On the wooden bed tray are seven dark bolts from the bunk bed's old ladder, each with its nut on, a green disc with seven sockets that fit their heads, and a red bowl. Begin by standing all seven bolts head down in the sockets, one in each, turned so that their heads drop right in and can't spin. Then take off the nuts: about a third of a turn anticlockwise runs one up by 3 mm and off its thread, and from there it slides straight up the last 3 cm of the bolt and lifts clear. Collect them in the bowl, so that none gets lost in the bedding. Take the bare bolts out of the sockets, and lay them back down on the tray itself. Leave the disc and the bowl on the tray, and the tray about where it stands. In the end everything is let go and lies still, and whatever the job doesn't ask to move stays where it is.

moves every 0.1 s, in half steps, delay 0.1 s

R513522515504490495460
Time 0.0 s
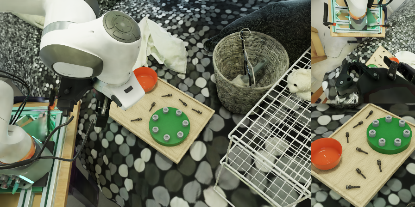C559 R462662348471596507500493600088e365574334

R527544527510482490460
R539564543514472485460
R543576552518466484460
R537566547517470485460
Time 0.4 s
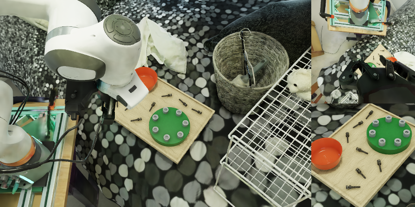C559 R466668351476597508491490599061e366573333

R537564547517470485466
R541564549517468485476
R541562546515470484485
R544568550515468484495
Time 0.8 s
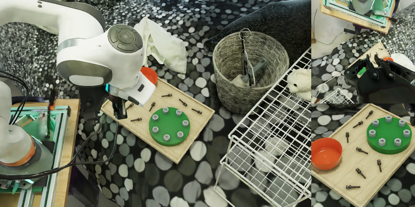C559 R472678358482598511474485595025e372572333

R545570551515468484500
R544570550515470484500
R545572551515468484500
R547574550514468482500
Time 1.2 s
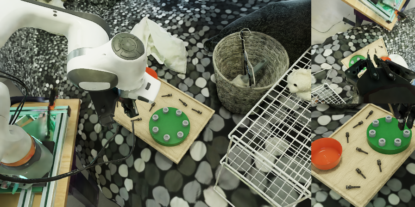C559 R478688364489598514458483589022e380571333

R545570548513468483500
R547572547511468482500
R548574549512466479500
R544568542511470482500
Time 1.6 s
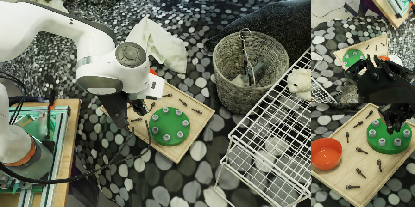C559 R484698372496598518442483580022e390570335

R542570541510468480500
R543566538507468480500
R539558533507470480500
R534550530506472481500
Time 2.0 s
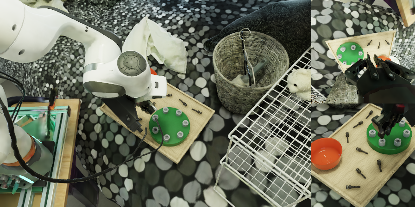C559 R490708378503597523428486569022e400571338

R533542525506474481500
R531534522504476482500
R530528520504480485500
R526520515503484488500
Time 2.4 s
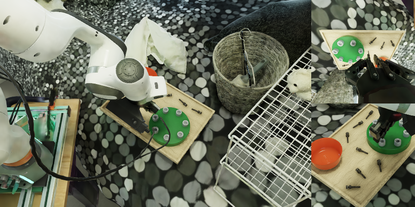C559 R492715381508596525419491558022e408572342

R525516514502486489500
R522514513503486488500
R521514515502484486500
R521516515502484486500
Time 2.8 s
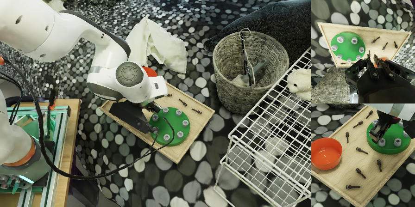C559 R494717382511596527415495552022e411573343

R519516516501484487500
R517512513500490490500
R515508511501494494500
R514502509
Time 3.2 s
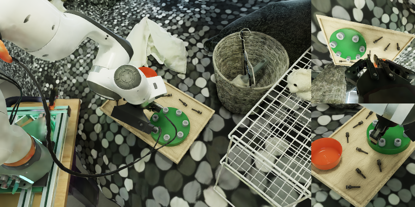C559 R495719383513595528411498546022e413574345

R515500507
R513498508
R512498506
R511500505
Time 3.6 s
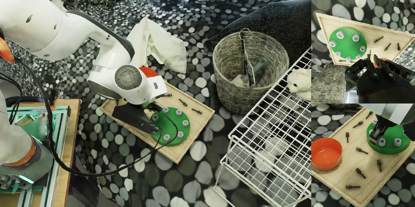C559 R496720384513595529411499546022e414574345

R508500504
R504502502
hold
hold
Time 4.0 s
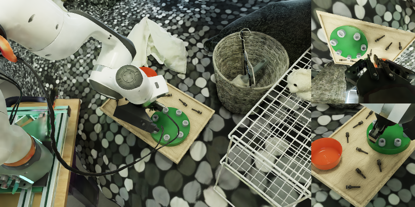C559 R497720384514595529411499545022e415575346

hold
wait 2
R498524514
R500548527
R500552527
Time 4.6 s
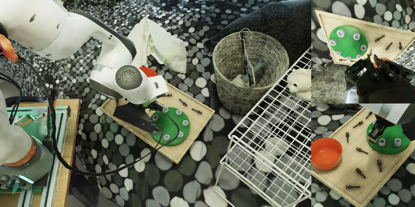C559 R497720385515594529411500546022e416575347

R501560529
R506560525
R509554526
R509546523
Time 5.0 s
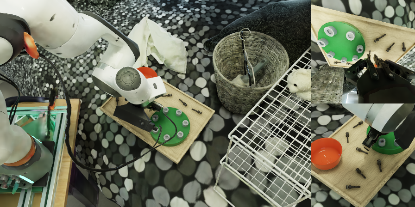C559 R495728389514595529411499545022e422579351

R513538518
R514530512
R515522507
R515520504
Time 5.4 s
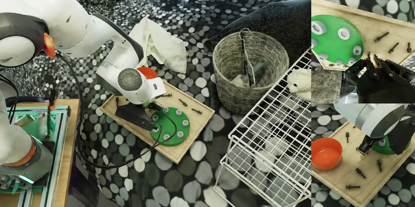C559 R496734392514595529411499545022e428582354

R514518502
R511514502
R510514500
R509514498
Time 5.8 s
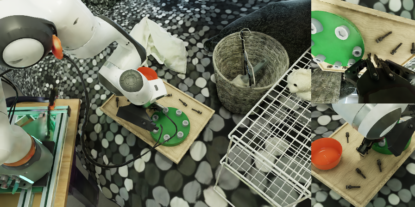C559 R496737393514595529411499545022e430584355

R509510498
R509506498
R508504497
R508504497
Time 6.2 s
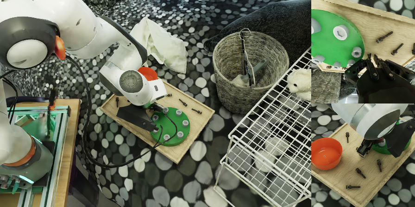C559 R496738393514595529411500545022e431585355

R508504497
R505504496
R503506498
R502504496
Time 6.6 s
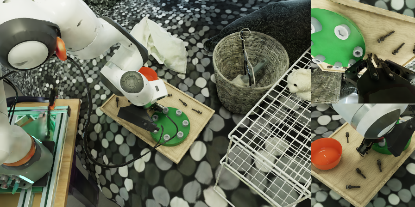C559 R497738393514595529411500545022e432585355

R500504497
R500504497
R500504497
R500504497
R500504497
R500504497
R500504497
R500504497
R500504497500500500479
R500504497500500500479
R499506498500500500481
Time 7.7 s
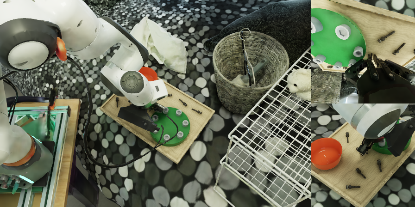C559 R498738393515594529411500545014e432585355

R496506498500500500491
R496500498500500500495
R496500498500500500495
R496500498498500501495
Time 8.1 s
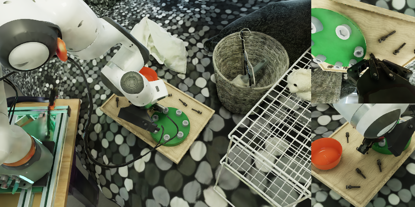C559 R498738393515594530411500545005e432585355

R496500498
R496500498
R496500498
R496500498
R496484498
R496468498
R493444498
R490420500
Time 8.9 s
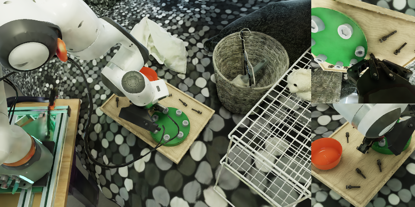C559 R499737393515595529411500545005e432585355

R482416503507512502495
R478418504515522504495
R474430499520534507495
R476440495524542509495
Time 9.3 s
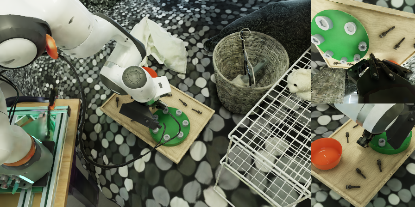C559 R501731393517594529414500551005e428582354

R481446494528548512495
R485446493531550512495
R491446494531548512495
R494444495533548511495
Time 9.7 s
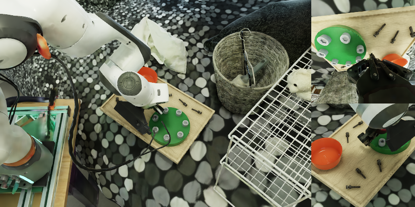C559 R500729391519592534429489569005e426580352

R496444495534548512495
R498444494535548514495
R500444493535548514495
R502444489536548516495
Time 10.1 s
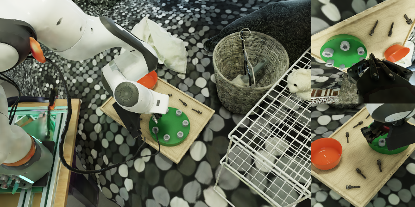C559 R502726388523588541449475582005e425579349

R503444488536546516495
R504446485537546517495
R503446483537546517495
R503446483537546517495
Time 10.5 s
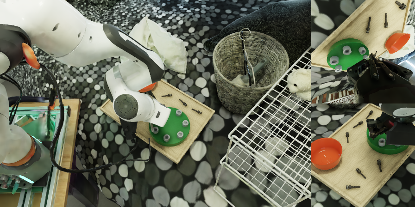C559 R505724385526584548472459587005e424579346

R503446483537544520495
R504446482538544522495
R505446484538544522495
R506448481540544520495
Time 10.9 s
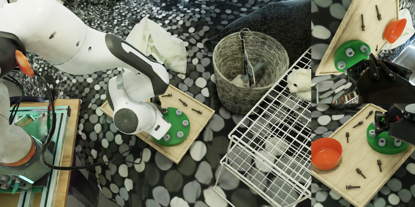C559 R508722381529579554496444583005e424578343

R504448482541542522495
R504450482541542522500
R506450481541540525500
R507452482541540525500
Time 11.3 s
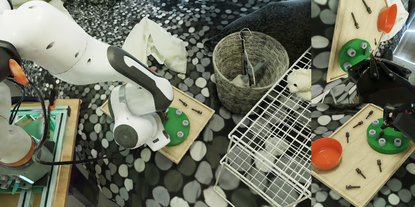C559 R511719377533573560520432571000e425578340

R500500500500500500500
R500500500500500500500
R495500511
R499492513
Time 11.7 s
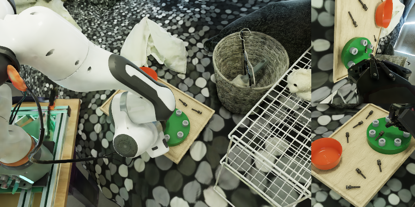C559 R512720373534571562527430565000e426579339

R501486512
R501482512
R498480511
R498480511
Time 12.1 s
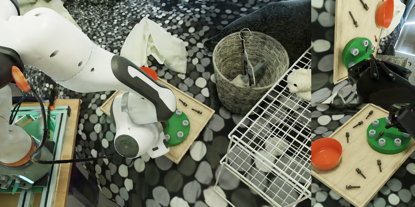C559 R513721374534571562528430566000e427579339

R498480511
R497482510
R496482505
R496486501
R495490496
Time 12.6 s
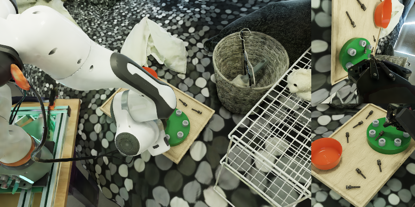C559 R513719375534570562528429565000e426579339

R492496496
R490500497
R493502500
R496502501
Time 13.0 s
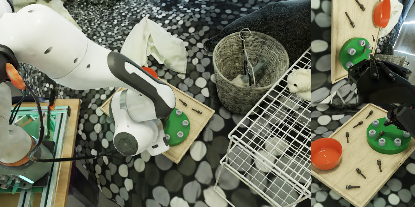C559 R513718375535570562528429565000e425578339

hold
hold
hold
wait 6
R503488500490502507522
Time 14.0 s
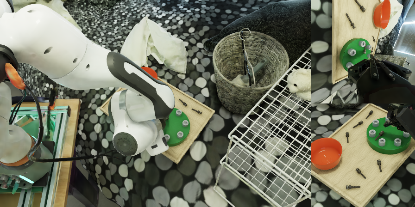C559 R512718375534570562528429565000e424578339

R503476500481504514522
R504474502467504522519
R506474508459506525510
R509486513454508529500
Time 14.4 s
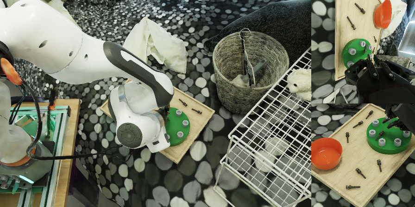C559 R512717374529578555534437570022e422577340

R511502515453510527500
R514518512451512528500
R514530509452514525500
R517530503464512519500
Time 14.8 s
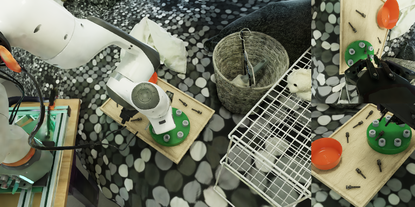C559 R511715377517592535544461581022e419576343

R520534500467510516500
R522538499471510514500
R520538500470508517500
R518534501476506515500
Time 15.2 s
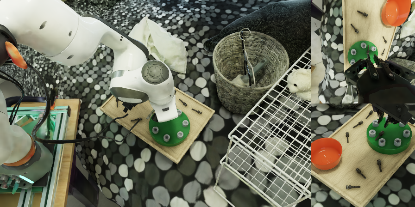C559 R511717377511598519551478583022e421577346

R520532503475506516500
R518532501472506516500
R517532500472504516500
R518528501480502510500
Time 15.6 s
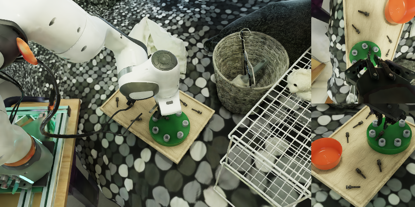C559 R511720377504600507555492583022e424579349

R517522500488500507500
R515518497491500504500
R514516495492500503500
R512514496492498503500
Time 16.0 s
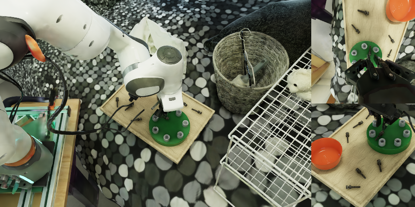C559 R512721378501600503556497583022e426581351

R510512500
R507510500
R504506502
hold
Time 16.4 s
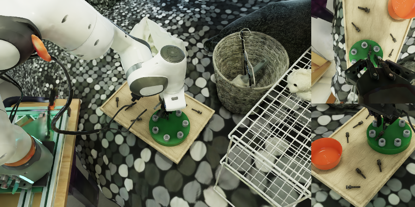C559 R514723377500600500556500583022e428582352

hold
R497496500
R497496500
R497496500
R497496500
R497496500
R497496500
R497496500
R497496500
R496510498502504499500
R496520498502506499500
R495528496502508499500
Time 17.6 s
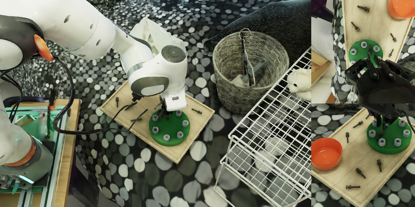C559 R514723378500600499556501583022e429582352

R498534497502508499500
R502538499502506499500
R503532500503506498500
R506532501
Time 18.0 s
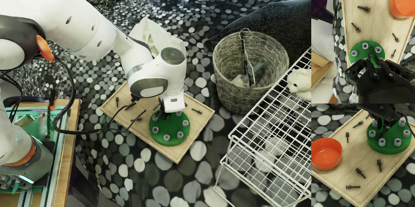C559 R513726377499600499558502581022e429583353

R505532504503504498500
R505530504
R506528505
R506528505505502496500
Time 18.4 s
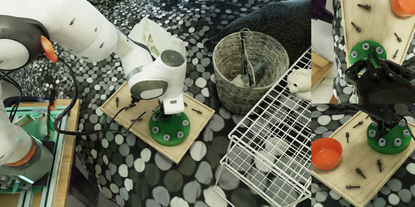C559 R512728376499600498558502581022e430584354

R508524507505502496500
R508522507505502496500
R505518506
R506516508
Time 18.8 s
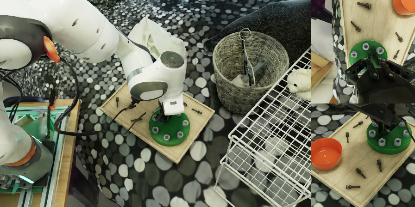C559 R513729376499600498559502581022e431584354

R505516506
R505516506
R504514505
R502512503
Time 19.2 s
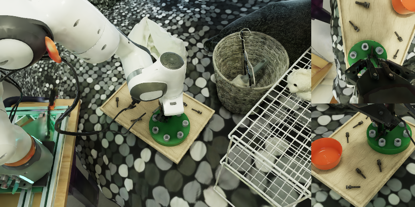C559 R513730377500600499560501580022e432585354

R501506502
R500500500
hold
hold
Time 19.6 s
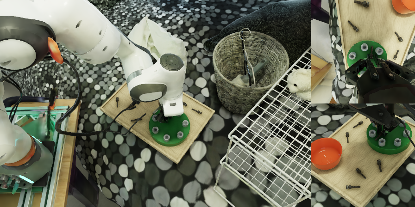C559 R513731377500600500560500580022e432585355

hold
R500500500500500500478
R500500500500500500478
R500500500500500500481
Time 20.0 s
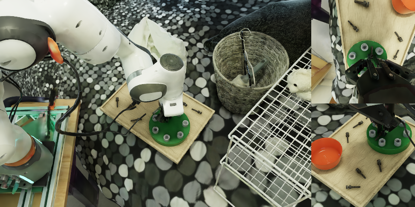C559 R513731377500600500560500580016e432585355

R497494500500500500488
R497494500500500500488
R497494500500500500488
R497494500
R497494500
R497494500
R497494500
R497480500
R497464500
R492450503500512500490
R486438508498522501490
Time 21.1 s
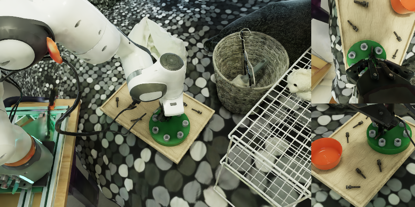C559 R514730378501600501560499580013e431585354

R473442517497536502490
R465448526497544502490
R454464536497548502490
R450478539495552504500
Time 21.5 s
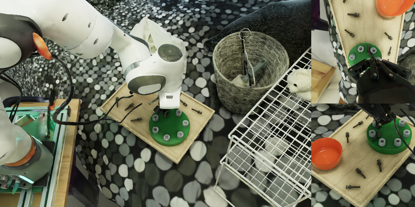C559 R512723382502600502572498569000e427582353

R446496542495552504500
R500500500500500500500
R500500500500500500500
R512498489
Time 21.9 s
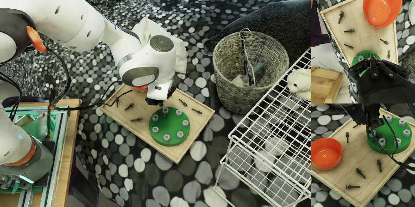C559 R507722388501600502582498557000e424580354

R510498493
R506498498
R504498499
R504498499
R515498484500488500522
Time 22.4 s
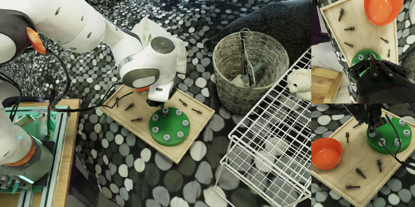C559 R507722387501600502582498557000e424580354

R525498467498478501522
R536504454497470500519
R541510450496468501510
R533514461497474502500
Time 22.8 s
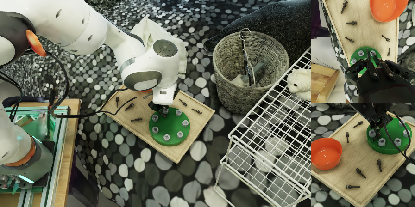C559 R510721383501600502576497565022e425580353

R527526473497474502500
R523532483495474504500
R518534491495476504500
R516536498497484502500
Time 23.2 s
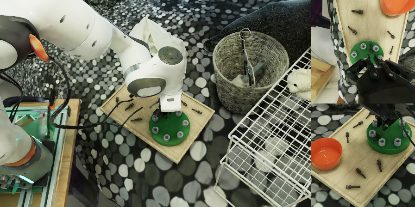C559 R513723377501600501566498575022e427581352

R512534503498490501500
R511530505
R508528507
R506526508
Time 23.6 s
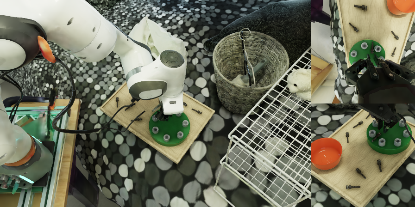C559 R513727377501600500562499578022e430583353

R504524509
R504522509
R506518508
R506514505
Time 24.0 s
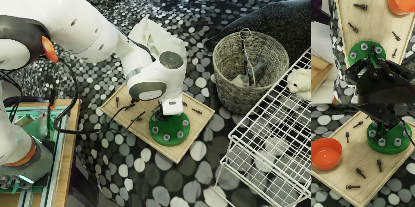C559 R513729377501600500562499578022e431584354

R506512505
R508510504
R508510504
R508510504
R505508504
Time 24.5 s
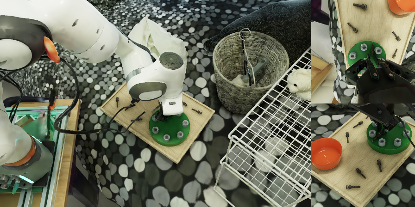C559 R513729378501600500562499578022e431584354

R504506502
hold
hold
hold
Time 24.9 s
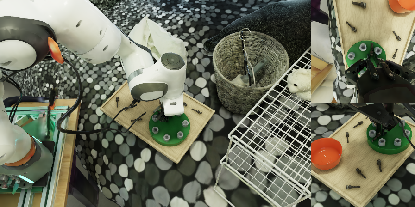C559 R514731378500600500562500579022e432585355

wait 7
R494498502
R490498503
R490498503
R491498502
R492498499
R492498499
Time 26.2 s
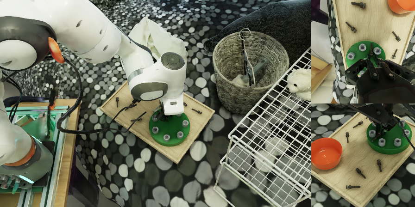C559 R514731378500600500562500579022e432585355

R492498499
R492498499
R492496499
R493496500
R496494501
R496494501
R498496501
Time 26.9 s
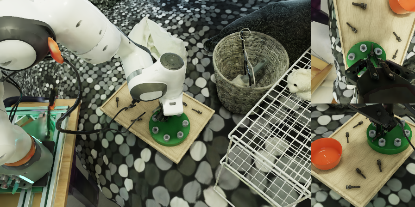C559 R513731378500600500562500579022e432585355

hold
hold
hold
hold
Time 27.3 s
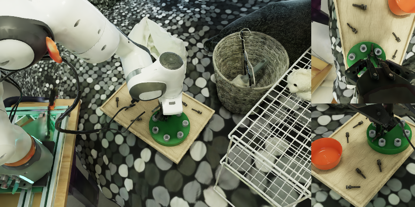C559 R513730378500600501562499579022e432585354

hold
R502500499498502501478
R502500499498502501478
R502500499498500501481
R502500499498500501489
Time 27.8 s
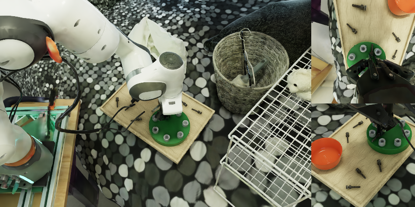C559 R513730379500600501562499578011e432585354

R500500497498500501489
R500500497498500501489
hold
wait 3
R504496492
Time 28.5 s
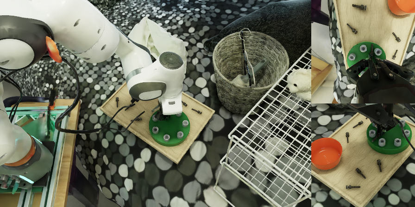C559 R513730378500600500562500578011e432585354

R508492484
R514492472499512498490
R519490461499524498490
R515492469500522500490
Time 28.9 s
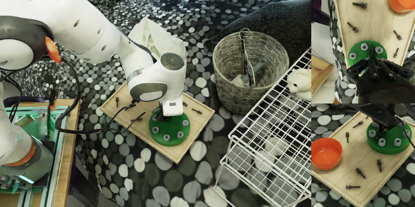C559 R514730376500600500565500576011e432585354

R513494471500526500490
R512494476503526500490
R512496476503526500490
R512496479503524500490
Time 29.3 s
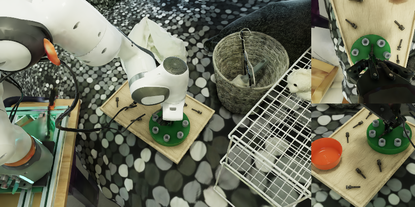C559 R516729371500600499574501567011e432585353

R509498486503520500490
R509500488503522500490
R507502490503528500490
R509502488504532499490
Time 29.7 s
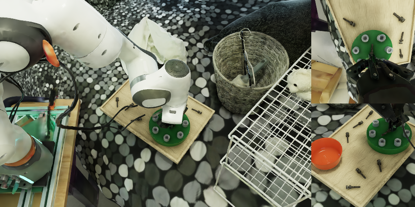C559 R517729368501600498581501559011e432585353

R508504491506524501490
R508506497504514502490
R506506501503508500490
R505506504
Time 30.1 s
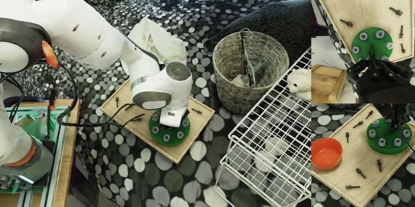C559 R517729366500600498586500550011e432585353

R505506504
R505506504
R505506504
R505506504
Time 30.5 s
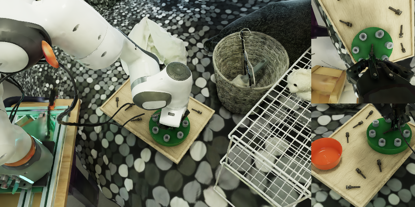C559 R517729366500600499587500549011e432585353

R505506504
R504506502
R504506502
R503504500
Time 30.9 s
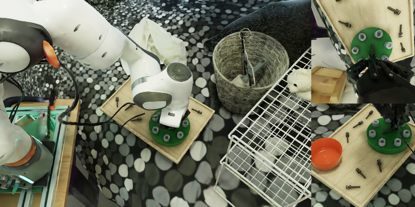C559 R518729366500600499588500548011e433585353

hold
hold
hold
hold
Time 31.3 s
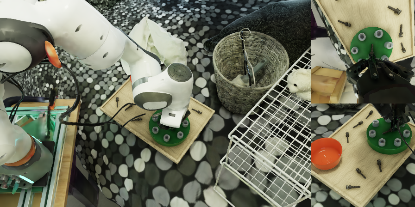C559 R518729366500600499587500548011e433585353

R500500500502500499514
R500500500502500499512
R500500500500500500512
hold
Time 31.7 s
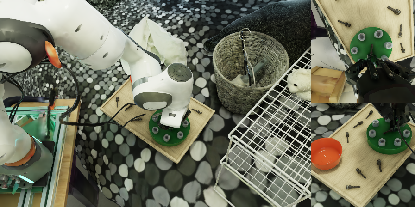C559 R518729366500600500587500549021e433585353

hold
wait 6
R495486504488500494500
R492474509479500488500
R485466523470502482500
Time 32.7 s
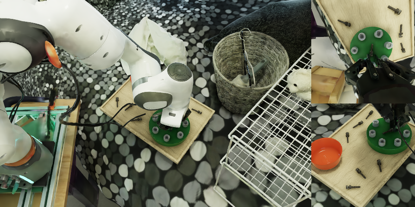C559 R519729366501600497587500549023e433585354

R475462533467502479500
R469462535471502481500
R472470523482504486500
R475476513483504487500
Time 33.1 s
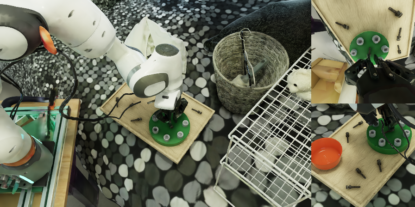C559 R517726372510598481587501550023e428584359

R480480503482504489500
R480482503482504489500
R478484507483504490500
R478486507484504492500
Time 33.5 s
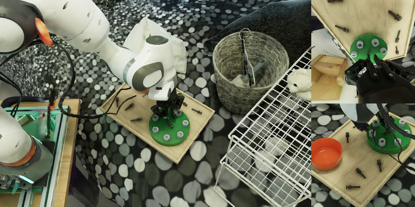C559 R516725374516595473587500549023e425584362

R479490505481504491500
R482496503480504490500
R487498499484502492500
R492500496489502495500
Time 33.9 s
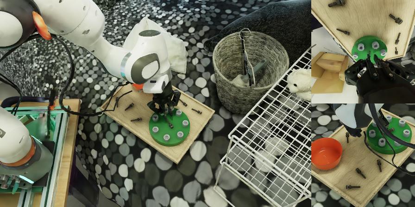C559 R513724377519592466587500549023e423584364

R497498490493502498500
R501494487496502498500
R502492489
R501492492
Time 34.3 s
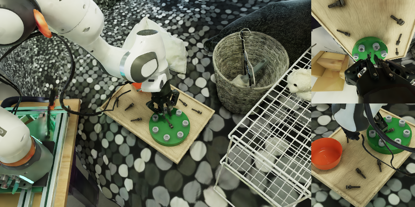C559 R513725376520591464587500549023e422584366

R498494494
R496496498
R496498501
R496498501
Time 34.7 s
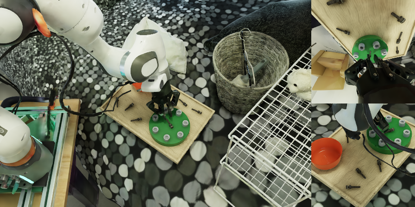C559 R513724376520591463588500548023e422584366

hold
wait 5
R501510494
R506516491500502500500
R509522488
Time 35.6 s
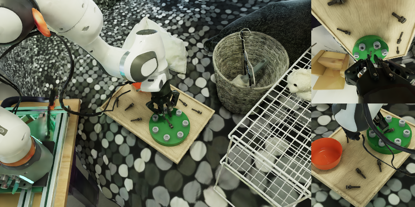C559 R513724375520590462588500548023e422584366

R512526489
R512524493
R514526495
R515528497
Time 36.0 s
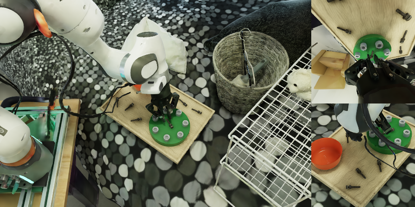C559 R512726373519590461588501547023e423585367

R516526498
R514526499
R514524502
R514524505
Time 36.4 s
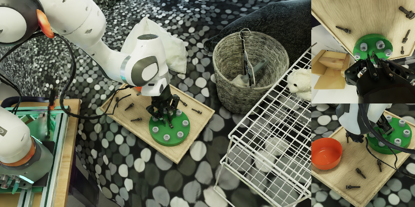C559 R513727372519590461588501547023e423585367

R512522506
R512520506
R512518506
R512516506
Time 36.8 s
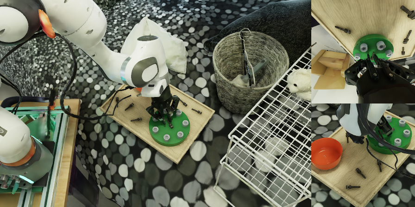C559 R513728372519590461588501548023e424586368

R512516506
R511514505
R509512506
R506506508
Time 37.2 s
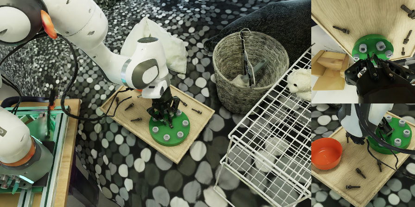C559 R514730372520590462588500548023e425587369

R505502506
R501500504
hold
hold
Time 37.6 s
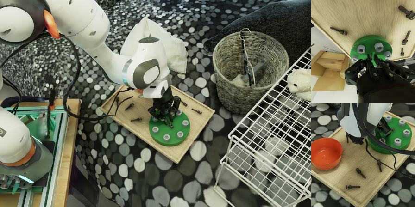C559 R514731373520590462588500547023e426588370

hold
R499498498500500500477
R499498498500500500477
R499498498500500500480
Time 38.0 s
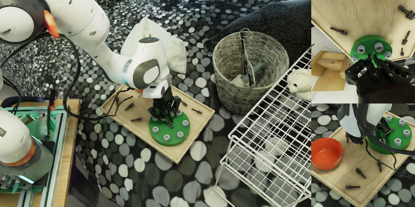C559 R515730373520590463588500547015e426588370

R497498500500500500490
R497498500500500500495
R497498500500500500495
R497498500500500500495
R497498500
R497498500
R497498500
R497498500
R497482500
R497466500
R496458498508506504495
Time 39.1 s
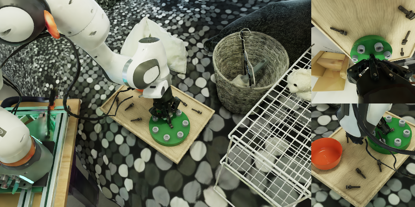C559 R515730373520590463588500547005e425587369

R493452498517514510495
R491452494526522515495
R488452491534526520495
R486454491540528520495
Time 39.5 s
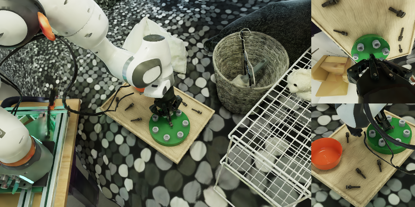C559 R514726373514594469592499539005e425585365

R484456492540528520495
R481458494541528519495
R478460497542530516495
R475464496542530514495
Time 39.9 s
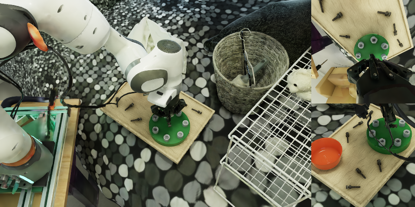C559 R513721372502599488597501523005e425581356

R471466494543530511495
R470468492545528507495
R467468492547528503495
R467468489546528499495
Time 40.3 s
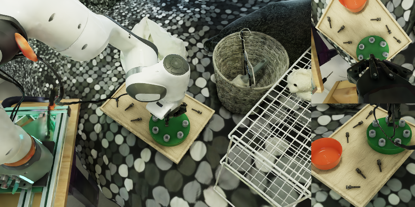C559 R512718371497599510600503507005e423579350

R467468489546528496495
R471470487547528490495
R473472487547528486495
R474476485545526484495
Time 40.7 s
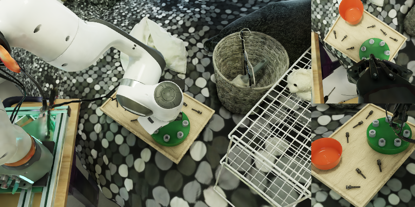C559 R508715369501594534600502491005e420576344

R474478485544526482495
R477480485543524481495
R476480488544524482495
R477480489546522481495
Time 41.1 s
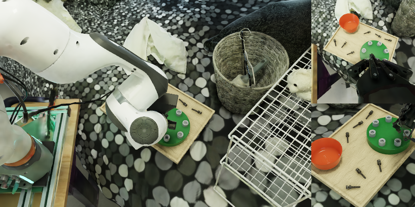C559 R506714367514583554597498477005e417575340

R481480487547522480495
R484482485547522480495
R487486485549520479495
R489492485547520480495
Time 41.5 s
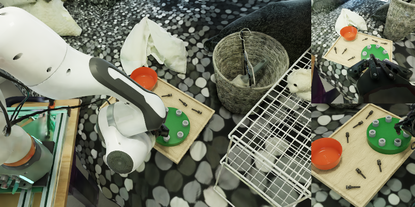C559 R503712366528566570594497465005e417575336

R494502485549520482495
R497514485544518485495
R499522486541514485495
R501532487526510491495
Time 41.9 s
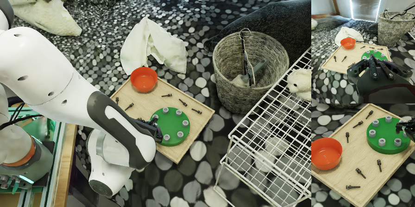C559 R501710366541543581589498455005e422577334

R502536489512506496495
R502536493
R508528497
R509526496
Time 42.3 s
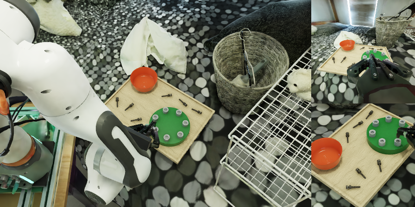C559 R500714365545535582588499452005e431581335

R508524497
R506520498
R506516498
R506512498
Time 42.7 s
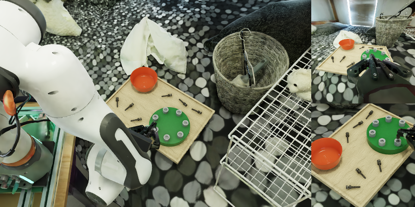C559 R501716364545535582588499452005e433582335

R506510498
R504510499
R504510499
R503508500
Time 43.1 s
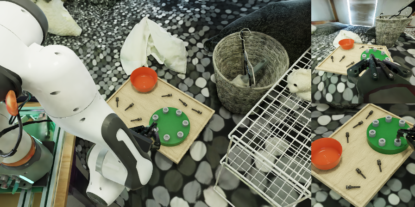C559 R501716364545535582588499452005e434583336

R502506499
hold
hold
hold
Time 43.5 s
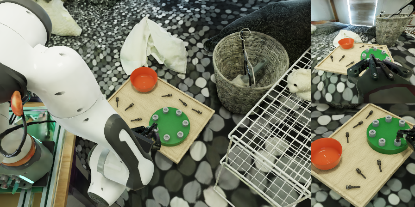C559 R502718364545535582588499452005e435584336

R500496500
hold
R498496501
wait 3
R500500503
R502504503
R502508503
R501512502
R502516499
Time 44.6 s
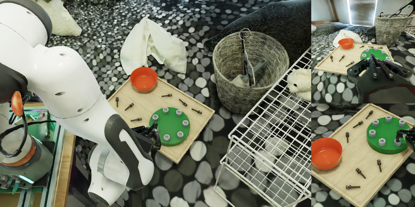C559 R502718365545535582588499452005e435584336

R502518499
R502522499
R502524499
R502524499
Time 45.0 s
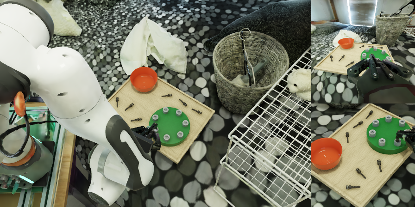C559 R502719365545535582588499452005e436585336

R502526499
R503522498
R502518499
R501518502
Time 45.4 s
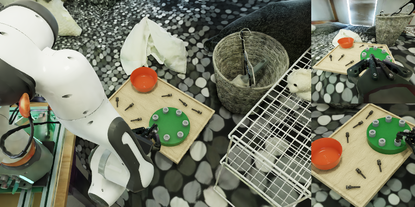C559 R502720365546534582588499452005e438586336

R501516502
R501516502
R501516502
R501516502
R501516502
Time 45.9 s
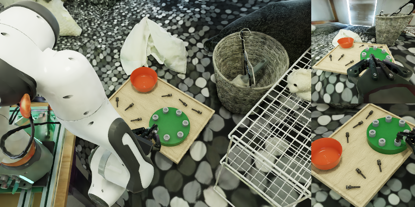C559 R502720364546534582588499452005e438586336

R501516502
R502516503
R502516503
R502516503
R502516503
R501512502498488501495
R501506502498478501495
R501508502498464501495
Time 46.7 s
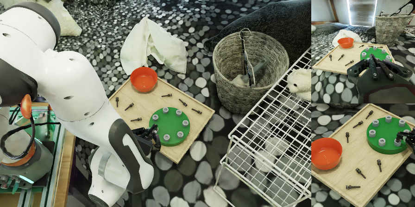C559 R502720364545533583588499453005e439587336

R501508502498456504495
R501508502499452506495
R501510502499450506495
R501510502499450506495
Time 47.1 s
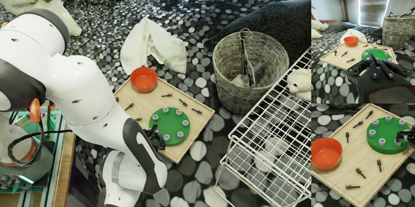C559 R502720364528533590596497471005e443589335

R500512500498452507495
R500514500498456507495
R500516497498460507495
R498518494495468506495
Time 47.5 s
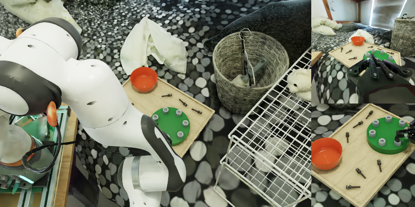C559 R502720365508532594600497492005e448594335

R496520491495478506495
R495520489493486508495
R493520488493492508495
R492520486493494508495
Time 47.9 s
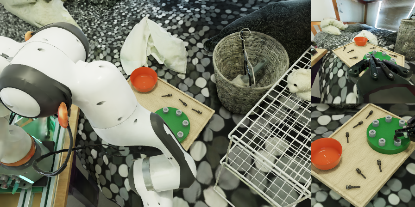C559 R503720366499531595600496502005e450597336

R492520486493494508495
R492520486492496506495
R492520486492496506495
R492520486492496506495
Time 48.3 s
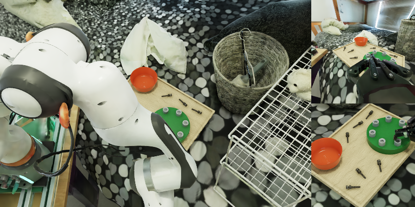C559 R503720366498531595600497503005e451597336

R492520486492496506495
R492520486492496506495
R492520486492496506495
R492520486492496506495
R492520486492496506495
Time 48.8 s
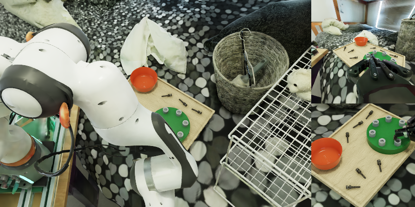C559 R503720366498531595600497503005e451597336

R492520486492498506495
R492520486492498506495
R492520486494498505495
R492504486494496505495
R491486484494494505495
R491486484494494505495
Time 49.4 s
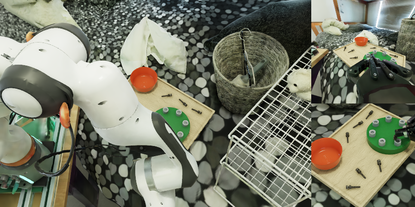C559 R503720366497531595600498504005e451597336

R494486485494496505495
R497488485495498504495
R497490485494498502495
R497492485
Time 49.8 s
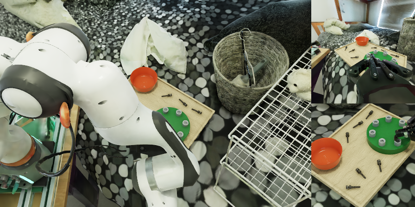C559 R502720366495532595600498506005e451597336

R497494485
R498498487
R498502487
R498506487
R498510487
R496514488
R496518488
R496518488
R496518488
R496518488
R496518488
R496518488
R496518488
R496518488
R496518488
R496518488
R496518488
R496518488
R496518488
R496518488
R496504488
R495488489
R496488488
R495488486
R495488486
R495488486
R495488486
R495488486
R496488488
R497488490
R498488497
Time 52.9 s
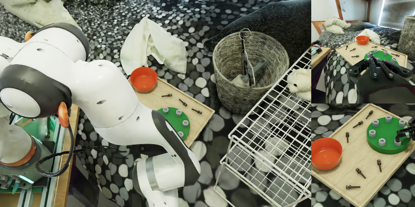C559 R502720364494534594600499507005e450597336

R497488502
R496490505
R495492506
R496496505
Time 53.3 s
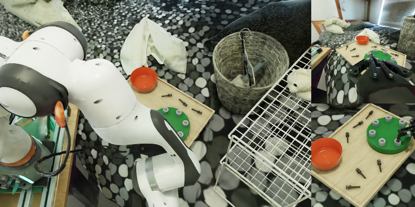C559 R502719364494535593600499507005e449596335

R498498504
hold
hold
hold
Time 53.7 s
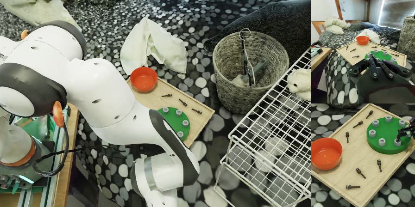C559 R502718364494535594600500507005e449595335

hold
R500502503
R500504503
R500506503
R500508503
R501510502
R501512502
R503514500
R503516500
R503518500
R503520500
R503522500
R503524500
R504526499
R504528499
R507526500
R507524500
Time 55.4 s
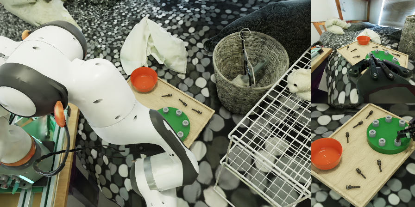C559 R501719364493535594600501507005e449596336

R509522498
R509520498
R509520498
R510518500
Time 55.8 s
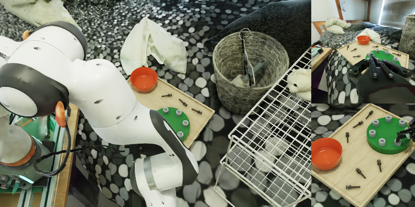C559 R500720365493535594600500507005e450596336

R509518498
R505518496
R504516495
R502516496
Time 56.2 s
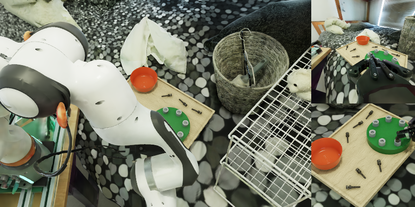C559 R501720365494534594600499506005e450597335

R502516496
R502516496
R502516496
R502516496
R502516496
R502516496
R502516496
R502506493
R503496490
R503496490
R503494490
R502496493
R501496494
R501496494
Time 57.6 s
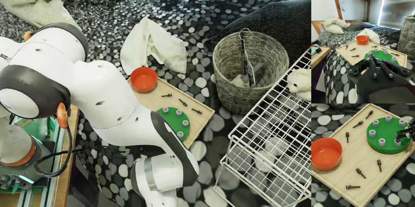C559 R502720364495534594600499506005e450597335

R501498494
R501500494
R501502494
R502504496
R502504496
R502506496
R502508496
R502510496
R502512496
R502512496
R502512496
R502512496
R502512496
R502512496
R502512496
R502512496
R502512496
R502512496
R502512496
R502512496
R502512496
R502512496
R501510494498504501495
R502506493498508501495
R501508494498514501495
R499508496498518501495
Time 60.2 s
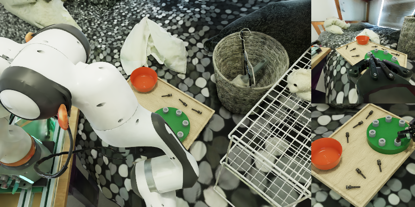C559 R502720364495533594600499505005e451597335

R498508497497522500495
R499508498496524501495
R499510496494514499495
R499510496492504499495
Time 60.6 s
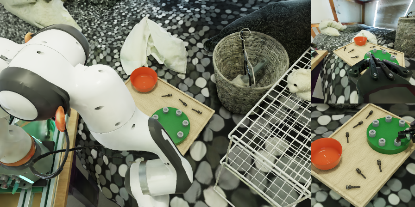C559 R502720364503531595600500497005e450597334

R502510496492494499495
R504510495492488499495
R505512496492482499495
R505512496492478499495
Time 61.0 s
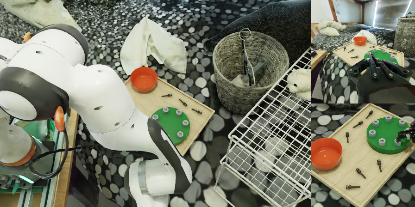C559 R502720364502531595600499498005e450597334

R503512498493484500495
R502512496494490502495
R502512496495494504495
R502512496495496504495
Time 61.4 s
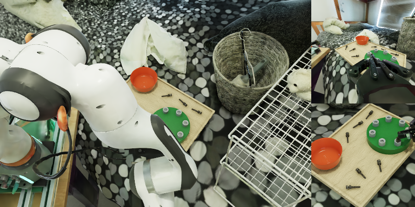C559 R502720364496533594600498504005e451597334

R502512496495496504495
R502512496495496504495
R502512496495496504495
R502512496495496504495
R502512496495496504495
R502512496495496504495
R502512496495496504495
R502512496495496504495
R502512496495496504495
R502512496495496504495
R502512496495496504495
R502510499495500504495
R502506499495504504495
R502506499495510504495
R502506499495516504495
R502506499495522504495
R502506499495526504495
R503506500494526502495
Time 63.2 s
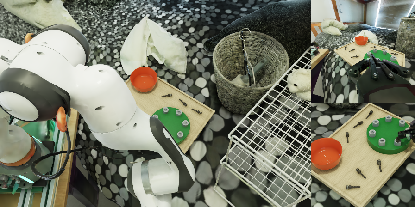C559 R502720364500531595600499500005e450597334

R503506500493526500495
R501506502491526502495
R501506502490526500495
R501506502490526500495
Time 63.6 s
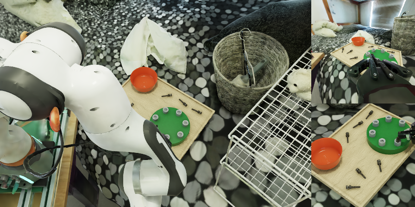C559 R502720364510530595599501489005e448595334

R501506502490524500495
R501506502490524500495
R501508502490524500495
R501508502490524500495
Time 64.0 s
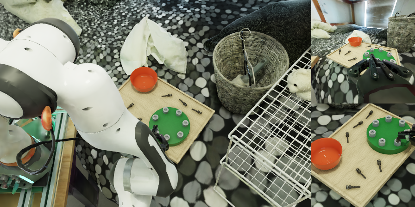C559 R502720364520531593598501478005e446592333

R501508502490524500495
R501508502491524502495
R501510502491522502495
R501510502491518502495
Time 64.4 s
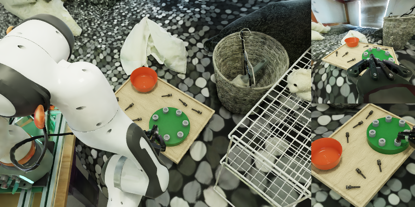C559 R502720364530531590595500468005e444590333

R501510502491516502495
R501512502491514502495
R501512502491512502495
R501512502491508502495
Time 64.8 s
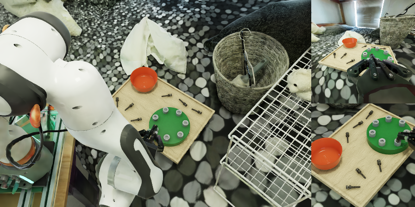C559 R502720364536530588592501462005e443589333

R501512502490506503495
R501512502490504503495
R501506502491504502495
R501504502494502502495
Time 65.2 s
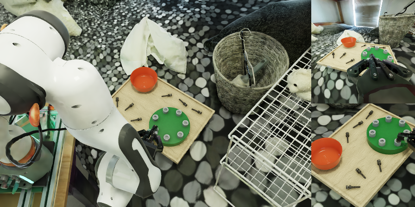C559 R502721364538532587592500460005e442589334

hold
hold
hold
R501502502496502501517
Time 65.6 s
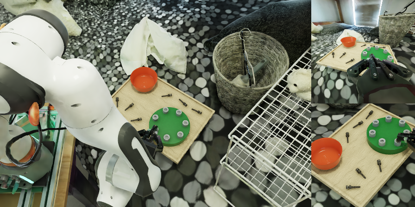C559 R502722364538532587591500460005e442589334

R501502502496502501517
R501502502496502501516
R496494505500500500507
R495490506
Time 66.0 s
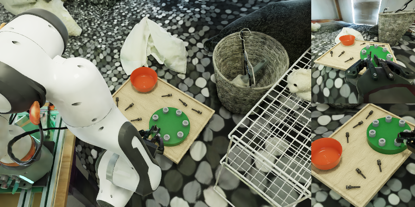C559 R502723363539535585591499458022e442589334

R496486505
R497486500
R497486500
R497486500
R497486500
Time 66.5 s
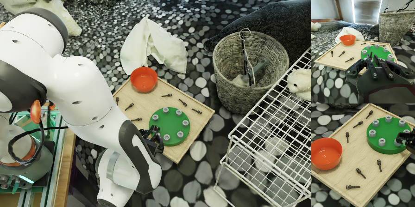C559 R502723364539535585591500459022e442589335

R499488498
R489484475
R482478451
R470474460494502509500
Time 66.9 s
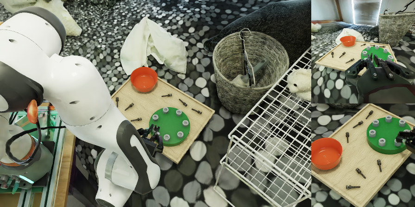C559 R502722363539534585591499458022e440587334

R462470478487506517500
R447476519482508526500
R432482550476510532500
R440486554480508527500
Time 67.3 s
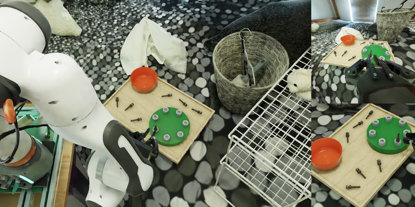C559 R497720360541541581589504454022e433582333

R441492561481512524500
R441502561479514523500
R436510562478516524500
R434516568478516524500
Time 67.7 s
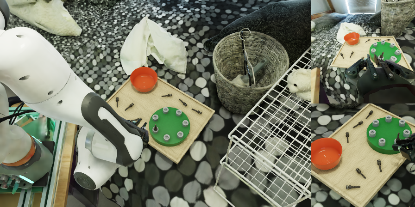C559 R488719369539554574585510448022e419576335

R433518571478516524500
R435518570479516523500
R454512549485510516500
R463514544485510516500
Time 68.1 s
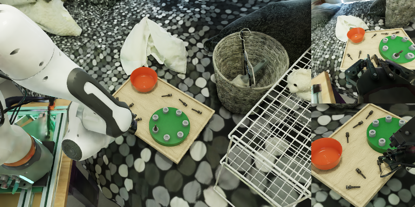C559 R478722379539565565579513440022e411573339

R473516537483512515500
R476518538483514515500
R478518541485510513500
R486514535488508511500
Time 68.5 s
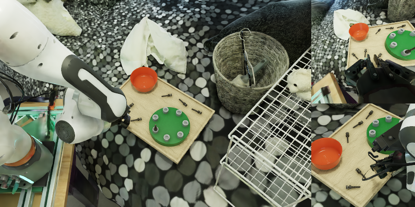C559 R472725384538572558574515434022e408572341

R495514531487508509500
R501516524487508509500
R505518524487508509500
R505522524487508509500
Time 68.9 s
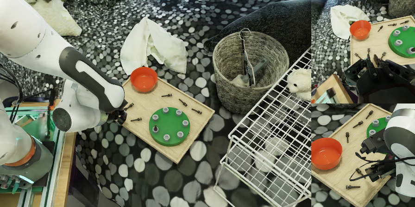C559 R470725388538576554570515430022e408573343

R503526525488508511500
R503530525488506511500
R504528522490504510500
R506524518490502507500
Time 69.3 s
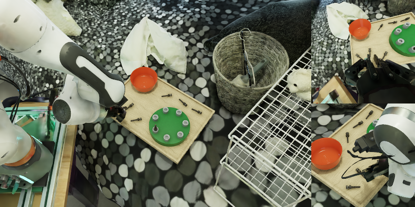C559 R469726390537578550567514427022e408573345

R506520515492500506500
R507518512494500505500
R507516512494500505500
R505516511494500505500
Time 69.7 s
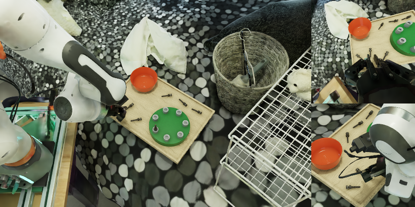C559 R469727390537579548566514426022e409573346

R505514511495498504500
R504512509
R502508503
R502504499
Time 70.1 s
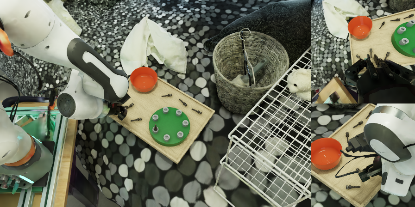C559 R470729392535581547566514426022e411574348

hold
R500496497
R500494497
R500494497
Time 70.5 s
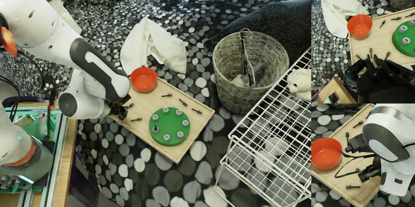C559 R470730392535581546566514426022e413575349

R500494497
R500494497
R500494497
R499494498
R499494498
R507506502
R512516506
R516522508
R520528510
R520534510
R518538511
R517540510
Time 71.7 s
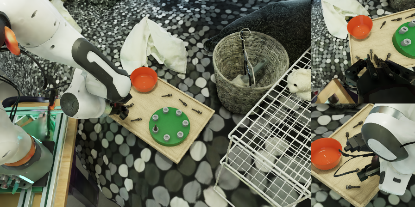C559 R471731393535581547566514426022e414575350

R516536508
R514536505
R514536502
R513530501
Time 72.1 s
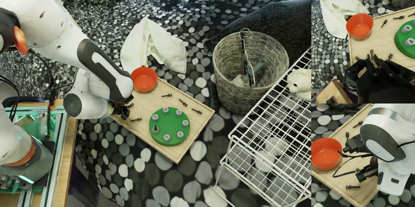C559 R472733394534581547566515426022e417577352

R513526501
R511522502
R511520502
R511518502
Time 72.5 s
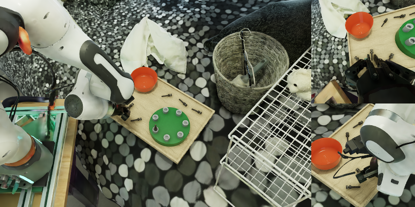C559 R472734394534582547566515426022e418578353

R511518502
R510518500
R507514500
R504510499
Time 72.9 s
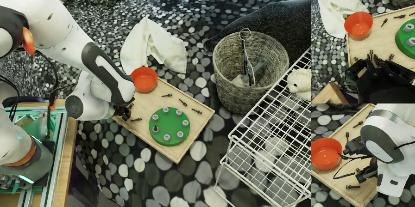C559 R473736394535581547566514426022e419578354

hold
hold
hold
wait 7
R500504500500502500478
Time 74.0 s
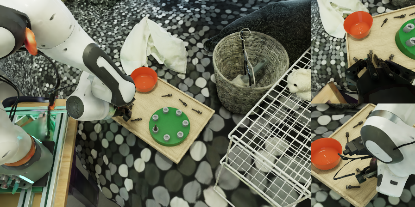C559 R473736394535581547566514426022e420579354

R500504500500502500478
R497504500498502501481
R494502502498500501491
R491500502500500503495
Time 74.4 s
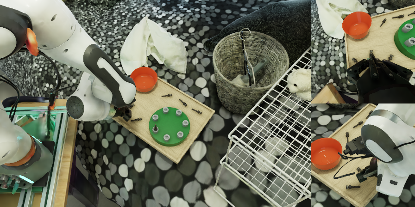C559 R474737394536581546565513426005e421579355

R491500502500498503495
R491500502500498503495
R491500502
R491500502
R491500502
R491500502
R491484502
R493468500
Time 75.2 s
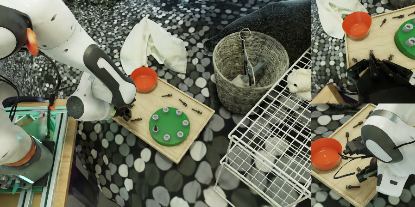C559 R474737394536581546566513426005e420579355

R494460499489496505495
R500452497481492504495
R518444497470486507495
R530440498466482508495
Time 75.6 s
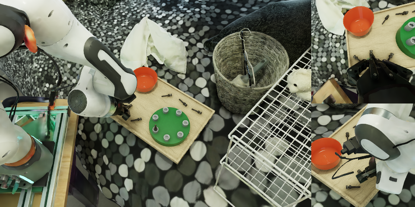C559 R472736393530586541568511427005e419578355

R534446495470484507495
R538450497475488503495
R529460496484494499495
R532460486480492503495
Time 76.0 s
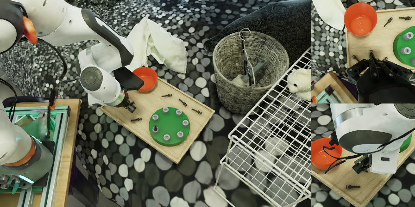C559 R476731394521594528575503434005e417578356

R535460474472486508495
R541454465462480516495e456470433
R548448460453474520495e459470431
R548442455445470526495e465474439
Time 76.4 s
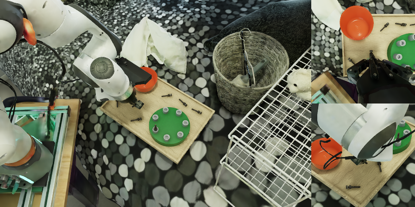C559 R483729394520595522578498438005e417578355

R547442443434464531495e476480451
R552440425420460534495e488488467
R569440405410458533495e504498485
R591438384402456529495e521508505
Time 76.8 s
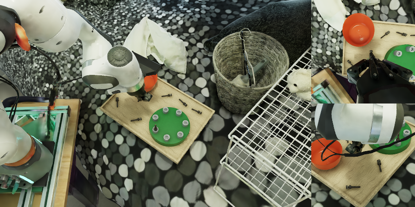C559 R487725399510598519586501448005e416577352

R591444377413466519495e522510509
R585450383428478510495e518510511
R591458404439480508495
R580470434449478512495
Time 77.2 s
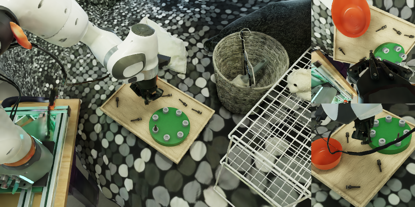C559 R495719389501599487594494465005e418577352

R578476450453474514495
R581478458453470514495
R582478457453466514495
R581476455453464514495
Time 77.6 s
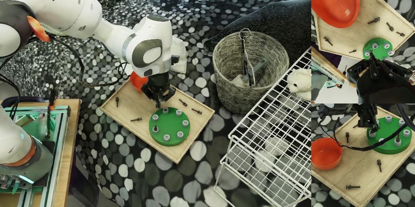C559 R506717383501594465598491480005e423582358

R580476456454464511495
R577474456453464510495
R572474457453464507495
R568474458452464505495
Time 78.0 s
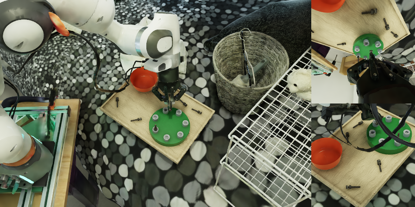C559 R517716380508584447600492501005e429588366

R561474458454464504495
R556474459452466503495
R548476460451468501495
R542476462450468499495
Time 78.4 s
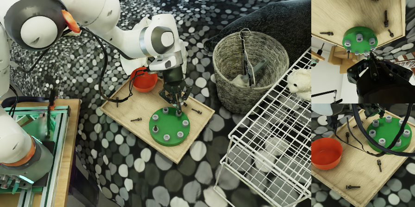C559 R525716377521571433597493522005e432593372

R532480466453472500495
R525480469454474499495
R519484471467486499495
R514486472477496499495
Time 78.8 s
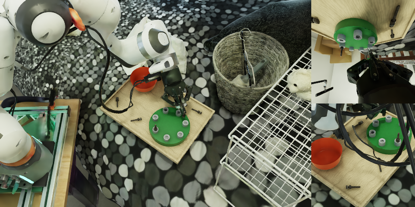C559 R529717376534557425592497540005e432598378

R512486472484502499495
R513484471489504498495
R512486472492504499495
R510484473492506499495
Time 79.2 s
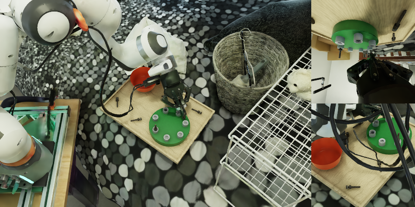C559 R529720375536553423591499543005e433601381

R508480474493506500495
R509478476493504500495
R508474474494504499495
R508474474493504500495
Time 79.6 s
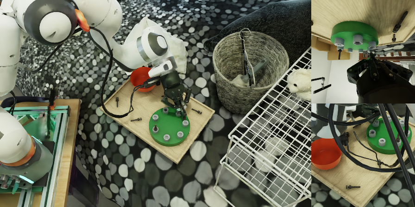C559 R529721375537552423591499542005e433602381

R508474474493504500495
R507474475494504499495
R506476478494504499495
R502480486
R498486494
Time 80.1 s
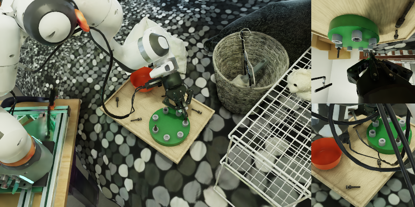C559 R531719373536550421591499541005e433602381

R497492500
R496496501
R496498501
R497498500
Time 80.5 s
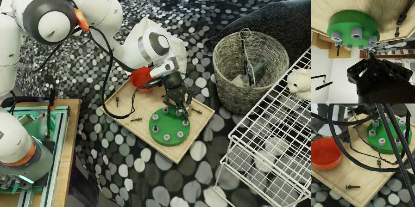C559 R531718372536549421591500541005e433601382

R496498498
R496498498
R496498498
R496500498
R496500498
R496502498
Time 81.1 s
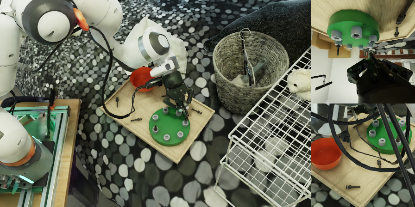C559 R531718372536549421591500541005e433601381

R495502496
R495502496
R496502498
hold
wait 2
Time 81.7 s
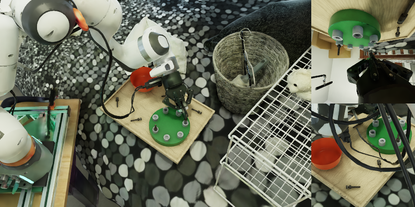C559 R530718372535549421591500541005e433601381

R503510500
R504518499
R504518499
R506522501
R507524502
R506528505
R508530507
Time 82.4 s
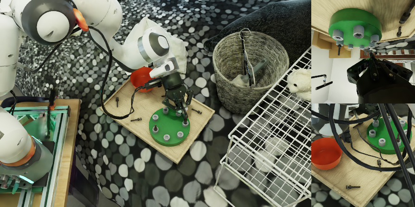C559 R530718371535549420591500540005e433601381

R509534506
R509534506
R509536506
R509536506
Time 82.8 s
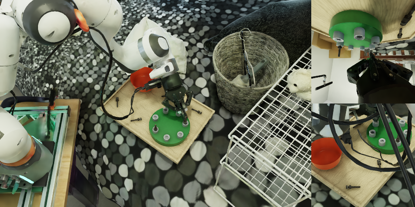C559 R530719371535550420591501541005e433601381

R509532506
R510528507
R510524507
R512522509
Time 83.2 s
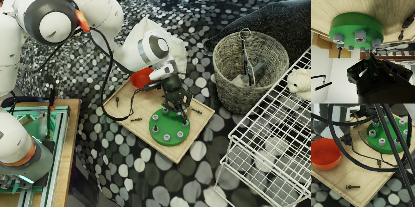C559 R529721371535550420591502541005e433602382

R512522509
R512522509
R510520507
R510520507
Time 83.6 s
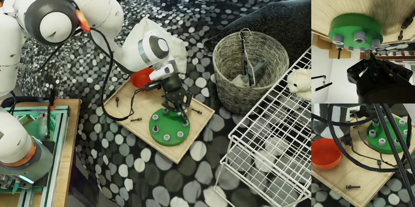C559 R530721371535550421591501541005e434603382

R508520507
R505518504
R501508502
R501504502
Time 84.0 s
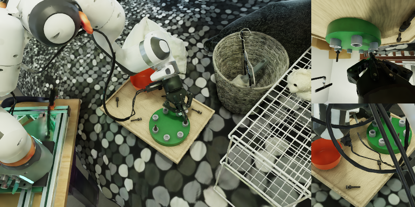C559 R531723371535549421591500540005e435604383

R501504502
R501504502
R501504502
R501504502
R501504502
R501504502
R501504502
R501504502
R501504502
R501504502501500502517
R501504502501500502517
R501504502501500502516
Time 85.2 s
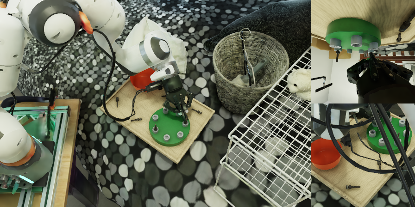C559 R531724372535550421591500541011e435605383

R500494500498500501507
R500486500
R498484501
R498484501
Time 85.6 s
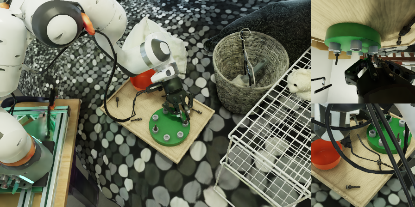C559 R531726372535550421591500541022e435606383

R497484500
R495486496
R494488495
R492490496
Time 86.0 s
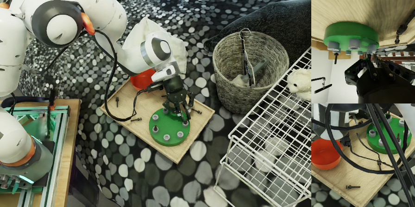C559 R532725372535550421591500540022e435606383

R483480517
R474470539
R470464540504492509500
R471460531508484514500
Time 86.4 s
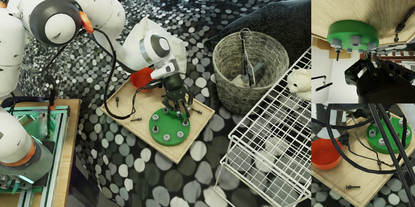C559 R530722375535550421591501541022e434604383

R463462514511476522500
R454466501513468528500
R440474497515462531500
R428478496517456530500
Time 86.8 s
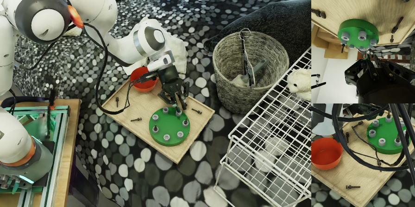C559 R526716379537556426586509550022e430596378

R415482495516454528500
R405486495517452527500
R398490496516450525500
R392494495515450524500
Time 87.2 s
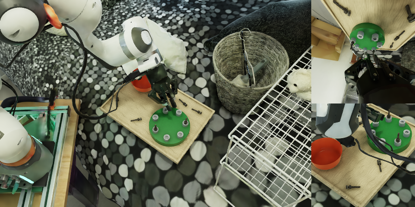C559 R516714379542566438572517567022e422585368

R389500494514450522500
R386504494513448521500
R416502494511462515500
R419506495511462512500
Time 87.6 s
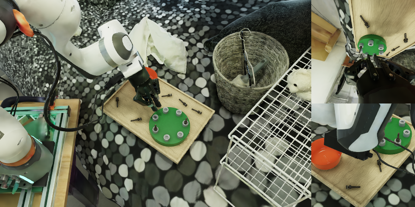C559 R502714379548574452552520583022e414577356

R419510498511458512500
R413520499511452512500
R406526497511450512500
R410532496510448510500
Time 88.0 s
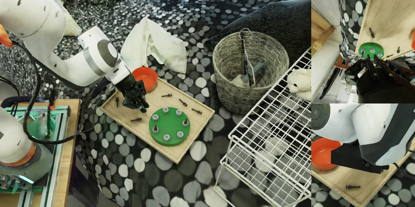C559 R491716379552578465533520592022e409574348

R418534496512450509500
R440526497510464507500
R453530497509468506500
R464532502510470503500
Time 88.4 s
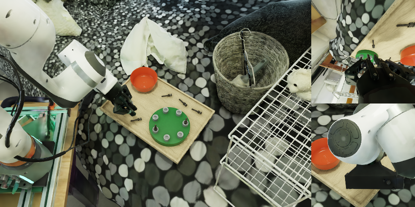C559 R481720378556580480509519598022e406572343

R467536502510470503500
R472532498508482504500
R478534497506486505500
R484536499505488506500
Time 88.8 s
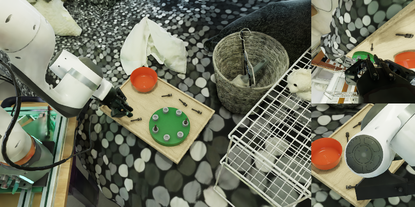C559 R478722379560580489495517598022e406572342

R487540499505488506500
R488542497503490508500
R489542498503490508500
R492542499503490508500
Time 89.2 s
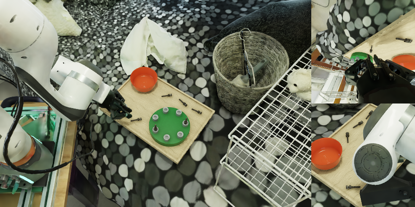C559 R477725378561579494489516598022e407572344

R493538500504492509500
R493532500504494509500
R494528499504498509500
R494524499504500509500
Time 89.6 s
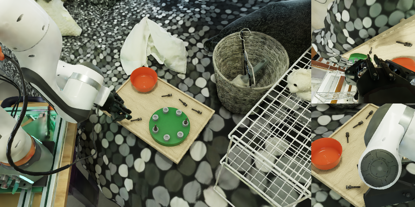C559 R476727379561579497484516597022e409573346

R494522499503500508500
R493520498503500508500
R495518496503500508500
R498514497
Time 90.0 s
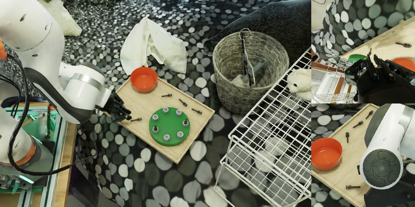C559 R476728379560580498484514598022e410574347

R500508500
hold
hold
R498496501
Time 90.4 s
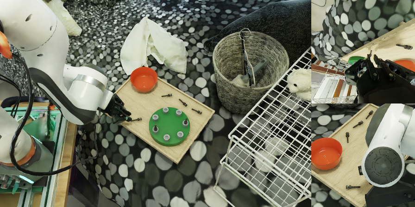C559 R476730378558581498484514598022e412574349

R498496501
R498496501
R498496501
R498496501
R498496501
R498496501
R498496501
R507506502499502498500
R514516502
R520522503
R524528502499504498500
R523532501
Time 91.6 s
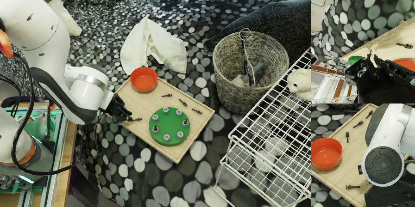C559 R477731379558581499484513598022e412575350

R520534500
R520534500
R516530501
R511528502
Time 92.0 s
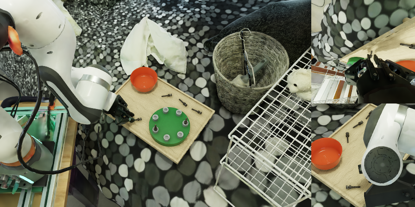C559 R479733378558581498485513598022e415576353

R508528501
R507524502
R507520502
R508516501
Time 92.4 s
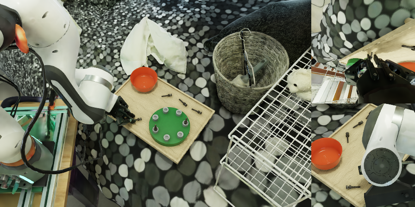C559 R479735379558581498485513598022e417578355

R508512501
R507512500
R506510501
R504508499
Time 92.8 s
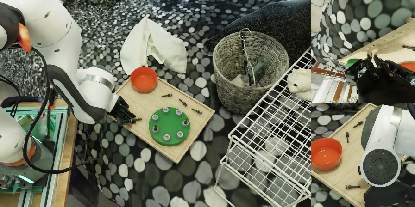C559 R480736379558581498486513598022e418578356

R503504498
R503504498
R503504498
R503504498
R503504498
R503504498
R503504498
R502504499
R502504499
R503504498
R502504499498500501478
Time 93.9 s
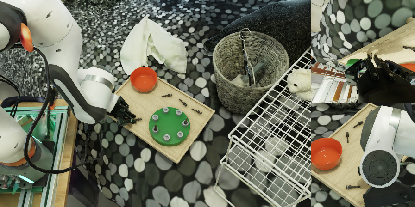C559 R480737379559581498486513598022e418579357

R502504499498500501478
R503504498498500501481
R499502496498500501491
R499502496498500501495
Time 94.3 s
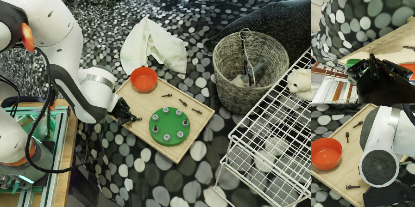C559 R480737379559581498485514598005e418579357

R499502496498500501495
R499502496498500501495
R499502496
R499502496
R499502496
R499502496
R499486496
R498470497
R498446497
R497422500
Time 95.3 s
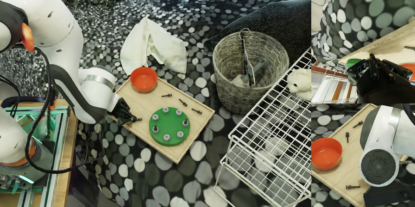C559 R481737378558581496485516598005e418579356

R495414504496498505495
R492416506490494510495
R491424504481488519495
R491434504475484523495
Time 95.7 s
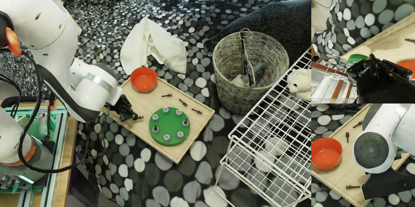C559 R483730378555583491484521596005e415576351

R495440504471482528495
R497446502468480531495
R503448500466480532495
R506448501465478533495
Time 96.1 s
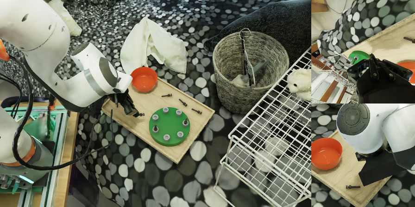C559 R484724378543588481473533591005e411574346

R509450508465478533495
R511454512465478533495
R514456512466478535495
R517462513467480536495
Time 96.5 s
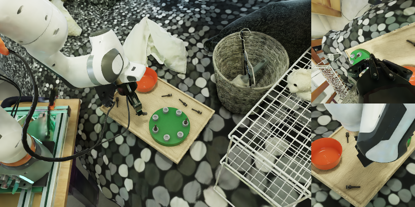C559 R487719377529590468458542581005e410574347

R519470513466480538495
R522474513467482539495
R523478515467482539495
R526480515468482541495
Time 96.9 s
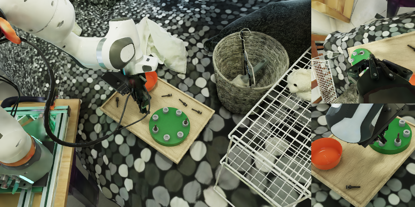C559 R491715376516588456442544569005e413576352

R527480517469482542495
R526480518470484544495
R526482518470486544495
R526482518471486546495
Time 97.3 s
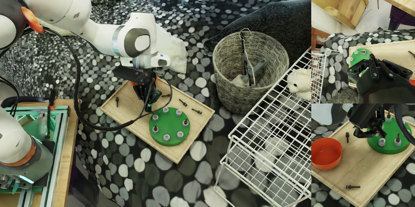C559 R495713376502583444427540556005e419581361

R526484518471488546495
R524486519473488547495
R521488519475490548495
R518488521475492548495
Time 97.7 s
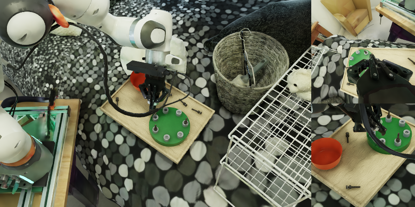C559 R499712376489573432415529544005e427589370

R515490521477492549495
R514490522478494548495
R511494525480494547495
R508494524482496543495
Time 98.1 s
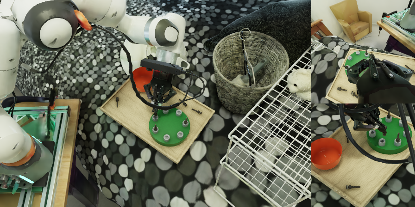C559 R502713376477560423408511537005e436601378

R505498526487500529495
R502498526492502516495
R499496526498502507495
R495490524
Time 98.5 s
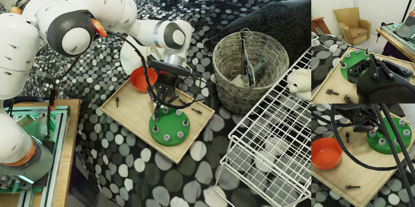C559 R503717376471550419406500534005e442611382

R494488522
R494484522
R493480520
R493478520
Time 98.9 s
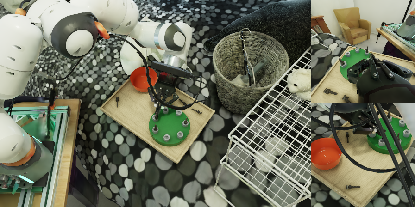C559 R503720376470550418406499534005e443614383

R493476520
R493476520
R493476520
R493476518
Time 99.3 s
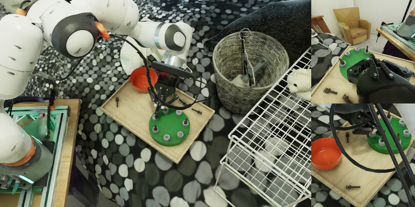C559 R503719377470550419406498534005e443614383

R494482512
R494486505
R496492501
R494494499
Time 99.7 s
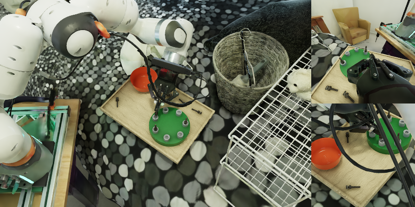C559 R503718379469550419406498535005e443614383

R496496498
R496496498
R496498498
R495498496
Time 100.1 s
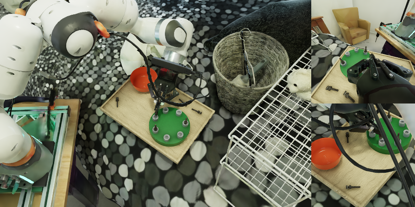C559 R503717379469550419406499535005e442614383

R495500496
R496500495
hold
hold
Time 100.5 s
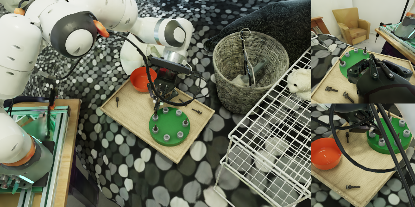C559 R502717379469550419406499535005e442613383

hold
R503502500
R503502500
R507508500
R509512498
R509516498
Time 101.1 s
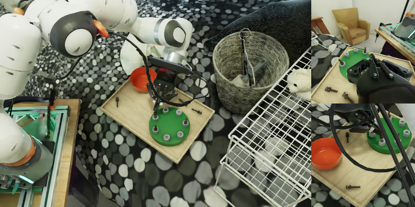C559 R502717379469550419406499535005e442613383

R509518498
R508520497
R506522498
R507524500
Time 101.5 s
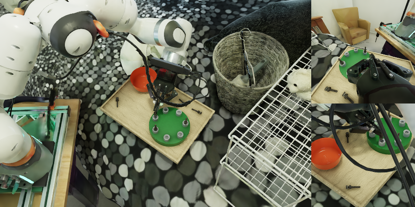C559 R502717379469550419406499535005e442613383

R507526500
R507528500
R506530498
R506528498
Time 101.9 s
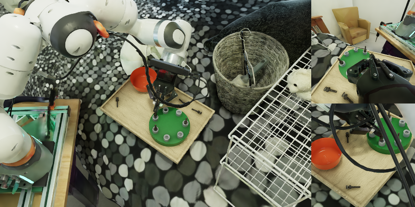C559 R502719378469551419406499535005e442613383

R507524500
R507520500
R508518501
R508518501
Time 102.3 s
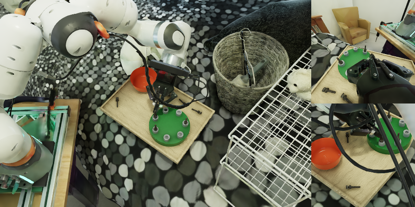C559 R502720378469550419406499535005e442614383

R508518501
R508516501
R508514501
R507512502
R505508504
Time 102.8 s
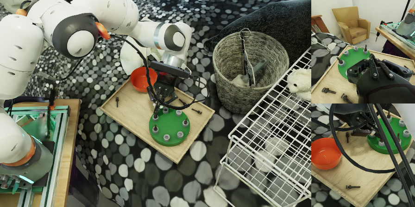C559 R502721378469550419406499535005e443614383

R505500504
R505500504
R505500504
R505500504
R505500504
R504500502
R504500502
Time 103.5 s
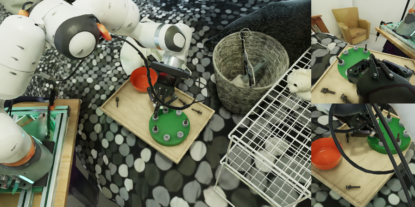C559 R502722378469550419406499535005e443616384

R504500502
R504500502
R504500502
R504500502502500499517
R504500502502500499517
R504500502502500499516
R493496498498500501507
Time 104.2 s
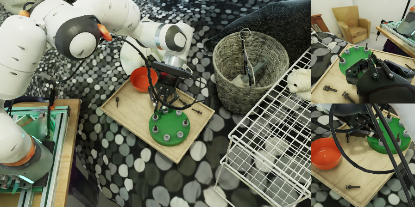C559 R504722379470551420406500535019e444616384

R489496495
R488494494
R488494494
R490494493
R491492494
R492492496
R493492498
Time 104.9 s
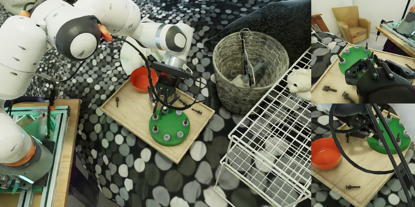C559 R503723378469551419406499535022e444616384

R504480519
R514468542
R516464545505502489500
R517470540510506480500
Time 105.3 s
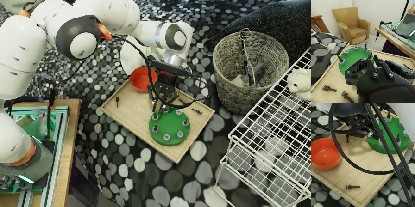C559 R503720380469550419406499535022e443616384

R512478531516512468500
R511484525522516459500
R505490521526518454500
R500490520527518453500
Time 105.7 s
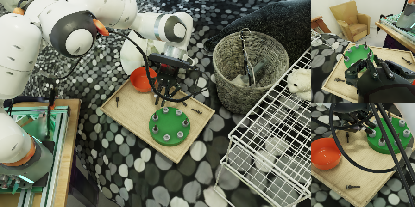C559 R506718386474559424409510539022e441612383

R497492520529520454500
R494494522529522454500
R494498522529522454500
R493502525530524456500
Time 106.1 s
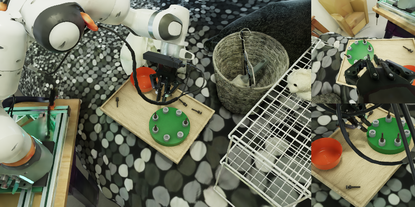C559 R507717390482573434417525550022e437602378

R495506526531524458500
R496506528532526459500
R496508528532526459500
R496508528533526461500
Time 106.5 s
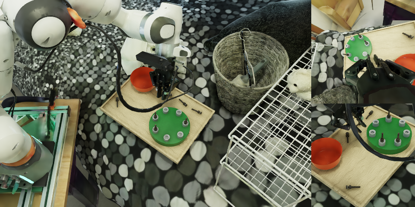C559 R508719395492584447429533563022e432595374

R497508530534528462500
R497510530536528464500
R498510528536528464500
R497510527537528466500
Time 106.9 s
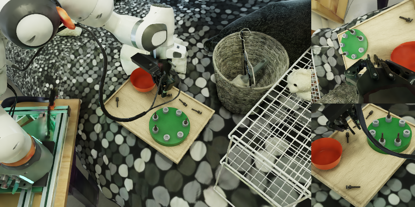C559 R509722400503592462445534576022e429590370

R499510526536528468500
R498510524536530468500
R501510522538530470500
R500508517537528473500
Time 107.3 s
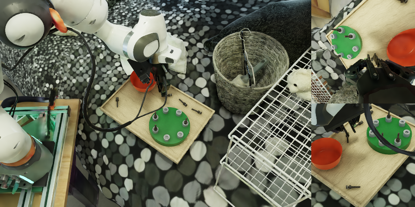C559 R509726405514596478462526589022e426587368

R500502510527520480500
R500500507526518481500
R503498508526518481500
R503498508526516481500
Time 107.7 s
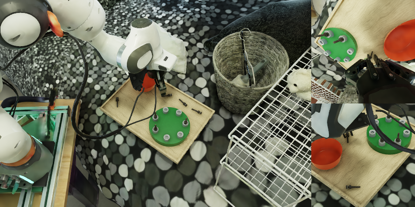C559 R509728407522597490475515596022e426586367

R504502505527516483500
R505504504529518482500
R506502501521514485500
R504500499513508491500
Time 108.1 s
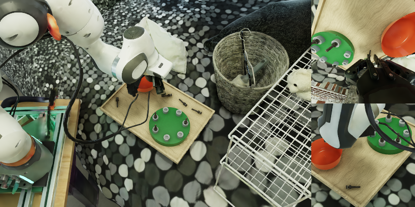C559 R510729408529596501485503599022e425586367

R504500502505502494500
R508498504
R508498504
R508498501
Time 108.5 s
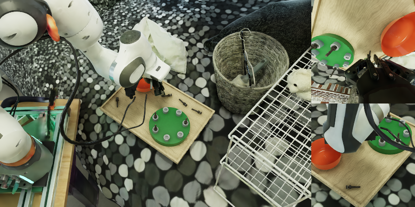C559 R509730408531595504488500599022e425586367

R507500500
R504502499
R503504500
hold
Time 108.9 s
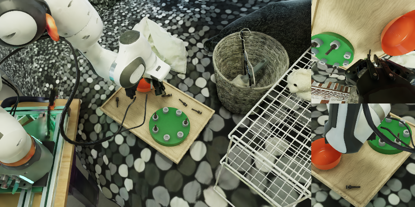C559 R510729408533594504488500599022e425586368

hold
hold
hold
hold
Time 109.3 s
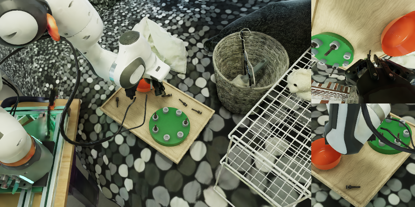C559 R510730408533594504487500599022e425587368

hold
R506512501
R507524500500504500500
R510532500
R513534501
R514532502500504500500
R513522501
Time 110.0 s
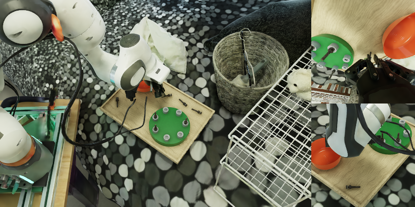C559 R510733408532595504489500599022e427588370

R514518502
R514516502
R511514502
R510516500
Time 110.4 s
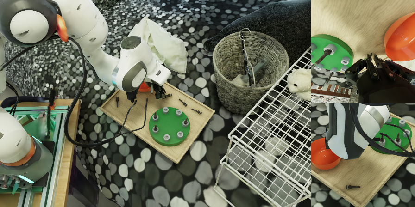C559 R511736408533594503489500599022e428591372

R508518501
R507514502
R507510502
R507506502
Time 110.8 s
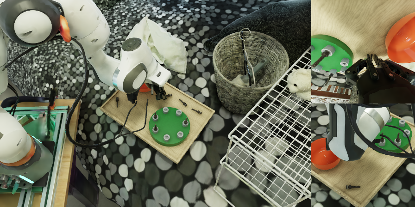C559 R511738408533594503489500599022e429592373

R507506502
R506506501
R506506501
R504506502
R502506503
R500504503
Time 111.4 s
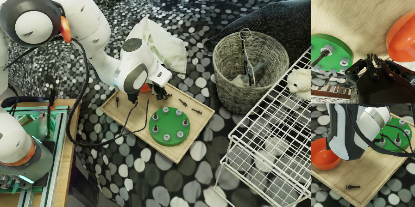C559 R512738408533594503490500599022e430592373

R498504501
R498506501
R498506501
R497506502
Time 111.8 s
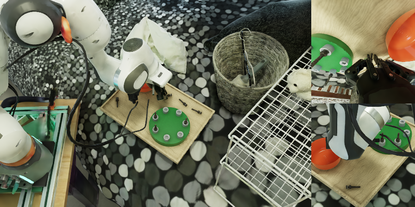C559 R512738408533594504491499600022e430592373

R496506501
R496506501498500501478
R496506501498500501478
R496506501498498501481
R500500500500500500491
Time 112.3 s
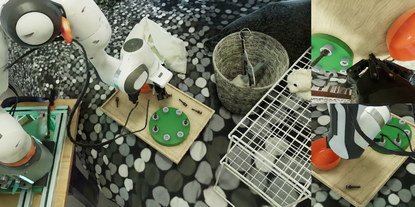C559 R513738408533594504491499600007e430592372

R500500500500500500495
R500500500500500500495
R500500500500500500495
R500484500
R500468500
R499454498506508505495
R496440495513518511495
R495428486519528519495
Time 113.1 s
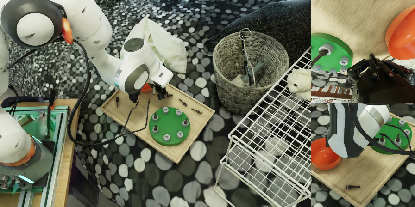C559 R513737409532595505494497600005e431592371

R493420478523532521495
R490418470524536522495
R486420463523536525495
R479428458522536526495
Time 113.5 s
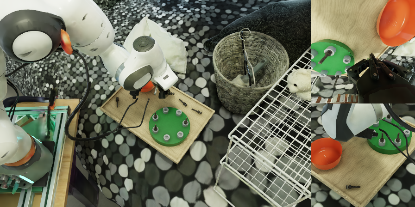C559 R515730407524596512514485598005e433588360

R475434456522536526495
R475440452522536526495
R472442448523536525495
R473446443522538523495
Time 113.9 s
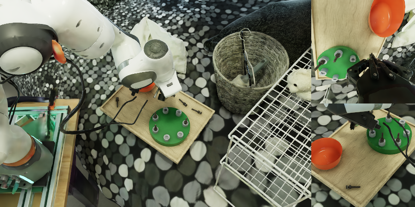C559 R515724403514597521538475589005e432584351

R473448440522538523495
R472450438522538523495
R469452438522538523495
R471454437523538521495
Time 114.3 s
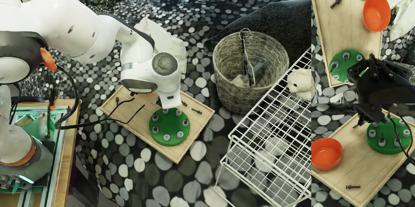C559 R515720395508595531560471574005e430582346

R471456437524538519495
R470458435525538517495
R470460435525540517495
R470462435526540515495
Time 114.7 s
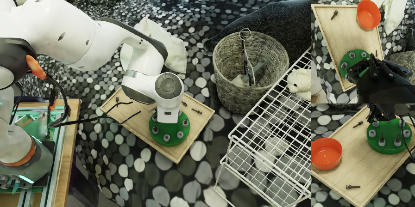C559 R515717387507591542578469554005e428580341

R471464437528540514495
R471466437529538513495
R473468436531538512495
R474470437533538511495
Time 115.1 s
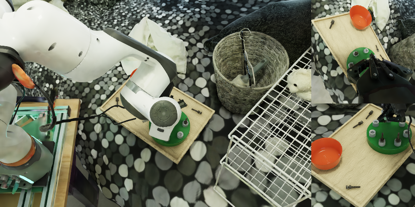C559 R515715378510584553590470530005e426579337

R475470439534538510495
R475472442538536507495
R477472445538536504495
R477474448538534504495
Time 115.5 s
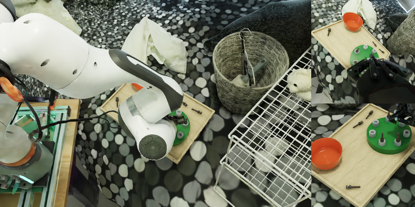C559 R514715370518574565596473505005e426579333

R479476451541534505495
R479480458541532505495
R482486461544532505495
R484494465545530504495
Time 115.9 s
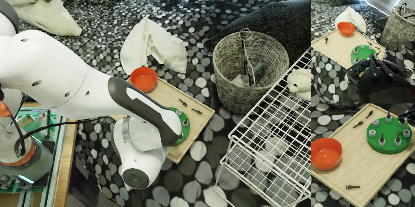C559 R514713362529560574596477481005e427579329

R485498469546528506495
R487500472548526505495
R489500478549524506495
R489502485546520506495
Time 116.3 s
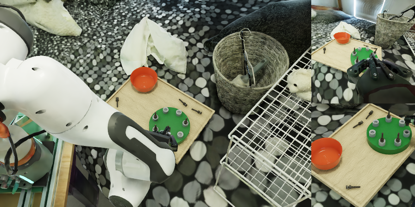C559 R513713358539542582592487462005e431582323

R490504490545518504495
R494508495531512502495
R498510497517506500495
R499510498507502500495
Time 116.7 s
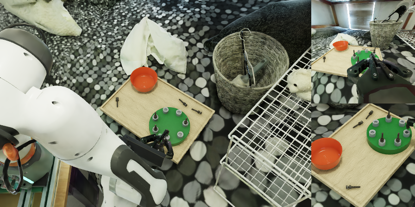C559 R512716356546527584588499452005e437588316

R498506501
R498504501
R496502501
R494498502
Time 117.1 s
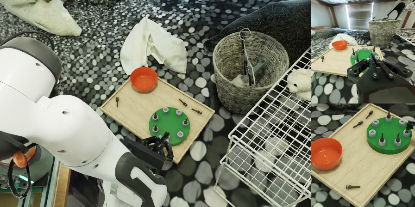C559 R513719356547525585587500451005e440590315

R494494502
R494490502
R494488502
R493488500
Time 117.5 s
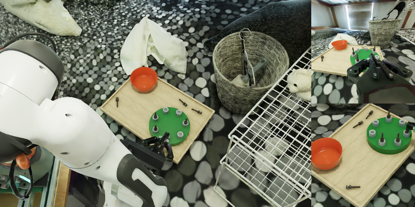C559 R513719356547525585587500451005e441591314

R493490500
R494492502
R494492502
R494492502
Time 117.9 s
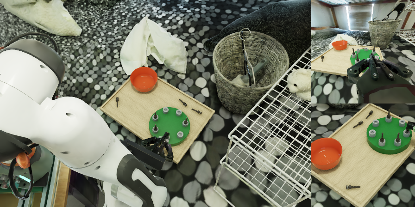C559 R513719356547524585588500452005e441591315

R496492501
R494494499
R494496499
R496498501
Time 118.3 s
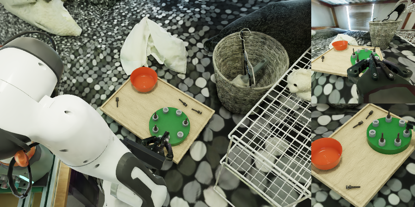C559 R512718356547524585588499452005e441591315

hold
hold
hold
hold
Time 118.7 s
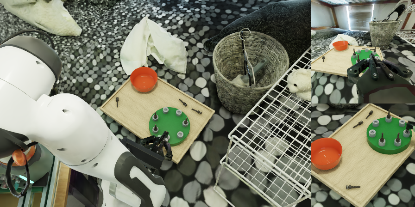C559 R512718356547524585588499452005e440590315

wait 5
R504508499
R507512500501498502495
R507516500
R507520500
R507524500
R507526500
R507528500
R507530500
R508532501
R508532501
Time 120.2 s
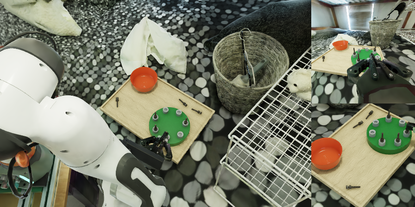C559 R512719356547525585588501452005e441591315

R508530501
R507524500
R507524500
R506522501
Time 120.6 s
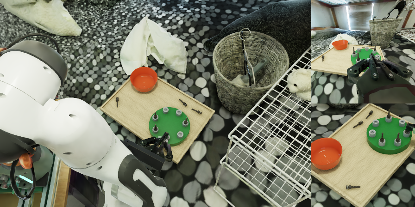C559 R512720356547524585588501452005e442592315

R506522501
R504522502
R503520500
R502516499
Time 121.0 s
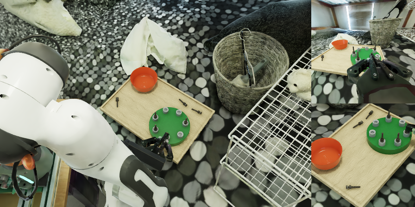C559 R512722356546524585588501452005e443593314

R502508499
R502508499
R502508499
R502508499
R502508499
R502508499
R502508499
R502508499
R502508499
R502508499
R502508499498498501517
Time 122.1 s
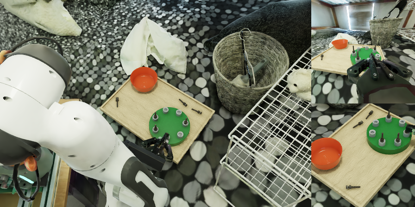C559 R512722356546524585588500452005e444594314

R502508499498498501517
R502508499498498501516
R497506502498498501507
R491506504
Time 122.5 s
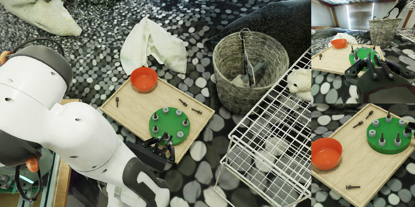C559 R514722356546524585588499452022e444594314

R492506503
R492506503
R492506503
R492506503
R492506503
R492506503
R479500481
R468494459
R460462462494496502500
R464422474491494502500
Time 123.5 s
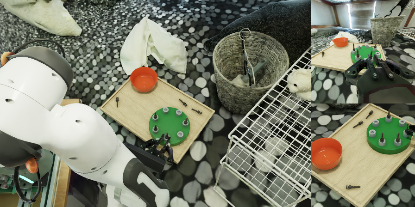C559 R511724354544526586589500455022e444594314

R453392507486488501500
R442374533481482501500
R426384552480482503500
R416398561480482503500
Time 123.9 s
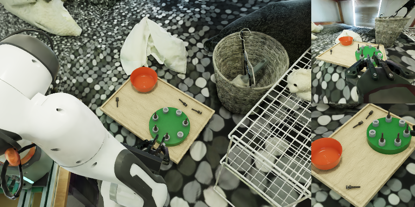C559 R505718353536532587593497462022e437588317

R416418561482486503500
R412438562485486503500
R412452562485486503500
R410460563485486503500
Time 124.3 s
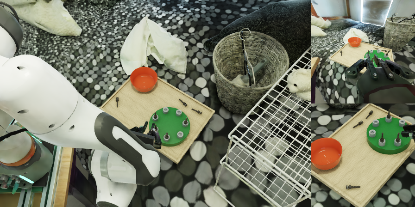C559 R495710363527541587596495473022e425578325

R431464548490492503500
R431470548491492502500
R429478549491490502500
R423484557490488503500
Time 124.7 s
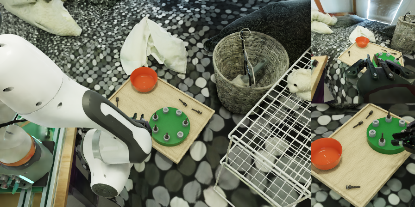C559 R486710371519546587598495481022e417575330

R435484547492490503500
R438492551492490503500
R438500551492490503500
R434510556491488502500
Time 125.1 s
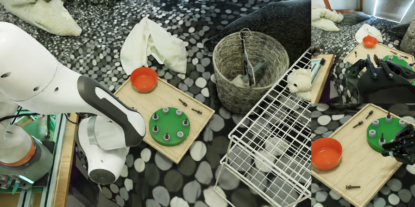C559 R476712379510551586599496490022e414574333

R449504545494492502500
R455514543494492499500
R459528542494490499500
R458540544496488501500
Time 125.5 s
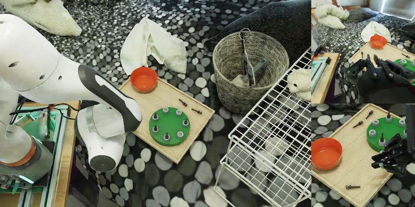C559 R468716386502555584600498499022e415574335

R467534536497492500500
R480538530500494500500
R492536523500496500500
R501536519500498500500
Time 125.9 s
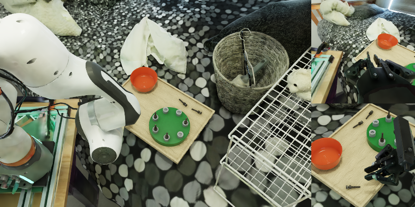C559 R462722390495557582600499507022e419576337

R503532518502498499500
R506526518
R506520515502500499500
R506516515
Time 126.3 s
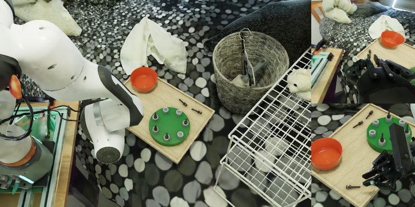C559 R461728392491557581599500510022e426579337

R508512514
R506510515502502499500
R505508514
R507502512
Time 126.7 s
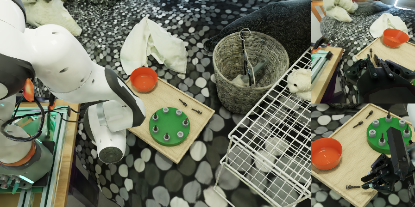C559 R460731393490558581599501512022e431581337

R509498508
R510492507
R510490507502504496500
R510488507502504496500
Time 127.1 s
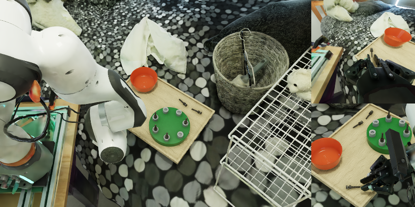C559 R460733393489558581599501513022e433582338

R510488507500506497500
R508488507
R505490504
R503490500
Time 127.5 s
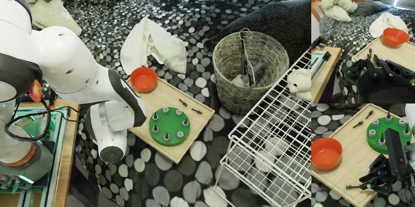C559 R461733394491557581599501511022e433582338

R500490497
R500490497
R498492497
R493496498
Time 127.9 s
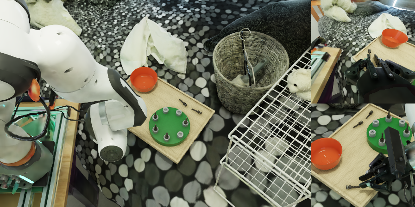C559 R462732394492557581599500511022e432582338

R493498498
R494500499
hold
hold
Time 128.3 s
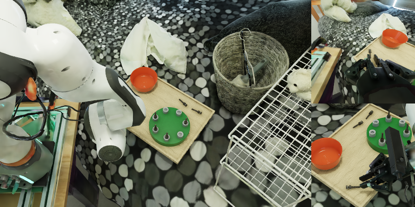C559 R461731394492558581599499511022e431581338

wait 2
R499508513
R500514520501502502500
R496518525
R496522525
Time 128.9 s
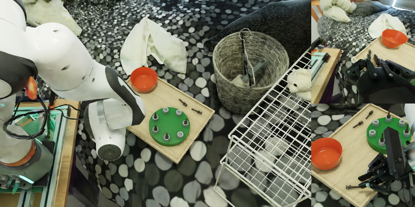C559 R461731395493558581600500509022e431581338

R495524521500502500500
R499528518
R500528517
R501528512
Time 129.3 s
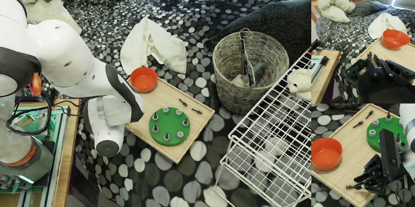C559 R460732399494558581600500508022e431582340

R503528508
R506530505
R508528504
R509524506
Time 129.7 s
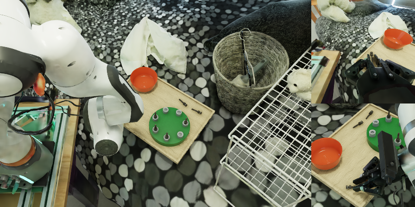C559 R459734399494558581600501507022e433582340

R509522506
R508520504
R508518504
R508518504
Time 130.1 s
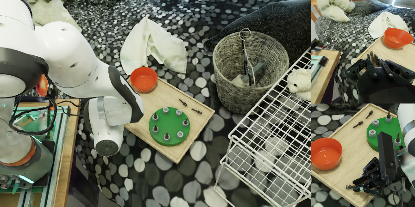C559 R459734399494558581600501508022e434583340

R508516504
R506514501
R503508500
R502504499
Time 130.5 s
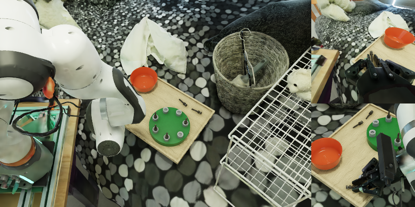C559 R460736400493558581600500508022e436585340

R500502497
R500502497
R500502497
R500502497
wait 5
R500502497500500500478
R500502497500500500478
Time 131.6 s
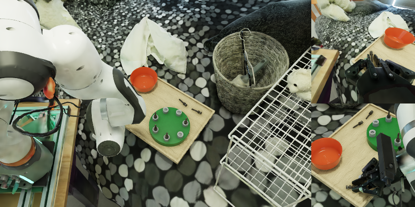C559 R460736400493557582600500509021e436585340

R500502497500500500481
R500502497500500500491
R500500497500500500495
R500500497500500500495
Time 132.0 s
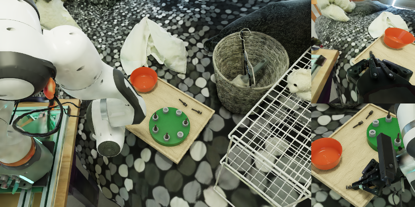C559 R460736400493557582600500508005e436584340

R500500497500500500495
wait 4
R500484497
R500468497
R504442495490496503495
R506416491479492505495
R513396488468486506495
R518382487458482506495
R524384482452480505495
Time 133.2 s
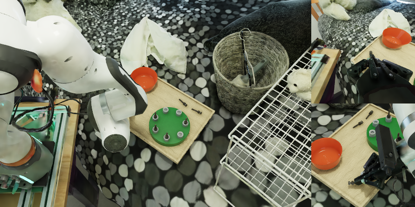C559 R463731398488564576599504513005e429580341

R529390479449480505495
R538404470448480503495
R543418461446482505495
R551432458448482503495
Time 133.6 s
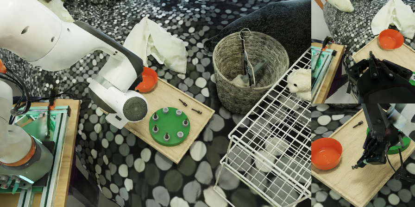C559 R470718394478580556597511523005e413574342

R554440455449482505495
R558448455452482505495
R563452451451482504495
R544466462464488504495
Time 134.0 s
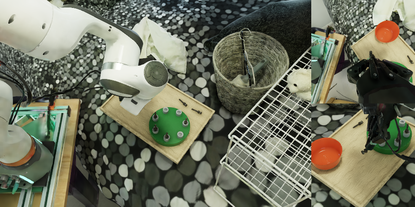C559 R481710388474591532594517530005e411573341

R548474460464488502495
R553478454461488501495
R543482461468490501495
R550480461465490496495
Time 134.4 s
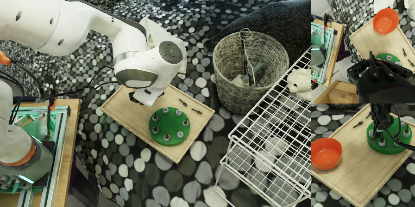C559 R490708382474596513592520533005e415574342

R558480455461488491495
R543482464468490494495
R550482463467488489495
R558484457464486484495
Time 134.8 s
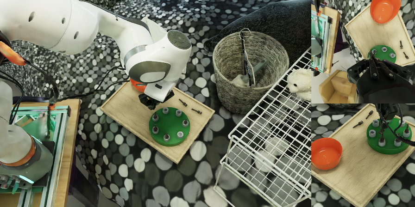C559 R499707376479598497591521536005e420576342

R568486450458486476495
R573488451457484472495
R572494457459484468495
R572498460460484465495
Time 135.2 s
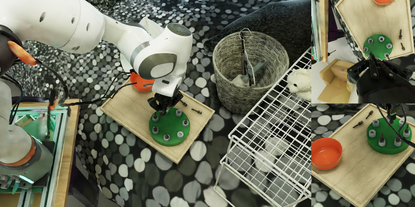C559 R509708369491597478590518541005e423578343

R566502464463484463495
R561504468464484462495
R552508472466484460495
R542510476466486460495
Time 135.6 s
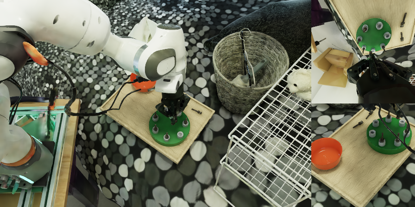C559 R519710363510591460588510547005e427580345

R524504485476490471495
R514506492480490473495
R511502495481490474495
R508498494484492475495
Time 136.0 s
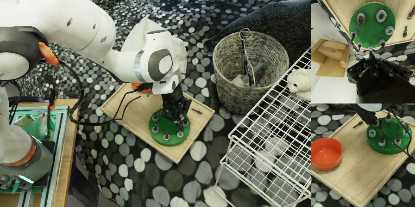C559 R524715361525582449586505551005e431582348

R500498497490496483495
R499498498493498488495
R500494497496500491495
R500494497497500492495
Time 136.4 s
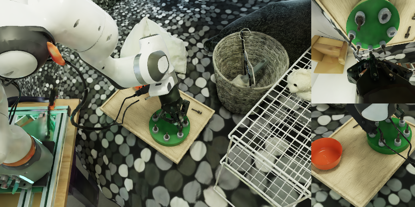C559 R524718360531578446585503553005e433584350

R502496499498500491495
R503494500498498491495
R504488502500498493495
R504484502500498493495
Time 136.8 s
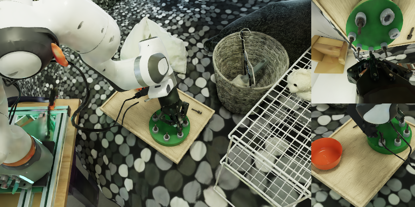C559 R524721360532578445585503553005e434585351

R504480502500500493495
R504478502500500493495
R504478502500498493495
R504478502498498494495
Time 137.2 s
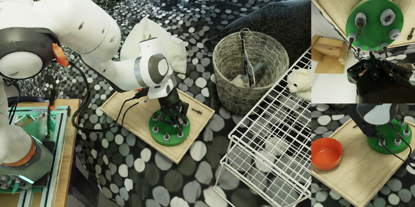C559 R524721360532577445585502553005e434585351

R501480502
R500482500
R498486497
R495492494
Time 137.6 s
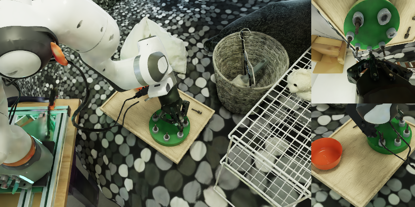C559 R525719361534577446584500554005e433585351

R492496493
R491500494
R492502496
R496500498
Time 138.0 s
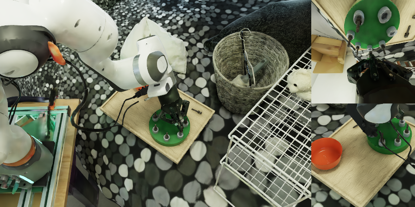C559 R525718360534576446584500554005e433584350

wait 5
R503508500
R504514502
R504518502
R503522500
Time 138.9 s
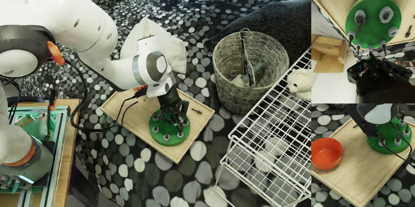C559 R525718360534576445584501554005e432584350

R503526500
R504528502
R505530504
R505532504
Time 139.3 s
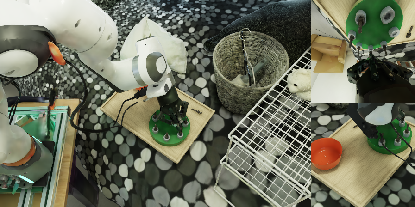C559 R524719360535576445584501554005e433584351

R507532502
R507532502
R508530504
R509526506
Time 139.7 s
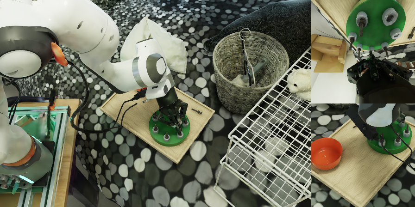C559 R524721359534576444584501554005e434585351

R510522507
R510522507
R509522506
R509522506
R509522506
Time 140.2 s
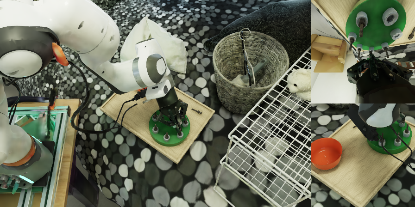C559 R524721359535575444584501554005e434585351

R506522505
R501516502
R500506503
R500506503
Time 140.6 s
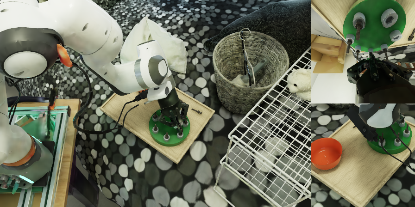C559 R525723360535576445584501554005e436586352

R500506503
R500506503
R500506503
R500506503
R500506503
R500506503
R500506503
R500506503
R500506503503502500517
R500506503503502500517
R500506503503500500516
R500496500500500500507
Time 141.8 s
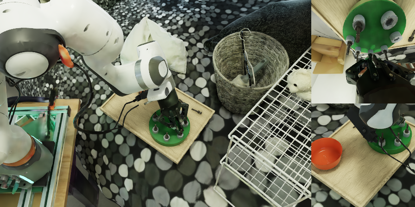C559 R525725360534576445584501553019e436587352

R503486500
R502482499
R500484497
R498486497
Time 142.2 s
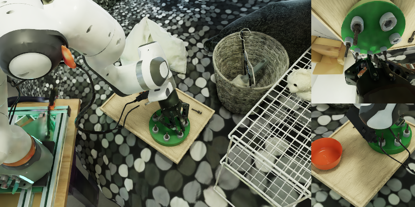C559 R525726360534577446585500553022e437588352

R495488496
R495488496
R494492495
R482474509
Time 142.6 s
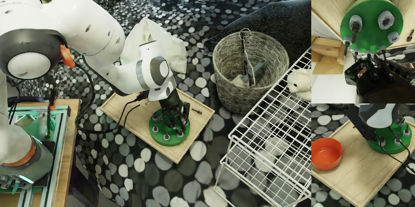C559 R526724361535576446585499553022e436587352

R472458523
R473438525
R477424519
R488428524503492508500
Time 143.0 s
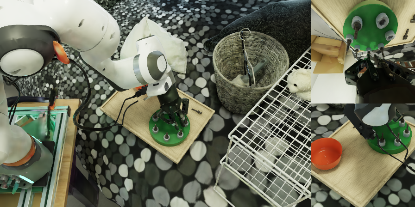C559 R525719363535576445584499554022e433585352

R494438529507486512500
R509462550512476516500
R522484571514470519500
R522500561515476517500
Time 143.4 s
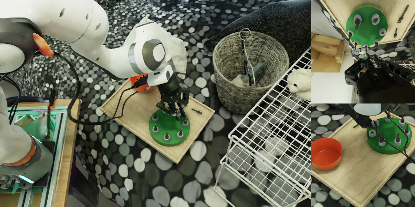C559 R525709368536579450580502560022e427581350

R533518565513476515500
R543532572513476515500
R546542576513476515500
R552562578515474514500
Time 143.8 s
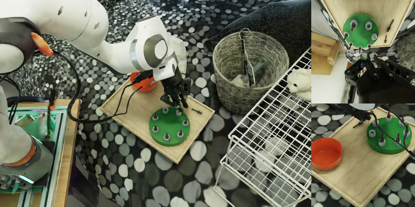C559 R528708376537583459571503570022e428581350

R554576577515474514500
R554582570515474514500
R543568552511482512500
R538566542509486508500
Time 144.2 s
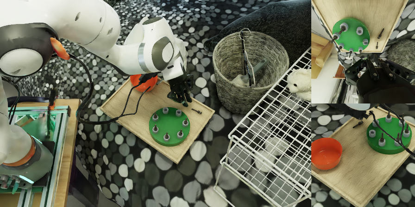C559 R533715385537587468561502579022e434585352

R532562534509488506500
R527560530509490506500
R527556523508490504500
R526552518505492504500
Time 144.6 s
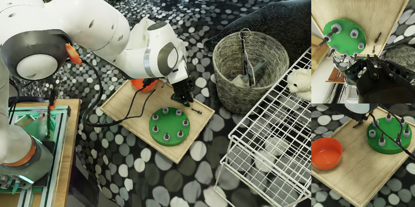C559 R535721389536589473557502582022e439589353

R525546517505492504500
R525542517504492502500
R523540515506492501500
R525538514506492501500
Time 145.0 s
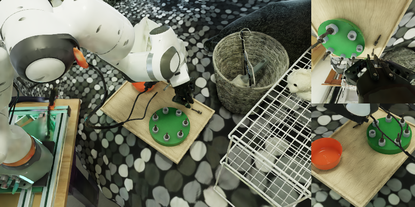C559 R536725390536590475555502584022e441591353

R524538512506492501500
R523532511503494500500
R520528510
R519524509
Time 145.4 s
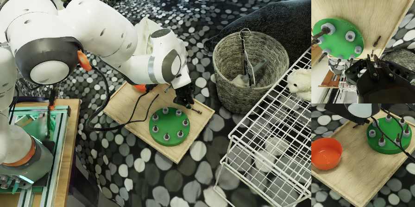C559 R537727390536591477553501585022e443593353

R517520510
R517520510
R516520508
R515520507
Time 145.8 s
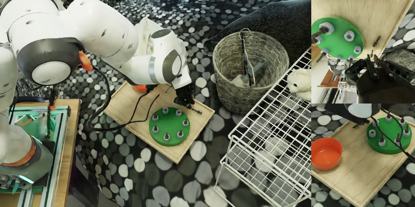C559 R538728391536590477552501585022e444594353

R511516505
R507508502
hold
R500496500
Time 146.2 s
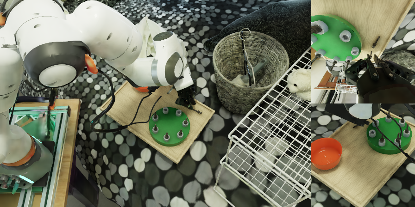C559 R539731391536591478552500586022e446596354

R499494498
R496494498
R496496498
R496496498
R496496498
R496496498
R496496498
R496496498
R502508496
R509518496
R514526495
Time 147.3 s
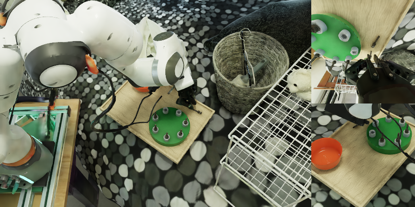C559 R540731391536591478551500586022e446596354

R516532495
R517534500
R518530504
R519530506
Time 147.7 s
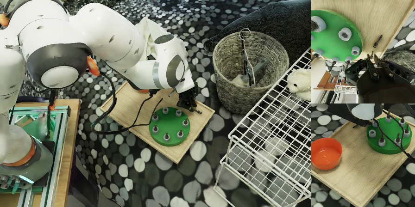C559 R541733390536591478551501586022e447597354

R519530506
R516528505
R515528507
R512528506
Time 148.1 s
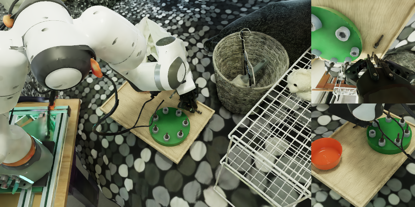C559 R542735389536591478551501586022e448598354

R512524506
R512520506
R512518509
R512516509
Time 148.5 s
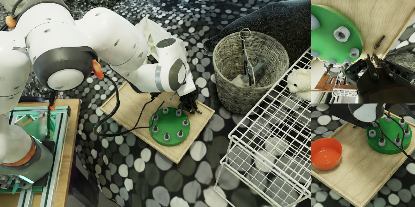C559 R542736389536591478551501586022e449599354

R512514509
R509514508
R506510505
R502506503
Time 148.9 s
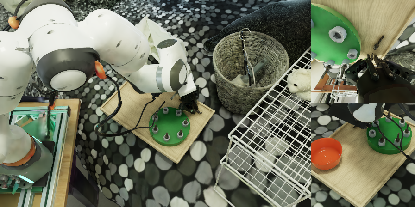C559 R543737390536591478551500586022e450601355

hold
hold
hold
hold
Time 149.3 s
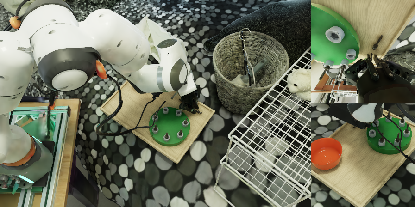C559 R543738390536591478552500586022e450601355

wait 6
R499504498500500500478
R499504498500500500478
R497500500501502502481
R494494499501502502491
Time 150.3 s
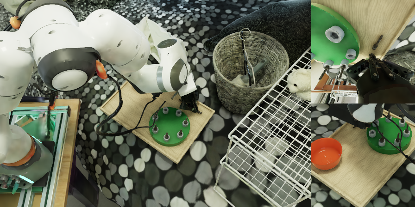C559 R543738390537590478551500586007e450601355

R494494499501502502495
R494494499501502502495
R494494499501502502495
R494494499
R494494499
R494494499
R494494499
R494478499
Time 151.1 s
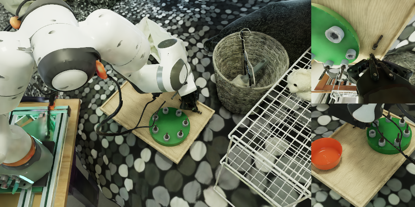C559 R543738390536591478552500585005e450601355

R494462499
R493454498492490506495
R494450495484482512495
R490450493474474519495
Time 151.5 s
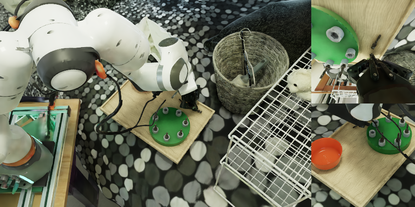C559 R543736391535591478552501586005e450600355

R490452493468468524495
R491454494466464528495
R492456496466462528495
R492458496467460529495
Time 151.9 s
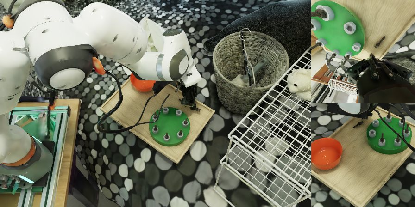C559 R540731390528591470538519591005e448599355

R491458494468460531495
R491460494469460532495
R489460495470462534495
R488464497470462534495
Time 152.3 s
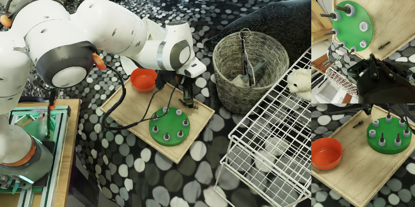C559 R537727389520590460516537592005e448599356

R487466499470462534495
R486470501472460536495
R487472502472460536495
R485472503473460537495
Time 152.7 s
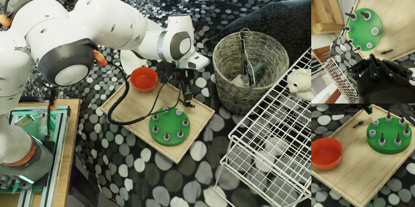C559 R533723388514586451491550586005e448599357

R484472502474462536495
R484472502474462536495
R484470502474460536495
R484470502476460535495
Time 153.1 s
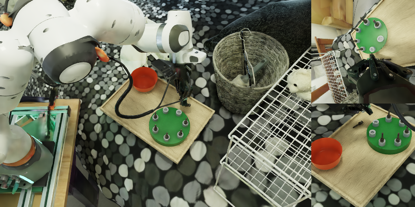C559 R529720387509582443465556575005e448600359

R484470502475460533495
R484470499475458533495
R487470499474458532495
R489470498475456531495
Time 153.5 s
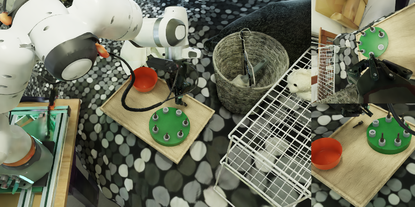C559 R524718387506577436441554560005e447600361

R490470497474454529495
R490472497474454529495
R488472494473452527495
R487472492472452526495
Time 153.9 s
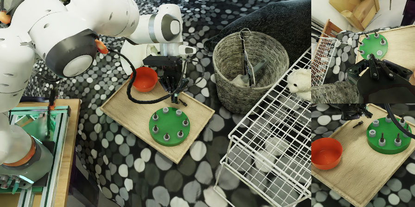C559 R520715388507571430422548540005e446600363

R487472492472452526495
R487470492472452523495
R488468491472450523495
R490466490471450521495
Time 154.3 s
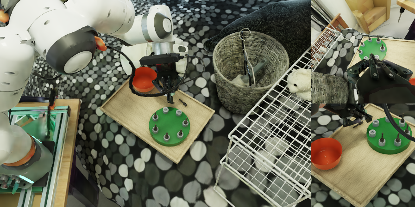C559 R516715387513564425409538516005e445600365

R490462490470450520495
R493460490467450516495
R494460492467450516495
R495462494465450516495
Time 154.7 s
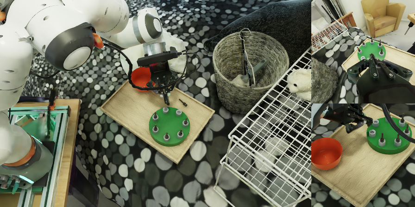C559 R513715387523557421404526491005e443600367

R498464494463452514495
R501466494462452513495
R503468498462454513495
R506470498462458513495
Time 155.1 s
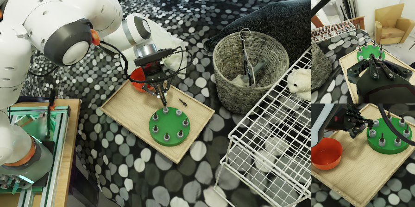C559 R511715386536547419407513466005e441599369

R510472500463462510495
R516480501472472506495
R517490503483482500495
R520496503490488497495
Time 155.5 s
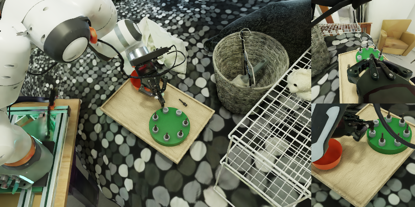C559 R509715386546538420413500451005e440599371

R522500503492492496495
R524502505494494495495
R522500506496494495495
R523496511496494495495
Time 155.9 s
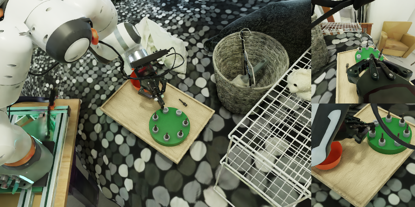C559 R509717385546537419414498449005e441600371

R524490512498494494495
R524488512498494494495
R524486512498494494495
R524486512498494494495
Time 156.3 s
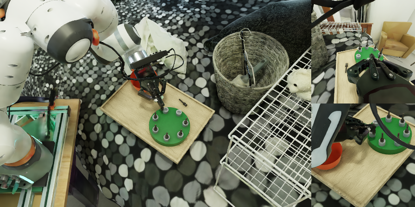C559 R509718385547537419414498449005e441601372

R519488513498496494495
R514492509
R506496505
hold
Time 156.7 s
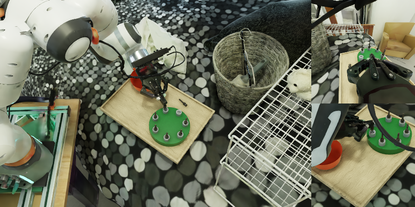C559 R512716386549535420415500447005e441601372

hold
hold
hold
hold
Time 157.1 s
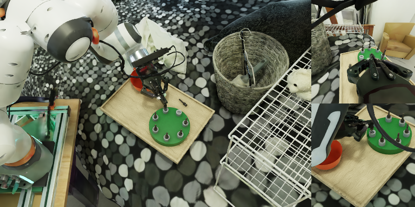C559 R512716386550535420415499447005e441601373

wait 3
R503504500
R504508502
R504512502
R503514500
R503516500
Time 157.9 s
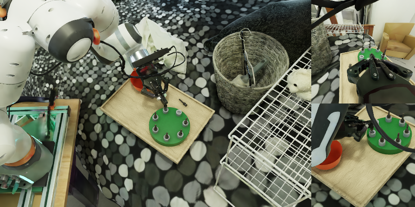C559 R512717386549534420415499447005e441602373

R502516499
R502516499
R502516499
R500516500
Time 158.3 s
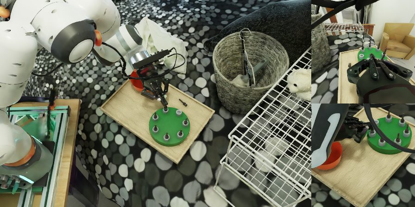C559 R512719386549534420415498447005e442604374

R500516500
R500514500
R501510502
R500508500
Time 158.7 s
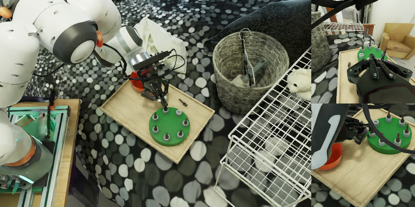C559 R512720386549534420415498447005e443605374

R498506501
R498506501
R498504501
R500504500
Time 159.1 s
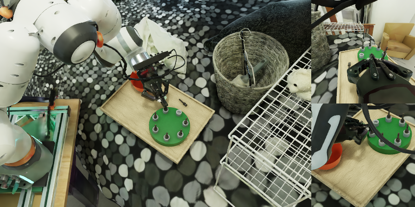C559 R512721386549534420415499447005e443605374

R500504500
R500504500
hold
hold
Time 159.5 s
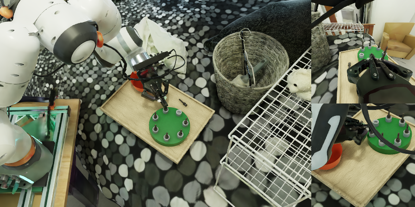C559 R512721386549534420415499447005e443605374

hold
hold
R500496500500492500495
R502492499500484500495
R500492500500476500495
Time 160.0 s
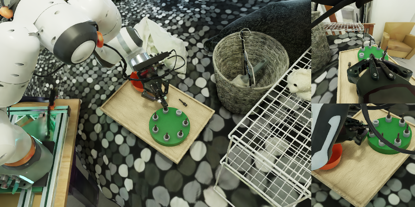C559 R512721386550534420415499447005e443605374

R498490501500472500495
R498490501503490500495
R496490501503508500495
R497490500503524500495
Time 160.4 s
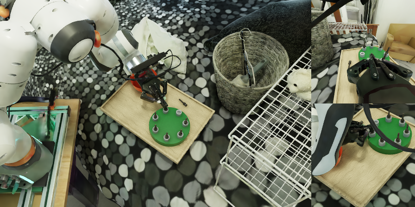C559 R512722386556533424420499440005e442603374

R496490498503536500495
R496494498501538502495
R499498498498536501495
R499502498497516502495
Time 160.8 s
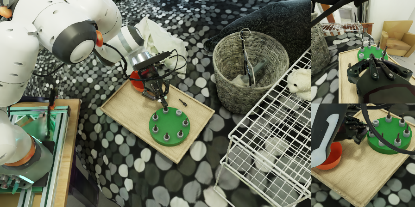C559 R512721386546536418412501452005e443605374

R502502499495500504495
R500500500495486504495
R500498500495478504495
R500496500497480502495
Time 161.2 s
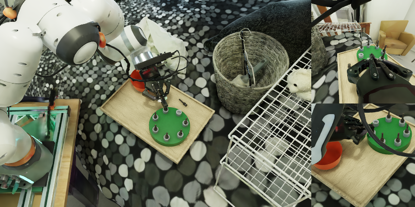C559 R512722386544535417411501454005e444607375

R500494500500486503495
R499494498500492503495
R499494498502494503495
R499494498502494503495
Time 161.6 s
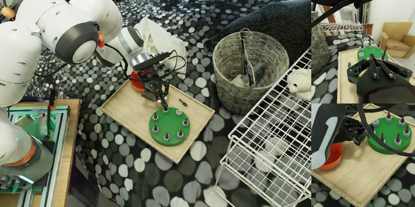C559 R512722386548533419414500449005e443606375

R499494498502494503495
R499494498
R499494498
R499494498
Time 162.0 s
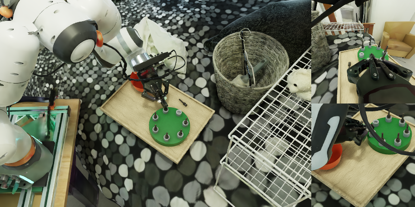C559 R512722386549535420415500447005e443605375

R499494498
R499494498
R499494498
R499496498
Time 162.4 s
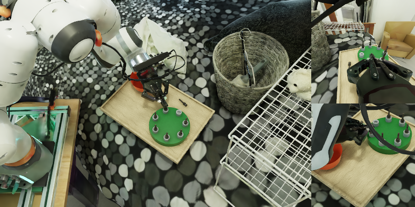C559 R512721386550535421415500447005e442604374

hold
hold
hold
R497498500497502500517
R499498498497502500517
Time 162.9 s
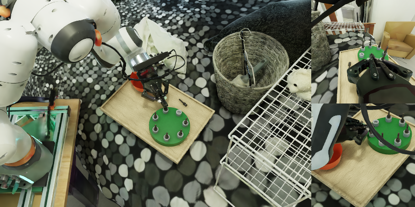C559 R512721386550535421415500447006e442604374

R499498498497502500516
R500500500499502498507
hold
hold
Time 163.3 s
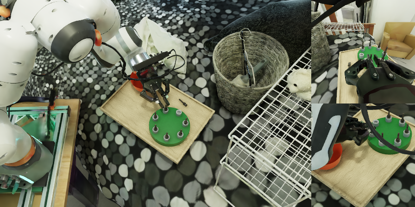C559 R512721386550534420415499447022e442604374

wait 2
R501504502
R500504503
R498504501
R485496521
R474488542
R481482556505498504500
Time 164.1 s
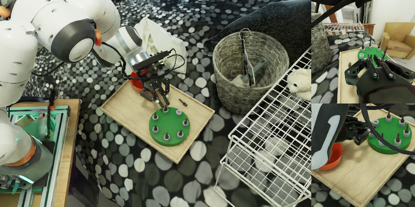C559 R512720387550534420415500447022e442604375

R495480561509496508500
R521496562514494512500
R541512562516492515500
R543520552516492515500
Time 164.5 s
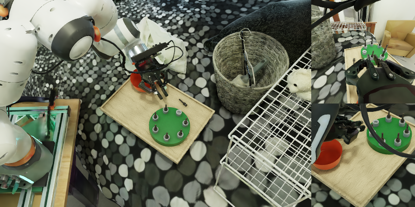C559 R512718396551539423417500445022e441604376

R546536546516492515500
R545546541515492514500
R543552538514492512500
R540548535511492512500
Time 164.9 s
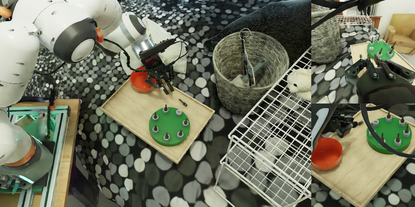C559 R518721402551547428418500442022e443605375

R533538528509492508500
R531532522508492507500
R529528516506490505500
R529526513506490505500
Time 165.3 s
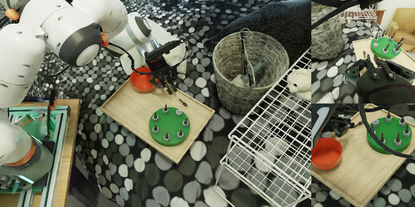C559 R521725405550553431419499441022e445608375

R530526510506490505500
R529524509505490504500
R529524509505490504500
R527524510505490504500
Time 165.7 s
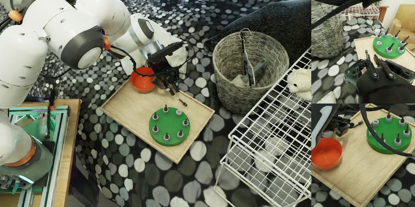C559 R524728406550556433420500440022e446609374

R522520509502490503500
R519516509502492503500
R516512508501492502500
R513510508501492502500
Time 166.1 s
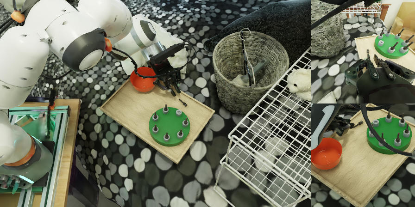C559 R525729406549557435420499439022e447610374

R513508508501492502500
R513508508500494500500
R511506505
R507504502
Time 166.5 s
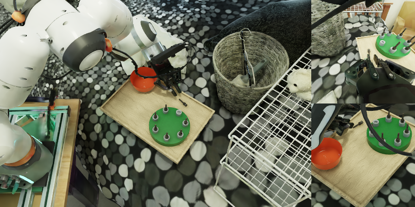C559 R526730406550558436422499438022e447610374

R504502505
R501500504
R500498503
hold
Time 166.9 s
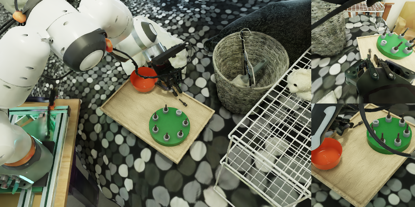C559 R527731407551558436422499437022e448611374

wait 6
R506506488
R511510477
R514516472
R514518472
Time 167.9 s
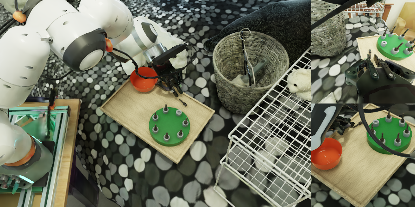C559 R528731405551557436422499437022e448611374

R512518476
R509516481
R505516484
R505516486
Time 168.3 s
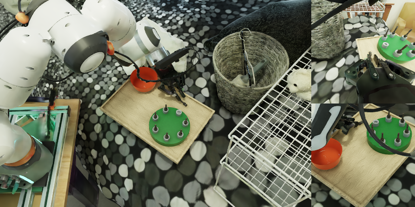C559 R530733402551557435422499438022e449612374

R502514489
R500516493
R499516496
R498514497
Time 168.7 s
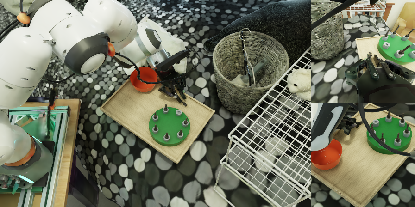C559 R531734401551557435422499437022e449612373

R498512497
R499508498
R499506498
R499506498
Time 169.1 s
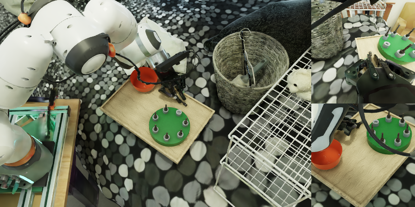C559 R531735401551557435422498437022e449613373

R499506498
R498504497
R498502497
R496500498
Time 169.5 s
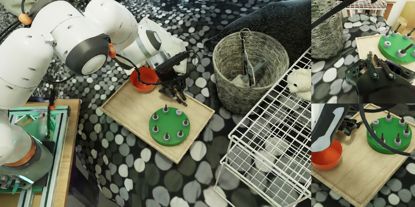C559 R531736401551557436422499437022e450613373

hold
hold
hold
hold
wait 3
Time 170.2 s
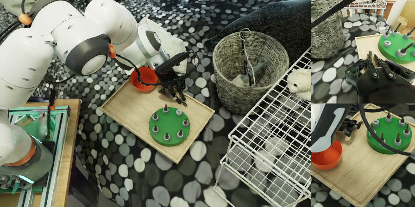C559 R531736401551557436422499437022e450613373

hold
hold
R500496497500498500478
R499496498500498500478
R499498498500500500481
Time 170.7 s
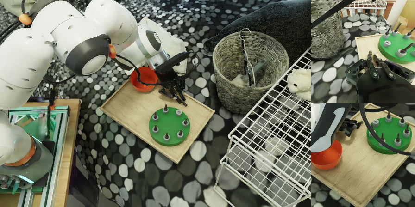C559 R531736401551557436422499437014e450613373

R500498500501500502491
R500498500501500502495
R500498500501500502495
R498500501500500500495
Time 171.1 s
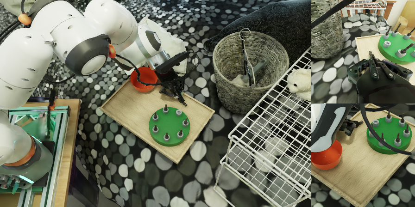C559 R531736401551557436422500437005e450612373

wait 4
R500484500
R500468500
R500460500508504494495
R496456498516510488495
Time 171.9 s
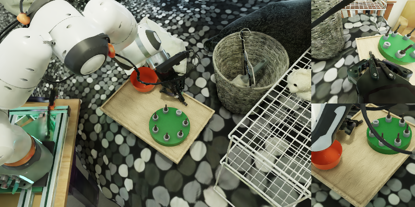C559 R531734401552557437423500437005e449611372

R494460495529518482495
R490464490535522477495
R488466484541526475495
R487466482543526474495
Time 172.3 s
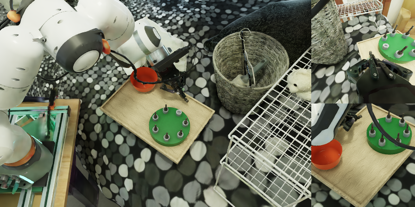C559 R532728401554560441419516443005e447605370

R486466481543528474495
R487466479543528474495
R487468479543528474495
R489468478543528474495
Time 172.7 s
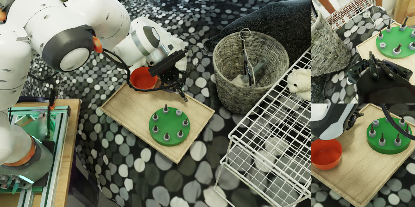C559 R531724400555565448416538461005e443599365

R491468477541528475495
R492468476541528475495
R494468475541528475495
R495468474543528474495
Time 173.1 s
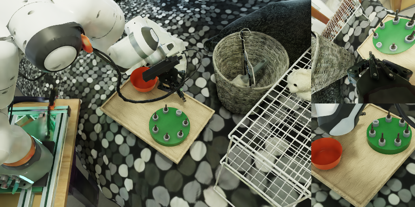C559 R529721398555570454418554484005e440593360

R494470472544528475495
R494470472542528476495
R496472471542528476495
R496472471543530478495
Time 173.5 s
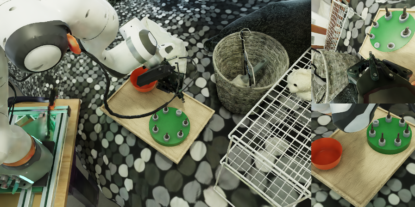C559 R528717395557573462424564509005e435588356

R494474472542530479495
R494474472543530481495
R495476474543530481495
R498476474543530481495
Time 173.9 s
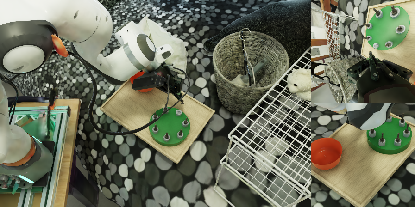C559 R527715391558575470434566536005e431584352

R498478474543532484495
R498480474543532484495
R499482476544532485495
R499484476544532485495
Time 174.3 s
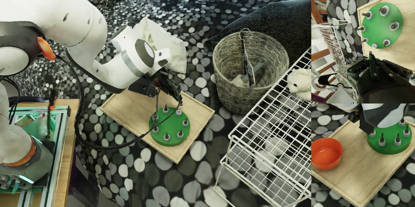C559 R525713388560577478446559560005e428581349

R501484477544532485495
R501486477543532488495
R500488480543532488495
R503490480545532490495
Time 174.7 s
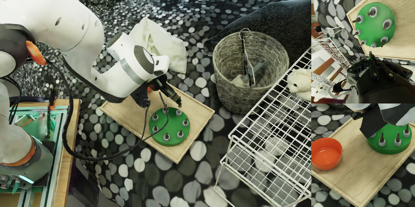C559 R524712386561578486461545581005e426579346

R505492484545532490495
R507494485545532490495
R508496487544532492495
R507498490545532494495
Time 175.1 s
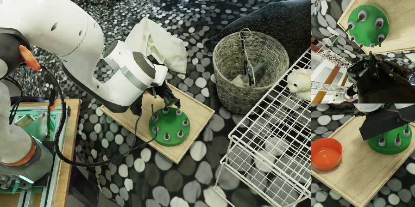C559 R523712384562578494478525594005e425579344

R508500491542530494495
R512500493541528495495
R516506498526518495495
R518510504515510497495
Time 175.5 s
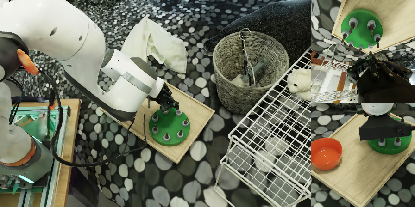C559 R522714382563577501493505600005e425579343

R519514509508504497495
R520520510
R520524507
R524524505
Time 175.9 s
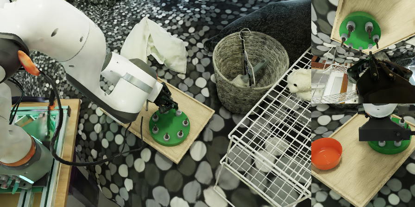C559 R521715382564577502496500600005e426579343

R526518505
R530512508
R532508509
R532506509
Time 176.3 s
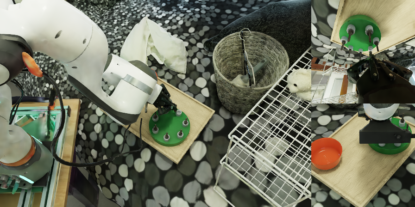C559 R520717382563578502497500600005e427580343

R530504508
R530504508
R526506505
R518506504
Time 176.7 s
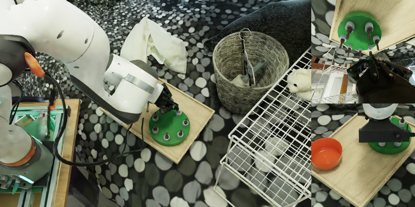C559 R522716382564577502496500600005e428580343

R510506503
R503502500
hold
R497496500
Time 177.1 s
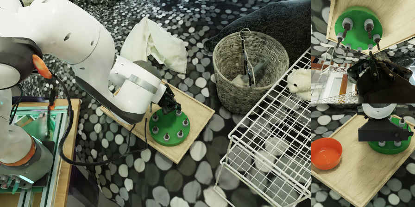C559 R524718383564576503496500600005e430581343

R497496500
R496496498
R496496498
R496496498
R496496498
R496496498
R496496498
R496504498
R494512499
R496514501
R496516501
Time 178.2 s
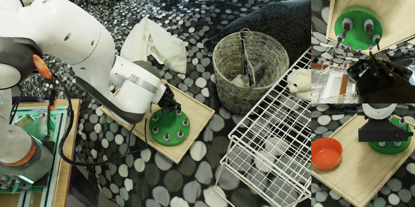C559 R524718383565576503496500600005e430581343

R497518500
R498520501
R500524500
R500526500
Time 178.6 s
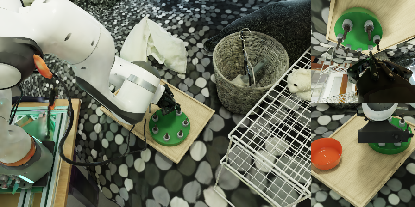C559 R524719383565576503496500600005e430582343

R498528501
R501528502
R501528502
R502524503
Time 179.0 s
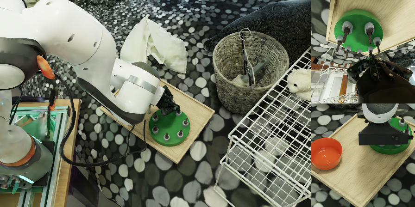C559 R524720383565576503496500600005e431582343

R502520503
R504516502
R504516502
R504514502
R504514502
R504514502
R502514503
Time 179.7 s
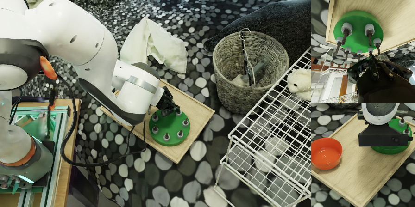C559 R524722383565576502496500600005e432583344

R501512502
R500508500
hold
hold
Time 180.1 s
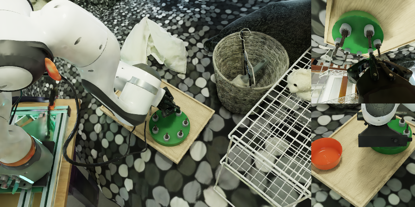C559 R524723383565576502496500600005e434584344

hold
R499500498498500501532
R497500500498500501532
R500500500498500501530
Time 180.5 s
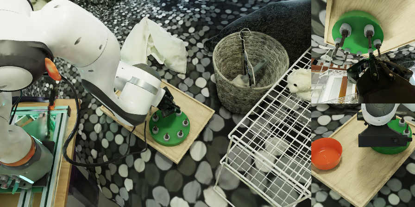C559 R524723383565576502496500600011e434584344

R500496500500500500521
R503494500500500500512
R503492500
R502494499
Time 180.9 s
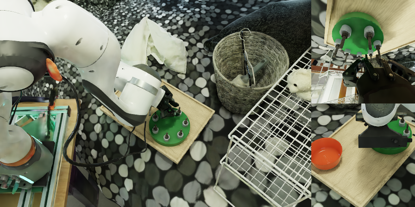C559 R524724383564577502496500600038e434584344

R500494500
R499496498
R497496500
R497496500
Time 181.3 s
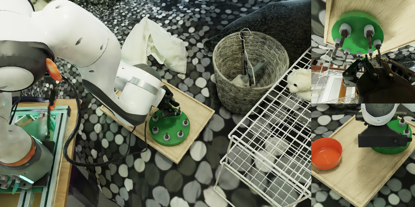C559 R524724383564576502496500600038e434584344

R497496500
R499496498
R483476497
R466456498
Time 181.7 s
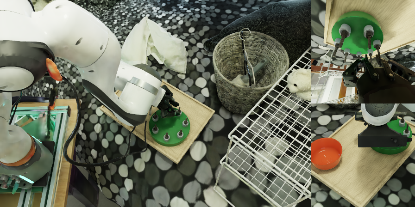C559 R524724383564577502496500600037e434584344

R465450496506508505500
R468452494510516510500
R476460491516526515500
R478468491520532520500
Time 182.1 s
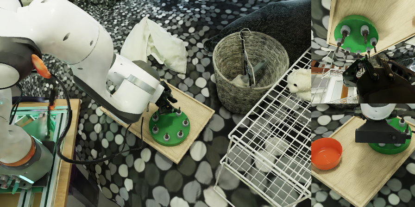C559 R521718384561579503501495600037e429581343

R478478494521538525500
R476482495520540527500
R472486496518540529500
R465490496518540529500
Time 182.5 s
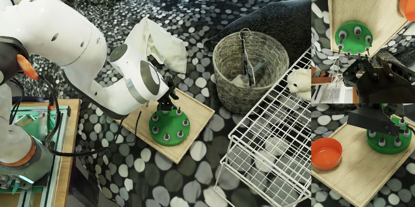C559 R521713384551586503522484596037e426579342

R461494494517542530500
R455496496514542532500
R452500493509544533500
R451504491506544532500
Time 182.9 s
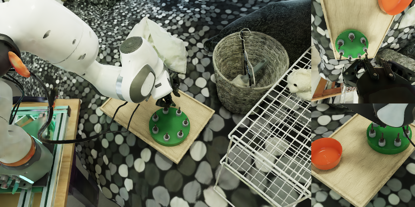C559 R521710386539592505545476586037e422577342

R450508492505544534500
R452512493503544535500
R458514496504546536500
R464516499503546538500
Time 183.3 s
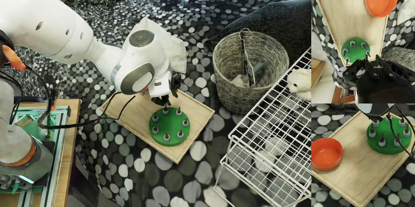C559 R517709386527596503567479572037e420576342

R467520502502548536500
R469526505500550537500
R472536508500548537500
R475544511499546536500
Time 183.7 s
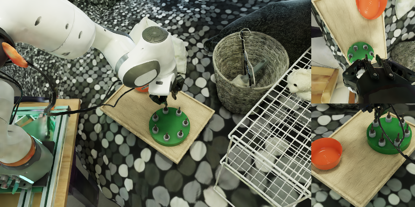C559 R515709385514599502583487554037e420576342

R478560511498532528500
R481568511497520522500
R480570510496512518500
R480564507496508515500
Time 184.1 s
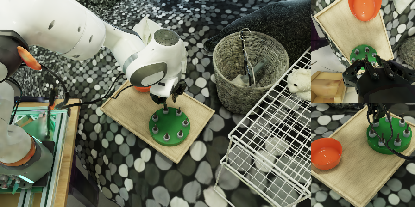C559 R514714385505600502591494542037e425579343

R484556505495506511500
R486548505496506508500
R488544504495504506500
R488542504493504508500
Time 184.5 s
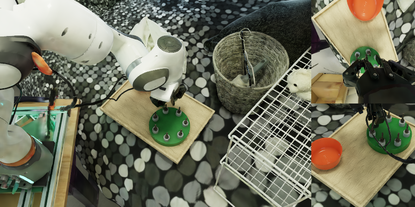C559 R514719386503600503592496540037e429581343

R485542503493502508500
R486540505492502506500
R488536504494502505500
R487530502494502505500
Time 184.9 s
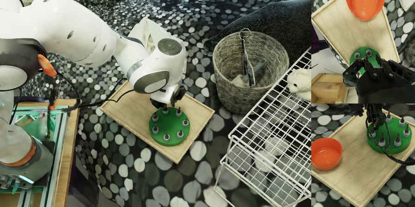C559 R514722386503600503592497540037e431582343

R487526502495502506500
R486524501493502508500
R485522503493502508500
R484522502493502508500
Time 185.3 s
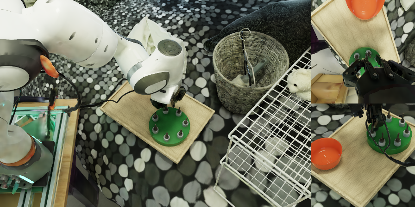C559 R514722386503600503592496540037e432582343

R486520501495502506500
R490514500496502505500
R494506499
hold
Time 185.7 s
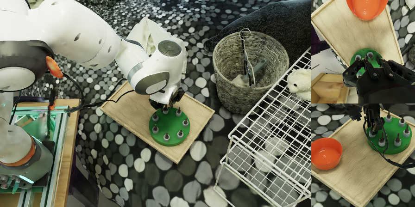C559 R512725386500600501592499539037e434584344

R499496498
R499496498
hold
hold
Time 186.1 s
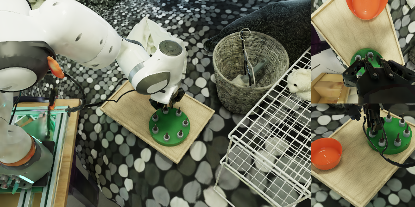C559 R512726386500600500592500538037e434584344

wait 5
R499498498499500498463
R499498498499500498463
R499498498499500498466
R497496500500500500475
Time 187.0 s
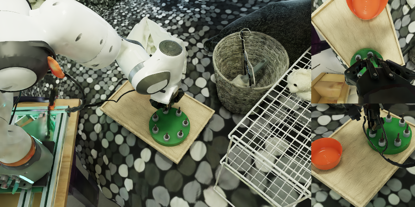C559 R512726386500600500592500539020e434584344

R499496498500500500485
R499496498500500500487
R499498498500500500487
R497498500500500500487
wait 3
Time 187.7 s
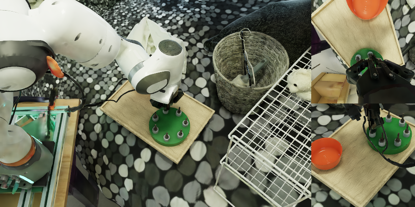C559 R512725386500600500592500539013e434584344

hold
R498504501500484500490
R498508501500468500490
R498508501500424500490
R498508501500386500490
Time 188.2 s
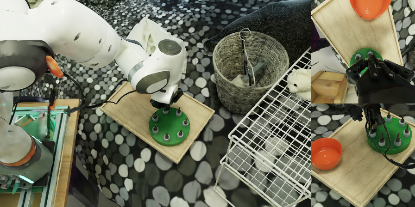C559 R512725386500600500588500547013e434583344

R500508500501358502490
R499510498501348502490
R499512498502342503490
R500514500502340503490
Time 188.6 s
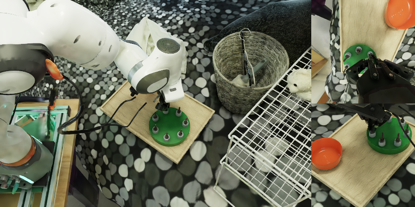C559 R512724386501600499539500592013e434583342

R500516500501338504490
R501518502501338504490
R501518502501338504490
R501518502502340506490
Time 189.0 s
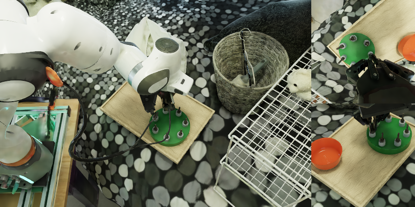C559 R512724385502600499460502591013e434583338

R503512500502370506490
R504504499502402506490
R504494502504424505490
R505482504504434505490
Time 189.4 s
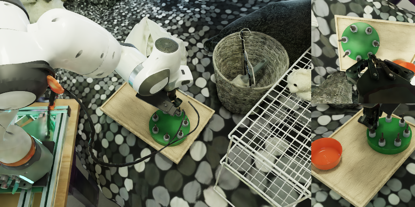C559 R511723385502600498413502550013e435584335

R510470507505470504490
R512458509506504501490
R514446509506514501490
R513436511504512499490
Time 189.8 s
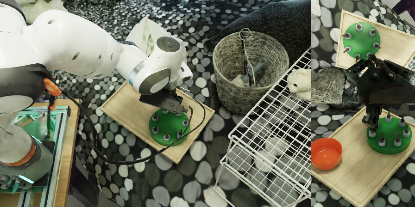C559 R511721384499600499407500537013e434583333

R513430511503506498490
R512430509
R510436507504516499490
R510442507504532499490
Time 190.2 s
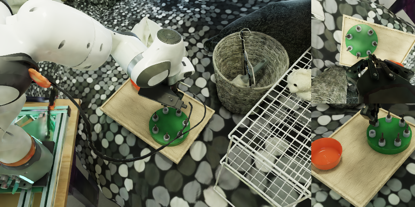C559 R511713385500600499409500542013e429580335

R510450507504544499490
R510456507504550499490
R510464510504552499490
R511468512504554499490
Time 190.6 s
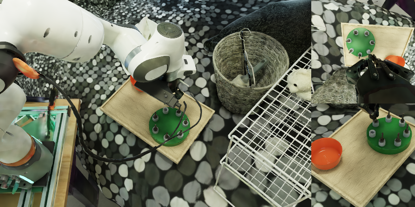C559 R511708384500600499419501559013e424578337

R506470518503550500490
R503468525503546500490
R497468540504548499490
R492470553504552499490
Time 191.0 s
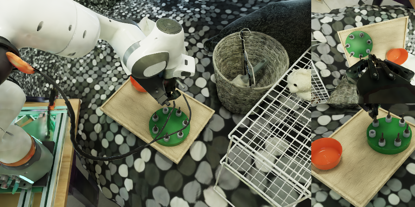C559 R510705385499600499436501577013e422577338

R485476568503556498490
R478482578502556499490
R474494586503556500490
R472502590503556500490
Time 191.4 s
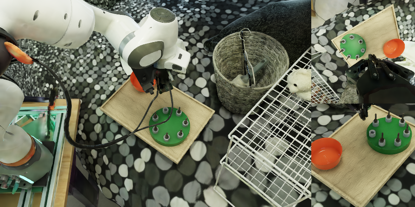C559 R506703394500600499460501591013e420576341

R484502566504540499490
R486514565504538499490
R488528568504542499490
R494530559504536499490
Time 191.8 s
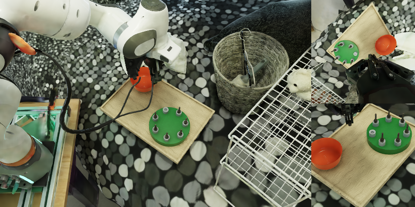C559 R500704404500600498482502598013e420576343

R492546570504536499490
R493556575504540499490
R498554568507534500490
R500566567508536501490
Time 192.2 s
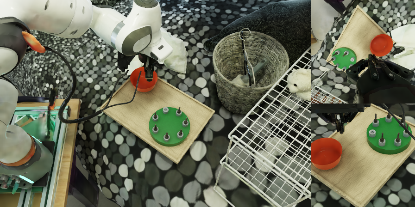C559 R495709411501600497501503600013e423578346

R505574564508536501490
R508574558507536500490
R511574552507530500490
R515568544507524500490
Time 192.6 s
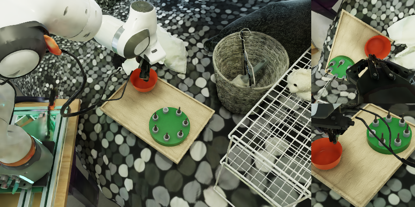C559 R492718417500600497519503598013e429582348

R517560537506518501490
R519550533506514501490
R520544530507512500490
R520536530507508500490
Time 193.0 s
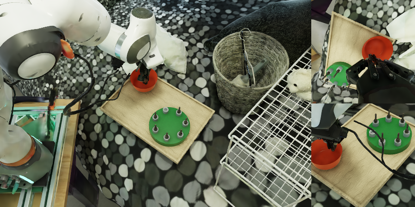C559 R491725419500600497528503596013e434585350

R518534529507508500490
R516532528507506500490
R516532528506506498490
R516532528504506499490
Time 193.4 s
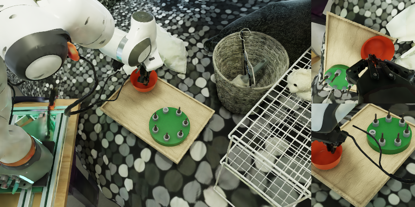C559 R492729420500600498532502595013e436587351

R517526527504504499490
R517520527506504501490
R518516524507502500490
R517514523507502500490
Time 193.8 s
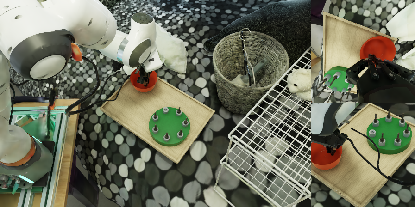C559 R491731420500600497533503594013e438588352

R517512523507500500490
R514512522
R514512519
R509510513
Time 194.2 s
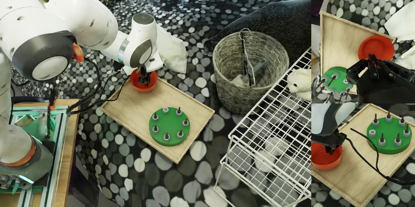C559 R492731422500600499534501594013e439589352

R506506508
R504502502
hold
R500496497
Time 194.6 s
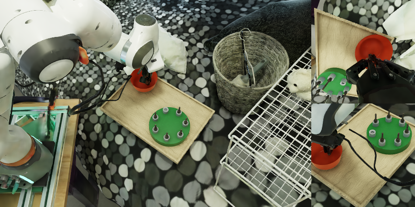C559 R494733423500600501534499594013e440590352

R499496496
R498496497
R498496497
R498496497
R498496497
R498496497
R498496497
R498474497
R498452497
R496424498
R491404494
R490408483497512502490
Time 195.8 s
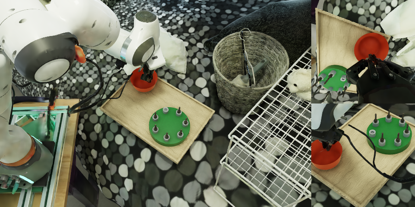C559 R495727424501600502534498594013e438589351

R492420472495522504490
R499440451496534505490
R505454436498544504490
R514466421498550504490
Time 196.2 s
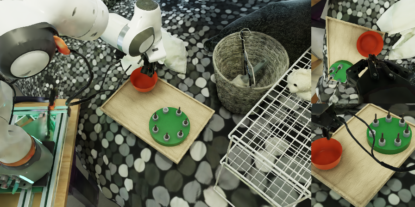C559 R497716421502600501543498590013e431583349

R518472410498552504490
R513480426498542504490
R513484426498540504490
R514486425499542506490
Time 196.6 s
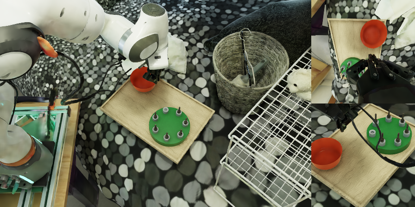C559 R503713410502600500562499578013e427580346

R510488433501536504490
R516492427501540504490
R518496423501544504490
R511498440501538504490
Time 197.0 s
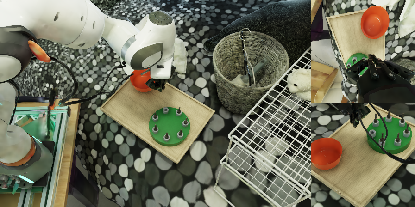C559 R507712399502600500575499566013e426579344

R511504445501540504490
R507508452501540504490
R504508462502536503490
R502516469502536503490
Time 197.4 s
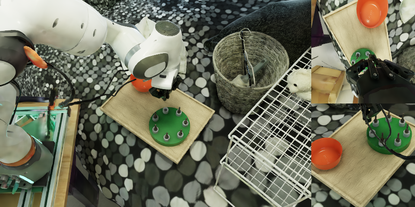C559 R511712390501600499586500551013e426579342

R500522480502534503490
R499526488504532502490
R498522497504522502490
R498526504504514502490
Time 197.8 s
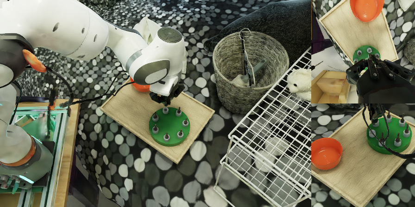C559 R512714385501600498593500538013e427579342

R496528508504508502490
R497530510504506502490
R497532510
R497532510
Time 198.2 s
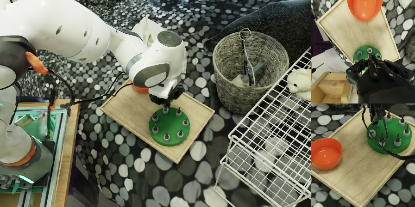C559 R512716384501600499594499535013e428580341

R499528508
R499524508
R499518508
R500514507
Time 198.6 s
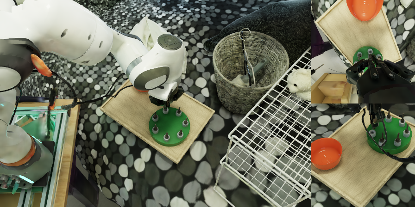C559 R512718385500600500594500534013e429581341

R500512507
R500512507
R500510507
R501508504
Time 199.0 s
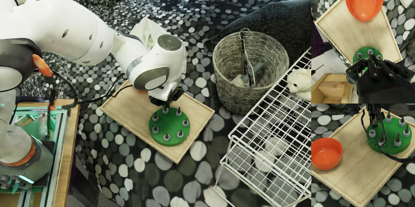C559 R511719385500600500594500534013e430581342

R502504503
hold
R504498499
R504498499
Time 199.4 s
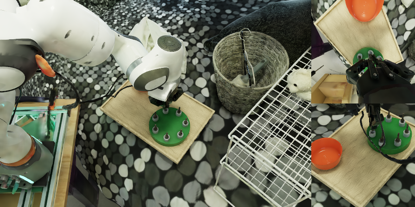C559 R511720385500600500594500533013e430581342

hold
hold
hold
hold
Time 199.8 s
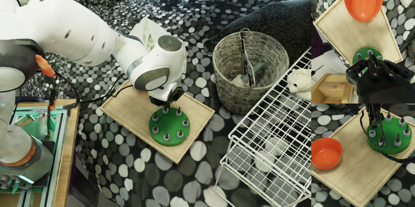C559 R512720386500600500594500533013e431581342

hold
R500506503
R500510503
R500514503
R501516502
R502514503
R502514503
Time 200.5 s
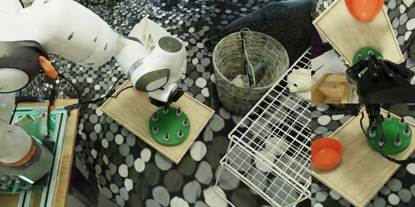C559 R512722386500600500594500534013e432582342

R502512503
R502512503
R501510502499484498490
R501506502499468498490
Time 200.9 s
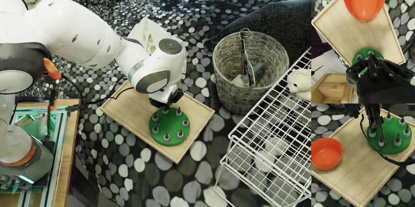C559 R512724386499600500594501534013e433583342

R501506502500454500490
R500504500502446499490
R500504500503442500490
R500504500503440500490
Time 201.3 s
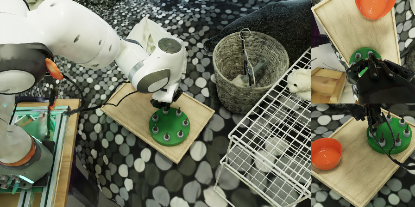C559 R512724386500600499585500553013e434583342

R500504500503440500490
R500504500503440500490
R500506500501440502490
R500506500501440502490
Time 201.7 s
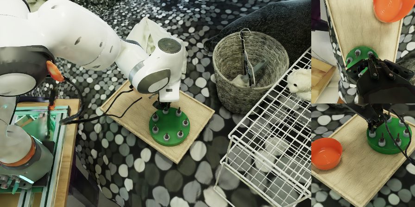C559 R512724386501600499566500575013e434584341

R500506500501440502490
R500508500502440503490
R500508500502440503490
R500510500502440503490
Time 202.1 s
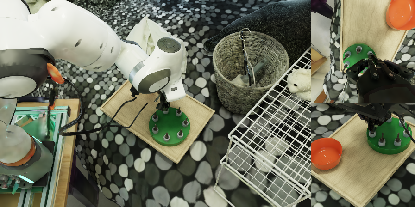C559 R512724386501600499542501591013e434584340

R500510500502440503490
R500512500502440503490
R500512500502440503490
R500514500502440503490
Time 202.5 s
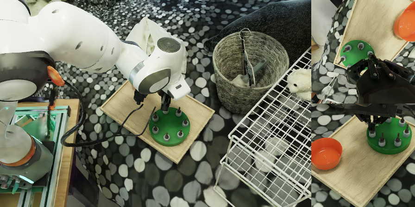C559 R512724386501600499514501599013e435584339

R501514502502440503490
R501516502502440503490
R501516502502456503490
R501516502504474505490
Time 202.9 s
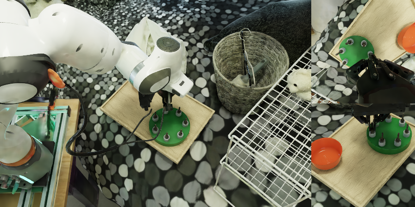C559 R512724386502600498486502599013e435584338

R501516502504486505490
R501516502505492504490
R501516502505494504490
R501516502504496502490
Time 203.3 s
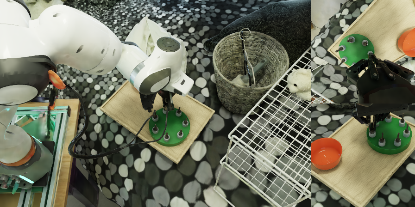C559 R512724386501600498479502598013e435584337

R501516502504496502490
R501516502504496502490
R501516502504496502490
R501516502504496502490
R501516502504496502490
R501516502504496502490
R501516502504496502490
R501502502504496502514
R501490502504496502510
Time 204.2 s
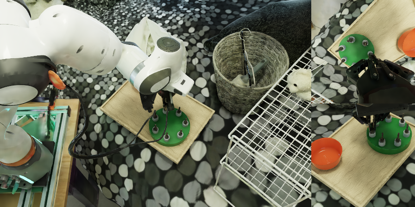C559 R512724386501600498479502598013e435584337

R497484500504496502509
R495480496502496503508
R490482497
R489484498
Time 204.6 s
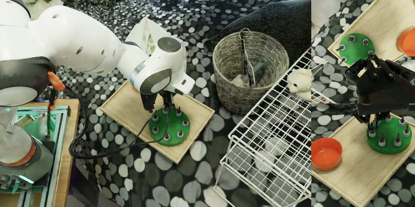C559 R513723386502600499478501597022e435584337

R487484499
R487486499
R488486497
R488486497
R490486497
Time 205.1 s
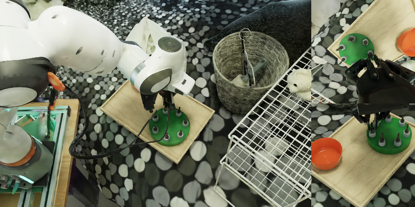C559 R513723386501600500477500597022e435584336

R492488496
R495490496
R495496496
R495500496
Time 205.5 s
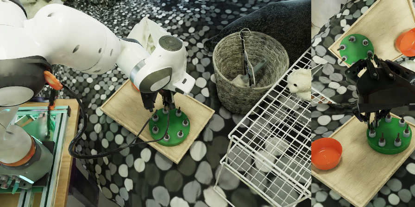C559 R512721386500600500477500597022e434583336

R495502496
R496504498
hold
hold
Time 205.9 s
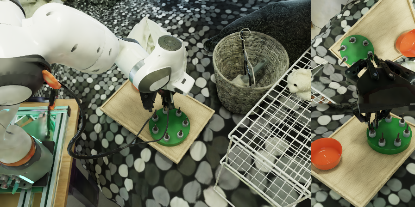C559 R511721385500600499476501597022e434583336

hold
hold
hold
R503500500502502499478
R503500500502502499478
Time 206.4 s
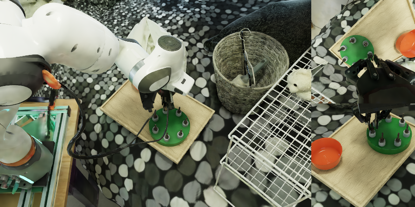C559 R511721385499600499476501597021e434583336

R503500500502502499481
R501500502502500499491
R500502500500500500494
R500502500500500500494
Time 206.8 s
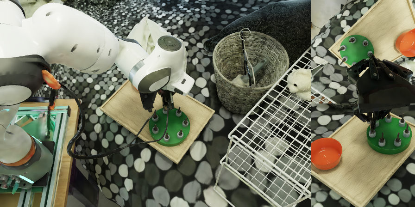C559 R511721385500600500477500597006e433583336

R500500500500500500494
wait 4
R499504498500502500494
R496508498500504500494
R496508498500510500494
R496510498500516500494
R497510500500528500494
R497510500500538500494
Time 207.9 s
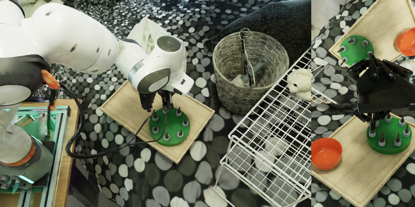C559 R511721386500600500481500598006e433583336

R497510500498546501494
R497510500498550501494
R497510500498550501494
R497510500498550501494
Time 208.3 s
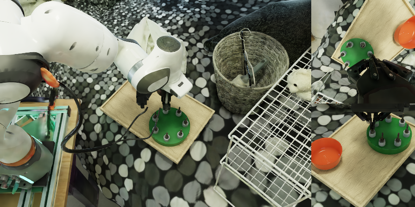C559 R511721386501600501502499600006e433582337

R497510500498552501494
R497512500498552501494
R497512500498552501494
R497510500498550501494
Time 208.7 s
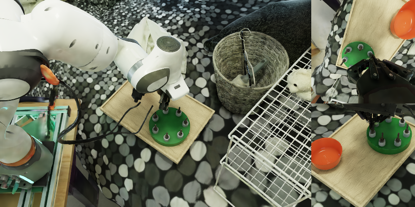C559 R511721386501600501527499596006e433582339

R497508500498550501494
R497506500498552501494
R497506500498552501494
R497506500498554501494
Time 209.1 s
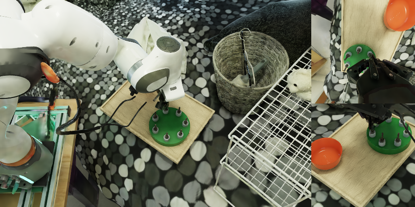C559 R511722386501600501549499587006e433582340

R497506500498554501494
R496506498498554501494
R496506498500554503494
R496506498500554503494
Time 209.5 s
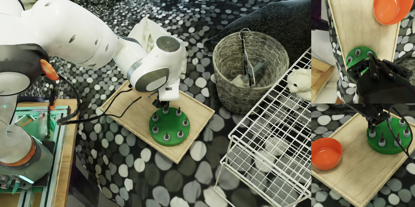C559 R511722387501600501569499572007e432582341

R498508497498554501494
R498508497497552502494
R498508497498530501494
R498510497498508501494
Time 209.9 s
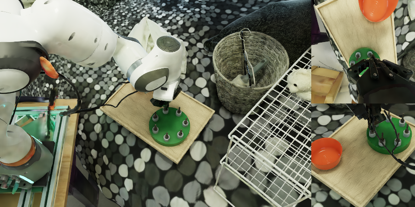C559 R511722387501600501585499553006e432582342

R498510497498496501495
R498510497498490501495
R498510497498492501495
R498510497498494501495
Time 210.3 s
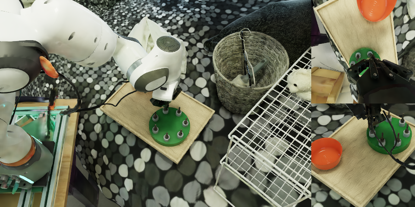C559 R511722387501600501585499553006e432582342

R498510497
R498508497
R498508497
R498508497
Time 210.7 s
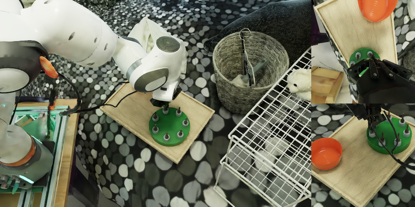C559 R511722387501600501584499554006e432582342

R498508497
R498508497
R498508497
R498508497
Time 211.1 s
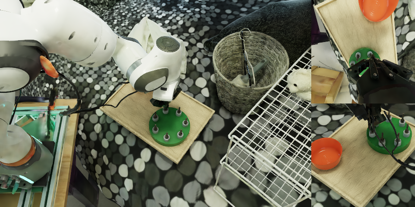C559 R511722387501600500584499555006e432582342

R498508497
R498506497
R498506497
R498506497
R499506498
R499506498
R499506498
R499504498500500503525
R499500498500500503525
R499502498500504503525
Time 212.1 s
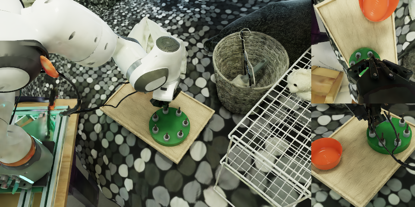C559 R511722386501600500584499555008e432582342

R500500500500508503521
R506500505500516500512
R510498510500524497500
R509500513500526497500
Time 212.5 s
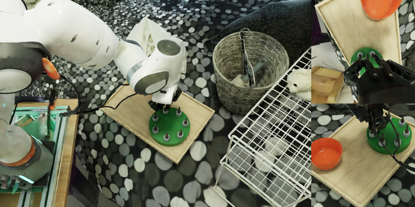C559 R510724385499600499585501552031e433583342

R509504513500520497500
R511508512502514499500
R511508512502510499500
R510508510502506499500
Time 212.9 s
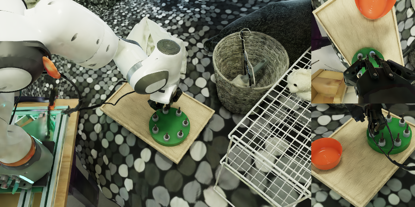C559 R510724385499600499589501545031e433583343

R510508510502506499500
R510508510
R510508510
R510508510
R510508510
R510508510
R510508510
R510508510
R510508510
R510508510
R510508510
R510496510
R510486510
R510486510
R510486510
R508488511
R508490511
R508496511
R508502511
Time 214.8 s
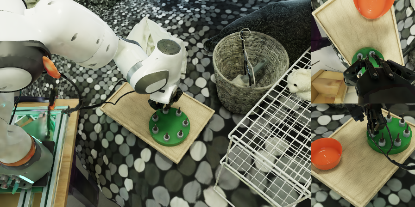C559 R511724385500600499590501544031e433583343

R508504511
R508508511
R509504513
R511500515
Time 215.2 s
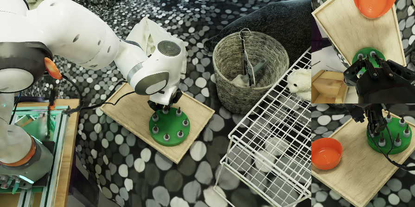C559 R510726384499600499590502543031e433583343

R512498516
R511496515
R511496515
R510496510
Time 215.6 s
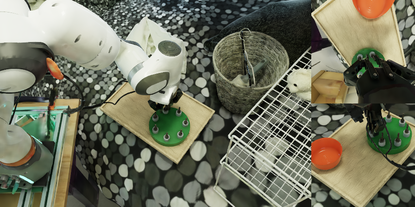C559 R511726385499600499590502543031e434584343

R506498505
hold
hold
hold
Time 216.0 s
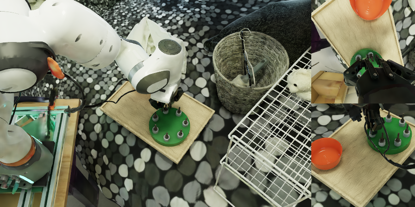C559 R512725386500600500590500543031e434584343

hold
R499502498500500500469
R499506498500500500469
R499506498500500500472
R499504498500500500482
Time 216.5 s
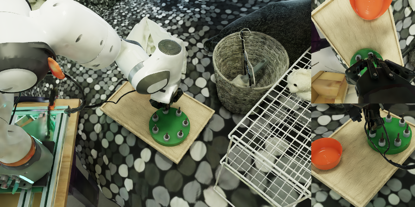C559 R512726386500600500590500543016e434584343

R498504501500484500487
R497506502500468500487
R496506501501430502487
R496506501501398502490
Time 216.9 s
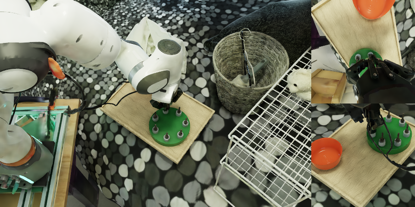C559 R512726386501600499586500551013e434584343

R496506501501378502490
R496506501502370503490
R496508501502366503490
R496508501502362503490
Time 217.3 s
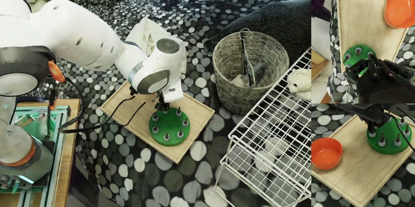C559 R512725386501600499544501590013e435584341

R497510502502362503490
R497510502502362503490
R497508502501362504490
R497508502501362504490
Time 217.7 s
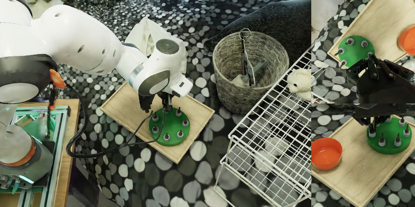C559 R512725386502600499476502597013e436584338

R497510502501362504490
R497510502502362506490
R497510502502362506490
R497510502502360506490
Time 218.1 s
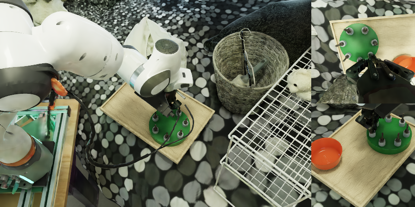C559 R512725386502600499420503559013e437585334

R497512502502360506490
R497514502502362506490
R497508502502386506490e518516470
R497500502502410506490e512510476
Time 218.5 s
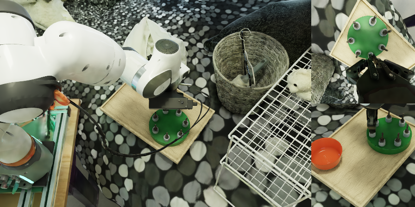C559 R512725386502600499400502495013e438586330

R497484502502430506490
R497474502501442504490
R498458501501474504490
R497448500500500503490
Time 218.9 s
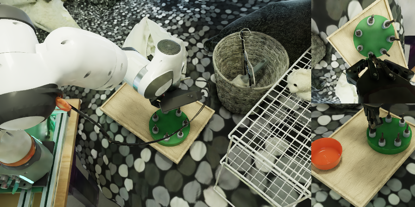C559 R513724386501600500408501462013e439587327

R494440499500508503490
R492432496497506502490
R488434494
R487438492
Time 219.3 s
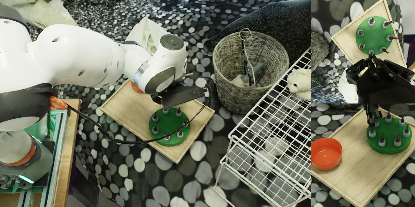C559 R514718387500600502407501464013e437585327

R485454489
R485466489
R483478487
R485484489
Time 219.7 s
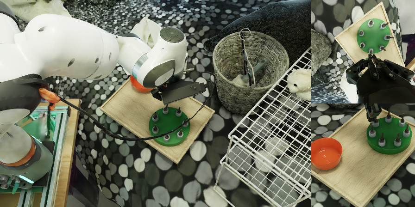C559 R514713387501600501406501465013e434583328

R485486489
R483486490
R486486491
R488490491
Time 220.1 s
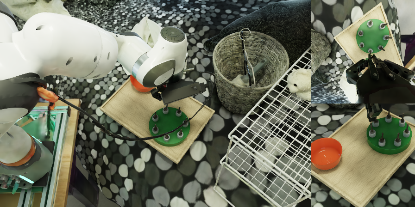C559 R513712387500600501407500464013e433582328

R492494493
R495498496
hold
hold
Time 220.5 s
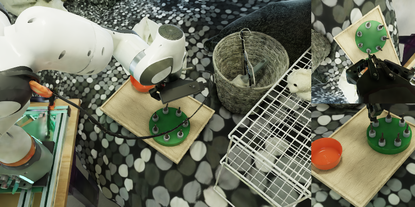C559 R512711386500600499407500463013e430581329

hold
R502502503
R502502503
R502502503
R502502503
R502502503
R502502503
R500496510503512500490
R497490517503524500490
R492488530502538499490
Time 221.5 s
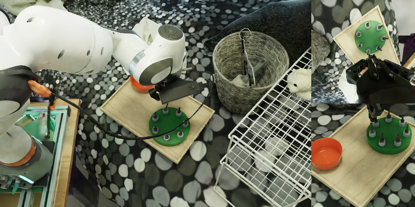C559 R512711386499600500406499465013e430581329

R488488541500550497490
R483492557498556497490
R476496569498558497490
R474504576498558497490
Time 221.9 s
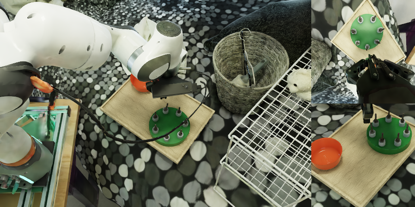C559 R509711392498600501401498487013e430581331

R475510581496560495490
R475518581496560495490
R476524582498558497490
R486522562498544497490
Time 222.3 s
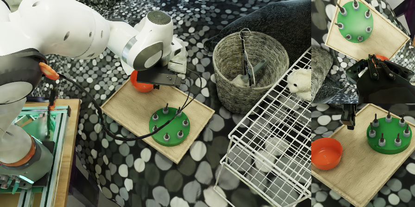C559 R502712404498600501401498516013e431581336

R491530562498542497490
R491540566498546497490
R497538557498538497490
R492548563499540498490
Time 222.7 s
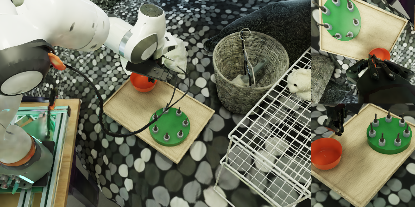C559 R498715413499600500407499537013e433583341

R492554563499544498490
R499548550499536498490
R499552546499536498490
R502552540498534497490
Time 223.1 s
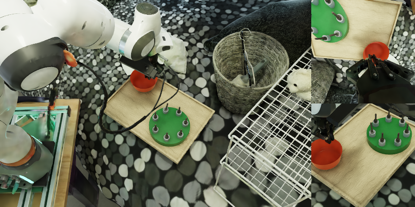C559 R494720421498600501416498554013e437586345

R504550536498534497490
R505544531498526497490
R508542524499522496490
R512538516499520496490
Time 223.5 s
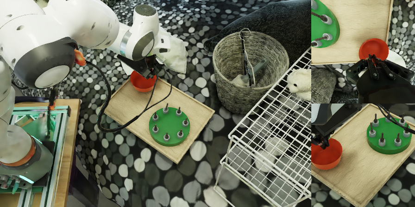C559 R493725426498600501425498566013e440589348

R511538512498518497490
R510536510498516497490
R509536513498514497490
R509534513498514497490
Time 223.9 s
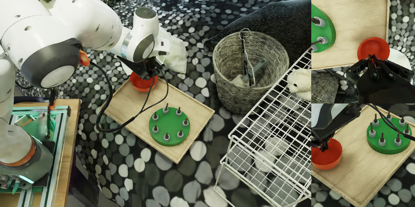C559 R493728427498600501431498572013e441590350

R508534511498512497490
R510530510498510497490
R510524507498506497490
R510520507498504494490
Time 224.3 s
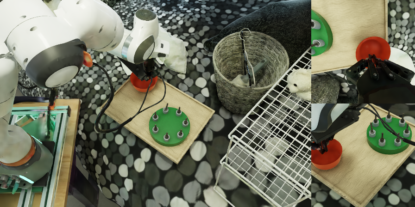C559 R492731427498600501434498575013e443592351

R510516507
R509516506
R508516504
R506514505
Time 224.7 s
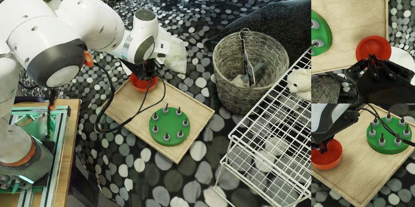C559 R493731428499600501435499576013e443592351

R505510504
R505506504
R503502500
hold
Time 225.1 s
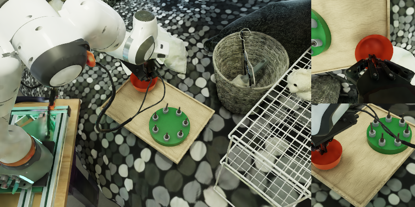C559 R493733428500600500435500576013e444593352

hold
hold
hold
R499498498500500500524
R499498498500500500524
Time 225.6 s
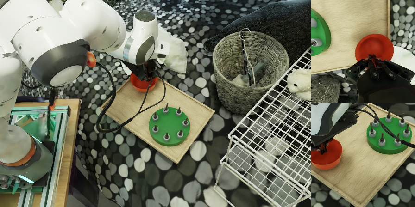C559 R494733428500600500436500576013e444594352

R499498498500500500523
R499498498500500500515
R499498498500500500506
hold
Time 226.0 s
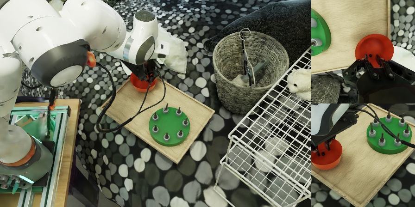C559 R494733428500600500436500576037e444593352

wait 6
R499462498
R499426498
R498422494498510501500
R495434484497520502500
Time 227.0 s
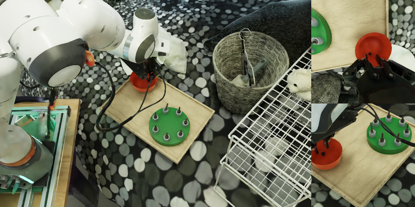C559 R495729429501600502436500577037e443592352

R492452472497534502500
R487470462496544505500
R487476448496550505500
R491478440496554505500
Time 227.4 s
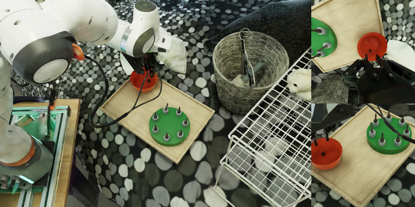C559 R496722428502600502449499586037e438588350

R494476428498554504500
R495474422497556502500
R497472415498556501500
R496472414498556501500
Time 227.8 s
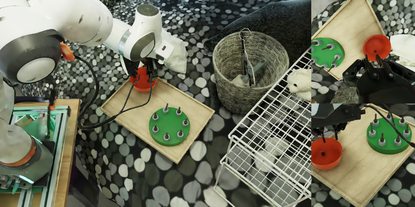C559 R496720419500600501474499597037e434584348

R498472410498556501500
R499474407500556500500
R497476405499556498500
R498478402499556498500
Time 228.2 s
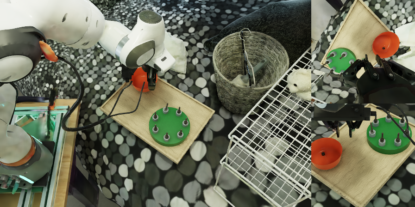C559 R498717407500600500502500600037e428580345

R496480404500556500500
R496480404500556500500
R497482405500556500500
R497484408500554500500
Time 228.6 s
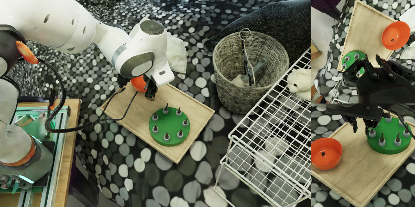C559 R500714393500600500530500595037e422577343

R498486412500554500500
R496488416502556499500
R496492424502556499500
R496494426502556499500
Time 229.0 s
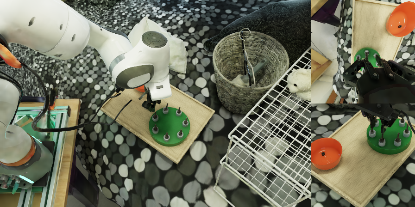C559 R501713380500600499555500584037e417575341

R494498435501556502500
R495500442501556502500
R495504452501556502500
R495506459503556500500
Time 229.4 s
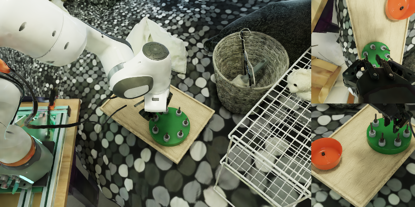C559 R502713369500600499576500565037e415574340

R494510472503552500500
R493514480503548500500
R492528489501534502500
R492540496501520502500
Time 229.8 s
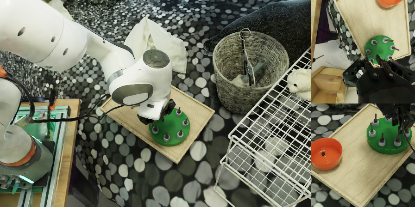C559 R502714365501600499590500545037e415574339

R494548499501510502500
R496550501
R498542501
R498536501
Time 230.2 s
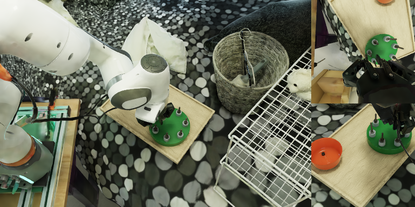C559 R502718364501600499592499539037e418575338

R500532500
R501532502
R500532503
R500534503
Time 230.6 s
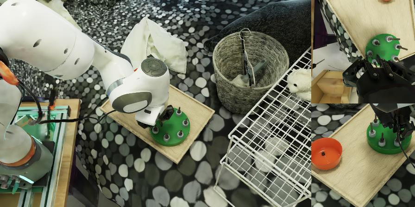C559 R502721364501600499592499539037e421576338

R500532503
R500526503
R500520503
R501516504
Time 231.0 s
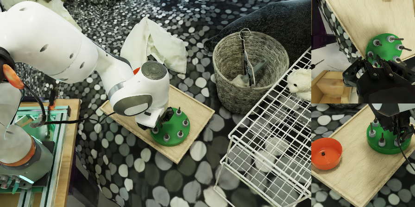C559 R501724364501600499592499539037e423577337

R501512504
R501510504
R502508503
R504504502
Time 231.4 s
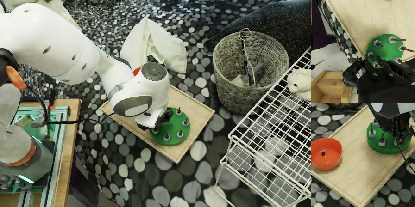C559 R501726364500600499592500539037e424578337

R504502502
hold
hold
hold
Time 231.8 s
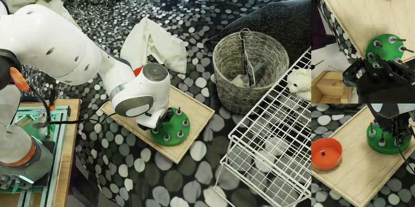C559 R501726365500600500592500538037e425578337

hold
hold
R499498498500500500463
R499498498500500500463
R499498498500500500466
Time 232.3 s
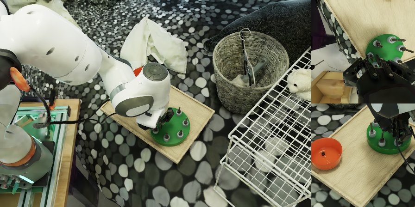C559 R502726365500600500592500539030e425578337

R499498498500500500475
R499498498500500500485
R499498498500500500487
R499498498500500500487
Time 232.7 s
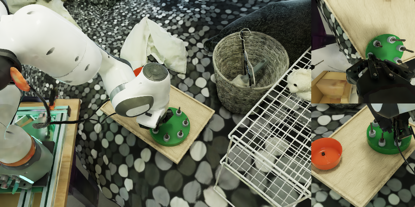C559 R502726365500600500592500539013e425578337

R499498498500500500487
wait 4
R499502498500484500490
R499506498500470500490
R499506498500426500490
R499506498500390500490
R499506498500366500490
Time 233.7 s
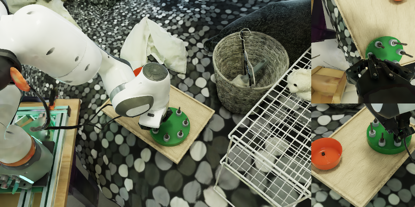C559 R501726365500600499582500557013e425578336

R499506498501354502490
R500506500501350502490
R500508500501348502490
R500508500501346502490
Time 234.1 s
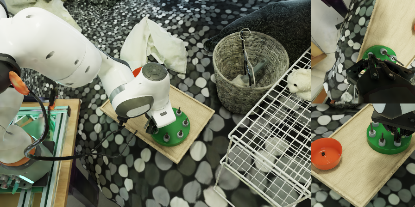C559 R501726364500600499524500597013e425578335

R501506502501346502490
R501506502501346502490
R501508502501346502490
R501510502502346503490
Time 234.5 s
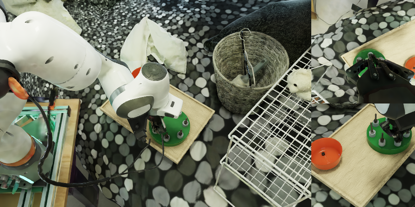C559 R501726364501600499449501586013e425578332

R501510502502346503490e516508478
R502508503502346503490e515510477
R501510504502344503490
R502506503502388503490
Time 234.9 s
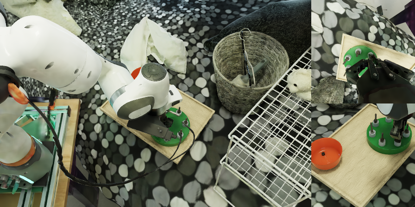C559 R502726363501600499403501525013e426578330

R502502503502434503490
R502494503502478503490
R504484505502504503490
R503470508502508503490
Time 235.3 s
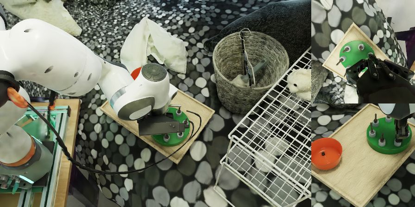C559 R502725363501600500400501492013e426579329

R504458509501508502490
R505446506
R502438503
R502436499
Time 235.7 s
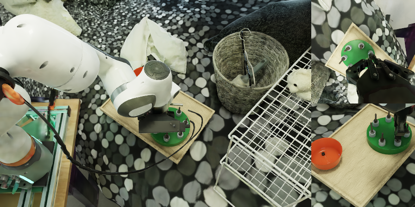C559 R502721365499600502400499496013e423577330

R499434496
R498450494
R498466494
R498480497
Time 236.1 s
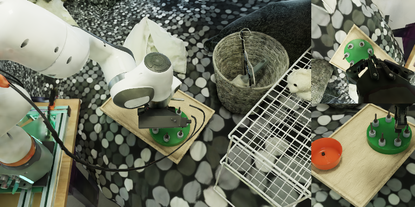C559 R503714365500600501400500497013e417575335

R496490498
R496494498
R496494498
R497494500
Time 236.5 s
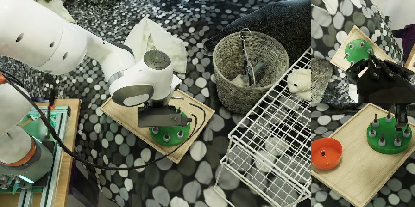C559 R503713364500600500400500496013e415574336

R497494500
R497496500
hold
hold
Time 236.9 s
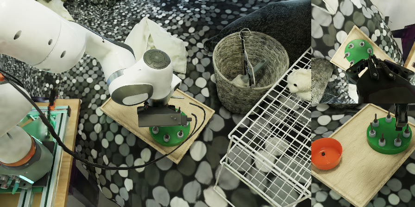C559 R503712364500600500400500495013e414574337

hold
hold
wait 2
R500494510501512502490
R499488518500522500490
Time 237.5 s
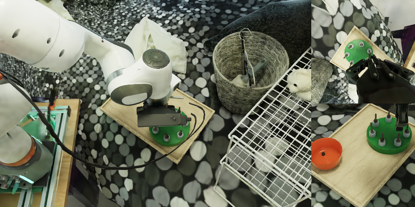C559 R502712364500600500400500496013e414574337

R495486541500538500490
R493486562500548500490
R490490584500552500490
R489494597500554500490
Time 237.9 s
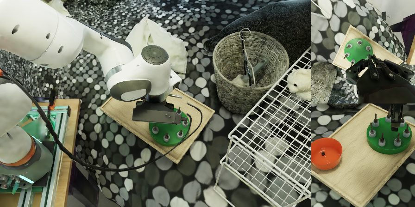C559 R501712369500600501401500513013e413574338

R491498583498542501490
R494504584498540501490
R497512587501540502490
R497516591501538502490
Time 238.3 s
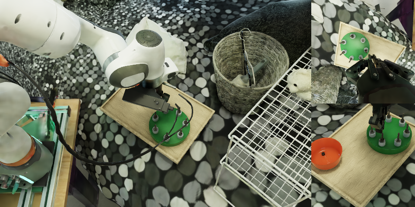C559 R498711381501600499406501534013e413574340

R497522597502538503490
R496528600502540503490
R497532601504540505490
R496538602504540505490
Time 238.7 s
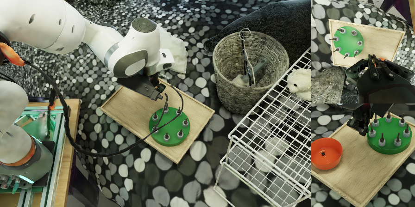C559 R496712394502600499414502551013e418575340

R496542602504542505490
R498544598502540503490
R498552596501542504490
R498558596501544504490
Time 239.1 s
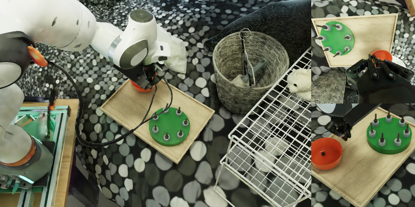C559 R493715408502600500426501567013e426579341

R499556583501540504490
R502562573500540503490
R503562562500538503490
R506560552498534501490
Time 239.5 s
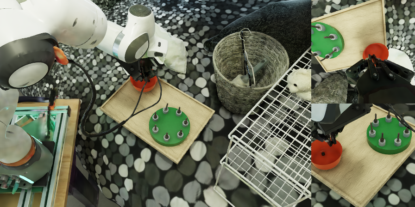C559 R491720419501600501440500580013e433583345

R506556545498528501490
R508554534498524501490
R509552526498520501490
R510550520498518501490
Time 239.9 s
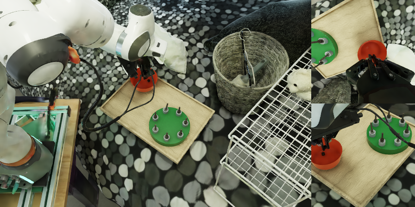C559 R490724425500600501452499588013e437587348

R509550518499516498490
R507548517499514498490
R506548518499514498490
R506548518500514500490
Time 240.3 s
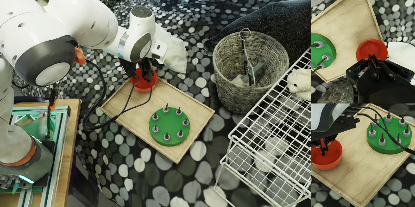C559 R490727426500600500458500591013e439589349

R507542517500510500490
R508538514499506498490
R508534511
R507532510
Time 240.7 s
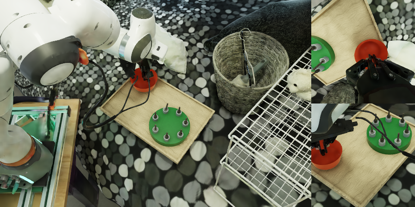C559 R490729427499600500462499592013e441590351

R505530511
R506530508
R504526509
R503520508
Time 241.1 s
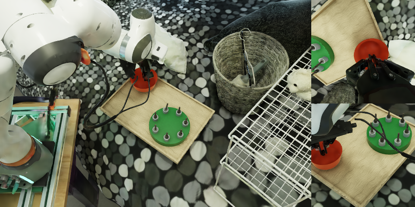C559 R491731427500600499462501593013e442591351

R504510505
hold
R502496499
R499494498
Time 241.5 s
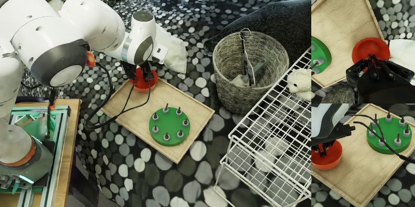C559 R491734428500600500463500593013e444593352

R498494497
R498494497
R498494497
R498494497
R498494497
R498494497
R498496497
R498496497
R495498496
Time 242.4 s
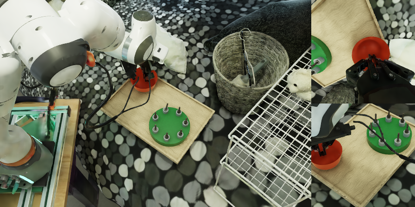C559 R492733428500600500463500593013e444593352

R495498496
R495500496
R496500498
hold
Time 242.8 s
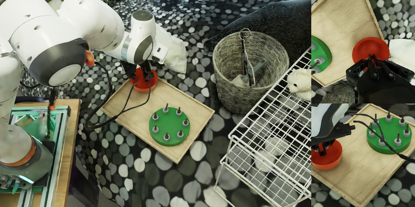C559 R491733428500600500463500593013e443593352

hold
hold
hold
R500500500501500502524
R500500500501500502524
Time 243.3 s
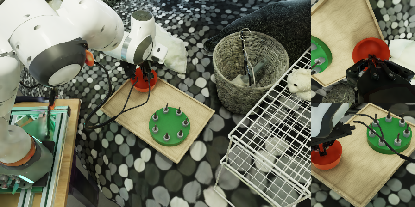C559 R491733428500600500463501593013e443593352

R500500500501500502524
R500500500501500502515
R500500500501500502506
hold
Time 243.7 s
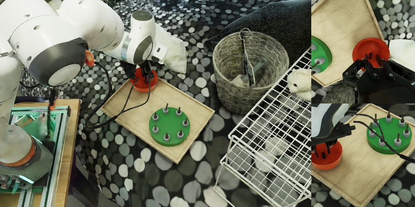C559 R491733428500600500463500593037e443593352

hold
hold
hold
hold
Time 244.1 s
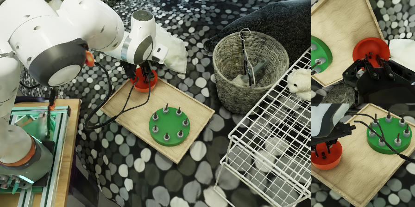C559 R491733428500600500463500593037e443593352

hold
hold
R500466500
R500430500
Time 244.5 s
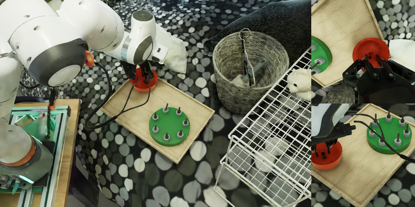C559 R491733428499600500463500593037e443592352

R504426495499512498500
R508434484498522497500
R512452472495534496500
R514466462494544499500
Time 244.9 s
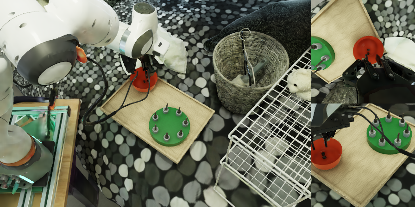C559 R492724429499600502468497595037e439589350

R522472452494552499500
R530474446496554498500
R538474437496556498500
R542472432496556498500
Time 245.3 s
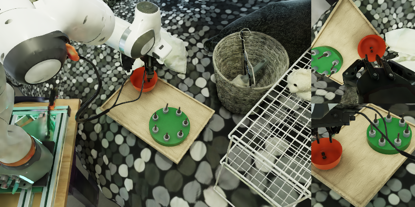C559 R495720424499600502491498600037e436586348

R547472426494556499500
R548472423494556499500
R551474421494558499500
R551474421494558499500
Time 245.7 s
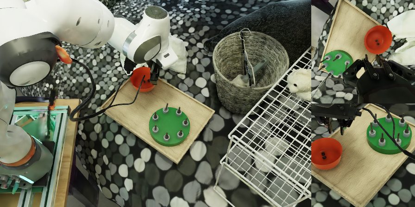C559 R502717414499600502518498598037e434584346

R552476419494556499500
R552478419494556499500
R553480424496556498500
R553482427497556500500
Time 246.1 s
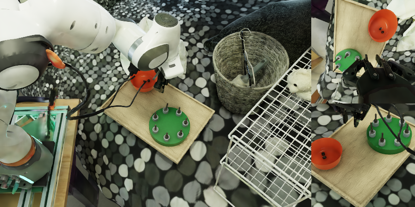C559 R510715402500600501543499590037e432582343

R552484432497556500500
R552486435497558502500
R548492440497558502500
R545494447497556502500
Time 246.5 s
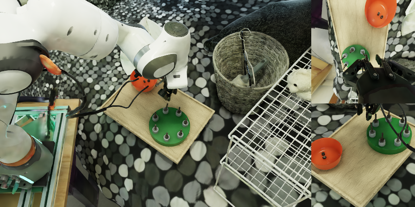C559 R517713392501600501566499575037e432582341

R540502456497556502500
R536506464497556502500
R528514474498554501500
R524522485500550503500
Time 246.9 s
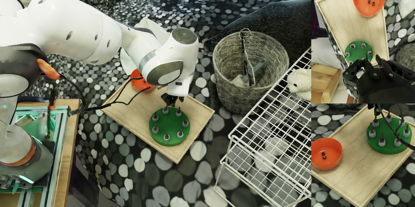C559 R522712384501600500583499555037e432582340

R518540497500536503500
R515550504500522503500
R516556508498512501500
R519554509500508500500
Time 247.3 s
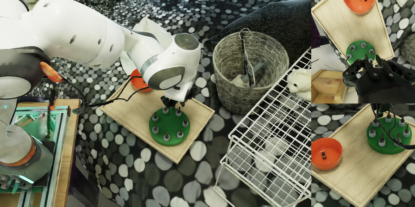C559 R522716382500600500591500541037e434583340

R520540507499506498500
R524536505e529522516
R522530503
R521530505
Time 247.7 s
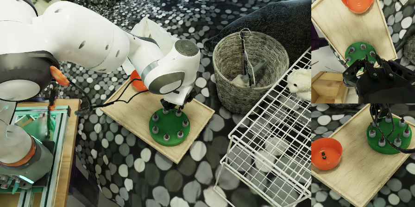C559 R522720382499600501592500540037e437585340

R519532506
R519534506
R518534504
R520528503
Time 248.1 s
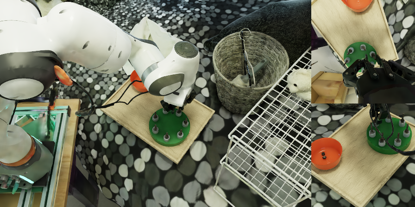C559 R522723382499600501592500540037e438586341

R520522503
R520516503
R521514505
R521514505
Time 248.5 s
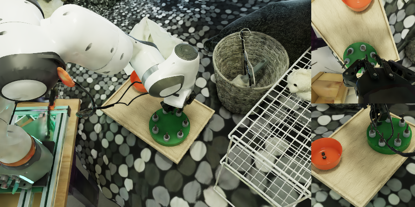C559 R522724383499600501592500539037e439587341

R517514503
R511512502
R507508500
R504502499
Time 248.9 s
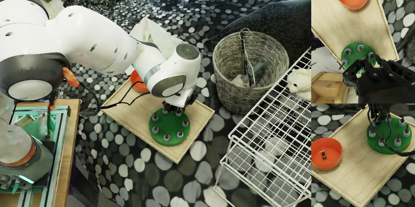C559 R524726383500600500592500538037e441588342

hold
R499496498
R497496500
R496496498
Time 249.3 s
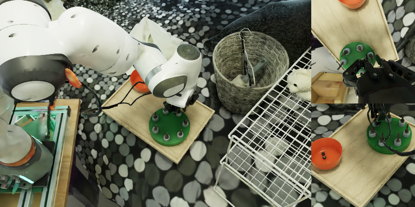C559 R525727383500600500592500538037e441589342

R496496498
R496496498
R496496498
R496496498
R496496498
R496496498500500500463
R496496498500500500463
R496496498500500500466
R496496498500500500476
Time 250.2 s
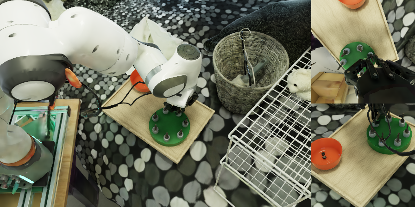C559 R525726383500600500592500538020e441589342

R496498498500500500485
R494498499498500501487
R496498498500500500487
R496500498500500500487
R497500500
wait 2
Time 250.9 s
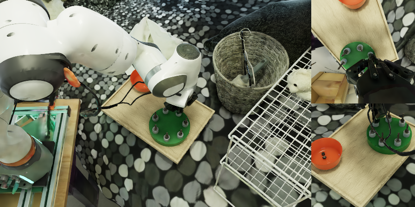C559 R525726383500600500592500538013e441589342

hold
R496504501498484501490
R497508502498470501490
R497508502498426501490
R497508500501390502490
R497508500502366503490
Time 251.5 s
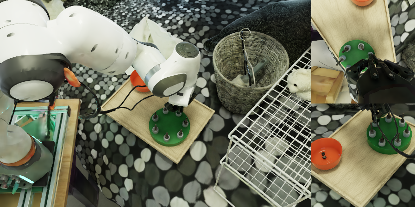C559 R525726383501600499582500557013e441589342

R497510500501354504490
R497514500501350504490
R498516501501348504490
R501518502501348504490
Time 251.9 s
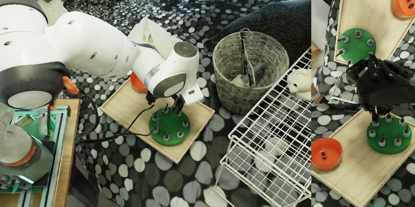C559 R524725383502600499524500597013e441588338

R501518502501348504490e526522468
R503520500499346506490e526522468
R502518503500346507490
R502520503500346507490
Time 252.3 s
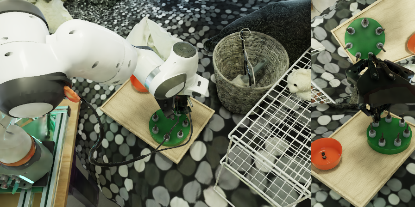C559 R524724382502600499448502586013e442589333

R505520504502348506490
R512520506504348505490
R513518508505348506490
R514516509505392506490
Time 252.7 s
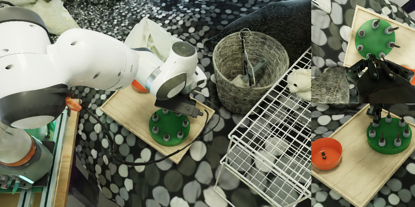C559 R523724381502600497403502524013e443590329

R517512510506438505490e525526477
R518504511506480505490e517518490
R518494511505506504490
R519480513505510504490
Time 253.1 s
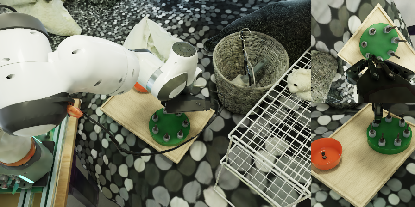C559 R523724381501600498400501491013e444591326

R521466515507510502490
R521452515506506501490
R519440513506504501490
R519434509
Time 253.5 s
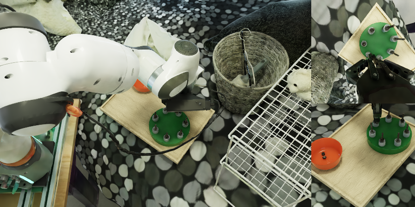C559 R524722382500600499400500495013e443590326

R516430505
R515446504
R515462504
R514476505
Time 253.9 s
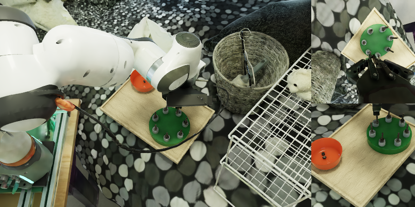C559 R524715382500600498400500496013e440587327

R513484508
R513486508
R513486508
R515486507
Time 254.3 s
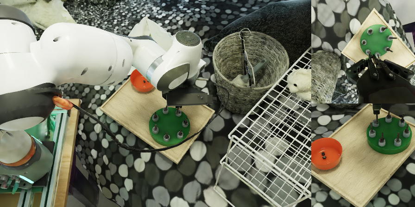C559 R524714382500600499400500495013e439587327

R512490503
R508494504
R502500503
hold
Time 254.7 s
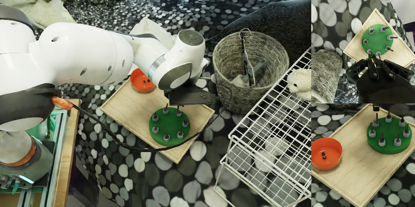C559 R526712383500600500400500495013e439587327

R500504503
R501504502
R501504502
R501504502
R501504502
R501504502
R501504502
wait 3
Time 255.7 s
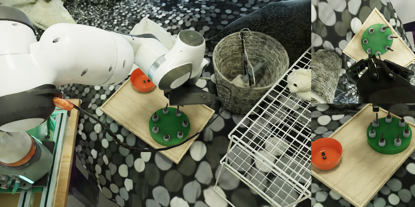C559 R525712383499600501400499495013e439587327

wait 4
R500486500
R500472500
R497456502499512498490
R491442502498522501490
R484436505497538500490
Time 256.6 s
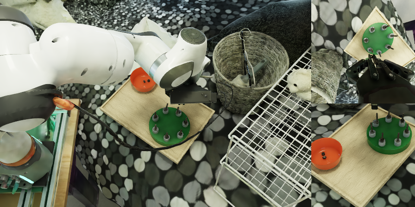C559 R527710384499600502400500497013e439587327

R476434508494548499490
R466438515494554499490
R460444520494556499490
R453454524493556498490
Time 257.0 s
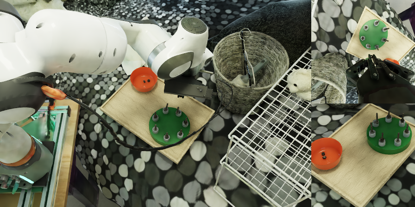C559 R525702388499600503402498519013e435584329

R446464527492556499490
R441472531492558499490
R438478533492558499490
R436486535492558499490
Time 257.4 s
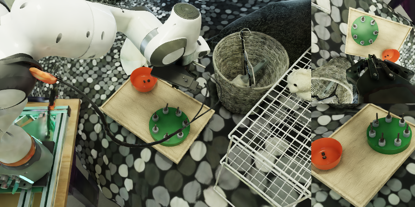C559 R520697395499600503410498544013e430581334

R434492536493558498490
R434500538493560498490
R434508538493560498490
R438516541495560496490
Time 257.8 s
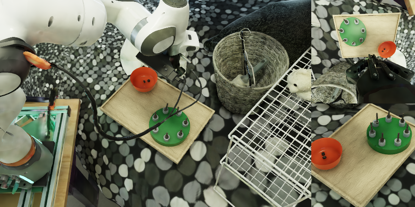C559 R512697403498600502426497567013e427579338

R441524541496560495490
R446534537496560495490
R449542535496558495490
R455554533496558495490
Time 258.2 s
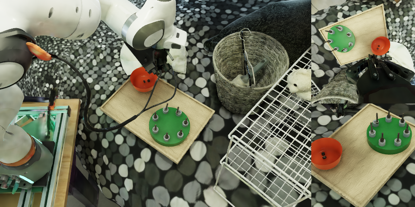C559 R503700412497600502448497585013e426579341

R459564532495558494490
R465580530496558495490
R467590529498558497490
R475598523498554497490
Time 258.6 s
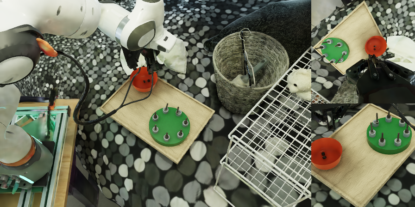C559 R496708418499600500474499597013e428580344

R481596519500548497490
R487584512500540497490
R490572507500532497490e531526525
R497558502499526496490e522520523
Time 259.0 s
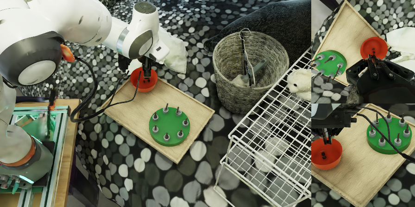C559 R492721422498600500496499600013e435585347

R498546501499520496490
R500536500499516496490
R502530499499512496490
R503526500499512496490
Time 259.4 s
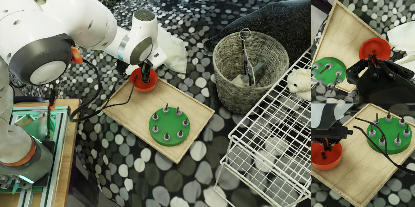C559 R491728422498600500506500600013e438588349

R503526500499510496490
R504524502499510496490
R504524502499510496490
R504520502499508496490
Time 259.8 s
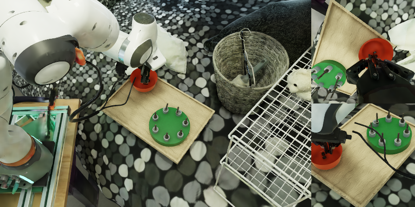C559 R491731422498600500510500599013e440589350

R504514502500506497490
R504510502
R506506501
R506506501
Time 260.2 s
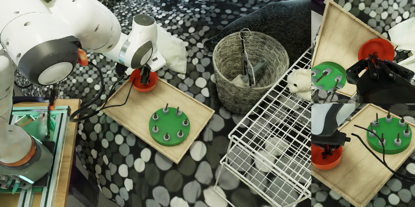C559 R491732422498600500512500599013e441590351

R504504499
R503504500
hold
hold
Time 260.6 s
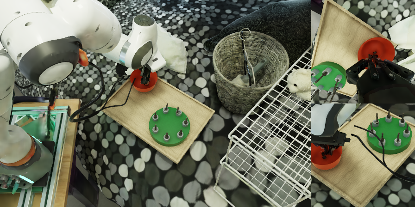C559 R492733423499600500513500599013e441590351

hold
hold
hold
R499500498499498498524
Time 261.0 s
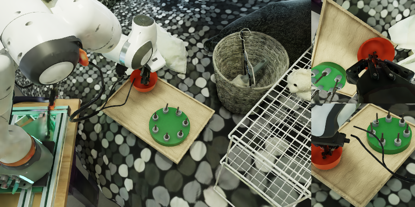C559 R492733423500600500513500599013e441591351

R499500498499498498524
R499500498500500500523
R499500498500500500514
R499498498500500500505
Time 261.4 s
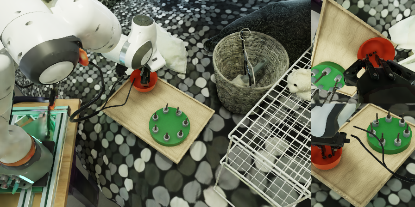C559 R492733423500600500513500599034e441590352

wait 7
R499462498
R499426498
R498418494500512500500
R498420484498522501500
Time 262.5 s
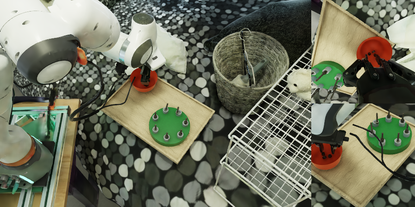C559 R493730424501600501514499599037e439589351

R499436471497534502500
R499450461497546502500
R503460453497552502500
R505464446498556504500
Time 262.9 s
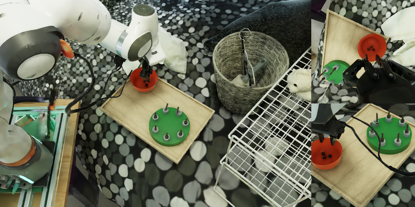C559 R494721422502600502530498595037e433584349

R514466438496556505500
R518466430496558505500
R522466425497558502500
R522468422497558502500
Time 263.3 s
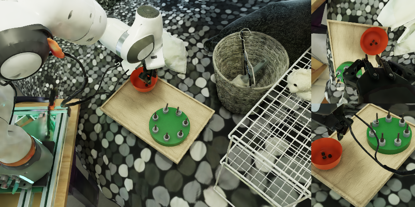C559 R498717415501600501556498583037e430582347

R524470418497558502500
R525472415498558504500
R526476414498558504500
R527478411498556504500
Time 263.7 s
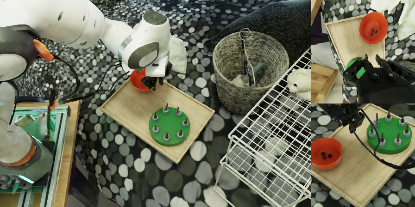C559 R504714404502600501577498563037e427580345

R527482411499556506500
R527484411499558506500
R526486414499558506500
R527488415499558506500
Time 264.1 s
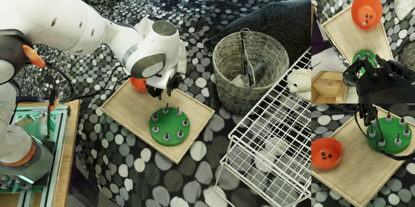C559 R511712390502600500592498539037e425579342

R525490419499556506500
R528490423501556504500
R528492427501558504500
R529492432502558506500
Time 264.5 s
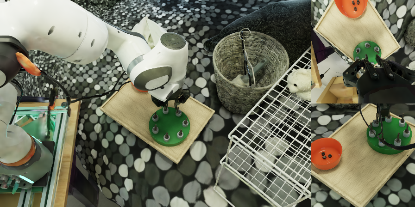C559 R516712378502600499599498511037e426579340

R528494437502558506500
R529498442502558506500
R527504448502556506500
R525510457502556506500
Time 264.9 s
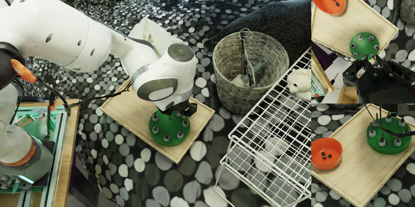C559 R521711367503600499598497482037e426579338

R522516466505558506500
R520520473505558506500
R517524483505554506500
R516524491505550506500
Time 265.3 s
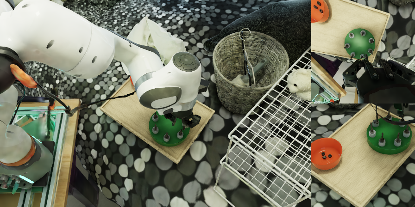C559 R523712360503600498589497455037e427579337

R511538502505534506500
R510548507504520505500
R508552511504510505500
R511552512502506503500
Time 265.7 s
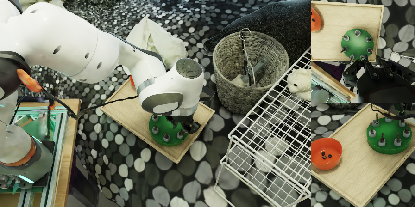C559 R524716358501600499581498441037e430581336

R512538509
R512532506
R514526505
R514526502
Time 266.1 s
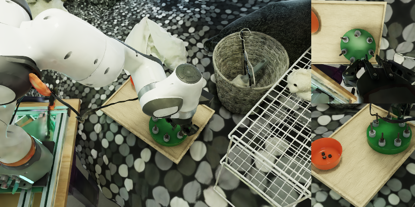C559 R523721359500600500580499440037e433583337

R514528502
R512530503e525518511
R512530503e525518511
R512524506
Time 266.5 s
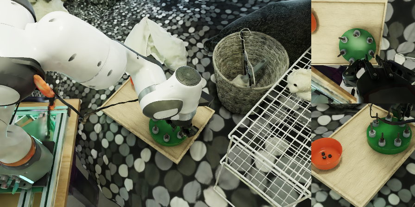C559 R524723358501600499580499439037e435583337

R512518506
R512514506
R512512506
R511510505
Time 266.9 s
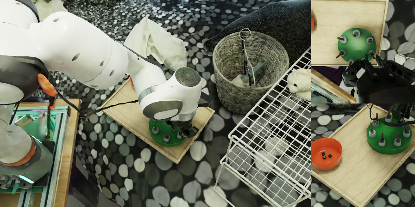C559 R524725359501600499580499440037e436584338

R512510506
R509510506
R506508505
R502506503
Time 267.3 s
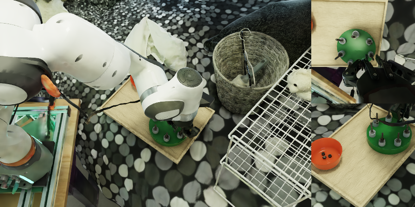C559 R525726359501600499580499440037e437585338

hold
hold
R496496498
R494496499
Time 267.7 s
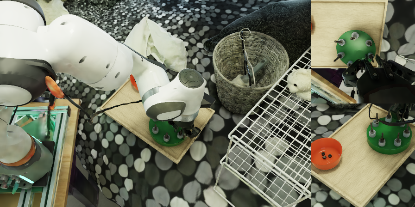C559 R526727359500600499579500439037e438586338

R494496499
R494496499
R496496498
R496494498
R496494498
R499494498
R499494498500500500463
R499494498500500500463
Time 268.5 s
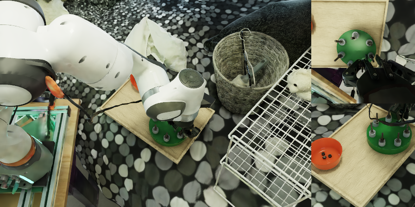C559 R525727359500600499579500439035e438586338

R499496498500500500466
R499498498500500500476
R497500500500500500486
R497502500500500500487
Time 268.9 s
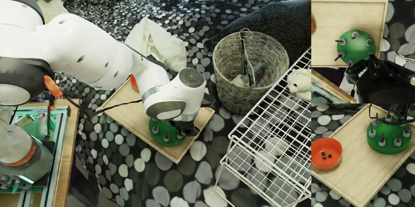C559 R525726359500600499579500439013e437585338

R497502500500500500487
R497502500500500500487
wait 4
R499504498500484500490
R500506500500470500490
R500506500500428500490
R500506500500394500490
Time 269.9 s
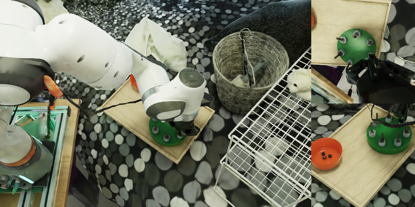C559 R525726359500600499585500448013e437585338

R500508500500366500490
R500508500500354500490
R500510500500348500490
R500512500500346500490
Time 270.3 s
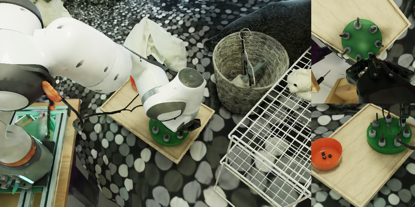C559 R525725359500600500599500510013e437585335

R500514500500346500490
R501514502500346500490
R501514502500344500490e514512472
R501514502500344500490e515512474
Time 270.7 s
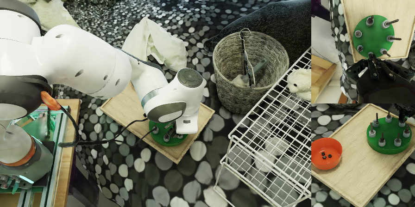C559 R525725359501600500563500578013e438586331

R501514502500350500490
R504514502500358500490
R504514502498376501490
R504514502498392501490
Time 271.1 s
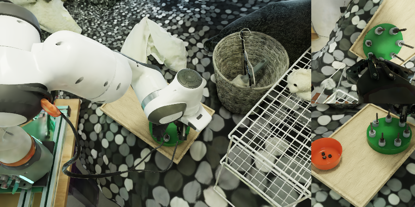C559 R525725358501600500492500600013e438586328

R504514502500418503490
R504514502500436503490
R504512502500460503490
R504510502500478503490
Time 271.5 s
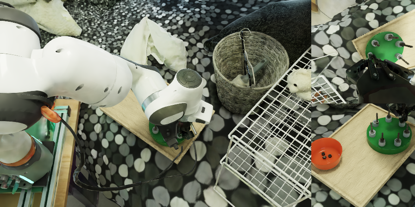C559 R525725358501600500452500588013e438586326

R504504502500496503490
R504498502500510503490
R506490501501510502490
R507484502501510502490
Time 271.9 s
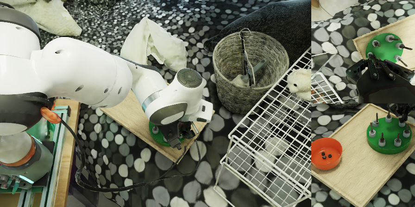C559 R525725358501600500449500586013e438587325

R507476502501508502490
R507470502500506500490
R508464504
R510460503
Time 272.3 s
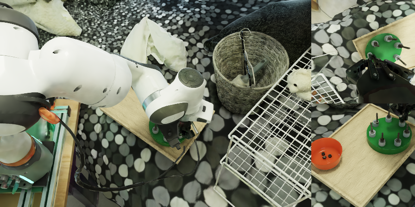C559 R524723358499600500451499587013e437586325

R510458503
R510458500
R510458500
R510456500
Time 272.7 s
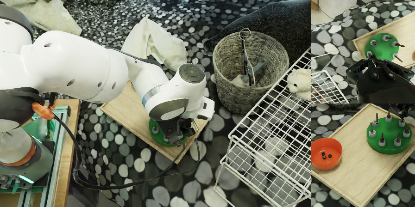C559 R524719359499600500452500588013e435584326

R510456500
R510454500
R510462500
R510472500
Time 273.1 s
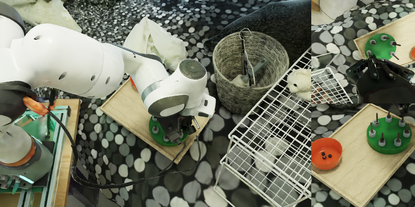C559 R524715358499600500452500588013e433583327

R510480500
R508486501
R508488501
R508490501
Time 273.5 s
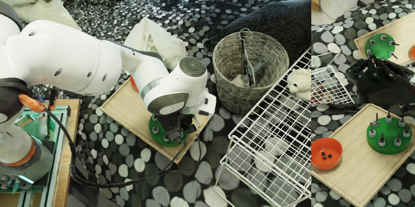C559 R524713358500600500452500588013e431582327

R508492501
R506494501
R504496502
hold
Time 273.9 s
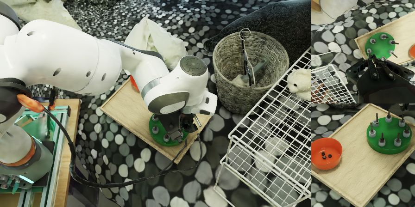C559 R525712359500600500452500588013e431582327

hold
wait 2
R496496508500510500490
R491490514500518500490
R479488535500530500490
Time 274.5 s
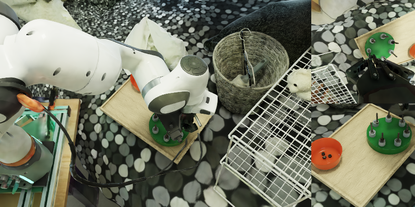C559 R525712359500600501453499588013e431582327

R469488552498538501490
R455494570497542500490
R445500580497542500490
R448502565496536498490
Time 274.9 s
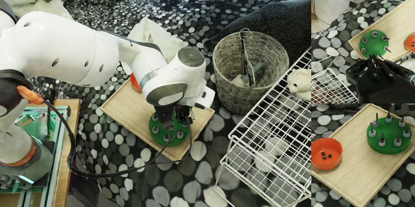C559 R522710367499600502468498595013e430581330

R450506564496532498490
R452508563498532497490
R451512568498534497490
R450516577499534496490
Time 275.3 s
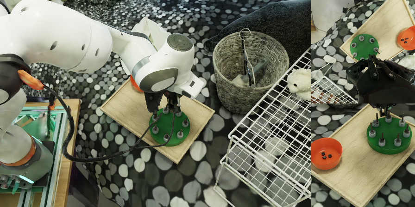C559 R515710378498600501483499599013e428579334

R449518579499532496490
R449518579498532494490
R461516558498524494490
R464518559498524494490
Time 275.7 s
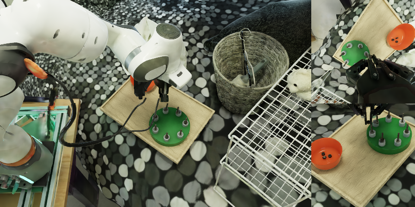C559 R507712391497600501498499600013e427579338

R464520559498526494490
R461524568498528494490
R467524556498522494490
R468530561498524494490
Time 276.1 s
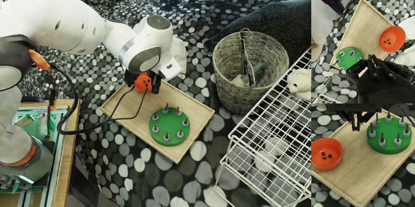C559 R501714400498600500510500600013e427579341

R467538564501526494490
R464544573501530494490
R474542556502522496490
R474546559500524497490
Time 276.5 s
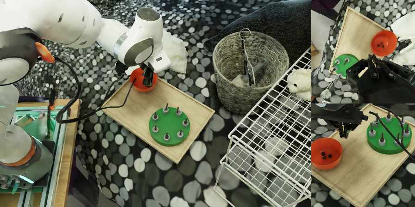C559 R495716410499600500522501598013e428580344

R473550562500528497490
R476550565500528497490
R477554567502528496490
R482556560502528496490
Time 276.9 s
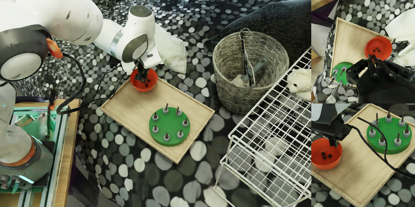C559 R489720417499600499534501594013e430582347

R489554550503526498490
R494550542503522498490
R499548533502520499490e530528530
R502544526500516497490
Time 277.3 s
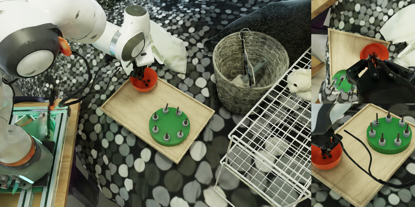C559 R486725423499600499545501590013e433584351

R504542522500514497490
R502540523502514496490
R503540520502512496490
R503540518502512496490
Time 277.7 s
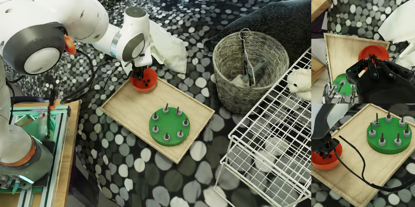C559 R485728425499600499551501586013e434586353

R503540518503510498490
R503534515502508499490
R505528514
R507524512
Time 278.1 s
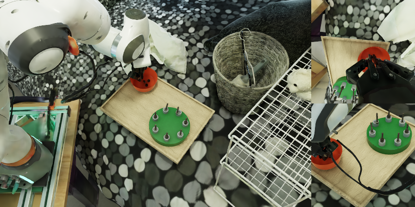C559 R485730426499600499554501584013e436587354

R505522511
R504522509
R503522510
R503520510
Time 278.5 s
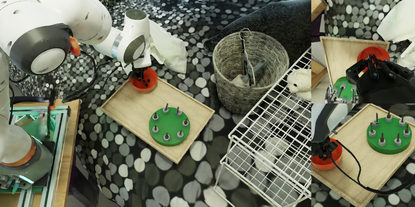C559 R485731427499600499555501584013e436588355

R502516509
R504508505
hold
R502496499
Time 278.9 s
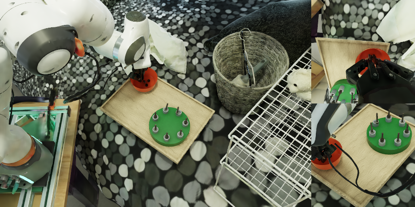C559 R485734428499600500555501583013e438590356

R500496497
R499496498
R498496497
R498496497
R498496497
R498496497
R498496497
R498496497
R498496497499500498524
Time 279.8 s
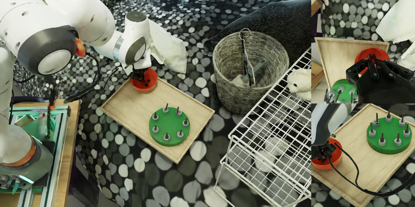C559 R485734428499600500555500583013e438590356

R498496497499500498524
R498496497499500498524
R498496497500500500514
R496498498500500500505
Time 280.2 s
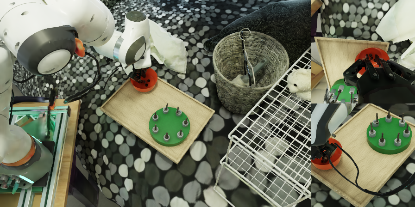C559 R486733428500600500555500583034e438590356

R496500498
hold
hold
hold
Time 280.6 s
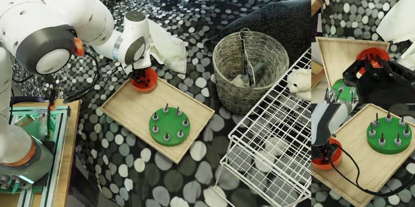C559 R485733428500600499555500583037e437589356

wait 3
R500464500
R500428500
R501424494500512500500
R501434482498520501500
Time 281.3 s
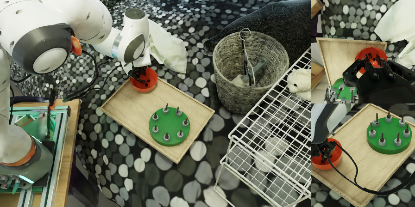C559 R486729429501600501556499583037e436588355

R503454460497534502500
R504468448498544504500
R510476433498552504500
R516476421498554504500
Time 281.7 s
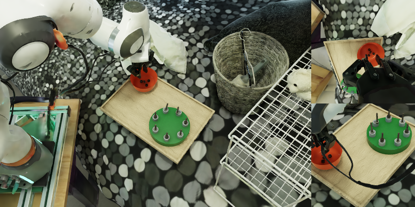C559 R487722425502600501569498572037e430583353

R524476411498554504500
R526474404498554504500
R519480424498540504500
R517480425498538504500
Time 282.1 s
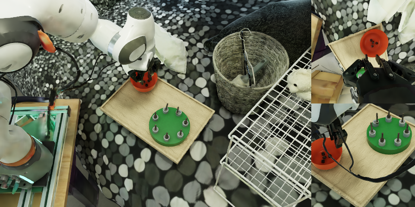C559 R492719414502600500586498551037e426580349

R516482424498538504500
R514484428500534503500
R518484420500536503500
R520484416501540504500
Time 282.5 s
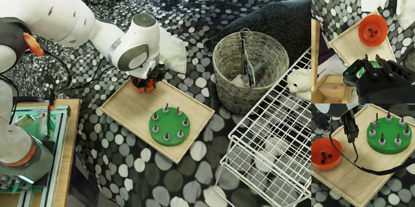C559 R496716403502600500594498535037e422578347

R519484421501536504500
R522486419501538504500
R523486416501540504500
R519488424499536506500
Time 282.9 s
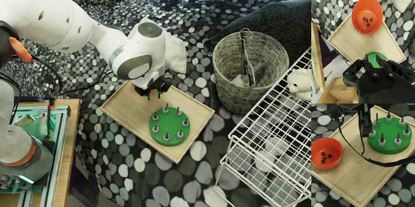C559 R500714391502600500599498516037e420576344

R518490420499538506500
R520490419501540504500
R515492429501536504500
R517494425501540504500
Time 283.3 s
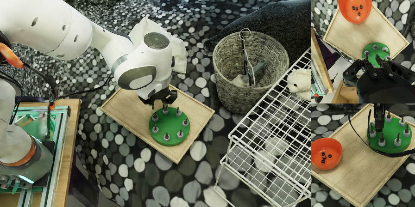C559 R505713379502600500600498497037e418576342

R519494421501544504500
R513496441502534506500
R515498439502538506500
R515500439502544506500
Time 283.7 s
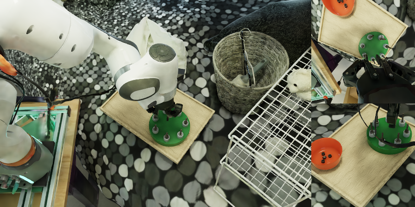C559 R508712368503600499597497478037e418575340

R518504440502550506500
R517508443502552506500
R516512458502552506500
R513518473504548505500
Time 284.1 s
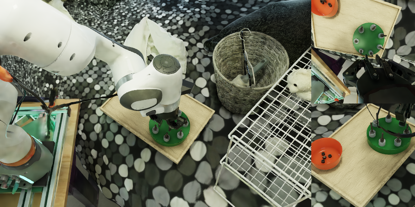C559 R511713359502600499589497455037e419575338

R509536488504534505500
R509550498504520505500
R510558503504508505500
R510558503504504505500
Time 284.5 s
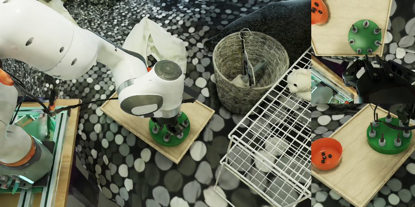C559 R511715356502600499580498440037e420576337

R511546502
R512540499
R513534501
R514534499
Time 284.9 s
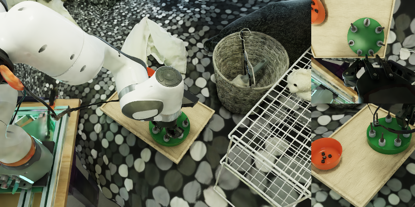C559 R511720356501600500579500439037e424578337

R514536499
R513538501
R513536501
R513530501
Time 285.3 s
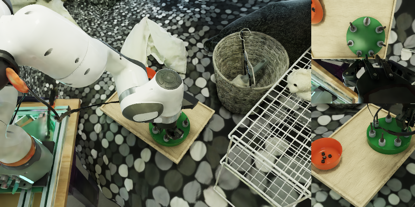C559 R511722356501600500579500439037e426578337

R513524501
R513520501
R514518502
R514516502
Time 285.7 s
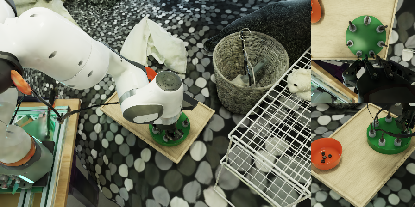C559 R511724356500600500579500439037e427579336

R511512502
R508508501
R504502499
hold
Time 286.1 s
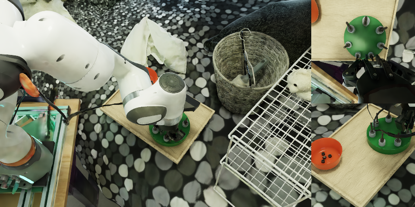C559 R512726356500600500579500439037e430581336

R497496500
R497496500
R497496500
R497496500
R496496498
R496496498
R496496498
R496496498
R496496498499500498463
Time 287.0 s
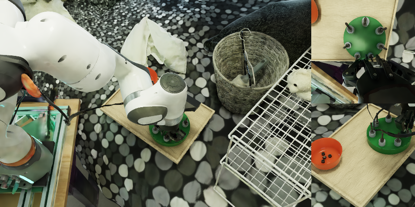C559 R513726356500600500579500439037e430581336

R496496498499500498463
R496496498500500500466
R496496498500500500476
R494498499500500500486
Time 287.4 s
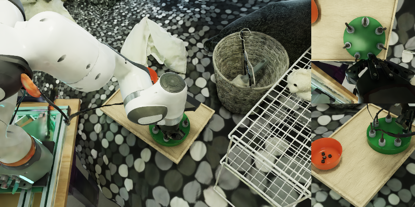C559 R513726356500600500580500439014e430581336

R494498499500500500487
R497500500500500500487
hold
hold
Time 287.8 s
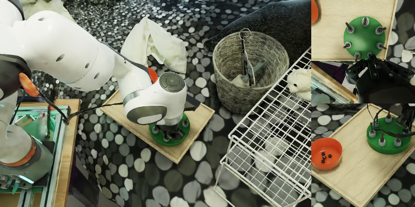C559 R513726356500600500580500439013e430580336

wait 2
R497504500500486500490
R496508501498470501490
R496508501498426501490
R496508501498390501490
R496508498500364503490
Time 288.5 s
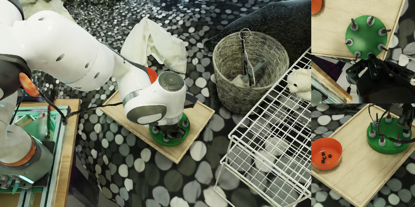C559 R513726356501600499590499457013e430580336

R496508498501352502490
R498508497502346503490
R498508497501344504490
R499510498500342503490
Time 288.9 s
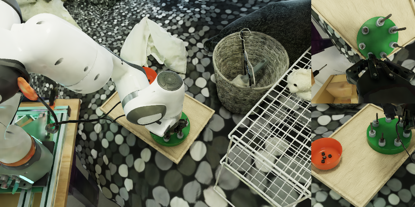C559 R512725356501600499596499528013e429580334

R500510497500342503490
R502512499501342504490
R502512499501342504490
R504514499501350504490e518512477
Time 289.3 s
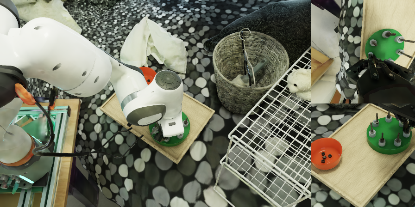C559 R511725356502600499546500589013e429580332

R504512499501358504490e518512477
R506512501501376504490
R506512501502392503490
R506510501504416505490
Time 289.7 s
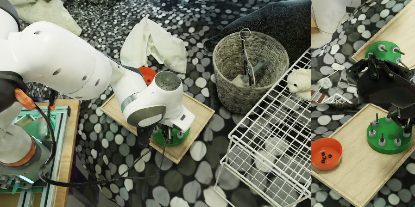C559 R511725355502600499479502598013e430580330

R507510502504434505490
R507508502504458505490
R507506502502476503490
R507500502501494504490
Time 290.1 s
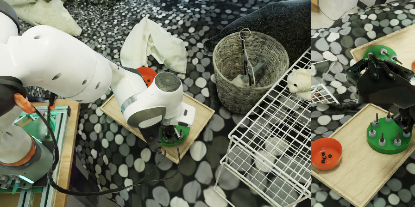C559 R511725355502600499450502587013e430581328

R507494502502508503490
R508486504502508503490
R510478503502506503490
R510472503501504504490
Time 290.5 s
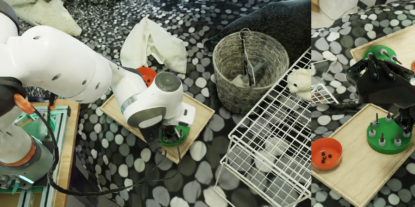C559 R511725355502600499450501587013e429581328

R511464505
R511460505
R514458505
R514456505
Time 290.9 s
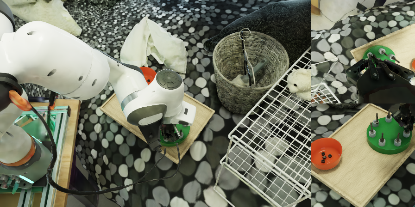C559 R511723355500600499452501588013e428579329

R514456505
R514456505
R514456505
R514454505
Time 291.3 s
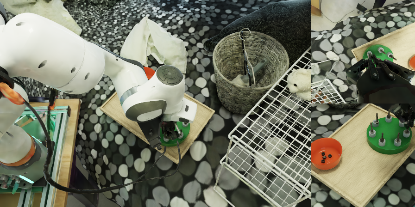C559 R511718355500600498453502588013e424578330

R514452505
R514460505
R512470506
R513478508
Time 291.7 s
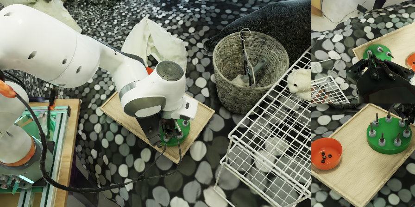C559 R511714355500600498453502588013e421576332

R513484508
R513486508
R513486508
R512488506
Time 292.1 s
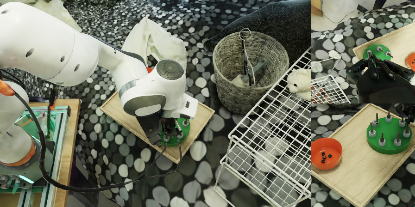C559 R511713355500600498452502588013e421576332

R511490505
R507496502
hold
hold
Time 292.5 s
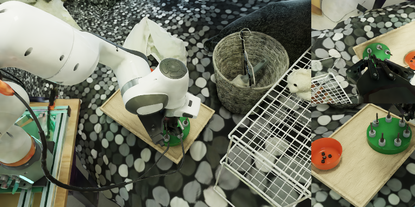C559 R513711355500600499452501588013e421576332

R500504503
R500504503
R500504503
R500504503
R498504501
R498504501
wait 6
R499494508502510499490
R497488517502520499490
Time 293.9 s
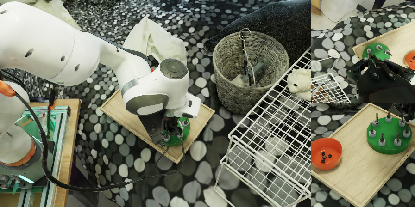C559 R512712356500600500452500588013e421576332

R490486537499530498490
R483484555499538498490
R476486575496540498490
R470488584496542498490
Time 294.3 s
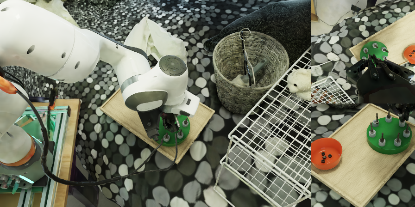C559 R511712361499600502464498593013e421576333

R473490565496534498490
R472494563496532498490
R472498563495532496490
R468500565493530498490
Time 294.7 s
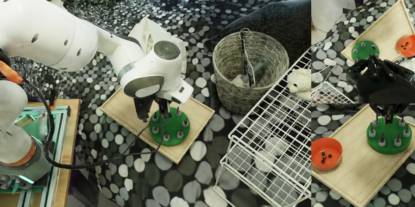C559 R507711374499600503481497598013e421576336

R467506574493530498490
R468510578495530496490
R469516580495530496490
R480514557496522498490
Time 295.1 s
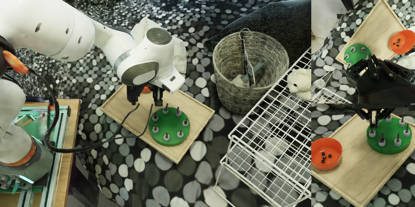C559 R502712386499600502496498600013e421576339

R484518559498522497490
R487522567498524497490
R486524579498526497490
R491520566499520496490
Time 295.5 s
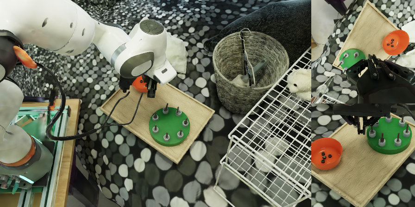C559 R497714396499600500508500600013e422577341

R492524568500522497490
R494528569499524496490
R493532575498528497490
R487540584498530497490
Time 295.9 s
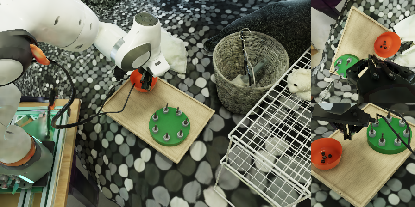C559 R494717406499600500519500598013e426579343

R487544587499532498490
R493542575500530497490
R497544564500530497490
R502544553499528496490
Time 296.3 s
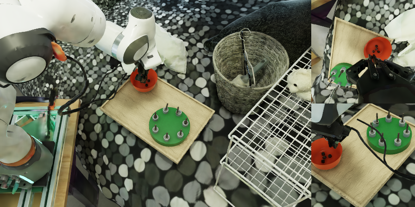C559 R489721418498600500534500594013e432583347

R505542544499526496490
R506536538499522496490
R508532528499518496490
R511530522499514496490
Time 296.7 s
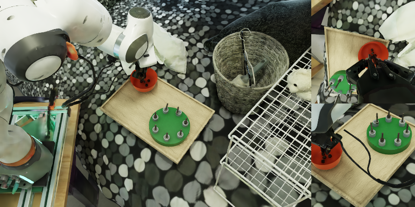C559 R488727424498600500545500589013e436586350

R512528516499512496490
R512528513499512496490e511516525
R511526512499512496490e509514526
R509526513498510494490
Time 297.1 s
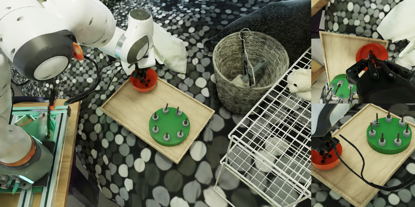C559 R488730426498600500551501586013e438589352

R506522515499510496490
R507516512499506496490
R509510508499504496490
R512508506
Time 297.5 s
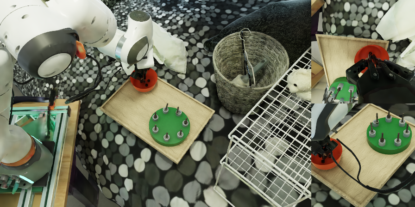C559 R487732427498600500554501584013e439590354

R511506505
R511506505
R508506504
R505504504
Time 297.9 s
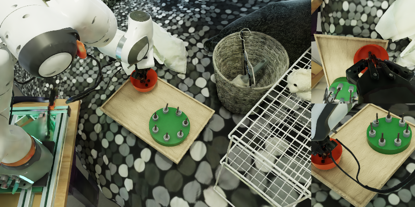C559 R488733428499600500555500584013e439590355

R504502502
hold
hold
hold
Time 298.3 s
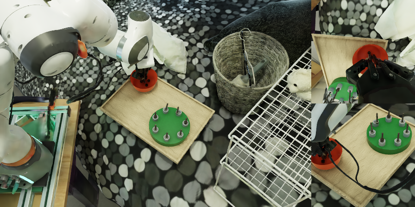C559 R489733428500600500555500584013e439591356

hold
hold
R497500500500500500524
R497500500500500500524
R497500500500500500523
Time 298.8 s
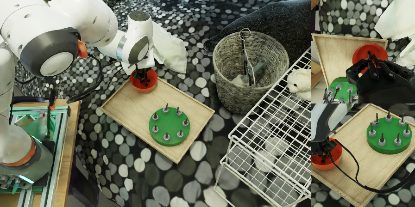C559 R489733428500600500555500584018e439591356

R497500500500500500514
R497500500500500500505
hold
hold
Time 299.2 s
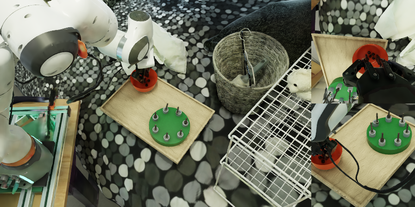C559 R489733428500600500555500584037e439591356

hold
hold
hold
hold
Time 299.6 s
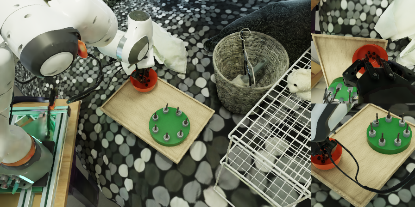C559 R489733428500600500555500584037e439590356

hold
R499464498
R499428498
R499404498
R498390491
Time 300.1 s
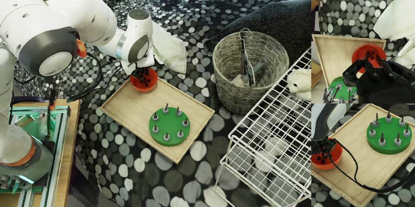C559 R489730429501600501555499583037e438589355

R501406477497504502500
R502428466497508502500
R514448445498516504500
R524462431498520504500
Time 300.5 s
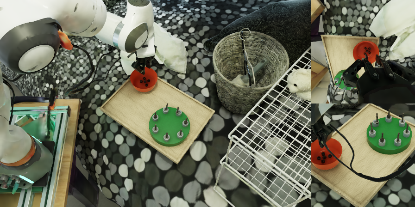C559 R491718429502600501558498581037e432584352

R535468415499522506500
R541470410498520504500
R536472417498516504500
R536474417496514505500
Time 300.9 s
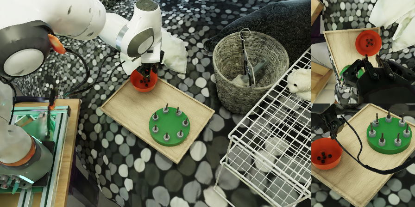C559 R498715419502600501567498574037e430582349

R536476417498514504500
R539476414499516506500
R542476412499516506500
R544478411499514506500
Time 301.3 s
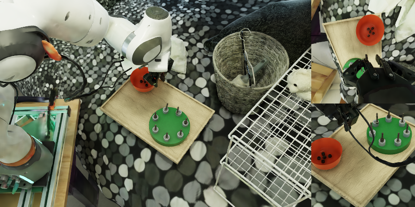C559 R506714408502600500574498567037e430581346

R546478414499514506500
R533480436499510506500
R535480440501510504500
R537482438501512504500
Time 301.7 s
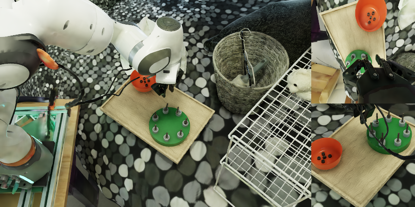C559 R514713396503600500579498561037e430581343

R544484428502514506500
R549488422502516506500
R552492419502516506500
R546496434503514508500
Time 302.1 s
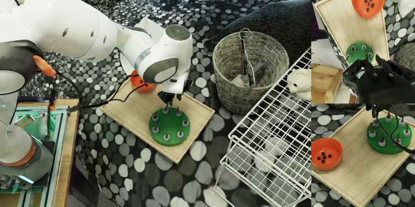C559 R521712385504600499584498554037e431581340

R545504442503516508500
R545510447503520508500
R538518457503520508500
R532524466503522508500
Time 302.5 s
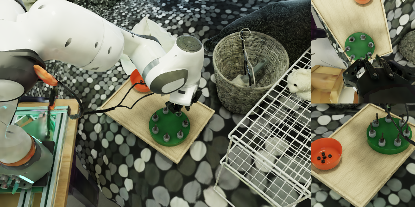C559 R528712374504600498589498546037e433583338

R520536483503516508500
R511544495505510506500
R507544502504506505500
R508540504e529522509
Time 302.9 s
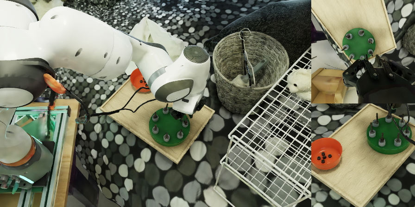C559 R530717371501600499592499540037e437585337

R510526503e520516510
R511520505
R509516506
R511516505
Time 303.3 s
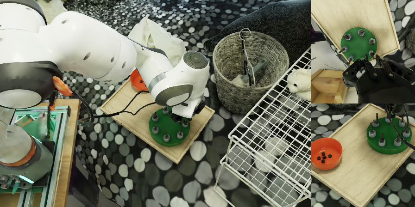C559 R529722370501600499592500539037e440587337

R511520505
R510522503
R510522503
R510516503
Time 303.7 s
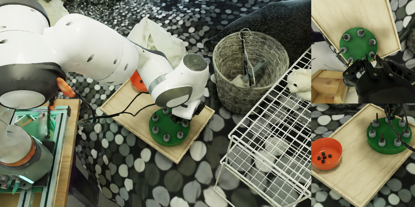C559 R529724371501600499592500539037e441588338

R511508502
R511504502
R511500502
R511500502
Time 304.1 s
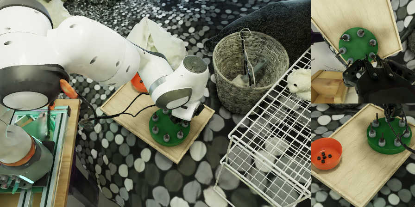C559 R529726371501600500592500539037e442589338

R510500500
R508502501
R504502499
hold
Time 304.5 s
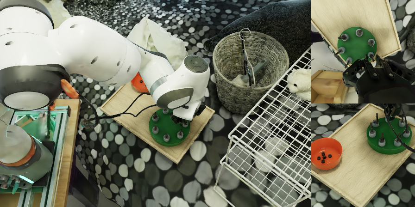C559 R531726371501600500592499538037e442589338

hold
hold
hold
R497498500
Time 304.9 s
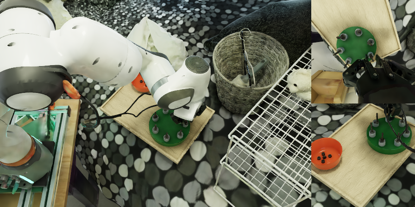C559 R531726371501600500592499538037e443590338

hold
hold
R498498501501500502463
R498498501501500502463
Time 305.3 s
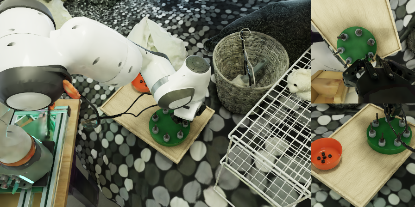C559 R531726371500600499592500538035e443590338

R498498501501500502466
R498500501500500500476
R498500501500498500486
R498500501500498500487
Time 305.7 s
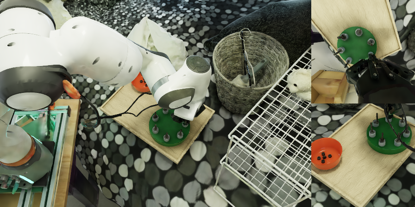C559 R531726371500600499592500538013e443590338

R498500501500498500487
R498500501500498500487
hold
hold
hold
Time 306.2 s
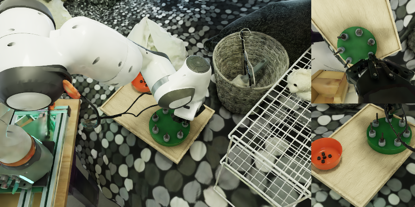C559 R531726371500600499592500539013e443590338

hold
R498504501500486500490
R500506503500470500490
R500508503500430500490
R500508503500394500490
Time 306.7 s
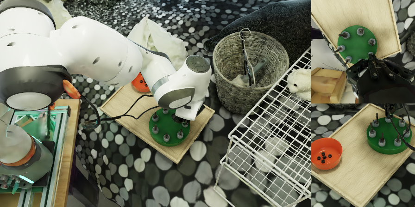C559 R531726371500600499588500548013e443590338

R498508501500368500490
R498508501501354502490
R498508501501350502490
R498508501501350502490
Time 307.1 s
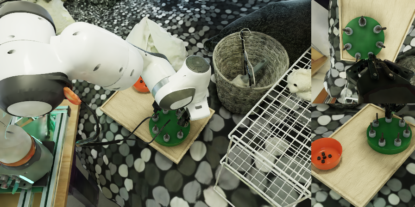C559 R531726371501600500541500591013e443590334

R498508501500352500490
R498508501500352500490e511512467
R497508500498356501490e512514469
R497510500498360501490
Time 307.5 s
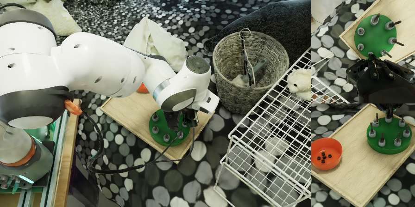C559 R531726371501600501466500594013e444591330

R497510500498368501490
R499512498500376503490
R499510498501388502490
R499510498501398502490
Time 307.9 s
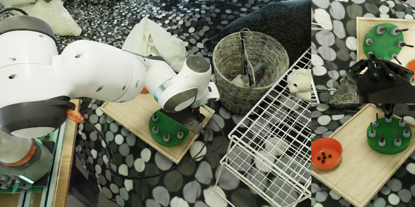C559 R531725371500600500415500552013e445592326

R499510498500418500490
R499510498500434500490
R500510497500458500490
R500508497500476500490
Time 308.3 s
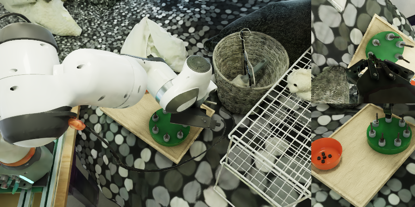C559 R531725371500600500401500514013e446594323

R500504497500494500490
R500500497500506500490
R502494496500508500490
R503488498500510500490
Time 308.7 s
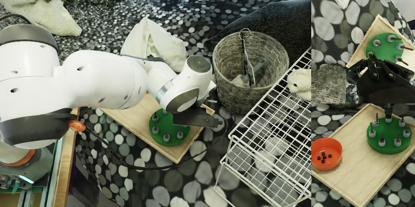C559 R531725371500600500400500509013e446594322

R503482498500508500490e491492502
R504478499502508499490e490488503
R504472499500506497490
R506468498
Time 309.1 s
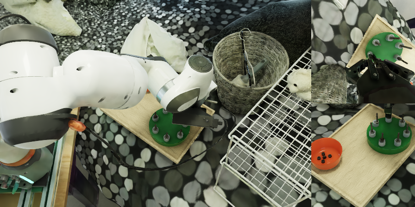C559 R531725371498600501401498511013e446594322

R505462496
R504458495
R504456495
R502456493
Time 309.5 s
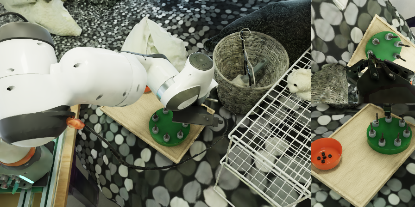C559 R531722372498600501401498512013e445593323

R503456490
R503458490
R503458490
R503456490
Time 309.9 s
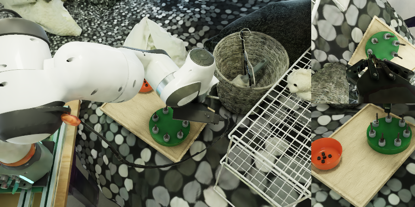C559 R532719372499600501401498513013e443591323

R503454490
R503452490
R502460489
R502470489
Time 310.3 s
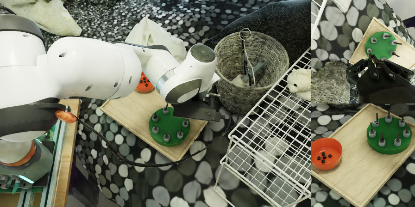C559 R532715372498600501401498513013e442589324

R502478489
R500482490
R500484490
R501484492
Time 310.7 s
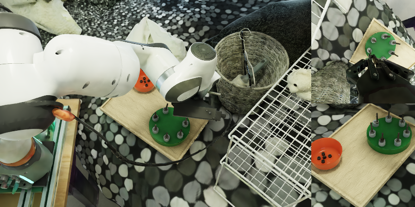C559 R532713372499600501401499513013e441589324

R501486492
R498490494
R495494496
R493498498
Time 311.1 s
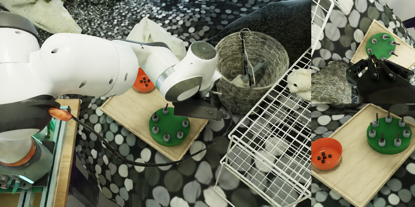C559 R532711371500600500401500513013e440588324

R494502499
hold
hold
R504502502
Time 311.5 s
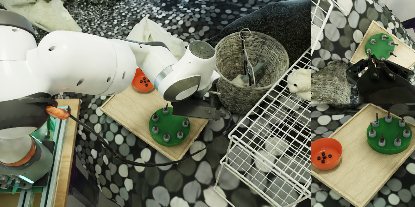C559 R531711371500600500401500513013e439587324

R504500502
R504500502
R504500502
R504500502
R504500502
R504482502
R504464502
R498458507500512500490
R491456512498522501490
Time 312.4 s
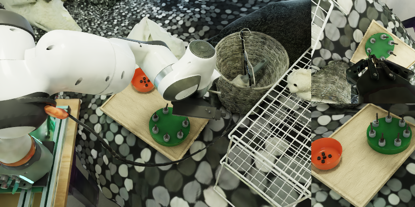C559 R532709371500600501401500514013e438586324

R471464528497538502490
R455470543497548502490
R438480558495552504490
R427488563494552502490
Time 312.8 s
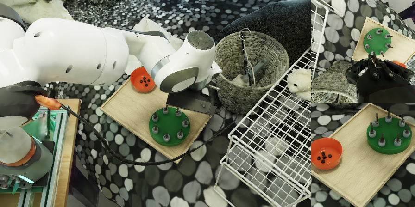C559 R529704376500600503405499530013e435584327

R437492553493542500490
R437496553494540499490
R439500555496540498490
R438504558496540498490
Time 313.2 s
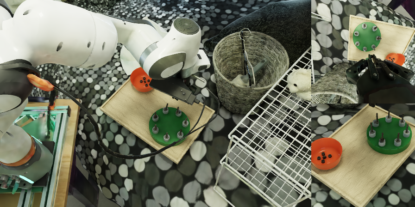C559 R520703386499600502413498549013e430581332

R436510562496540498490
R436512565496540498490
R434514568497540500490
R453510547497530500490
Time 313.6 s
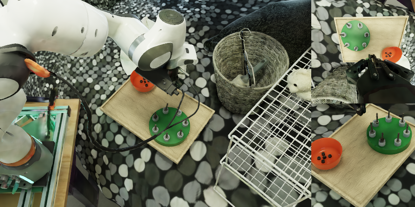C559 R511705396499600501424499565013e427579336

R453514547499530498490
R452520550498534497490
R445528560499538498490
R457522546496528498490
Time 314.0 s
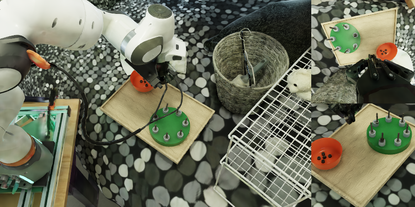C559 R503707405499600502435498576013e426579339

R460530544496528498490
R465540543496532498490
R463550547496536498490
R461566551496538498490
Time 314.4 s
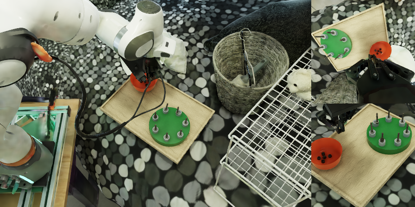C559 R496711412499600501447499585013e427579342

R463576552499538498490
R467580546500536500490
R479564533500526500490
R489560523498522501490
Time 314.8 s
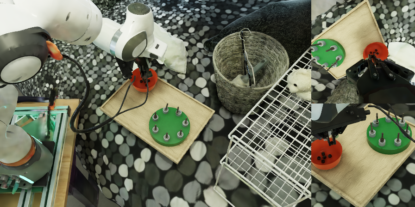C559 R489719419500600501463499593013e430582346

R497556517497518500490
R501554514497516500490
R502550516499514498490
R502546516500512500490
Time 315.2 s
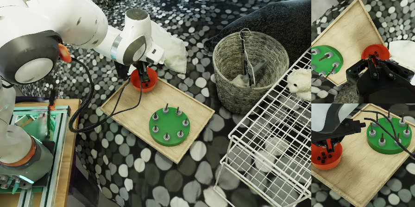C559 R487725420500600501472499596013e434584347

R503542515500510500490
R503538515497508500490e525524521
R503538515497506500490e524524522
R503536515497506500490
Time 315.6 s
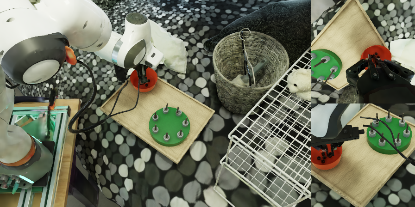C559 R487729420500600501477499597013e436586348

R503532515497506500490
R504528512
R505524511
R505522511
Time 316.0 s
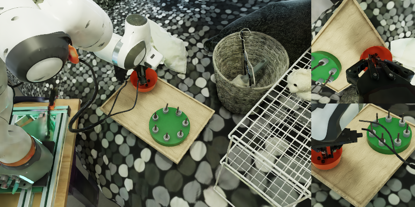C559 R487730421500600501479499598013e437587350

R507520510
R505520511
R504518509
R503514508
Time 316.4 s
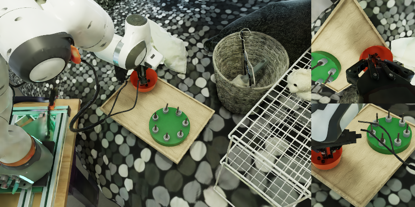C559 R487732422500600500480500598013e438588351

R502506503
hold
R500496497
R499494496
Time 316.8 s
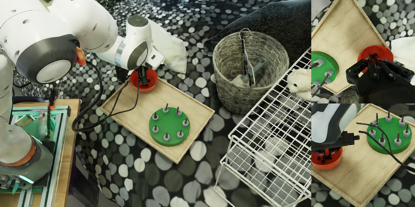C559 R487734423500600500480500598013e440590351

R499496496
R498496497
R498496497
R498496497
R498496497
R498496497
R498496497500500500521
R498496497500500500521
R498496497500500500521
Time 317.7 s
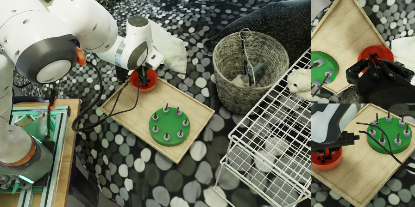C559 R487734423500600500480500598017e440590351

R498496497500500500512
R498496497
R498498497
R496498498
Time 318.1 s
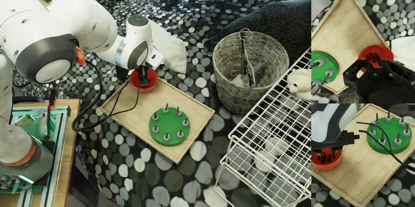C559 R488733423500600500480500598034e439589351

R496500498
R496500498
hold
hold
hold
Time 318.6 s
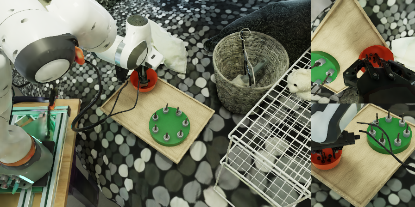C559 R487733422500600500480500598034e439589351

R500464500
R500428500
R501424494500510500500
R504434485499520498500
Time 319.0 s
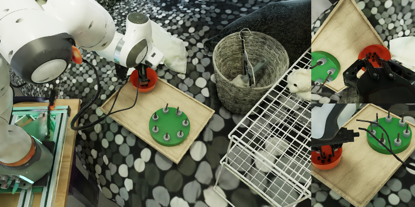C559 R487729423499600501481499598034e437587350

R506452471499534498500
R506466461499546498500
R511472447500554500500
R515472439500556500500
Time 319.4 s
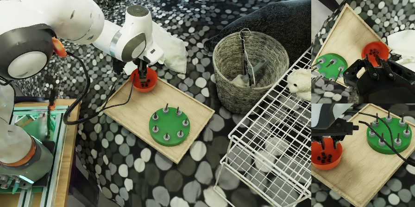C559 R489721419500600500498500600034e430582348

R521472427500558500500
R524470421499558498500
R526472414499558498500
R527472411499558498500
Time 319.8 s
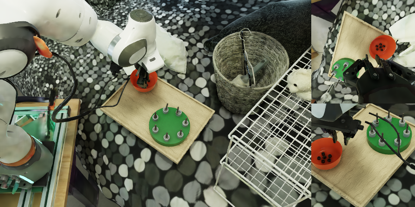C559 R492717409500600501526500597034e425579346

R527474411499558498500
R527476411500558500500
R526480414500558500500
R525484415500558500500
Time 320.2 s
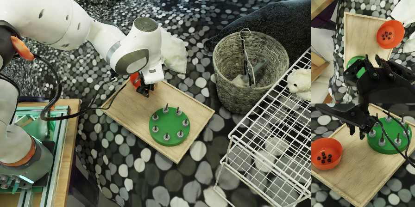C559 R496714396500600500553500585034e419576344

R523490423500558500500
R521494430500558500500
R519498441500556500500
R518504450500556500500
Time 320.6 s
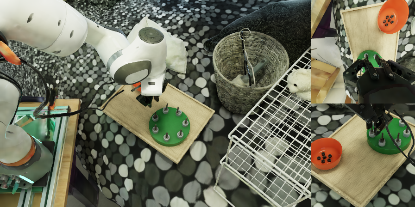C559 R499713384500600500575500566034e417575342

R513510463500554500500
R511516475502552499500
R509532488502536499500
R509542498502520499500
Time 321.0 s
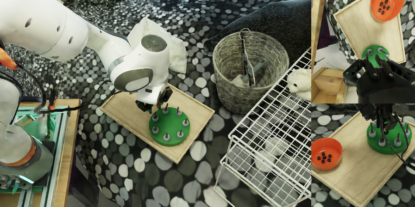C559 R500714377500600499589501545034e417575341

R510550503502510499500
R514554505
R516544508
R517540510
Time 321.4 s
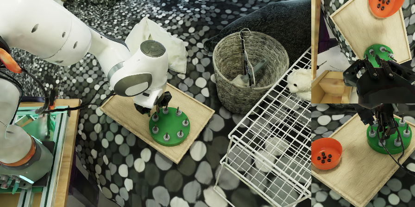C559 R499718376499600499592501539034e419576340

R517536510
R518534511
R518536511
R518536511
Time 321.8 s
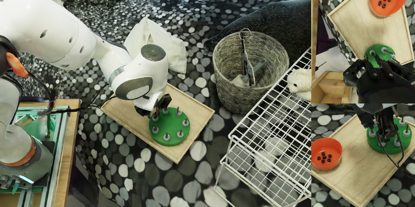C559 R499721376499600499592501538034e422577340

R517536510
R517530510
R518524511
R518520511
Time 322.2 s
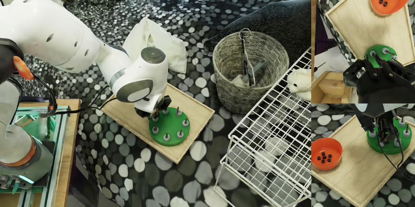C559 R499724376499600499592501538034e424578340

R518518511
R518516511
R518516511
R517516510
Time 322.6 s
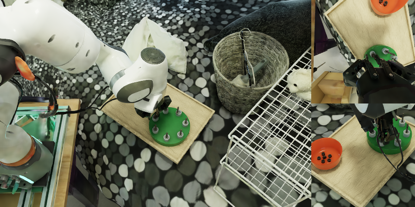C559 R499724376500600499592501538034e425578340

R513512508
R511508505
R507502502
hold
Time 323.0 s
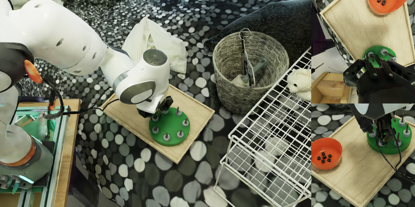C559 R501726378500600500592500538034e427579340

R499496498
R496496498
R496496498
R496496498
R496496498
R496496498
R496496498
R496496498
R496496498500500500466
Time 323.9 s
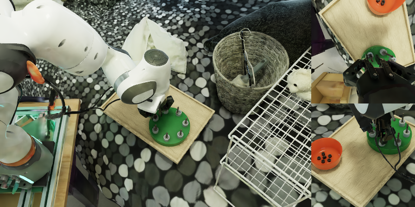C559 R502726378500600500592500538034e428580340

R496496498500500500466
R496496498500500500469
R495496496500500500479
R499496498502500499487
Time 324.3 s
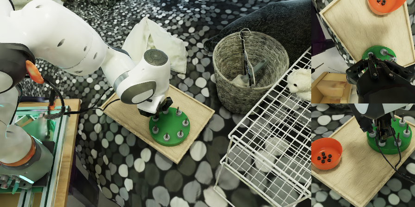C559 R501726378500600500592500538013e428580340

R500498500500500500487
R498500501500500500487
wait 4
R498504501500484500490
R498506501500470500490
R500506500500426500490
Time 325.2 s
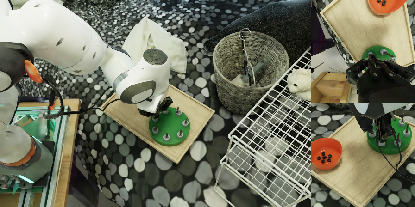C559 R501726378500600499591500541013e427579340

R499506498500390500490
R499506498501364502490
R499508498501352502490
R500510500501346502490
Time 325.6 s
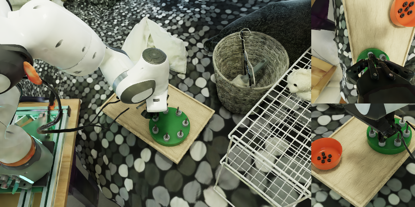C559 R501725378501600499559500581013e427579338

R500512500501344502490
R500514500501342502490
R503514500501342504490
R503516500501342504490
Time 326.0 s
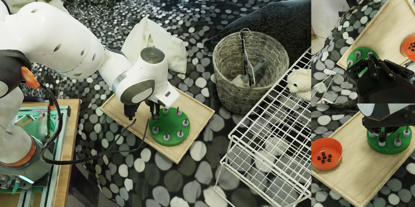C559 R501725377502600499484501599013e427579336

R503516500501342504490
R503516500501350504490e527514473
R503516500502358506490e527516473
R502516499500376507490
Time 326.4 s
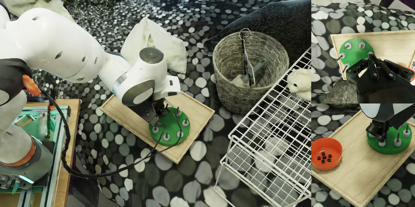C559 R501725377503600499419503558013e428580333

R502516499500392507490
R502516499500416507490
R503516498502434506490
R504512499502458506490
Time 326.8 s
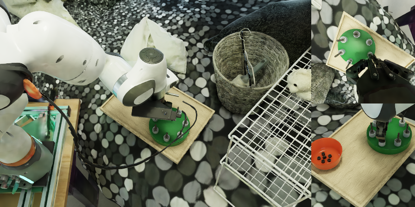C559 R501725377502600499401503510013e429580331

R504510499502474506490
R506502501502494506490
R506496501501508504490
R507488502501508504490
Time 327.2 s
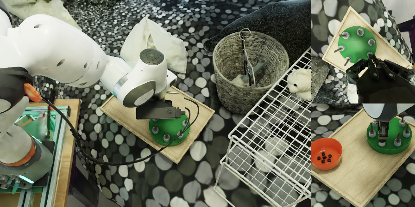C559 R501725377502600500400502499013e429580330

R508482504501508504490
R508474504501504504490
R508468504
R511464502
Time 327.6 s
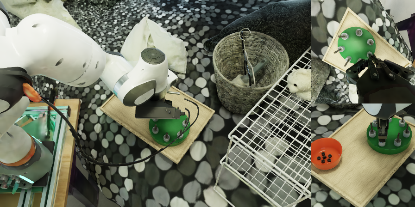C559 R501724377500600500400500502013e428580330

R513460501
R514460499
R514460499
R512458499
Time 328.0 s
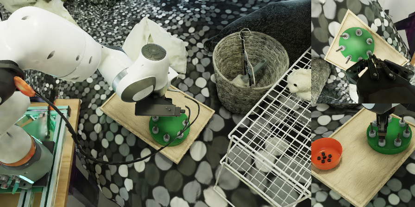C559 R501720378500600500400500503013e425578331

R512458499
R512456499
R512454499
R512462499
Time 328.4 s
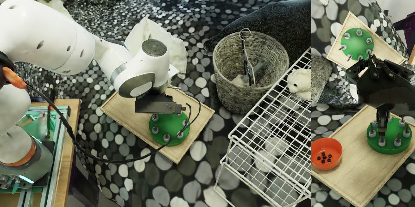C559 R501716378500600500400500503013e421576333

R512472499
R512480499
R510486500
R510488500
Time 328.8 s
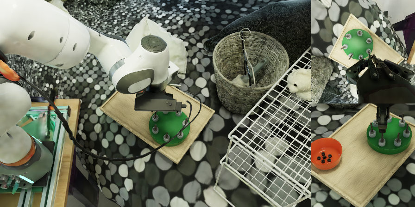C559 R501713377500600499400500503013e418575335

R510488500
R511488502
R510490503
R508492504
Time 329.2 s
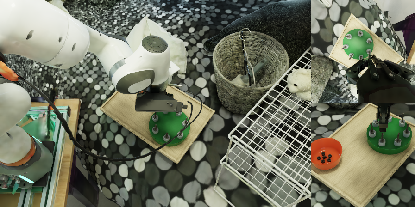C559 R502713377500600500400500502013e418575335

R504496502
hold
hold
hold
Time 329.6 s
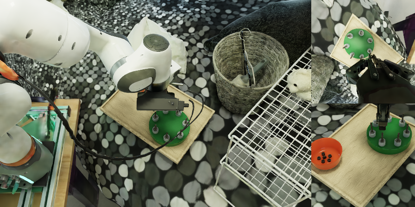C559 R502712377500600500400500502013e418575336

hold
R498496507500512500490
R495490514500524500490
R492488530500540500490
R489488545497550500490
R483494565497556500490
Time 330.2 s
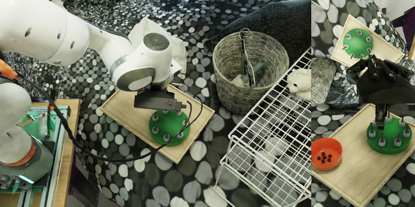C559 R502711379500600501401499513013e418575336

R480500577497558500490
R478510585497558500490
R478518588497556500490
R487522567500542500490
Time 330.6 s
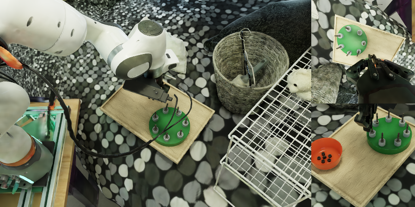C559 R498710391500600500408500540013e418575339

R488530568501540502490
R490538571501544502490
R493538565501538502490
R488546575502540503490
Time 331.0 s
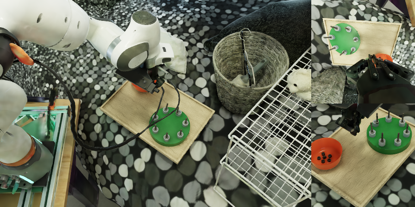C559 R495711400501600499419502558013e421576340

R486552579502544503490
R491548569501538502490
R489556573501540502490
R489562573501544502490
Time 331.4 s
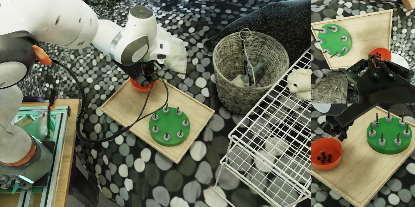C559 R492715410501600499432501573013e427579342

R494558559501536502490
R493562555503536500490
R497564547503534500490
R499564543503534500490
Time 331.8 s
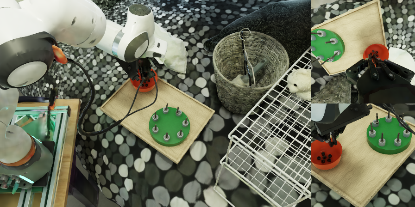C559 R490720418500600499447501585013e433583345

R499558536503526500490
R500556530502522499490
R499552523502520499490
R501550519502518499490
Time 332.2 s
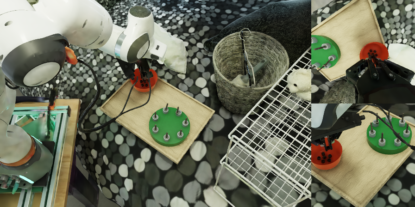C559 R490724422500600500458500591013e436586347

R500550517502516499490
R499550516500514500490
R499550516500512500490
R499548516502512499490
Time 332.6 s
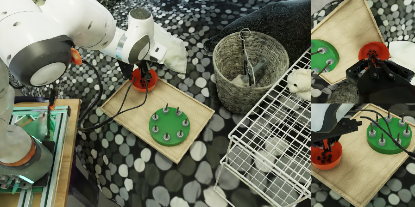C559 R490727423499600500465500594013e438588348

R498544514502508499490
R498538511500506497490
R500534510
R500530510
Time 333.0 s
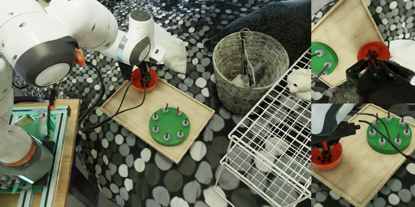C559 R489729424499600500469500595013e440589349

R499530508
R499530508
R496528508
R498520507
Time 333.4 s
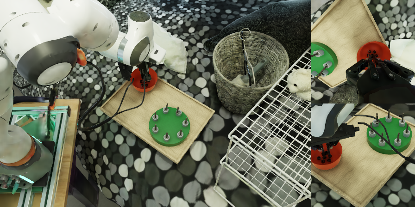C559 R490731424501600500469500595013e440590350

R501510504
hold
R502496499
R500494497
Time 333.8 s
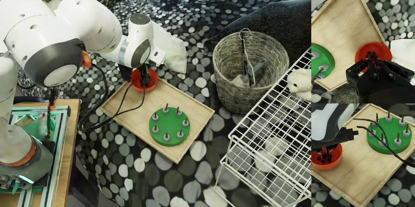C559 R489734425500600500470500595013e442591351

R499494498
R498494497
R498496497
R498496497
R498496497
R498496497
R498496497
R498496497500500500524
R498496497500500500524
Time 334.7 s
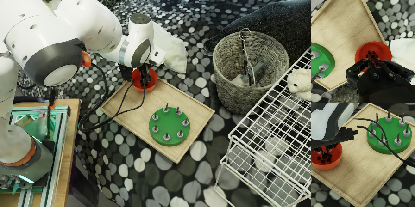C559 R490734425500600500470500595013e442591351

R498496497500500500524
R496498498498500501515
R495498496498500501506
R495500496
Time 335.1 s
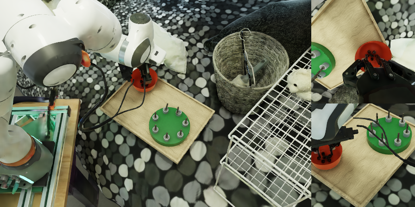C559 R490733425501600500470500595038e442591351

R496500498
hold
hold
hold
hold
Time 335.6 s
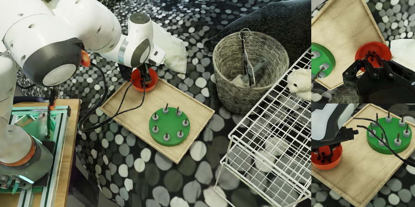C559 R489733425501600500470500595037e442591351

hold
R500462500
R500428500
R507398492498508494500
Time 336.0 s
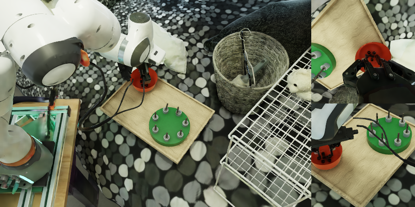C559 R489732425500600500470500595037e440590351

R514384482494514485500
R523392461489524475500
R526404444486532468500
R532424429487536465500
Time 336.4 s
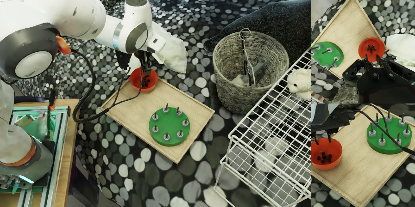C559 R492716424507600497478505598037e431583349

R540440419488538464500
R536460431490528470500
R541474428493526470500
R547482429495528469500
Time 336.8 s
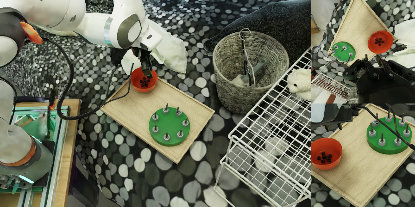C559 R497707414521597488497513599037e419577348

R544488438495524474500
R545496437499524471500
R550500436499524468500
R544504445502520472500
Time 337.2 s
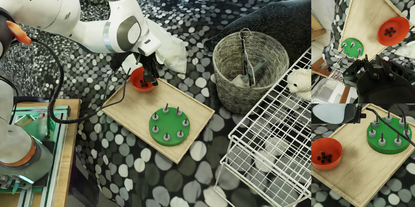C559 R504704403532593480514516598037e416576347

R544514445503520470500
R547520443505522466500
R540522456504518472500
R538536457506520471500
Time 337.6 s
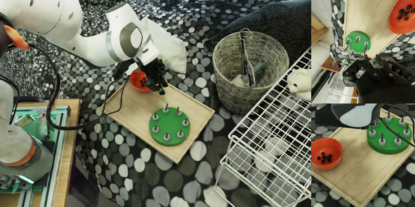C559 R511704392544586473529514595037e417576346

R538548464506520468500
R531550478507516475500
R525564484507514480500
R521566492507512482500
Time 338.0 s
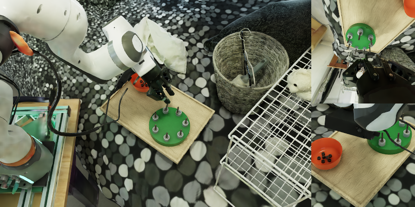C559 R516707385555578469541507591037e419577346

R522566496504510482500
R520558503503508488500
R520554507504502495500
R524548509
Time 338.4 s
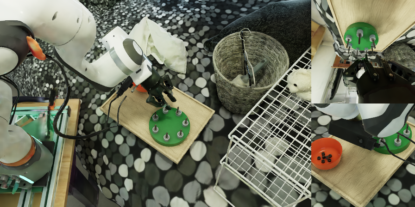C559 R518713382560572466548502588037e424579347

R526544508
R525544507
R523544508
R522546509
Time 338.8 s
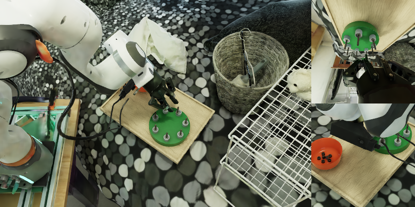C559 R520715381561572466548501588037e427580347

R522546509
R519542509
R514538509
R511534512
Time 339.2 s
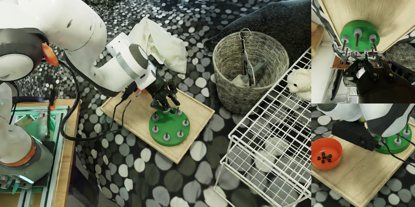C559 R522717380561572466548501588037e430582347

R508530511
R508530511
R507528510
R504522509
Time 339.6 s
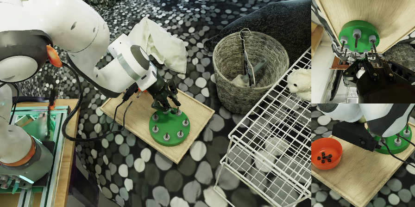C559 R522719381561572467548501588037e431583347

R503512508
R500504507
R499496506
R497494502
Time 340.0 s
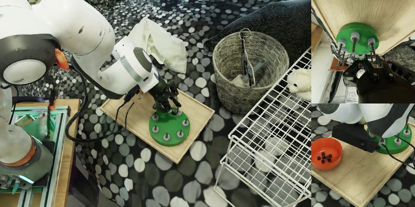C559 R523722382560573467547501588037e434584347

R497494500
R498494497
R498494497
R498494497
R498494497
R498494497
R498494497
R498494497
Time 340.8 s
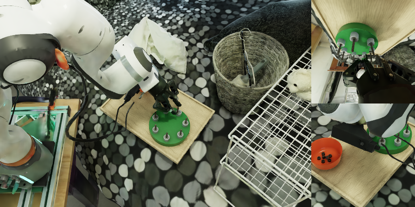C559 R523722382560573468547500588037e434584347

R496496498
R495498496
R495500496
R496502498
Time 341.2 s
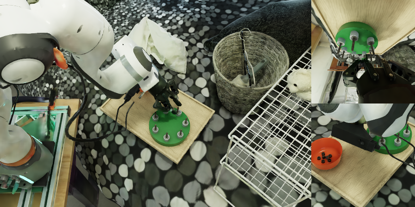C559 R523721382560573468547500588037e433584347

hold
hold
hold
hold
R500500500500502500463
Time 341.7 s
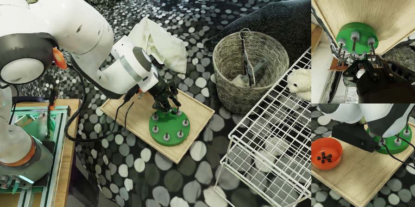C559 R523721382560573468547500589037e433584347

R500500500500502500463
R500500500500502500466
R500500500500502500475
R500500500500502500485
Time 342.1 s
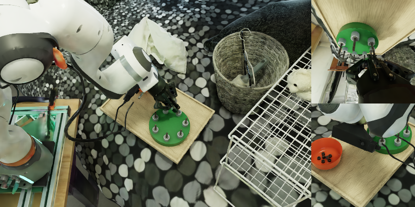C559 R523721382560573468547500589010e433584347

R500500500500502500494
R500500500500502500494
R500500500500502500494
hold
hold
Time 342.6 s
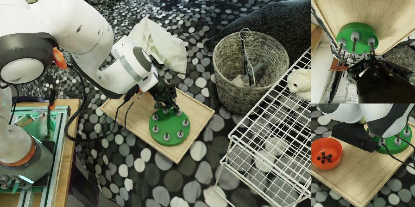C559 R523721382560573468547500588006e433584347

hold
hold
R500484500
R501468502
R501446502
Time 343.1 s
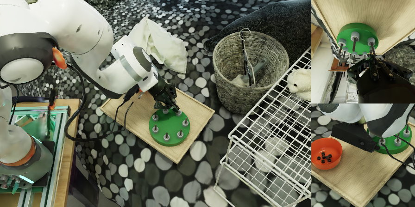C559 R523721382560573467548500588006e433583347

R501430502
R492432503503494510494
R483440500508494521494
R468452501516494533494
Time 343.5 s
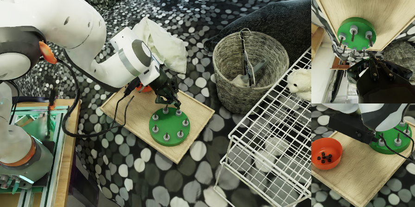C559 R523713383558575468549500587006e428581347

R461460501522494541494
R448468506525494544494
R440472509525492544494
R429478515525492544494
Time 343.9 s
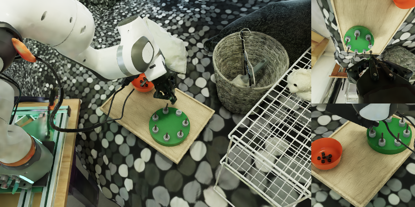C559 R518707384540589477550500586006e420577344

R421484518525492544494
R414492518525492544494
R410496516522492543494
R408504513520492545494
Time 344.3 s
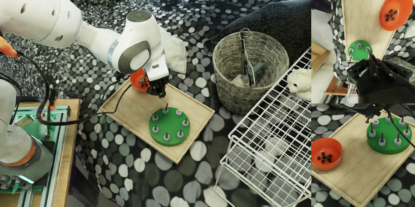C559 R507705389517598492550499587006e414574344

R407510516521494546494
R409518515523494545494
R410524516524494547494
R415534515524496547494
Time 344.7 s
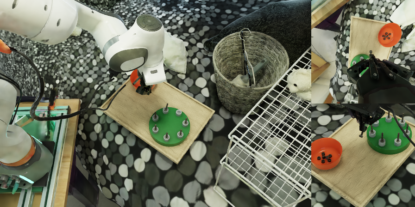C559 R492707393493600505549499587006e412574344

R419542518524496547494
R428556520525496548494
R435568520527496550494
R448580521529498550494
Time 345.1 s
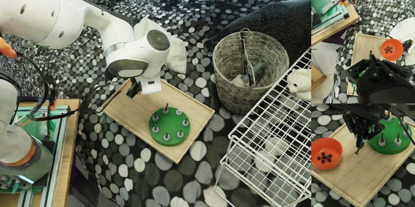C559 R479712395471594516548500588006e416575343

R462582523529498550494
R483566520524498539494
R497560520521498532494e609562482
R505554516519500526494e594560486
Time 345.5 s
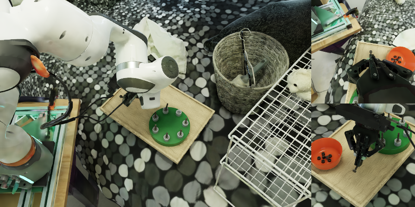C559 R471722397452584525547501588006e429581340

R507548512515500524494
R505544511511498519494
R507538510510498517494
R506528508508498511494
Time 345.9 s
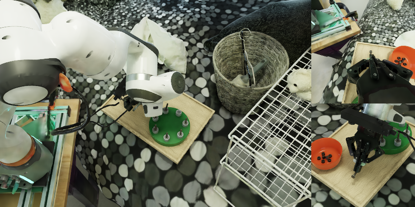C559 R470729398444577531548500588006e439587339

R509524506506498508494
R510522503504498505494
R508522501
R510524500
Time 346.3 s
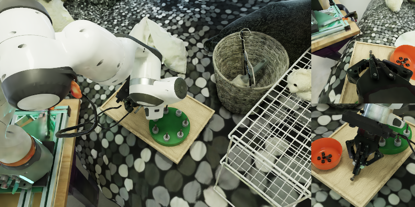C559 R470732399441574532548500588006e443590338

R509528498
R512524499
R512520499
R513518498
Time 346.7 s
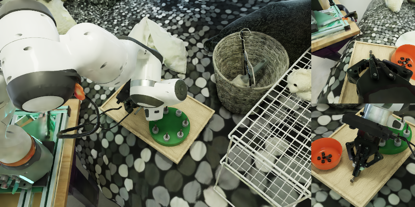C559 R469733399440573533548500588006e445592338

R513516498
R513514498
R513514498
R512514496
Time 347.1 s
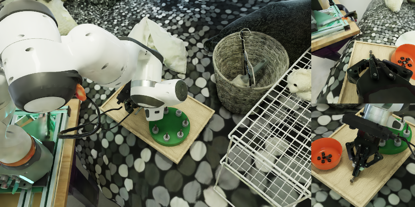C559 R470734399440573533548500588006e445592338

R508512497
R504508495
R500504497
hold
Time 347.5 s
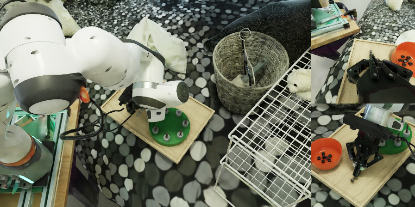C559 R471736399440573533547500588006e447594338

hold
R500496500
R499496498
R499496498
R499496498
R499496498
R499496498
R499496498
R499496498500500500525
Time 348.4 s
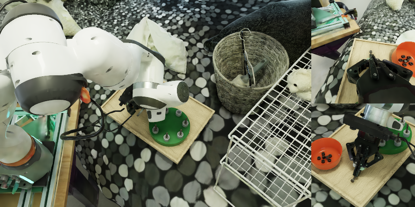C559 R471736399440573532547499588006e447594338

R499496498500500500525
R499496498500500500524
R499496498500500500515
R499496498500500500506
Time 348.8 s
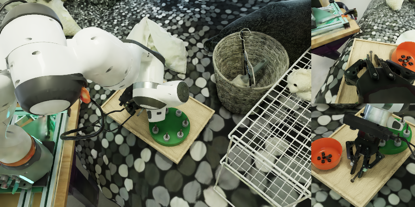C559 R471736399440573532547499588028e447594338

R497496500
R497498500
R496498498
R494498499
R494498499
R494498499
hold
R503472498
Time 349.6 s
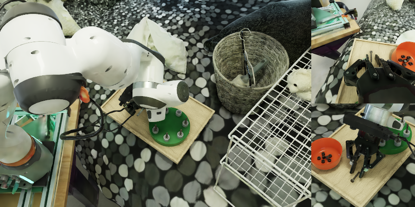C559 R471735399440574532547500588031e447593338

R509448496
R518410487499510498500
R524384482498518497500
R537376463496530495500
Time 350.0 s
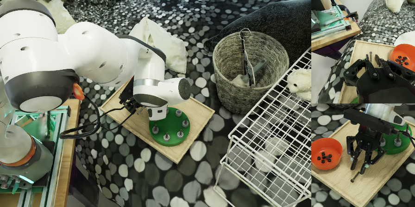C559 R472729397440574532547500588031e443590338

R544380445495538494500
R549406435496538495500
R551430431498536497500
R552448432499534498500
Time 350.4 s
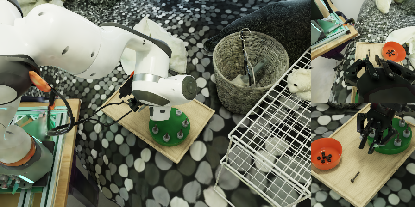C559 R480712389449576539560500580031e431581336

R538470457500526500500
R541480458501524502500
R547484456501524502500
R558482447501528502500
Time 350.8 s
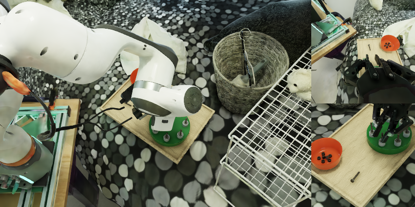C559 R486707380455578543569500572031e426578334

R554482458504524502500
R560484453506524501500
R565490450507526502500
R573494444507528502500
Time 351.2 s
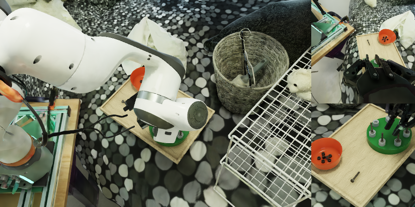C559 R492706371460579547576500565031e425578331

R561498458505524504500
R565510457508526504500
R571520458509528506500
R574526456509528506500
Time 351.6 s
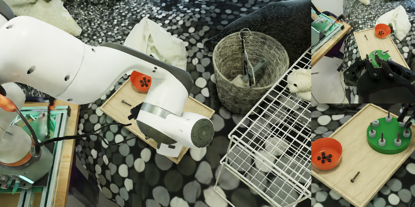C559 R499704362466579551583499556031e426579328

R578542450509534506500
R579554452512536506500
R568552465511532505500
R559560479511528505500
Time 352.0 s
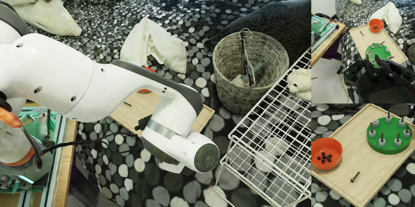C559 R506707354472577558590499544031e430582324

R550564493508526504500
R544564500507524502500
R538554502507520502500
R530546508504514502500
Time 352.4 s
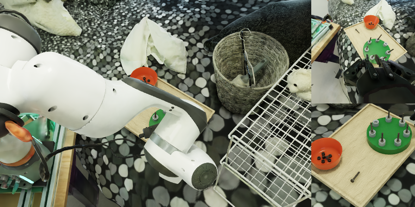C559 R509714352477575563594499534031e435585321

R524538509504510502500
R524534512503508500500
R522534516503508500500
R521534519502508499500
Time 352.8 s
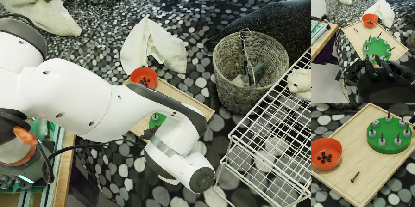C559 R510717352478574564595500532031e437587320

R518536521502506499500
R517536523502506499500
R516532518
R515528514
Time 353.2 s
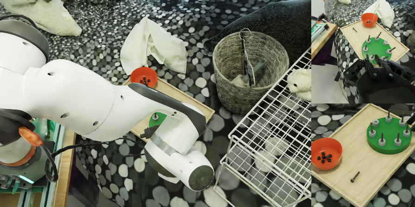C559 R510719354479574564595500531031e438587320

R516524508
R515522507
R516520505
R516520505
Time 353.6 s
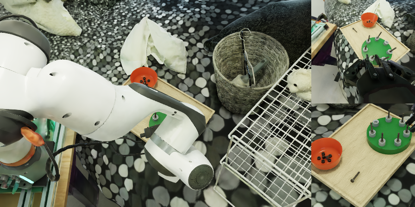C559 R510720355479574564595500531031e439588320

R514520505
R511514505
R509508506
R510500503
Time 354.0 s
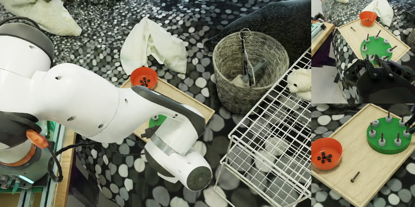C559 R511723355481574565596500529031e440589320

R508496501
R504496499
hold
hold
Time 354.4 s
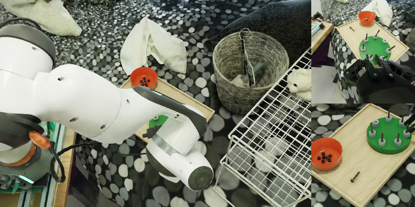C559 R512723356481574565596499529031e441589320

R497498500
R497498500
R497498500
R497498500
R497498500
R497498500
R497498500
R497498500
R497498500501500502469
R497498500501500502469
R499500498500500500472
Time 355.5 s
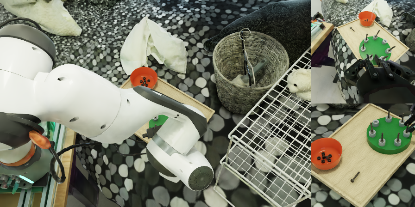C559 R512722356481573565596499529023e441589320

R499500498500500500482
R500500497500500500491
R500500497500500500494
R500500497500500500494
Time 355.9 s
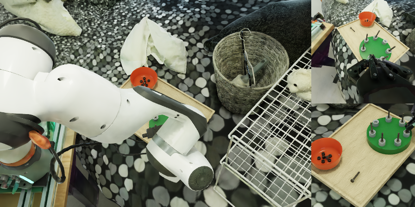C559 R512722356481573565596499529006e440589320

R500500497500500500494
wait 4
R499484498
R499468498
R499448498
R499430498
R501434502485500496494
R499448506474502495494
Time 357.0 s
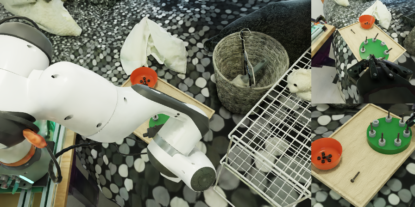C559 R513717356481572566596498530006e439588320

R500464517458502491494
R498480528447502489494
R502488540442502485494
R505490548440502482494
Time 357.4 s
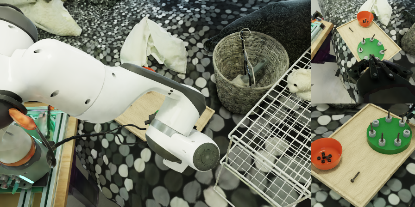C559 R516712357484582554596499530006e433583326

R512492553440502482494
R517494554441502481494
R524498557441502481494
R529502560443502480494
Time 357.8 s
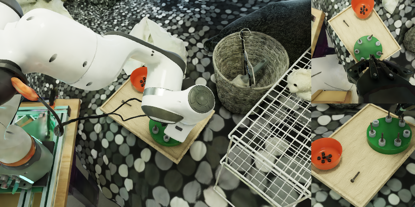C559 R519712366490596528595501530006e430581334

R536506566445502479494
R545508568447502479494
R553518573449502478494
R557528575450502479494
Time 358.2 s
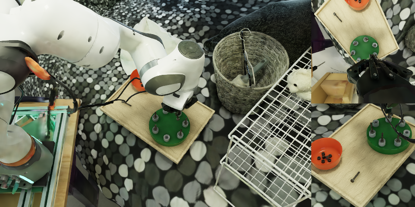C559 R522712375499600498595502530006e431582342

R556538573450502482494
R556542573450502482494
R556546570449502481494
R554550567449502481494
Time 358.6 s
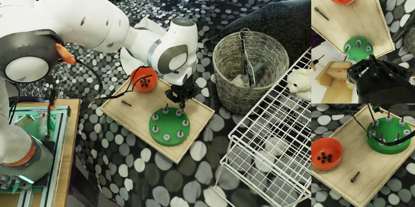C559 R528716383507596472595502530006e437588351

R549558561447500479494
R546560556449500481494
R538550544464498484494
R534548537471498487494
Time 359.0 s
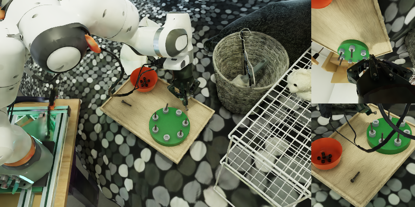C559 R532723390513584448596502528006e444599364

R529542526476498488494
R527536520477498489494
R521532522480498490494
R517524523487496492494
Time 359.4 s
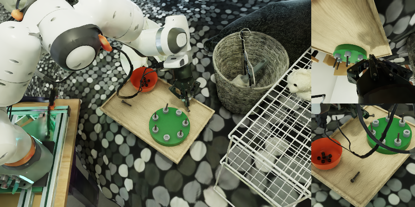C559 R534729391516576437596502528006e447608372

R513522525492496493494
R511520522496496495494
R510520520499496496494
R509520518499496496494
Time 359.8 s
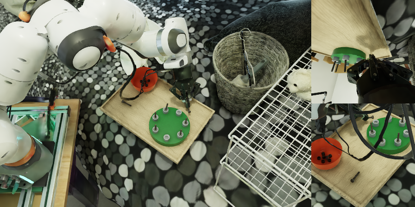C559 R535732392517573434596502527006e448612375

R507522520499496496494
R507518520499496496494
R505514521499496496494
R505510521501494494494
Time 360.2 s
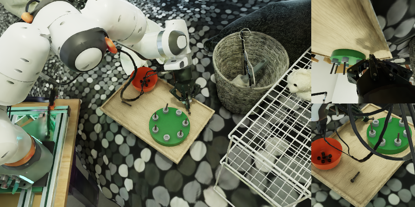C559 R535734391517573434596502527006e449614375

R505506521501494494494
R505506521502494496494
R505506521502494496494
R504506519
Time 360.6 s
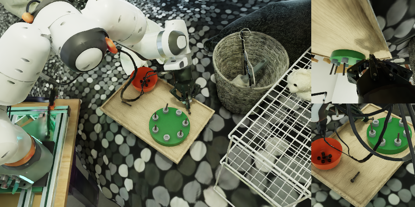C559 R535735392518573434596502528006e449614376

R503506515
R503506508
R504504502
R503502498
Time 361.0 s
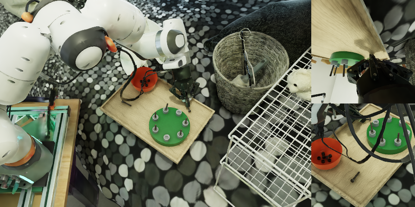C559 R535735394520573435596500530006e448614376

hold
hold
hold
hold
R498500501498502501525
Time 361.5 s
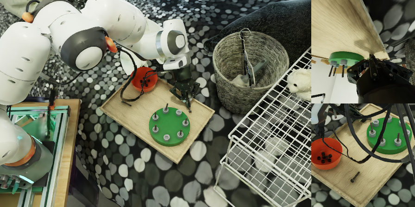C559 R536735394520573435596500530006e449614377

R498500501498502501525
R498500501498502501524
R497500500498502501515
R496500498498502501505
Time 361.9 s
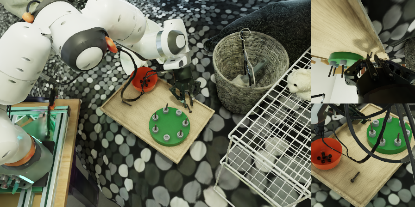C559 R536736394520573435596500530028e449615377

R496498498
R494498499
R496498501
R496500501
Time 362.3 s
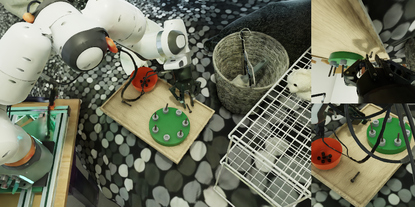C559 R536736394520572434596500529031e449615377

R497500502
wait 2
R496474505
R495450511
R494428509
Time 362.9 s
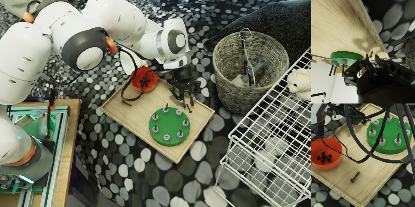C559 R536735394520572434596500529031e448615377

R493410508
R484400485
R474396462
R460422432504496505500
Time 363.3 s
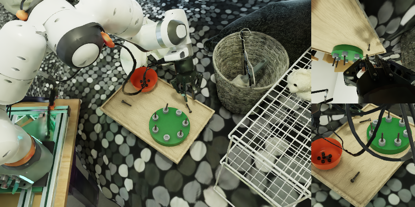C559 R537724396520572433596499528031e446610375

R450448408504496505500
R449470406504496505500
R458494409502496503500
R468506419504494502500
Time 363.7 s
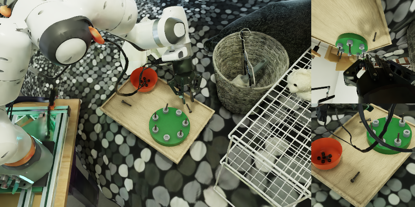C559 R533717386518572433596500526031e443601370

R476512431503492500500
R481510444503492498500
R489508454503494498500
R491506464503494498500
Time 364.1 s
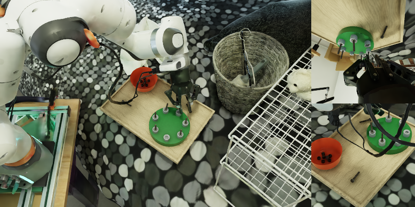C559 R530720378517572433596502527031e442598367

R496506471503494498500
R498506474502494496500
R499506476502496496500
R499508476504496495500
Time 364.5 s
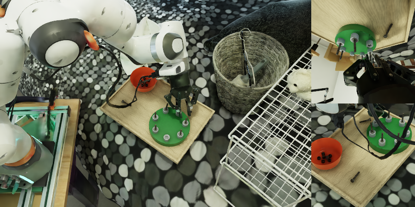C559 R530722375517572433596503527031e442598366

R502510476504496495500
R502508479503496498500
R500504483503496498500
R501502487503494498500
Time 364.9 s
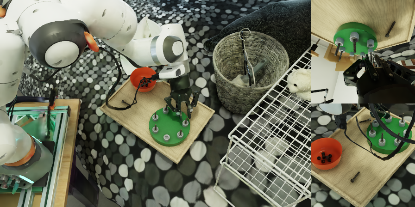C559 R530723373517572433596502527031e442598366

R500502490503494498500
R500500490503494498500
R500500490502494496500
R497498490
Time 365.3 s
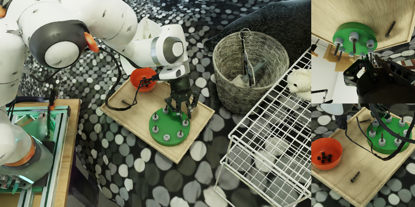C559 R531723372518573434596502528031e442598365

R496494491
R495492496
R497490500
R498494501
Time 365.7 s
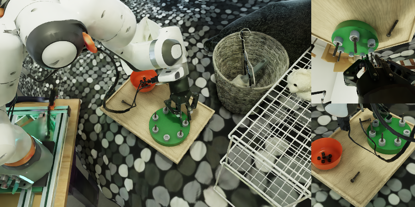C559 R530723371520573434596500529031e442597365

hold
hold
R501504502
R501504502
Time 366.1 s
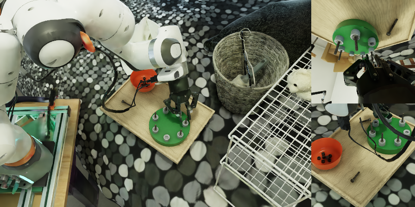C559 R530722371520573435596500529031e441596364

R501504502
R501504502
R501504502
R501504502
R501504502
R501504502
R501504502500500500469
R501504502500500500469
R502502503500500500472
R504502502500500500482
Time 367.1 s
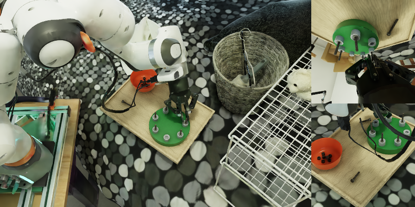C559 R530723371520573435596500529013e441596364

R504500502500500500491
R500502500500502503494
R500502500500502503494
R500502500500502503494
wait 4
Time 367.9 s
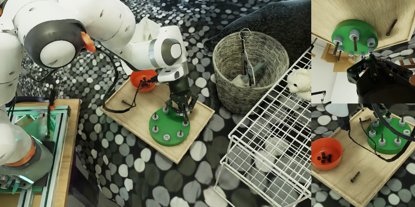C559 R531723371521573435596500530006e441596365

R498484501
R497468500
R498446501
R497428500
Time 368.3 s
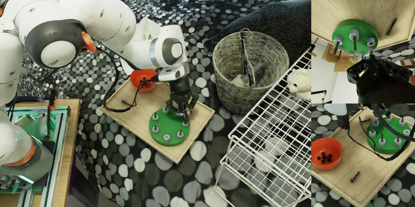C559 R531722371519573434596501529006e441596364

R493420500509496506495
R484422502518496511495
R468430501530494520495
R456438498536492526495
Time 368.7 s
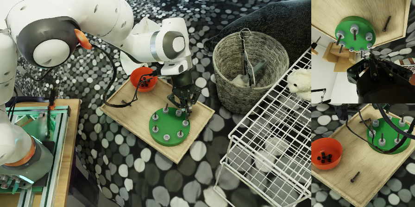C559 R531715373516576437596503529006e439593362

R442448498542490526495
R431454501545488527495
R418462503543486525495
R408466506545486524495
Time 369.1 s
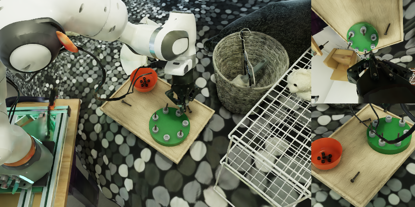C559 R526709374504589454594512533006e434587355

R399472507544486522495
R396476507545486521495
R392482505544486520495
R391488503544488520495
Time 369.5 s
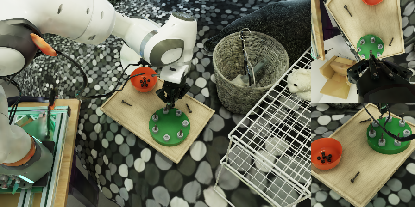C559 R514707377492597476589518542006e427581348

R388496503545488517495
R390502502545490517495
R391510500543490515495
R394516501543490515495
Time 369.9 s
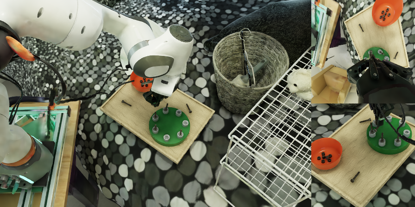C559 R499708381479598499584519551006e421577344

R400526499542490514495
R404532498544490512495
R413542497543492511495
R422550495543492511495
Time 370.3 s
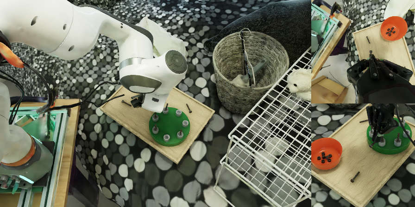C559 R486713383467592521579514559006e420576342

R434562494541494512495
R444570494539494513495
R460558492528496512495
R471556491523496511495
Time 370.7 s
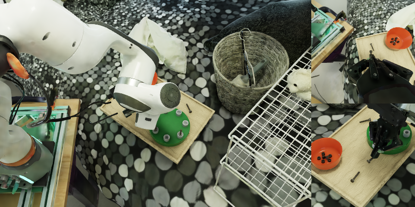C559 R477721384461583540576505565006e424578341

R481548494519496509495
R486540498518498507495
R490536497515498507495
R492530496512500506495
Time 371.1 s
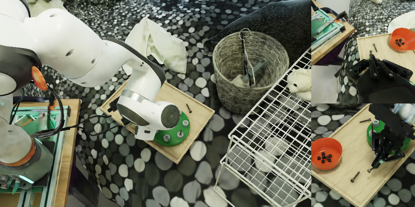C559 R474728384457576548575501567006e432582340

R494524495506500505495
R495520496
R495518496
R495516496
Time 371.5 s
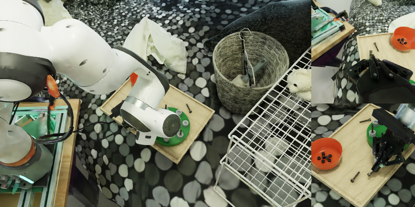C559 R474733384455573551574499567006e437586340

R495518494
R497514492
R497510490
R497506490
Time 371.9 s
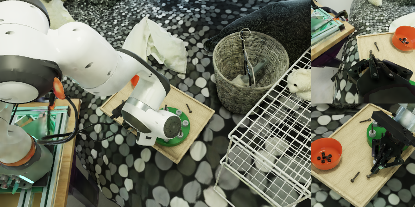C559 R473735385454572551574499567006e439587340

R497502490
R497502490
R497502490
R494502492
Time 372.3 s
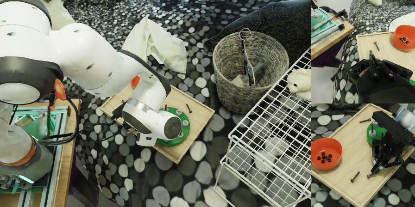C559 R474735384454572552574499567006e440588340

R492500493
R492500496
R493498498
R496496498
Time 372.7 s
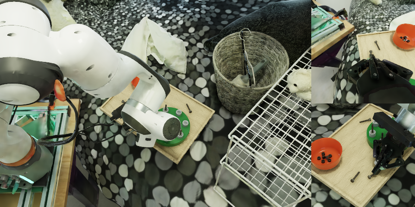C559 R473736384455573551575499567006e440588339

R499494498
R499494498
R500494497
R499494498
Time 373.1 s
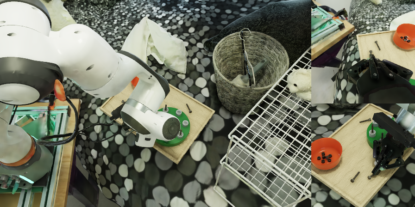C559 R473736384455573551575500566006e440587339

R499496498
R499498498
hold
hold
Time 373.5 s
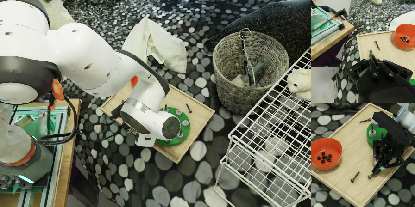C559 R473735384455573551575500566006e439587339

hold
hold
R500500500500500500525
R500500500500500500525
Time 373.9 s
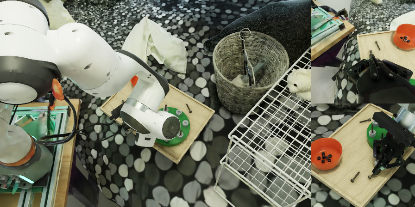C559 R473735383455573551575500567006e439587339

R500500500500500500525
R500500500500500500521
R500500500500500500512
hold
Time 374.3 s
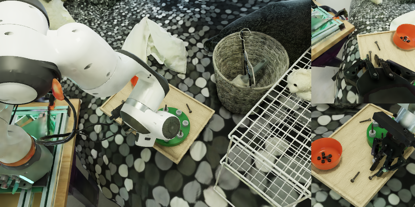C559 R473735383455573551575500567029e439587339

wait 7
R502474496
R507448492
R505426494
R502410493
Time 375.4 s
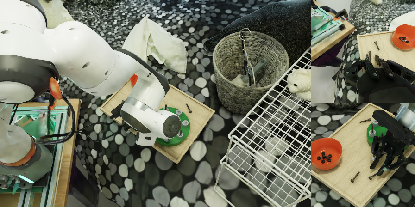C559 R474733383455574550574500567031e437585339

R511384482500508500500
R519364469500516500500
R546368444499526498500
R566380424499532498500
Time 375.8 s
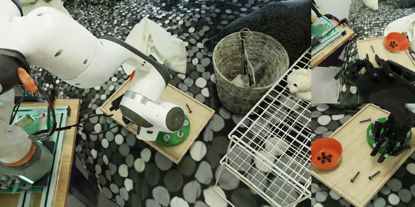C559 R477718382457574552577500563031e427579338

R572420420500532500500
R573454424501528502500
R575482430502526503500
R555496457502516503500
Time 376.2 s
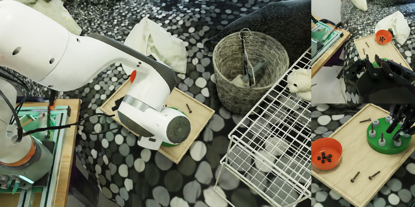C559 R487705370468576557587499550031e419575334

R559516462504516505500
R564534463506520505500
R569542462506520505500
R566562472508522504500
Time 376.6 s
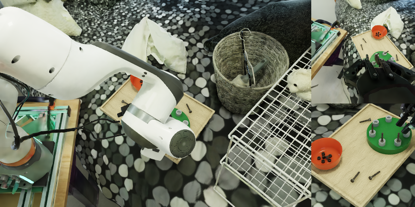C559 R494705363473576559591500542031e421576332

R559572482507522502500
R550576493508518501500
R542570499507516500500
R536552501507510500500
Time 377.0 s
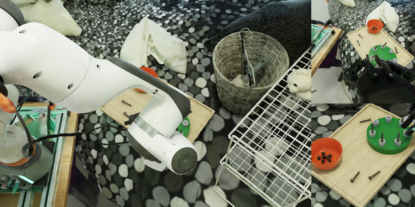C559 R498713360478575562595501532031e428580331

R530540508506506498500
R527532513506504495500
R523528515506502495500
R521528519506502495500
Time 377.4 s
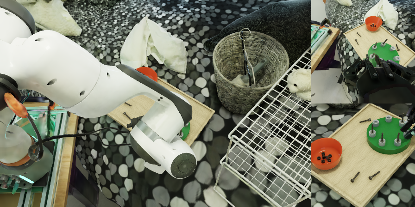C559 R500717360479574563596502529031e432582330

R517530520505500496500
R517532520505500496500
R515532521505500496500
R517528517505502496500
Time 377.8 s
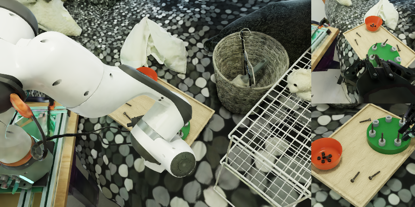C559 R499719362479574564596502529031e433582330

R517524513504502495500
R517518510504502495500
R518516507504500495500
R516514508505500496500
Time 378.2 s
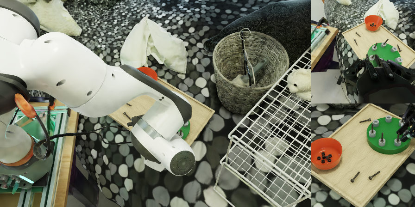C559 R500721363479574563596502529031e434583331

R515514507505500496500
R515514507
R512512503
R510508503
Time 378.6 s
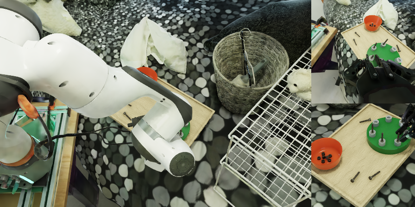C559 R500722364480574565596500529031e435584331

R507504502
R503500500
R500496500
R499496498
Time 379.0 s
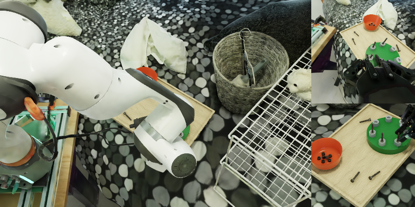C559 R502723364480573565596500529031e437585331

R497496500
R497496500
R497496500
R497496500
R497496500
R497496500
R497496500
R497496500500500500469
R497496500500500500469
R497496500500500500472
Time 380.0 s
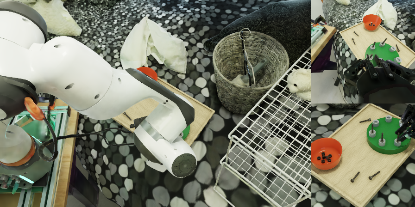C559 R502723364480573565596500529023e437585331

R497496500500500500482
R497496500500500500492
R497496500500500500495
R497496500500500500495
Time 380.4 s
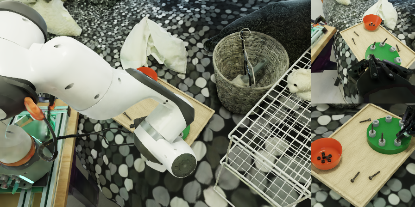C559 R502723364480573565596500529006e437585331

R497496500500500500495
hold
hold
hold
hold
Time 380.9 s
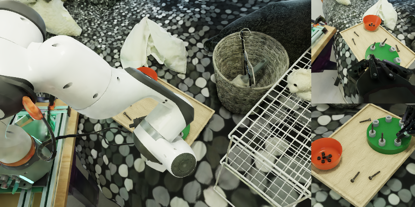C559 R502722364480573565596500529006e436584331

R497486500
R497470500
R499450498
R499432498
R499432498488500497495
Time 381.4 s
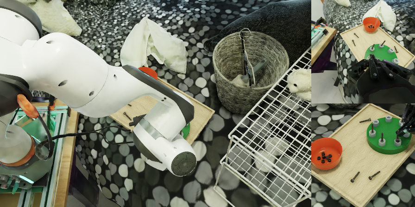C559 R502718365481573566596499529006e434583331

R499440498476500495495
R499452508461500491495
R504462522452500488495
R510470537445500486495
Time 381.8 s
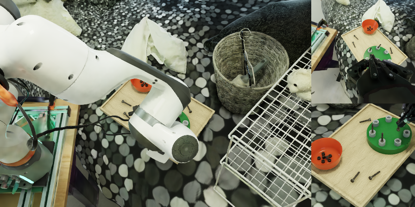C559 R503709365483579558596499529006e425578333

R513476545444500484495
R521484549443502483495
R526490553444502481495
R533498558446502480495
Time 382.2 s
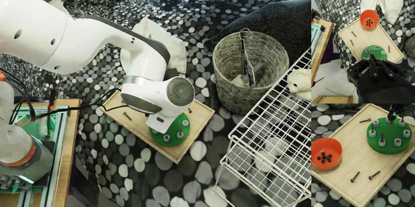C559 R505705373489594533595501530006e417575338

R538504562447500482495
R544512567450500482495
R553518573450500482495
R560532578450502482495
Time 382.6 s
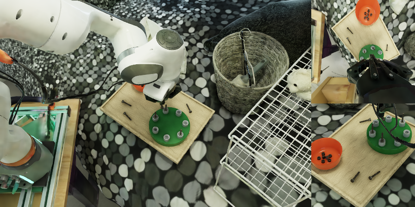C559 R508703381498600505595501530006e416575343

R562544581451502484495
R561558579451502487495
R561564577449500488495
R562574568446500487495
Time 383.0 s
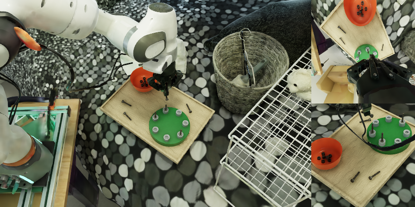C559 R512706392507598480596499529006e423579350

R563582565445502486495
R560596558445502486495
R555600551448500486495
R547586537460500490495
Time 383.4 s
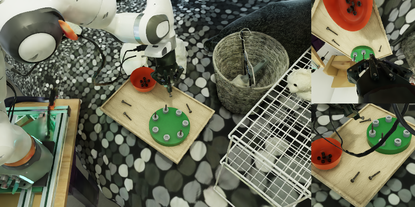C559 R516715400514588455596500529006e433589362

R543580528468500491495
R539570516474500492495
R535562511475498493495
R530556510478498494495
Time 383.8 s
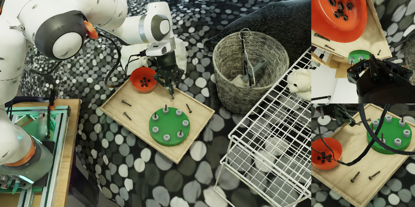C559 R518724403517579442596500528006e440600372

R525552514482498496495
R522542513486498498495
R520538510490496497495
R519536509493496498495
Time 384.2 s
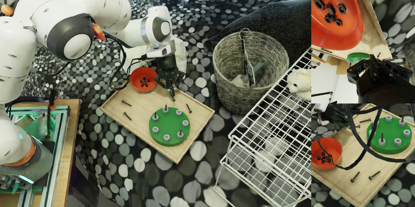C559 R520729404518575436596500528006e442606377

R516536505494496499495
R515538507494496499495
R516540508
R516536508
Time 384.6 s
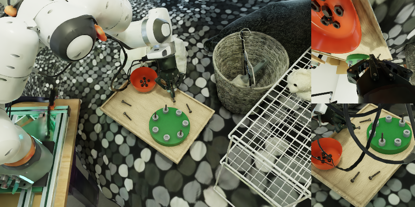C559 R520731403518574436596500528006e442608378

R516532508
R516528508
R516524508
R514522509
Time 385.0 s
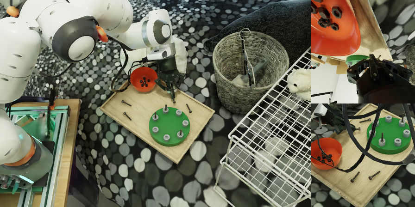C559 R520733403518574435596500528006e443609379

R512522509
R508518507
R505510504
R503502500
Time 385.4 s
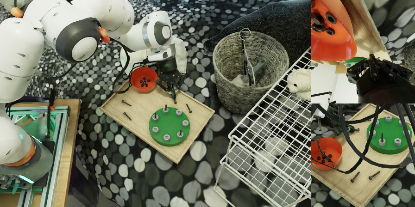C559 R522736404520573434596500529006e444612380

R502496499
R500494497
R499494498
R496496498
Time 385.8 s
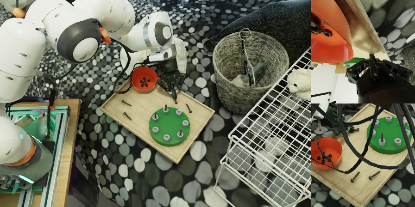C559 R522736405520573434596500529006e444613381

R496496498
R496496498
R496496498
R496496498
R496496498
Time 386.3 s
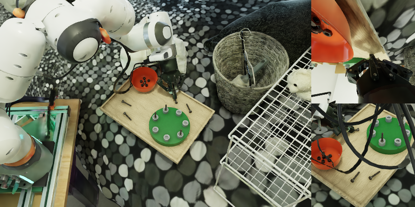C559 R522736405520573434596500530006e444613381

R496496498501502502525
R496496498501502502525
R495496496501502502524
R495498496501502502515
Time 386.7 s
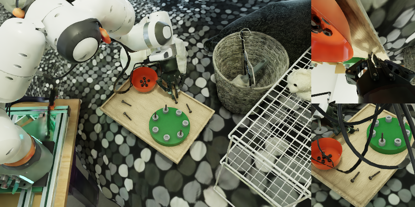C559 R523736405520573434595500530021e444612381

R495500496501502502505
R493502498
R492502499
R493502500
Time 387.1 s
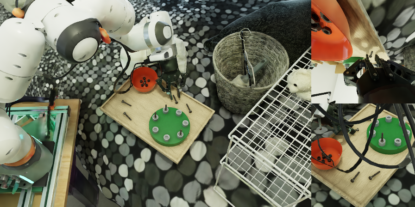C559 R523735404520573434596500529031e444612380

R494500502
hold
hold
hold
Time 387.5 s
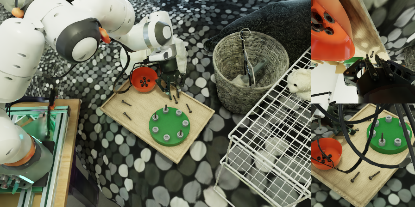C559 R522735404519573435596501529031e444612380

R499476506
R497450510
R485420496
R474398482
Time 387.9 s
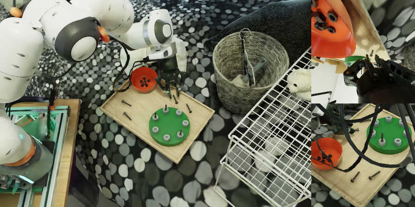C559 R522732405519573435596501529031e443610379

R456408458
R443426440
R444450437
R452478434
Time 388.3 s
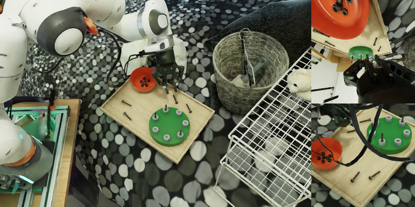C559 R517719400519573434596501528031e438600375

R463500443
R476512451
R487514465
R501516474502498493500
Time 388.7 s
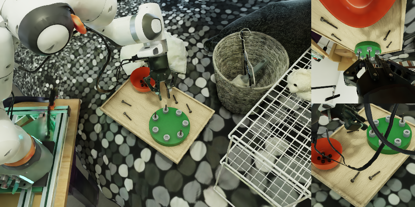C559 R510718392517573434596504528031e434593370

R511516482501498492500
R518516487501496492500
R522516489501496492500
R523516488501496492500
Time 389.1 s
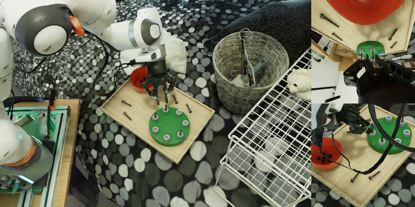C559 R508720388516573434596504528031e434592368

R525518489501498492500
R525518489501498492500
R524516492501498492500
R523514498501498492500
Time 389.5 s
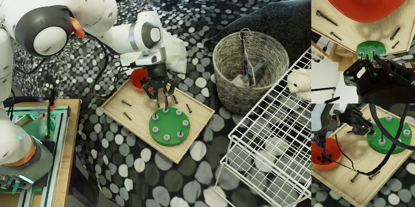C559 R509721386516573434596504528031e434592368

R523510501501496492500
R522510503501496492500
R522508503501496492500
R522508503501498492500
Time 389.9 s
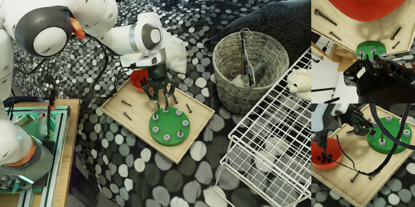C559 R509722386517574434596504528031e434592368

R517506503500498493500
R512506503
R505508504
R502506503
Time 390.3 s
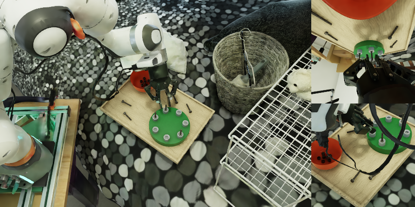C559 R511722386519573435596500529031e434592368

R501504504
R502502503
R504498502
R504498502
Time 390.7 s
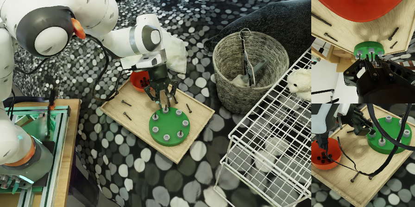C559 R511723386520573435596500529031e435593368

R504498502
R504498502
hold
hold
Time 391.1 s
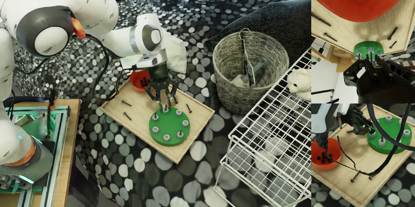C559 R512723386520573435596500529031e435593368

hold
hold
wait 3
R499498498498500501469
R499498498498500501469
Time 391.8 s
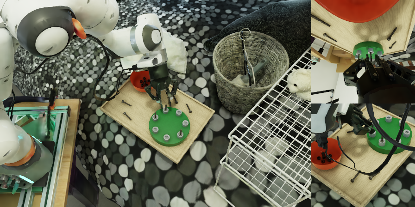C559 R512723386520573435596500529030e435593369

R499498498498500501472
R499500498498500501482
R497500500500500500491
R498500501500500500494
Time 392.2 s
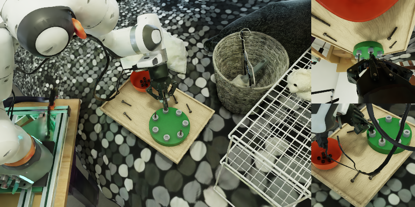C559 R512723386520573434596500529006e435593369

R497500500500500500495
R497500500500500500495
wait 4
R500484500
R500468500
R500446500
R497426500
R497430502514500505495
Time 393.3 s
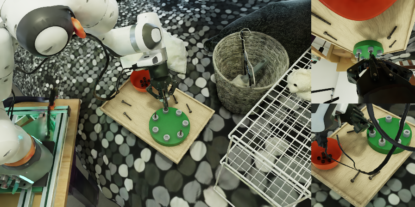C559 R512721386520572434596500530006e434592368

R495444506526502508495
R490466510539502513495
R488482514551502515495
R486494518556500516495
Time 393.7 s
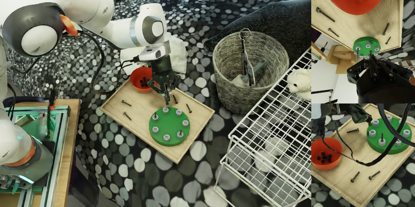C559 R513714389517579441596501529006e431588364

R483498525558500515495
R482500533558500515495
R481504539558500515495
R483506545558500515495
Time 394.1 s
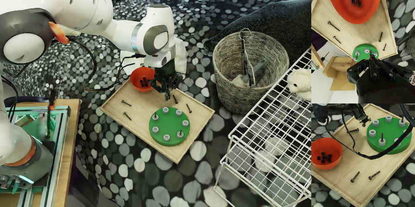C559 R513715393509593465596502529006e430585357

R484510546557502513495
R487512547557502513495
R490514547555502511495
R493518548555502511495
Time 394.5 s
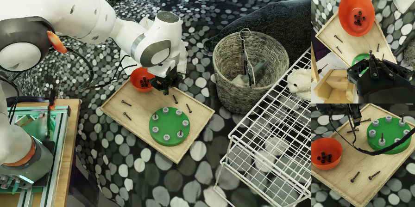C559 R512718400500600492595502530006e431584353

R495522548555502511495
R500530547555504511495
R503534545554504513495
R505538541554504513495
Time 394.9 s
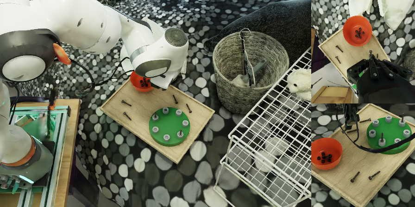C559 R510721408492598520595502531006e435585348

R508538538554504513495
R513536535555506511495
R519536533555506511495
R522524523540508508495
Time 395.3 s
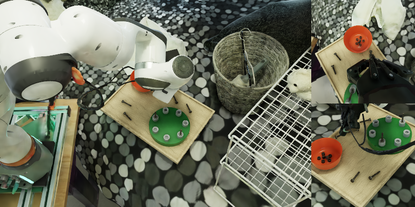C559 R508727413483588545595502532006e443590342

R523524518535508507495
R519520519533506508495
R513514518529506509495
R513512511519506506495e528532477
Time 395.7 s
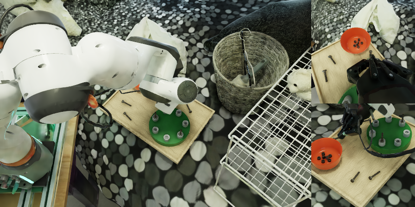C559 R509731415481578559595500531006e450597335

R515512507512506503495e519522489
R514512505507506502495
R511512505504504502495
R511514502
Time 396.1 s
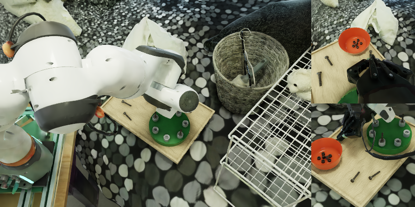C559 R509734416479574564595500531006e454601332

R512510499
R510506497
R512502496
R511500495
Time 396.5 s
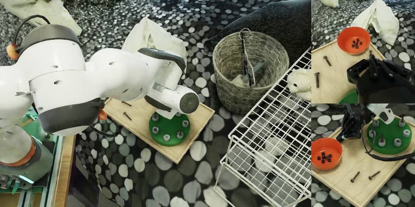C559 R509735417479573565595500531006e455603332

R511500495
R511500495
R509500496
R506500498
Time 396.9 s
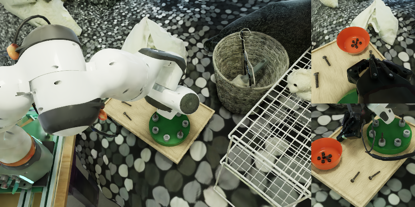C559 R510735417479573565595500530006e455603332

hold
hold
hold
hold
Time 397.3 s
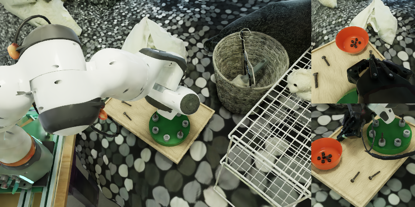C559 R511735417480573565596500529006e455603332

hold
hold
R500500497500502500525
R500498497500502500525
R500498497499502498524
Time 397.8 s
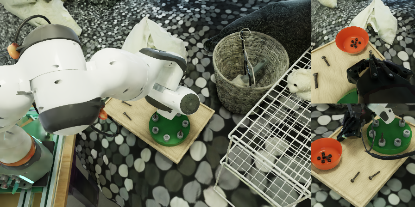C559 R511736417480573565596500529012e455603332

R500500497499500498514
R500500497499500498505
hold
hold
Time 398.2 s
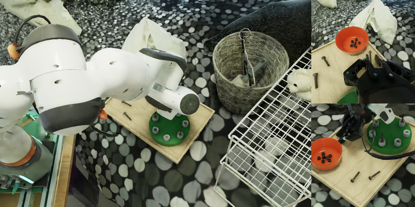C559 R511736417480573566596500529031e455603332

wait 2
R496498498
R496498498
R496498498
R498472494
R499446488
R501410477500504500500
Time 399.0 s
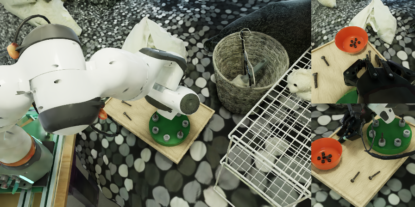C559 R511735416481573565596499529031e454602332

R498380470500508503500
R499372444498514504500
R499376421498516504500
R497402408498516504500
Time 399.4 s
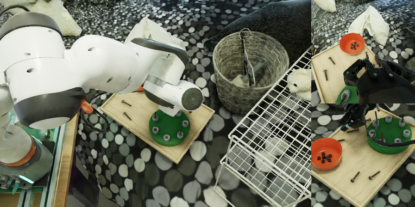C559 R514721412485574566597498525031e447593331

R496426404498516504500
R496444406499516506500
R491464437501510504500
R497474438502510506500
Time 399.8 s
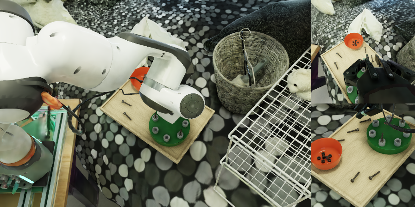C559 R516709398491575566599498517031e436585329

R500478433501510504500
R505478419502510503500
R505478432502508503500
R507482428504508502500
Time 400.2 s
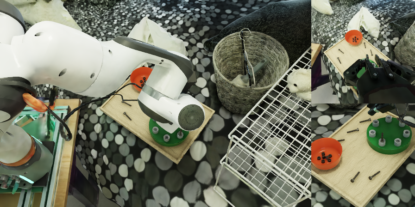C559 R518707387494576565599499511031e432582328

R507488425504508502500
R509492417504510502500
R504494435504506502500
R506500434506508501500
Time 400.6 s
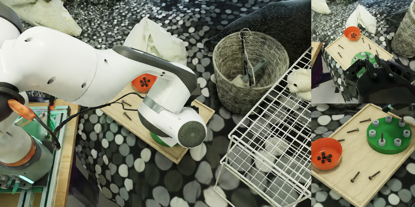C559 R520706375497576565600499505031e430581325

R508508430506508501500
R510510429506508501500
R511524427507510502500
R514536431508512501500
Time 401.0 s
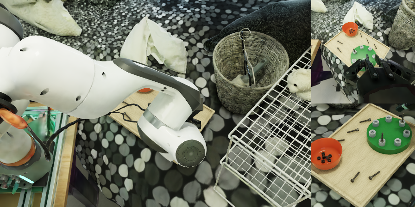C559 R522707364501576565600499499031e430582323

R512536452508510501500
R512550472508508501500e535526477
R513556488507508500500e539528482
R516558495506508501500
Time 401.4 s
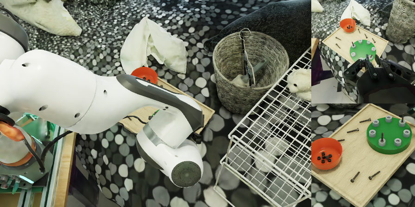C559 R523711355505575566600500493031e431583320

R516548501504506499500
R514542509
R515534517
R514530519
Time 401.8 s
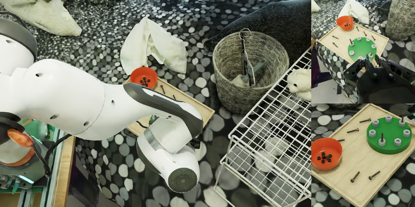C559 R523717354507574567599500490031e434585318

R514528519
R514528519
R514528519
R514528519
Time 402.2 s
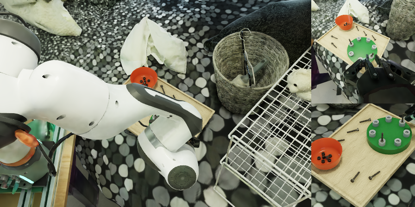C559 R523719356507574566599500490031e436586318

R515524517
R515520514
R517516510
R516512508
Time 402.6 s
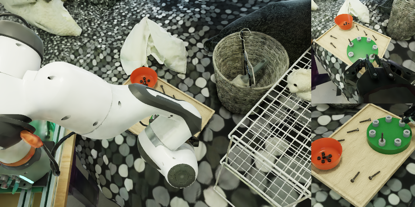C559 R523721358507574566599500490031e437587318

R515510507
R512508506
R508504504
R504500502
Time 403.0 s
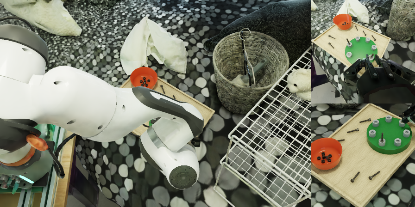C559 R525723359507573568599500490031e439589318

hold
hold
R497496500
R497498500
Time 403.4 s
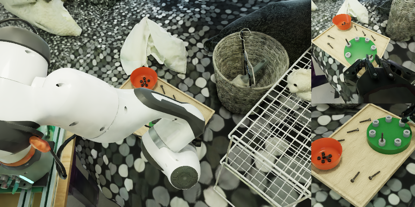C559 R525723359507573568599500490031e440589317

R496498498
R496498498
R496498498
R496498498
R496498498
R496498498500500500469
R496498498500500500469
R496498498500500500472
R496498498500500500482
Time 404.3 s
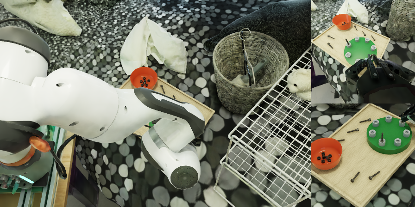C559 R525723359507573568599500490013e440589317

R496498498500500500492
R496498498500500500494
R496498498500500500494
R497498500500500500494
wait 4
R497484500
R497468500
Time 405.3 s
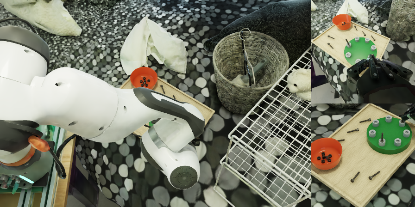C559 R525722359507573568599499490006e439589317

R497446500
R497430500
R494422502491496504494
R489420505480490507494
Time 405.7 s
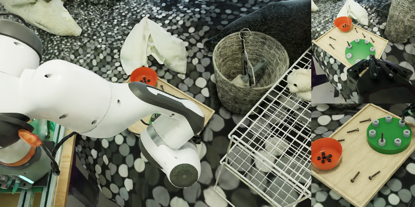C559 R526716358508573568600498490006e436586319

R479426513465482510494
R471432518457478512494
R465440526452474513494
R460446527451474511494
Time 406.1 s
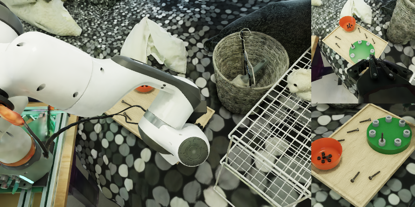C559 R524706360501583556600499500006e428580325

R455456526451474511494
R451464524451474511494
R449472525452472508494
R447478529452472505494
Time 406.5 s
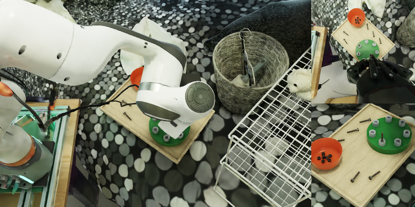C559 R517699365491594534599505514006e421576333

R446486532452470503494
R443492534452470498494
R443500534452470493494
R444504536455470489494
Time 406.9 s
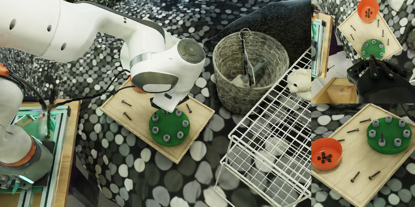C559 R509697371487599510595510528006e416574338

R446512535455470483494
R449518535456470478494
R454528536460470472494
R457536539462470468494
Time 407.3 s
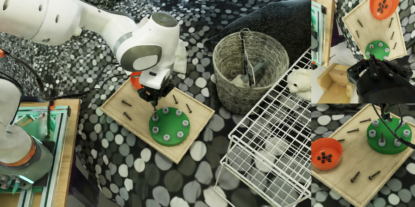C559 R499700376493599486590512541006e410573342

R461544538465470466494
R466552538467470465494
R471562538468470464494
R475570541470470462494
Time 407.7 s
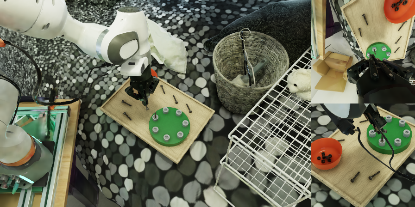C559 R491707380513593466585508553006e408573346

R483586545474472465494
R489596545476474468494
R497582540483482477494
R506578538488486484494
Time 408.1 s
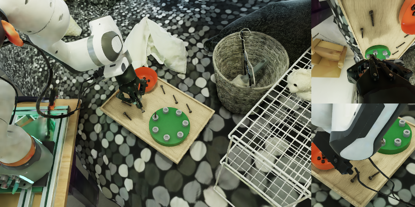C559 R486717382535582455577502564006e414575348

R513570535491490487494
R521562532491492487494
R522558533492492489494
R522554533495494489494e567546538
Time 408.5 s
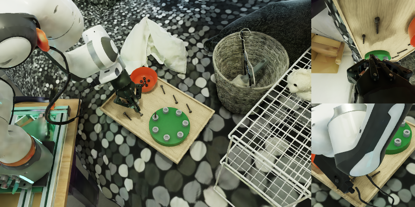C559 R484725383543576451573502568006e424580351

R521546532497494492494e553540535
R521538532498496494494
R521534529
R523532528
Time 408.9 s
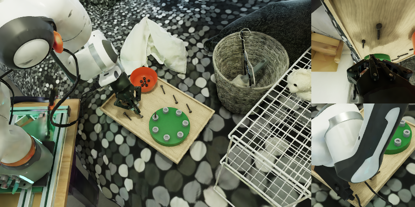C559 R484730383546573450572502569006e429583354

R522534526
R521536525
R519532526
R519526526
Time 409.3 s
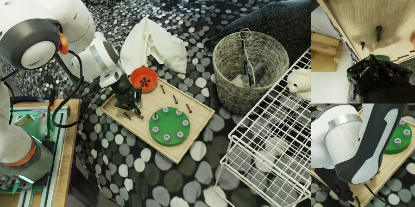C559 R484732383546573450572502569006e432585354

R519520526
R520516527
R519516526
R517516523
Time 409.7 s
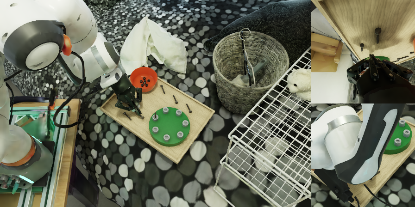C559 R485734384547573450572501570006e433586355

R511514515
R505508506
hold
hold
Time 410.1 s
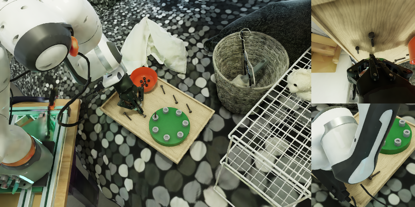C559 R487736387547573451571501570006e436588357

R499494498
R499494498
R499494498
R499494498
R499494498
R499494498
R499494498
R499494498
R499494498500500500525
R499496498500500500525
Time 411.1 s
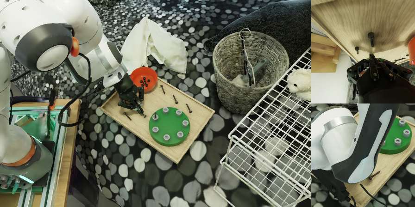C559 R487736387547573451572501570006e436588357

R496496498500500500524
R496498498500500500515
R496500498501500502505
R496500498
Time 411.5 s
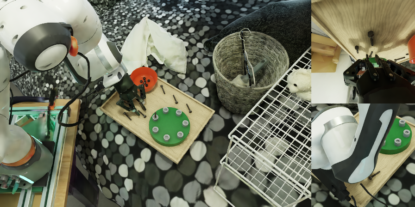C559 R487735387548573451571500570031e435588356

hold
hold
R497502502
R498504504
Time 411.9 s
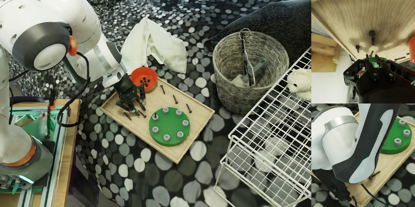C559 R487735386548572451571500570031e435588356

R498502501
hold
R495476504
R492450506
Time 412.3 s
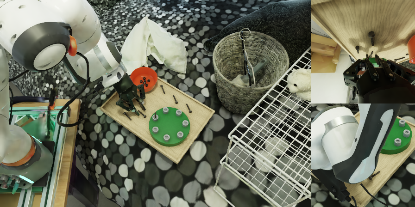C559 R487735387548573451571500570031e434587356

R515408497500504500500
R538374484497508500500
R559396469497510500500
R562432462497508500500
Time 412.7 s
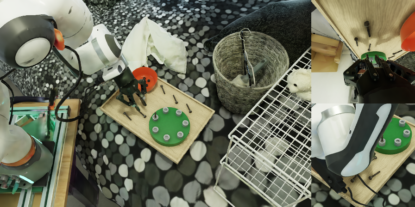C559 R489724387546573450574500567031e428583354

R554474463498508501500
R542502469499508506500
R529512482499506506500
R525520489
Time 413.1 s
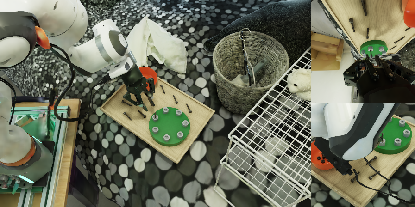C559 R497717381545572447577499564031e423579351

R521526495
R519530496
R522534496
R524534495
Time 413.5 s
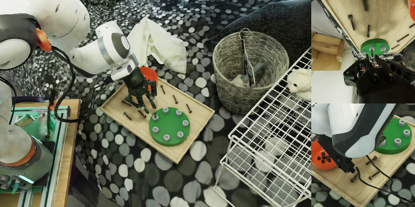C559 R497718379544572447578499563031e424580350

R526534495
R526534495
R524530499
R521526502
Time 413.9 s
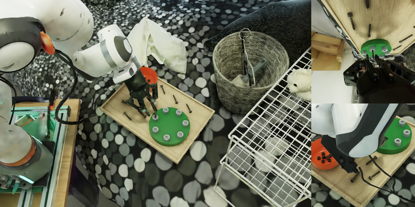C559 R499720377543573446578500563031e426580350

R519522506
R518520507
R518518507
R518518507
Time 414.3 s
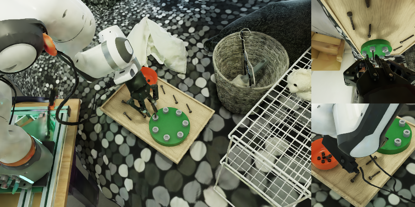C559 R499721377543573447578500563031e427581350

R516518505
R511514505
R505508504
hold
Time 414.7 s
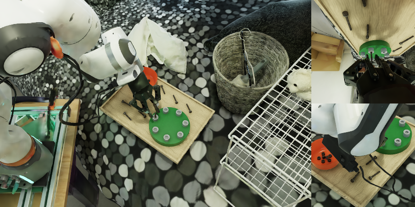C559 R501723378543573447577501563031e430582350

R498496501
R499492498
R498492497
R498492497
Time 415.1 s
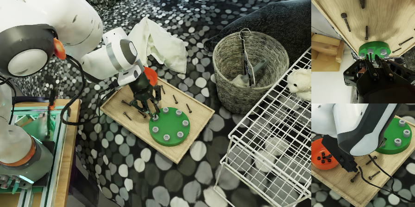C559 R501724378542574447577501563031e431583350

R499492496
R499492496
R499492496
R499494496
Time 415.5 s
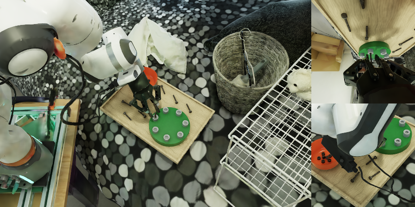C559 R501724378543573447577501563031e431583350

R499494496
R498496497
R498496497
R496498498
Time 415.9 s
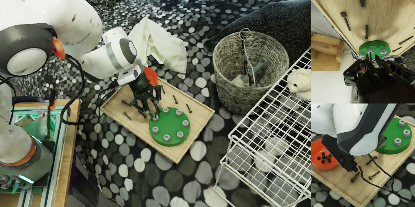C559 R502723378543573447578500563031e431583350

R496500498
R496500498
hold
hold
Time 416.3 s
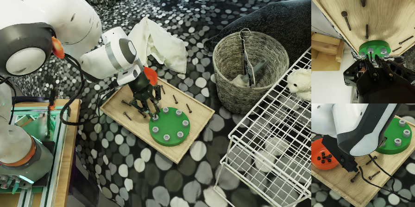C559 R501723378543573447577500563031e430583350

hold
hold
R498502501501500502469
R498502501501500502469
R498502501501500502472
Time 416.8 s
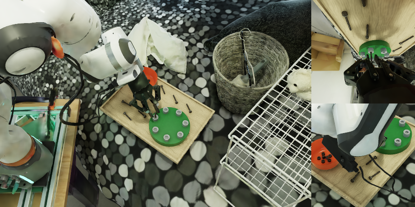C559 R501723378543573447577501563023e430583350

R498502501501500502482
R498502501501500502492
R498502501501500502495
R498502501501500502495
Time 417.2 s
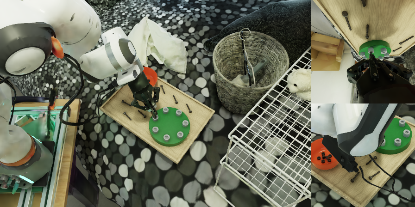C559 R501723378543573447577500563006e430582350

R500502500501500502495
R498502501
R500502500
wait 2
R500486500
R500470500
R500448500
R498430501
R497438502505496506495
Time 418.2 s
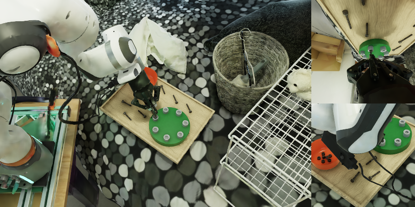C559 R502720378542574447578501563006e427581350

R494452502509494516495
R491472504515494527495
R491484504519492536495
R488494511521492539495
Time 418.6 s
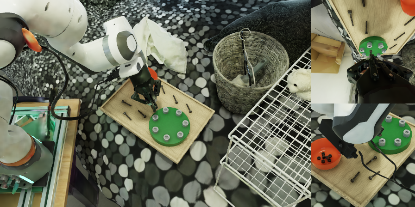C559 R501713379536581453576504565006e420577348

R487500517522490541495
R485506523524488542495
R484510529524488542495
R486514535525488541495
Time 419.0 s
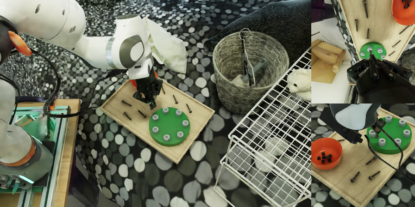C559 R499713382519592466572511569006e418576345

R487518539526488543495
R486526542528488544495
R485534548529488546495
R485540551529488546495
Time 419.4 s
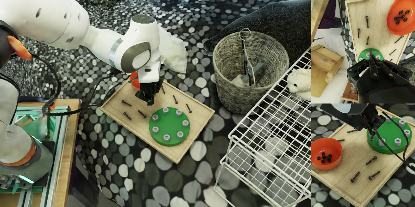C559 R497714385503598480565513574006e420576343

R482544553530488548495
R479544553531488549495
R479544553534488550495
R481542551534488550495
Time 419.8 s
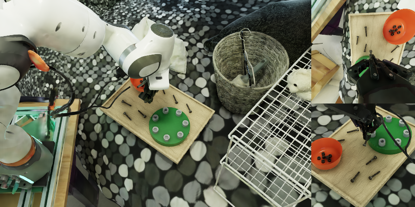C559 R495718391485599495558513580006e428580340

R482542553535488548495
R483542552537488550495
R482540550538488549495e604586459
R485540548541490549495e602592457
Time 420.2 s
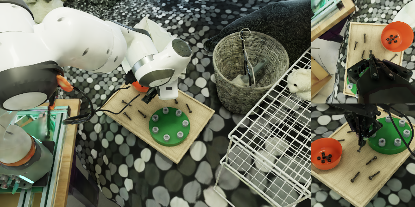C559 R493724395466594509551510585006e439587335

R486538545541490549495
R489538535539490546495
R491536529535492541495
R495528524526494533495
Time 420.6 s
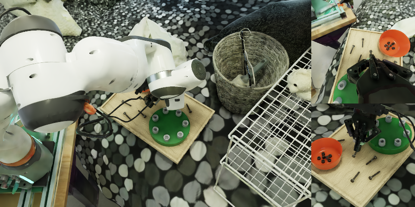C559 R491729399449583524545502589006e450597330

R497522520516496525495
R496516518509496518495
R495514516505498514495
R492514513501496512495
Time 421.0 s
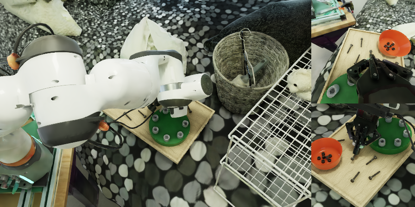C559 R492733400443576530545498589006e456604326

R492516509500496510495
R492514509500496510495
R492512506499496508495
R494510505499496508495
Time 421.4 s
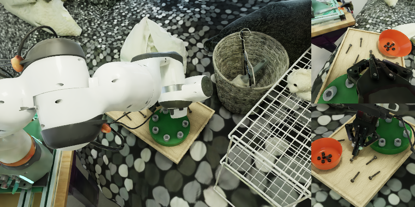C559 R491734401442575531545497589006e457606326

R495508506499496508495
R496506505499496508495
R495506506499498508495
R495506504498498507495
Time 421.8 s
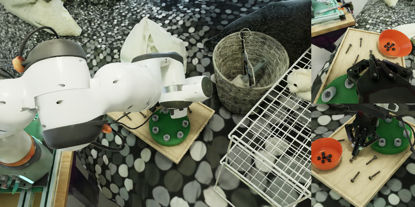C559 R491735401441575531544497590006e457607326

R496506501496498505495
hold
hold
hold
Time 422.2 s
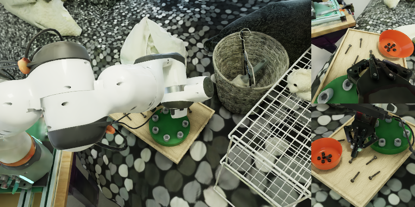C559 R490736402439573530543499590006e459609326

hold
hold
hold
hold
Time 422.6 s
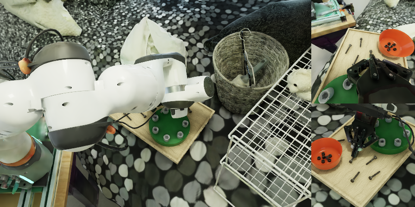C559 R491736401439573530543500590006e459609326

hold
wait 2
R498496501500500500525
R498496501500500500525
R498496501500500500524
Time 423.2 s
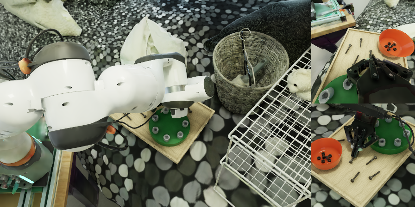C559 R491736401439573530543500590012e459609326

R497496500500500500515
R499496498500500500505
R499496498
hold
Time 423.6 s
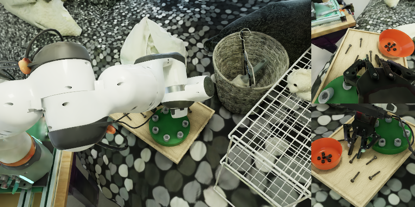C559 R491735401439573529543500590031e459609327

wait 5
R503476498
R506450495
R520424493497500492500
R531406495494502485500
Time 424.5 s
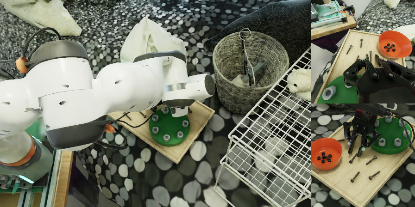C559 R491732401438573529543500590031e457607327

R551400492488502474500
R563402488486502468500
R577408483484500465500
R588414478483500463500
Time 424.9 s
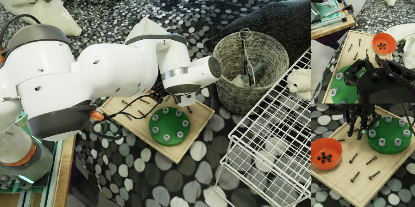C559 R499718400448581525543500590031e451598328

R592422477481500464500
R594424483484500465500
R570450491489500475500
R545476497494500485500
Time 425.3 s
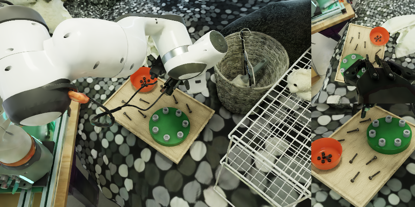C559 R511705397463591518543500590031e444590331

R526498498497500492500
R516510498
R516512498
R516512498
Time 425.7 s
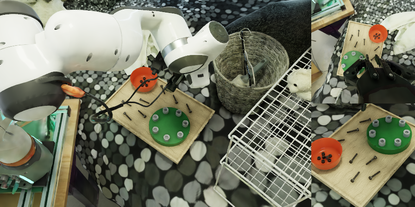C559 R513702397466593516543500590031e442589332

R514510502
R512508506
R510506507
R508504507
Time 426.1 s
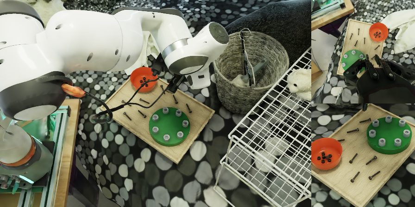C559 R515703396468593515543501590031e442589333

R505504504
R504502502
hold
hold
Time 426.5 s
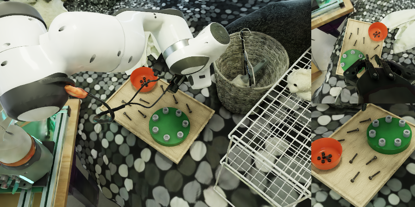C559 R516703397468593516543500590031e443590333

hold
hold
hold
hold
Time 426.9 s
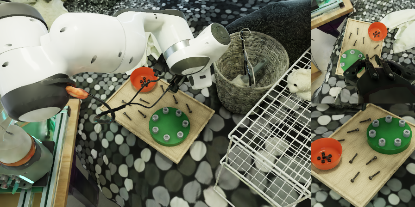C559 R516704397468593516544500590031e443590333

R497498500
R497498500
R497498500
hold
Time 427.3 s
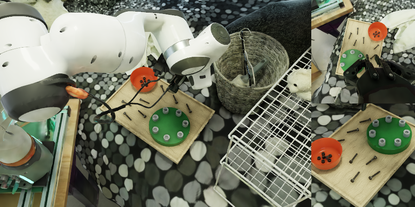C559 R516704397468593516544500590031e443590333

hold
hold
hold
hold
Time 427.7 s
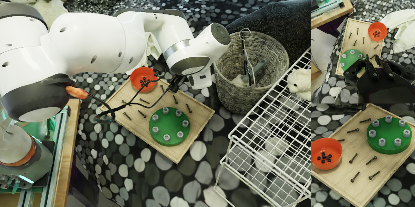C559 R516704397468593516544500590031e443590333

hold
hold
hold
hold
R498500497
done
